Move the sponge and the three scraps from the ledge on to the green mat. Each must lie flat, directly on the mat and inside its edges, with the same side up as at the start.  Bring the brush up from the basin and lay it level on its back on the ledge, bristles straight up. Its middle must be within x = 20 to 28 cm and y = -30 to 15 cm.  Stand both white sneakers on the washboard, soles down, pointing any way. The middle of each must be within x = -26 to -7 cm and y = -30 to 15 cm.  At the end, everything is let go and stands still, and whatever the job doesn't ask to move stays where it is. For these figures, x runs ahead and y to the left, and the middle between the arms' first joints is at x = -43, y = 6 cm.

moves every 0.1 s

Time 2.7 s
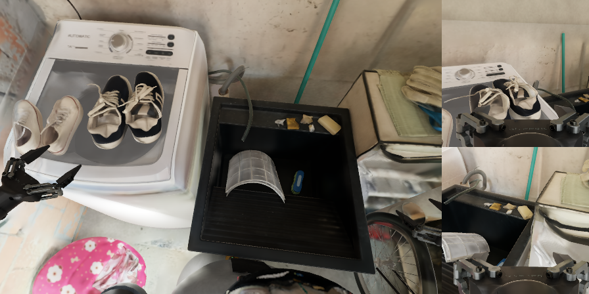C564 R630666292477556579596499528103e611639149 L409630311548526584587498451104e401638167

R496501505500500500495
R492502509500501500495
R489501512e507483499
R488501512e510475499
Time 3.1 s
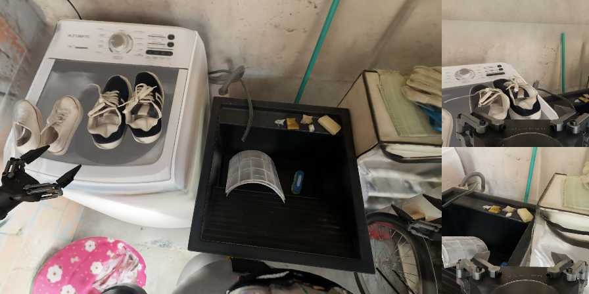C564 R627666296478555580596499527099e612637150 L409630311548526584587498451104e401638167

R492503506
R492502506499500500493
R491502509499501500493e508482501
R488502511500500500495e510476502
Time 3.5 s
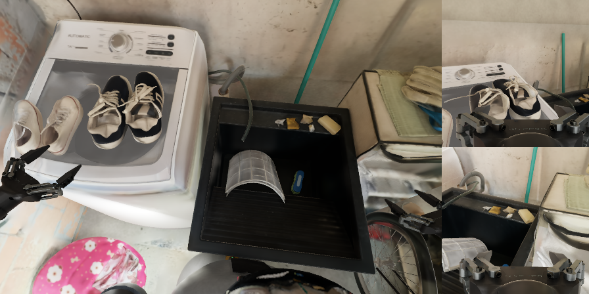C564 R624667299479556580597499526092e615631150 L409630311548526584587498451104e401638167

R489504510
R490503510
R489502510500500501494e510483505
R489501511500501501494e511478505
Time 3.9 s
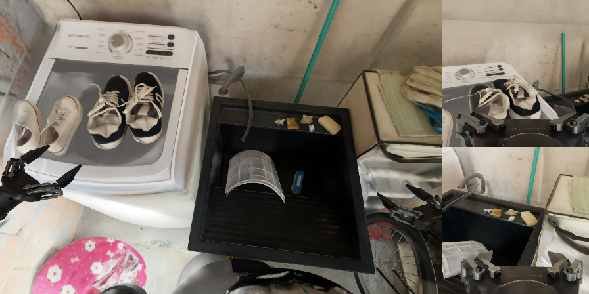C564 R620667303479556580597500525089e619626152 L409630311548526584587498451104e401638167

R489504510
R488503511
R489502510e511487508
R489501510500500500494e511483508
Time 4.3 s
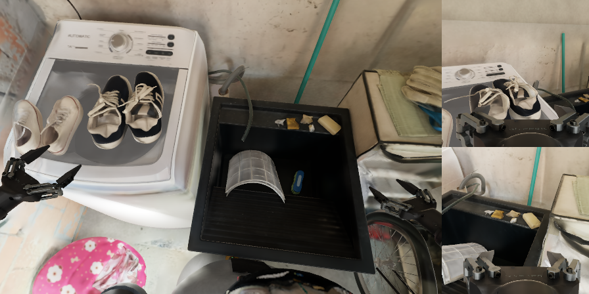C564 R616668307480556580597500525086e623621155 L409630311548526584587498451104e401638167

R489503510499500500494
R488503511499500500495
R489503511
R489501510e511487510
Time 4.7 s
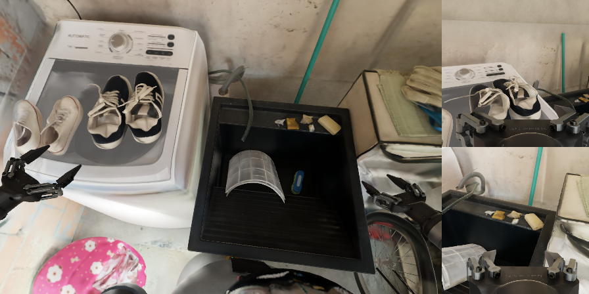C564 R612669312480557580597500524080e627619160 L409630311548526584587498451104e401638167

R490501510500501500494e511484511
R490504510499501500494
R488503511
R489503511
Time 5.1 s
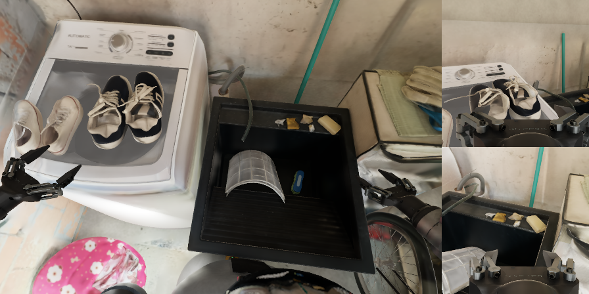C564 R609670316481557580597500522074e631615165 L409630311548526584587498451104e401638167

R489502510e511493513
R489502510500501500495e511492514
R490504511499501500495
R489503511
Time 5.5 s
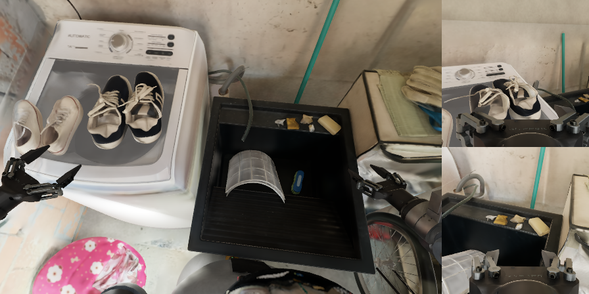C564 R605671320482557580598500521070e635614170 L409630311548526584587498451104e401638167

R490504511499501500500
R491504511
R489503511
R491503511500501500500
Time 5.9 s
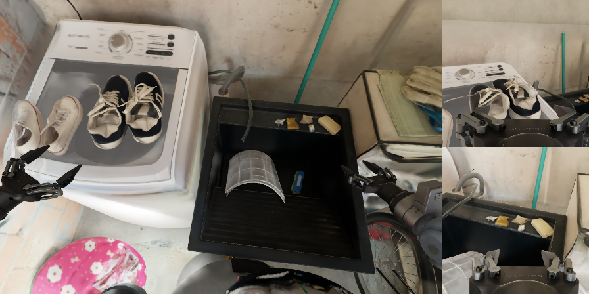C564 R602673324483558580598500520070e639614176 L409630311548526584587498451104e401638167

R491503511
R490504511499501500500
R491504511
R491504511499501500493
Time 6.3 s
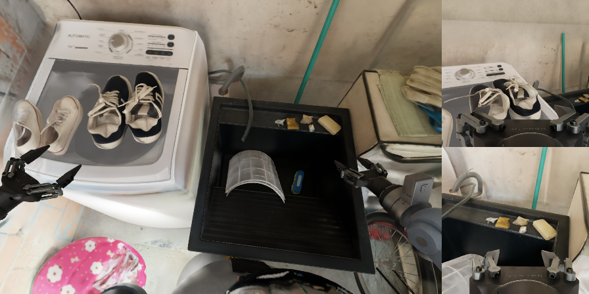C564 R598675329486559579598500518069e643614185 L409630311548526584587498451104e401638167

R492504512499502501493
R492504512
R493505512499501500500
R494505511
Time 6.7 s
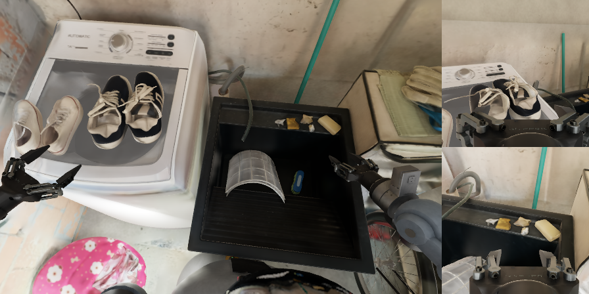C564 R595676333487560579599501515063e646614194 L409630311548526584587498451104e401638167

R493505511499501500500
R494506512499502500500
R493506512499502500500
R494506512498502500500
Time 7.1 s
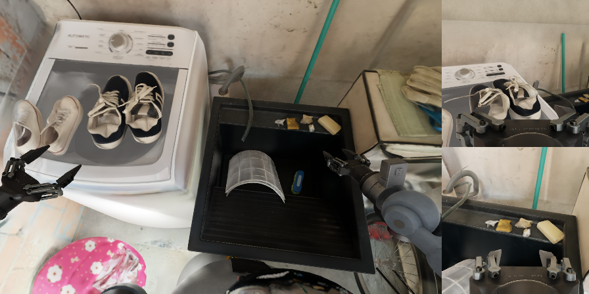C564 R592679338489562578599501513063e648614203 L409630311548526584587498451104e401638167

R494506511
R494506511499502500500
R495507511
R494508511498502500500
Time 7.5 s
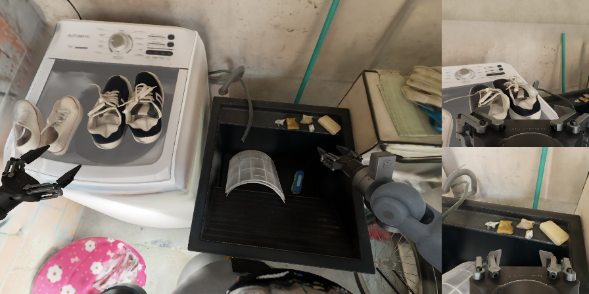C564 R589681342491563577599501510063e649614212 L409630311548526584587498451104e401638167

R496509512498503500500
R494507512499502500500
R495508510498502500500
R495508511498502500500
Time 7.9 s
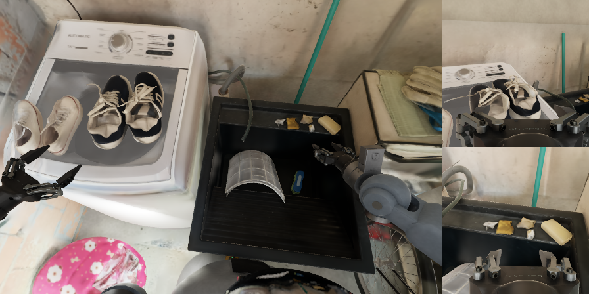C564 R587684347494565576600501507063e649615221 L409630311548526584587498451104e401638167

R495508512498502499500
R496508512498502499500
R496508511498502500500
R496508511
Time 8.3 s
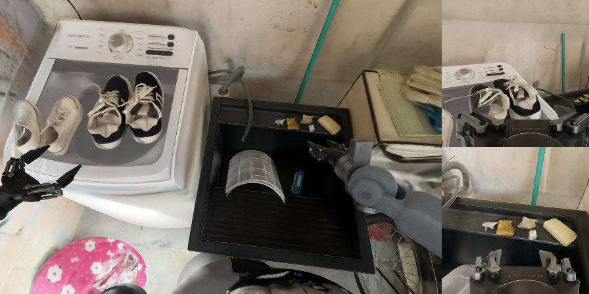C564 R585687351497567574600500504063e649615231 L409630311548526584587498451104e401638167

R495507512499502500500
R496508512498503500500
R495508512498503500500
R496507511
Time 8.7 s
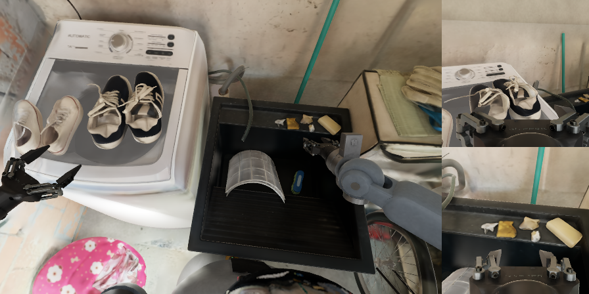C564 R582690355499569573600500501063e647616239 L409630311548526584587498451104e401638167

R496507511499502500500
R496508512498503500500
R495508512498502500500e494496523
R496507512498502500500e494496521
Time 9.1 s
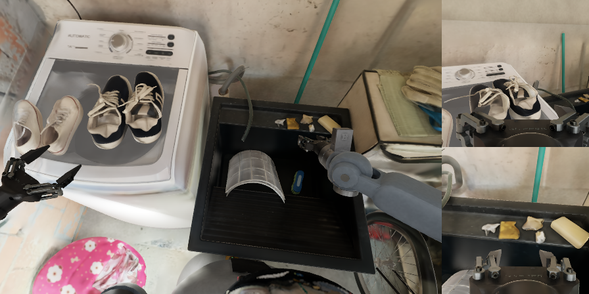C564 R580694359501571571600500498063e645616247 L409630311548526584587498451104e401638167

R497506512499503499500
R496505512499502500500
R496507510498502500500
R498506510
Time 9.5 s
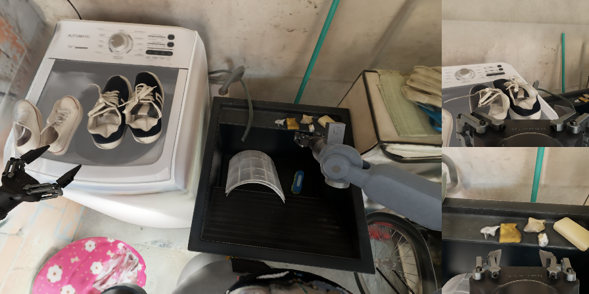C564 R578696364504572569600500495063e642616254 L409630311548526584587498451104e401638167

R496505508499501500500
R498505507499502500500
R498504507
R498504506499501500500
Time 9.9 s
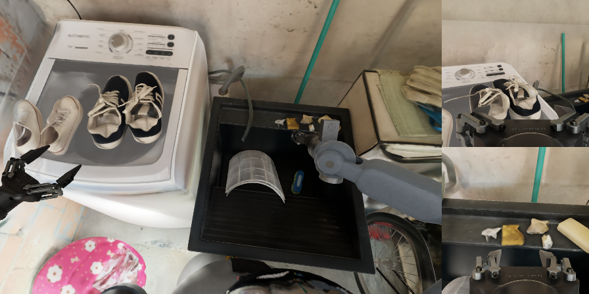C564 R577698366505573568600499493063e640616258 L409630311548526584587498451104e401638167

R498504505
R499502504
R499502503499501500500e497495507
R499502504e496495508
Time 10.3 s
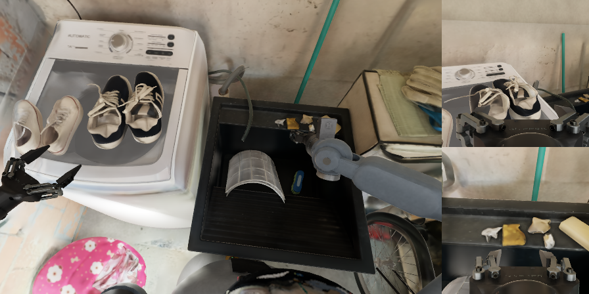C564 R576699367506574567600499492063e638616261 L409630311548526584587498451104e401638167

R499501505
R500503505500502500500
R498503505
R497503504
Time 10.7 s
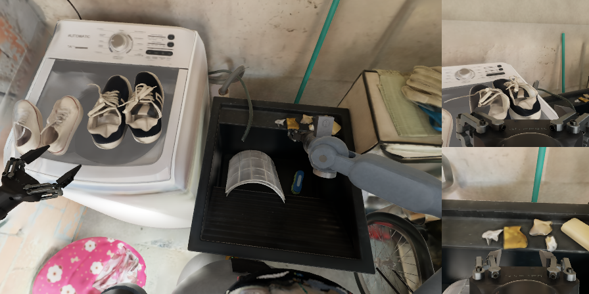C564 R576700369507574567600499491063e637616263 L409630311548526584587498451104e401638167

R499503504499501500500
R499503504
R499502504
R498503504499501500500
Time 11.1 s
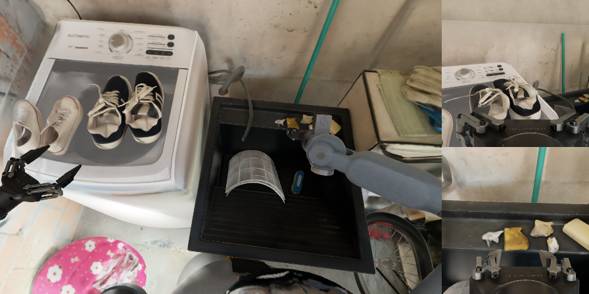C564 R575701371508574567599499490063e636616265 L409630311548526584587498451104e401638167

R498503504
R499501503
hold
hold
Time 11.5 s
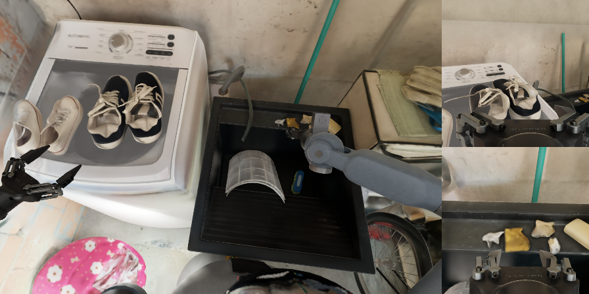C564 R575701372508575566599499489063e635616266 L409630311548526584587498451104e401638167

hold
R500504505
R500506510
R501507513
R502507513
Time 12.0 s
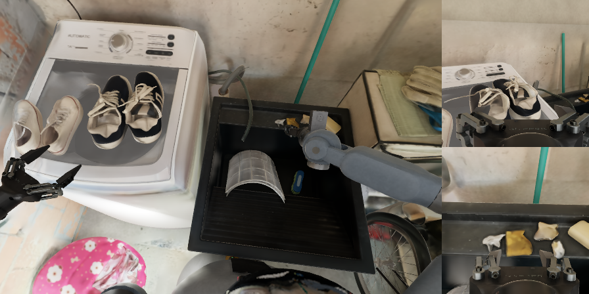C564 R574703375508575566599499489063e633617269 L409630311548526584587498451104e401638167

R502508512
R502509512
R502509511e493497510
R503509510e493496509
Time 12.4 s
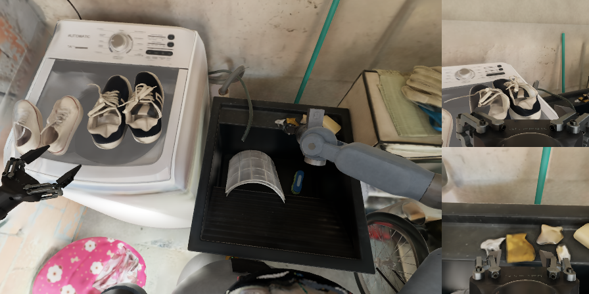C564 R574707379508575566599499489063e631617272 L409630311548526584587498451104e401638167

R503504507
R502504506
R501507506
R501507504
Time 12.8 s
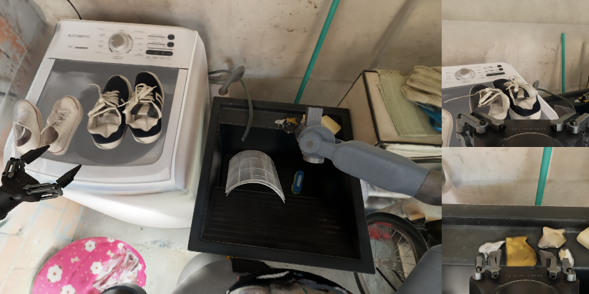C564 R574709382508575566599499489063e629617274 L409630311548526584587498451104e401638167

R502504502500500500494
R501501501500500500494
R501501500500500500487e498495503
R500501500500500500487e498495503
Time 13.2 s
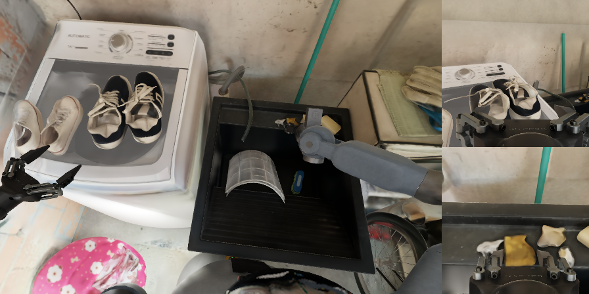C564 R575710382508575566599499489052e629617274 L409630311548526584587498451104e401638167

R500499501500500499487
R500500500500500500487
R500494499500500500489
R501488497500500500490
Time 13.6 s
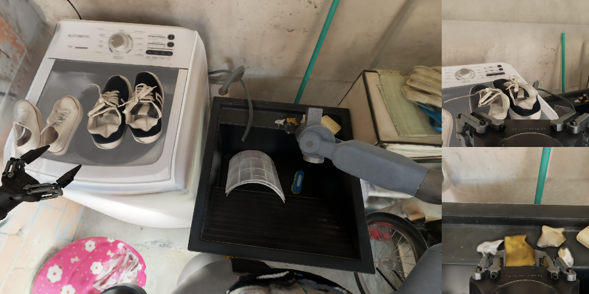C564 R575709382508575566599499489046e629616274 L409630311548526584587498451104e401638167

R499484497501500500494
R499489498501500500494
R498490498500500500494
R500487497500500500504
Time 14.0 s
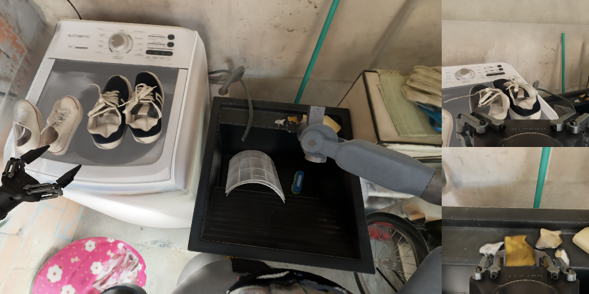C564 R575705381508575566599499489046e630614273 L409630311548526584587498451104e401638167

R499485498
R500492499
R499497500
hold
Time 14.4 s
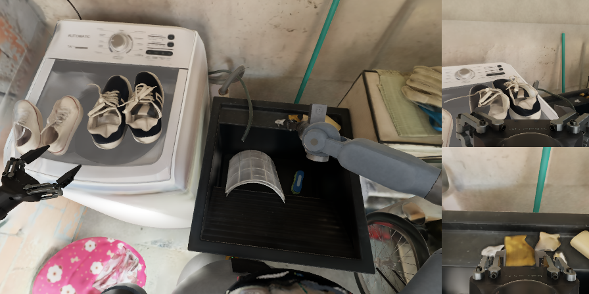C564 R575702380508575566599499489046e631613272 L409630311548526584587498451104e401638167

hold
R505495499
R509492498500499500500
R511490497500498500500
R511490497
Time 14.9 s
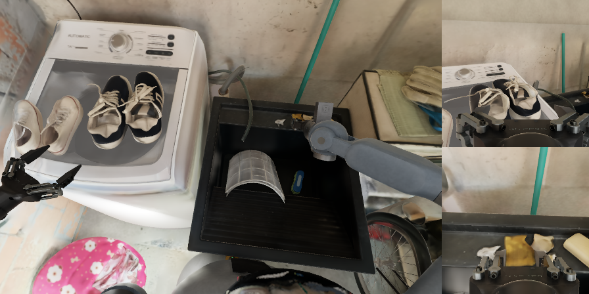C564 R578699380507575566600499491046e633612269 L409630311548526584587498451104e401638167

R509492498500498500500
R508492499
R510491498500498500500
R511490498
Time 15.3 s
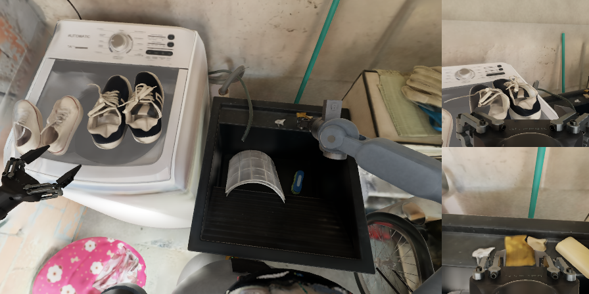C564 R582696379505575566600500493046e636610265 L409630311548526584587498451104e401638167

R512490498501498499500
R510490498
R511491497500498500500
R511490497
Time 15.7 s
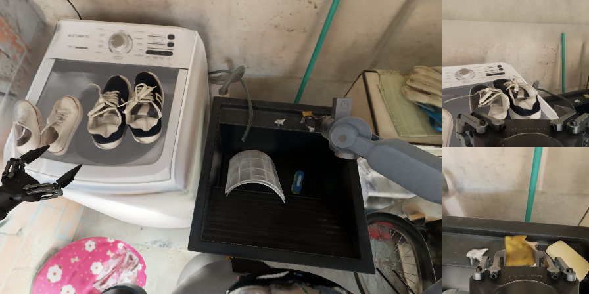C564 R586692378503575566600499496045e639609260 L409630311548526584587498451104e401638167

R510492498500499500500
R508492498500498500500
R510491498
R512490498500498500500
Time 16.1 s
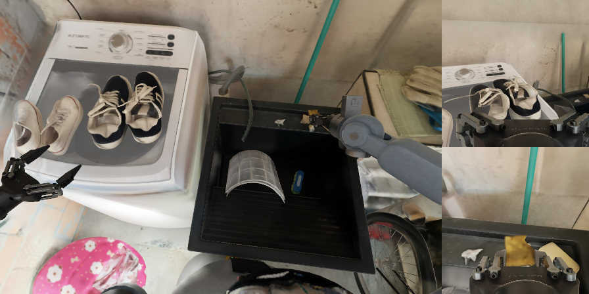C564 R590688377501575566600499499045e641608256 L409630311548526584587498451104e401638167

R511490498
R513490499501498500500
R512490499
R513490498500499499500e502489491
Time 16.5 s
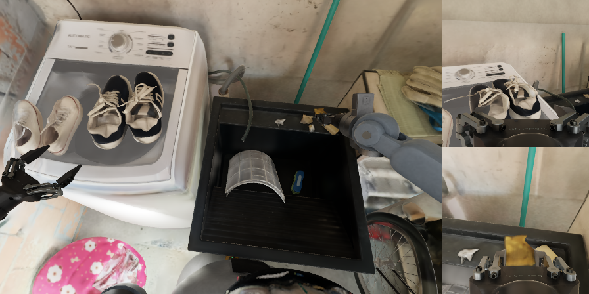C564 R594685376499575566600499502045e643607251 L409630311548526584587498451104e401638167

R510491499e501488493
R511490499500498500500
R512491498
R515490498501499500500
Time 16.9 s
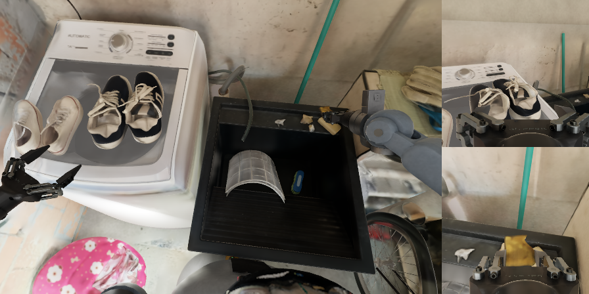C564 R598681376497575566600499505045e644604248 L409630311548526584587498451104e401638167

R512490498
R512491498500498500500e501489492
R512490498e500487493
R515489499500499499500
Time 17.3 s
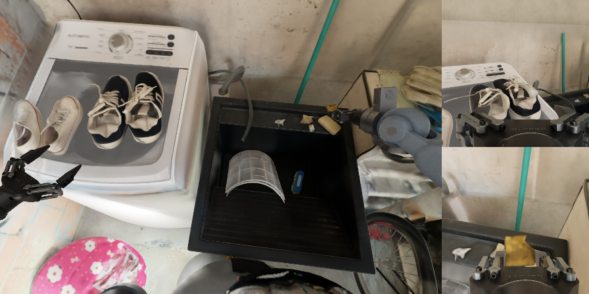C564 R603677375495575566600500507045e645601244 L409630311548526584587498451104e401638167

R511491499
R511492499501499500500
R512491498501498500500
R514490498500498499500e500488492
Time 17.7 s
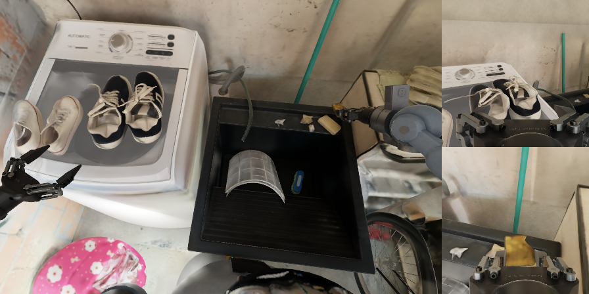C564 R607674374494575566599500510045e645601240 L409630311548526584587498451104e401638167

R513490498e499486494
R513489499500499500500
R512489498500498500500
R514490498
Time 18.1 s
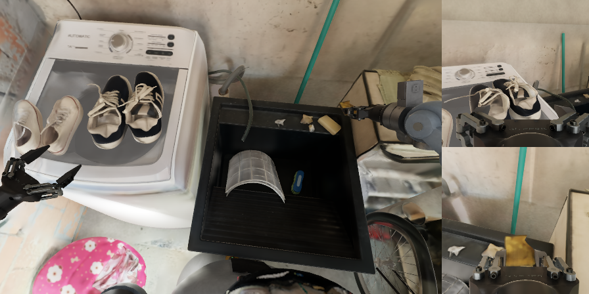C564 R611670373492575566599499513045e645597238 L409630311548526584587498451104e401638167

R510492499501499500500e498489495
R510493499e498486496
R513491498500498499500
R513489499
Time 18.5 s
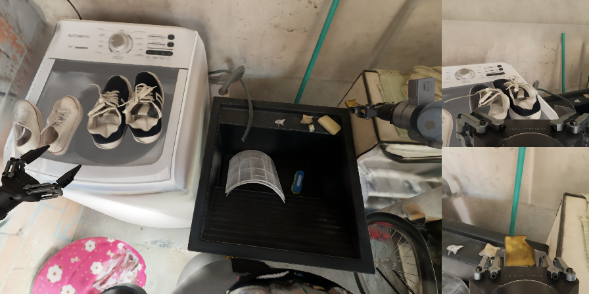C564 R615667372490575566599499515045e645594235 L409630311548526584587498451104e401638167

R515490499500499500500
R513492498e498488495
R514492498500499500500e497485496
R514492498
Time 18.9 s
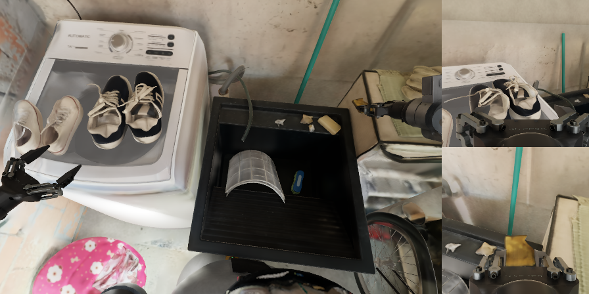C564 R619664372489575565598500518045e645591233 L409630311548526584587498451104e401638167

R516492499501499499500
R515494498501498500500
R513495498e495484498
R515496498e493480500
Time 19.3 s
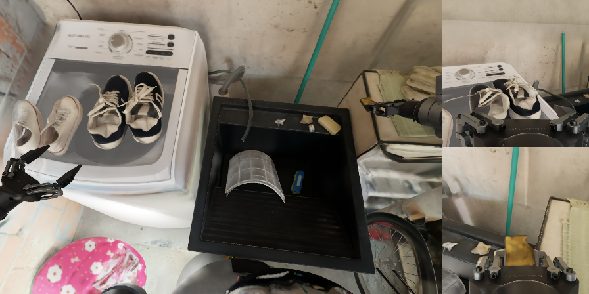C564 R624662371487574565598500520045e644589232 L409630311548526584587498451104e401638167

R516495498500499499500
R517496498
R517496499500499499500
R514497498e494484502
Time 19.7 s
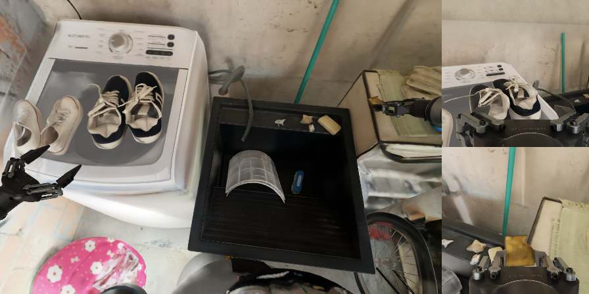C564 R630661370486575565598499522045e644586231 L409630311548526584587498451104e401638167

R515498498500499500500e492481503
R516499498
R519500498
R517499498500499500500
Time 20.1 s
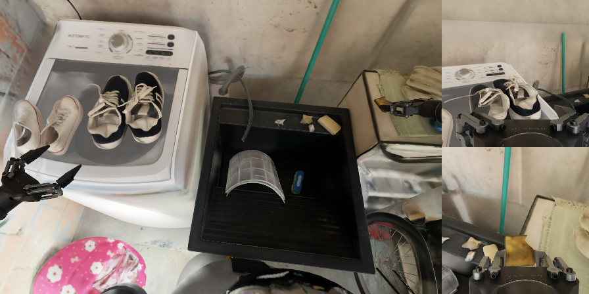C564 R635660369484575564597500524045e642582232 L409630311548526584587498451104e401638167

R514499499e493487505
R516500499500500499500e492484506
R516500497500499499500
R517499498
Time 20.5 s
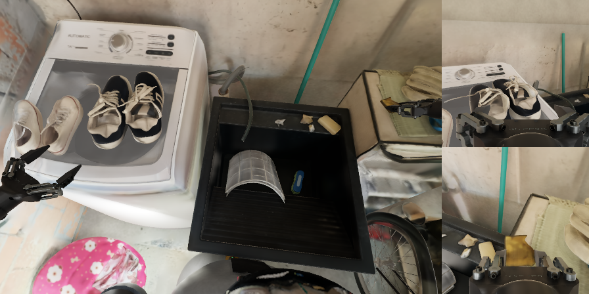C564 R639660369483575564597500525045e640578233 L409630311548526584587498451104e401638167

R518500498500499499500
R515501498e495492506
R515501498e495491506
R515500498500499500500
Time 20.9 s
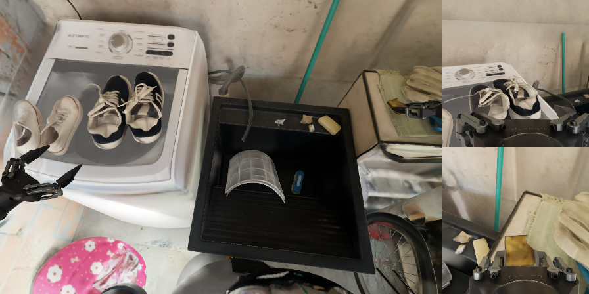C564 R645661368482575564596500527045e639577234 L409630311548526584587498451104e401638167

R517499498
R518501498500499499500
R514501498
R513503498
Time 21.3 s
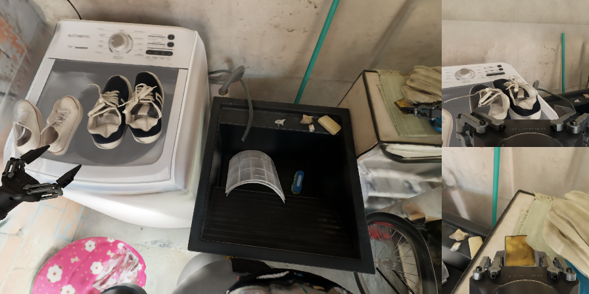C564 R651660368482575564596499528045e639577236 L409630311548526584587498451104e401638167

R511505499
R511506499500499500500e498499507
R509506499e498499507
R509505499
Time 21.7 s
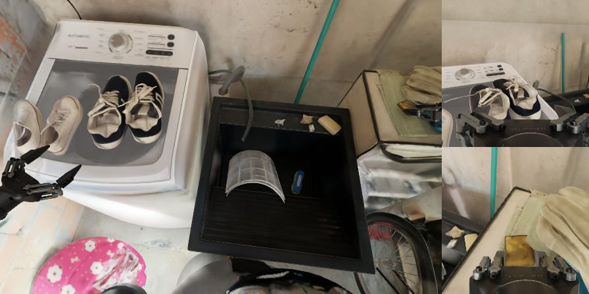C564 R654663368481575564596499529045e639578238 L409630311548526584587498451104e401638167

R507504500
R507503500
R506502500
R503503501
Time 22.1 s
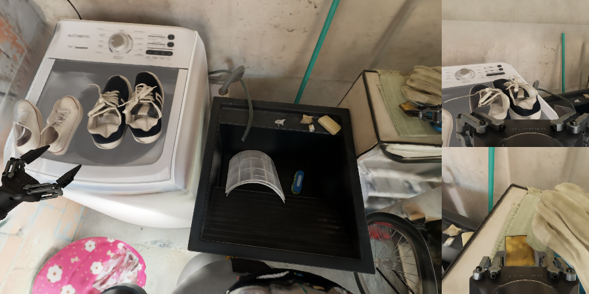C564 R657664368481575564596499529045e639579239 L409630311548526584587498451104e401638167

R501504501
R500505501
R501504501
R501505501
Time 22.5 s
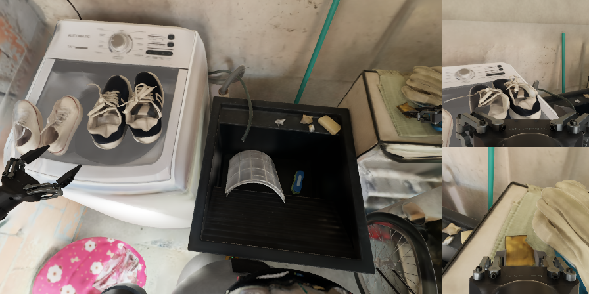C564 R657666368481575564596499529045e639579239 L409630311548526584587498451104e401638167

R501504502
R501504501
R501504501
R501505501
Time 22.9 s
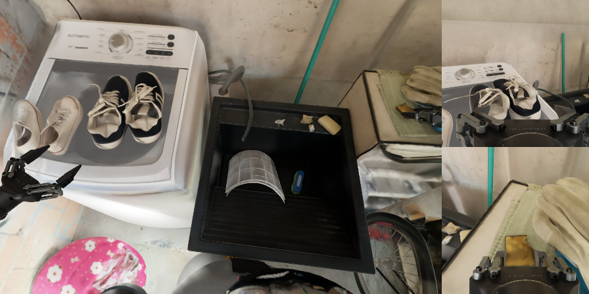C564 R657668368481575564596499529045e639580240 L409630311548526584587498451104e401638167

R501505501
R501502501
hold
hold
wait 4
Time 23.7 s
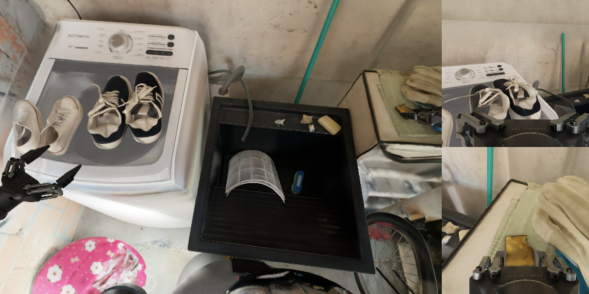C564 R657669368481575564596499529045e639580241 L409630311548526584587498451104e401638167

R500501500500499500519
R500501500500499500519
R500500500500500500513
hold
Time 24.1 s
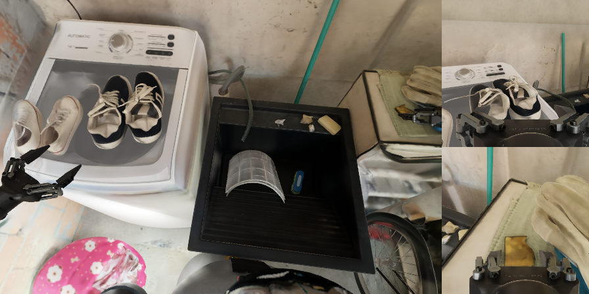C564 R657669369481575564596499530062e639580241 L409630311548526584587498451104e401638167

R499494498
R500489496
R500486495
R500487494
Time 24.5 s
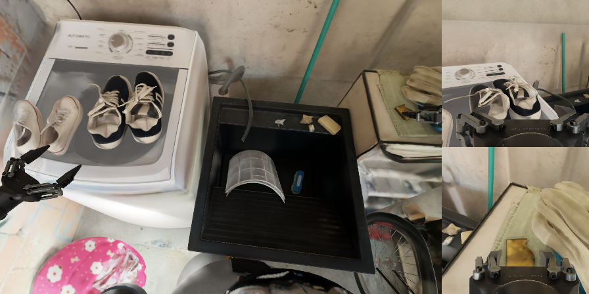C564 R657665368481575564596499530062e639579239 L409630311548526584587498451104e401638167

R500488494
R495492496500500500495
R489496498500501500495
R485497498
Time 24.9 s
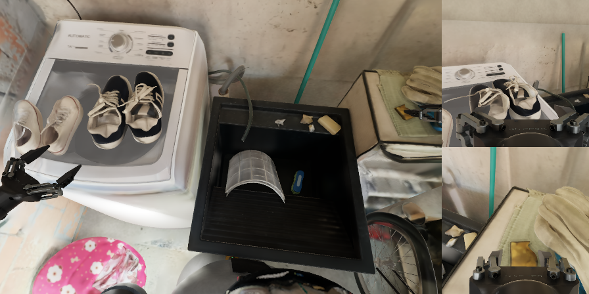C564 R655661366482575564596499529059e639577236 L409630311548526584587498451104e401638167

R484496498
R487496498
R487498499500501500494
R486501500500501500494
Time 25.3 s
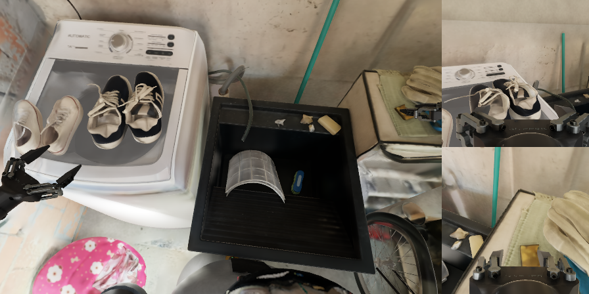C564 R650659366483575564596498528055e639576233 L409630311548526584587498451104e401638167

R482502500500501501500
R483501500
R484500500e495491501
R485500501500500501495e494490502
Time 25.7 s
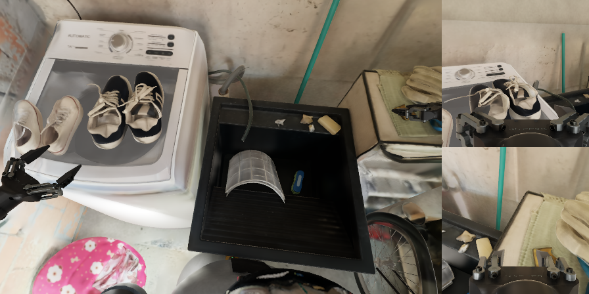C564 R643659366483574565596499527052e638574232 L409630311548526584587498451104e401638167

R486501501499501500495
R485501500
R483500500
R484500501500501500500
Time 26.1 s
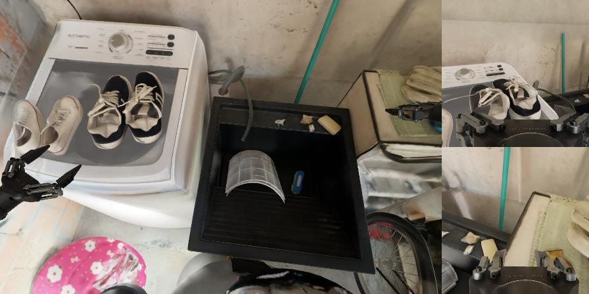C564 R638660366484575564597499525048e637572232 L409630311548526584587498451104e401638167

R484501501500501500494
R483501501500500500494e494490503
R483501501e493489504
R485502500500501500500
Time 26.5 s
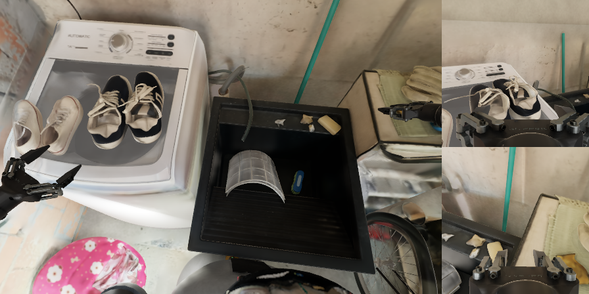C564 R632660366485575565597499524042e635569233 L409630311548526584587498451104e401638167

R486503500
R485504500
R485505501500501500500
R485507501e494493505
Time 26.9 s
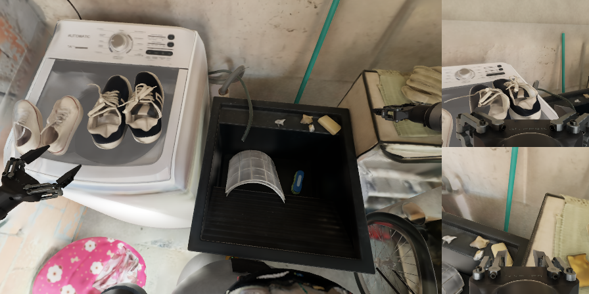C564 R627661367486574565598499522042e635568233 L409630311548526584587498451104e401638167

R483508500500501500500e494493506
R487508499
R487510499499501501495
R488510501500502501495
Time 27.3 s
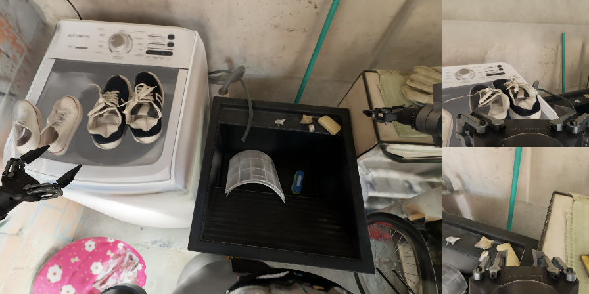C564 R622664367488574566598499519039e633567235 L409630311548526584587498451104e401638167

R487511501
R486512500499501500500
R488511500499502500500
R489511501
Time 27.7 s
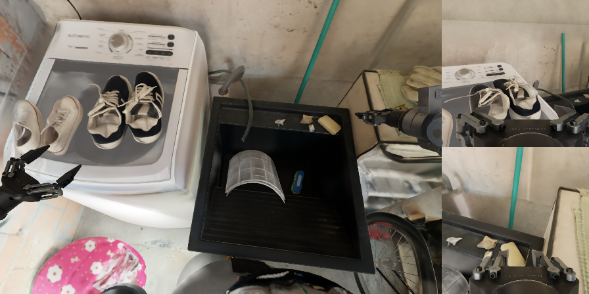C564 R618668367490575566599499517038e633567237 L409630311548526584587498451104e401638167

R490513500500502500500
R490513500
R488514500500501501500
R491513501500502501500
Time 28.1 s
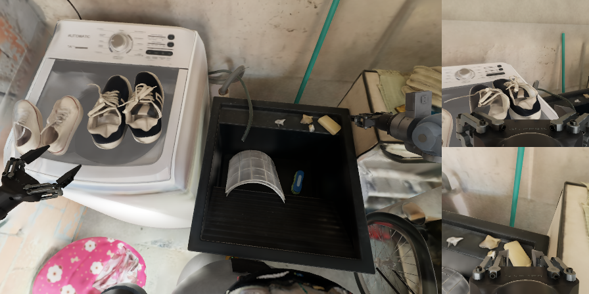C564 R614673367491574566599499514038e632568240 L409630311548526584587498451104e401638167

R491513500
R490512500500501500500
R490513500499502500500
R489514500
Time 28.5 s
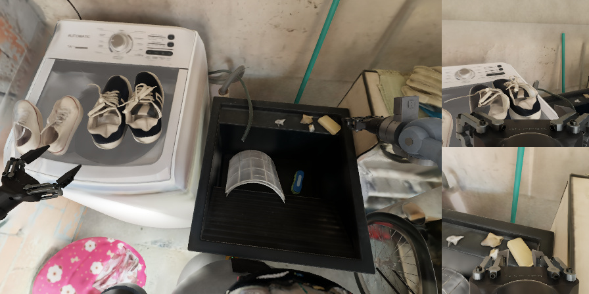C564 R611677367493575566599499511038e632569243 L409630311548526584587498451104e401638167

R490513501500501500500e502506508
R491513500500502500500e502507507
R490513499
R490513500500502501500
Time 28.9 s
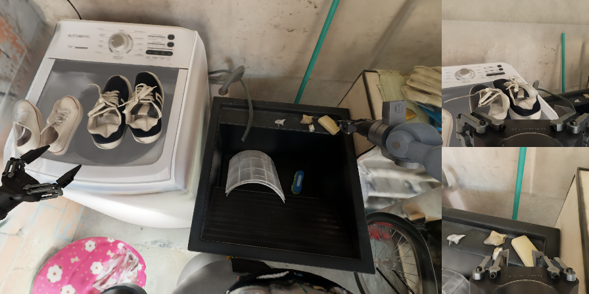C564 R608682368495575566600499510038e632571246 L409630311548526584587498451104e401638167

R491514500
R490513500500502500500
R491513500
R489513500499501500500
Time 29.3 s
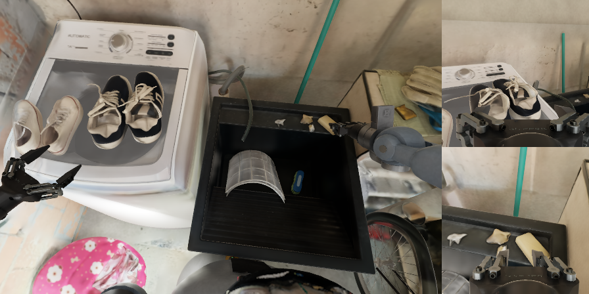C564 R604687368497574567600499506038e631573251 L409630311548526584587498451104e401638167

R491514500499502500500
R490513500
R491513499500502501500
R492512500
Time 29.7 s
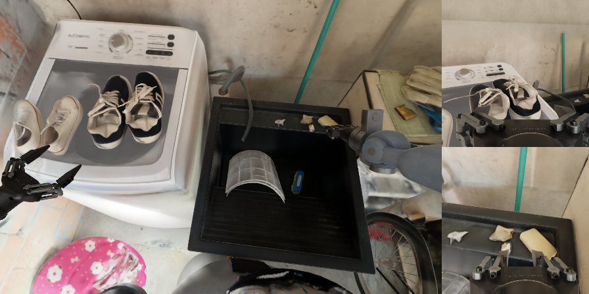C564 R601692368499574567600499503038e630574256 L409630311548526584587498451104e401638167

R492511500
R493510500499501500500
R494510500499502500500
R493508501e501507506
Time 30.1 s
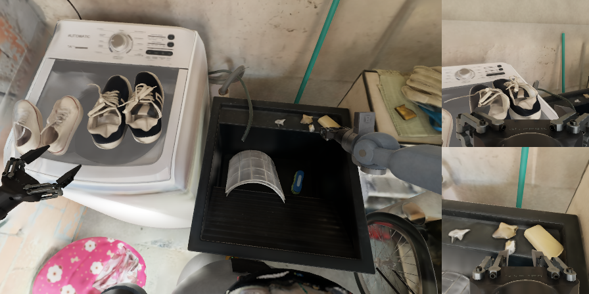C564 R598695368500575566600499502038e628575259 L409630311548526584587498451104e401638167

R494508500e502507505
R495507499500501500500
R497506499
R496504499
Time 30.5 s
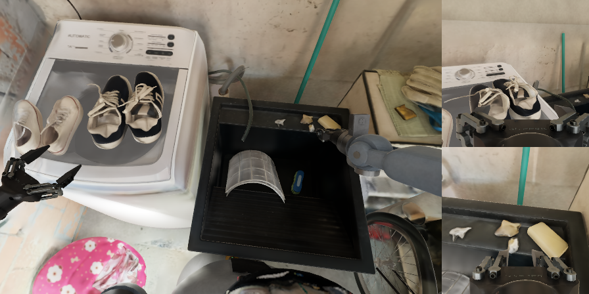C564 R596698368501575566600499501038e628577261 L409630311548526584587498451104e401638167

R498504500
R497505500500501501500
R497505500
R497505500
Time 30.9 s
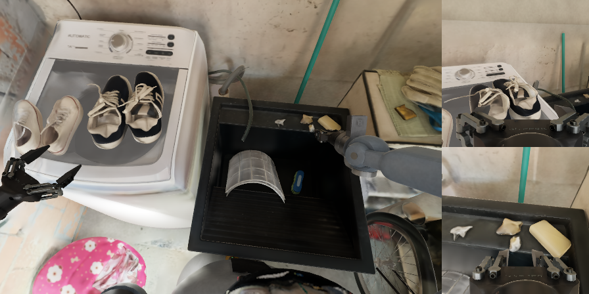C564 R595699368501575566600499500038e628578262 L409630311548526584587498451104e401638167

R497505501500501500500
R498505501
R497504501
R498504500
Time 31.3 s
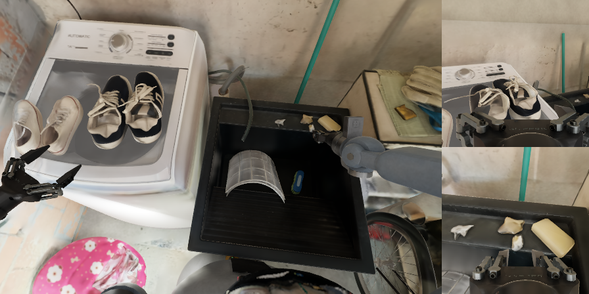C564 R594701368501575566600499499038e627579264 L409630311548526584587498451104e401638167

R498504500500501500500
R498505500
R497505500
R498503500
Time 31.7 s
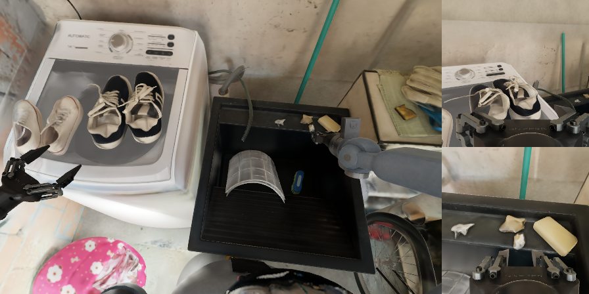C564 R593702368502575566600499498038e627580265 L409630311548526584587498451104e401638167

hold
hold
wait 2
R501503506
R501506511
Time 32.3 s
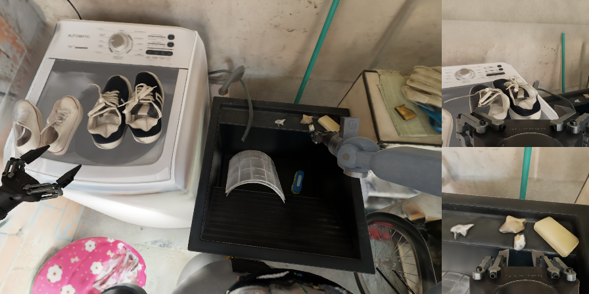C564 R593703370502575566600499498038e626580267 L409630311548526584587498451104e401638167

R501507513
R501506512
R501507511
R501508511
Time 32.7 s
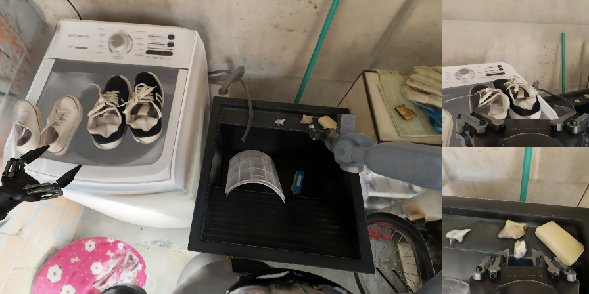C564 R593705374502575566600499498038e624582270 L409630311548526584587498451104e401638167

R501509511
R501508510
R501509508
R501509506
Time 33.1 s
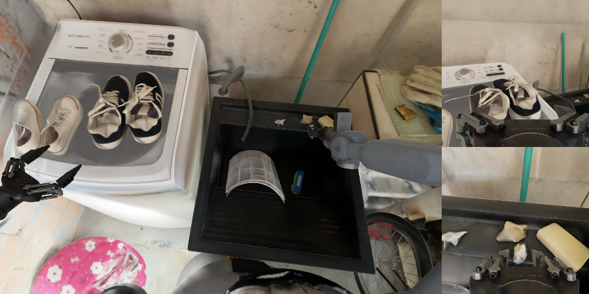C564 R593710378502575566600499498038e622585274 L409630311548526584587498451104e401638167

R501506504
R500503502500501500494
R500503500500501500494
R499503498500500500487
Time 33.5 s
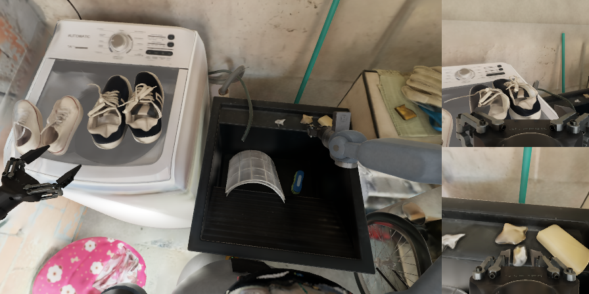C564 R593710380503574567600499497031e622586275 L409630311548526584587498451104e401638167

R500503498499500500487
R499503497499500500487
R499503497499499500487
R498497496499499500489
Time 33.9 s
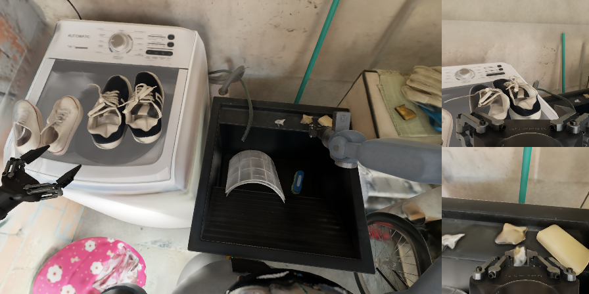C564 R593710379503574567600499498020e622586275 L409630311548526584587498451104e401638167

R499491495499500500494
R500486496500500500494e507495489
R501488499501500500494e507497491
R501488499501500500504
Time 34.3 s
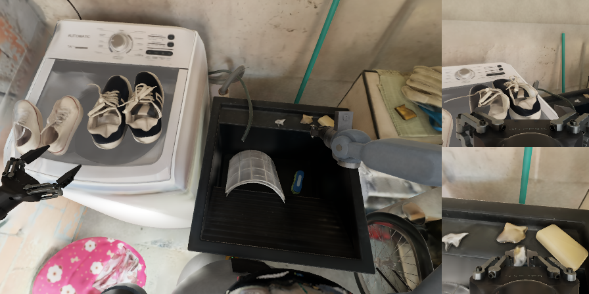C564 R593707377502575566600499498020e623585273 L409630311548526584587498451104e401638167

R500485499
R501484499
R501491500
R502497500
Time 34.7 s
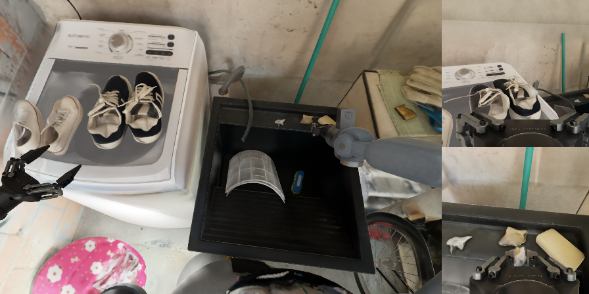C564 R593703377502575566600499498020e624582270 L409630311548526584587498451104e401638167

R502498500
R501498501
R501498501
R502498501
R501498501
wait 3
R504495500500502500500
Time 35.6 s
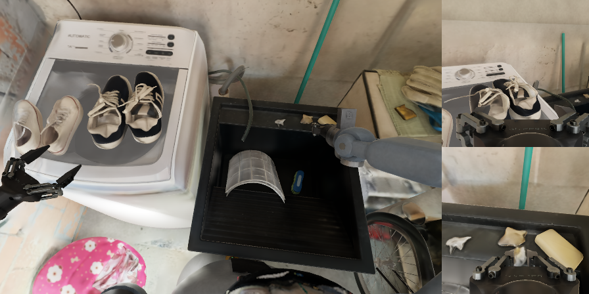C564 R594702377503575566600499497020e624582270 L409630311548526584587498451104e401638167

R508490501500504500500
R508488501500504501500
R507488501500504501500
R506491501500503500500
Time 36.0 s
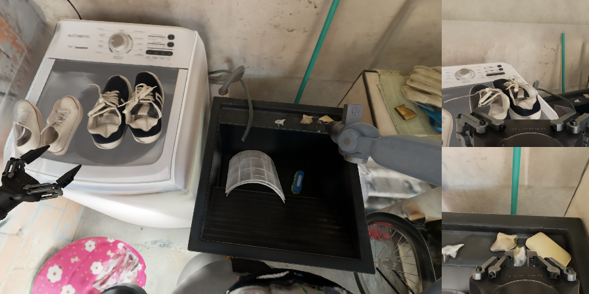C564 R597698377506575566600499491020e625580268 L409630311548526584587498451104e401638167

R505490501500503500500
R507489500500504500500
R508487501501504500500
R507488500501504500500
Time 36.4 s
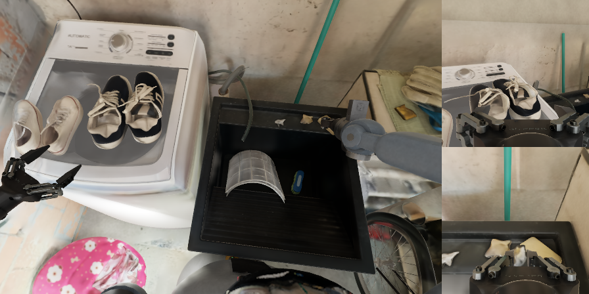C564 R601694377511575566599499485020e626578266 L409630311548526584587498451104e401638167

R507489500500504500500
R507488501500504500500
R508487501500504500500
R507489501500503500500
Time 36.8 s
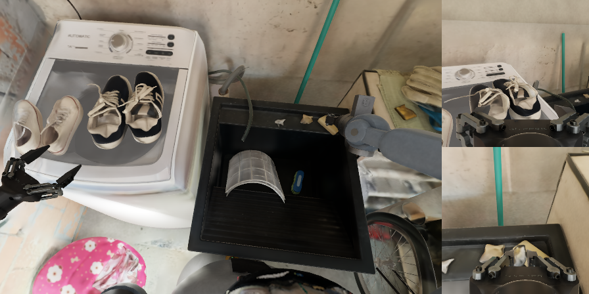C564 R604689377514575565598499480020e626577264 L409630311548526584587498451104e401638167

R507489502501504500500e504501495
R509489502500504500500e504501495
R508489501500504501500
R509487502501505500500
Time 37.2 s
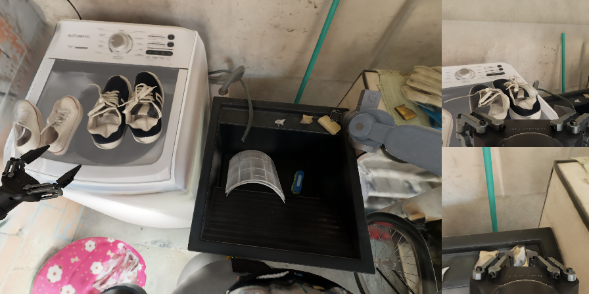C564 R608685377518575564597499474020e627576262 L409630311548526584587498451104e401638167

R508487502501504500500
R508487502500504500500
R509487501500504500500
R507488502501503500500e504503495
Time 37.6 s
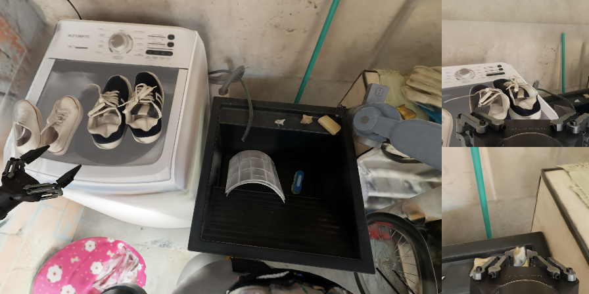C564 R611680378522575563595499468020e627575260 L409630311548526584587498451104e401638167

R507489501500504500500e505504495
R508489501500504500500
R508489502500504500500
R510488501500505500500
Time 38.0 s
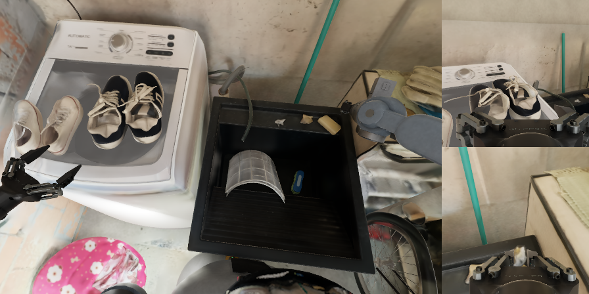C564 R615676378526575561593499462020e629576259 L409630311548526584587498451104e401638167

R509487502501504500500e505504496
R508487502501504500500e506506495
R509489501500504500500
R506491501500503500500
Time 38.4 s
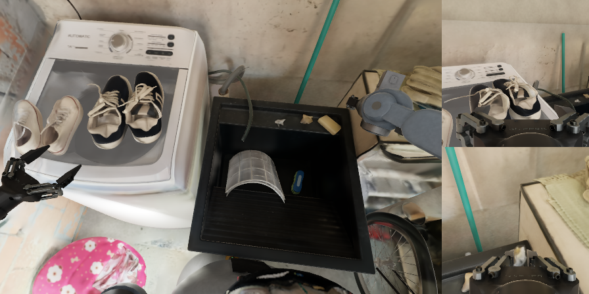C564 R618671378529575559590499457020e630577257 L409630311548526584587498451104e401638167

R508490502500504500500
R509489503500504500500e504507498
R510487504501504500500e506509498
R510490503501505501500
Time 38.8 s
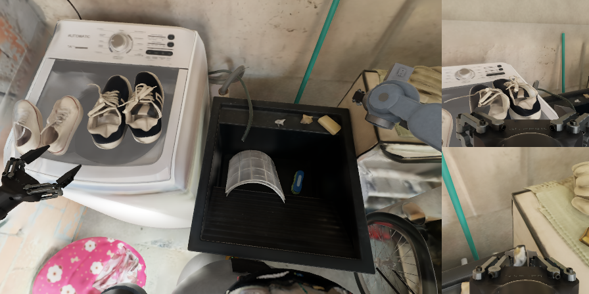C564 R622667379533575558588499452020e631578257 L409630311548526584587498451104e401638167

R509491502500504500500
R509490502500504500500
R510490504500504500500e504508501
R512491506500504500500e505512502
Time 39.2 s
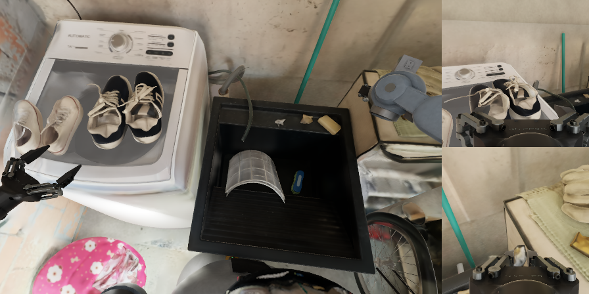C564 R626663380536575556585499447020e631579257 L409630311548526584587498451104e401638167

R513495506500504500500
R514496505500504500500
R510496505500503500500
R510498506500503500500e503510503
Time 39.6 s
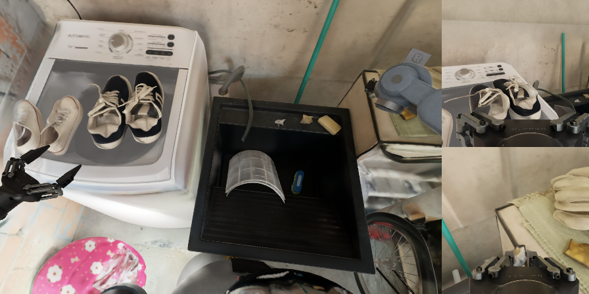C564 R631661382539575554582499442020e631581259 L409630311548526584587498451104e401638167

R511499507500503500500e504513504
R513500507501503501500
R514500507501503500500
R512500506
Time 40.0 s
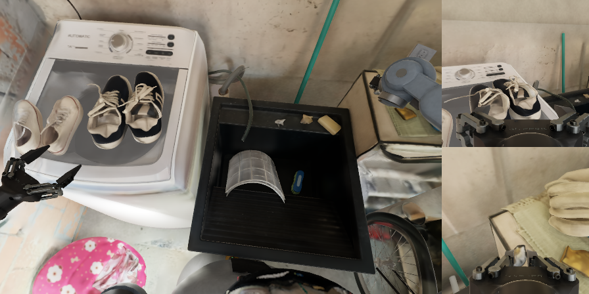C564 R636660385541575553579499439020e632584260 L409630311548526584587498451104e401638167

R510500507500502500500
R512501507500503500500e501511507
R512501508e501514507
R513502507500503500500
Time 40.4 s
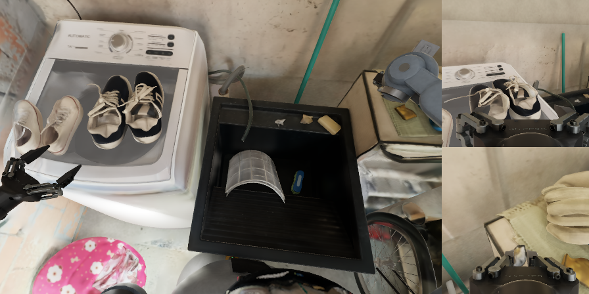C564 R640660387543575551577499437020e632587263 L409630311548526584587498451104e401638167

R512501506
R510501507500502500500
R511501508500502500500
R512501508500503500500e499512508
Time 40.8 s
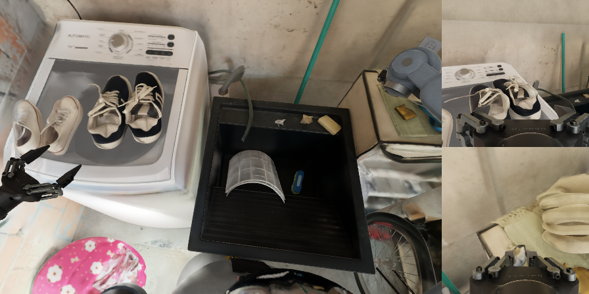C564 R645660390545574550575499434020e631588265 L409630311548526584587498451104e401638167

R512502508e500513508
R511503506500502501500
R510504505
R506504506500502500500
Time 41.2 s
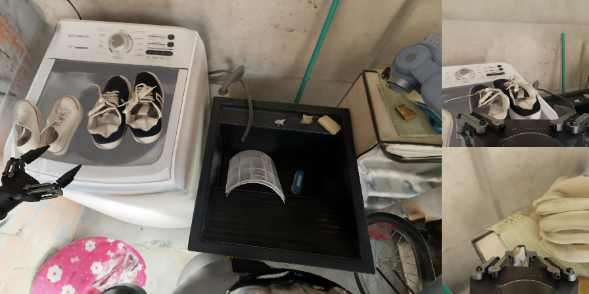C564 R649661393546575549573499432020e630591267 L409630311548526584587498451104e401638167

R506506505
R506506505e500510506
R507506504e501511504
R506506503500502500500
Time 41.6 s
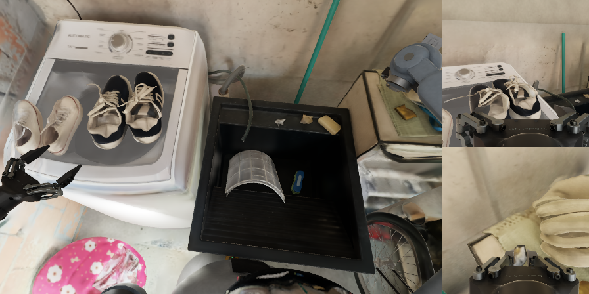C564 R651663394546575548572499431020e630594269 L409630311548526584587498451104e401638167

R505504503
R503503504
R502504502
R501506501
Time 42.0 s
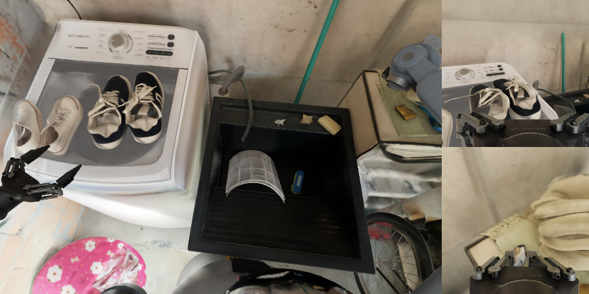C564 R653664395547575547572499430020e629595270 L409630311548526584587498451104e401638167

R500506501
R501506502
R501506502e501509502
R501506501e501509502
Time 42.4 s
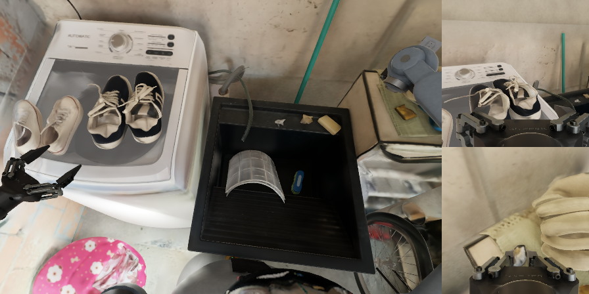C564 R653666396547574547572499430020e629596271 L409630311548526584587498451104e401638167

R501507500
R502506501
R501506501
R501505501
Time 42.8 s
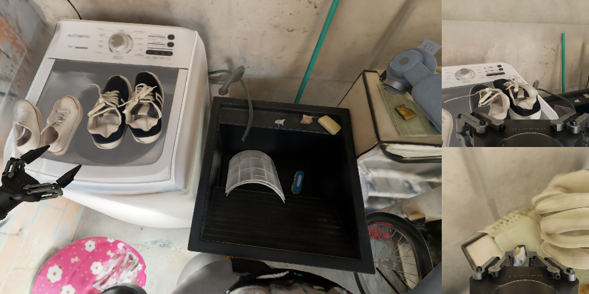C564 R653668396547575547572499430020e629598271 L409630311548526584587498451104e401638167

R500503501
hold
hold
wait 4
R500501500500500500518
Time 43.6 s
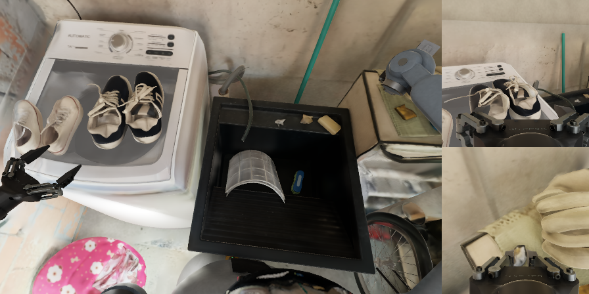C564 R653669396547574547572499430022e629598271 L409630311548526584587498451104e401638167

R500501500500500500518
R500500500500500500513
hold
R498494499
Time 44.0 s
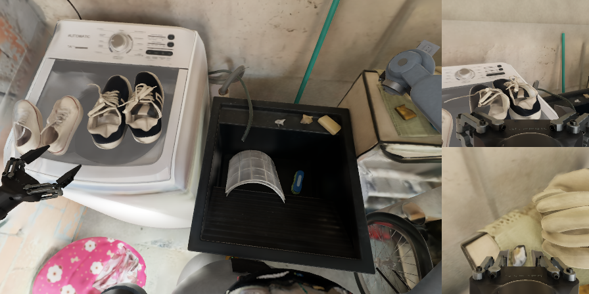C564 R653669396547574547572499430037e629598271 L409630311548526584587498451104e401638167

R496489497
R494486496
R494486496
R495487497
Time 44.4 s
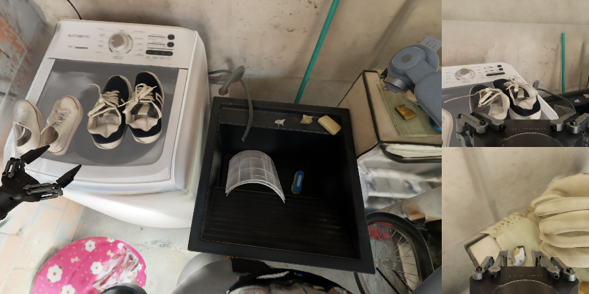C564 R652664395548574547571499430037e630596270 L409630311548526584587498451104e401638167

R491490496500500501505
R488493494500500501505
R486493495
R486493495500499500500
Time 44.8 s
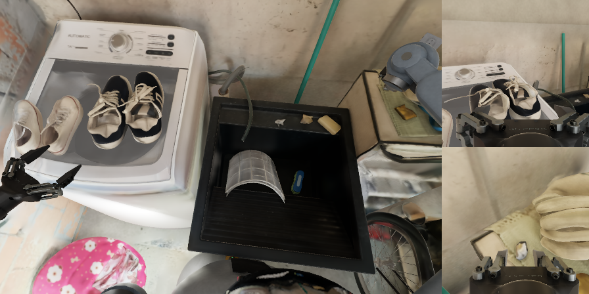C564 R648661392547575547572499430041e631595268 L409630311548526584587498451104e401638167

R487494495e505504495
R487497495500498501505e505505495
R486501495500498501505
R485501494
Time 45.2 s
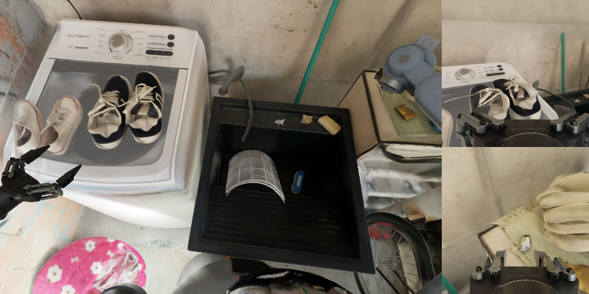C564 R643660390546575548573499431045e632596267 L409630311548526584587498451104e401638167

R484499494
R485498495
R486500495500498500505
R485501495500498500505
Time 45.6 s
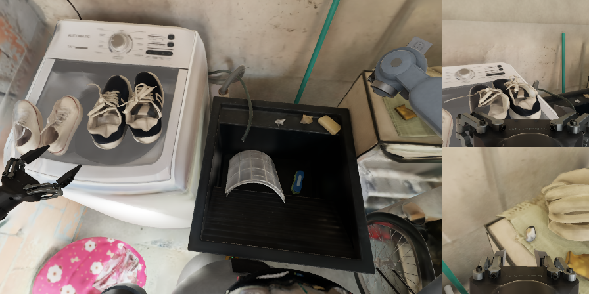C564 R637661388546575548574499432049e632595266 L409630311548526584587498451104e401638167

R486501495
R485500495
R485500496500499501500
R485502497
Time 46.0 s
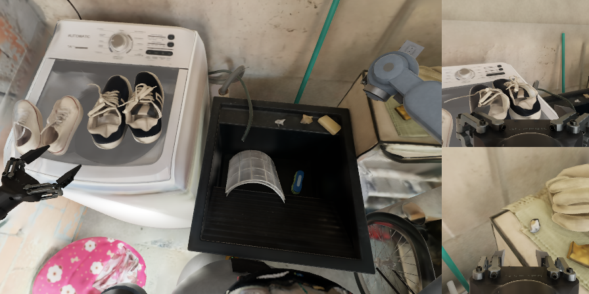C564 R632661386545575549574499433050e632595266 L409630311548526584587498451104e401638167

R486503496500499500500
R484505496
R484506496500498500500
R485506496
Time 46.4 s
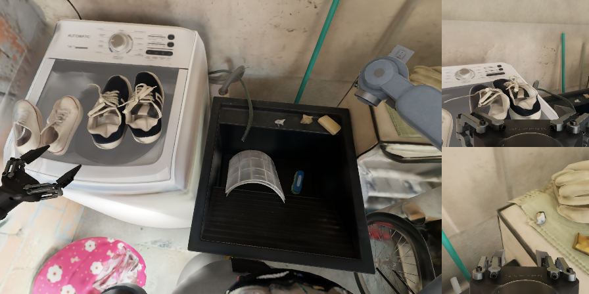C564 R626663385545574550575499434050e632595267 L409630311548526584587498451104e401638167

R487507497500499500505
R488509497500499500505
R487510497
R487510497
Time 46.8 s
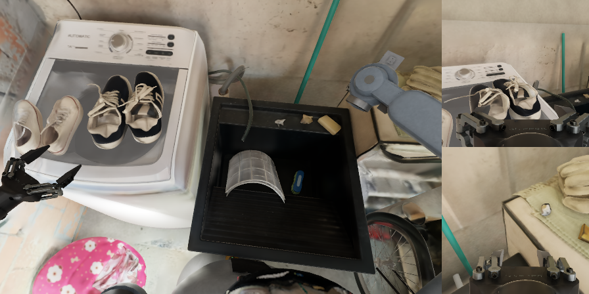C564 R622666384544574550576499434055e632596267 L409630311548526584587498451104e401638167

R487509498
R489510498499499500500
R489511498
R489511498
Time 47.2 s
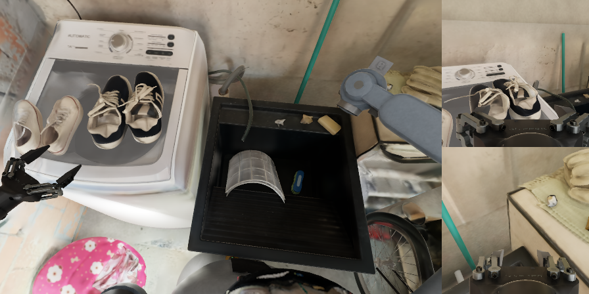C564 R618669383544575550576499435055e631597269 L409630311548526584587498451104e401638167

R488511498500498500500
R490511498
R490511498
R489511498
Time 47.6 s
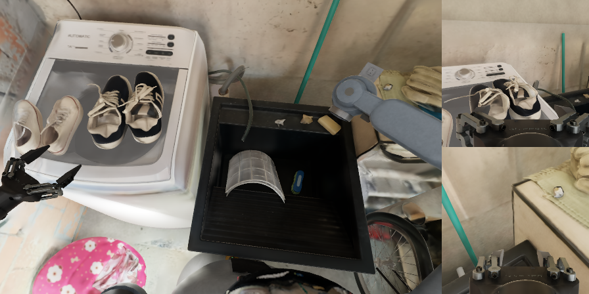C564 R613674383543574551577499436055e630598271 L409630311548526584587498451104e401638167

R488511498
R489511498
R489511498
R489511498499499500500
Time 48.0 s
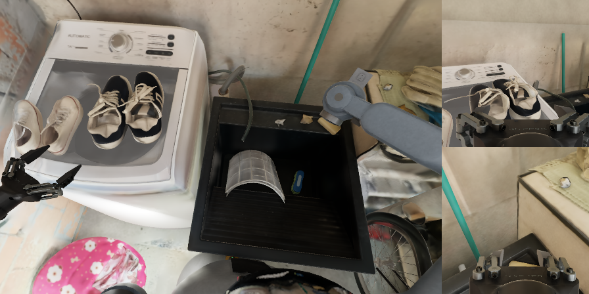C564 R609677382543574551577500436055e629599273 L409630311548526584587498451104e401638167

R489511498e496497505
R489511499500499500500e495497505
R489510499
R489509498
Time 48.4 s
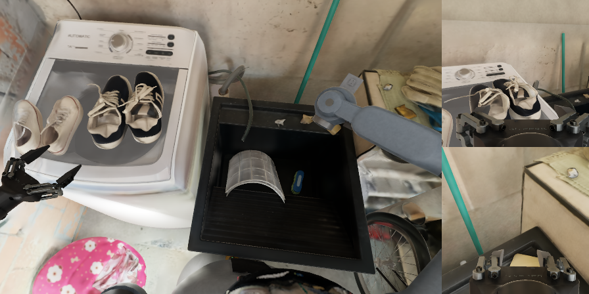C564 R605682382543575551577499437055e627599275 L409630311548526584587498451104e401638167

R489511498500499500500
R489511498
R489512498
R488511498499498500500
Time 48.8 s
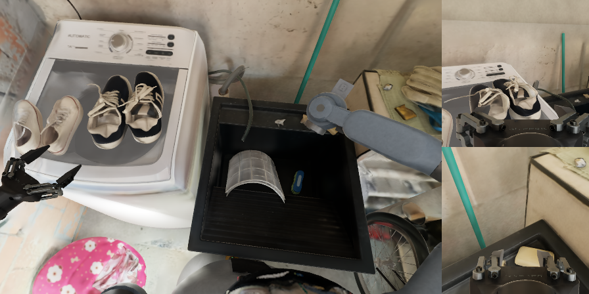C564 R601686381542575552578499438055e625601277 L409630311548526584587498451104e401638167

R489511498
R490511498
R489511498
R489511498
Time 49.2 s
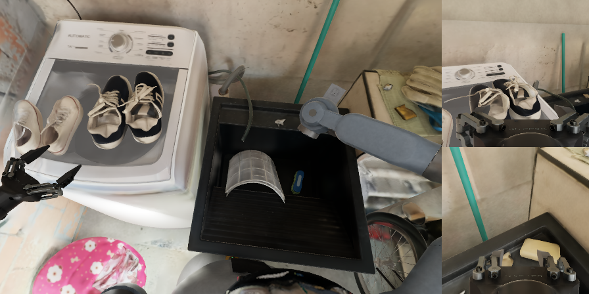C564 R596691380541575552579499438055e623602279 L409630311548526584587498451104e401638167

R489511498
R490511498
R491510498500499500500
R491509498e494498505
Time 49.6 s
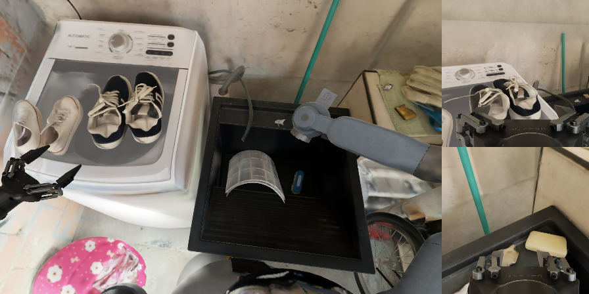C564 R593695380541575552579499439055e621604282 L409630311548526584587498451104e401638167

R491509498e494497505
R492506499
R493505499
R494507499
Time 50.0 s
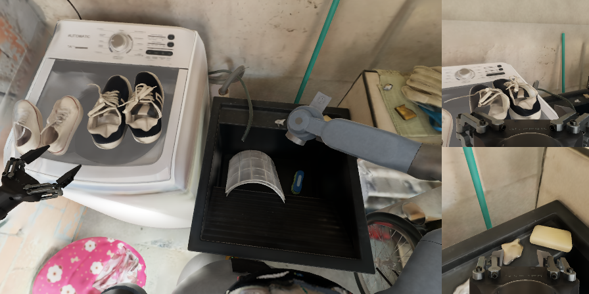C564 R589697380541575553580499439055e619603284 L409630311548526584587498451104e401638167

R495506499500499500500
R496505499
R497504499
R497504499
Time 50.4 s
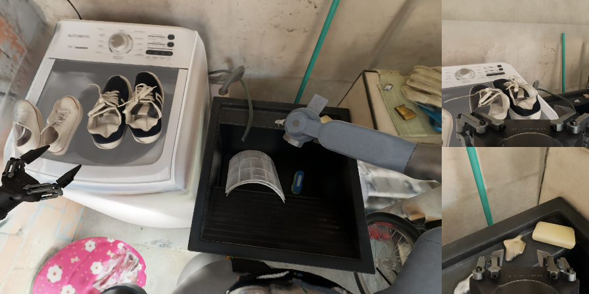C564 R588699379540575553580499440055e618604284 L409630311548526584587498451104e401638167

R497503499
R496504499
R496504499
R497504499
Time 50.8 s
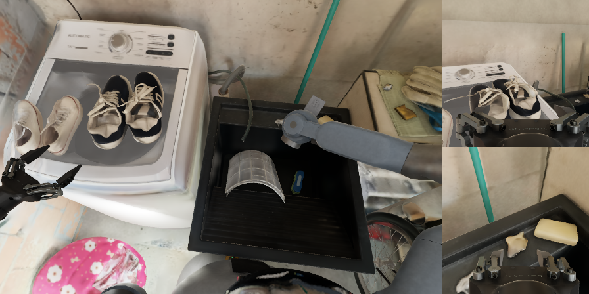C564 R587700379540575553580500440055e617605285 L409630311548526584587498451104e401638167

R497504499
R497504499
R497504499
R497503500
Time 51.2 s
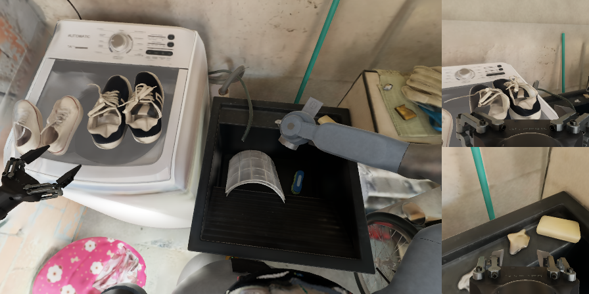C564 R585702379540575553580500440055e616606286 L409630311548526584587498451104e401638167

R497504499499499500500
R498504499
R499502499e497497502
Re497496502
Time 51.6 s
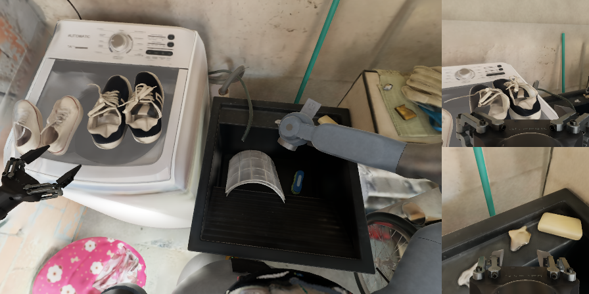C564 R584703379540575553581499441055e616606287 L409630311548526584587498451104e401638167

hold
hold
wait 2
R503502504
R507505509
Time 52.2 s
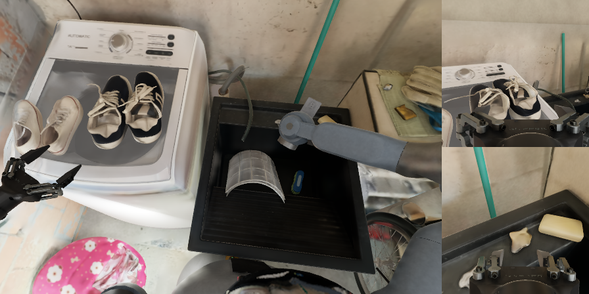C564 R585703380540575553581499441055e615605287 L409630311548526584587498451104e401638167

R510507510
R509508508
R507509508
R507510508
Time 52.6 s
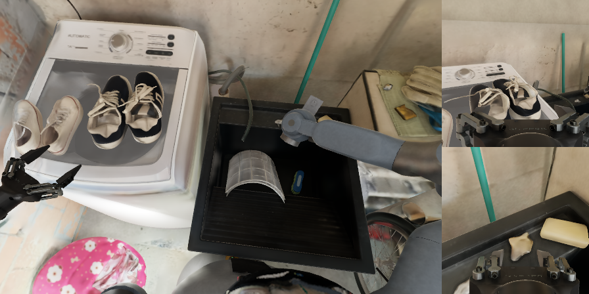C564 R588706384539575553581499441055e615607287 L409630311548526584587498451104e401638167

R508510508
R508509507
R506509505
R505510504
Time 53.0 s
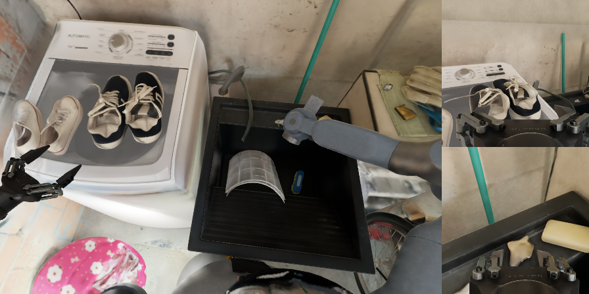C564 R590709386540575553580499441055e614609288 L409630311548526584587498451104e401638167

R503507502e500509500
R501504501500500499494e501508500
R500503500500500500494
R501503499500500500487
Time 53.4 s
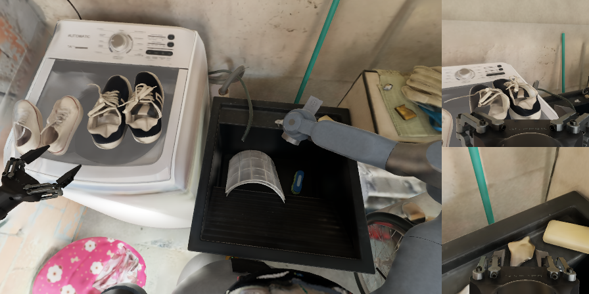C564 R590710387540574553581499441049e614611288 L409630311548526584587498451104e401638167

R501503499500500500487
R500503498499500500487
R500503498499500500487
R499497497499500500487
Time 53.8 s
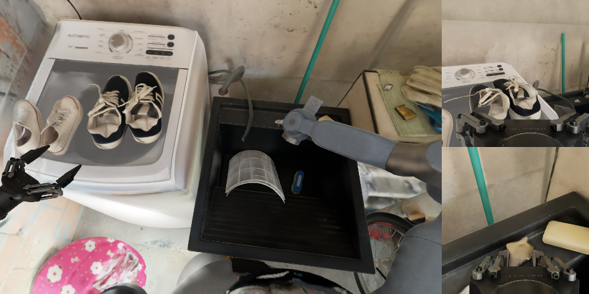C564 R591710387540574553580499441037e614611288 L409630311548526584587498451104e401638167

R498491496500500500487
R497486496500500500494
R499488499500500500494
R498487500500500500494
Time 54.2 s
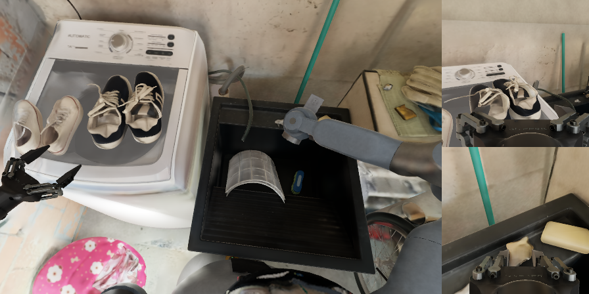C564 R590707386540575553581499441037e615609287 L409630311548526584587498451104e401638167

R499486499500500500504
R498484500
R500490500
R500496500
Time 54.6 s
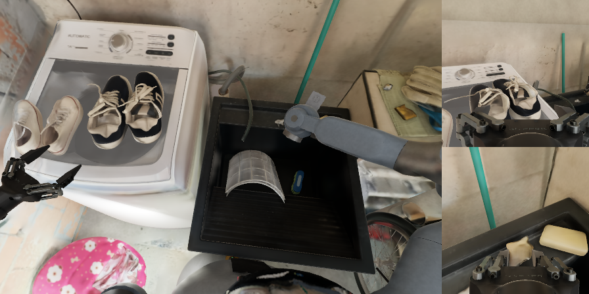C564 R589703385540575553581499441037e616607287 L409630311548526584587498451104e401638167

R501498500
R501498500
R501498501
R501498501
R501498501
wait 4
R504495498
R507491496
R508489495
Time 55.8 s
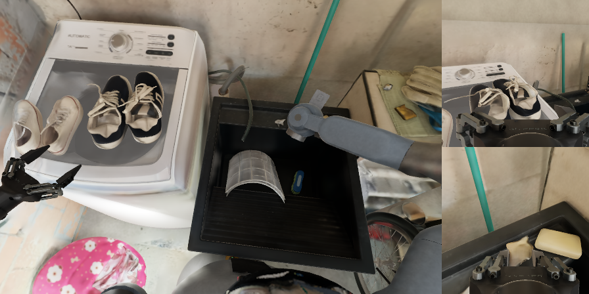C564 R592700385540575553580499441037e618606285 L409630311548526584587498451104e401638167

R507490495
R507490495
R507490494
R507490494
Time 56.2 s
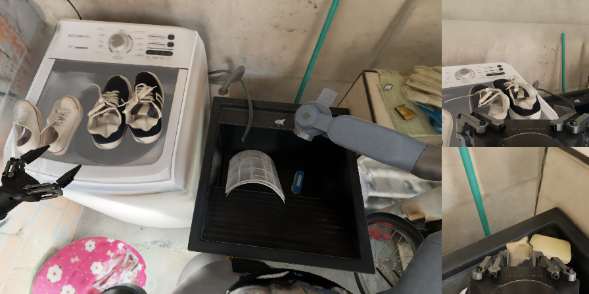C564 R595696383540575553580499441037e621603282 L409630311548526584587498451104e401638167

R507490494
R507490494500501500500
R507491494
R507491495
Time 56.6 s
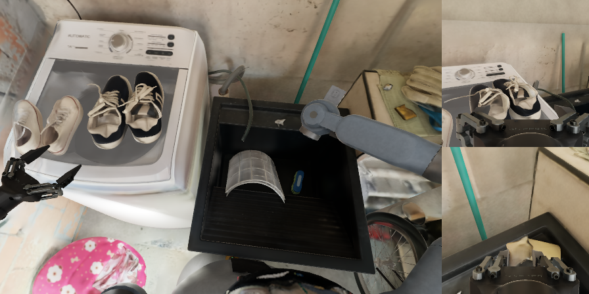C564 R599692381541575553580499440037e624601279 L409630311548526584587498451104e401638167

R508490495
R508490494
R504494496
R503494496
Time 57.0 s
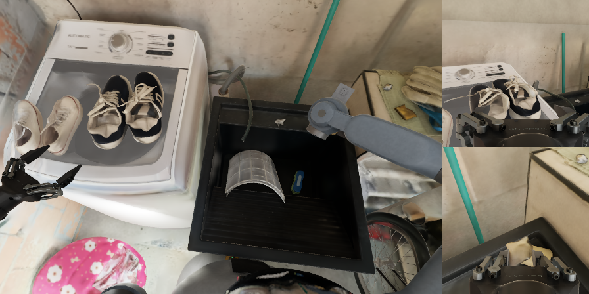C564 R602688379541575553580499440037e626600275 L409630311548526584587498451104e401638167

R505492495
R508490495
R508490495
R507490494
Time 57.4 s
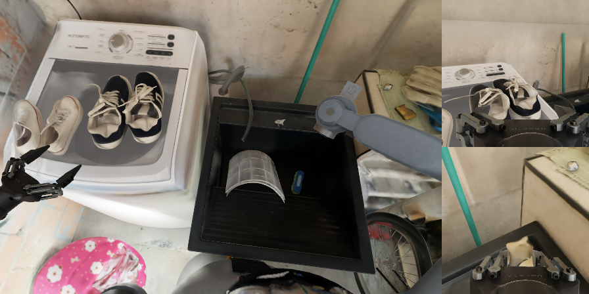C564 R605684378541575553580499440037e629598272 L409630311548526584587498451104e401638167

R507490494
R507490495
R508490495
R504494496
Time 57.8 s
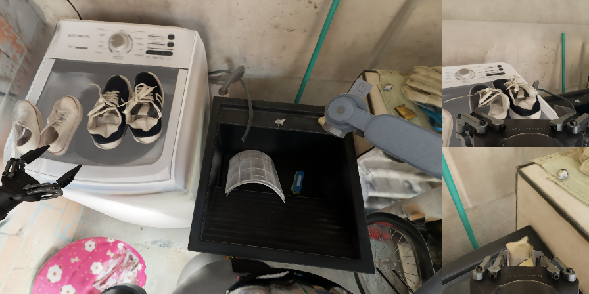C564 R609680376541575553580499440037e631597268 L409630311548526584587498451104e401638167

R504494496
R505492495
R508490495
R507490495
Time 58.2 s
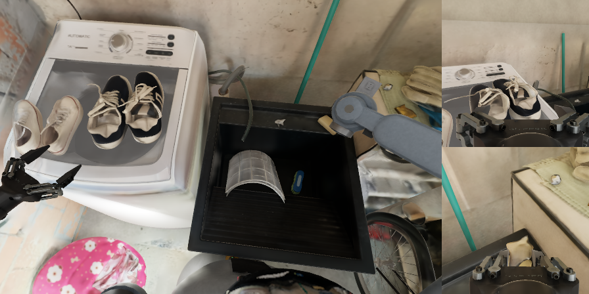C564 R612676374541575553580499440037e633596265 L409630311548526584587498451104e401638167

R507490495500501500500
R507489495
R507489495
R508490495
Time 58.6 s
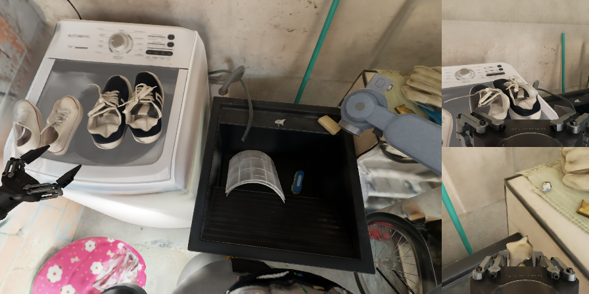C564 R616672373542575552579499439037e635595261 L409630311548526584587498451104e401638167

R504494497
R504494497
R506492495
R509490494
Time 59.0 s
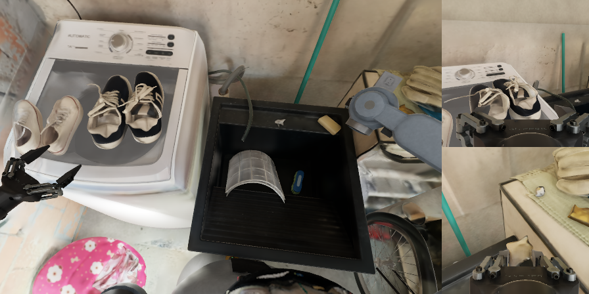C564 R619669371542575552579498439037e637594258 L409630311548526584587498451104e401638167

R508491495
R508491495e502493490
R507490495e502493490
R506492496
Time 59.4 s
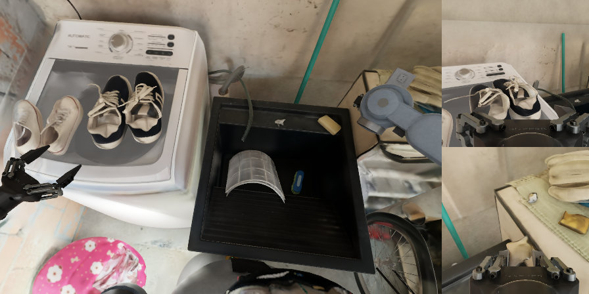C564 R622664369541574552579499439036e638592254 L409630311548526584587498451104e401638167

R507495495
R510495493
R511495493
R511495494
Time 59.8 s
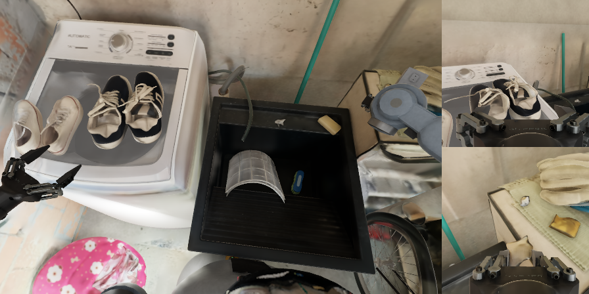C564 R627662367541575552579499439036e640593250 L409630311548526584587498451104e401638167

R510495494
R511496494
R511498494
R512500493500501500500
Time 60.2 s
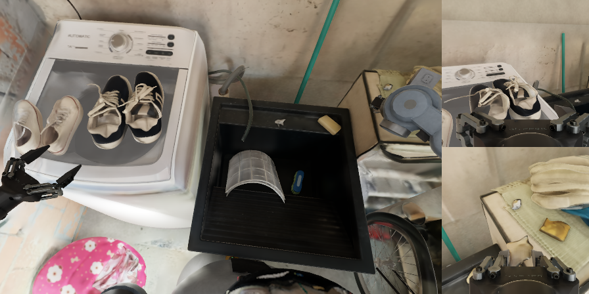C564 R632661365542575552579499439036e642594246 L409630311548526584587498451104e401638167

R512499493
R511499494
R511500494
R511501494
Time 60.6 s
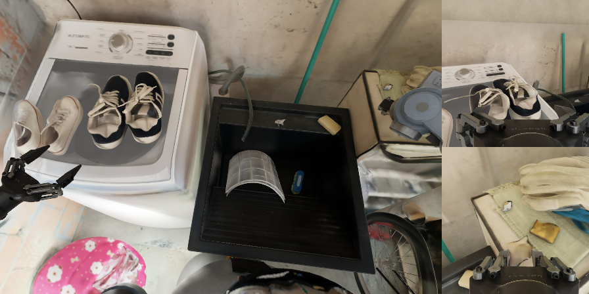C564 R637660362542575552579499438036e644595242 L409630311548526584587498451104e401638167

R512501493
R512501493
R511501494
R511501494
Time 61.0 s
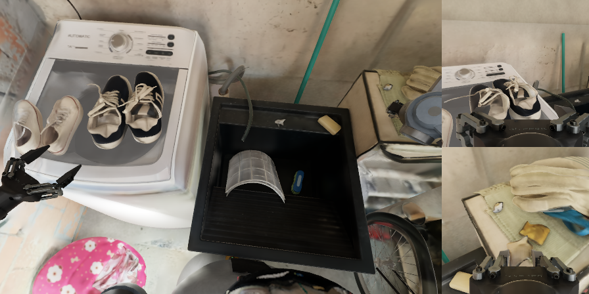C564 R642660360542575552579499438036e645597237 L409630311548526584587498451104e401638167

R512501494
R512502493
R512501493
R512501494
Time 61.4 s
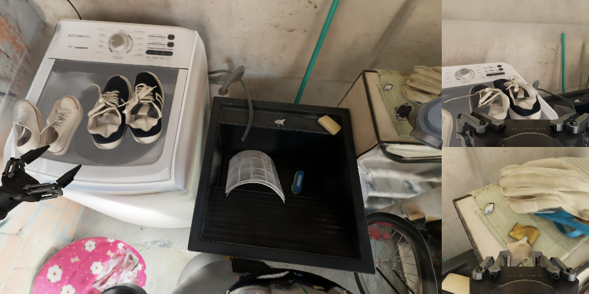C564 R647660357542575552579499438036e647599233 L409630311548526584587498451104e401638167

R512501494
R512501494
R513501494e501500490
R513501494
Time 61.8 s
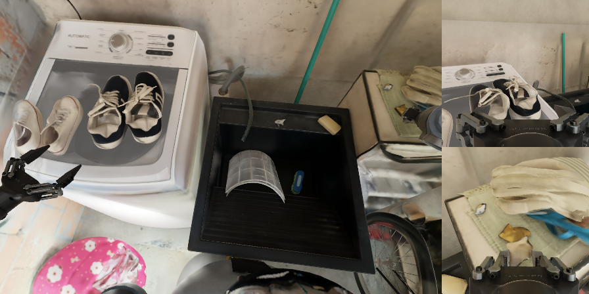C564 R652661355542575552579499438036e648600229 L409630311548526584587498451104e401638167

R513500493
R511503494
R510505496
R509506497
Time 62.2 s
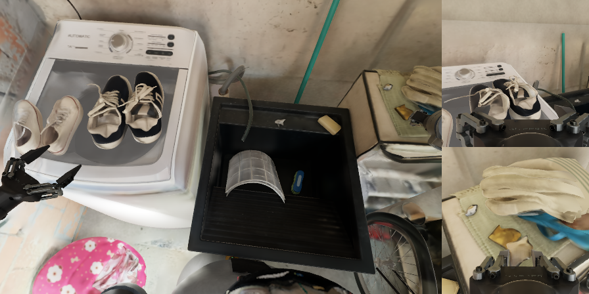C564 R656661353542574552579499438036e648602226 L409630311548526584587498451104e401638167

R508505497
R507505496
R506505497
R506505497
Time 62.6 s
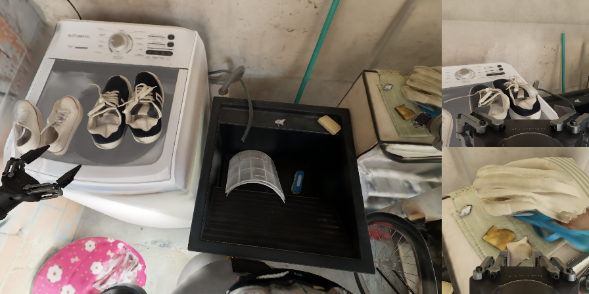C564 R660662352542574552579499438036e649603224 L409630311548526584587498451104e401638167

R505505497
R503506498
R501507500
R501507501
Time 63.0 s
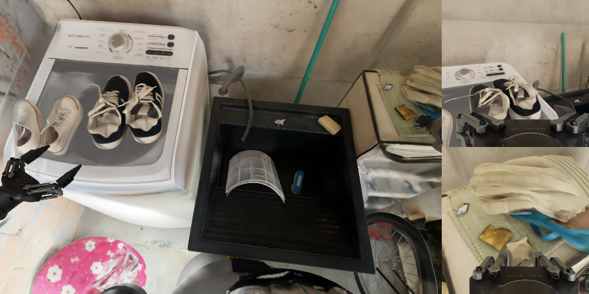C564 R661664352542575552579499438036e649604224 L409630311548526584587498451104e401638167

R501507500
R501506501
R500507501
R500507500
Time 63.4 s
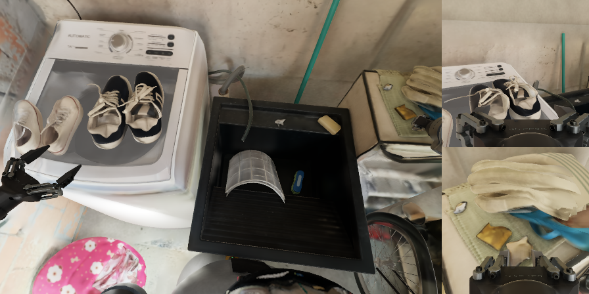C564 R662666352542575552579499438036e649604224 L409630311548526584587498451104e401638167

R500506500e499494502
R500506501e499494502
R500504501
R501504501
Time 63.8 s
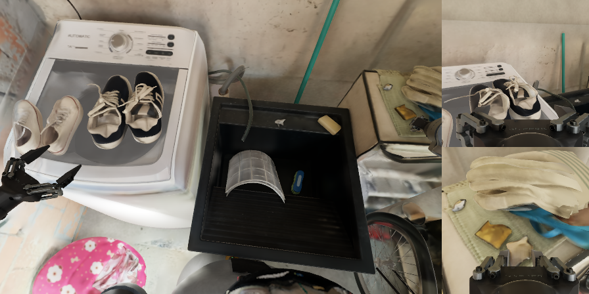C564 R662668352542575552579499438036e648603224 L409630311548526584587498451104e401638167

R500504501
R500503500
hold
hold
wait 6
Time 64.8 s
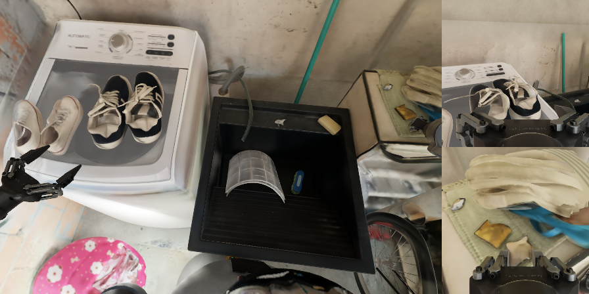C564 R662669352542575552579499438036e648603224 L409630311548526584587498451104e401638167

R500500500500500500519
R500500500500500500519
R500500500500500500514
hold
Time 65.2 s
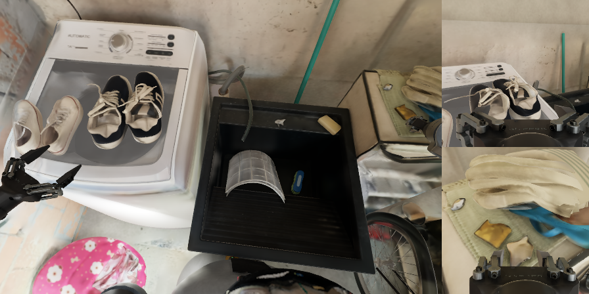C564 R662669352542575552579499438054e648603224 L409630311548526584587498451104e401638167

R498495499
R496489497
R495485497
R495485497
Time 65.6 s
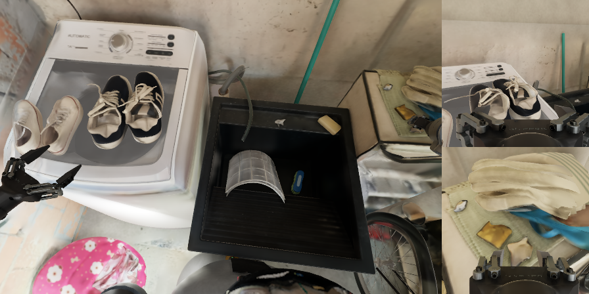C564 R661665351542575552579498438054e648603224 L409630311548526584587498451104e401638167

R495487497
R491490499
R487493502
R485494503500498501500
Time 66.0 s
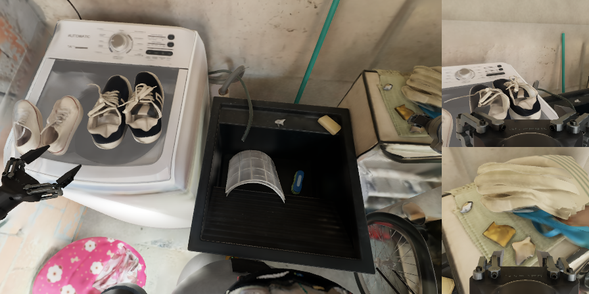C564 R657662351542575552579499438054e648602224 L409630311548526584587498451104e401638167

R485494503
R488495502
R486497504501499500500
R486498505501498500500
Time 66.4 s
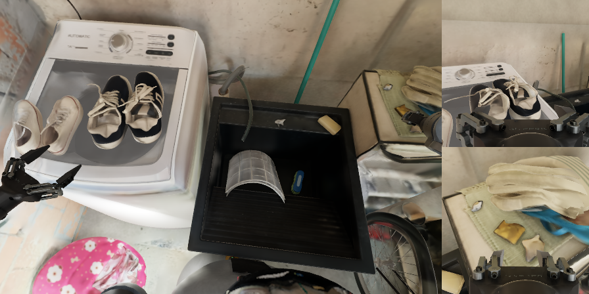C564 R652661352541575553580499440054e648600225 L409630311548526584587498451104e401638167

R485500505
R485501504e498490507
R485501504500498500500
R486500504
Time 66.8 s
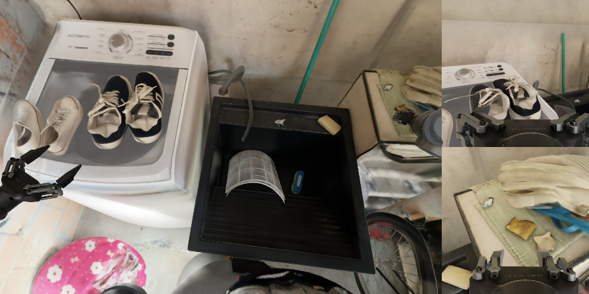C564 R646661354539575554581499441054e647598228 L409630311548526584587498451104e401638167

R486500504
R485501504499498500500
R485502504
R486501504
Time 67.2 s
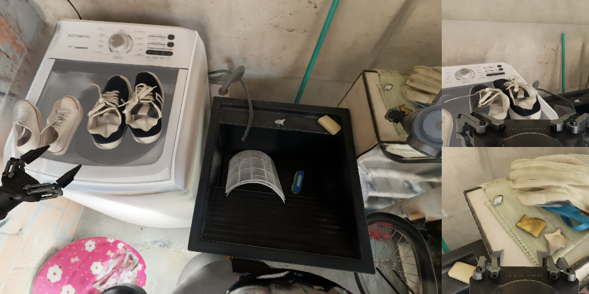C564 R640662355539575554582499443054e646595231 L409630311548526584587498451104e401638167

R486501504500499500500
R486501504500498500500
R485502504
R484502504500498500500
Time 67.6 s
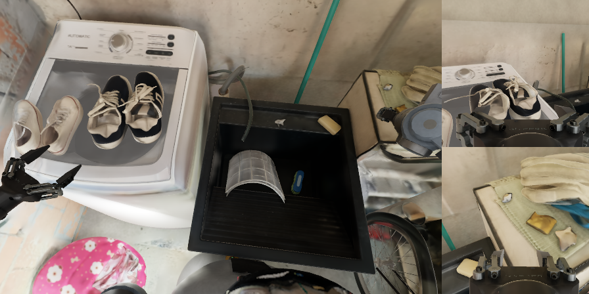C564 R635662357538575555583499445054e645594234 L409630311548526584587498451104e401638167

R485502504
R486502504
R486503504500499500500
R486503504
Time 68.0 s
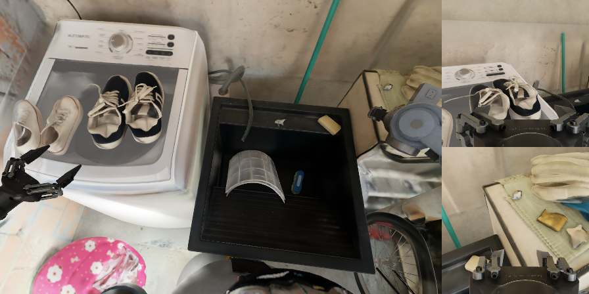C564 R629663359537574556584499446054e644592238 L409630311548526584587498451104e401638167

R486504503500498501500
R486503503
R487504503
R485505504500498500500
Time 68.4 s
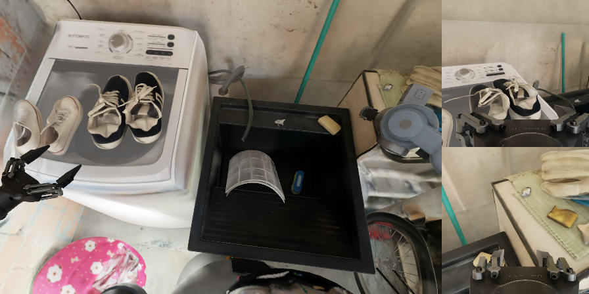C564 R625664360536574556585500447054e643591240 L409630311548526584587498451104e401638167

R486506503
R486505503
R486504504
R487506503499499500500
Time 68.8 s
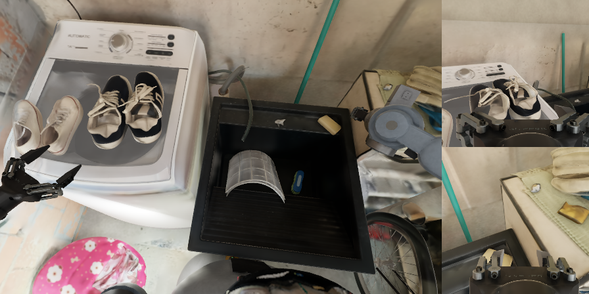C564 R618667361535574557586499449054e641590245 L409630311548526584587498451104e401638167

R488507503e498504509
R487507503500499500500e499505509
R487507503
R487507503500498500500
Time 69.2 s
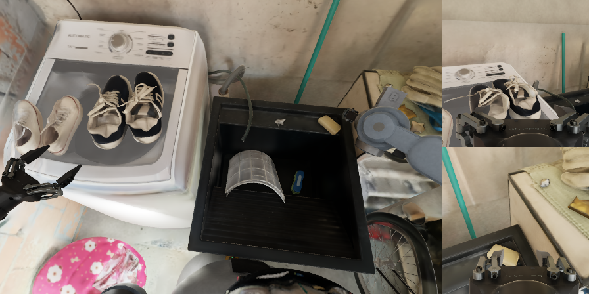C564 R613670362534575557586499450054e640590249 L409630311548526584587498451104e401638167

R488507503
R488507503
R487507503
R487507503500498500500
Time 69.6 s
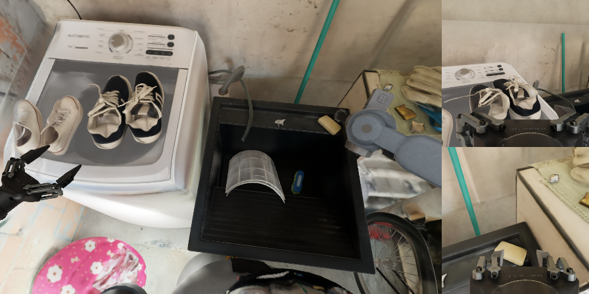C564 R608673364533574558587499451054e638590253 L409630311548526584587498451104e401638167

R488507502
R488507502
R487507503
R487508503499499500500
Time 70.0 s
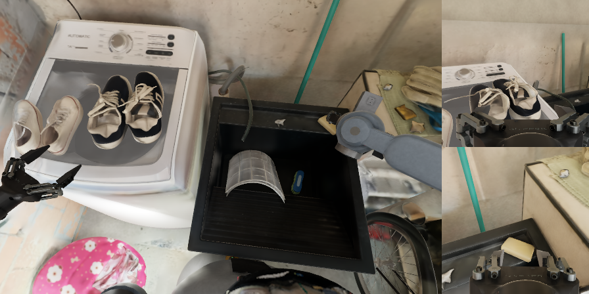C564 R603676365533574558588499452054e636590257 L409630311548526584587498451104e401638167

R488508503
R489507503
R488506503500499500500e498506508
R488507503e498507508
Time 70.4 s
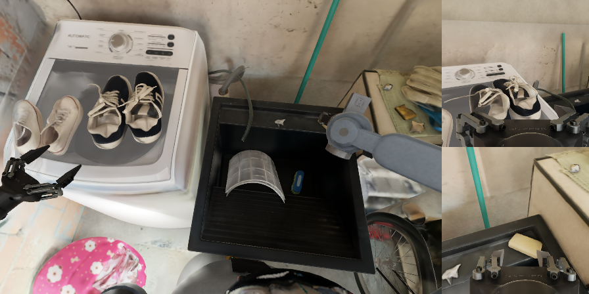C564 R598679366532575559589499453054e634591261 L409630311548526584587498451104e401638167

R488508503
R488507503500499500500
R490506503
R489506504500499500500
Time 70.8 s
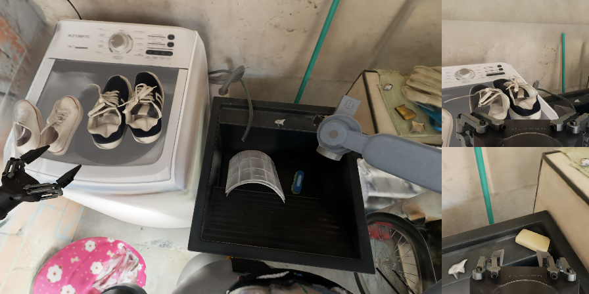C564 R594682367531575559589499455054e632592265 L409630311548526584587498451104e401638167

R488506504
R488507504500499501500
R489507504
R489507503500499500500
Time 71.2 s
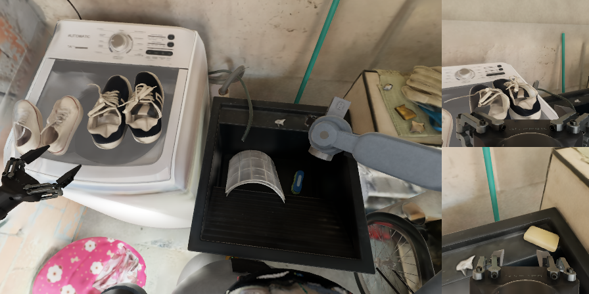C564 R589685368530575559590499456054e629593269 L409630311548526584587498451104e401638167

R488507503
R489507503
R489507504500499500500
R489507504
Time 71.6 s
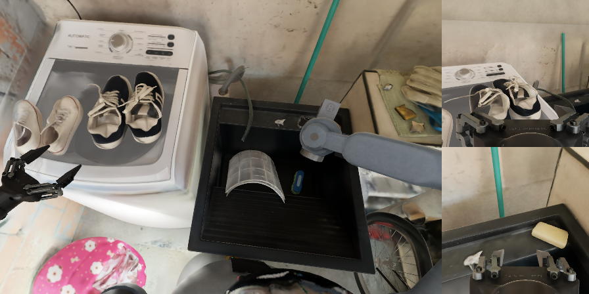C564 R584688369529575560590499457054e626594273 L409630311548526584587498451104e401638167

R489506504
R488506504500499500500
R489507503
R489507503
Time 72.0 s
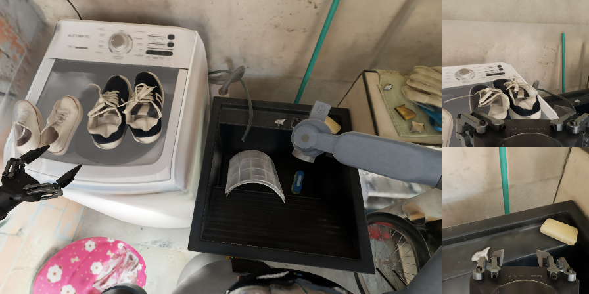C564 R579691370528575560591499458054e623595277 L409630311548526584587498451104e401638167

R488507504500499500500
R489506504
R489506504
R488506504500499500500
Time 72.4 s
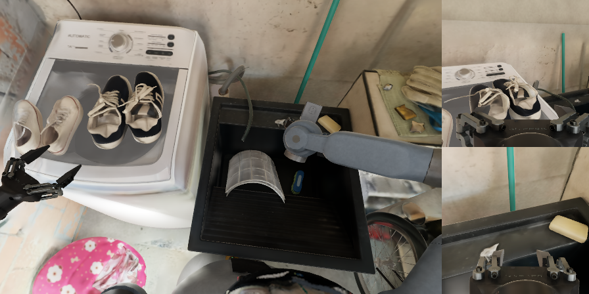C564 R574693372528575560591499460054e620596281 L409630311548526584587498451104e401638167

R488507503
R489507504
R489507504500499500500
R490506503
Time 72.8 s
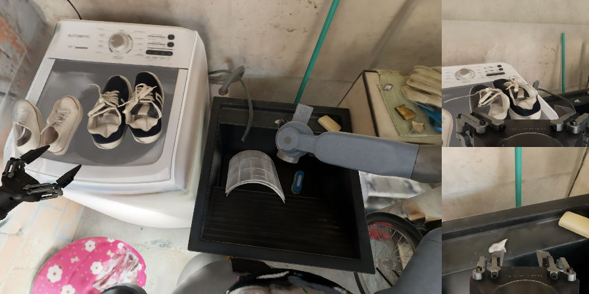C564 R569697373527575561592499461054e616598284 L409630311548526584587498451104e401638167

R491505503
R491505503
R493505503500499500500
R494504503
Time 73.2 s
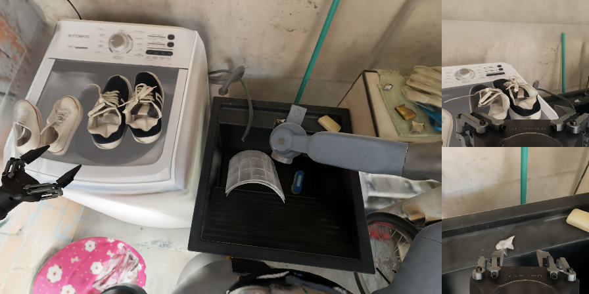C564 R565699373526575561592499462054e614599287 L409630311548526584587498451104e401638167

R495503502
R494503502
R494503502
R497502501
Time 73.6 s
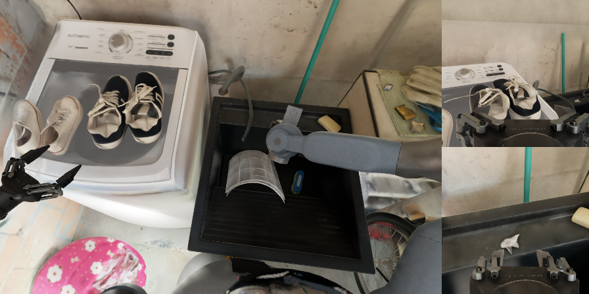C564 R563700374526575561593499462054e612600288 L409630311548526584587498451104e401638167

R498501501
R498501502
R496502502
R496502501500499500500
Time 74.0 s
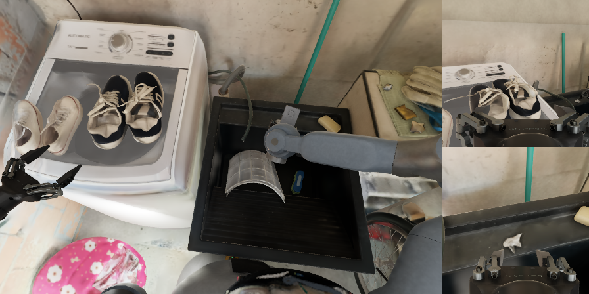C564 R562701375526575561593499463054e611601289 L409630311548526584587498451104e401638167

R496502501
R497502501
R496503501
R496502502
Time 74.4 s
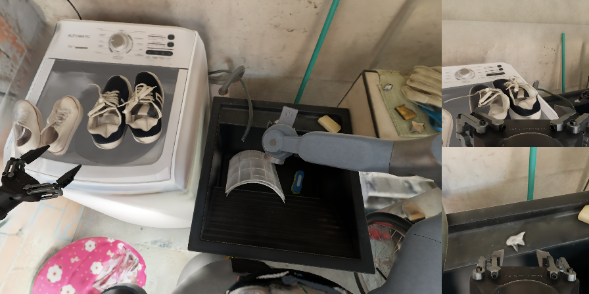C564 R560702375525575561593499463054e610601290 L409630311548526584587498451104e401638167

R496502502
R497502502
R497502501
hold
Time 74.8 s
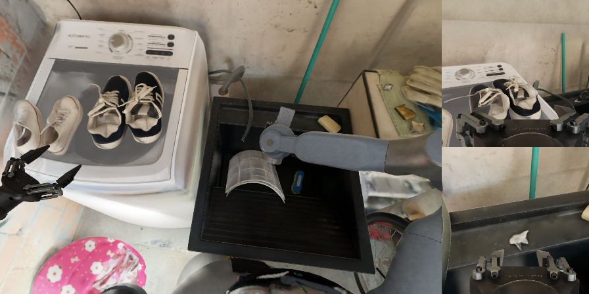C564 R558703375525575561593499463054e609602291 L409630311548526584587498451104e401638167

hold
hold
hold
R502502505
R504505510
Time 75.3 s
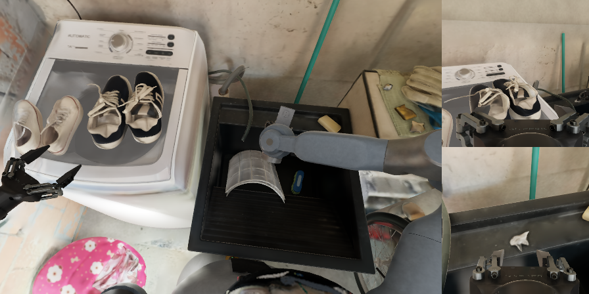C564 R559703376525575561593499463054e608603291 L409630311548526584587498451104e401638167

R506507512
R506506511
R505507510
R505509510
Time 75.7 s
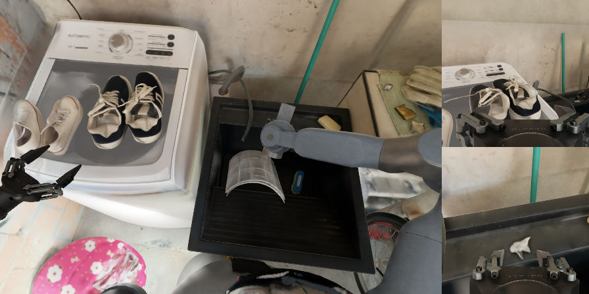C564 R560706381525575561593499463054e607604292 L409630311548526584587498451104e401638167

R505510510
R505509508
R503508507
R503509505
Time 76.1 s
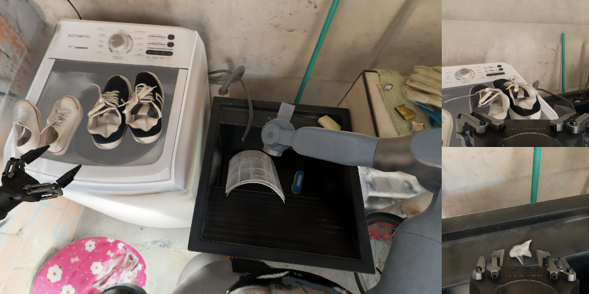C564 R561709384525575561593499463054e606607293 L409630311548526584587498451104e401638167

R502506503
R502504501500499500494
R501503500500499500494
R501503498500500500487
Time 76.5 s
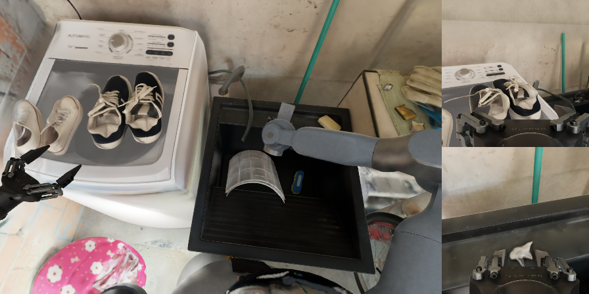C564 R562710385525574562593499464048e606607293 L409630311548526584587498451104e401638167

R501503498499500500487
R500503498499500500487
R500503498499500500487
R499498496499500500487
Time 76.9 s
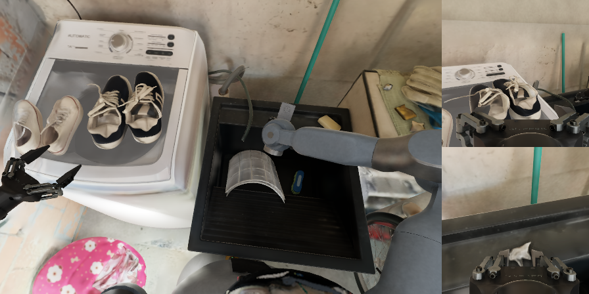C564 R562710385525574562593499463036e606607293 L409630311548526584587498451104e401638167

R498492495499500500487
R498487495500500500494
R499488499501500500494
R499488499500500500494
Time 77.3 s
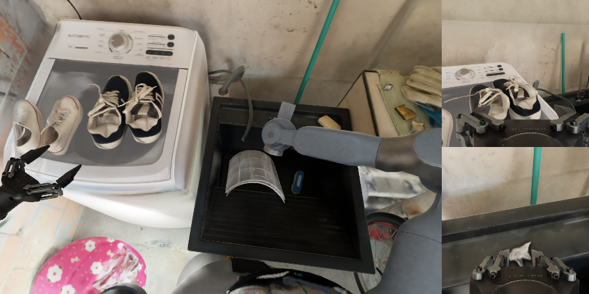C564 R561707383525575561593499463036e607605293 L409630311548526584587498451104e401638167

R500486498500500500504
R499484499
R500491499
R500496500
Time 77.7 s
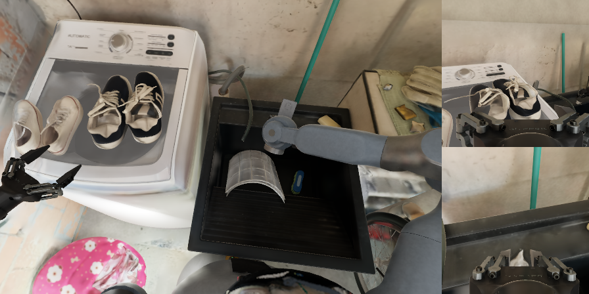C564 R561703383525575562593499463031e608603292 L409630311548526584587498451104e401638167

R501498500500500500504
R500498500500500500504
R501498500500500500504
R500500500500500500505
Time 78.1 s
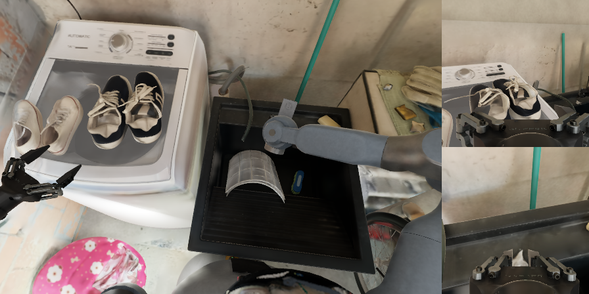C564 R561703383525575562593499463024e608603292 L409630311548526584587498451104e401638167

hold
hold
hold
hold
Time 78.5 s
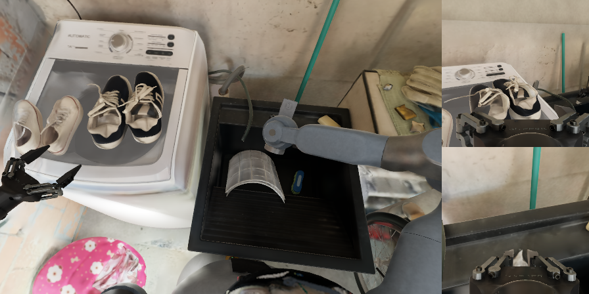C564 R561703383525575562593499463022e608603291 L409630311548526584587498451104e401638167

R499500496500496500514
R498500491500493500505
R500500492500495500500
R499499493500495500507
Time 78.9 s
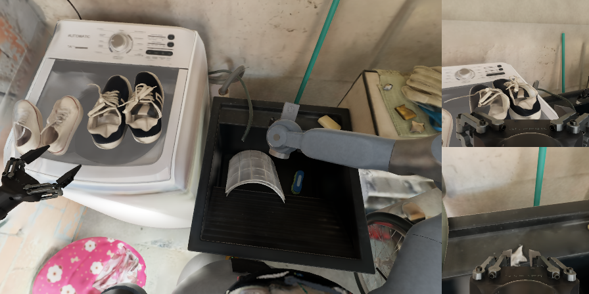C564 R560703380521575563595499470029e611602289 L409630311548526584587498451104e401638167

R498499493500493500509
R500500491500493500507
R499500491500494500500
R499500492500494500500
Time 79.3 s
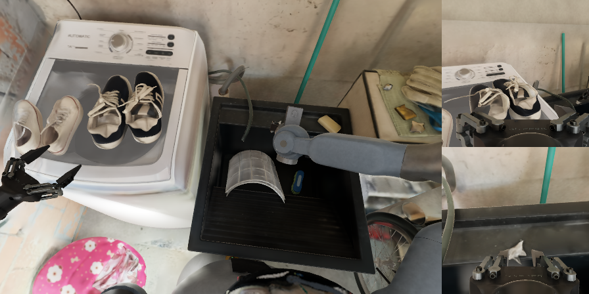C564 R560703377514575565598499479037e615601286 L409630311548526584587498451104e401638167

R499499496500496500500
R500500496500497499510
R499499496500496500510
R500500494500496500507
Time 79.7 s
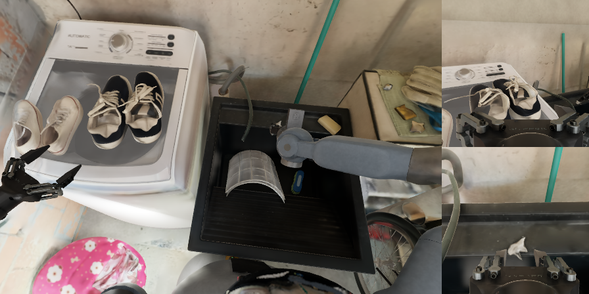C564 R559703376511575566599499484046e617600284 L409630311548526584587498451104e401638167

R501499495500496500500
R499500494500496500500
R500499495500497500500
R499500495500496500500
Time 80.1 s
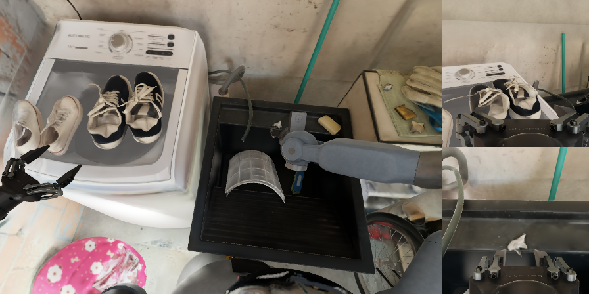C564 R559703374507575566599500490047e619599282 L409630311548526584587498451104e401638167

R500499496500496499500
R500500495500496499505
R499499495500496500505
R500500494500496500500
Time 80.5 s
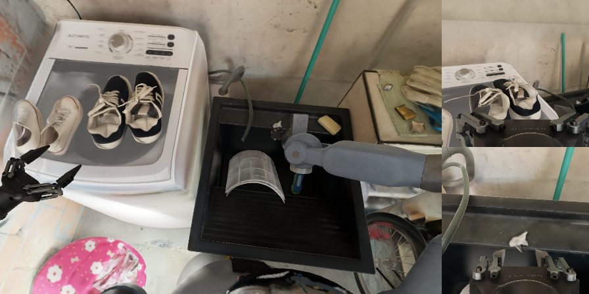C564 R559703372504575566600499495051e621599281 L409630311548526584587498451104e401638167

R500500496500497500500
R500500497
hold
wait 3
R501502505
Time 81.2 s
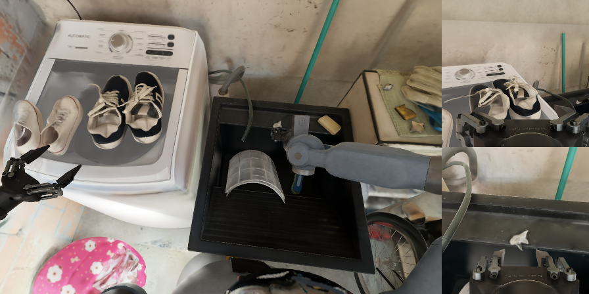C564 R559703371503575566600499497051e622598280 L409630311548526584587498451104e401638167

R501505509500501500500
R501506510
R500506509500502500500
R501505508
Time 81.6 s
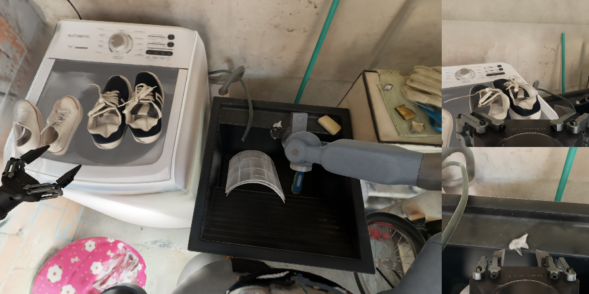C564 R559705375504575566600499496051e620600282 L409630311548526584587498451104e401638167

R500503506
R500504505500501500500
R499505505
R500505504
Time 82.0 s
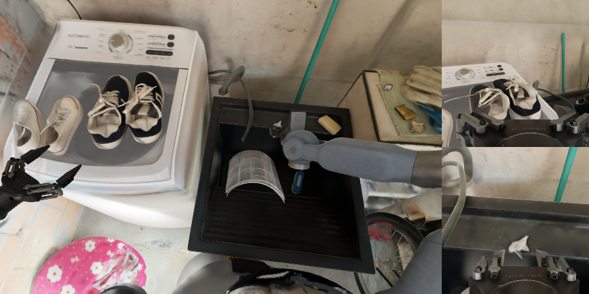C564 R559706377505575566600498495051e619601283 L409630311548526584587498451104e401638167

R500504505500501501500
R500504504
R500504504
R499504504500501500500
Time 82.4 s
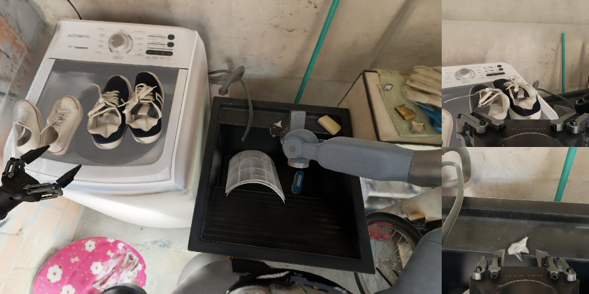C564 R559707378505575566600499494051e618602284 L409630311548526584587498451104e401638167

R499504504
R500504504
R501503503
R500504502
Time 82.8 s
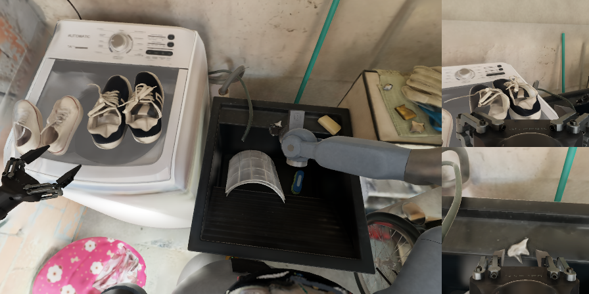C564 R559709379505575566600499493051e617602285 L409630311548526584587498451104e401638167

R499505502
R499505503
R500505503
R500504503
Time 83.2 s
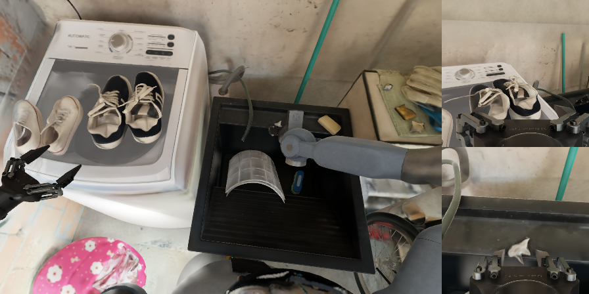C564 R559710380505575566600499493051e617603286 L409630311548526584587498451104e401638167

R500503501
R500502500
R500502500
R500502499
R500502499
R499502499
R500502499
R500502499
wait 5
R499502498500501500495
R499502497500501500495
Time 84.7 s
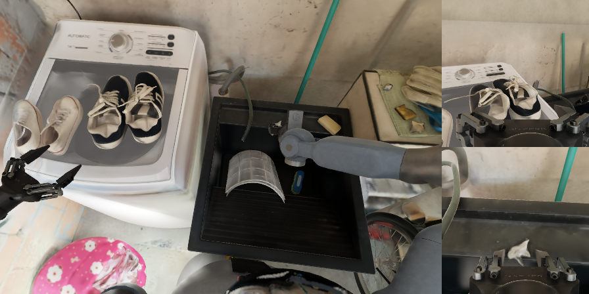C564 R559710381506574567600499492049e616604286 L409630311548526584587498451104e401638167

R499502497499500500490
R498502497499499500490
R499502497499499500490
R499502497499500500490
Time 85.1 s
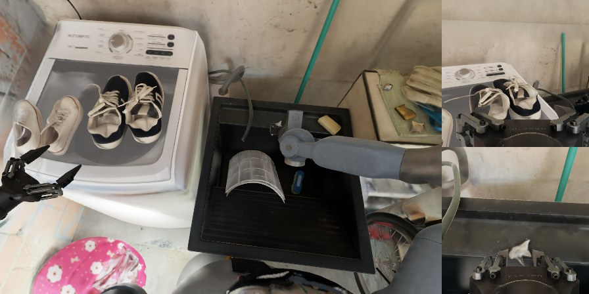C564 R559710381506574567600499493038e616604286 L409630311548526584587498451104e401638167

R499502497499500500490
R499502498499500500490
R499502498499500500495
R499502498499500500495
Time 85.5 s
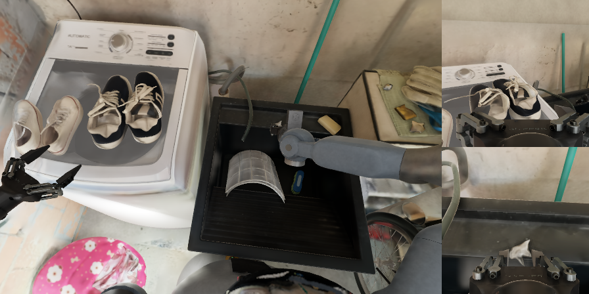C564 R559710381506574567600499492037e616604286 L409630311548526584587498451104e401638167

R499502498499500500495
R499502498499500500505
R499502498
R499502498
R499502498
R499502498
R499502498
R499502498
R499502498
R500501498500500500514
R500501499500500500508
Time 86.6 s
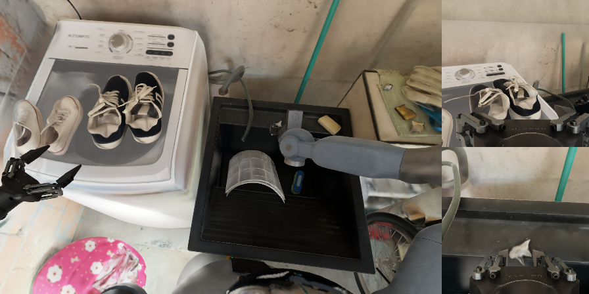C564 R559710381506574567600499492042e616604286 L409630311548526584587498451104e401638167

R501500498
R502498498499502500500
R502497498499503500500
R501496499
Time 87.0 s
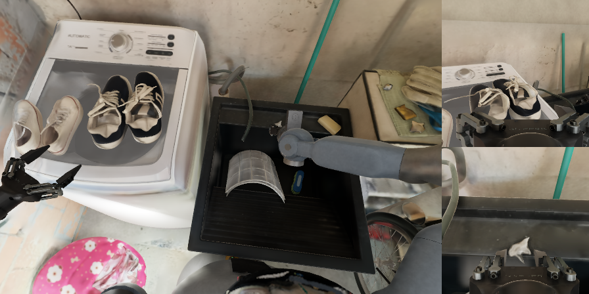C564 R559710380507575566600499490044e616603286 L409630311548526584587498451104e401638167

R500498500
R500500502
R500501502
R500501502501501500495
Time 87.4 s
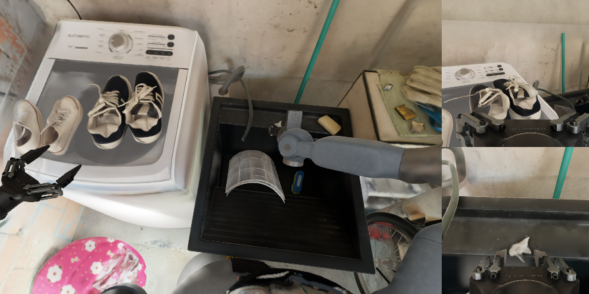C564 R559710380507575566599499490044e616604286 L409630311548526584587498451104e401638167

R501501501501501500495
R500501500500500500490
R500501500500500500490
R500501500500500500490
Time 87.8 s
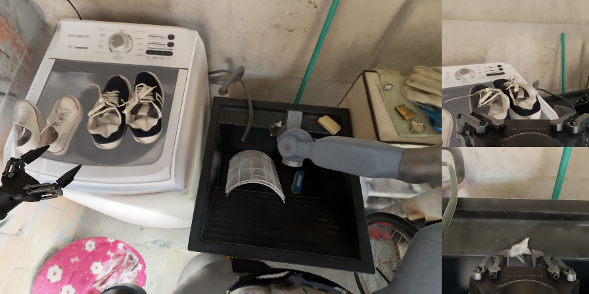C564 R559710380508574566599499489037e616604286 L409630311548526584587498451104e401638167

R500501500500500500490
R500501500500500500495
R499501500500500500495
R499501500500500500495
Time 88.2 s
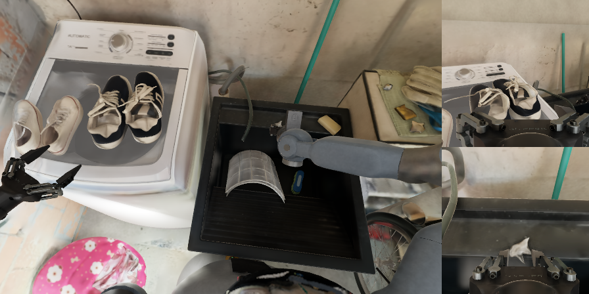C564 R559710380508574566599499489037e616604286 L409630311548526584587498451104e401638167

R500501500500500500505
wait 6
R500495501
R501489502
R501484504
R502485506
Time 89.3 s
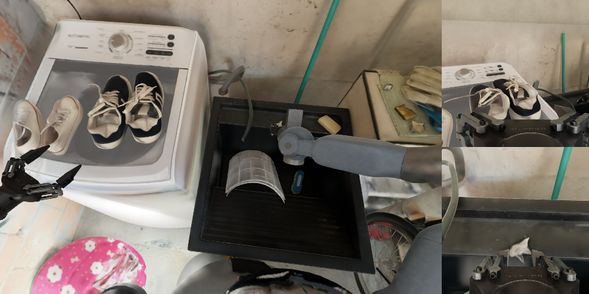C564 R559709379508576565599499490037e616602286 L409630311548526584587498451104e401638167

R501483508
R502482507
R502480508
R502486506
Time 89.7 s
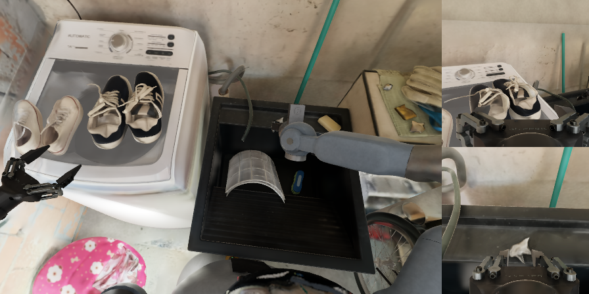C564 R560704381508576565599499490037e616600285 L409630311548526584587498451104e401638167

R501491505
R501494504
R501494504
R501493504
R501493504
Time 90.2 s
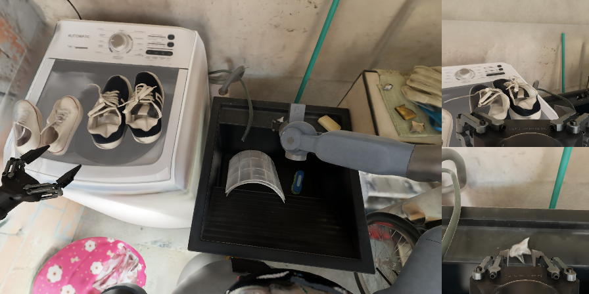C564 R560703381508575565599499489037e617600285 L409630311548526584587498451104e401638167

R501495504
R501497502
R501498502
hold
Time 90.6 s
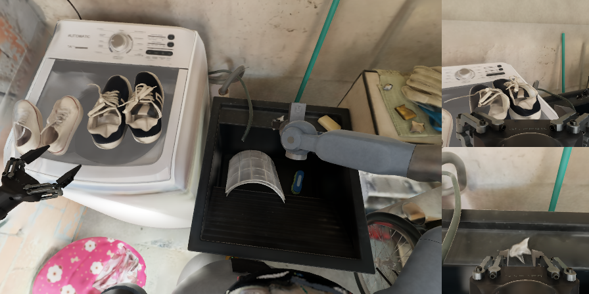C564 R560702381508575566599499489037e617600284 L409630311548526584587498451104e401638167

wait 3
R505497500500501500500
R510494499500503500500
R513492497500504500500
R510493497500503500500
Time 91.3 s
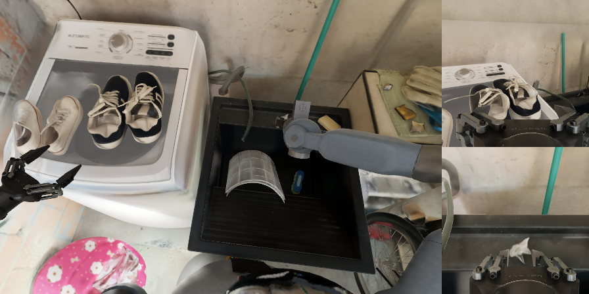C564 R564700382511574566599499485037e618599283 L409630311548526584587498451104e401638167

R511493497500503500500
R511493497500504500500
R512493497499504500500
R511493497499503501500
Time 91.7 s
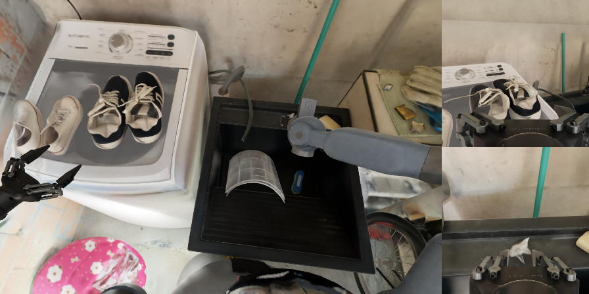C564 R569696381514575565598499480037e620597281 L409630311548526584587498451104e401638167

R510493498500503501500
R510494497500503500500
R510493497500503500500
R512493497500503500500
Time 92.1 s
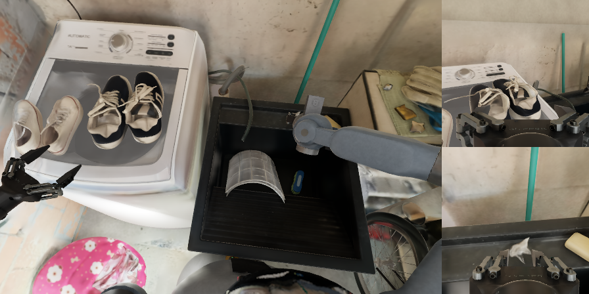C564 R574693381517574565597499476037e622596279 L409630311548526584587498451104e401638167

R512493497499503500500
R510494497499503500500
R510493498500503500500
R511494498500504500500
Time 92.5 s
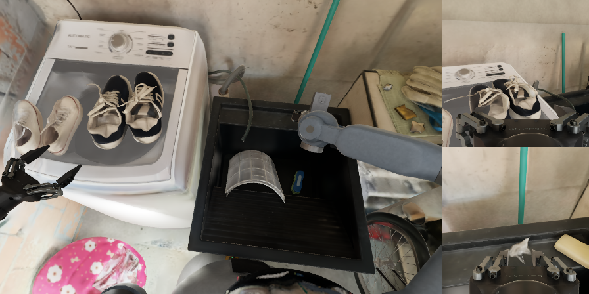C564 R578690380520574564596499471037e624595277 L409630311548526584587498451104e401638167

R512493497500504500500
R511492498500503501500
R510494498500503501500
R510494497499503500500
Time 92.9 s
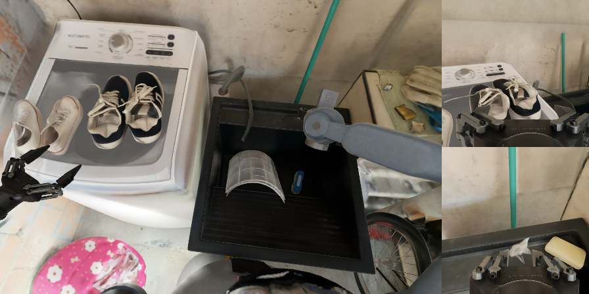C564 R583687380523574563594499467037e625594275 L409630311548526584587498451104e401638167

R511494497499503500500
R512492498500504500500
R513493498500504500500
R510493499
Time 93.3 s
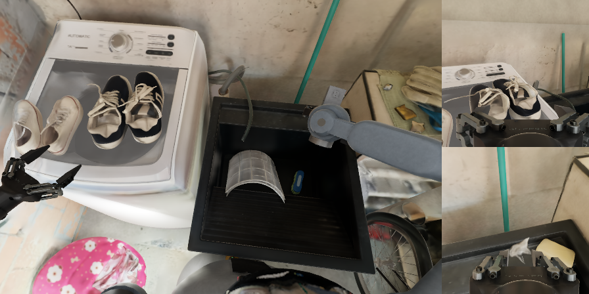C564 R588684379526574562593499462037e627593273 L409630311548526584587498451104e401638167

R511494498500503500500
R512493497500504500500
R512493498500504500500
R513492498500504500500e506504494
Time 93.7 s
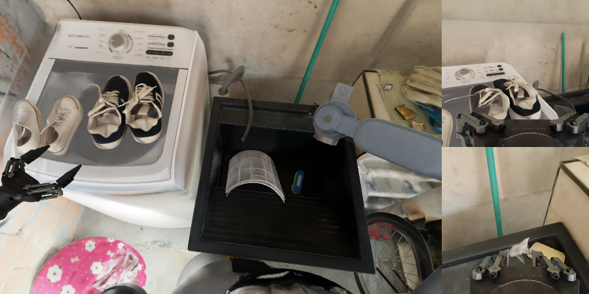C564 R593681378529574560591499458037e628592271 L409630311548526584587498451104e401638167

R511494498499503501500e506505494
R511495498499503501500
R512495497500504500500
R512493498500504500500
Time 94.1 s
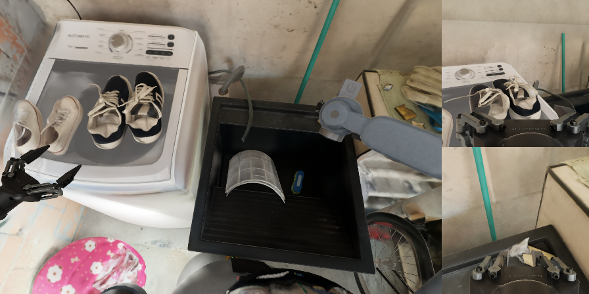C564 R597678378532574559588499453037e630593269 L409630311548526584587498451104e401638167

R512493498500503500500
R511493498500503500500
R511494498499503500500
R511493498499503500500
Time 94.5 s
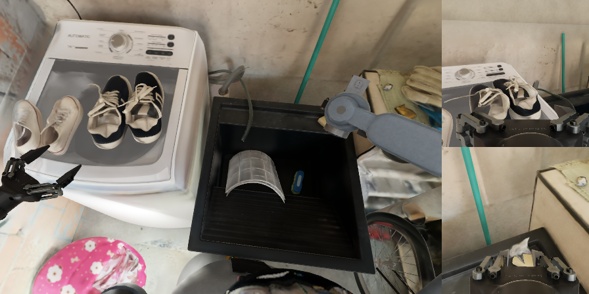C564 R602675377534575557586499450037e631592267 L409630311548526584587498451104e401638167

R513492498500504500500e505504495
R513493498500504500500e505505495
R510496498
R511495498500503501500
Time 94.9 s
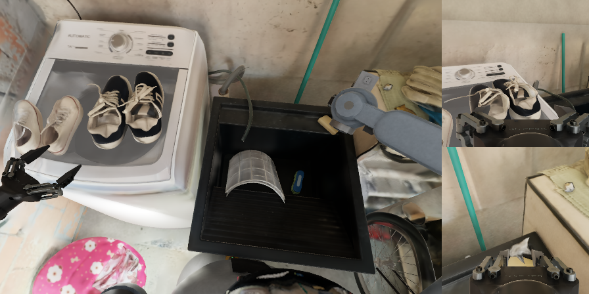C564 R607672377537574556584499446037e632593265 L409630311548526584587498451104e401638167

R512493497500504501500
R513492498500504500500
R512493498500503500500
R511494498499503500500
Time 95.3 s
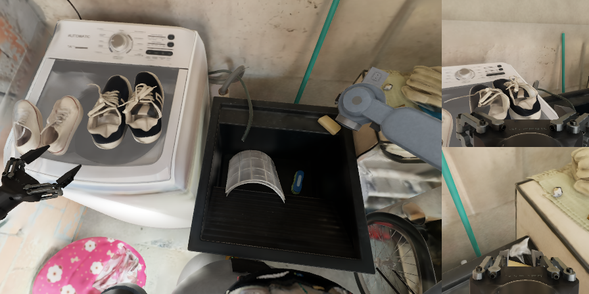C564 R612669376540574554581499442037e633592264 L409630311548526584587498451104e401638167

R511494498499503500500
R511493499500503500500
R512493498500504500500
R513493497500504500500
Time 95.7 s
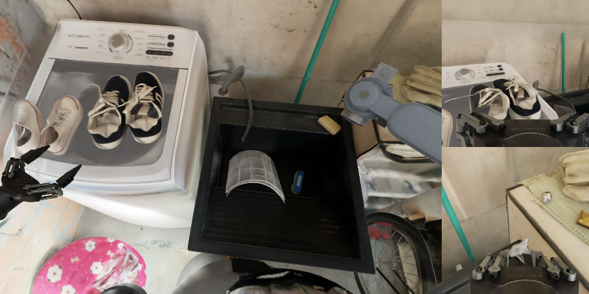C564 R617666376542574552578499438037e633591263 L409630311548526584587498451104e401638167

R511493498500503501500
R511494499500503501500
R513494499500504500500
R514495499499504500500
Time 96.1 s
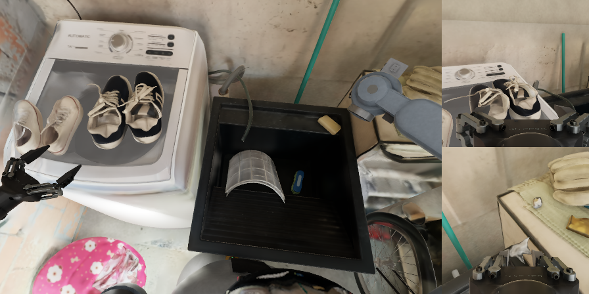C564 R621664376545574550575499434037e634591262 L409630311548526584587498451104e401638167

R514495499499504500500
R512495500500503500500
R511496501500503500500
R513497501500504500500
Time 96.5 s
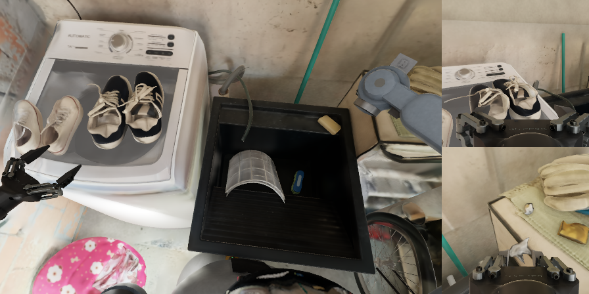C564 R627662376547574547572499430037e634591262 L409630311548526584587498451104e401638167

R514497501500504500500
R514498501500504500500
R512499501499503500500
R512500502499503501500
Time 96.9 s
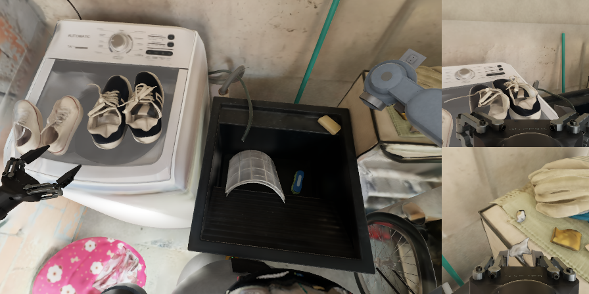C564 R632660377549574545568499427037e633590262 L409630311548526584587498451104e401638167

R513501503500504500500
R514502503500504500500
R513502503499504500500
R513502502499503500500
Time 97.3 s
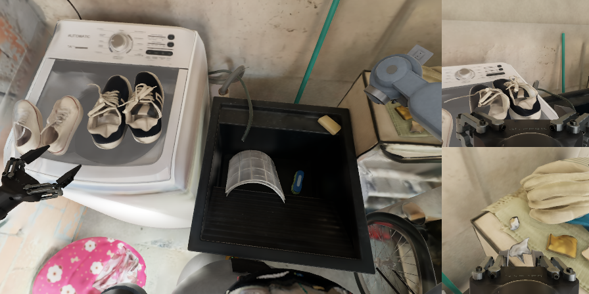C564 R638660378552574542564499423037e633591264 L409630311548526584587498451104e401638167

R512503502499503500500
R514504503500504500500
R514504503500504500500
R514503503499503500500
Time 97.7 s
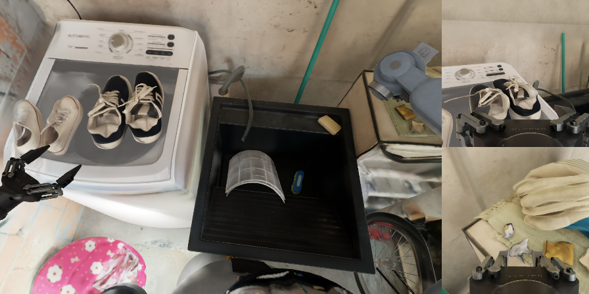C564 R643660380554574540560499420037e632591265 L409630311548526584587498451104e401638167

R512503503499503500500
R510505503
R509508502500502501500e500509504
R508508501499502501500e501510504
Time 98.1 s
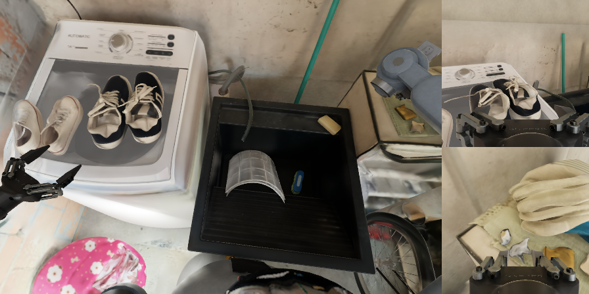C564 R647661381555574538557499418037e631593267 L409630311548526584587498451104e401638167

R508507501499502500500
R507506502
R505506502500502500500
R505505501
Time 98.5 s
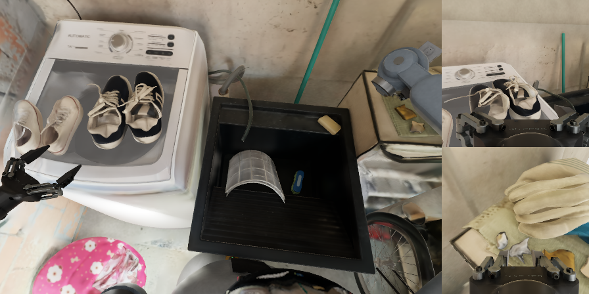C564 R650663382556574537555499417037e631594268 L409630311548526584587498451104e401638167

R505505501
R503506501
R501507500
R500508500
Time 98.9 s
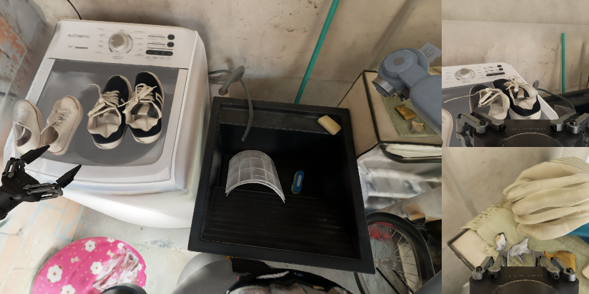C564 R651664383556574536555500416037e631595268 L409630311548526584587498451104e401638167

R501507500
R501507500
R501507500e501508502
R501508500e501509503
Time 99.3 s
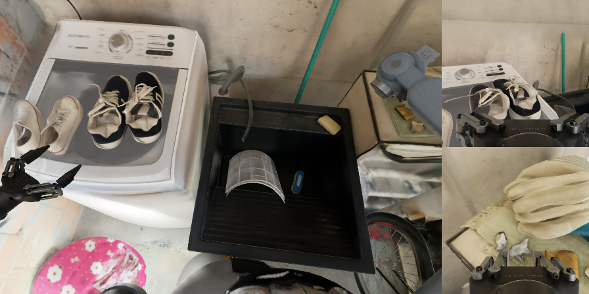C564 R651666383556574537555499417037e631597269 L409630311548526584587498451104e401638167

R501508499
R501507500
R501506500
R501505500
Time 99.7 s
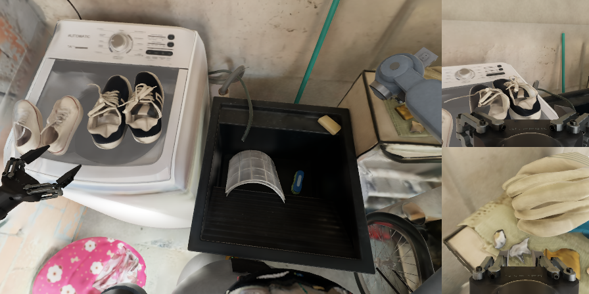C564 R652668383556574536555499416037e631598269 L409630311548526584587498451104e401638167

R500503500
R500502499
R500502500
R499502500
R499502499
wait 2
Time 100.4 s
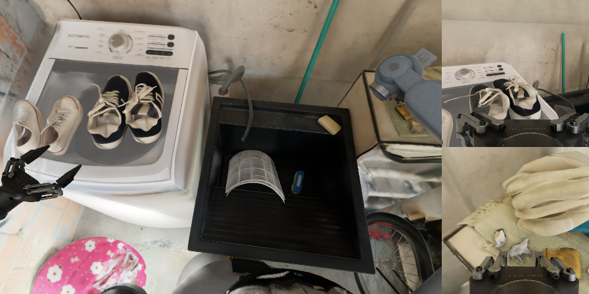C564 R652669383556575536555499417037e631598269 L409630311548526584587498451104e401638167

hold
hold
R500501500500501500518
R501501500500501500518
R500500500500500500513
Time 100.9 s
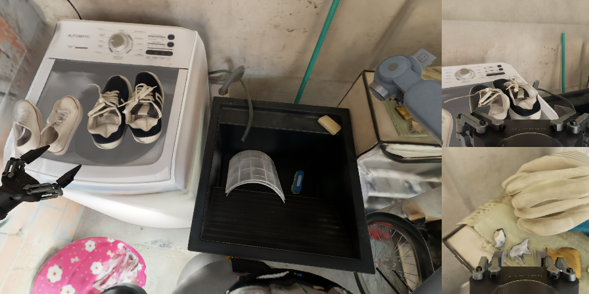C564 R652669383556574536555499416052e631598269 L409630311548526584587498451104e401638167

hold
R498494499
R496489498
R494486498
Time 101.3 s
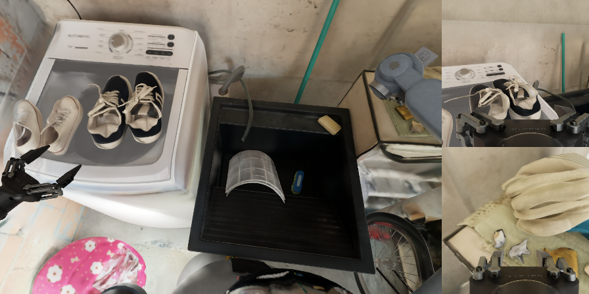C564 R651667382557574536554499416053e631597269 L409630311548526584587498451104e401638167

R494485497
R495488498
R493492496
R489494494500498501500
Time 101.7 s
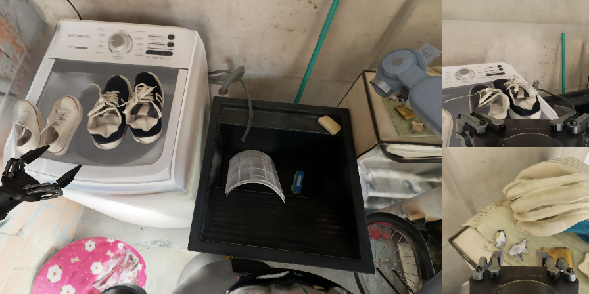C564 R649663381556575536555499416053e632596267 L409630311548526584587498451104e401638167

R487494493
R487494493500498501500
R488496495
R489498494500498500500
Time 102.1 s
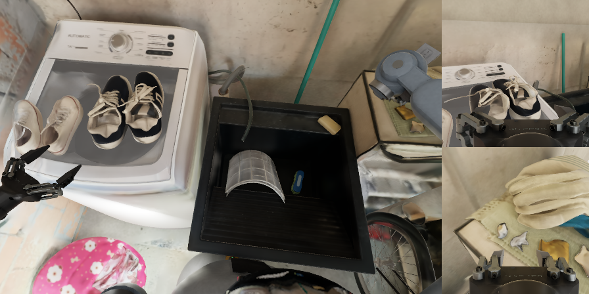C564 R644661378555575537557499418053e633595265 L409630311548526584587498451104e401638167

R488500493500497500500
R487501492
R487501492500498501500
R489501494
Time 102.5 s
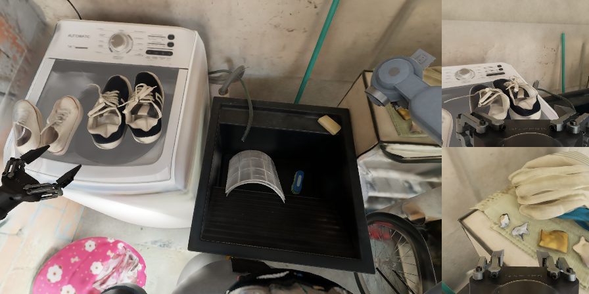C564 R639662374553576538560499420053e634595263 L409630311548526584587498451104e401638167

R489501493500498501505
R487501493500497500505
R487501492500497500500
R487501492501497501500
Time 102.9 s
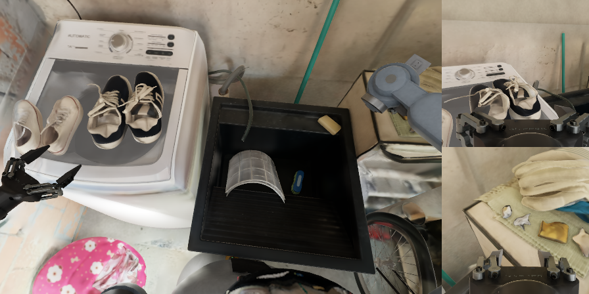C564 R635663371551576540563499422058e636595261 L409630311548526584587498451104e401638167

R489500493e501493494
R489500494500498500500e500492496
R487500494500497500500
R486502493
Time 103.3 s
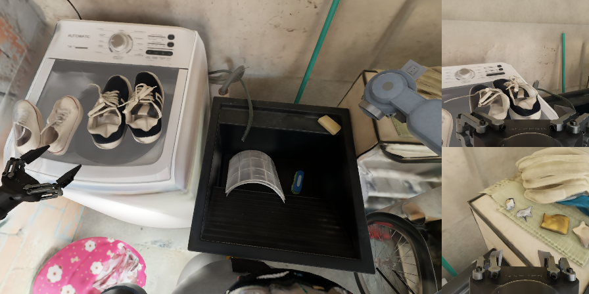C564 R630664368549576542565500424058e637593258 L409630311548526584587498451104e401638167

R488502492500498501500
R489501493500497500500
R489501493500497500500
R487502493
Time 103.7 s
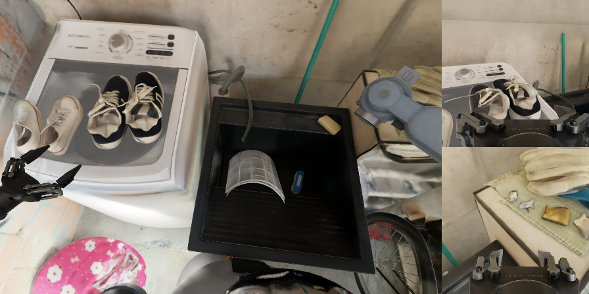C564 R626665365547577543568500426058e637593257 L409630311548526584587498451104e401638167

R488502492500498501500e500494496
R488502492500497501500e500493495
R490501493
R489504493500498500505
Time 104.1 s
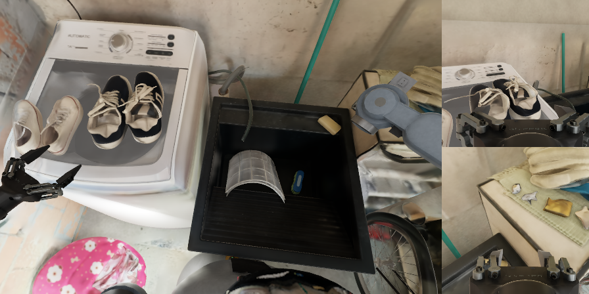C564 R621666362545577545570500428059e638592255 L409630311548526584587498451104e401638167

R489506493499497501505
R489506492
R489506492500498501500
R489506493500497500500
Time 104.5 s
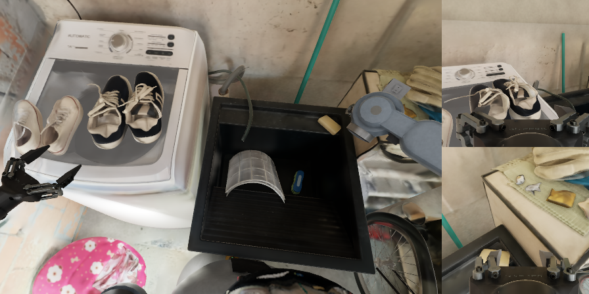C564 R617668359543578546572501431063e638592254 L409630311548526584587498451104e401638167

R491508494499498500500
R491511494499498501500e499496500
R491512494499498501500
R491510494499498500500
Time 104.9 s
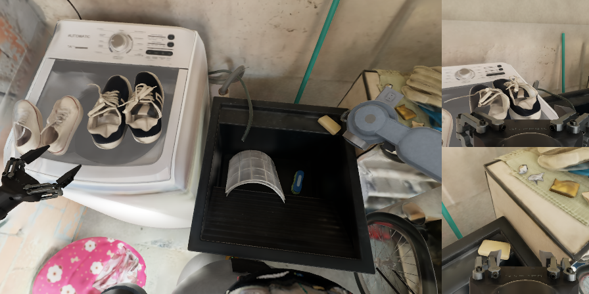C564 R614672357541579546574500433063e638592254 L409630311548526584587498451104e401638167

R492508496499498500500
R493511496499498501500
R494512497
R495514495499498500500
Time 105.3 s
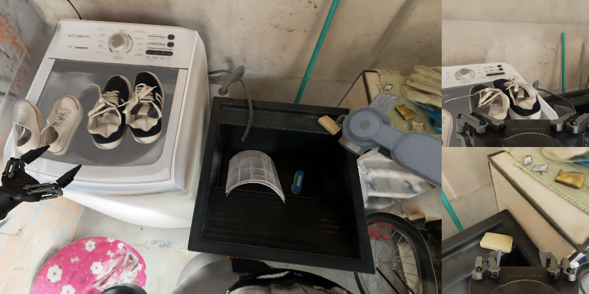C564 R611677355540579546576500435063e638593254 L409630311548526584587498451104e401638167

R495514495
R495512496499498501500
R496513497
R497514497498499501500
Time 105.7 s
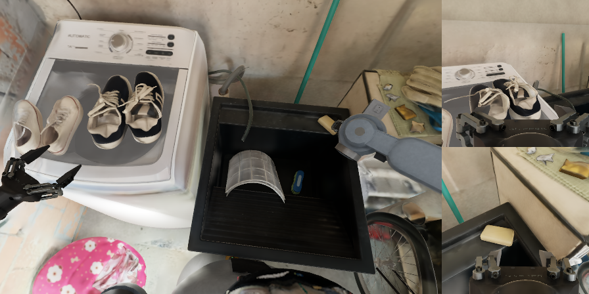C564 R610682354538580546577500437063e639594255 L409630311548526584587498451104e401638167

R496515496
R496514498499499500500
R497513498499498500500
R496513497
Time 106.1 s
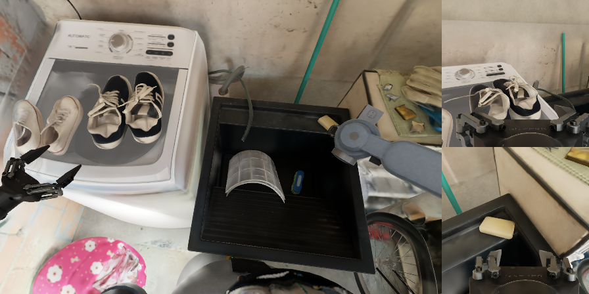C564 R609687353537581545578499438063e638595256 L409630311548526584587498451104e401638167

R496513497499499501500
R496515497498499501500
R497515497498498500500
R497513498
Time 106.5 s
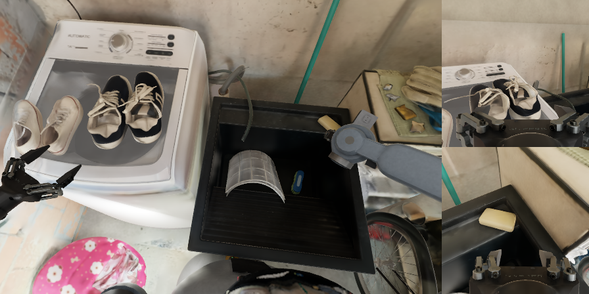C564 R607692352535582544580498439063e638597257 L409630311548526584587498451104e401638167

R497513497
R496513498499499501500
R496515497
R497514497499498501500
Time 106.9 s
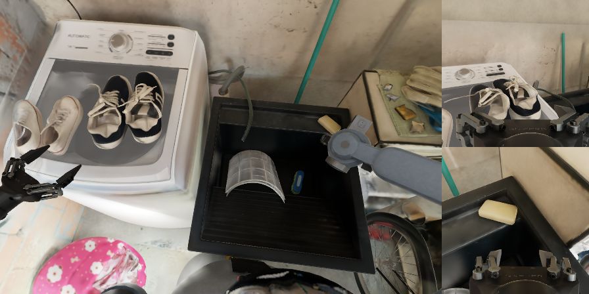C564 R606698350534583544581498441063e638598258 L409630311548526584587498451104e401638167

R497513497
R498513497498499500500
R497514497
R496514498499499500500
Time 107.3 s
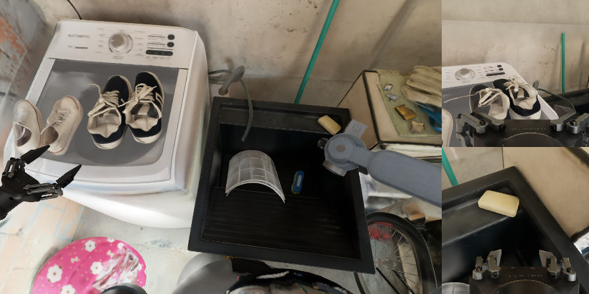C564 R604704349533584543582497442063e638600260 L409630311548526584587498451104e401638167

R497514497499498501500e501510502
R497512498e502510500
R498512497499499500500
R497513498499499500500
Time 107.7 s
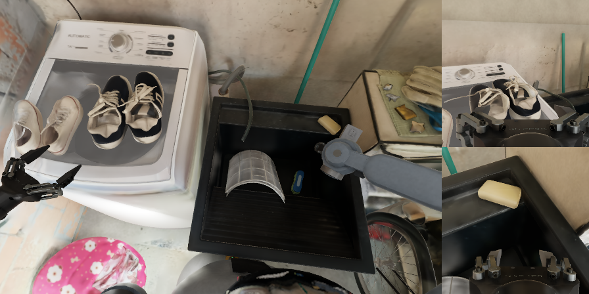C564 R603709348531585542583497444063e638603260 L409630311548526584587498451104e401638167

R497514498498499501500
R497515497498499500500
R498513497499499500500
R497513497499498500500
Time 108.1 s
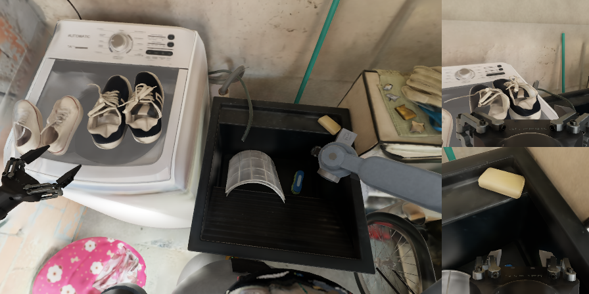C564 R602714347530586541584496446063e637605262 L409630311548526584587498451104e401638167

R498513498
R497514497499499501500
R497514497498498501500
R498512497
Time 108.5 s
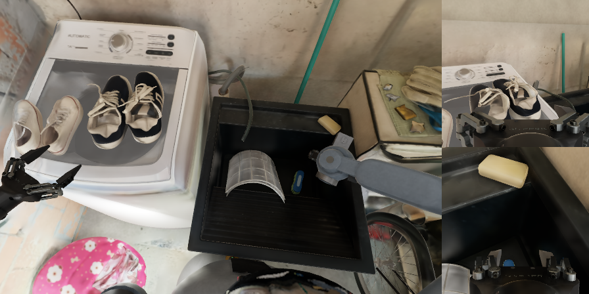C564 R601719345528587540585496448063e637606263 L409630311548526584587498451104e401638167

R498513498499499500500
R497514497499498500500
R498514497
R497514497499498500500
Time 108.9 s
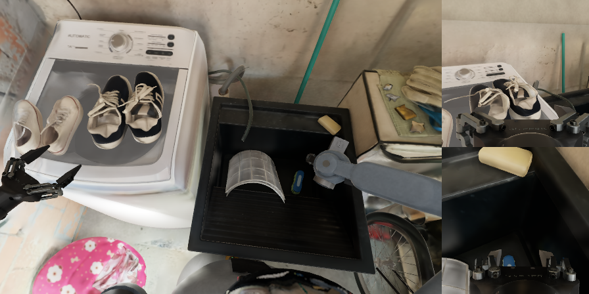C564 R599725344527588539587495450063e636608265 L409630311548526584587498451104e401638167

R497512497
R498512497498499500500
R497514497498498500500
R498515496e500509501
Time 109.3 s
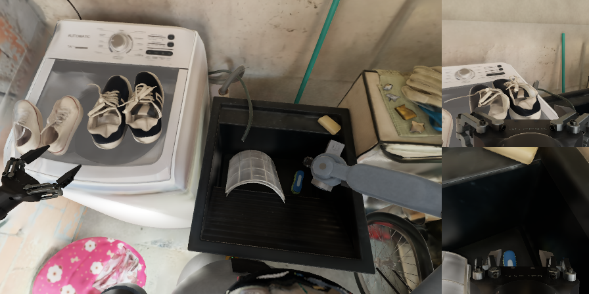C564 R598730343526589538588494453063e635610266 L409630311548526584587498451104e401638167

R498515495499498500500e500510500
R498512497
R498511498499499501500
R497513497498498501500
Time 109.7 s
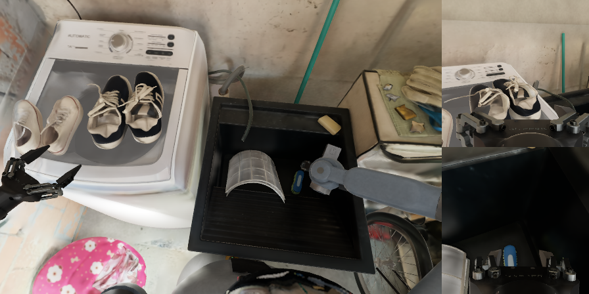C564 R597735341525589538589495454063e635613267 L409630311548526584587498451104e401638167

R497514496
R497514496499498500500
R498513497
R499513497498498500500
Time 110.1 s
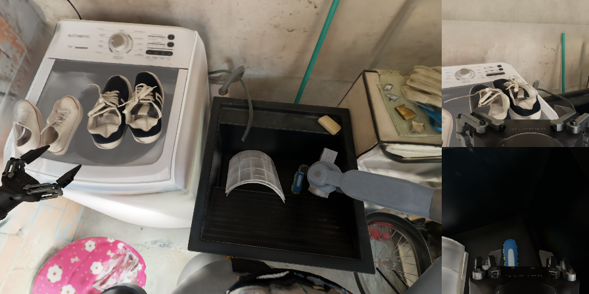C564 R596741339523590536590494457063e634615268 L409630311548526584587498451104e401638167

R497513497
R497514497499498500500
R497515496
R499512497499498500500
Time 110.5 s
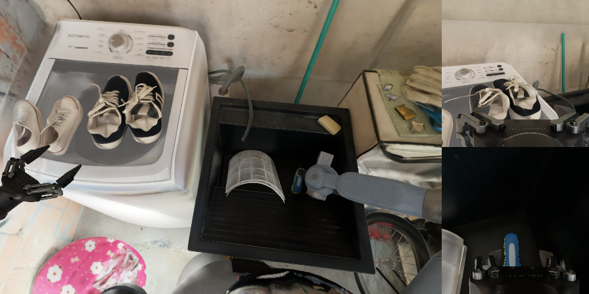C564 R595746338522591535591494460063e632618270 L409630311548526584587498451104e401638167

R498511497
R498511498499499500500e494500509
R498511497498499500500e493499510
R500507499
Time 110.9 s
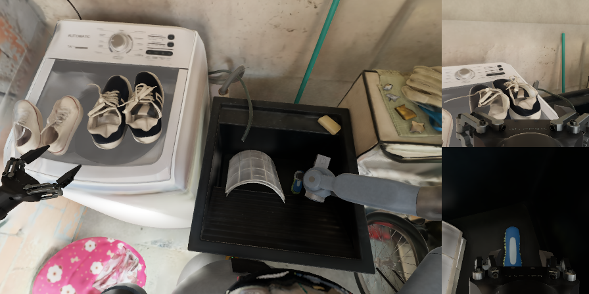C564 R594751336521592534592493462063e631618272 L409630311548526584587498451104e401638167

R499506500500499500500
R498507499
R499507498499499500500
R499506499e494498507
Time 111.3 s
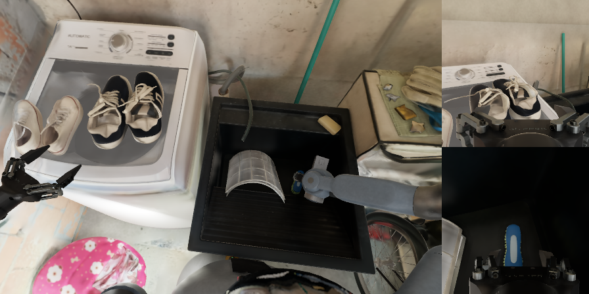C564 R593753336521592533593493463063e630619273 L409630311548526584587498451104e401638167

R500504500e494496508
R500503501500499499500
R500503501
R499504500
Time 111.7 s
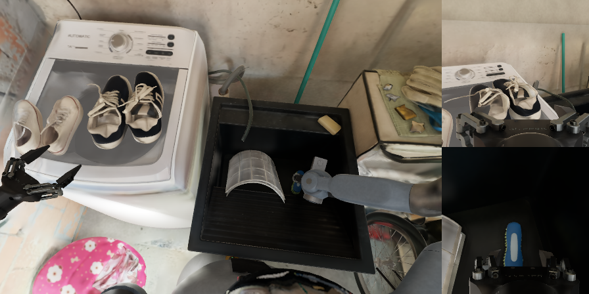C564 R593755335521592533593492464063e628619275 L409630311548526584587498451104e401638167

R499505499499499500500
R499505500
R500505500
R499505499e495497506
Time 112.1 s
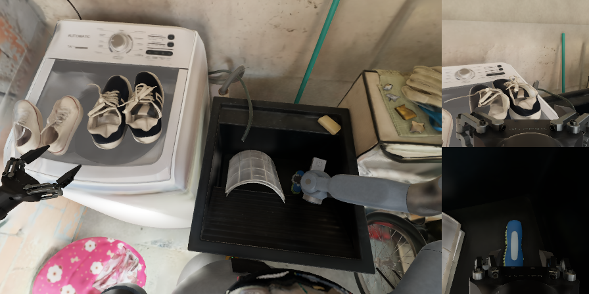C564 R593757335520592532593492465063e628619276 L409630311548526584587498451104e401638167

R499505499e494496507
R500503501500499500500
R500503501
R500502500
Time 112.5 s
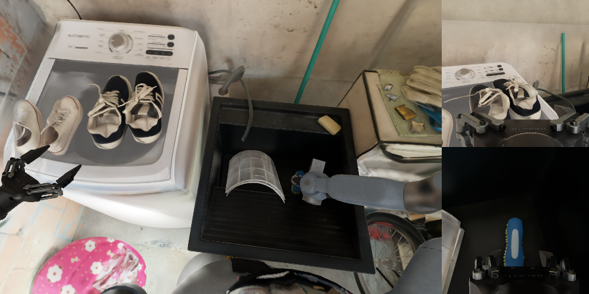C564 R592759334520592532594492465063e626619278 L409630311548526584587498451104e401638167

hold
hold
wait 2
R500505505
R501508510
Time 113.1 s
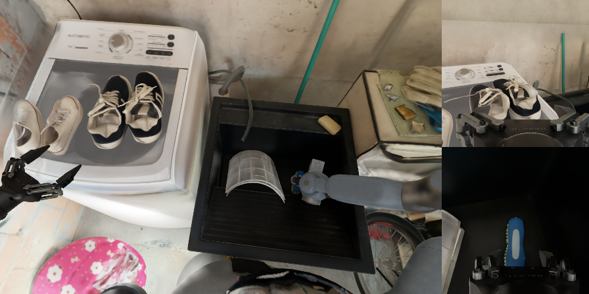C564 R592759335520592533594492466063e626619278 L409630311548526584587498451104e401638167

R503509512
R504509512
R502506507
R502507506e491499509
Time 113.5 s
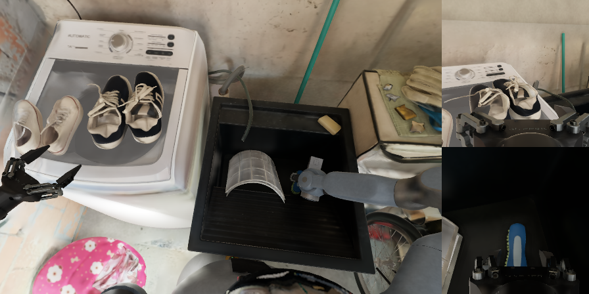C564 R593763339520593532594492466063e623622280 L409630311548526584587498451104e401638167

R502510508e489500511
R505510511
R506511510
R503509505
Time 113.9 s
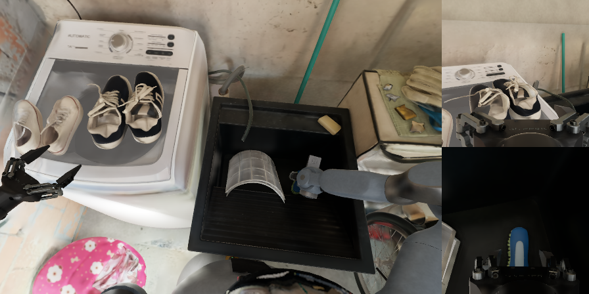C564 R594767342520592533594492466063e620623283 L409630311548526584587498451104e401638167

R503509505
R502511506
R503512504e491504507
R502507503500500500460e492500507
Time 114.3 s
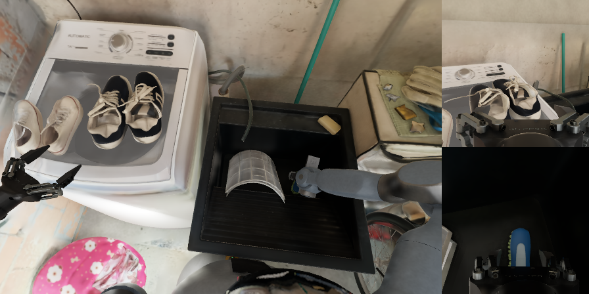C564 R594772344520593532594492466063e617626285 L409630311548526584587498451104e401638167

R503503502500499500460
R503500503500500500460
R502499501500500500467
R501499500500500500469
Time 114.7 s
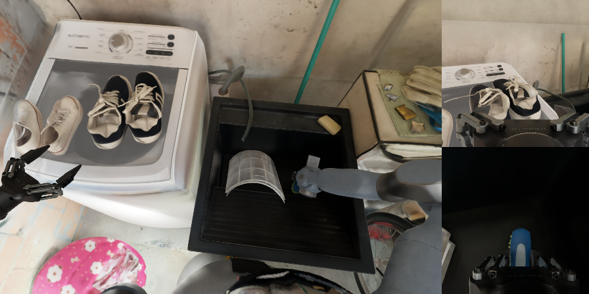C564 R595772344519593533594492466032e616626286 L409630311548526584587498451104e401638167

R500500500500500500469
R499494499500500500469
R498488497
R498485497
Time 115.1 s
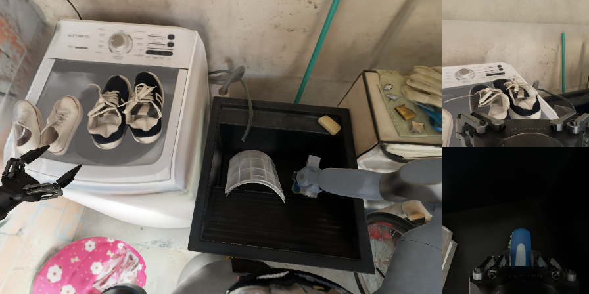C564 R594770343519593532594492467032e617624285 L409630311548526584587498451104e401638167

R497486497
R497486497
R497486497
R498485497
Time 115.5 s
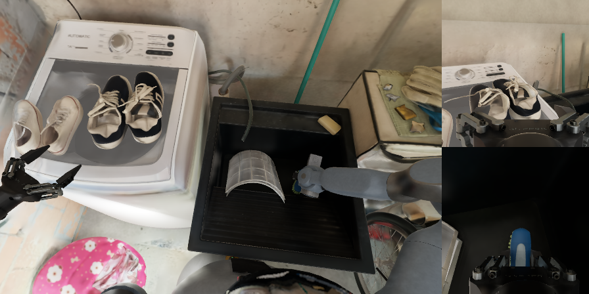C564 R593764342519593532594492467032e619620284 L409630311548526584587498451104e401638167

R499490498
R499496499
hold
hold
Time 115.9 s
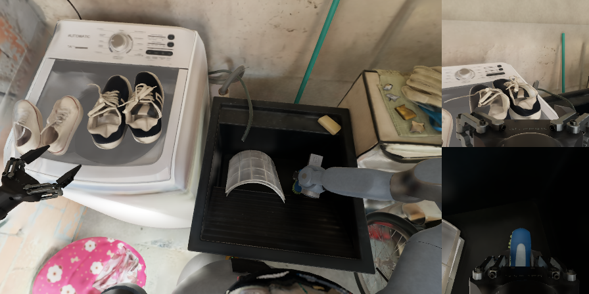C564 R593763341519593532594492467031e620618283 L409630311548526584587498451104e401638166

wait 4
R499494501502501501490 L506500501499501499500
R499489502503501503490 L512501502498502497500
R498487501503500504490 L516501502497503497500e495475497
R497486502504500504490 L516502502497503497500e495467495
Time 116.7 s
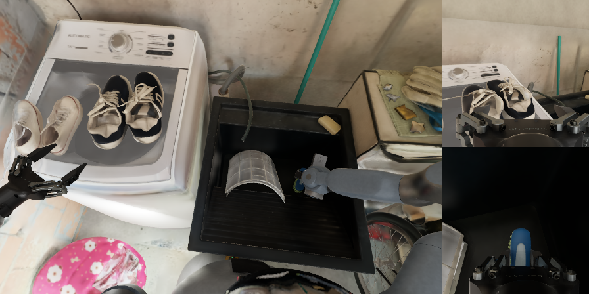C564 R593758342516592536594497465031e623616281 L413630312551526582586493449104e400634166

R496491501503500503490 L510504501497501499500
R497491500503500503490 L510502501498501499493
R497488501504500504490 L513500501497502498493e496479500
R497486501504501504490 L516501502497503497495e495473500
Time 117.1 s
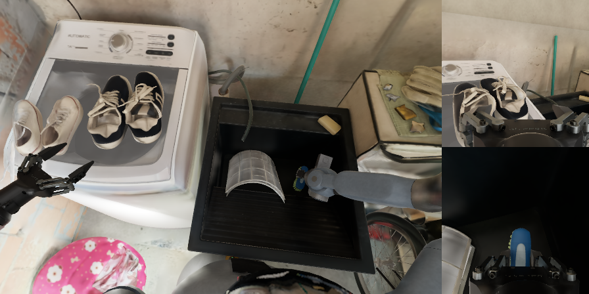C564 R592754343512591541594504465031e627614276 L417630312554527580584489447098e398626166

R496486501504501505490 L515504502497503497500
R496485501504500505490e513497483 L515503502497502497500
R498490501503500503490 L510502501498501498500e498482501
R496491501503500503490 L511501500498502499500e497477501
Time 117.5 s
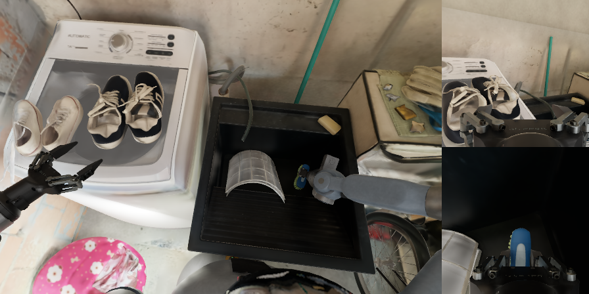C564 R591749343507589545593511465031e632612271 L422631313557527578582484445098e397620167

R495488502504500504490 L512503501497502498500
R497485502504501505490 L515502502497503497500
R496485501504501505490 L515502501497503497500
R496484502505500504490 L515502501497502497500e496484505
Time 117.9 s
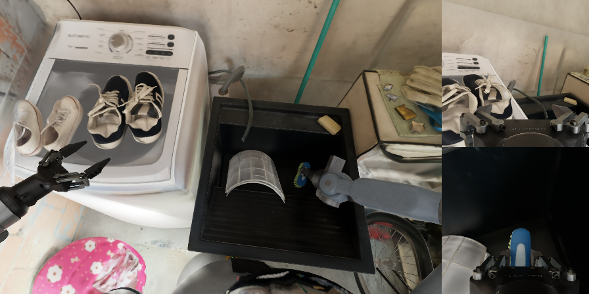C564 R590744343502587550592518464031e635611266 L427631314560527575580478444098e395617169

R496490501503500503490 L510502501498501498500e498483503
R497491501502500503490 L510503501498502499493
R497488501503500504490 L513501502497502498493
R497485501504500505490 L515501502497502497495
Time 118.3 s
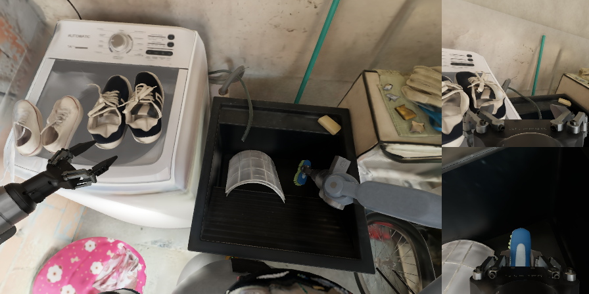C564 R589739344498584554590525465031e638610261 L432632315563527573578474443092e393613171

R496485501504500505490 L515501501498503497500
R497485501504500504490 L515502501497503497500
R497489501503500503490 L511502501497502498500
R497490501503500504490 L510501501498501499500
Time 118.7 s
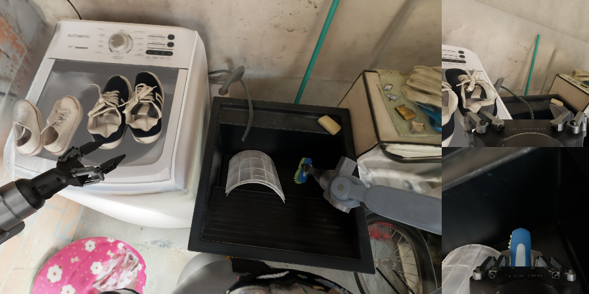C564 R588734344493581558589532466031e641609255 L436632316566527570575469441092e391613173

R496487501504500504490 L512501501498502498500
R497485501504500504490 L515501501497503497500
R495485501503499505490 L514502501497502497500
R497485501503500505490 L514502501497502498500
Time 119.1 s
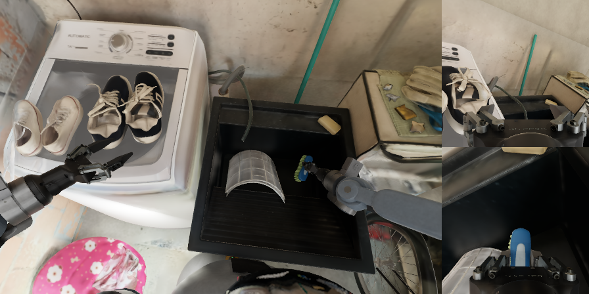C564 R587729345488578561587538468031e643608250 L441632317568527568573465441091e389613176

R498488501503500504490 L512502500498502498500
R496488501503500504490 L512501501498502498494
R496487501503500504490 L512501502498502498494e495494508
R496485501504499505490 L514502501497502498500e495494509
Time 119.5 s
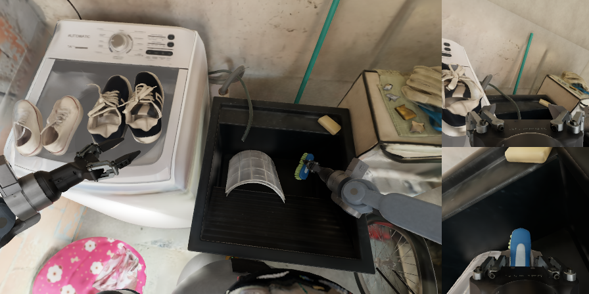C564 R586723345483574565584545470031e645608244 L446632318571527565569461440087e387612179

R496484501504499505490 L514502501497502498500
R497485501503500504490 L515501501498502498500
R496487502503499504490 L511501501498502498500
R496487502503499504490 L512502500498502498500
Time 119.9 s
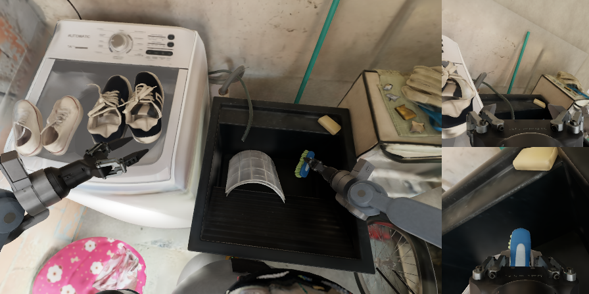C564 R585718345478570568581552472031e647608238 L451632319574526562567457439086e384611182

R497486501503500504490 L512502501497502497500
R495484501503499505490 L514502501497502497500
R495484501503499505490 L513502501497502498500
R497484502504500505490 L514502500497502498500
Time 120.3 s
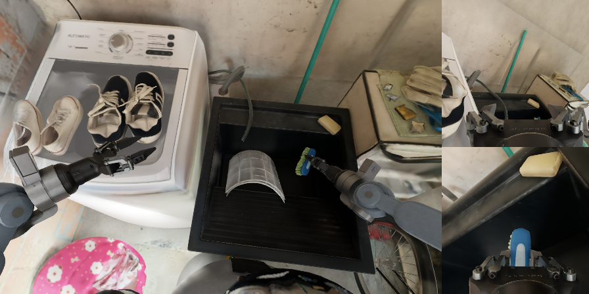C564 R584712346473566570577558475031e648609233 L456633320576525560563452439086e382611186

R496487501503499504490 L512502501498502498500
R497487500502499504490 L512502500498502498495
R496484502503499505490 L512502501497502498495
R496484502504500505490 L514502501497502498500
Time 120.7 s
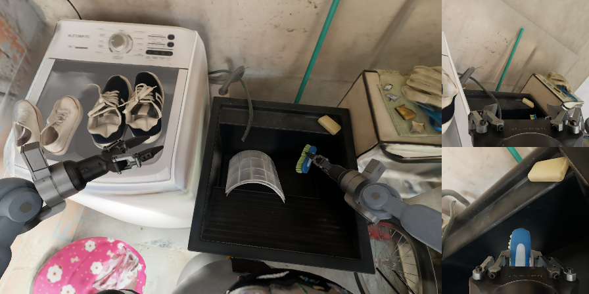C564 R582706346468561572574564478031e649610228 L460633321578525557560448439082e380611190

R496485501503500505490 L514501501498502498500
R496485501503500505490 L514501500498502498500
R497486502503499504490 L511502501498502498500
R497487501503499504490 L511502501497502498500
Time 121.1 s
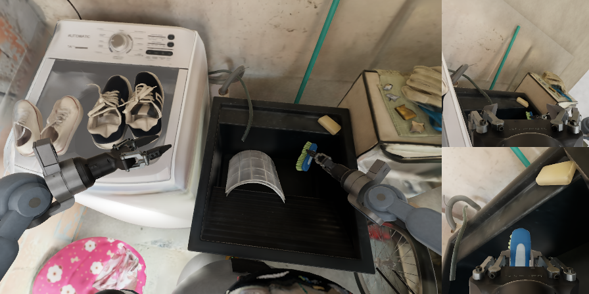C564 R581701346464556574570569481031e649610223 L465633321581524554557445439082e378612194

R497485501503500504490 L512502502497501498500
R496484501503500505490 L512502502498501498500e496507511
R495483501504499505490 L514501500498502498500e496507512
R497484501503499505490 L514500500498502497500
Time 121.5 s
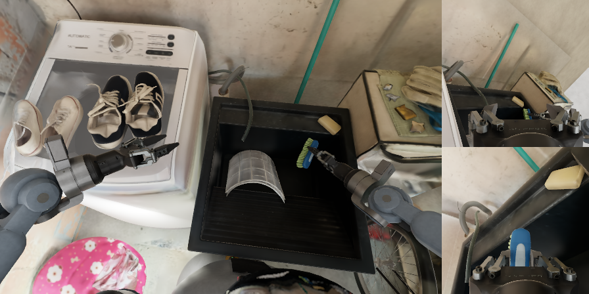C564 R580695346460551577565574484031e649611219 L470634322582523552554441440082e376613199

R497487501503499504490 L512500501498502498500
R497486502503500504490 L511501501498502498500
R497486501503500505490 L512501501497502498500
R496484501503499505490 L512502502497502498500
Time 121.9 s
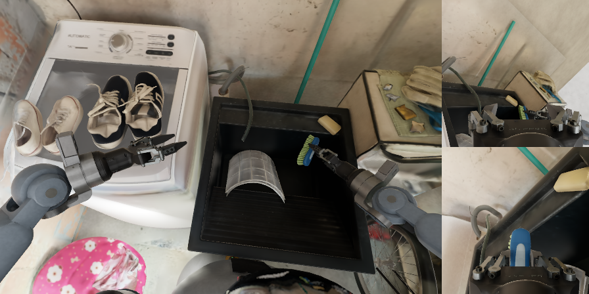C564 R579690347457545578560579488031e649612216 L475634323585522549550438440082e374613204

R497485501503499505490 L512502502498502498500
R497483501504500505490 L511502503498501498500
R498487501503500504490 L509502502497501499500
R497486501503499504490 L510501501497501498500
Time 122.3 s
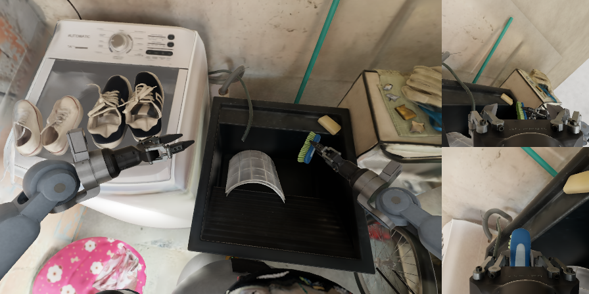C564 R577684347453539580555583491031e649613214 L480634324586521546548435441082e373614209

R497485501503499505490 L512501502498501498500
R498485501503500505490 L513502502498502498500
R498485501503500505490 L513502501497502498500
R497484501503500505490 L512502503497501498500
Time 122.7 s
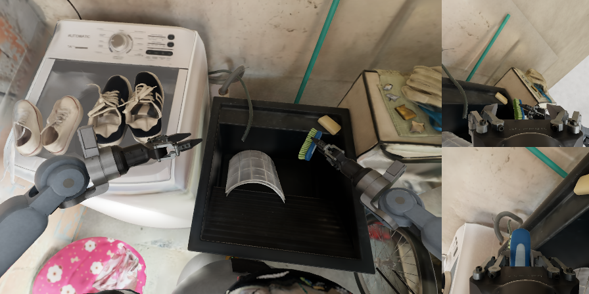C564 R576678347451532581549587495031e649614212 L485634325588520544544431442082e372614215

R497487501503500504490 L509502502e499506512
R496486501503499504490 L510502502498501499495e499506512
R497485501503499505490 L512500502498502498495
R497484501504499505490 L513501502497502498500
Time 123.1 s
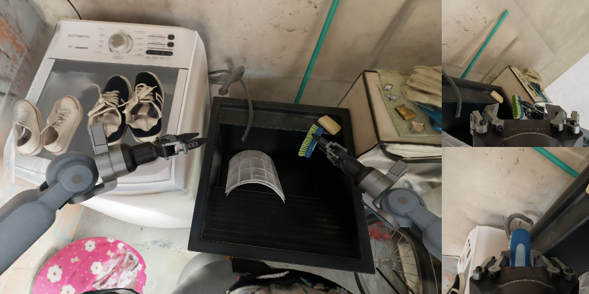C564 R575673347448527581544590498031e649614211 L489635325589519541542429443078e371616220

R498485501504500505490 L512501504497501498500
R498485501503500505490 L513501503498502498500
R499490500502500503490 L508502502
R498490500503499504490 L508502502498501499500
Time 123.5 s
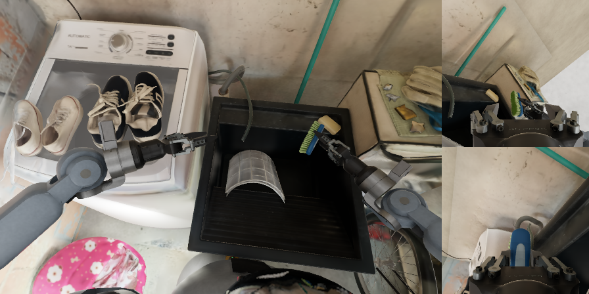C564 R574667348446519582538593503031e649614210 L494635326591518539538426444078e371616227

R497487501504499505490 L512502503497501498500
R498489501503500505490 L514502503497501498500
R497488500503500505490 L513503503497501498500
R496489500503500505490 L513502502497502498500
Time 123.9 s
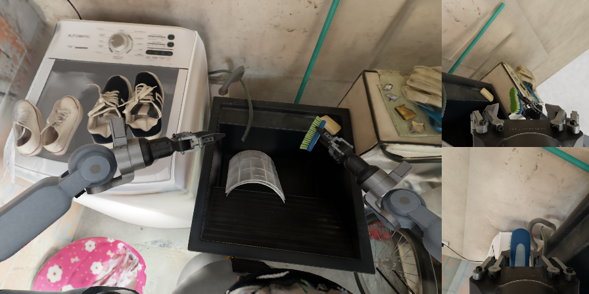C564 R573662348445512583532595508031e649614210 L499635327592516537535424446078e371616232

R496490500503499506490 L513503503497502498500
R496491500504499506490 L513503504497501498500
R498491501504500505490 L513503503497501499500
R498492501503500505490 L513502502497502499500
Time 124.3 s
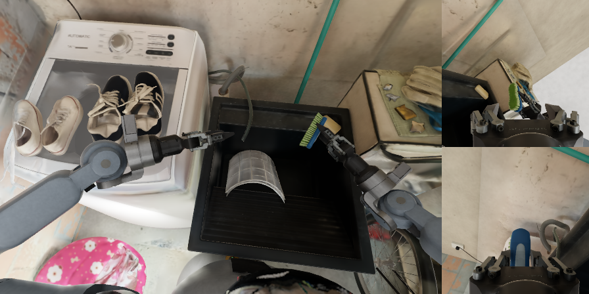C564 R571657348444502583524596513031e649614212 L505636328593515534532421448078e371617240

R498491500503500505490 L513502503497502498500
R498492500503500505490 L513502504497501498500
R497492500503499505490 L513503503497501499500
R497492501503499505490 L513503503497501499500
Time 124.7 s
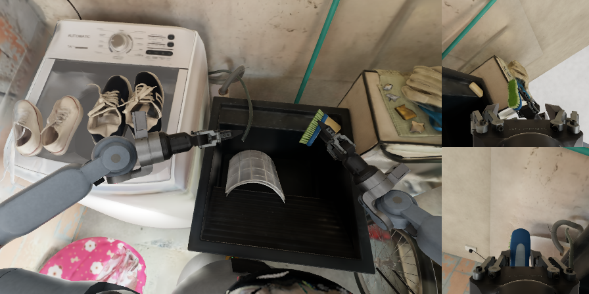C564 R570652348444493582515597518031e649613214 L512636329594514530528418450078e373617248

R498492501504500505490 L513503504497501498500
R498493501504500504490 L513503503497501498500
R498493501503500505490 L513503503497502498500
R498492501503500505490 L513502503497502499500
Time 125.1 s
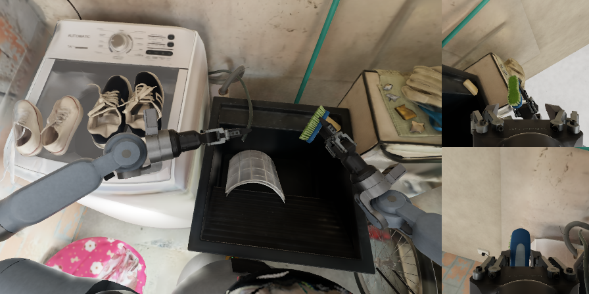C564 R569648348445484582508597524031e649612218 L517636330595512527524415453078e375618255

R497492500503499505490 L513502504497501499500
R498492500503499505490 L514502504498501498500e507495517
R498493501503500505490 L513502503498501498500e507495517
R498494501503500504490 L511501503498501499500
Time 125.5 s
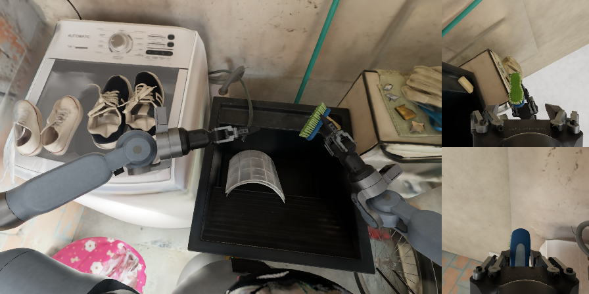C564 R568644348445477581501596528031e649612222 L523637331596510525521413455078e377617262

R498494501503500503490e500505505 L511500503498501499500
R499494501503500503490e500506503 L510501503498501499500
R499495500502500503490 L509502503498501499500
R499497501501500503490 L508502503
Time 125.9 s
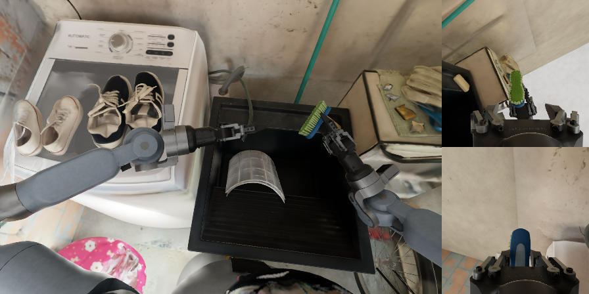C564 R568641348447472580497595531031e649613224 L527637332597509523519412456078e379617266

R499495501502500503490 L507502503498501499500
R499496500502500503490 L506502502
R499497501 L506502502498500499500
L504501501
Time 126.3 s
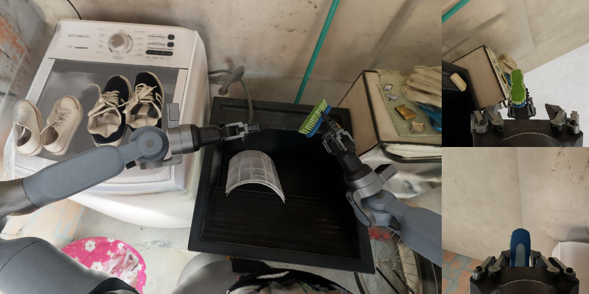C564 R567640348448469579494594533031e649614225 L530637333597508522517411458078e381617269

R499498501501499501490 L503502502
R499498500 L504502502499501500500
R500498501501500502490e500505500 L505502502
R500498500 L504502502
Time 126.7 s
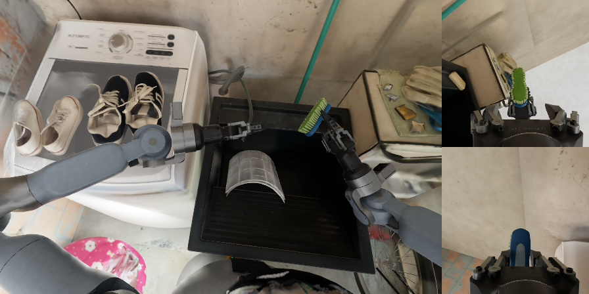C564 R567639348448467578492594534031e649614226 L531637333597508521517411458078e382617271

R501499500 L504501501499500499500
R500498500501500501490 L505501501
R499497500 L505502502498501499500
R499498501501500502490 L504502502
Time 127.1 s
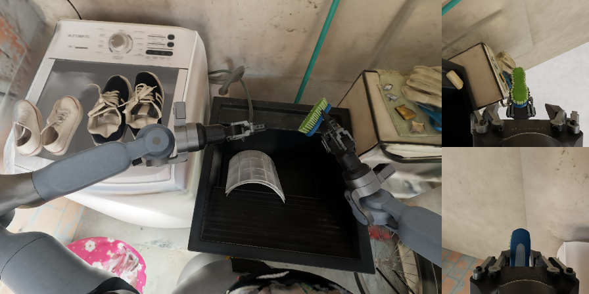C564 R567638348448465578491593535031e649615226 L533637333598507520515410460078e383618273

R500497501 L504502502
R499498500501500501490 L505501501499500499500
L504501501
L502501502
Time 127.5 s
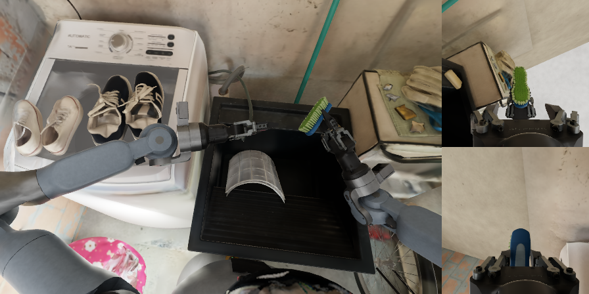C564 R567637348449464578490593536031e649615227 L535637334598507520514409460078e384618275

hold
hold
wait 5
L510501501
L520502502
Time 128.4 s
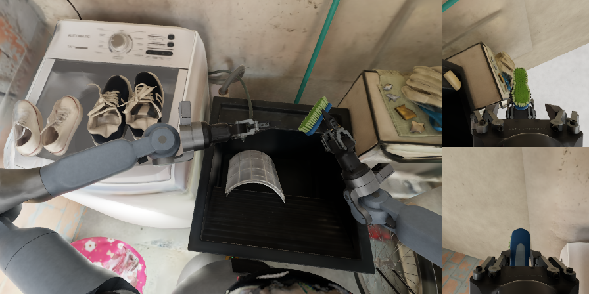C564 R567637348449463578489593537031e649615227 L538638335598506520514409460078e386618278

L527502503
L529502505
L529501505500501500500
L528502505
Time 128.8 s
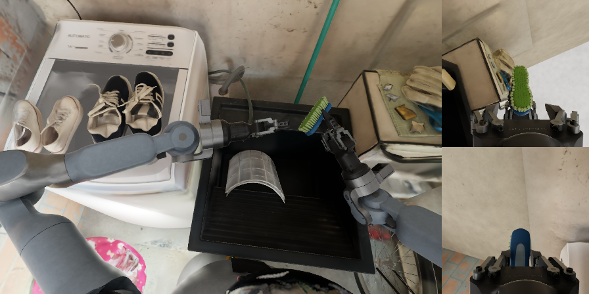C564 R567637348449463578489593537031e649615227 L550639336598506519514409461078e393619288

L516501505
L514501503
L515501504
L517501502
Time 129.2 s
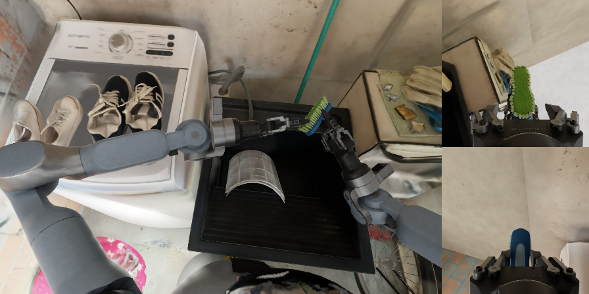C564 R567637348449463578489593537031e649615227 L556639337598506519514409461078e398620293

L511500503
L509500503
L508500503
L507500502
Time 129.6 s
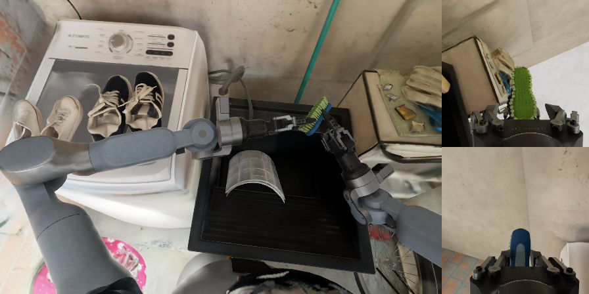C564 R567637348449463578489593537031e649615227 L560639338598507519514409461078e402620296

L505500502
L505500502
L505500502e505496504
L504500501
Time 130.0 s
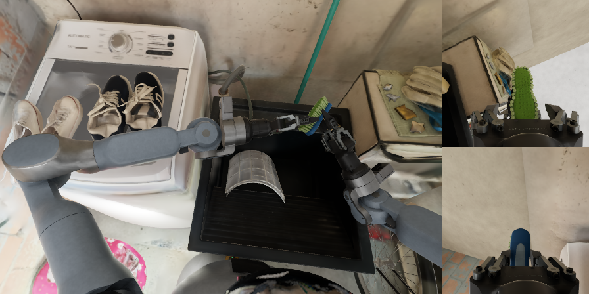C564 R567637348449463578489593537031e649615227 L562640339598507519514409461078e404620298

L503499501500500500460
L503499501500500500460
L502499501501500500460
L500499500501500500460
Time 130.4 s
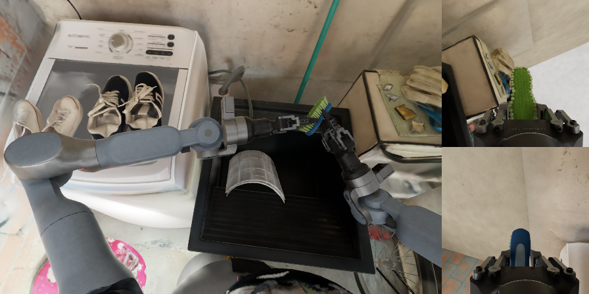C564 R567637349449464578490593536031e649615227 L563640339598506519513409461042e405620298

L499500500500500500460
L500500500500500500460
L500500500500500500460
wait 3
R500500500500500501536
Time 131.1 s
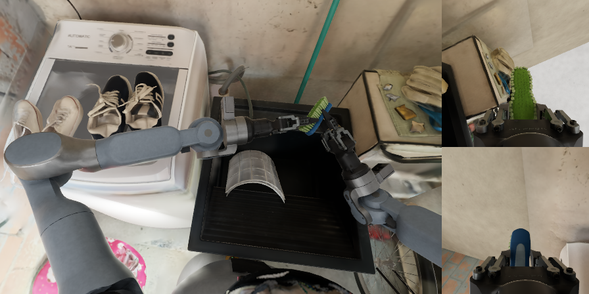C564 R567637348449463578489592537033e649615227 L563640339598506519513409461041e405620298

R500500499500500501536
R500500500500500500530
R501501500500500500512
R504504495
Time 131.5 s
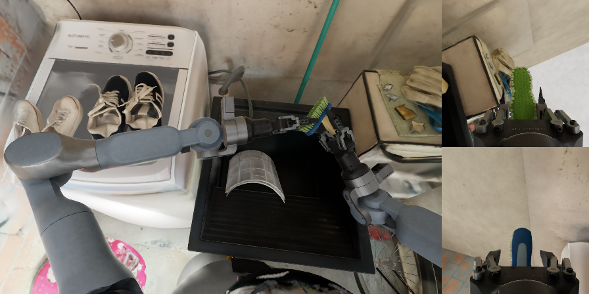C564 R567637348449463577489592537066e649615227 L563640339598506519513409461041e405620298

R507506491
R509508489
R507506489
R507506489 L496502500502501501490
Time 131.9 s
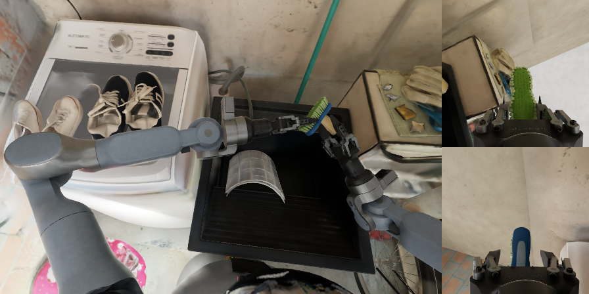C564 R570639344449463577489592537066e649615223 L563640339598507518513409461041e405620298

R508506488500500499500 L492505499503501502490
R508506488 L489506500503501502490
R509506488499501498500 L490506498504502502490
R506505490 L493504497503502502490
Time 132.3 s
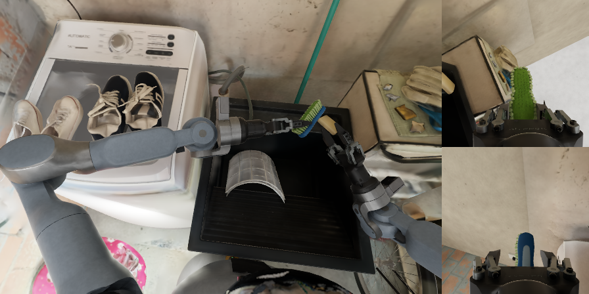C564 R573641339448464578491593537066e650615217 L559643339598509517516411456041e402619296

R508503491499501498500 L493507500504502503490
R508502490499500496500 L493509502506503504490
R510502489499501495500 L491511505506503504490
R510501489500502494500 L491511506506503504490
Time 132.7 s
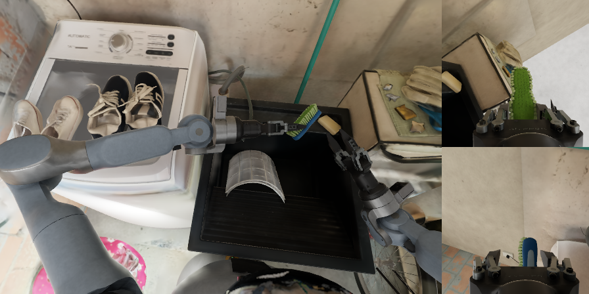C564 R576643336447468579496593536066e649614210 L557646339598513514518415450041e401618295

R506500492500501496500 L494508505504502503490
R506499494499501496500 L498506508504502503490
R507498493499501494500 L501508510505503503490
R510497492500502493500 L502510512506503504490
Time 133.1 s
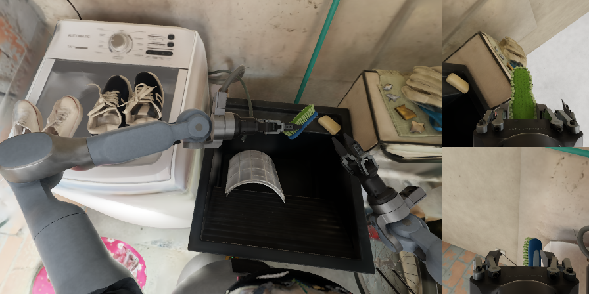C564 R579643332446474580506594535066e648614200 L556650342598518510520420443041e402617296

R509497493499502493500 L502511512506502504490
R507497494499501494500 L501508510505502503490
R507496493500501494505 L501509509505503504490
R507498493499502493505 L502509511506503504490
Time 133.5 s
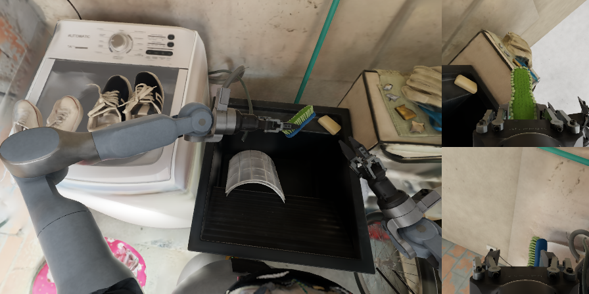C564 R583643330445481581516593533069e645614191 L556654345597523508522426436041e405616299

R508498492499502493500 L502509512506503504490
R508497492500501493500 L502511512506503504490
R508498494500501494500 L502508511505502503490
R507498494499502494500 L502508510505502503490
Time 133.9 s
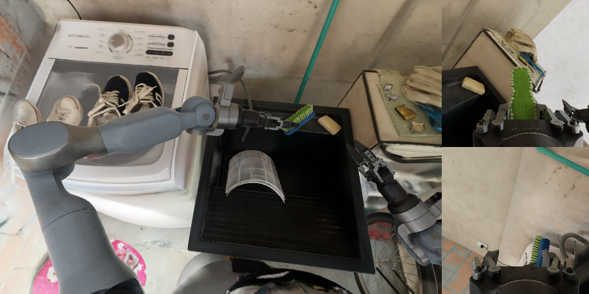C564 R586643327445487582526591532071e642614183 L557658349596528506524433430041e409615301

R507498492499502493500e489504479 L501509510505503504490
R508498491499501492500 L502510511505503504490
R509497493499501493500 L502510513506502504490
R507497494500501494500 L501509510505502504490
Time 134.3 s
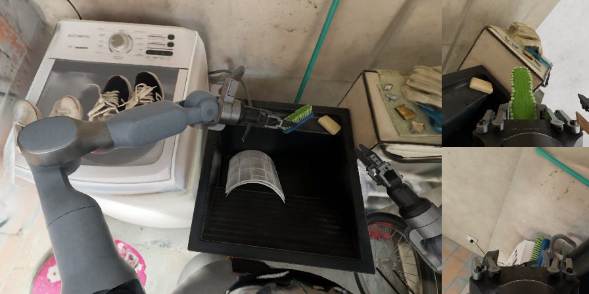C564 R589643324445494583536588530071e638615175 L557663353594533504525439424041e413614304

R506498493499502494500 L501508510505503504490
R508499492499502493500 L502509511506503504490
R508498492499501492500 L502510512506503504490
R508500493499501493500 L502510512506503504490
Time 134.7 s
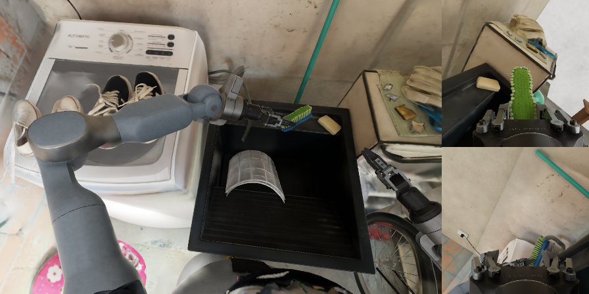C564 R593642321447500585546584529071e635615169 L558667357592539502524447419041e417613306

R507499493499501494500 L501508511505502503490e512491505
R507500493499502494505 L501508510505502503490e512491505
R508499492499502493505 L501510511506503504490
R507499492498501492500 L502510512506503504490
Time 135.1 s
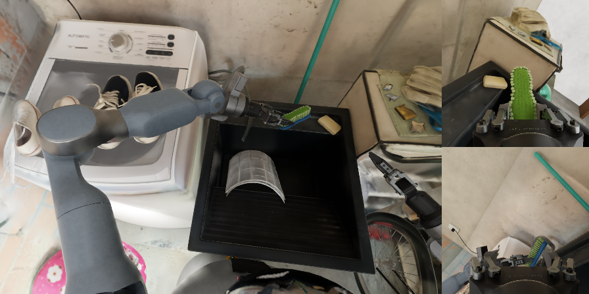C564 R596642318449507586555579526075e631614165 L558671361590544501523455414041e422610308

R508499492499501492500 L502510513506503504490
R507499493500501494500 L502508511505502504490
R507500493499502494500 L502507511505502504490
R507499493498502493500 L501509511506503504490
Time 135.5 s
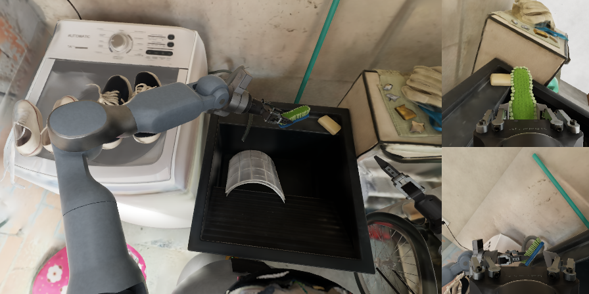C564 R599642316452513587564573524075e628614161 L559675365587549501522462410041e426609310

R507499492499501493500 L501510511506503504490
R508499492499501493500 L501510512506503504490
R507499493499501494500 L502507510505503503490
R507499493499502493500 L502508511505502503490
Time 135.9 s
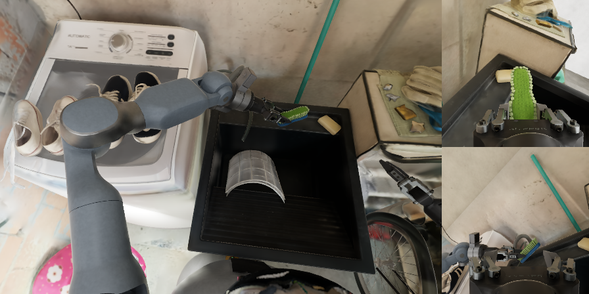C564 R603642313455519587571567522075e625613157 L559679369584554501520470407041e431609312

R507500492499502493500 L502509512506502504490
R507499492499501493500 L502510511506503504490
R507500492499501493500 L502509512506503504490
R507499494499501494500 L501508511505502503490
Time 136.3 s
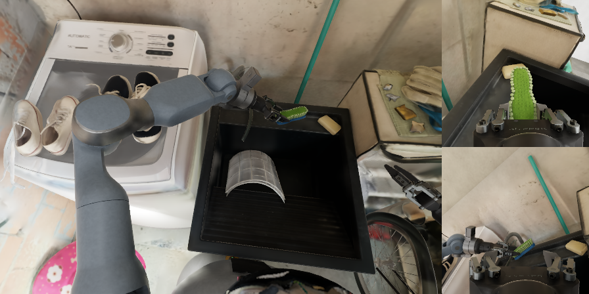C564 R606642310459524588578559520075e621612154 L560683373581559502518479404041e437608313

R505500495499501496505 L501507510505503503490
R504500496499501496505 L501509511506503504490
R503500496499501496500 L502510512506503504490
R503499496499501497500 L502510512506503504490
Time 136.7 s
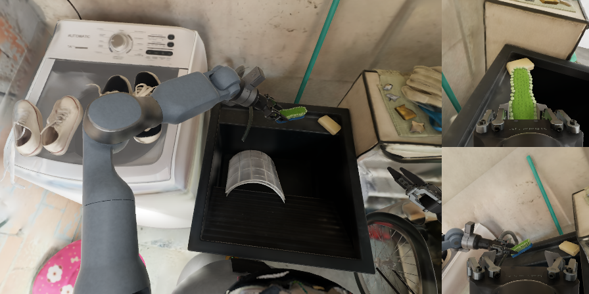C564 R608641308462527588582555519080e619612152 L561687377578563503514487402041e442608315

R503500496499500498500 L501509511505502504490
R502501498 L501510509505502503490
L501511508505503503490
L501514508504503503490
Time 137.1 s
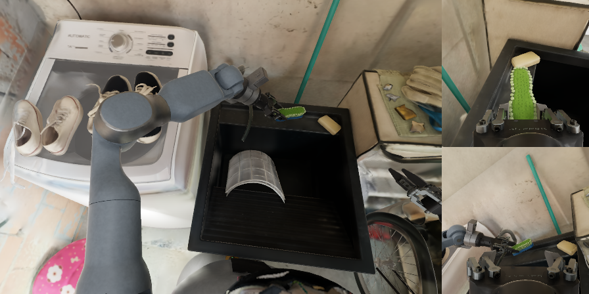C564 R608641308462528588582553519080e619611152 L561690380575566505511495401041e446609315

L501514508504502503490
L500511507503501503490
L501510505e503512501
L501511503e501515501
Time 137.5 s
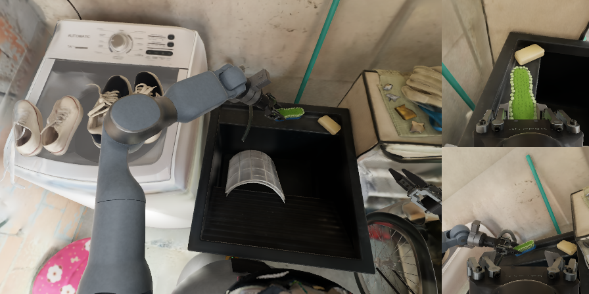C564 R609641308462528588582553519080e619611152 L561695383572569506509499400041e450611316

L501511502500500500490
L500509503
L501508502
L500509500
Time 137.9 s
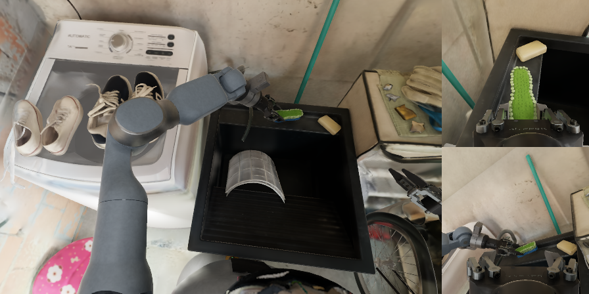C564 R609641308462528588582553519080e619611152 L562698384572569506509499400041e450614316

L500509501501501501490
L500508501
L500505500e499510500
L500505500e497510500
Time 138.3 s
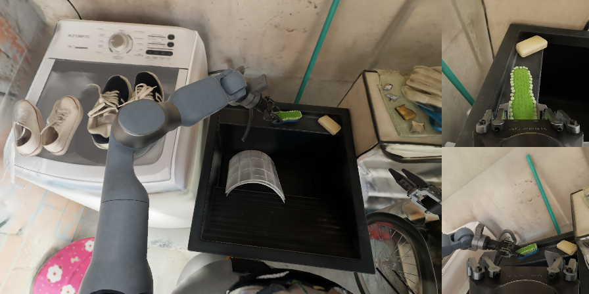C564 R609642308462528588582553519080e619611152 L561701384571570506508500400041e451617316

L501504500
L500505501
L501505500
L501506500
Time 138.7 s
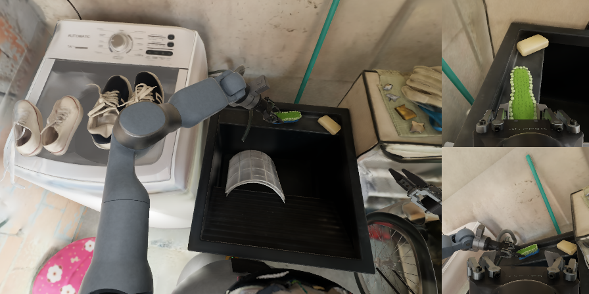C564 R609642308462528588582553519080e619611152 L561702384572569506509500400041e451618316

L501506499
L500506500
L500506500
L500507500
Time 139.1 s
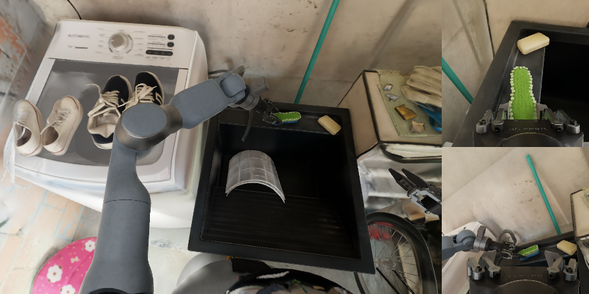C564 R609642308462528588582553519080e619611152 L562704385572569506509500400041e452620316

L500507500
L500505499
L500503499
hold
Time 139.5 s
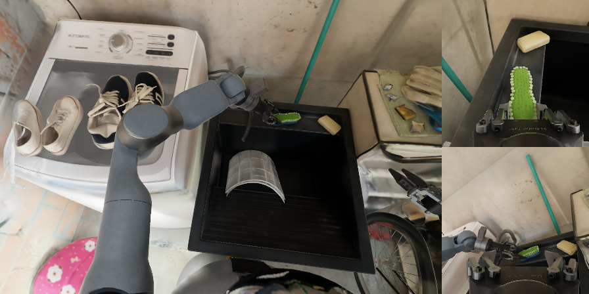C564 R609642308462528588582553519080e619611152 L562705384572569506509500400041e452620316

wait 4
L500501500500500500517
L500501500500500500517
L500501500500500500514
L500500500500500500505
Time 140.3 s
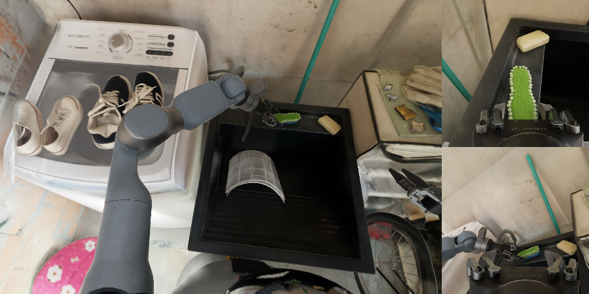C564 R609642308462528588582553519080e619611152 L562706384572569506508500400056e452620316

L496488500
L492475499
L485462497
L483457493501499499500
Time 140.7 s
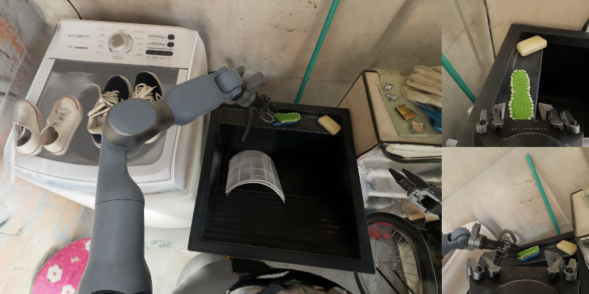C564 R609642308462528588582553519080e619611152 L556696384571570507509500400057e445614315

L475455488502498499500
L470454482502498499500
L467454481502498500500e450476484
L468455480503499500500e453477481
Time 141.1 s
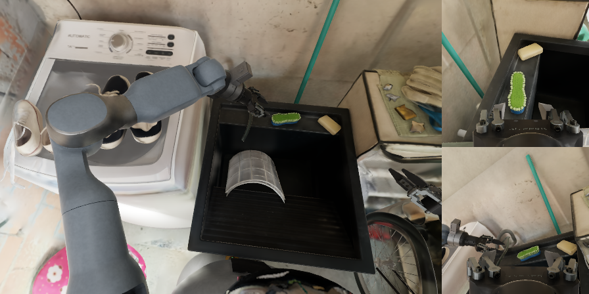C564 R609642308462528588582553519080e619611152 L542679379570570513514504401057e426603309

L469457480503498499500
L468459481503498499500
L471466482502498499500
L475471486502498499500
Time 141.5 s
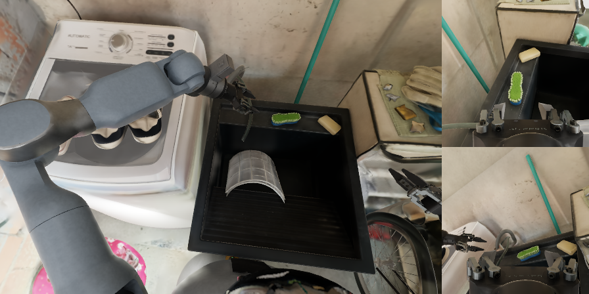C564 R609642308462528588582553519080e619611152 L529665373570569518519507402057e410596299

L477476486502498499500e475483479
L476477487502497499500e476483477
L474479487503497499500
L474481487502497499500
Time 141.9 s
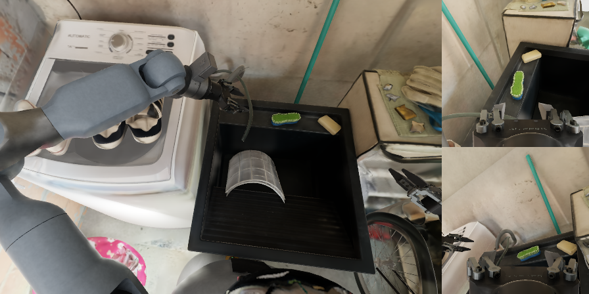C564 R609642308462528588582553519080e619611152 L518656368570567524524510403057e400592289

L473483487502497499500
L473483488503497498500
L471485487503496498495e475496469
L472486486502496498495e476497468
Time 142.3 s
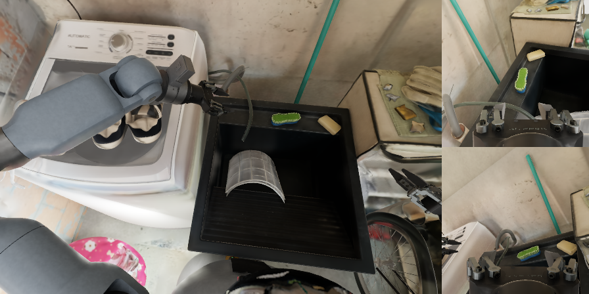C564 R609642308462528588582553519080e619611152 L506650363570565530530513405055e389592277

L472486486503496497495
L471489487503496497500
L471491486502496498500
L471489486503495498500
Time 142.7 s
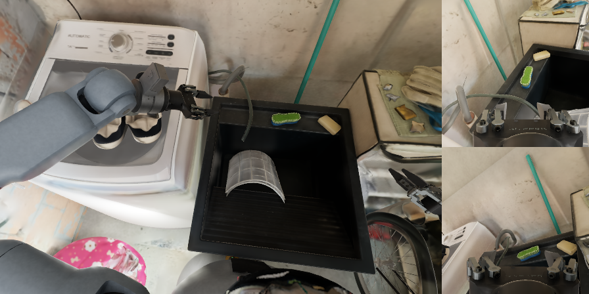C564 R609642308462528588582553519080e619611152 L495647359570562537536515408051e381596265

L471489487503495497495
L471490487503496497495e482518463
L471490487503496497495e485521464
L472488487503495497500
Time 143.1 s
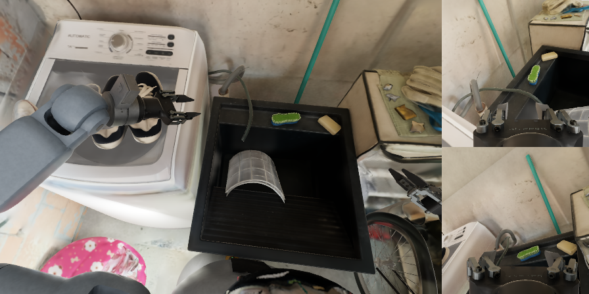C564 R609642308462528588582553519080e619611152 L482643354569557545543517412047e374605250

L472489486503495497500
L472489486503496497500
L472488488503496497495
L471487489503495497495
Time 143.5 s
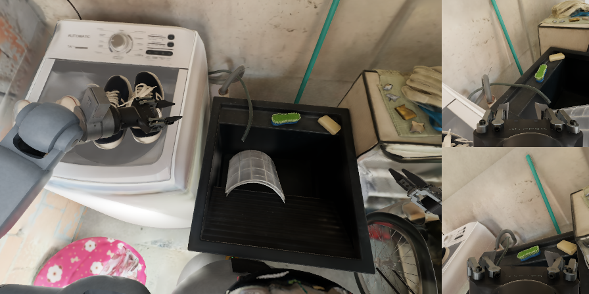C564 R609642308462528588582553519080e619611152 L467640348567553553551519416043e371621234

L471487488503495496494
L471487488504495496500
L471488489504495497500
L471488489503495497500e505518470
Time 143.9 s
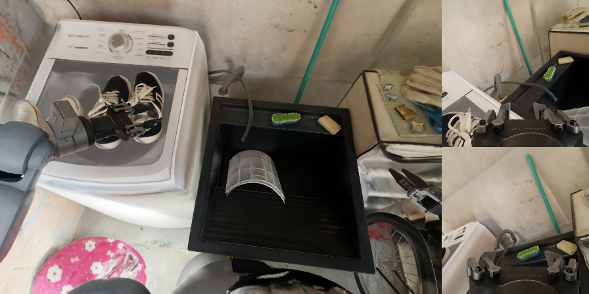C564 R609642308462528588582553519080e619611152 L454635343564547560558520421039e373635222

L470489490503495497500e505511470
L469493489502494498500
L468494490501494498495
L469493491501494498495
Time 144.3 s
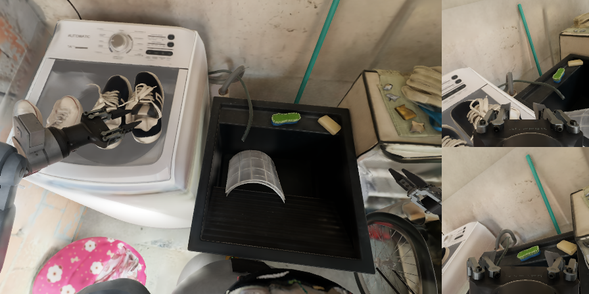C564 R609642308462528588582553519080e619611152 L442633339561544566565520427037e376640211

L466494494501493497495e506499471
L465494494501492497500e505493469
L464497495500491498500
L465496496500492498500
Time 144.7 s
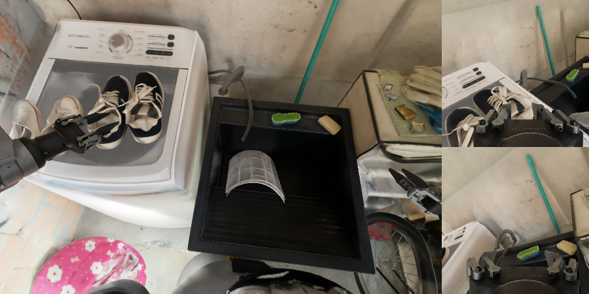C564 R609642308462528588582553519080e619611152 L428631336554541573574519435034e379640200

L465497496499491498500e505492478
L464497497499490498500e504486476
L464500498499491499500
L464500500498491498500
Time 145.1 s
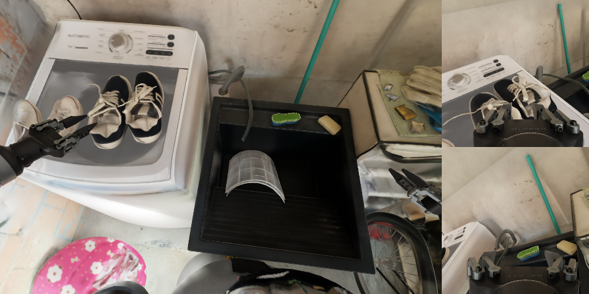C564 R609642308462528588582553519080e619611152 L414630334546541579582516445034e381637193

L463500501497489498500e503486486
L463501501497489499500e502481484
L464504501497489499500
L464503502497489498500
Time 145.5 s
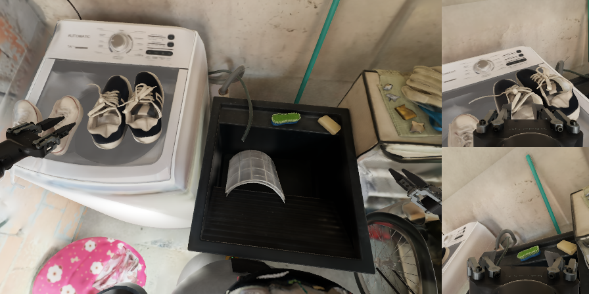C564 R609642308462528588582553519080e619611152 L399632334534544583590511457034e382632189

L464502503496489498500e500479491
L464503503496489499500e500471490
L464507502496489501500
L465508501496488501500
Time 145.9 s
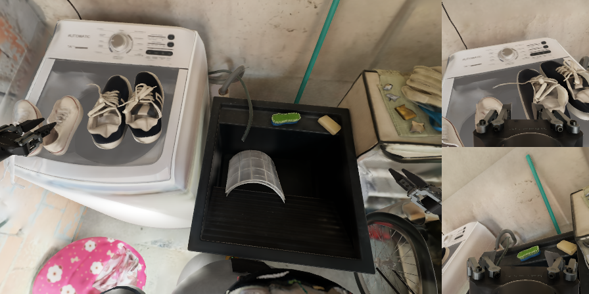C564 R609642308462528588582553519080e619611152 L385634335521548585596509472034e383625186

L467510501497488502500e502478492
L468514501497488504500
L473520500497488507500
L481522500497489509500e503481494
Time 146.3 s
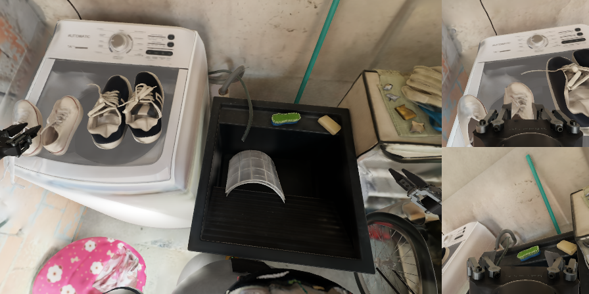C564 R609642308462528588582553519080e619611152 L371640335500552585598515490034e383619184

L492516499498494506500e503475495
L497515498498496506500
L494514499498495507500
L498515499498496506500e501484499
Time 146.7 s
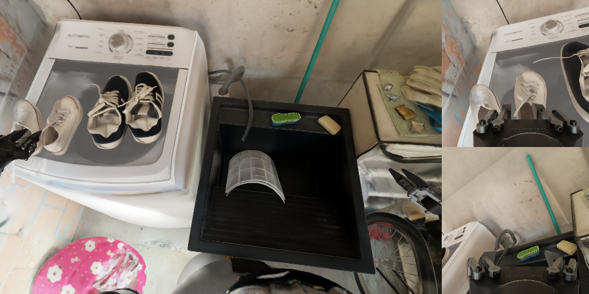C564 R609642308462528588582553519080e619611152 L368645334490554583597524497034e384614183

L499512499499497505500e501482499
L499510498499498504500
L499507499499498503500
L499506500499498502500
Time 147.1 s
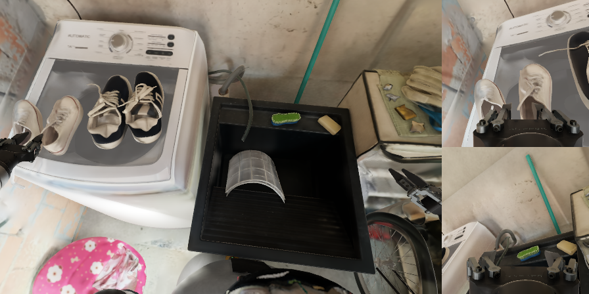C564 R609642308462528588582553519080e619611152 L366649334482555582595530501034e384609183

L501506500500499502500
L501506500500499502500
L500506499499498502500
L500505499499498502500e500495502
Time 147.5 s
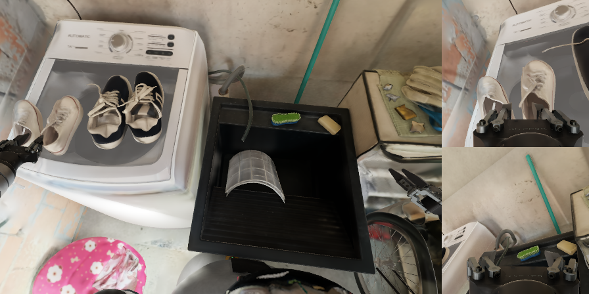C564 R609642308462528588582553519080e619611152 L365652334478555581594533504034e384609183

L502504500e500495501
L502501500
L502498501
L502498501
L502499500
hold
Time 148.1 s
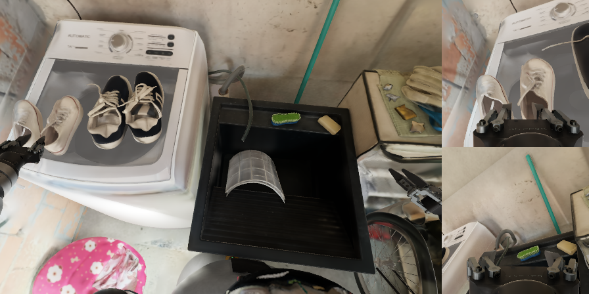C564 R609642308462528588582553519080e619611152 L366652334477555580594533504034e384608184

hold
hold
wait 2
L497507508499500500500
L494515516498500500500
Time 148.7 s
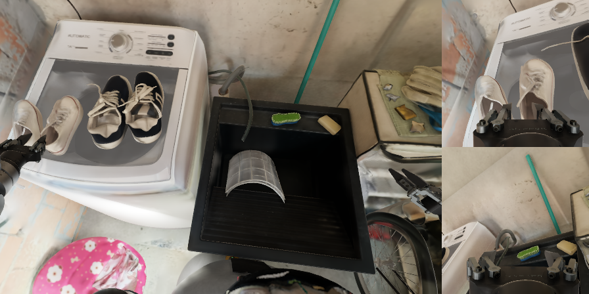C564 R609642308462528588582553519080e619611152 L366654336478555580594533503034e383608186

L493520519497499500500
L491520518
L494518515
L494516511
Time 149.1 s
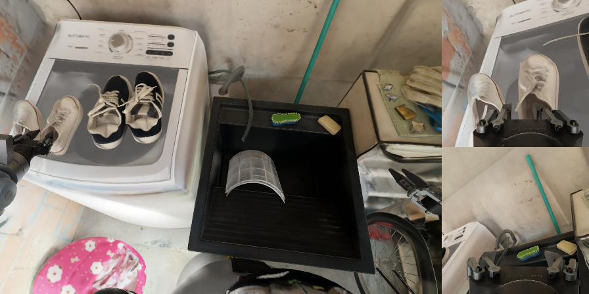C564 R609642308462528588582553519080e619611152 L364661343477557579594533503034e378609194

L496509506499500501466e497508507
L497504502499500501466e499507502
L499499501501500500478
hold
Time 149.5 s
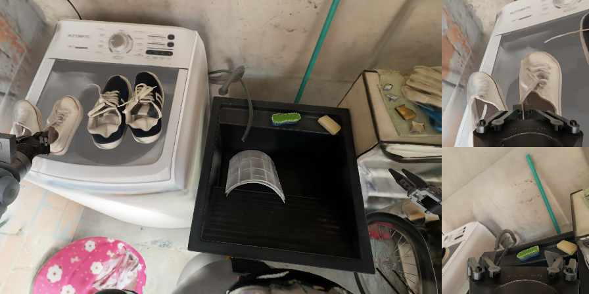C564 R609642308462528588582553519080e619611152 L363662344477557579594534503004e378610195

hold
hold
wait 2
L500488499502500499497
L500476497504500499497
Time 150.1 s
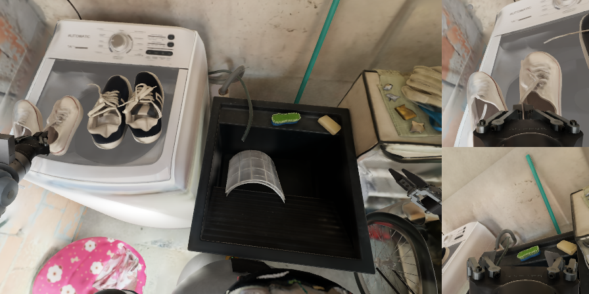C564 R609642308462528588582553519080e619611152 L363660343477556579594533503004e379611193

L498460492508500499497
L499454488510500499497
L498452482511500499497
L500452479512500499497
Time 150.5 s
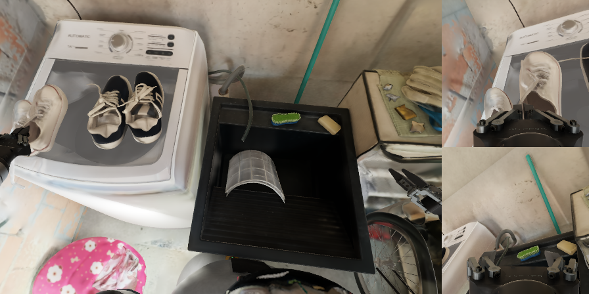C564 R609642308462528588582553519080e619611152 L362644337478546586595532508004e384612183

L498462481510500500497
L501472487507500500497e513496480
L501485494503500500497e507493491
L500494498
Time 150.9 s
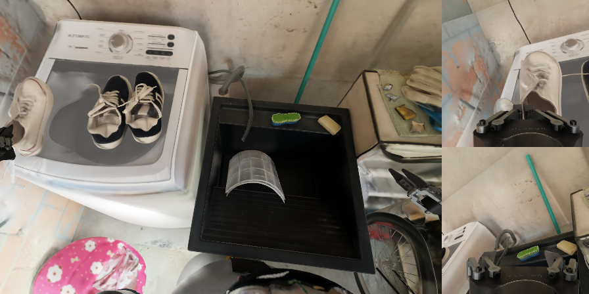C564 R609642308462528588582553519080e619611152 L362635332477539589595531511004e389612176

hold
L500498500
L500498500
L500498500
L500498500
hold
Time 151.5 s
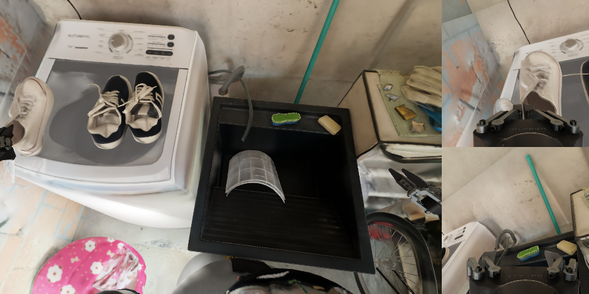C564 R609642308462528588582553519080e619611152 L362635332478539589595531510004e389611175

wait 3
L512498498501504499497
L524496495502508498497
L532495494503510497497
L534495494503510497497
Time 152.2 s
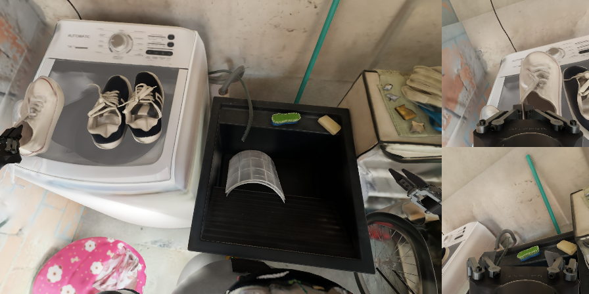C564 R609642308462528588582553519080e619611152 L372633331489536593596528501004e392612172

L535496493502511497497
L535496493502511497497
L534496493502510498497
L535497493502511498497
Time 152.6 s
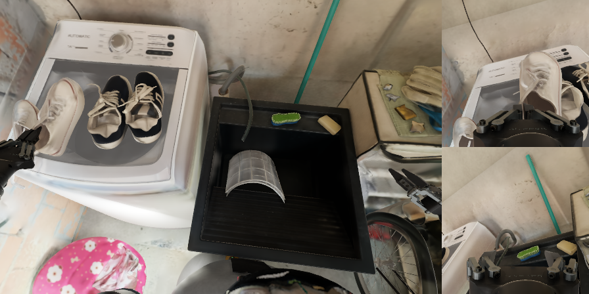C564 R609642308462528588582553519080e619611152 L386631329505534594596524486004e395613169

L536498493502511497497
L535499493501511497497
L536500493501511498497
L535500494501511499497e499509500
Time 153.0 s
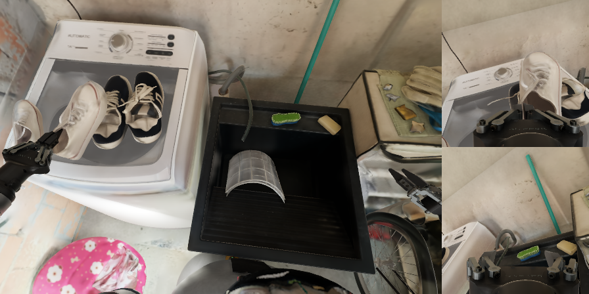C564 R609642308462528588582553519080e619611152 L401630326521531593593522471004e396614168

L536503494500512499497e498509503
L536503494499512499497
L536505494499511499497
L536505494499511500497
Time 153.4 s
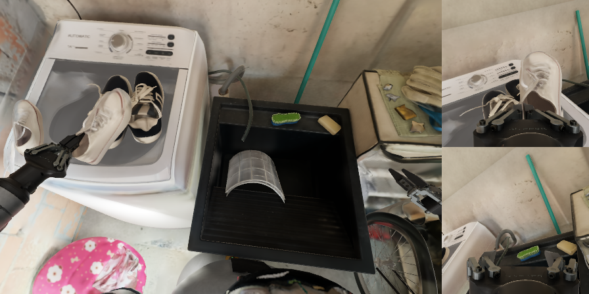C564 R609642308462528588582553519080e619611152 L415631325536532588588521457004e394616169

L537508494497512500497
L536509495497512500497
L534510495497512501497
L534512494496512502497
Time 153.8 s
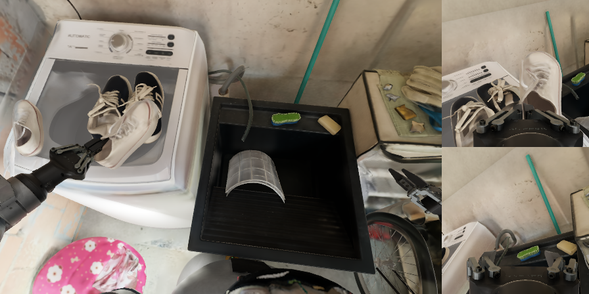C564 R609642308462528588582553519080e619611152 L429635323550535579579519441004e390615174

L534514495496512502497
L534514495496512502497e486504520
L534514494495511502497e486506522
L534513495496511502497
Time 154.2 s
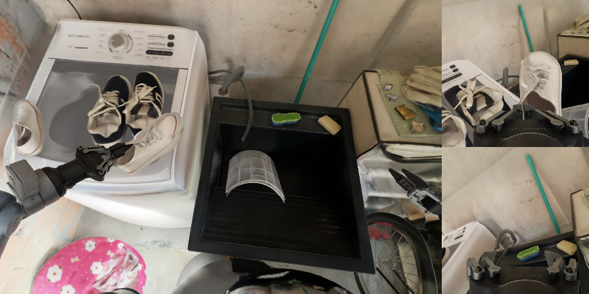C564 R609642308462528588582553519080e619611152 L443640322561541568568518428004e384615182

L534513495496512503497
L534515494495512503497
L533514494495511502497
L532514494495511502497
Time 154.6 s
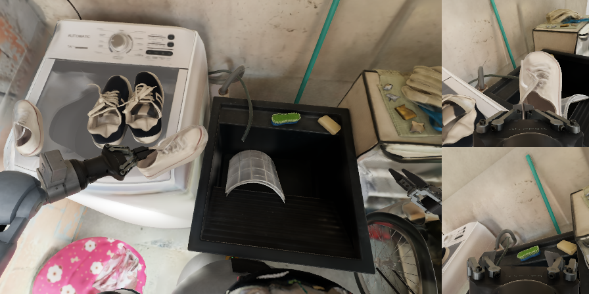C564 R609642308462528588582553519080e619611152 L457645321569548554554515417004e378614194

L533514493496511503497e488505534
L532514494496510503497e489505535
L533513492496510502497
L533515492496509503497
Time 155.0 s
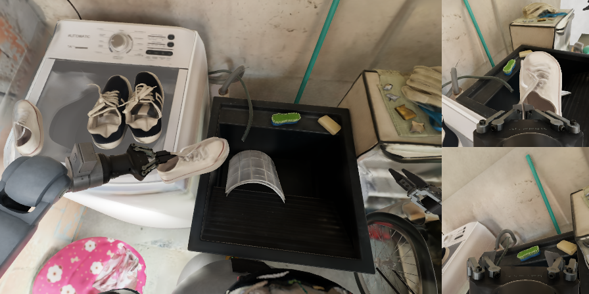C564 R609642308462528588582553519080e619611152 L470651319574553541541512410004e373615208

L532516491496508503497
L532515490496508503497
L531515489496507503497
L532515489496507502497
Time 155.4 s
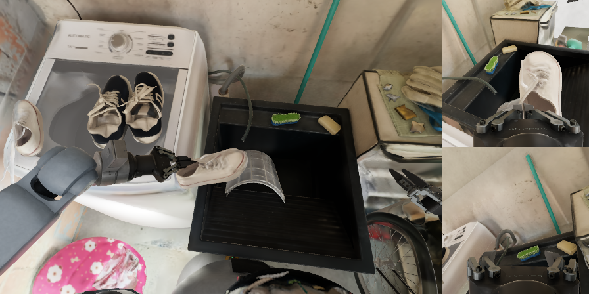C564 R609642308462528588582553519080e619611152 L483656316576558531531509405004e371615222

L532516487496507502497
L531516487496506503497
L531515486496505503497
L531515486496504503497
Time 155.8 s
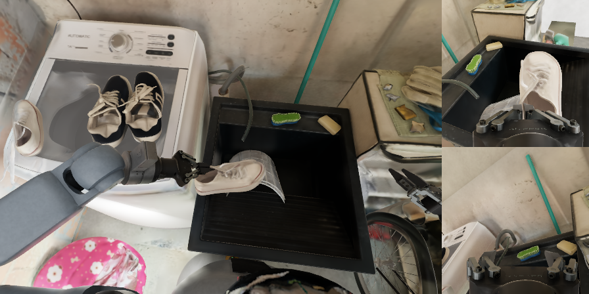C564 R609642308462528588582553519080e619611152 L496662313576562522524505403004e371616237

L531516485496504503497
L531515484497504503497
L530515483497503503497
L530515483497503503497
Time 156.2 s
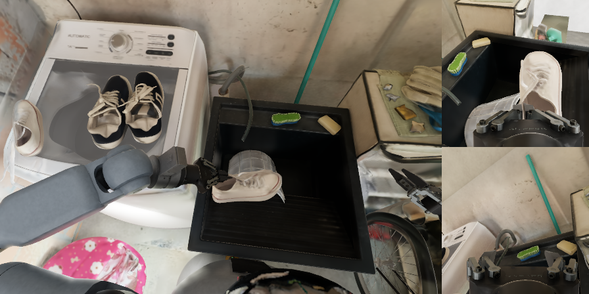C564 R609642308462528588582553519080e619611152 L509668308574565517520502402004e374618253

L530516483497503503497e515494540
L529516483497503503497e517490541
L528514485498503503497
L529514485498503503497
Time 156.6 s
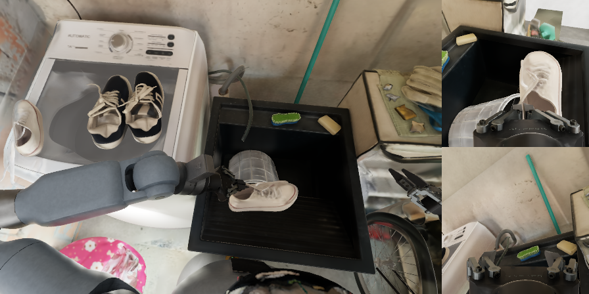C564 R609642308462528588582553519080e619611152 L522673303572568512517500401004e381616270

L529515484497503503497
L529516485497502503497e531486541
L528516487497502503497e534481540
L527515488498502504497
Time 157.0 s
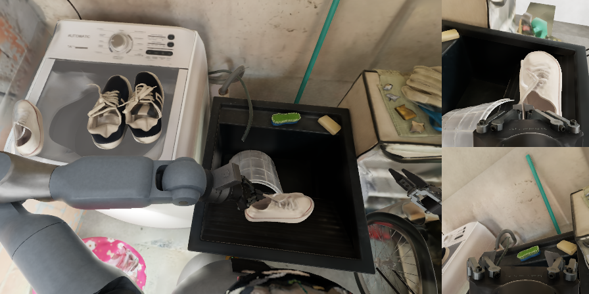C564 R609642308462528588582553519080e619611152 L535679297570571507514496401004e393612287

L528515489498502504497
L529515488498502503497e542486533
L529515489498502503497e544481530
L526516491499502504497
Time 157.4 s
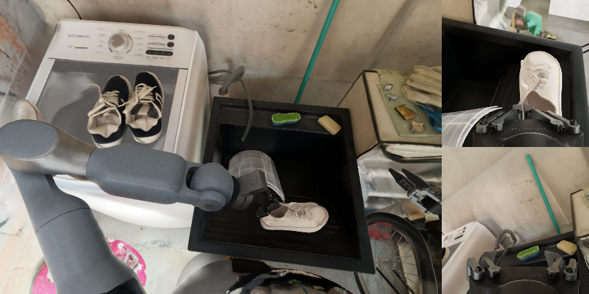C564 R609642308462528588582553519080e619611152 L547685292567574502511493401004e410608301

L526519492499502503497
L525522491498501502497e543490520
L520528492498501502497e541489516
L514530497
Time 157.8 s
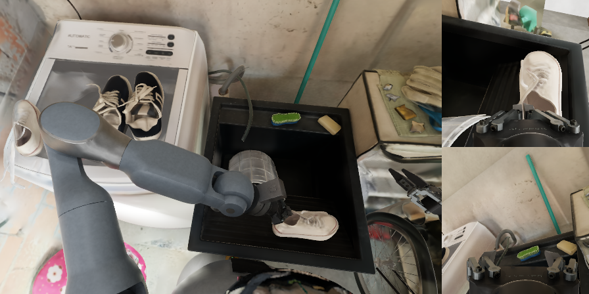C564 R609642308462528588582553519080e619611152 L557694288565576499509491401004e425607310

L508520501
L505518499e516499505
L505519501500500501497e517497505
L502521501
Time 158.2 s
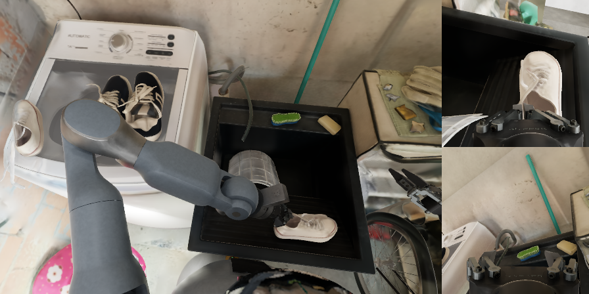C564 R609642308462528588582553519080e619611152 L559701287565576499510490401004e432608312

L503515502
L502514500
L502511501
L501510501
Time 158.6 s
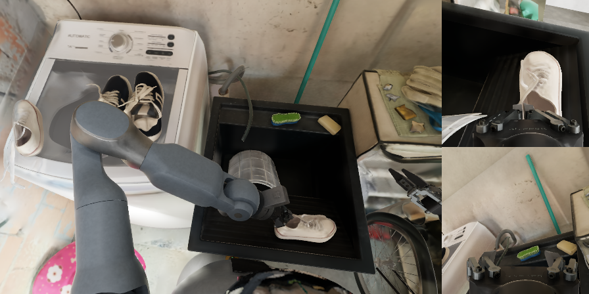C564 R609642308462528588582553519080e619611152 L561706287565576499510490401004e434610313

L500508500e506499501
L500508500e506498501
L500507501
L501507502
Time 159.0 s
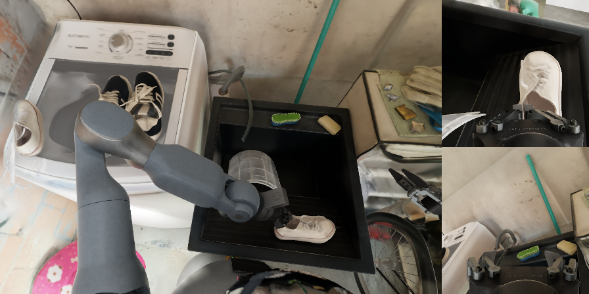C564 R609642308462528588582553519080e619611152 L561708287564576499510490401004e436611313

L501507501
L500505501
L499502501
L499502501
L499502501
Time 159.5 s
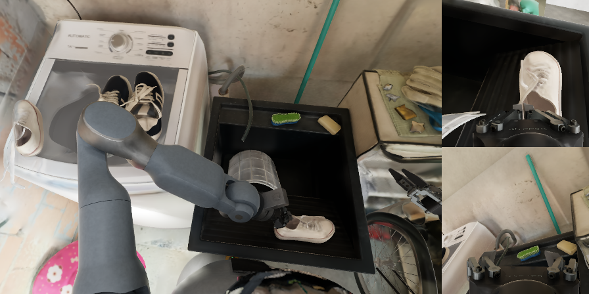C564 R609642308462528588582553519080e619611152 L561709287564576499510490401004e437611314

hold
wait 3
L500501500500500500521
L500501500500500500521
L500500500500500500516
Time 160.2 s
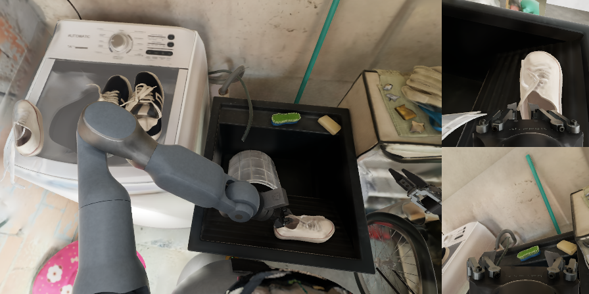C564 R609642308462528588582553519080e619611152 L561710287564576499510491401021e436611313

L500500499500500500505
L493488501
L486476504
L479464508
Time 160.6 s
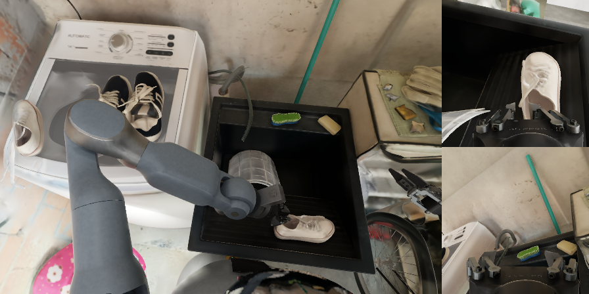C564 R609642308462528588582553519080e619611152 L557704289564577499510490401023e431607311

L475460509
L474467512501500498500
L475475513502499498500
L473480513501499499500e467479478
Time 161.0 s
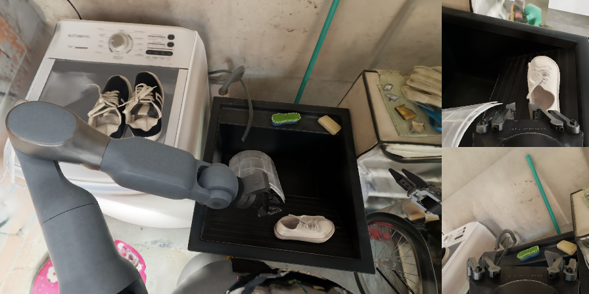C564 R609642308462528588582553519080e619611152 L546692293565576500511491401023e415599303

L474479512501500498500e467479476
L474480515502499498500
L474481514502499498500
L474481514502499498500
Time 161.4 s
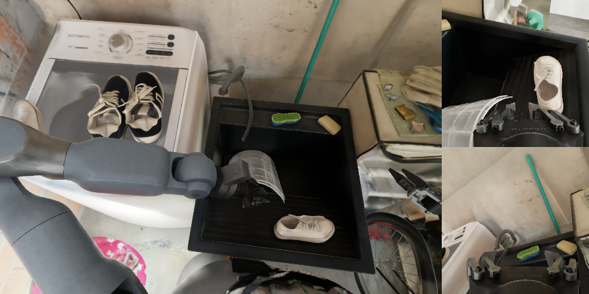C564 R609642308462528588582553519080e619611152 L535684299568574502511493401023e402593292

L474480514501499498500e470489469
L474480514501499498500e473489468
L475480516502499498500
L474481514502498498505
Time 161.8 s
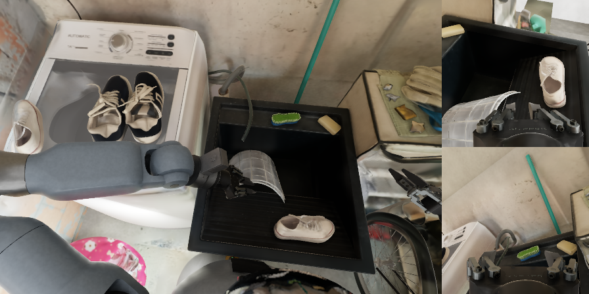C564 R609642308462528588582553519080e619611152 L524677304570572504512494401024e390591278

L474481515502497498505
L473481514502497497500e476503465
L473481513502497497500e477505464
L472482513502496497500
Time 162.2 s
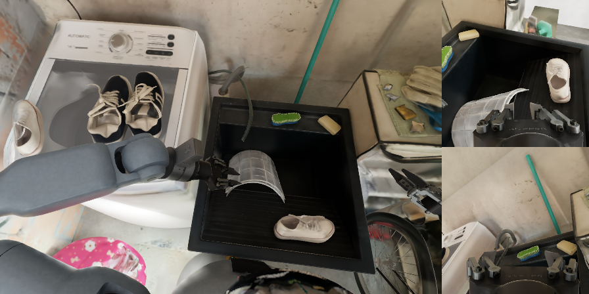C564 R609642308462528588582553519080e619611152 L512669309572569509516496401027e381595263

L472482513502496497500
L471483513502495496500
L471483514503493496500
L470485512503492496500
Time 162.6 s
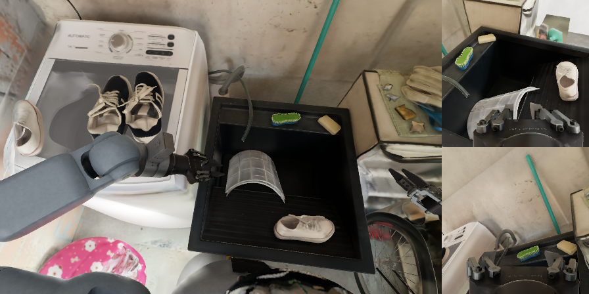C564 R609642308462528588582553519080e619611152 L499663314574565517524498403027e373608246

L471484509503493496500
L471485507503492495500
L470485508504491494500
L470486506503490494500
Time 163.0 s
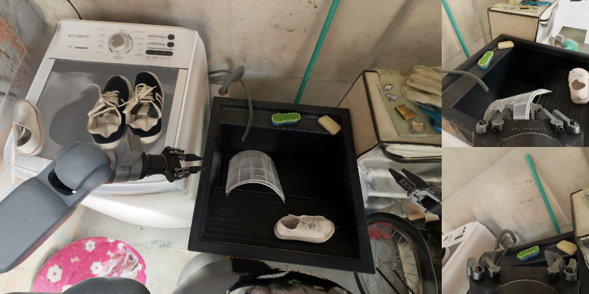C564 R609642308462528588582553519080e619611152 L486658317575559529536500407027e372628227

L470489505503489495500e504522453
L469492503503489495500
L468492503503488495500
L468492505503488495500
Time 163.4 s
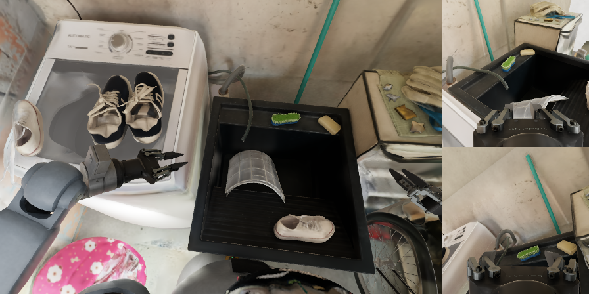C564 R609642308462528588582553519080e619611152 L472654318573552544551501414027e376638208

L468493504502489495500e512505458
L467493504502489495500e511497460
L465495505502489496500
L465495506501489496500
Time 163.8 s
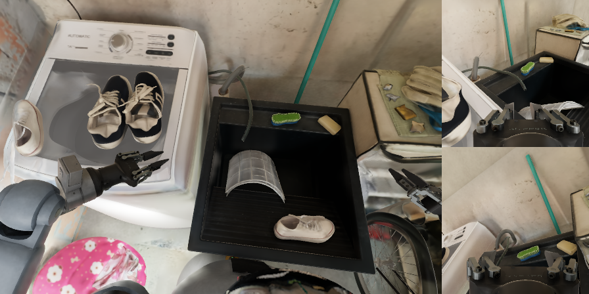C564 R609642308462528588582553519080e619611152 L459652319568546557564500423027e382639193

L464495507501489496500e511492472
L464495507500489496500e508484474
L463498507499489497500
L463497507500490497500
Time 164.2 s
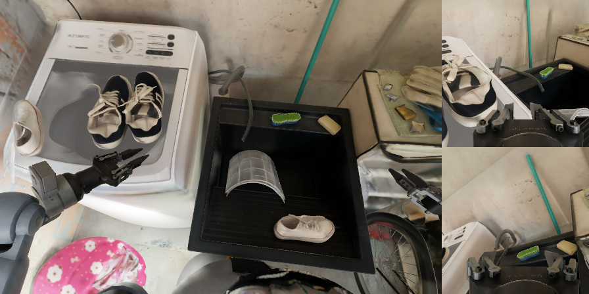C564 R609642308462528588582553519080e619611152 L447651321563543565573496432027e386637184

L463497507500490497500e506484483
L463497507499490497500e503476485
L462500507498490498500
L462499508498491498500
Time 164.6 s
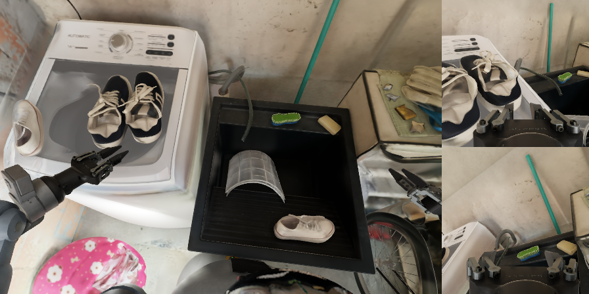C564 R609642308462528588582553519080e619611152 L430650323554541574582492444027e389631178

L463499507498491498500e501480493
L463499507498491497500e500473493
L462502507497491498500
L461500508497491498500
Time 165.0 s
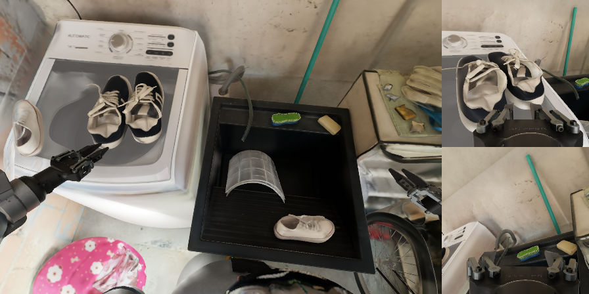C564 R609642308462528588582553519080e619611152 L416650325547541578588487454027e389625177

L462498507498491498500e499481499
L463499507498491498500e499475499
L463502507497491498500
L463500508498492498500
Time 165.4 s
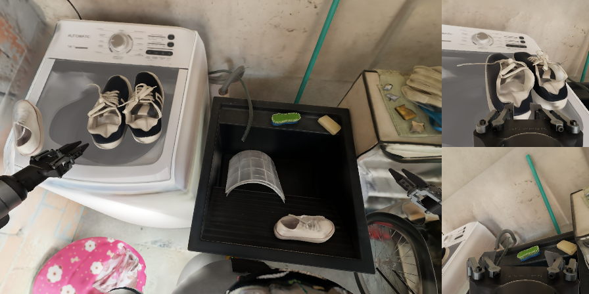C564 R609642308462528588582553519080e619611152 L401650327538542582592482466027e388618177

L462499507498492498500e497483503
L462499507497491499500e498479503
L462501507497490500500
L464500507497489500500
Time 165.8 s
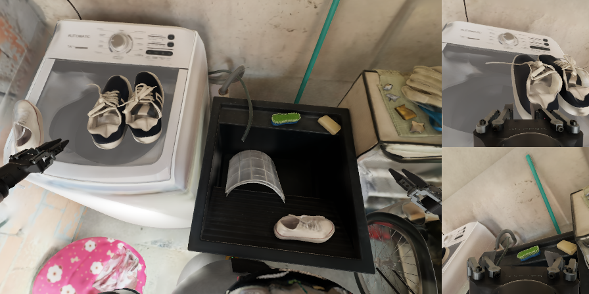C564 R609642308462528588582553519080e619611152 L386650329528545585596480479027e387613178

L463500506497489501500
L465500506497489502500e498487504
L464502506496487503500e498485504
L465504505495486505500
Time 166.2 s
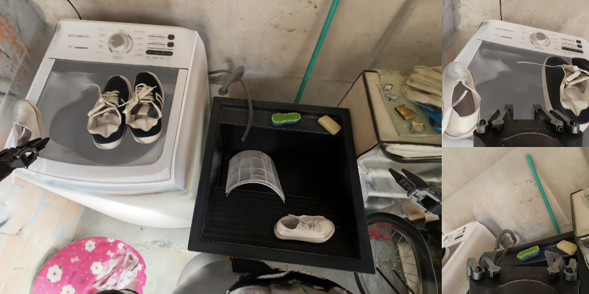C564 R609642308462528588582553519080e619611152 L371651331511550586598482498027e386610179

L470503505495486506500
L483501503497492504500
L490500503497494503500
L484502503497492503500
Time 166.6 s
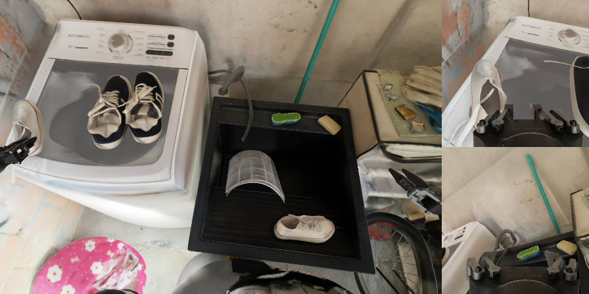C564 R609642308462528588582553519080e619611152 L362652332495556583598488514027e385609181

L488501503498494503500
L490501502498495503500e498493505
L493500502498495502500e498493505
L495500502498496502500
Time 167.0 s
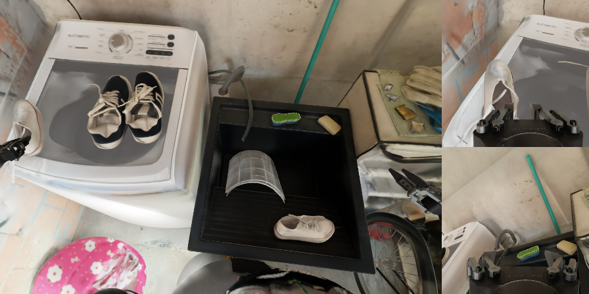C564 R609642308462528588582553519080e619611152 L357653332486558580597492522027e384608183

L496500501
L496500501499498501500
L494500501499497501500
L495500501499498501500
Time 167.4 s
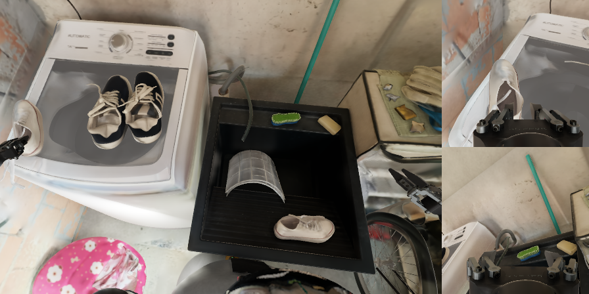C564 R609642308462528588582553519080e619611152 L355653333483559579597494525027e383607185

L495500501499498501500
L496499501
hold
hold
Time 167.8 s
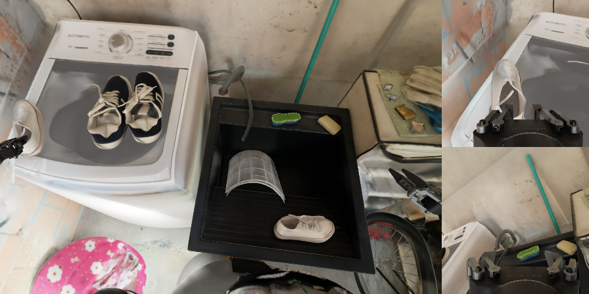C564 R609642308462528588582553519080e619611152 L354653333481559578596495527027e382607186

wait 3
L499507509499497500500
L497514519498495499500
L499520523497497499500
L494521520498497499500
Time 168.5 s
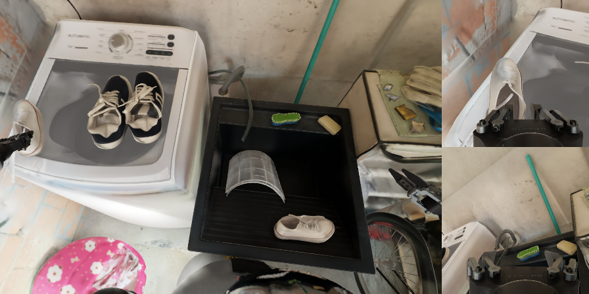C564 R609642308462528588582553519080e619611152 L353658340478561576595495532027e379608193

L495519515
L495516511e495511512
L496509505500500500472e497510506
L499501502500500500472
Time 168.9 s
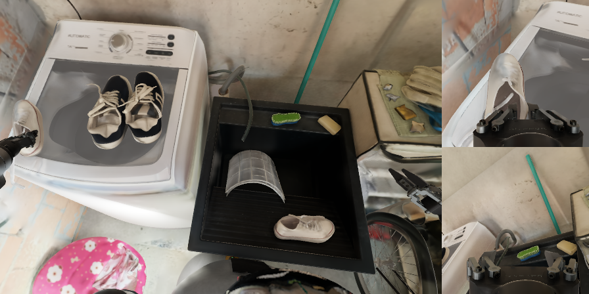C564 R609642308462528588582553519080e619611152 L351664344478562575594495533012e376611198

L499499500500500500482
L500499500500500500493
L500499500500500500494
L500499500500500500494
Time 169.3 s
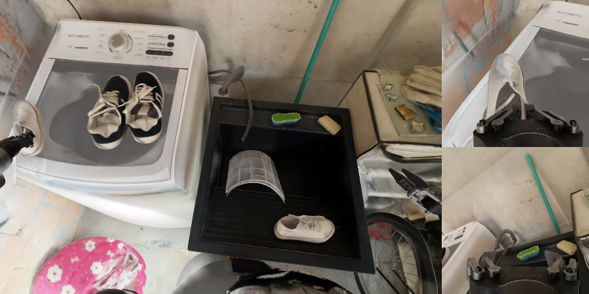C564 R609642308462528588582553519080e619611152 L351664344478562575594495533007e376611198

hold
hold
L500487499503500501494
L501475497505500502494
L503461493508500503494
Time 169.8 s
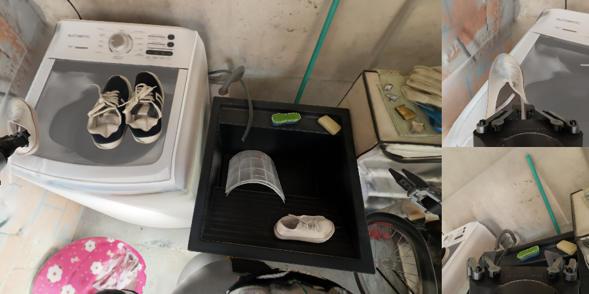C564 R609642308462528588582553519080e619611152 L351658342476559577594495533007e378611195

L507455490509500503494
L509452484510500504494
L512453480511500504494
L511464483509500503494
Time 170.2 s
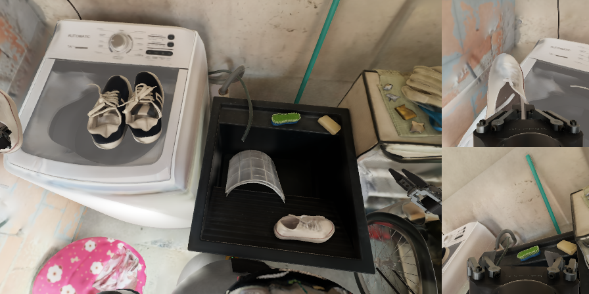C564 R609642308462528588582553519080e619611152 L353640335472547584594496534007e383613184

L511474488506501502494e512494481
L507486495503501501494e506492490
L503495499
L503500501
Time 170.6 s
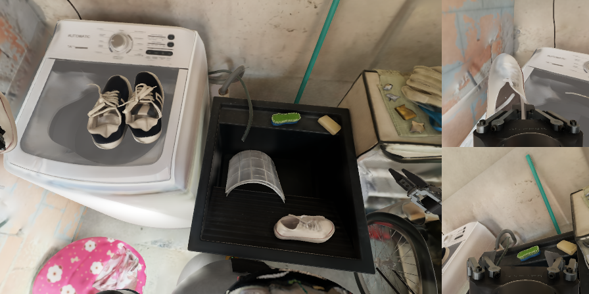C564 R609642308462528588582553519080e619611152 L355635333472544586594495533007e386611180

L503499501
L502499501
L502499501
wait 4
L509500496501505501494
L518500493502510501494
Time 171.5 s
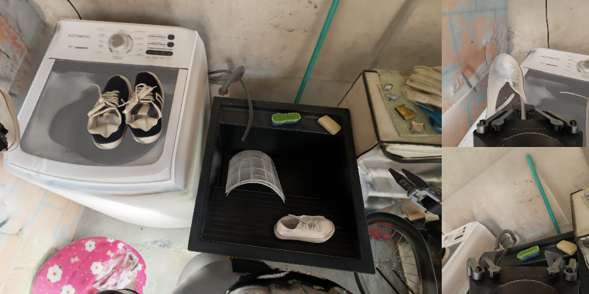C564 R609642308462528588582553519080e619611152 L359635333476542588596496528007e387611178

L524502488502514500494
L529501487502516500494
L530502486503516500494e513496483
L531502486503517500494e511496486
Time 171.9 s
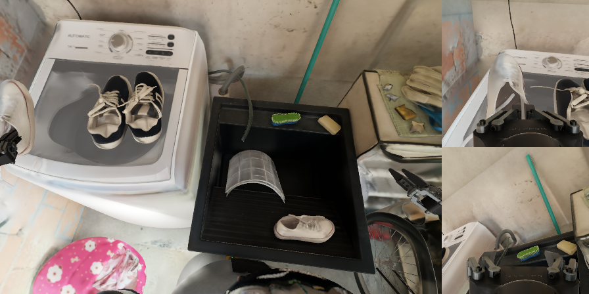C564 R609642308462528588582553519080e619611152 L372635329498538592600496503007e392611172

L531504485501517500494
L528502486502517500494
L527502486503517499494
L527503486503516499494
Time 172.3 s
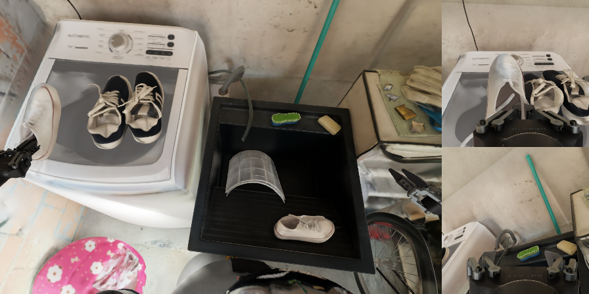C564 R609642308462528588582553519080e619611152 L386635324523535591597497476007e395611169

L527501487503515499494e500514499
L528500487503515499494e499516501
L529498488504515499494
L530499488504515499494
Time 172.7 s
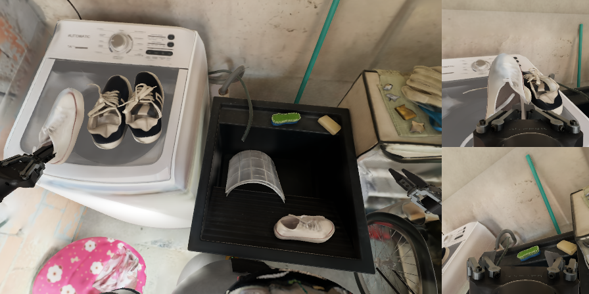C564 R609642308462528588582553519080e619611152 L400635319544531584589498454007e394615169

L530499488503515498494
L530499488503515498494
L530498488504514498494
L530498488504514497494
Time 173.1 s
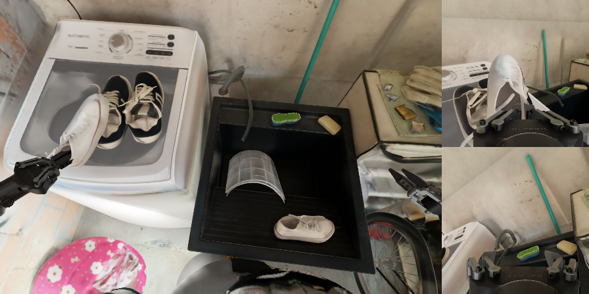C564 R609642308462528588582553519080e619611152 L413634314563525574576500435007e392616172

L531498489504514497494
L531498489504514497494
L531498488504514497494
L532498488505514497494
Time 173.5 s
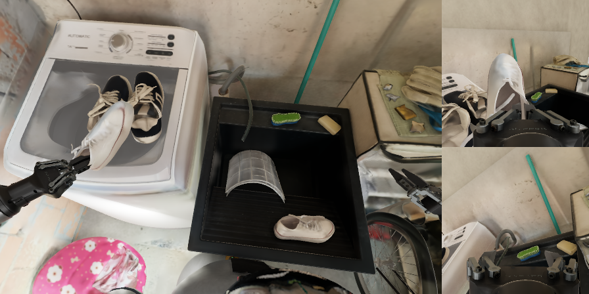C564 R609642308462528588582553519080e619611152 L427634310577518561561502421007e388618176

L532498489504513497494e492510513
L533498488503513497494
L533500488503513498494
L533503488502513499494
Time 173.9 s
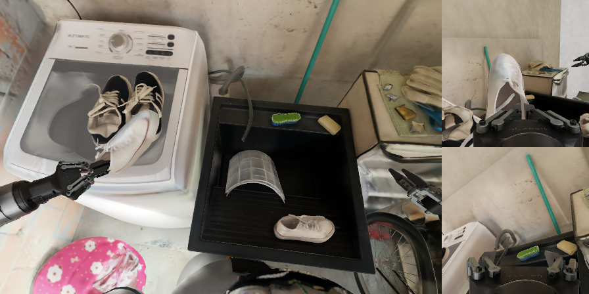C564 R609642308462528588582553519080e619611152 L440633306588514546545505411007e385621182

L533505488500511500494
L533507489499510501494
L534510489498509502494
L533513489496508503494
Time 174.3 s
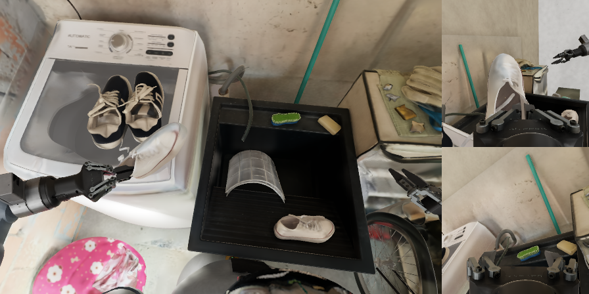C564 R609642308462528588582553519080e619611152 L454637303593516533533505406007e381620187

L532515489495507504494
L531516490495506504494
L530518490494505505494
L530520490493505506494
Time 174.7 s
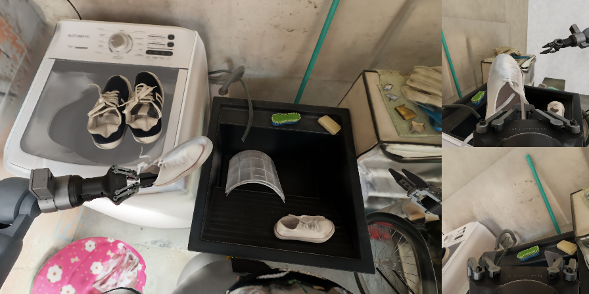C564 R609642308462528588582553519080e619611152 L466644300594525524525499403007e378618193

L529521490493504507494
L528521491493503508494
L527522491492502508494
L527522491492502508494
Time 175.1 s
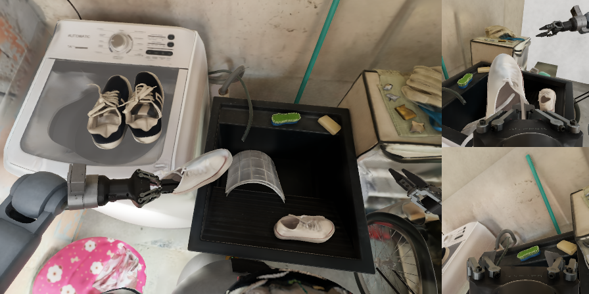C564 R609642308462528588582553519080e619611152 L477653298591538518523490403007e375616201

L527523490492502508494
L527523490492502508494
L527523490491502508494
L527522491491502508494
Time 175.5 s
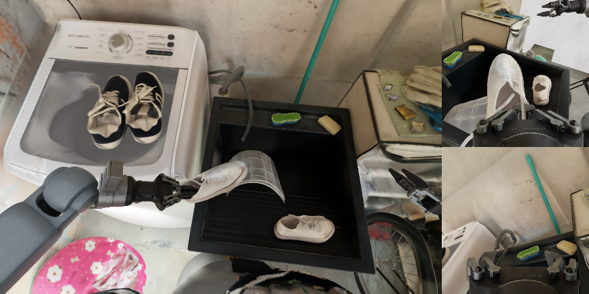C564 R609642308462528588582553519080e619611152 L488663295586550511523481405007e372616214

L526522491492502508494
L526522490492502508494
L526523490492502508494
L526523490491503508494
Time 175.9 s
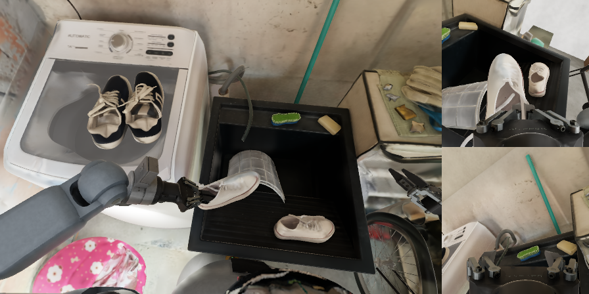C564 R609642308462528588582553519080e619611152 L499672293579561502523473407007e371616233

L525524490491502509494
L524524492492501509494
L523525492492502508494
L522524495493502509494
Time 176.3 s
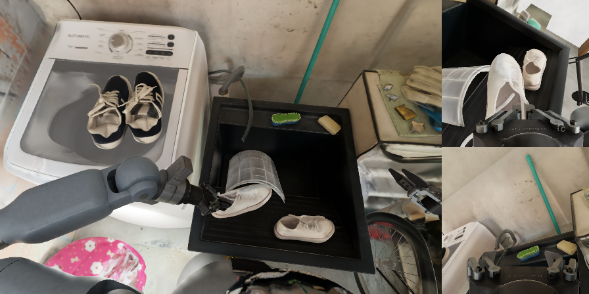C564 R609642308462528588582553519080e619611152 L510681289572569492525464410006e375615257

L519526497494501508494
L517528497495501507494
L515532497495500505494
L512532497496500504494e524488534
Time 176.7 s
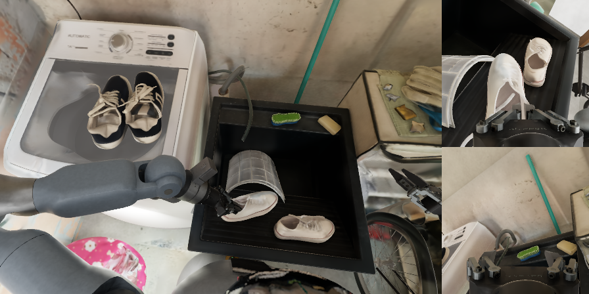C564 R609642308462528588582553519080e619611152 L518693288566574486527460412006e384612275

L505521498497500502494e517482522
L501518501
L503519502
L502521499
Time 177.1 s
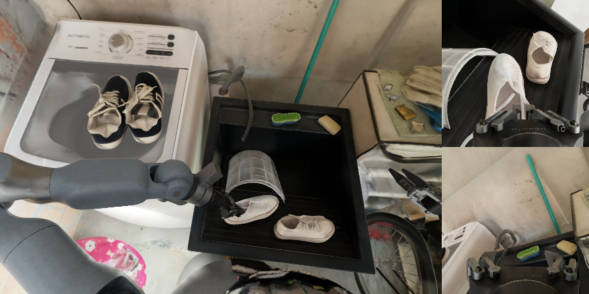C564 R609642308462528588582553519080e619611152 L520700288566574485526459413006e389609283

L501516500499499501494e512491513
L500513500e513487512
L499511502
L499510502
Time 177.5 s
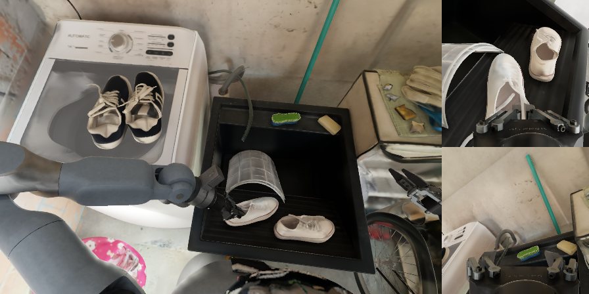C564 R609642308462528588582553519080e619611152 L521705287566574485527458413006e393607287

L499508501
L499507500e508493507
L500508501e509491508
L499507502
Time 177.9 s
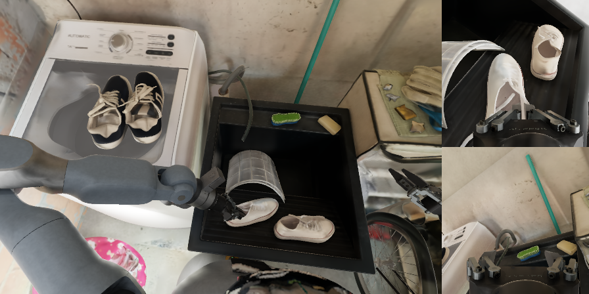C564 R609642308462528588582553519080e619611152 L521707287565574485527458413006e395605289

L499506502
L499504501
L498503500
L498502501
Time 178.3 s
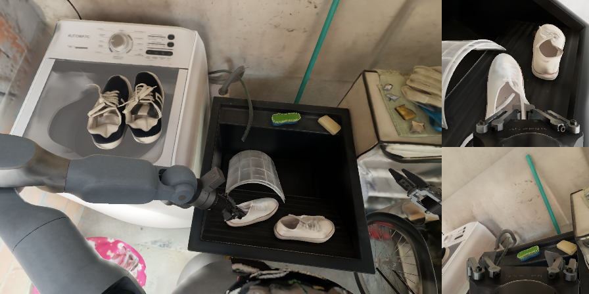C564 R609642308462528588582553519080e619611152 L521708287565574485527458413006e396605289

L498502501
L498502501
L498502501
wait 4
L500500500500500501518
L500500500500500501518
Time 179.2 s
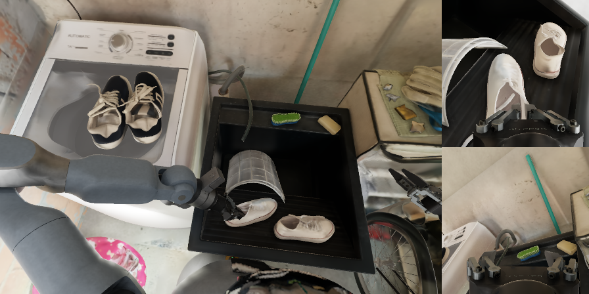C564 R609642308462528588582553519080e619611152 L521709287565575485528458414014e396605289

L501500500500500500515
L500500500500500500505
L494490503
L488480506
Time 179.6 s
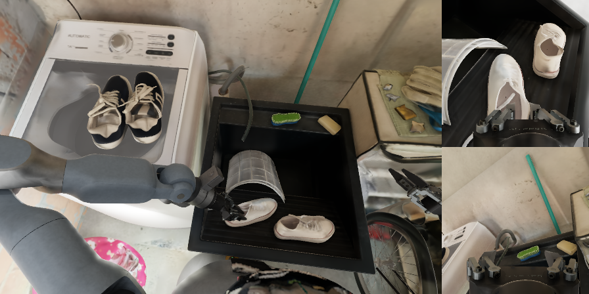C564 R609642308462528588582553519080e619611152 L519706288565575485528458414023e394604287

L484469509e483477476
L482463509501500499500e481475471
L480458510504500498516
L479456509505500497516
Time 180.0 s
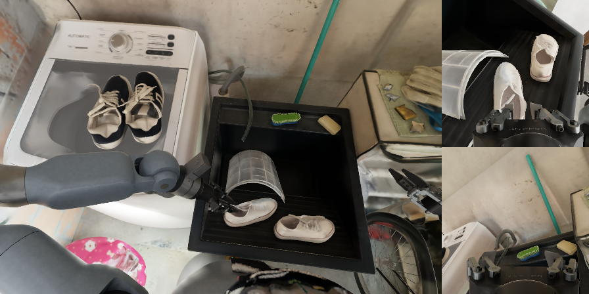C564 R609642308462528588582553519080e619611152 L511691292566574487527460412032e385597273

L480454507506500496525
L481455507507500496517e476500453
L486465504505500497517e485497465
L490474504504500498510
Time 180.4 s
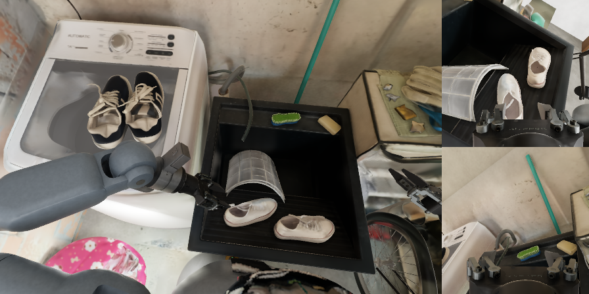C564 R609642308462528588582553519080e619611152 L504675295569572493526466409056e377598256

L495488501502501499506
L499497500
hold
hold
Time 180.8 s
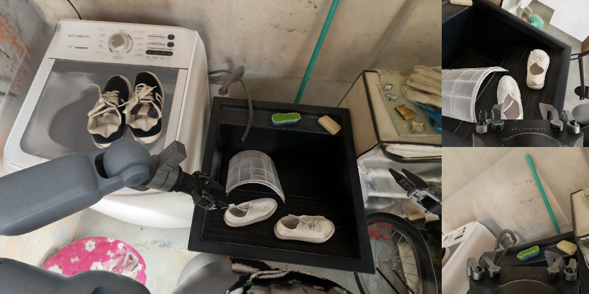C564 R609642308462528588582553519080e619611152 L503672295570571493525467409059e376599254

hold
hold
hold
hold
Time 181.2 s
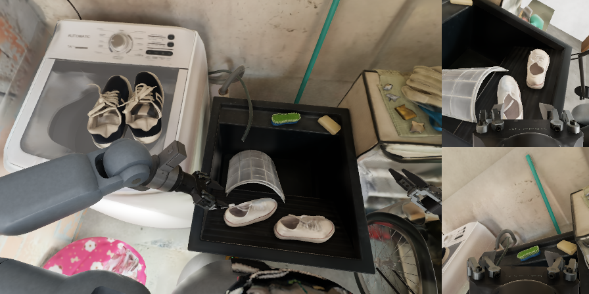C564 R609642308462528588582553519080e619611152 L503673295570571493525467409059e376599254

hold
hold
hold
hold
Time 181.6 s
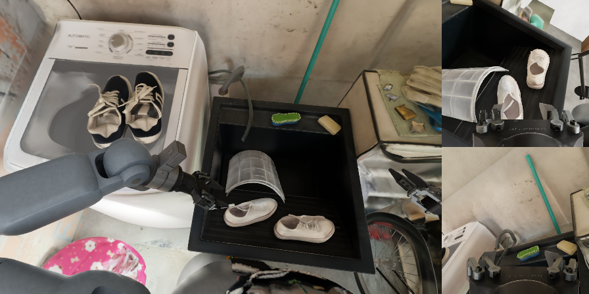C564 R609642308462528588582553519080e619611152 L503673295570571493525467409059e376599254

hold
hold
hold
hold
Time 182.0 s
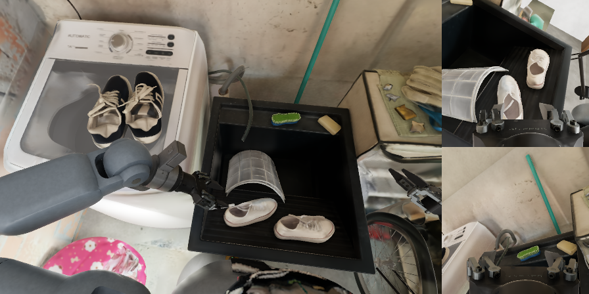C564 R609642308462528588582553519080e619611152 L503673295570571493525467409059e376599254

done
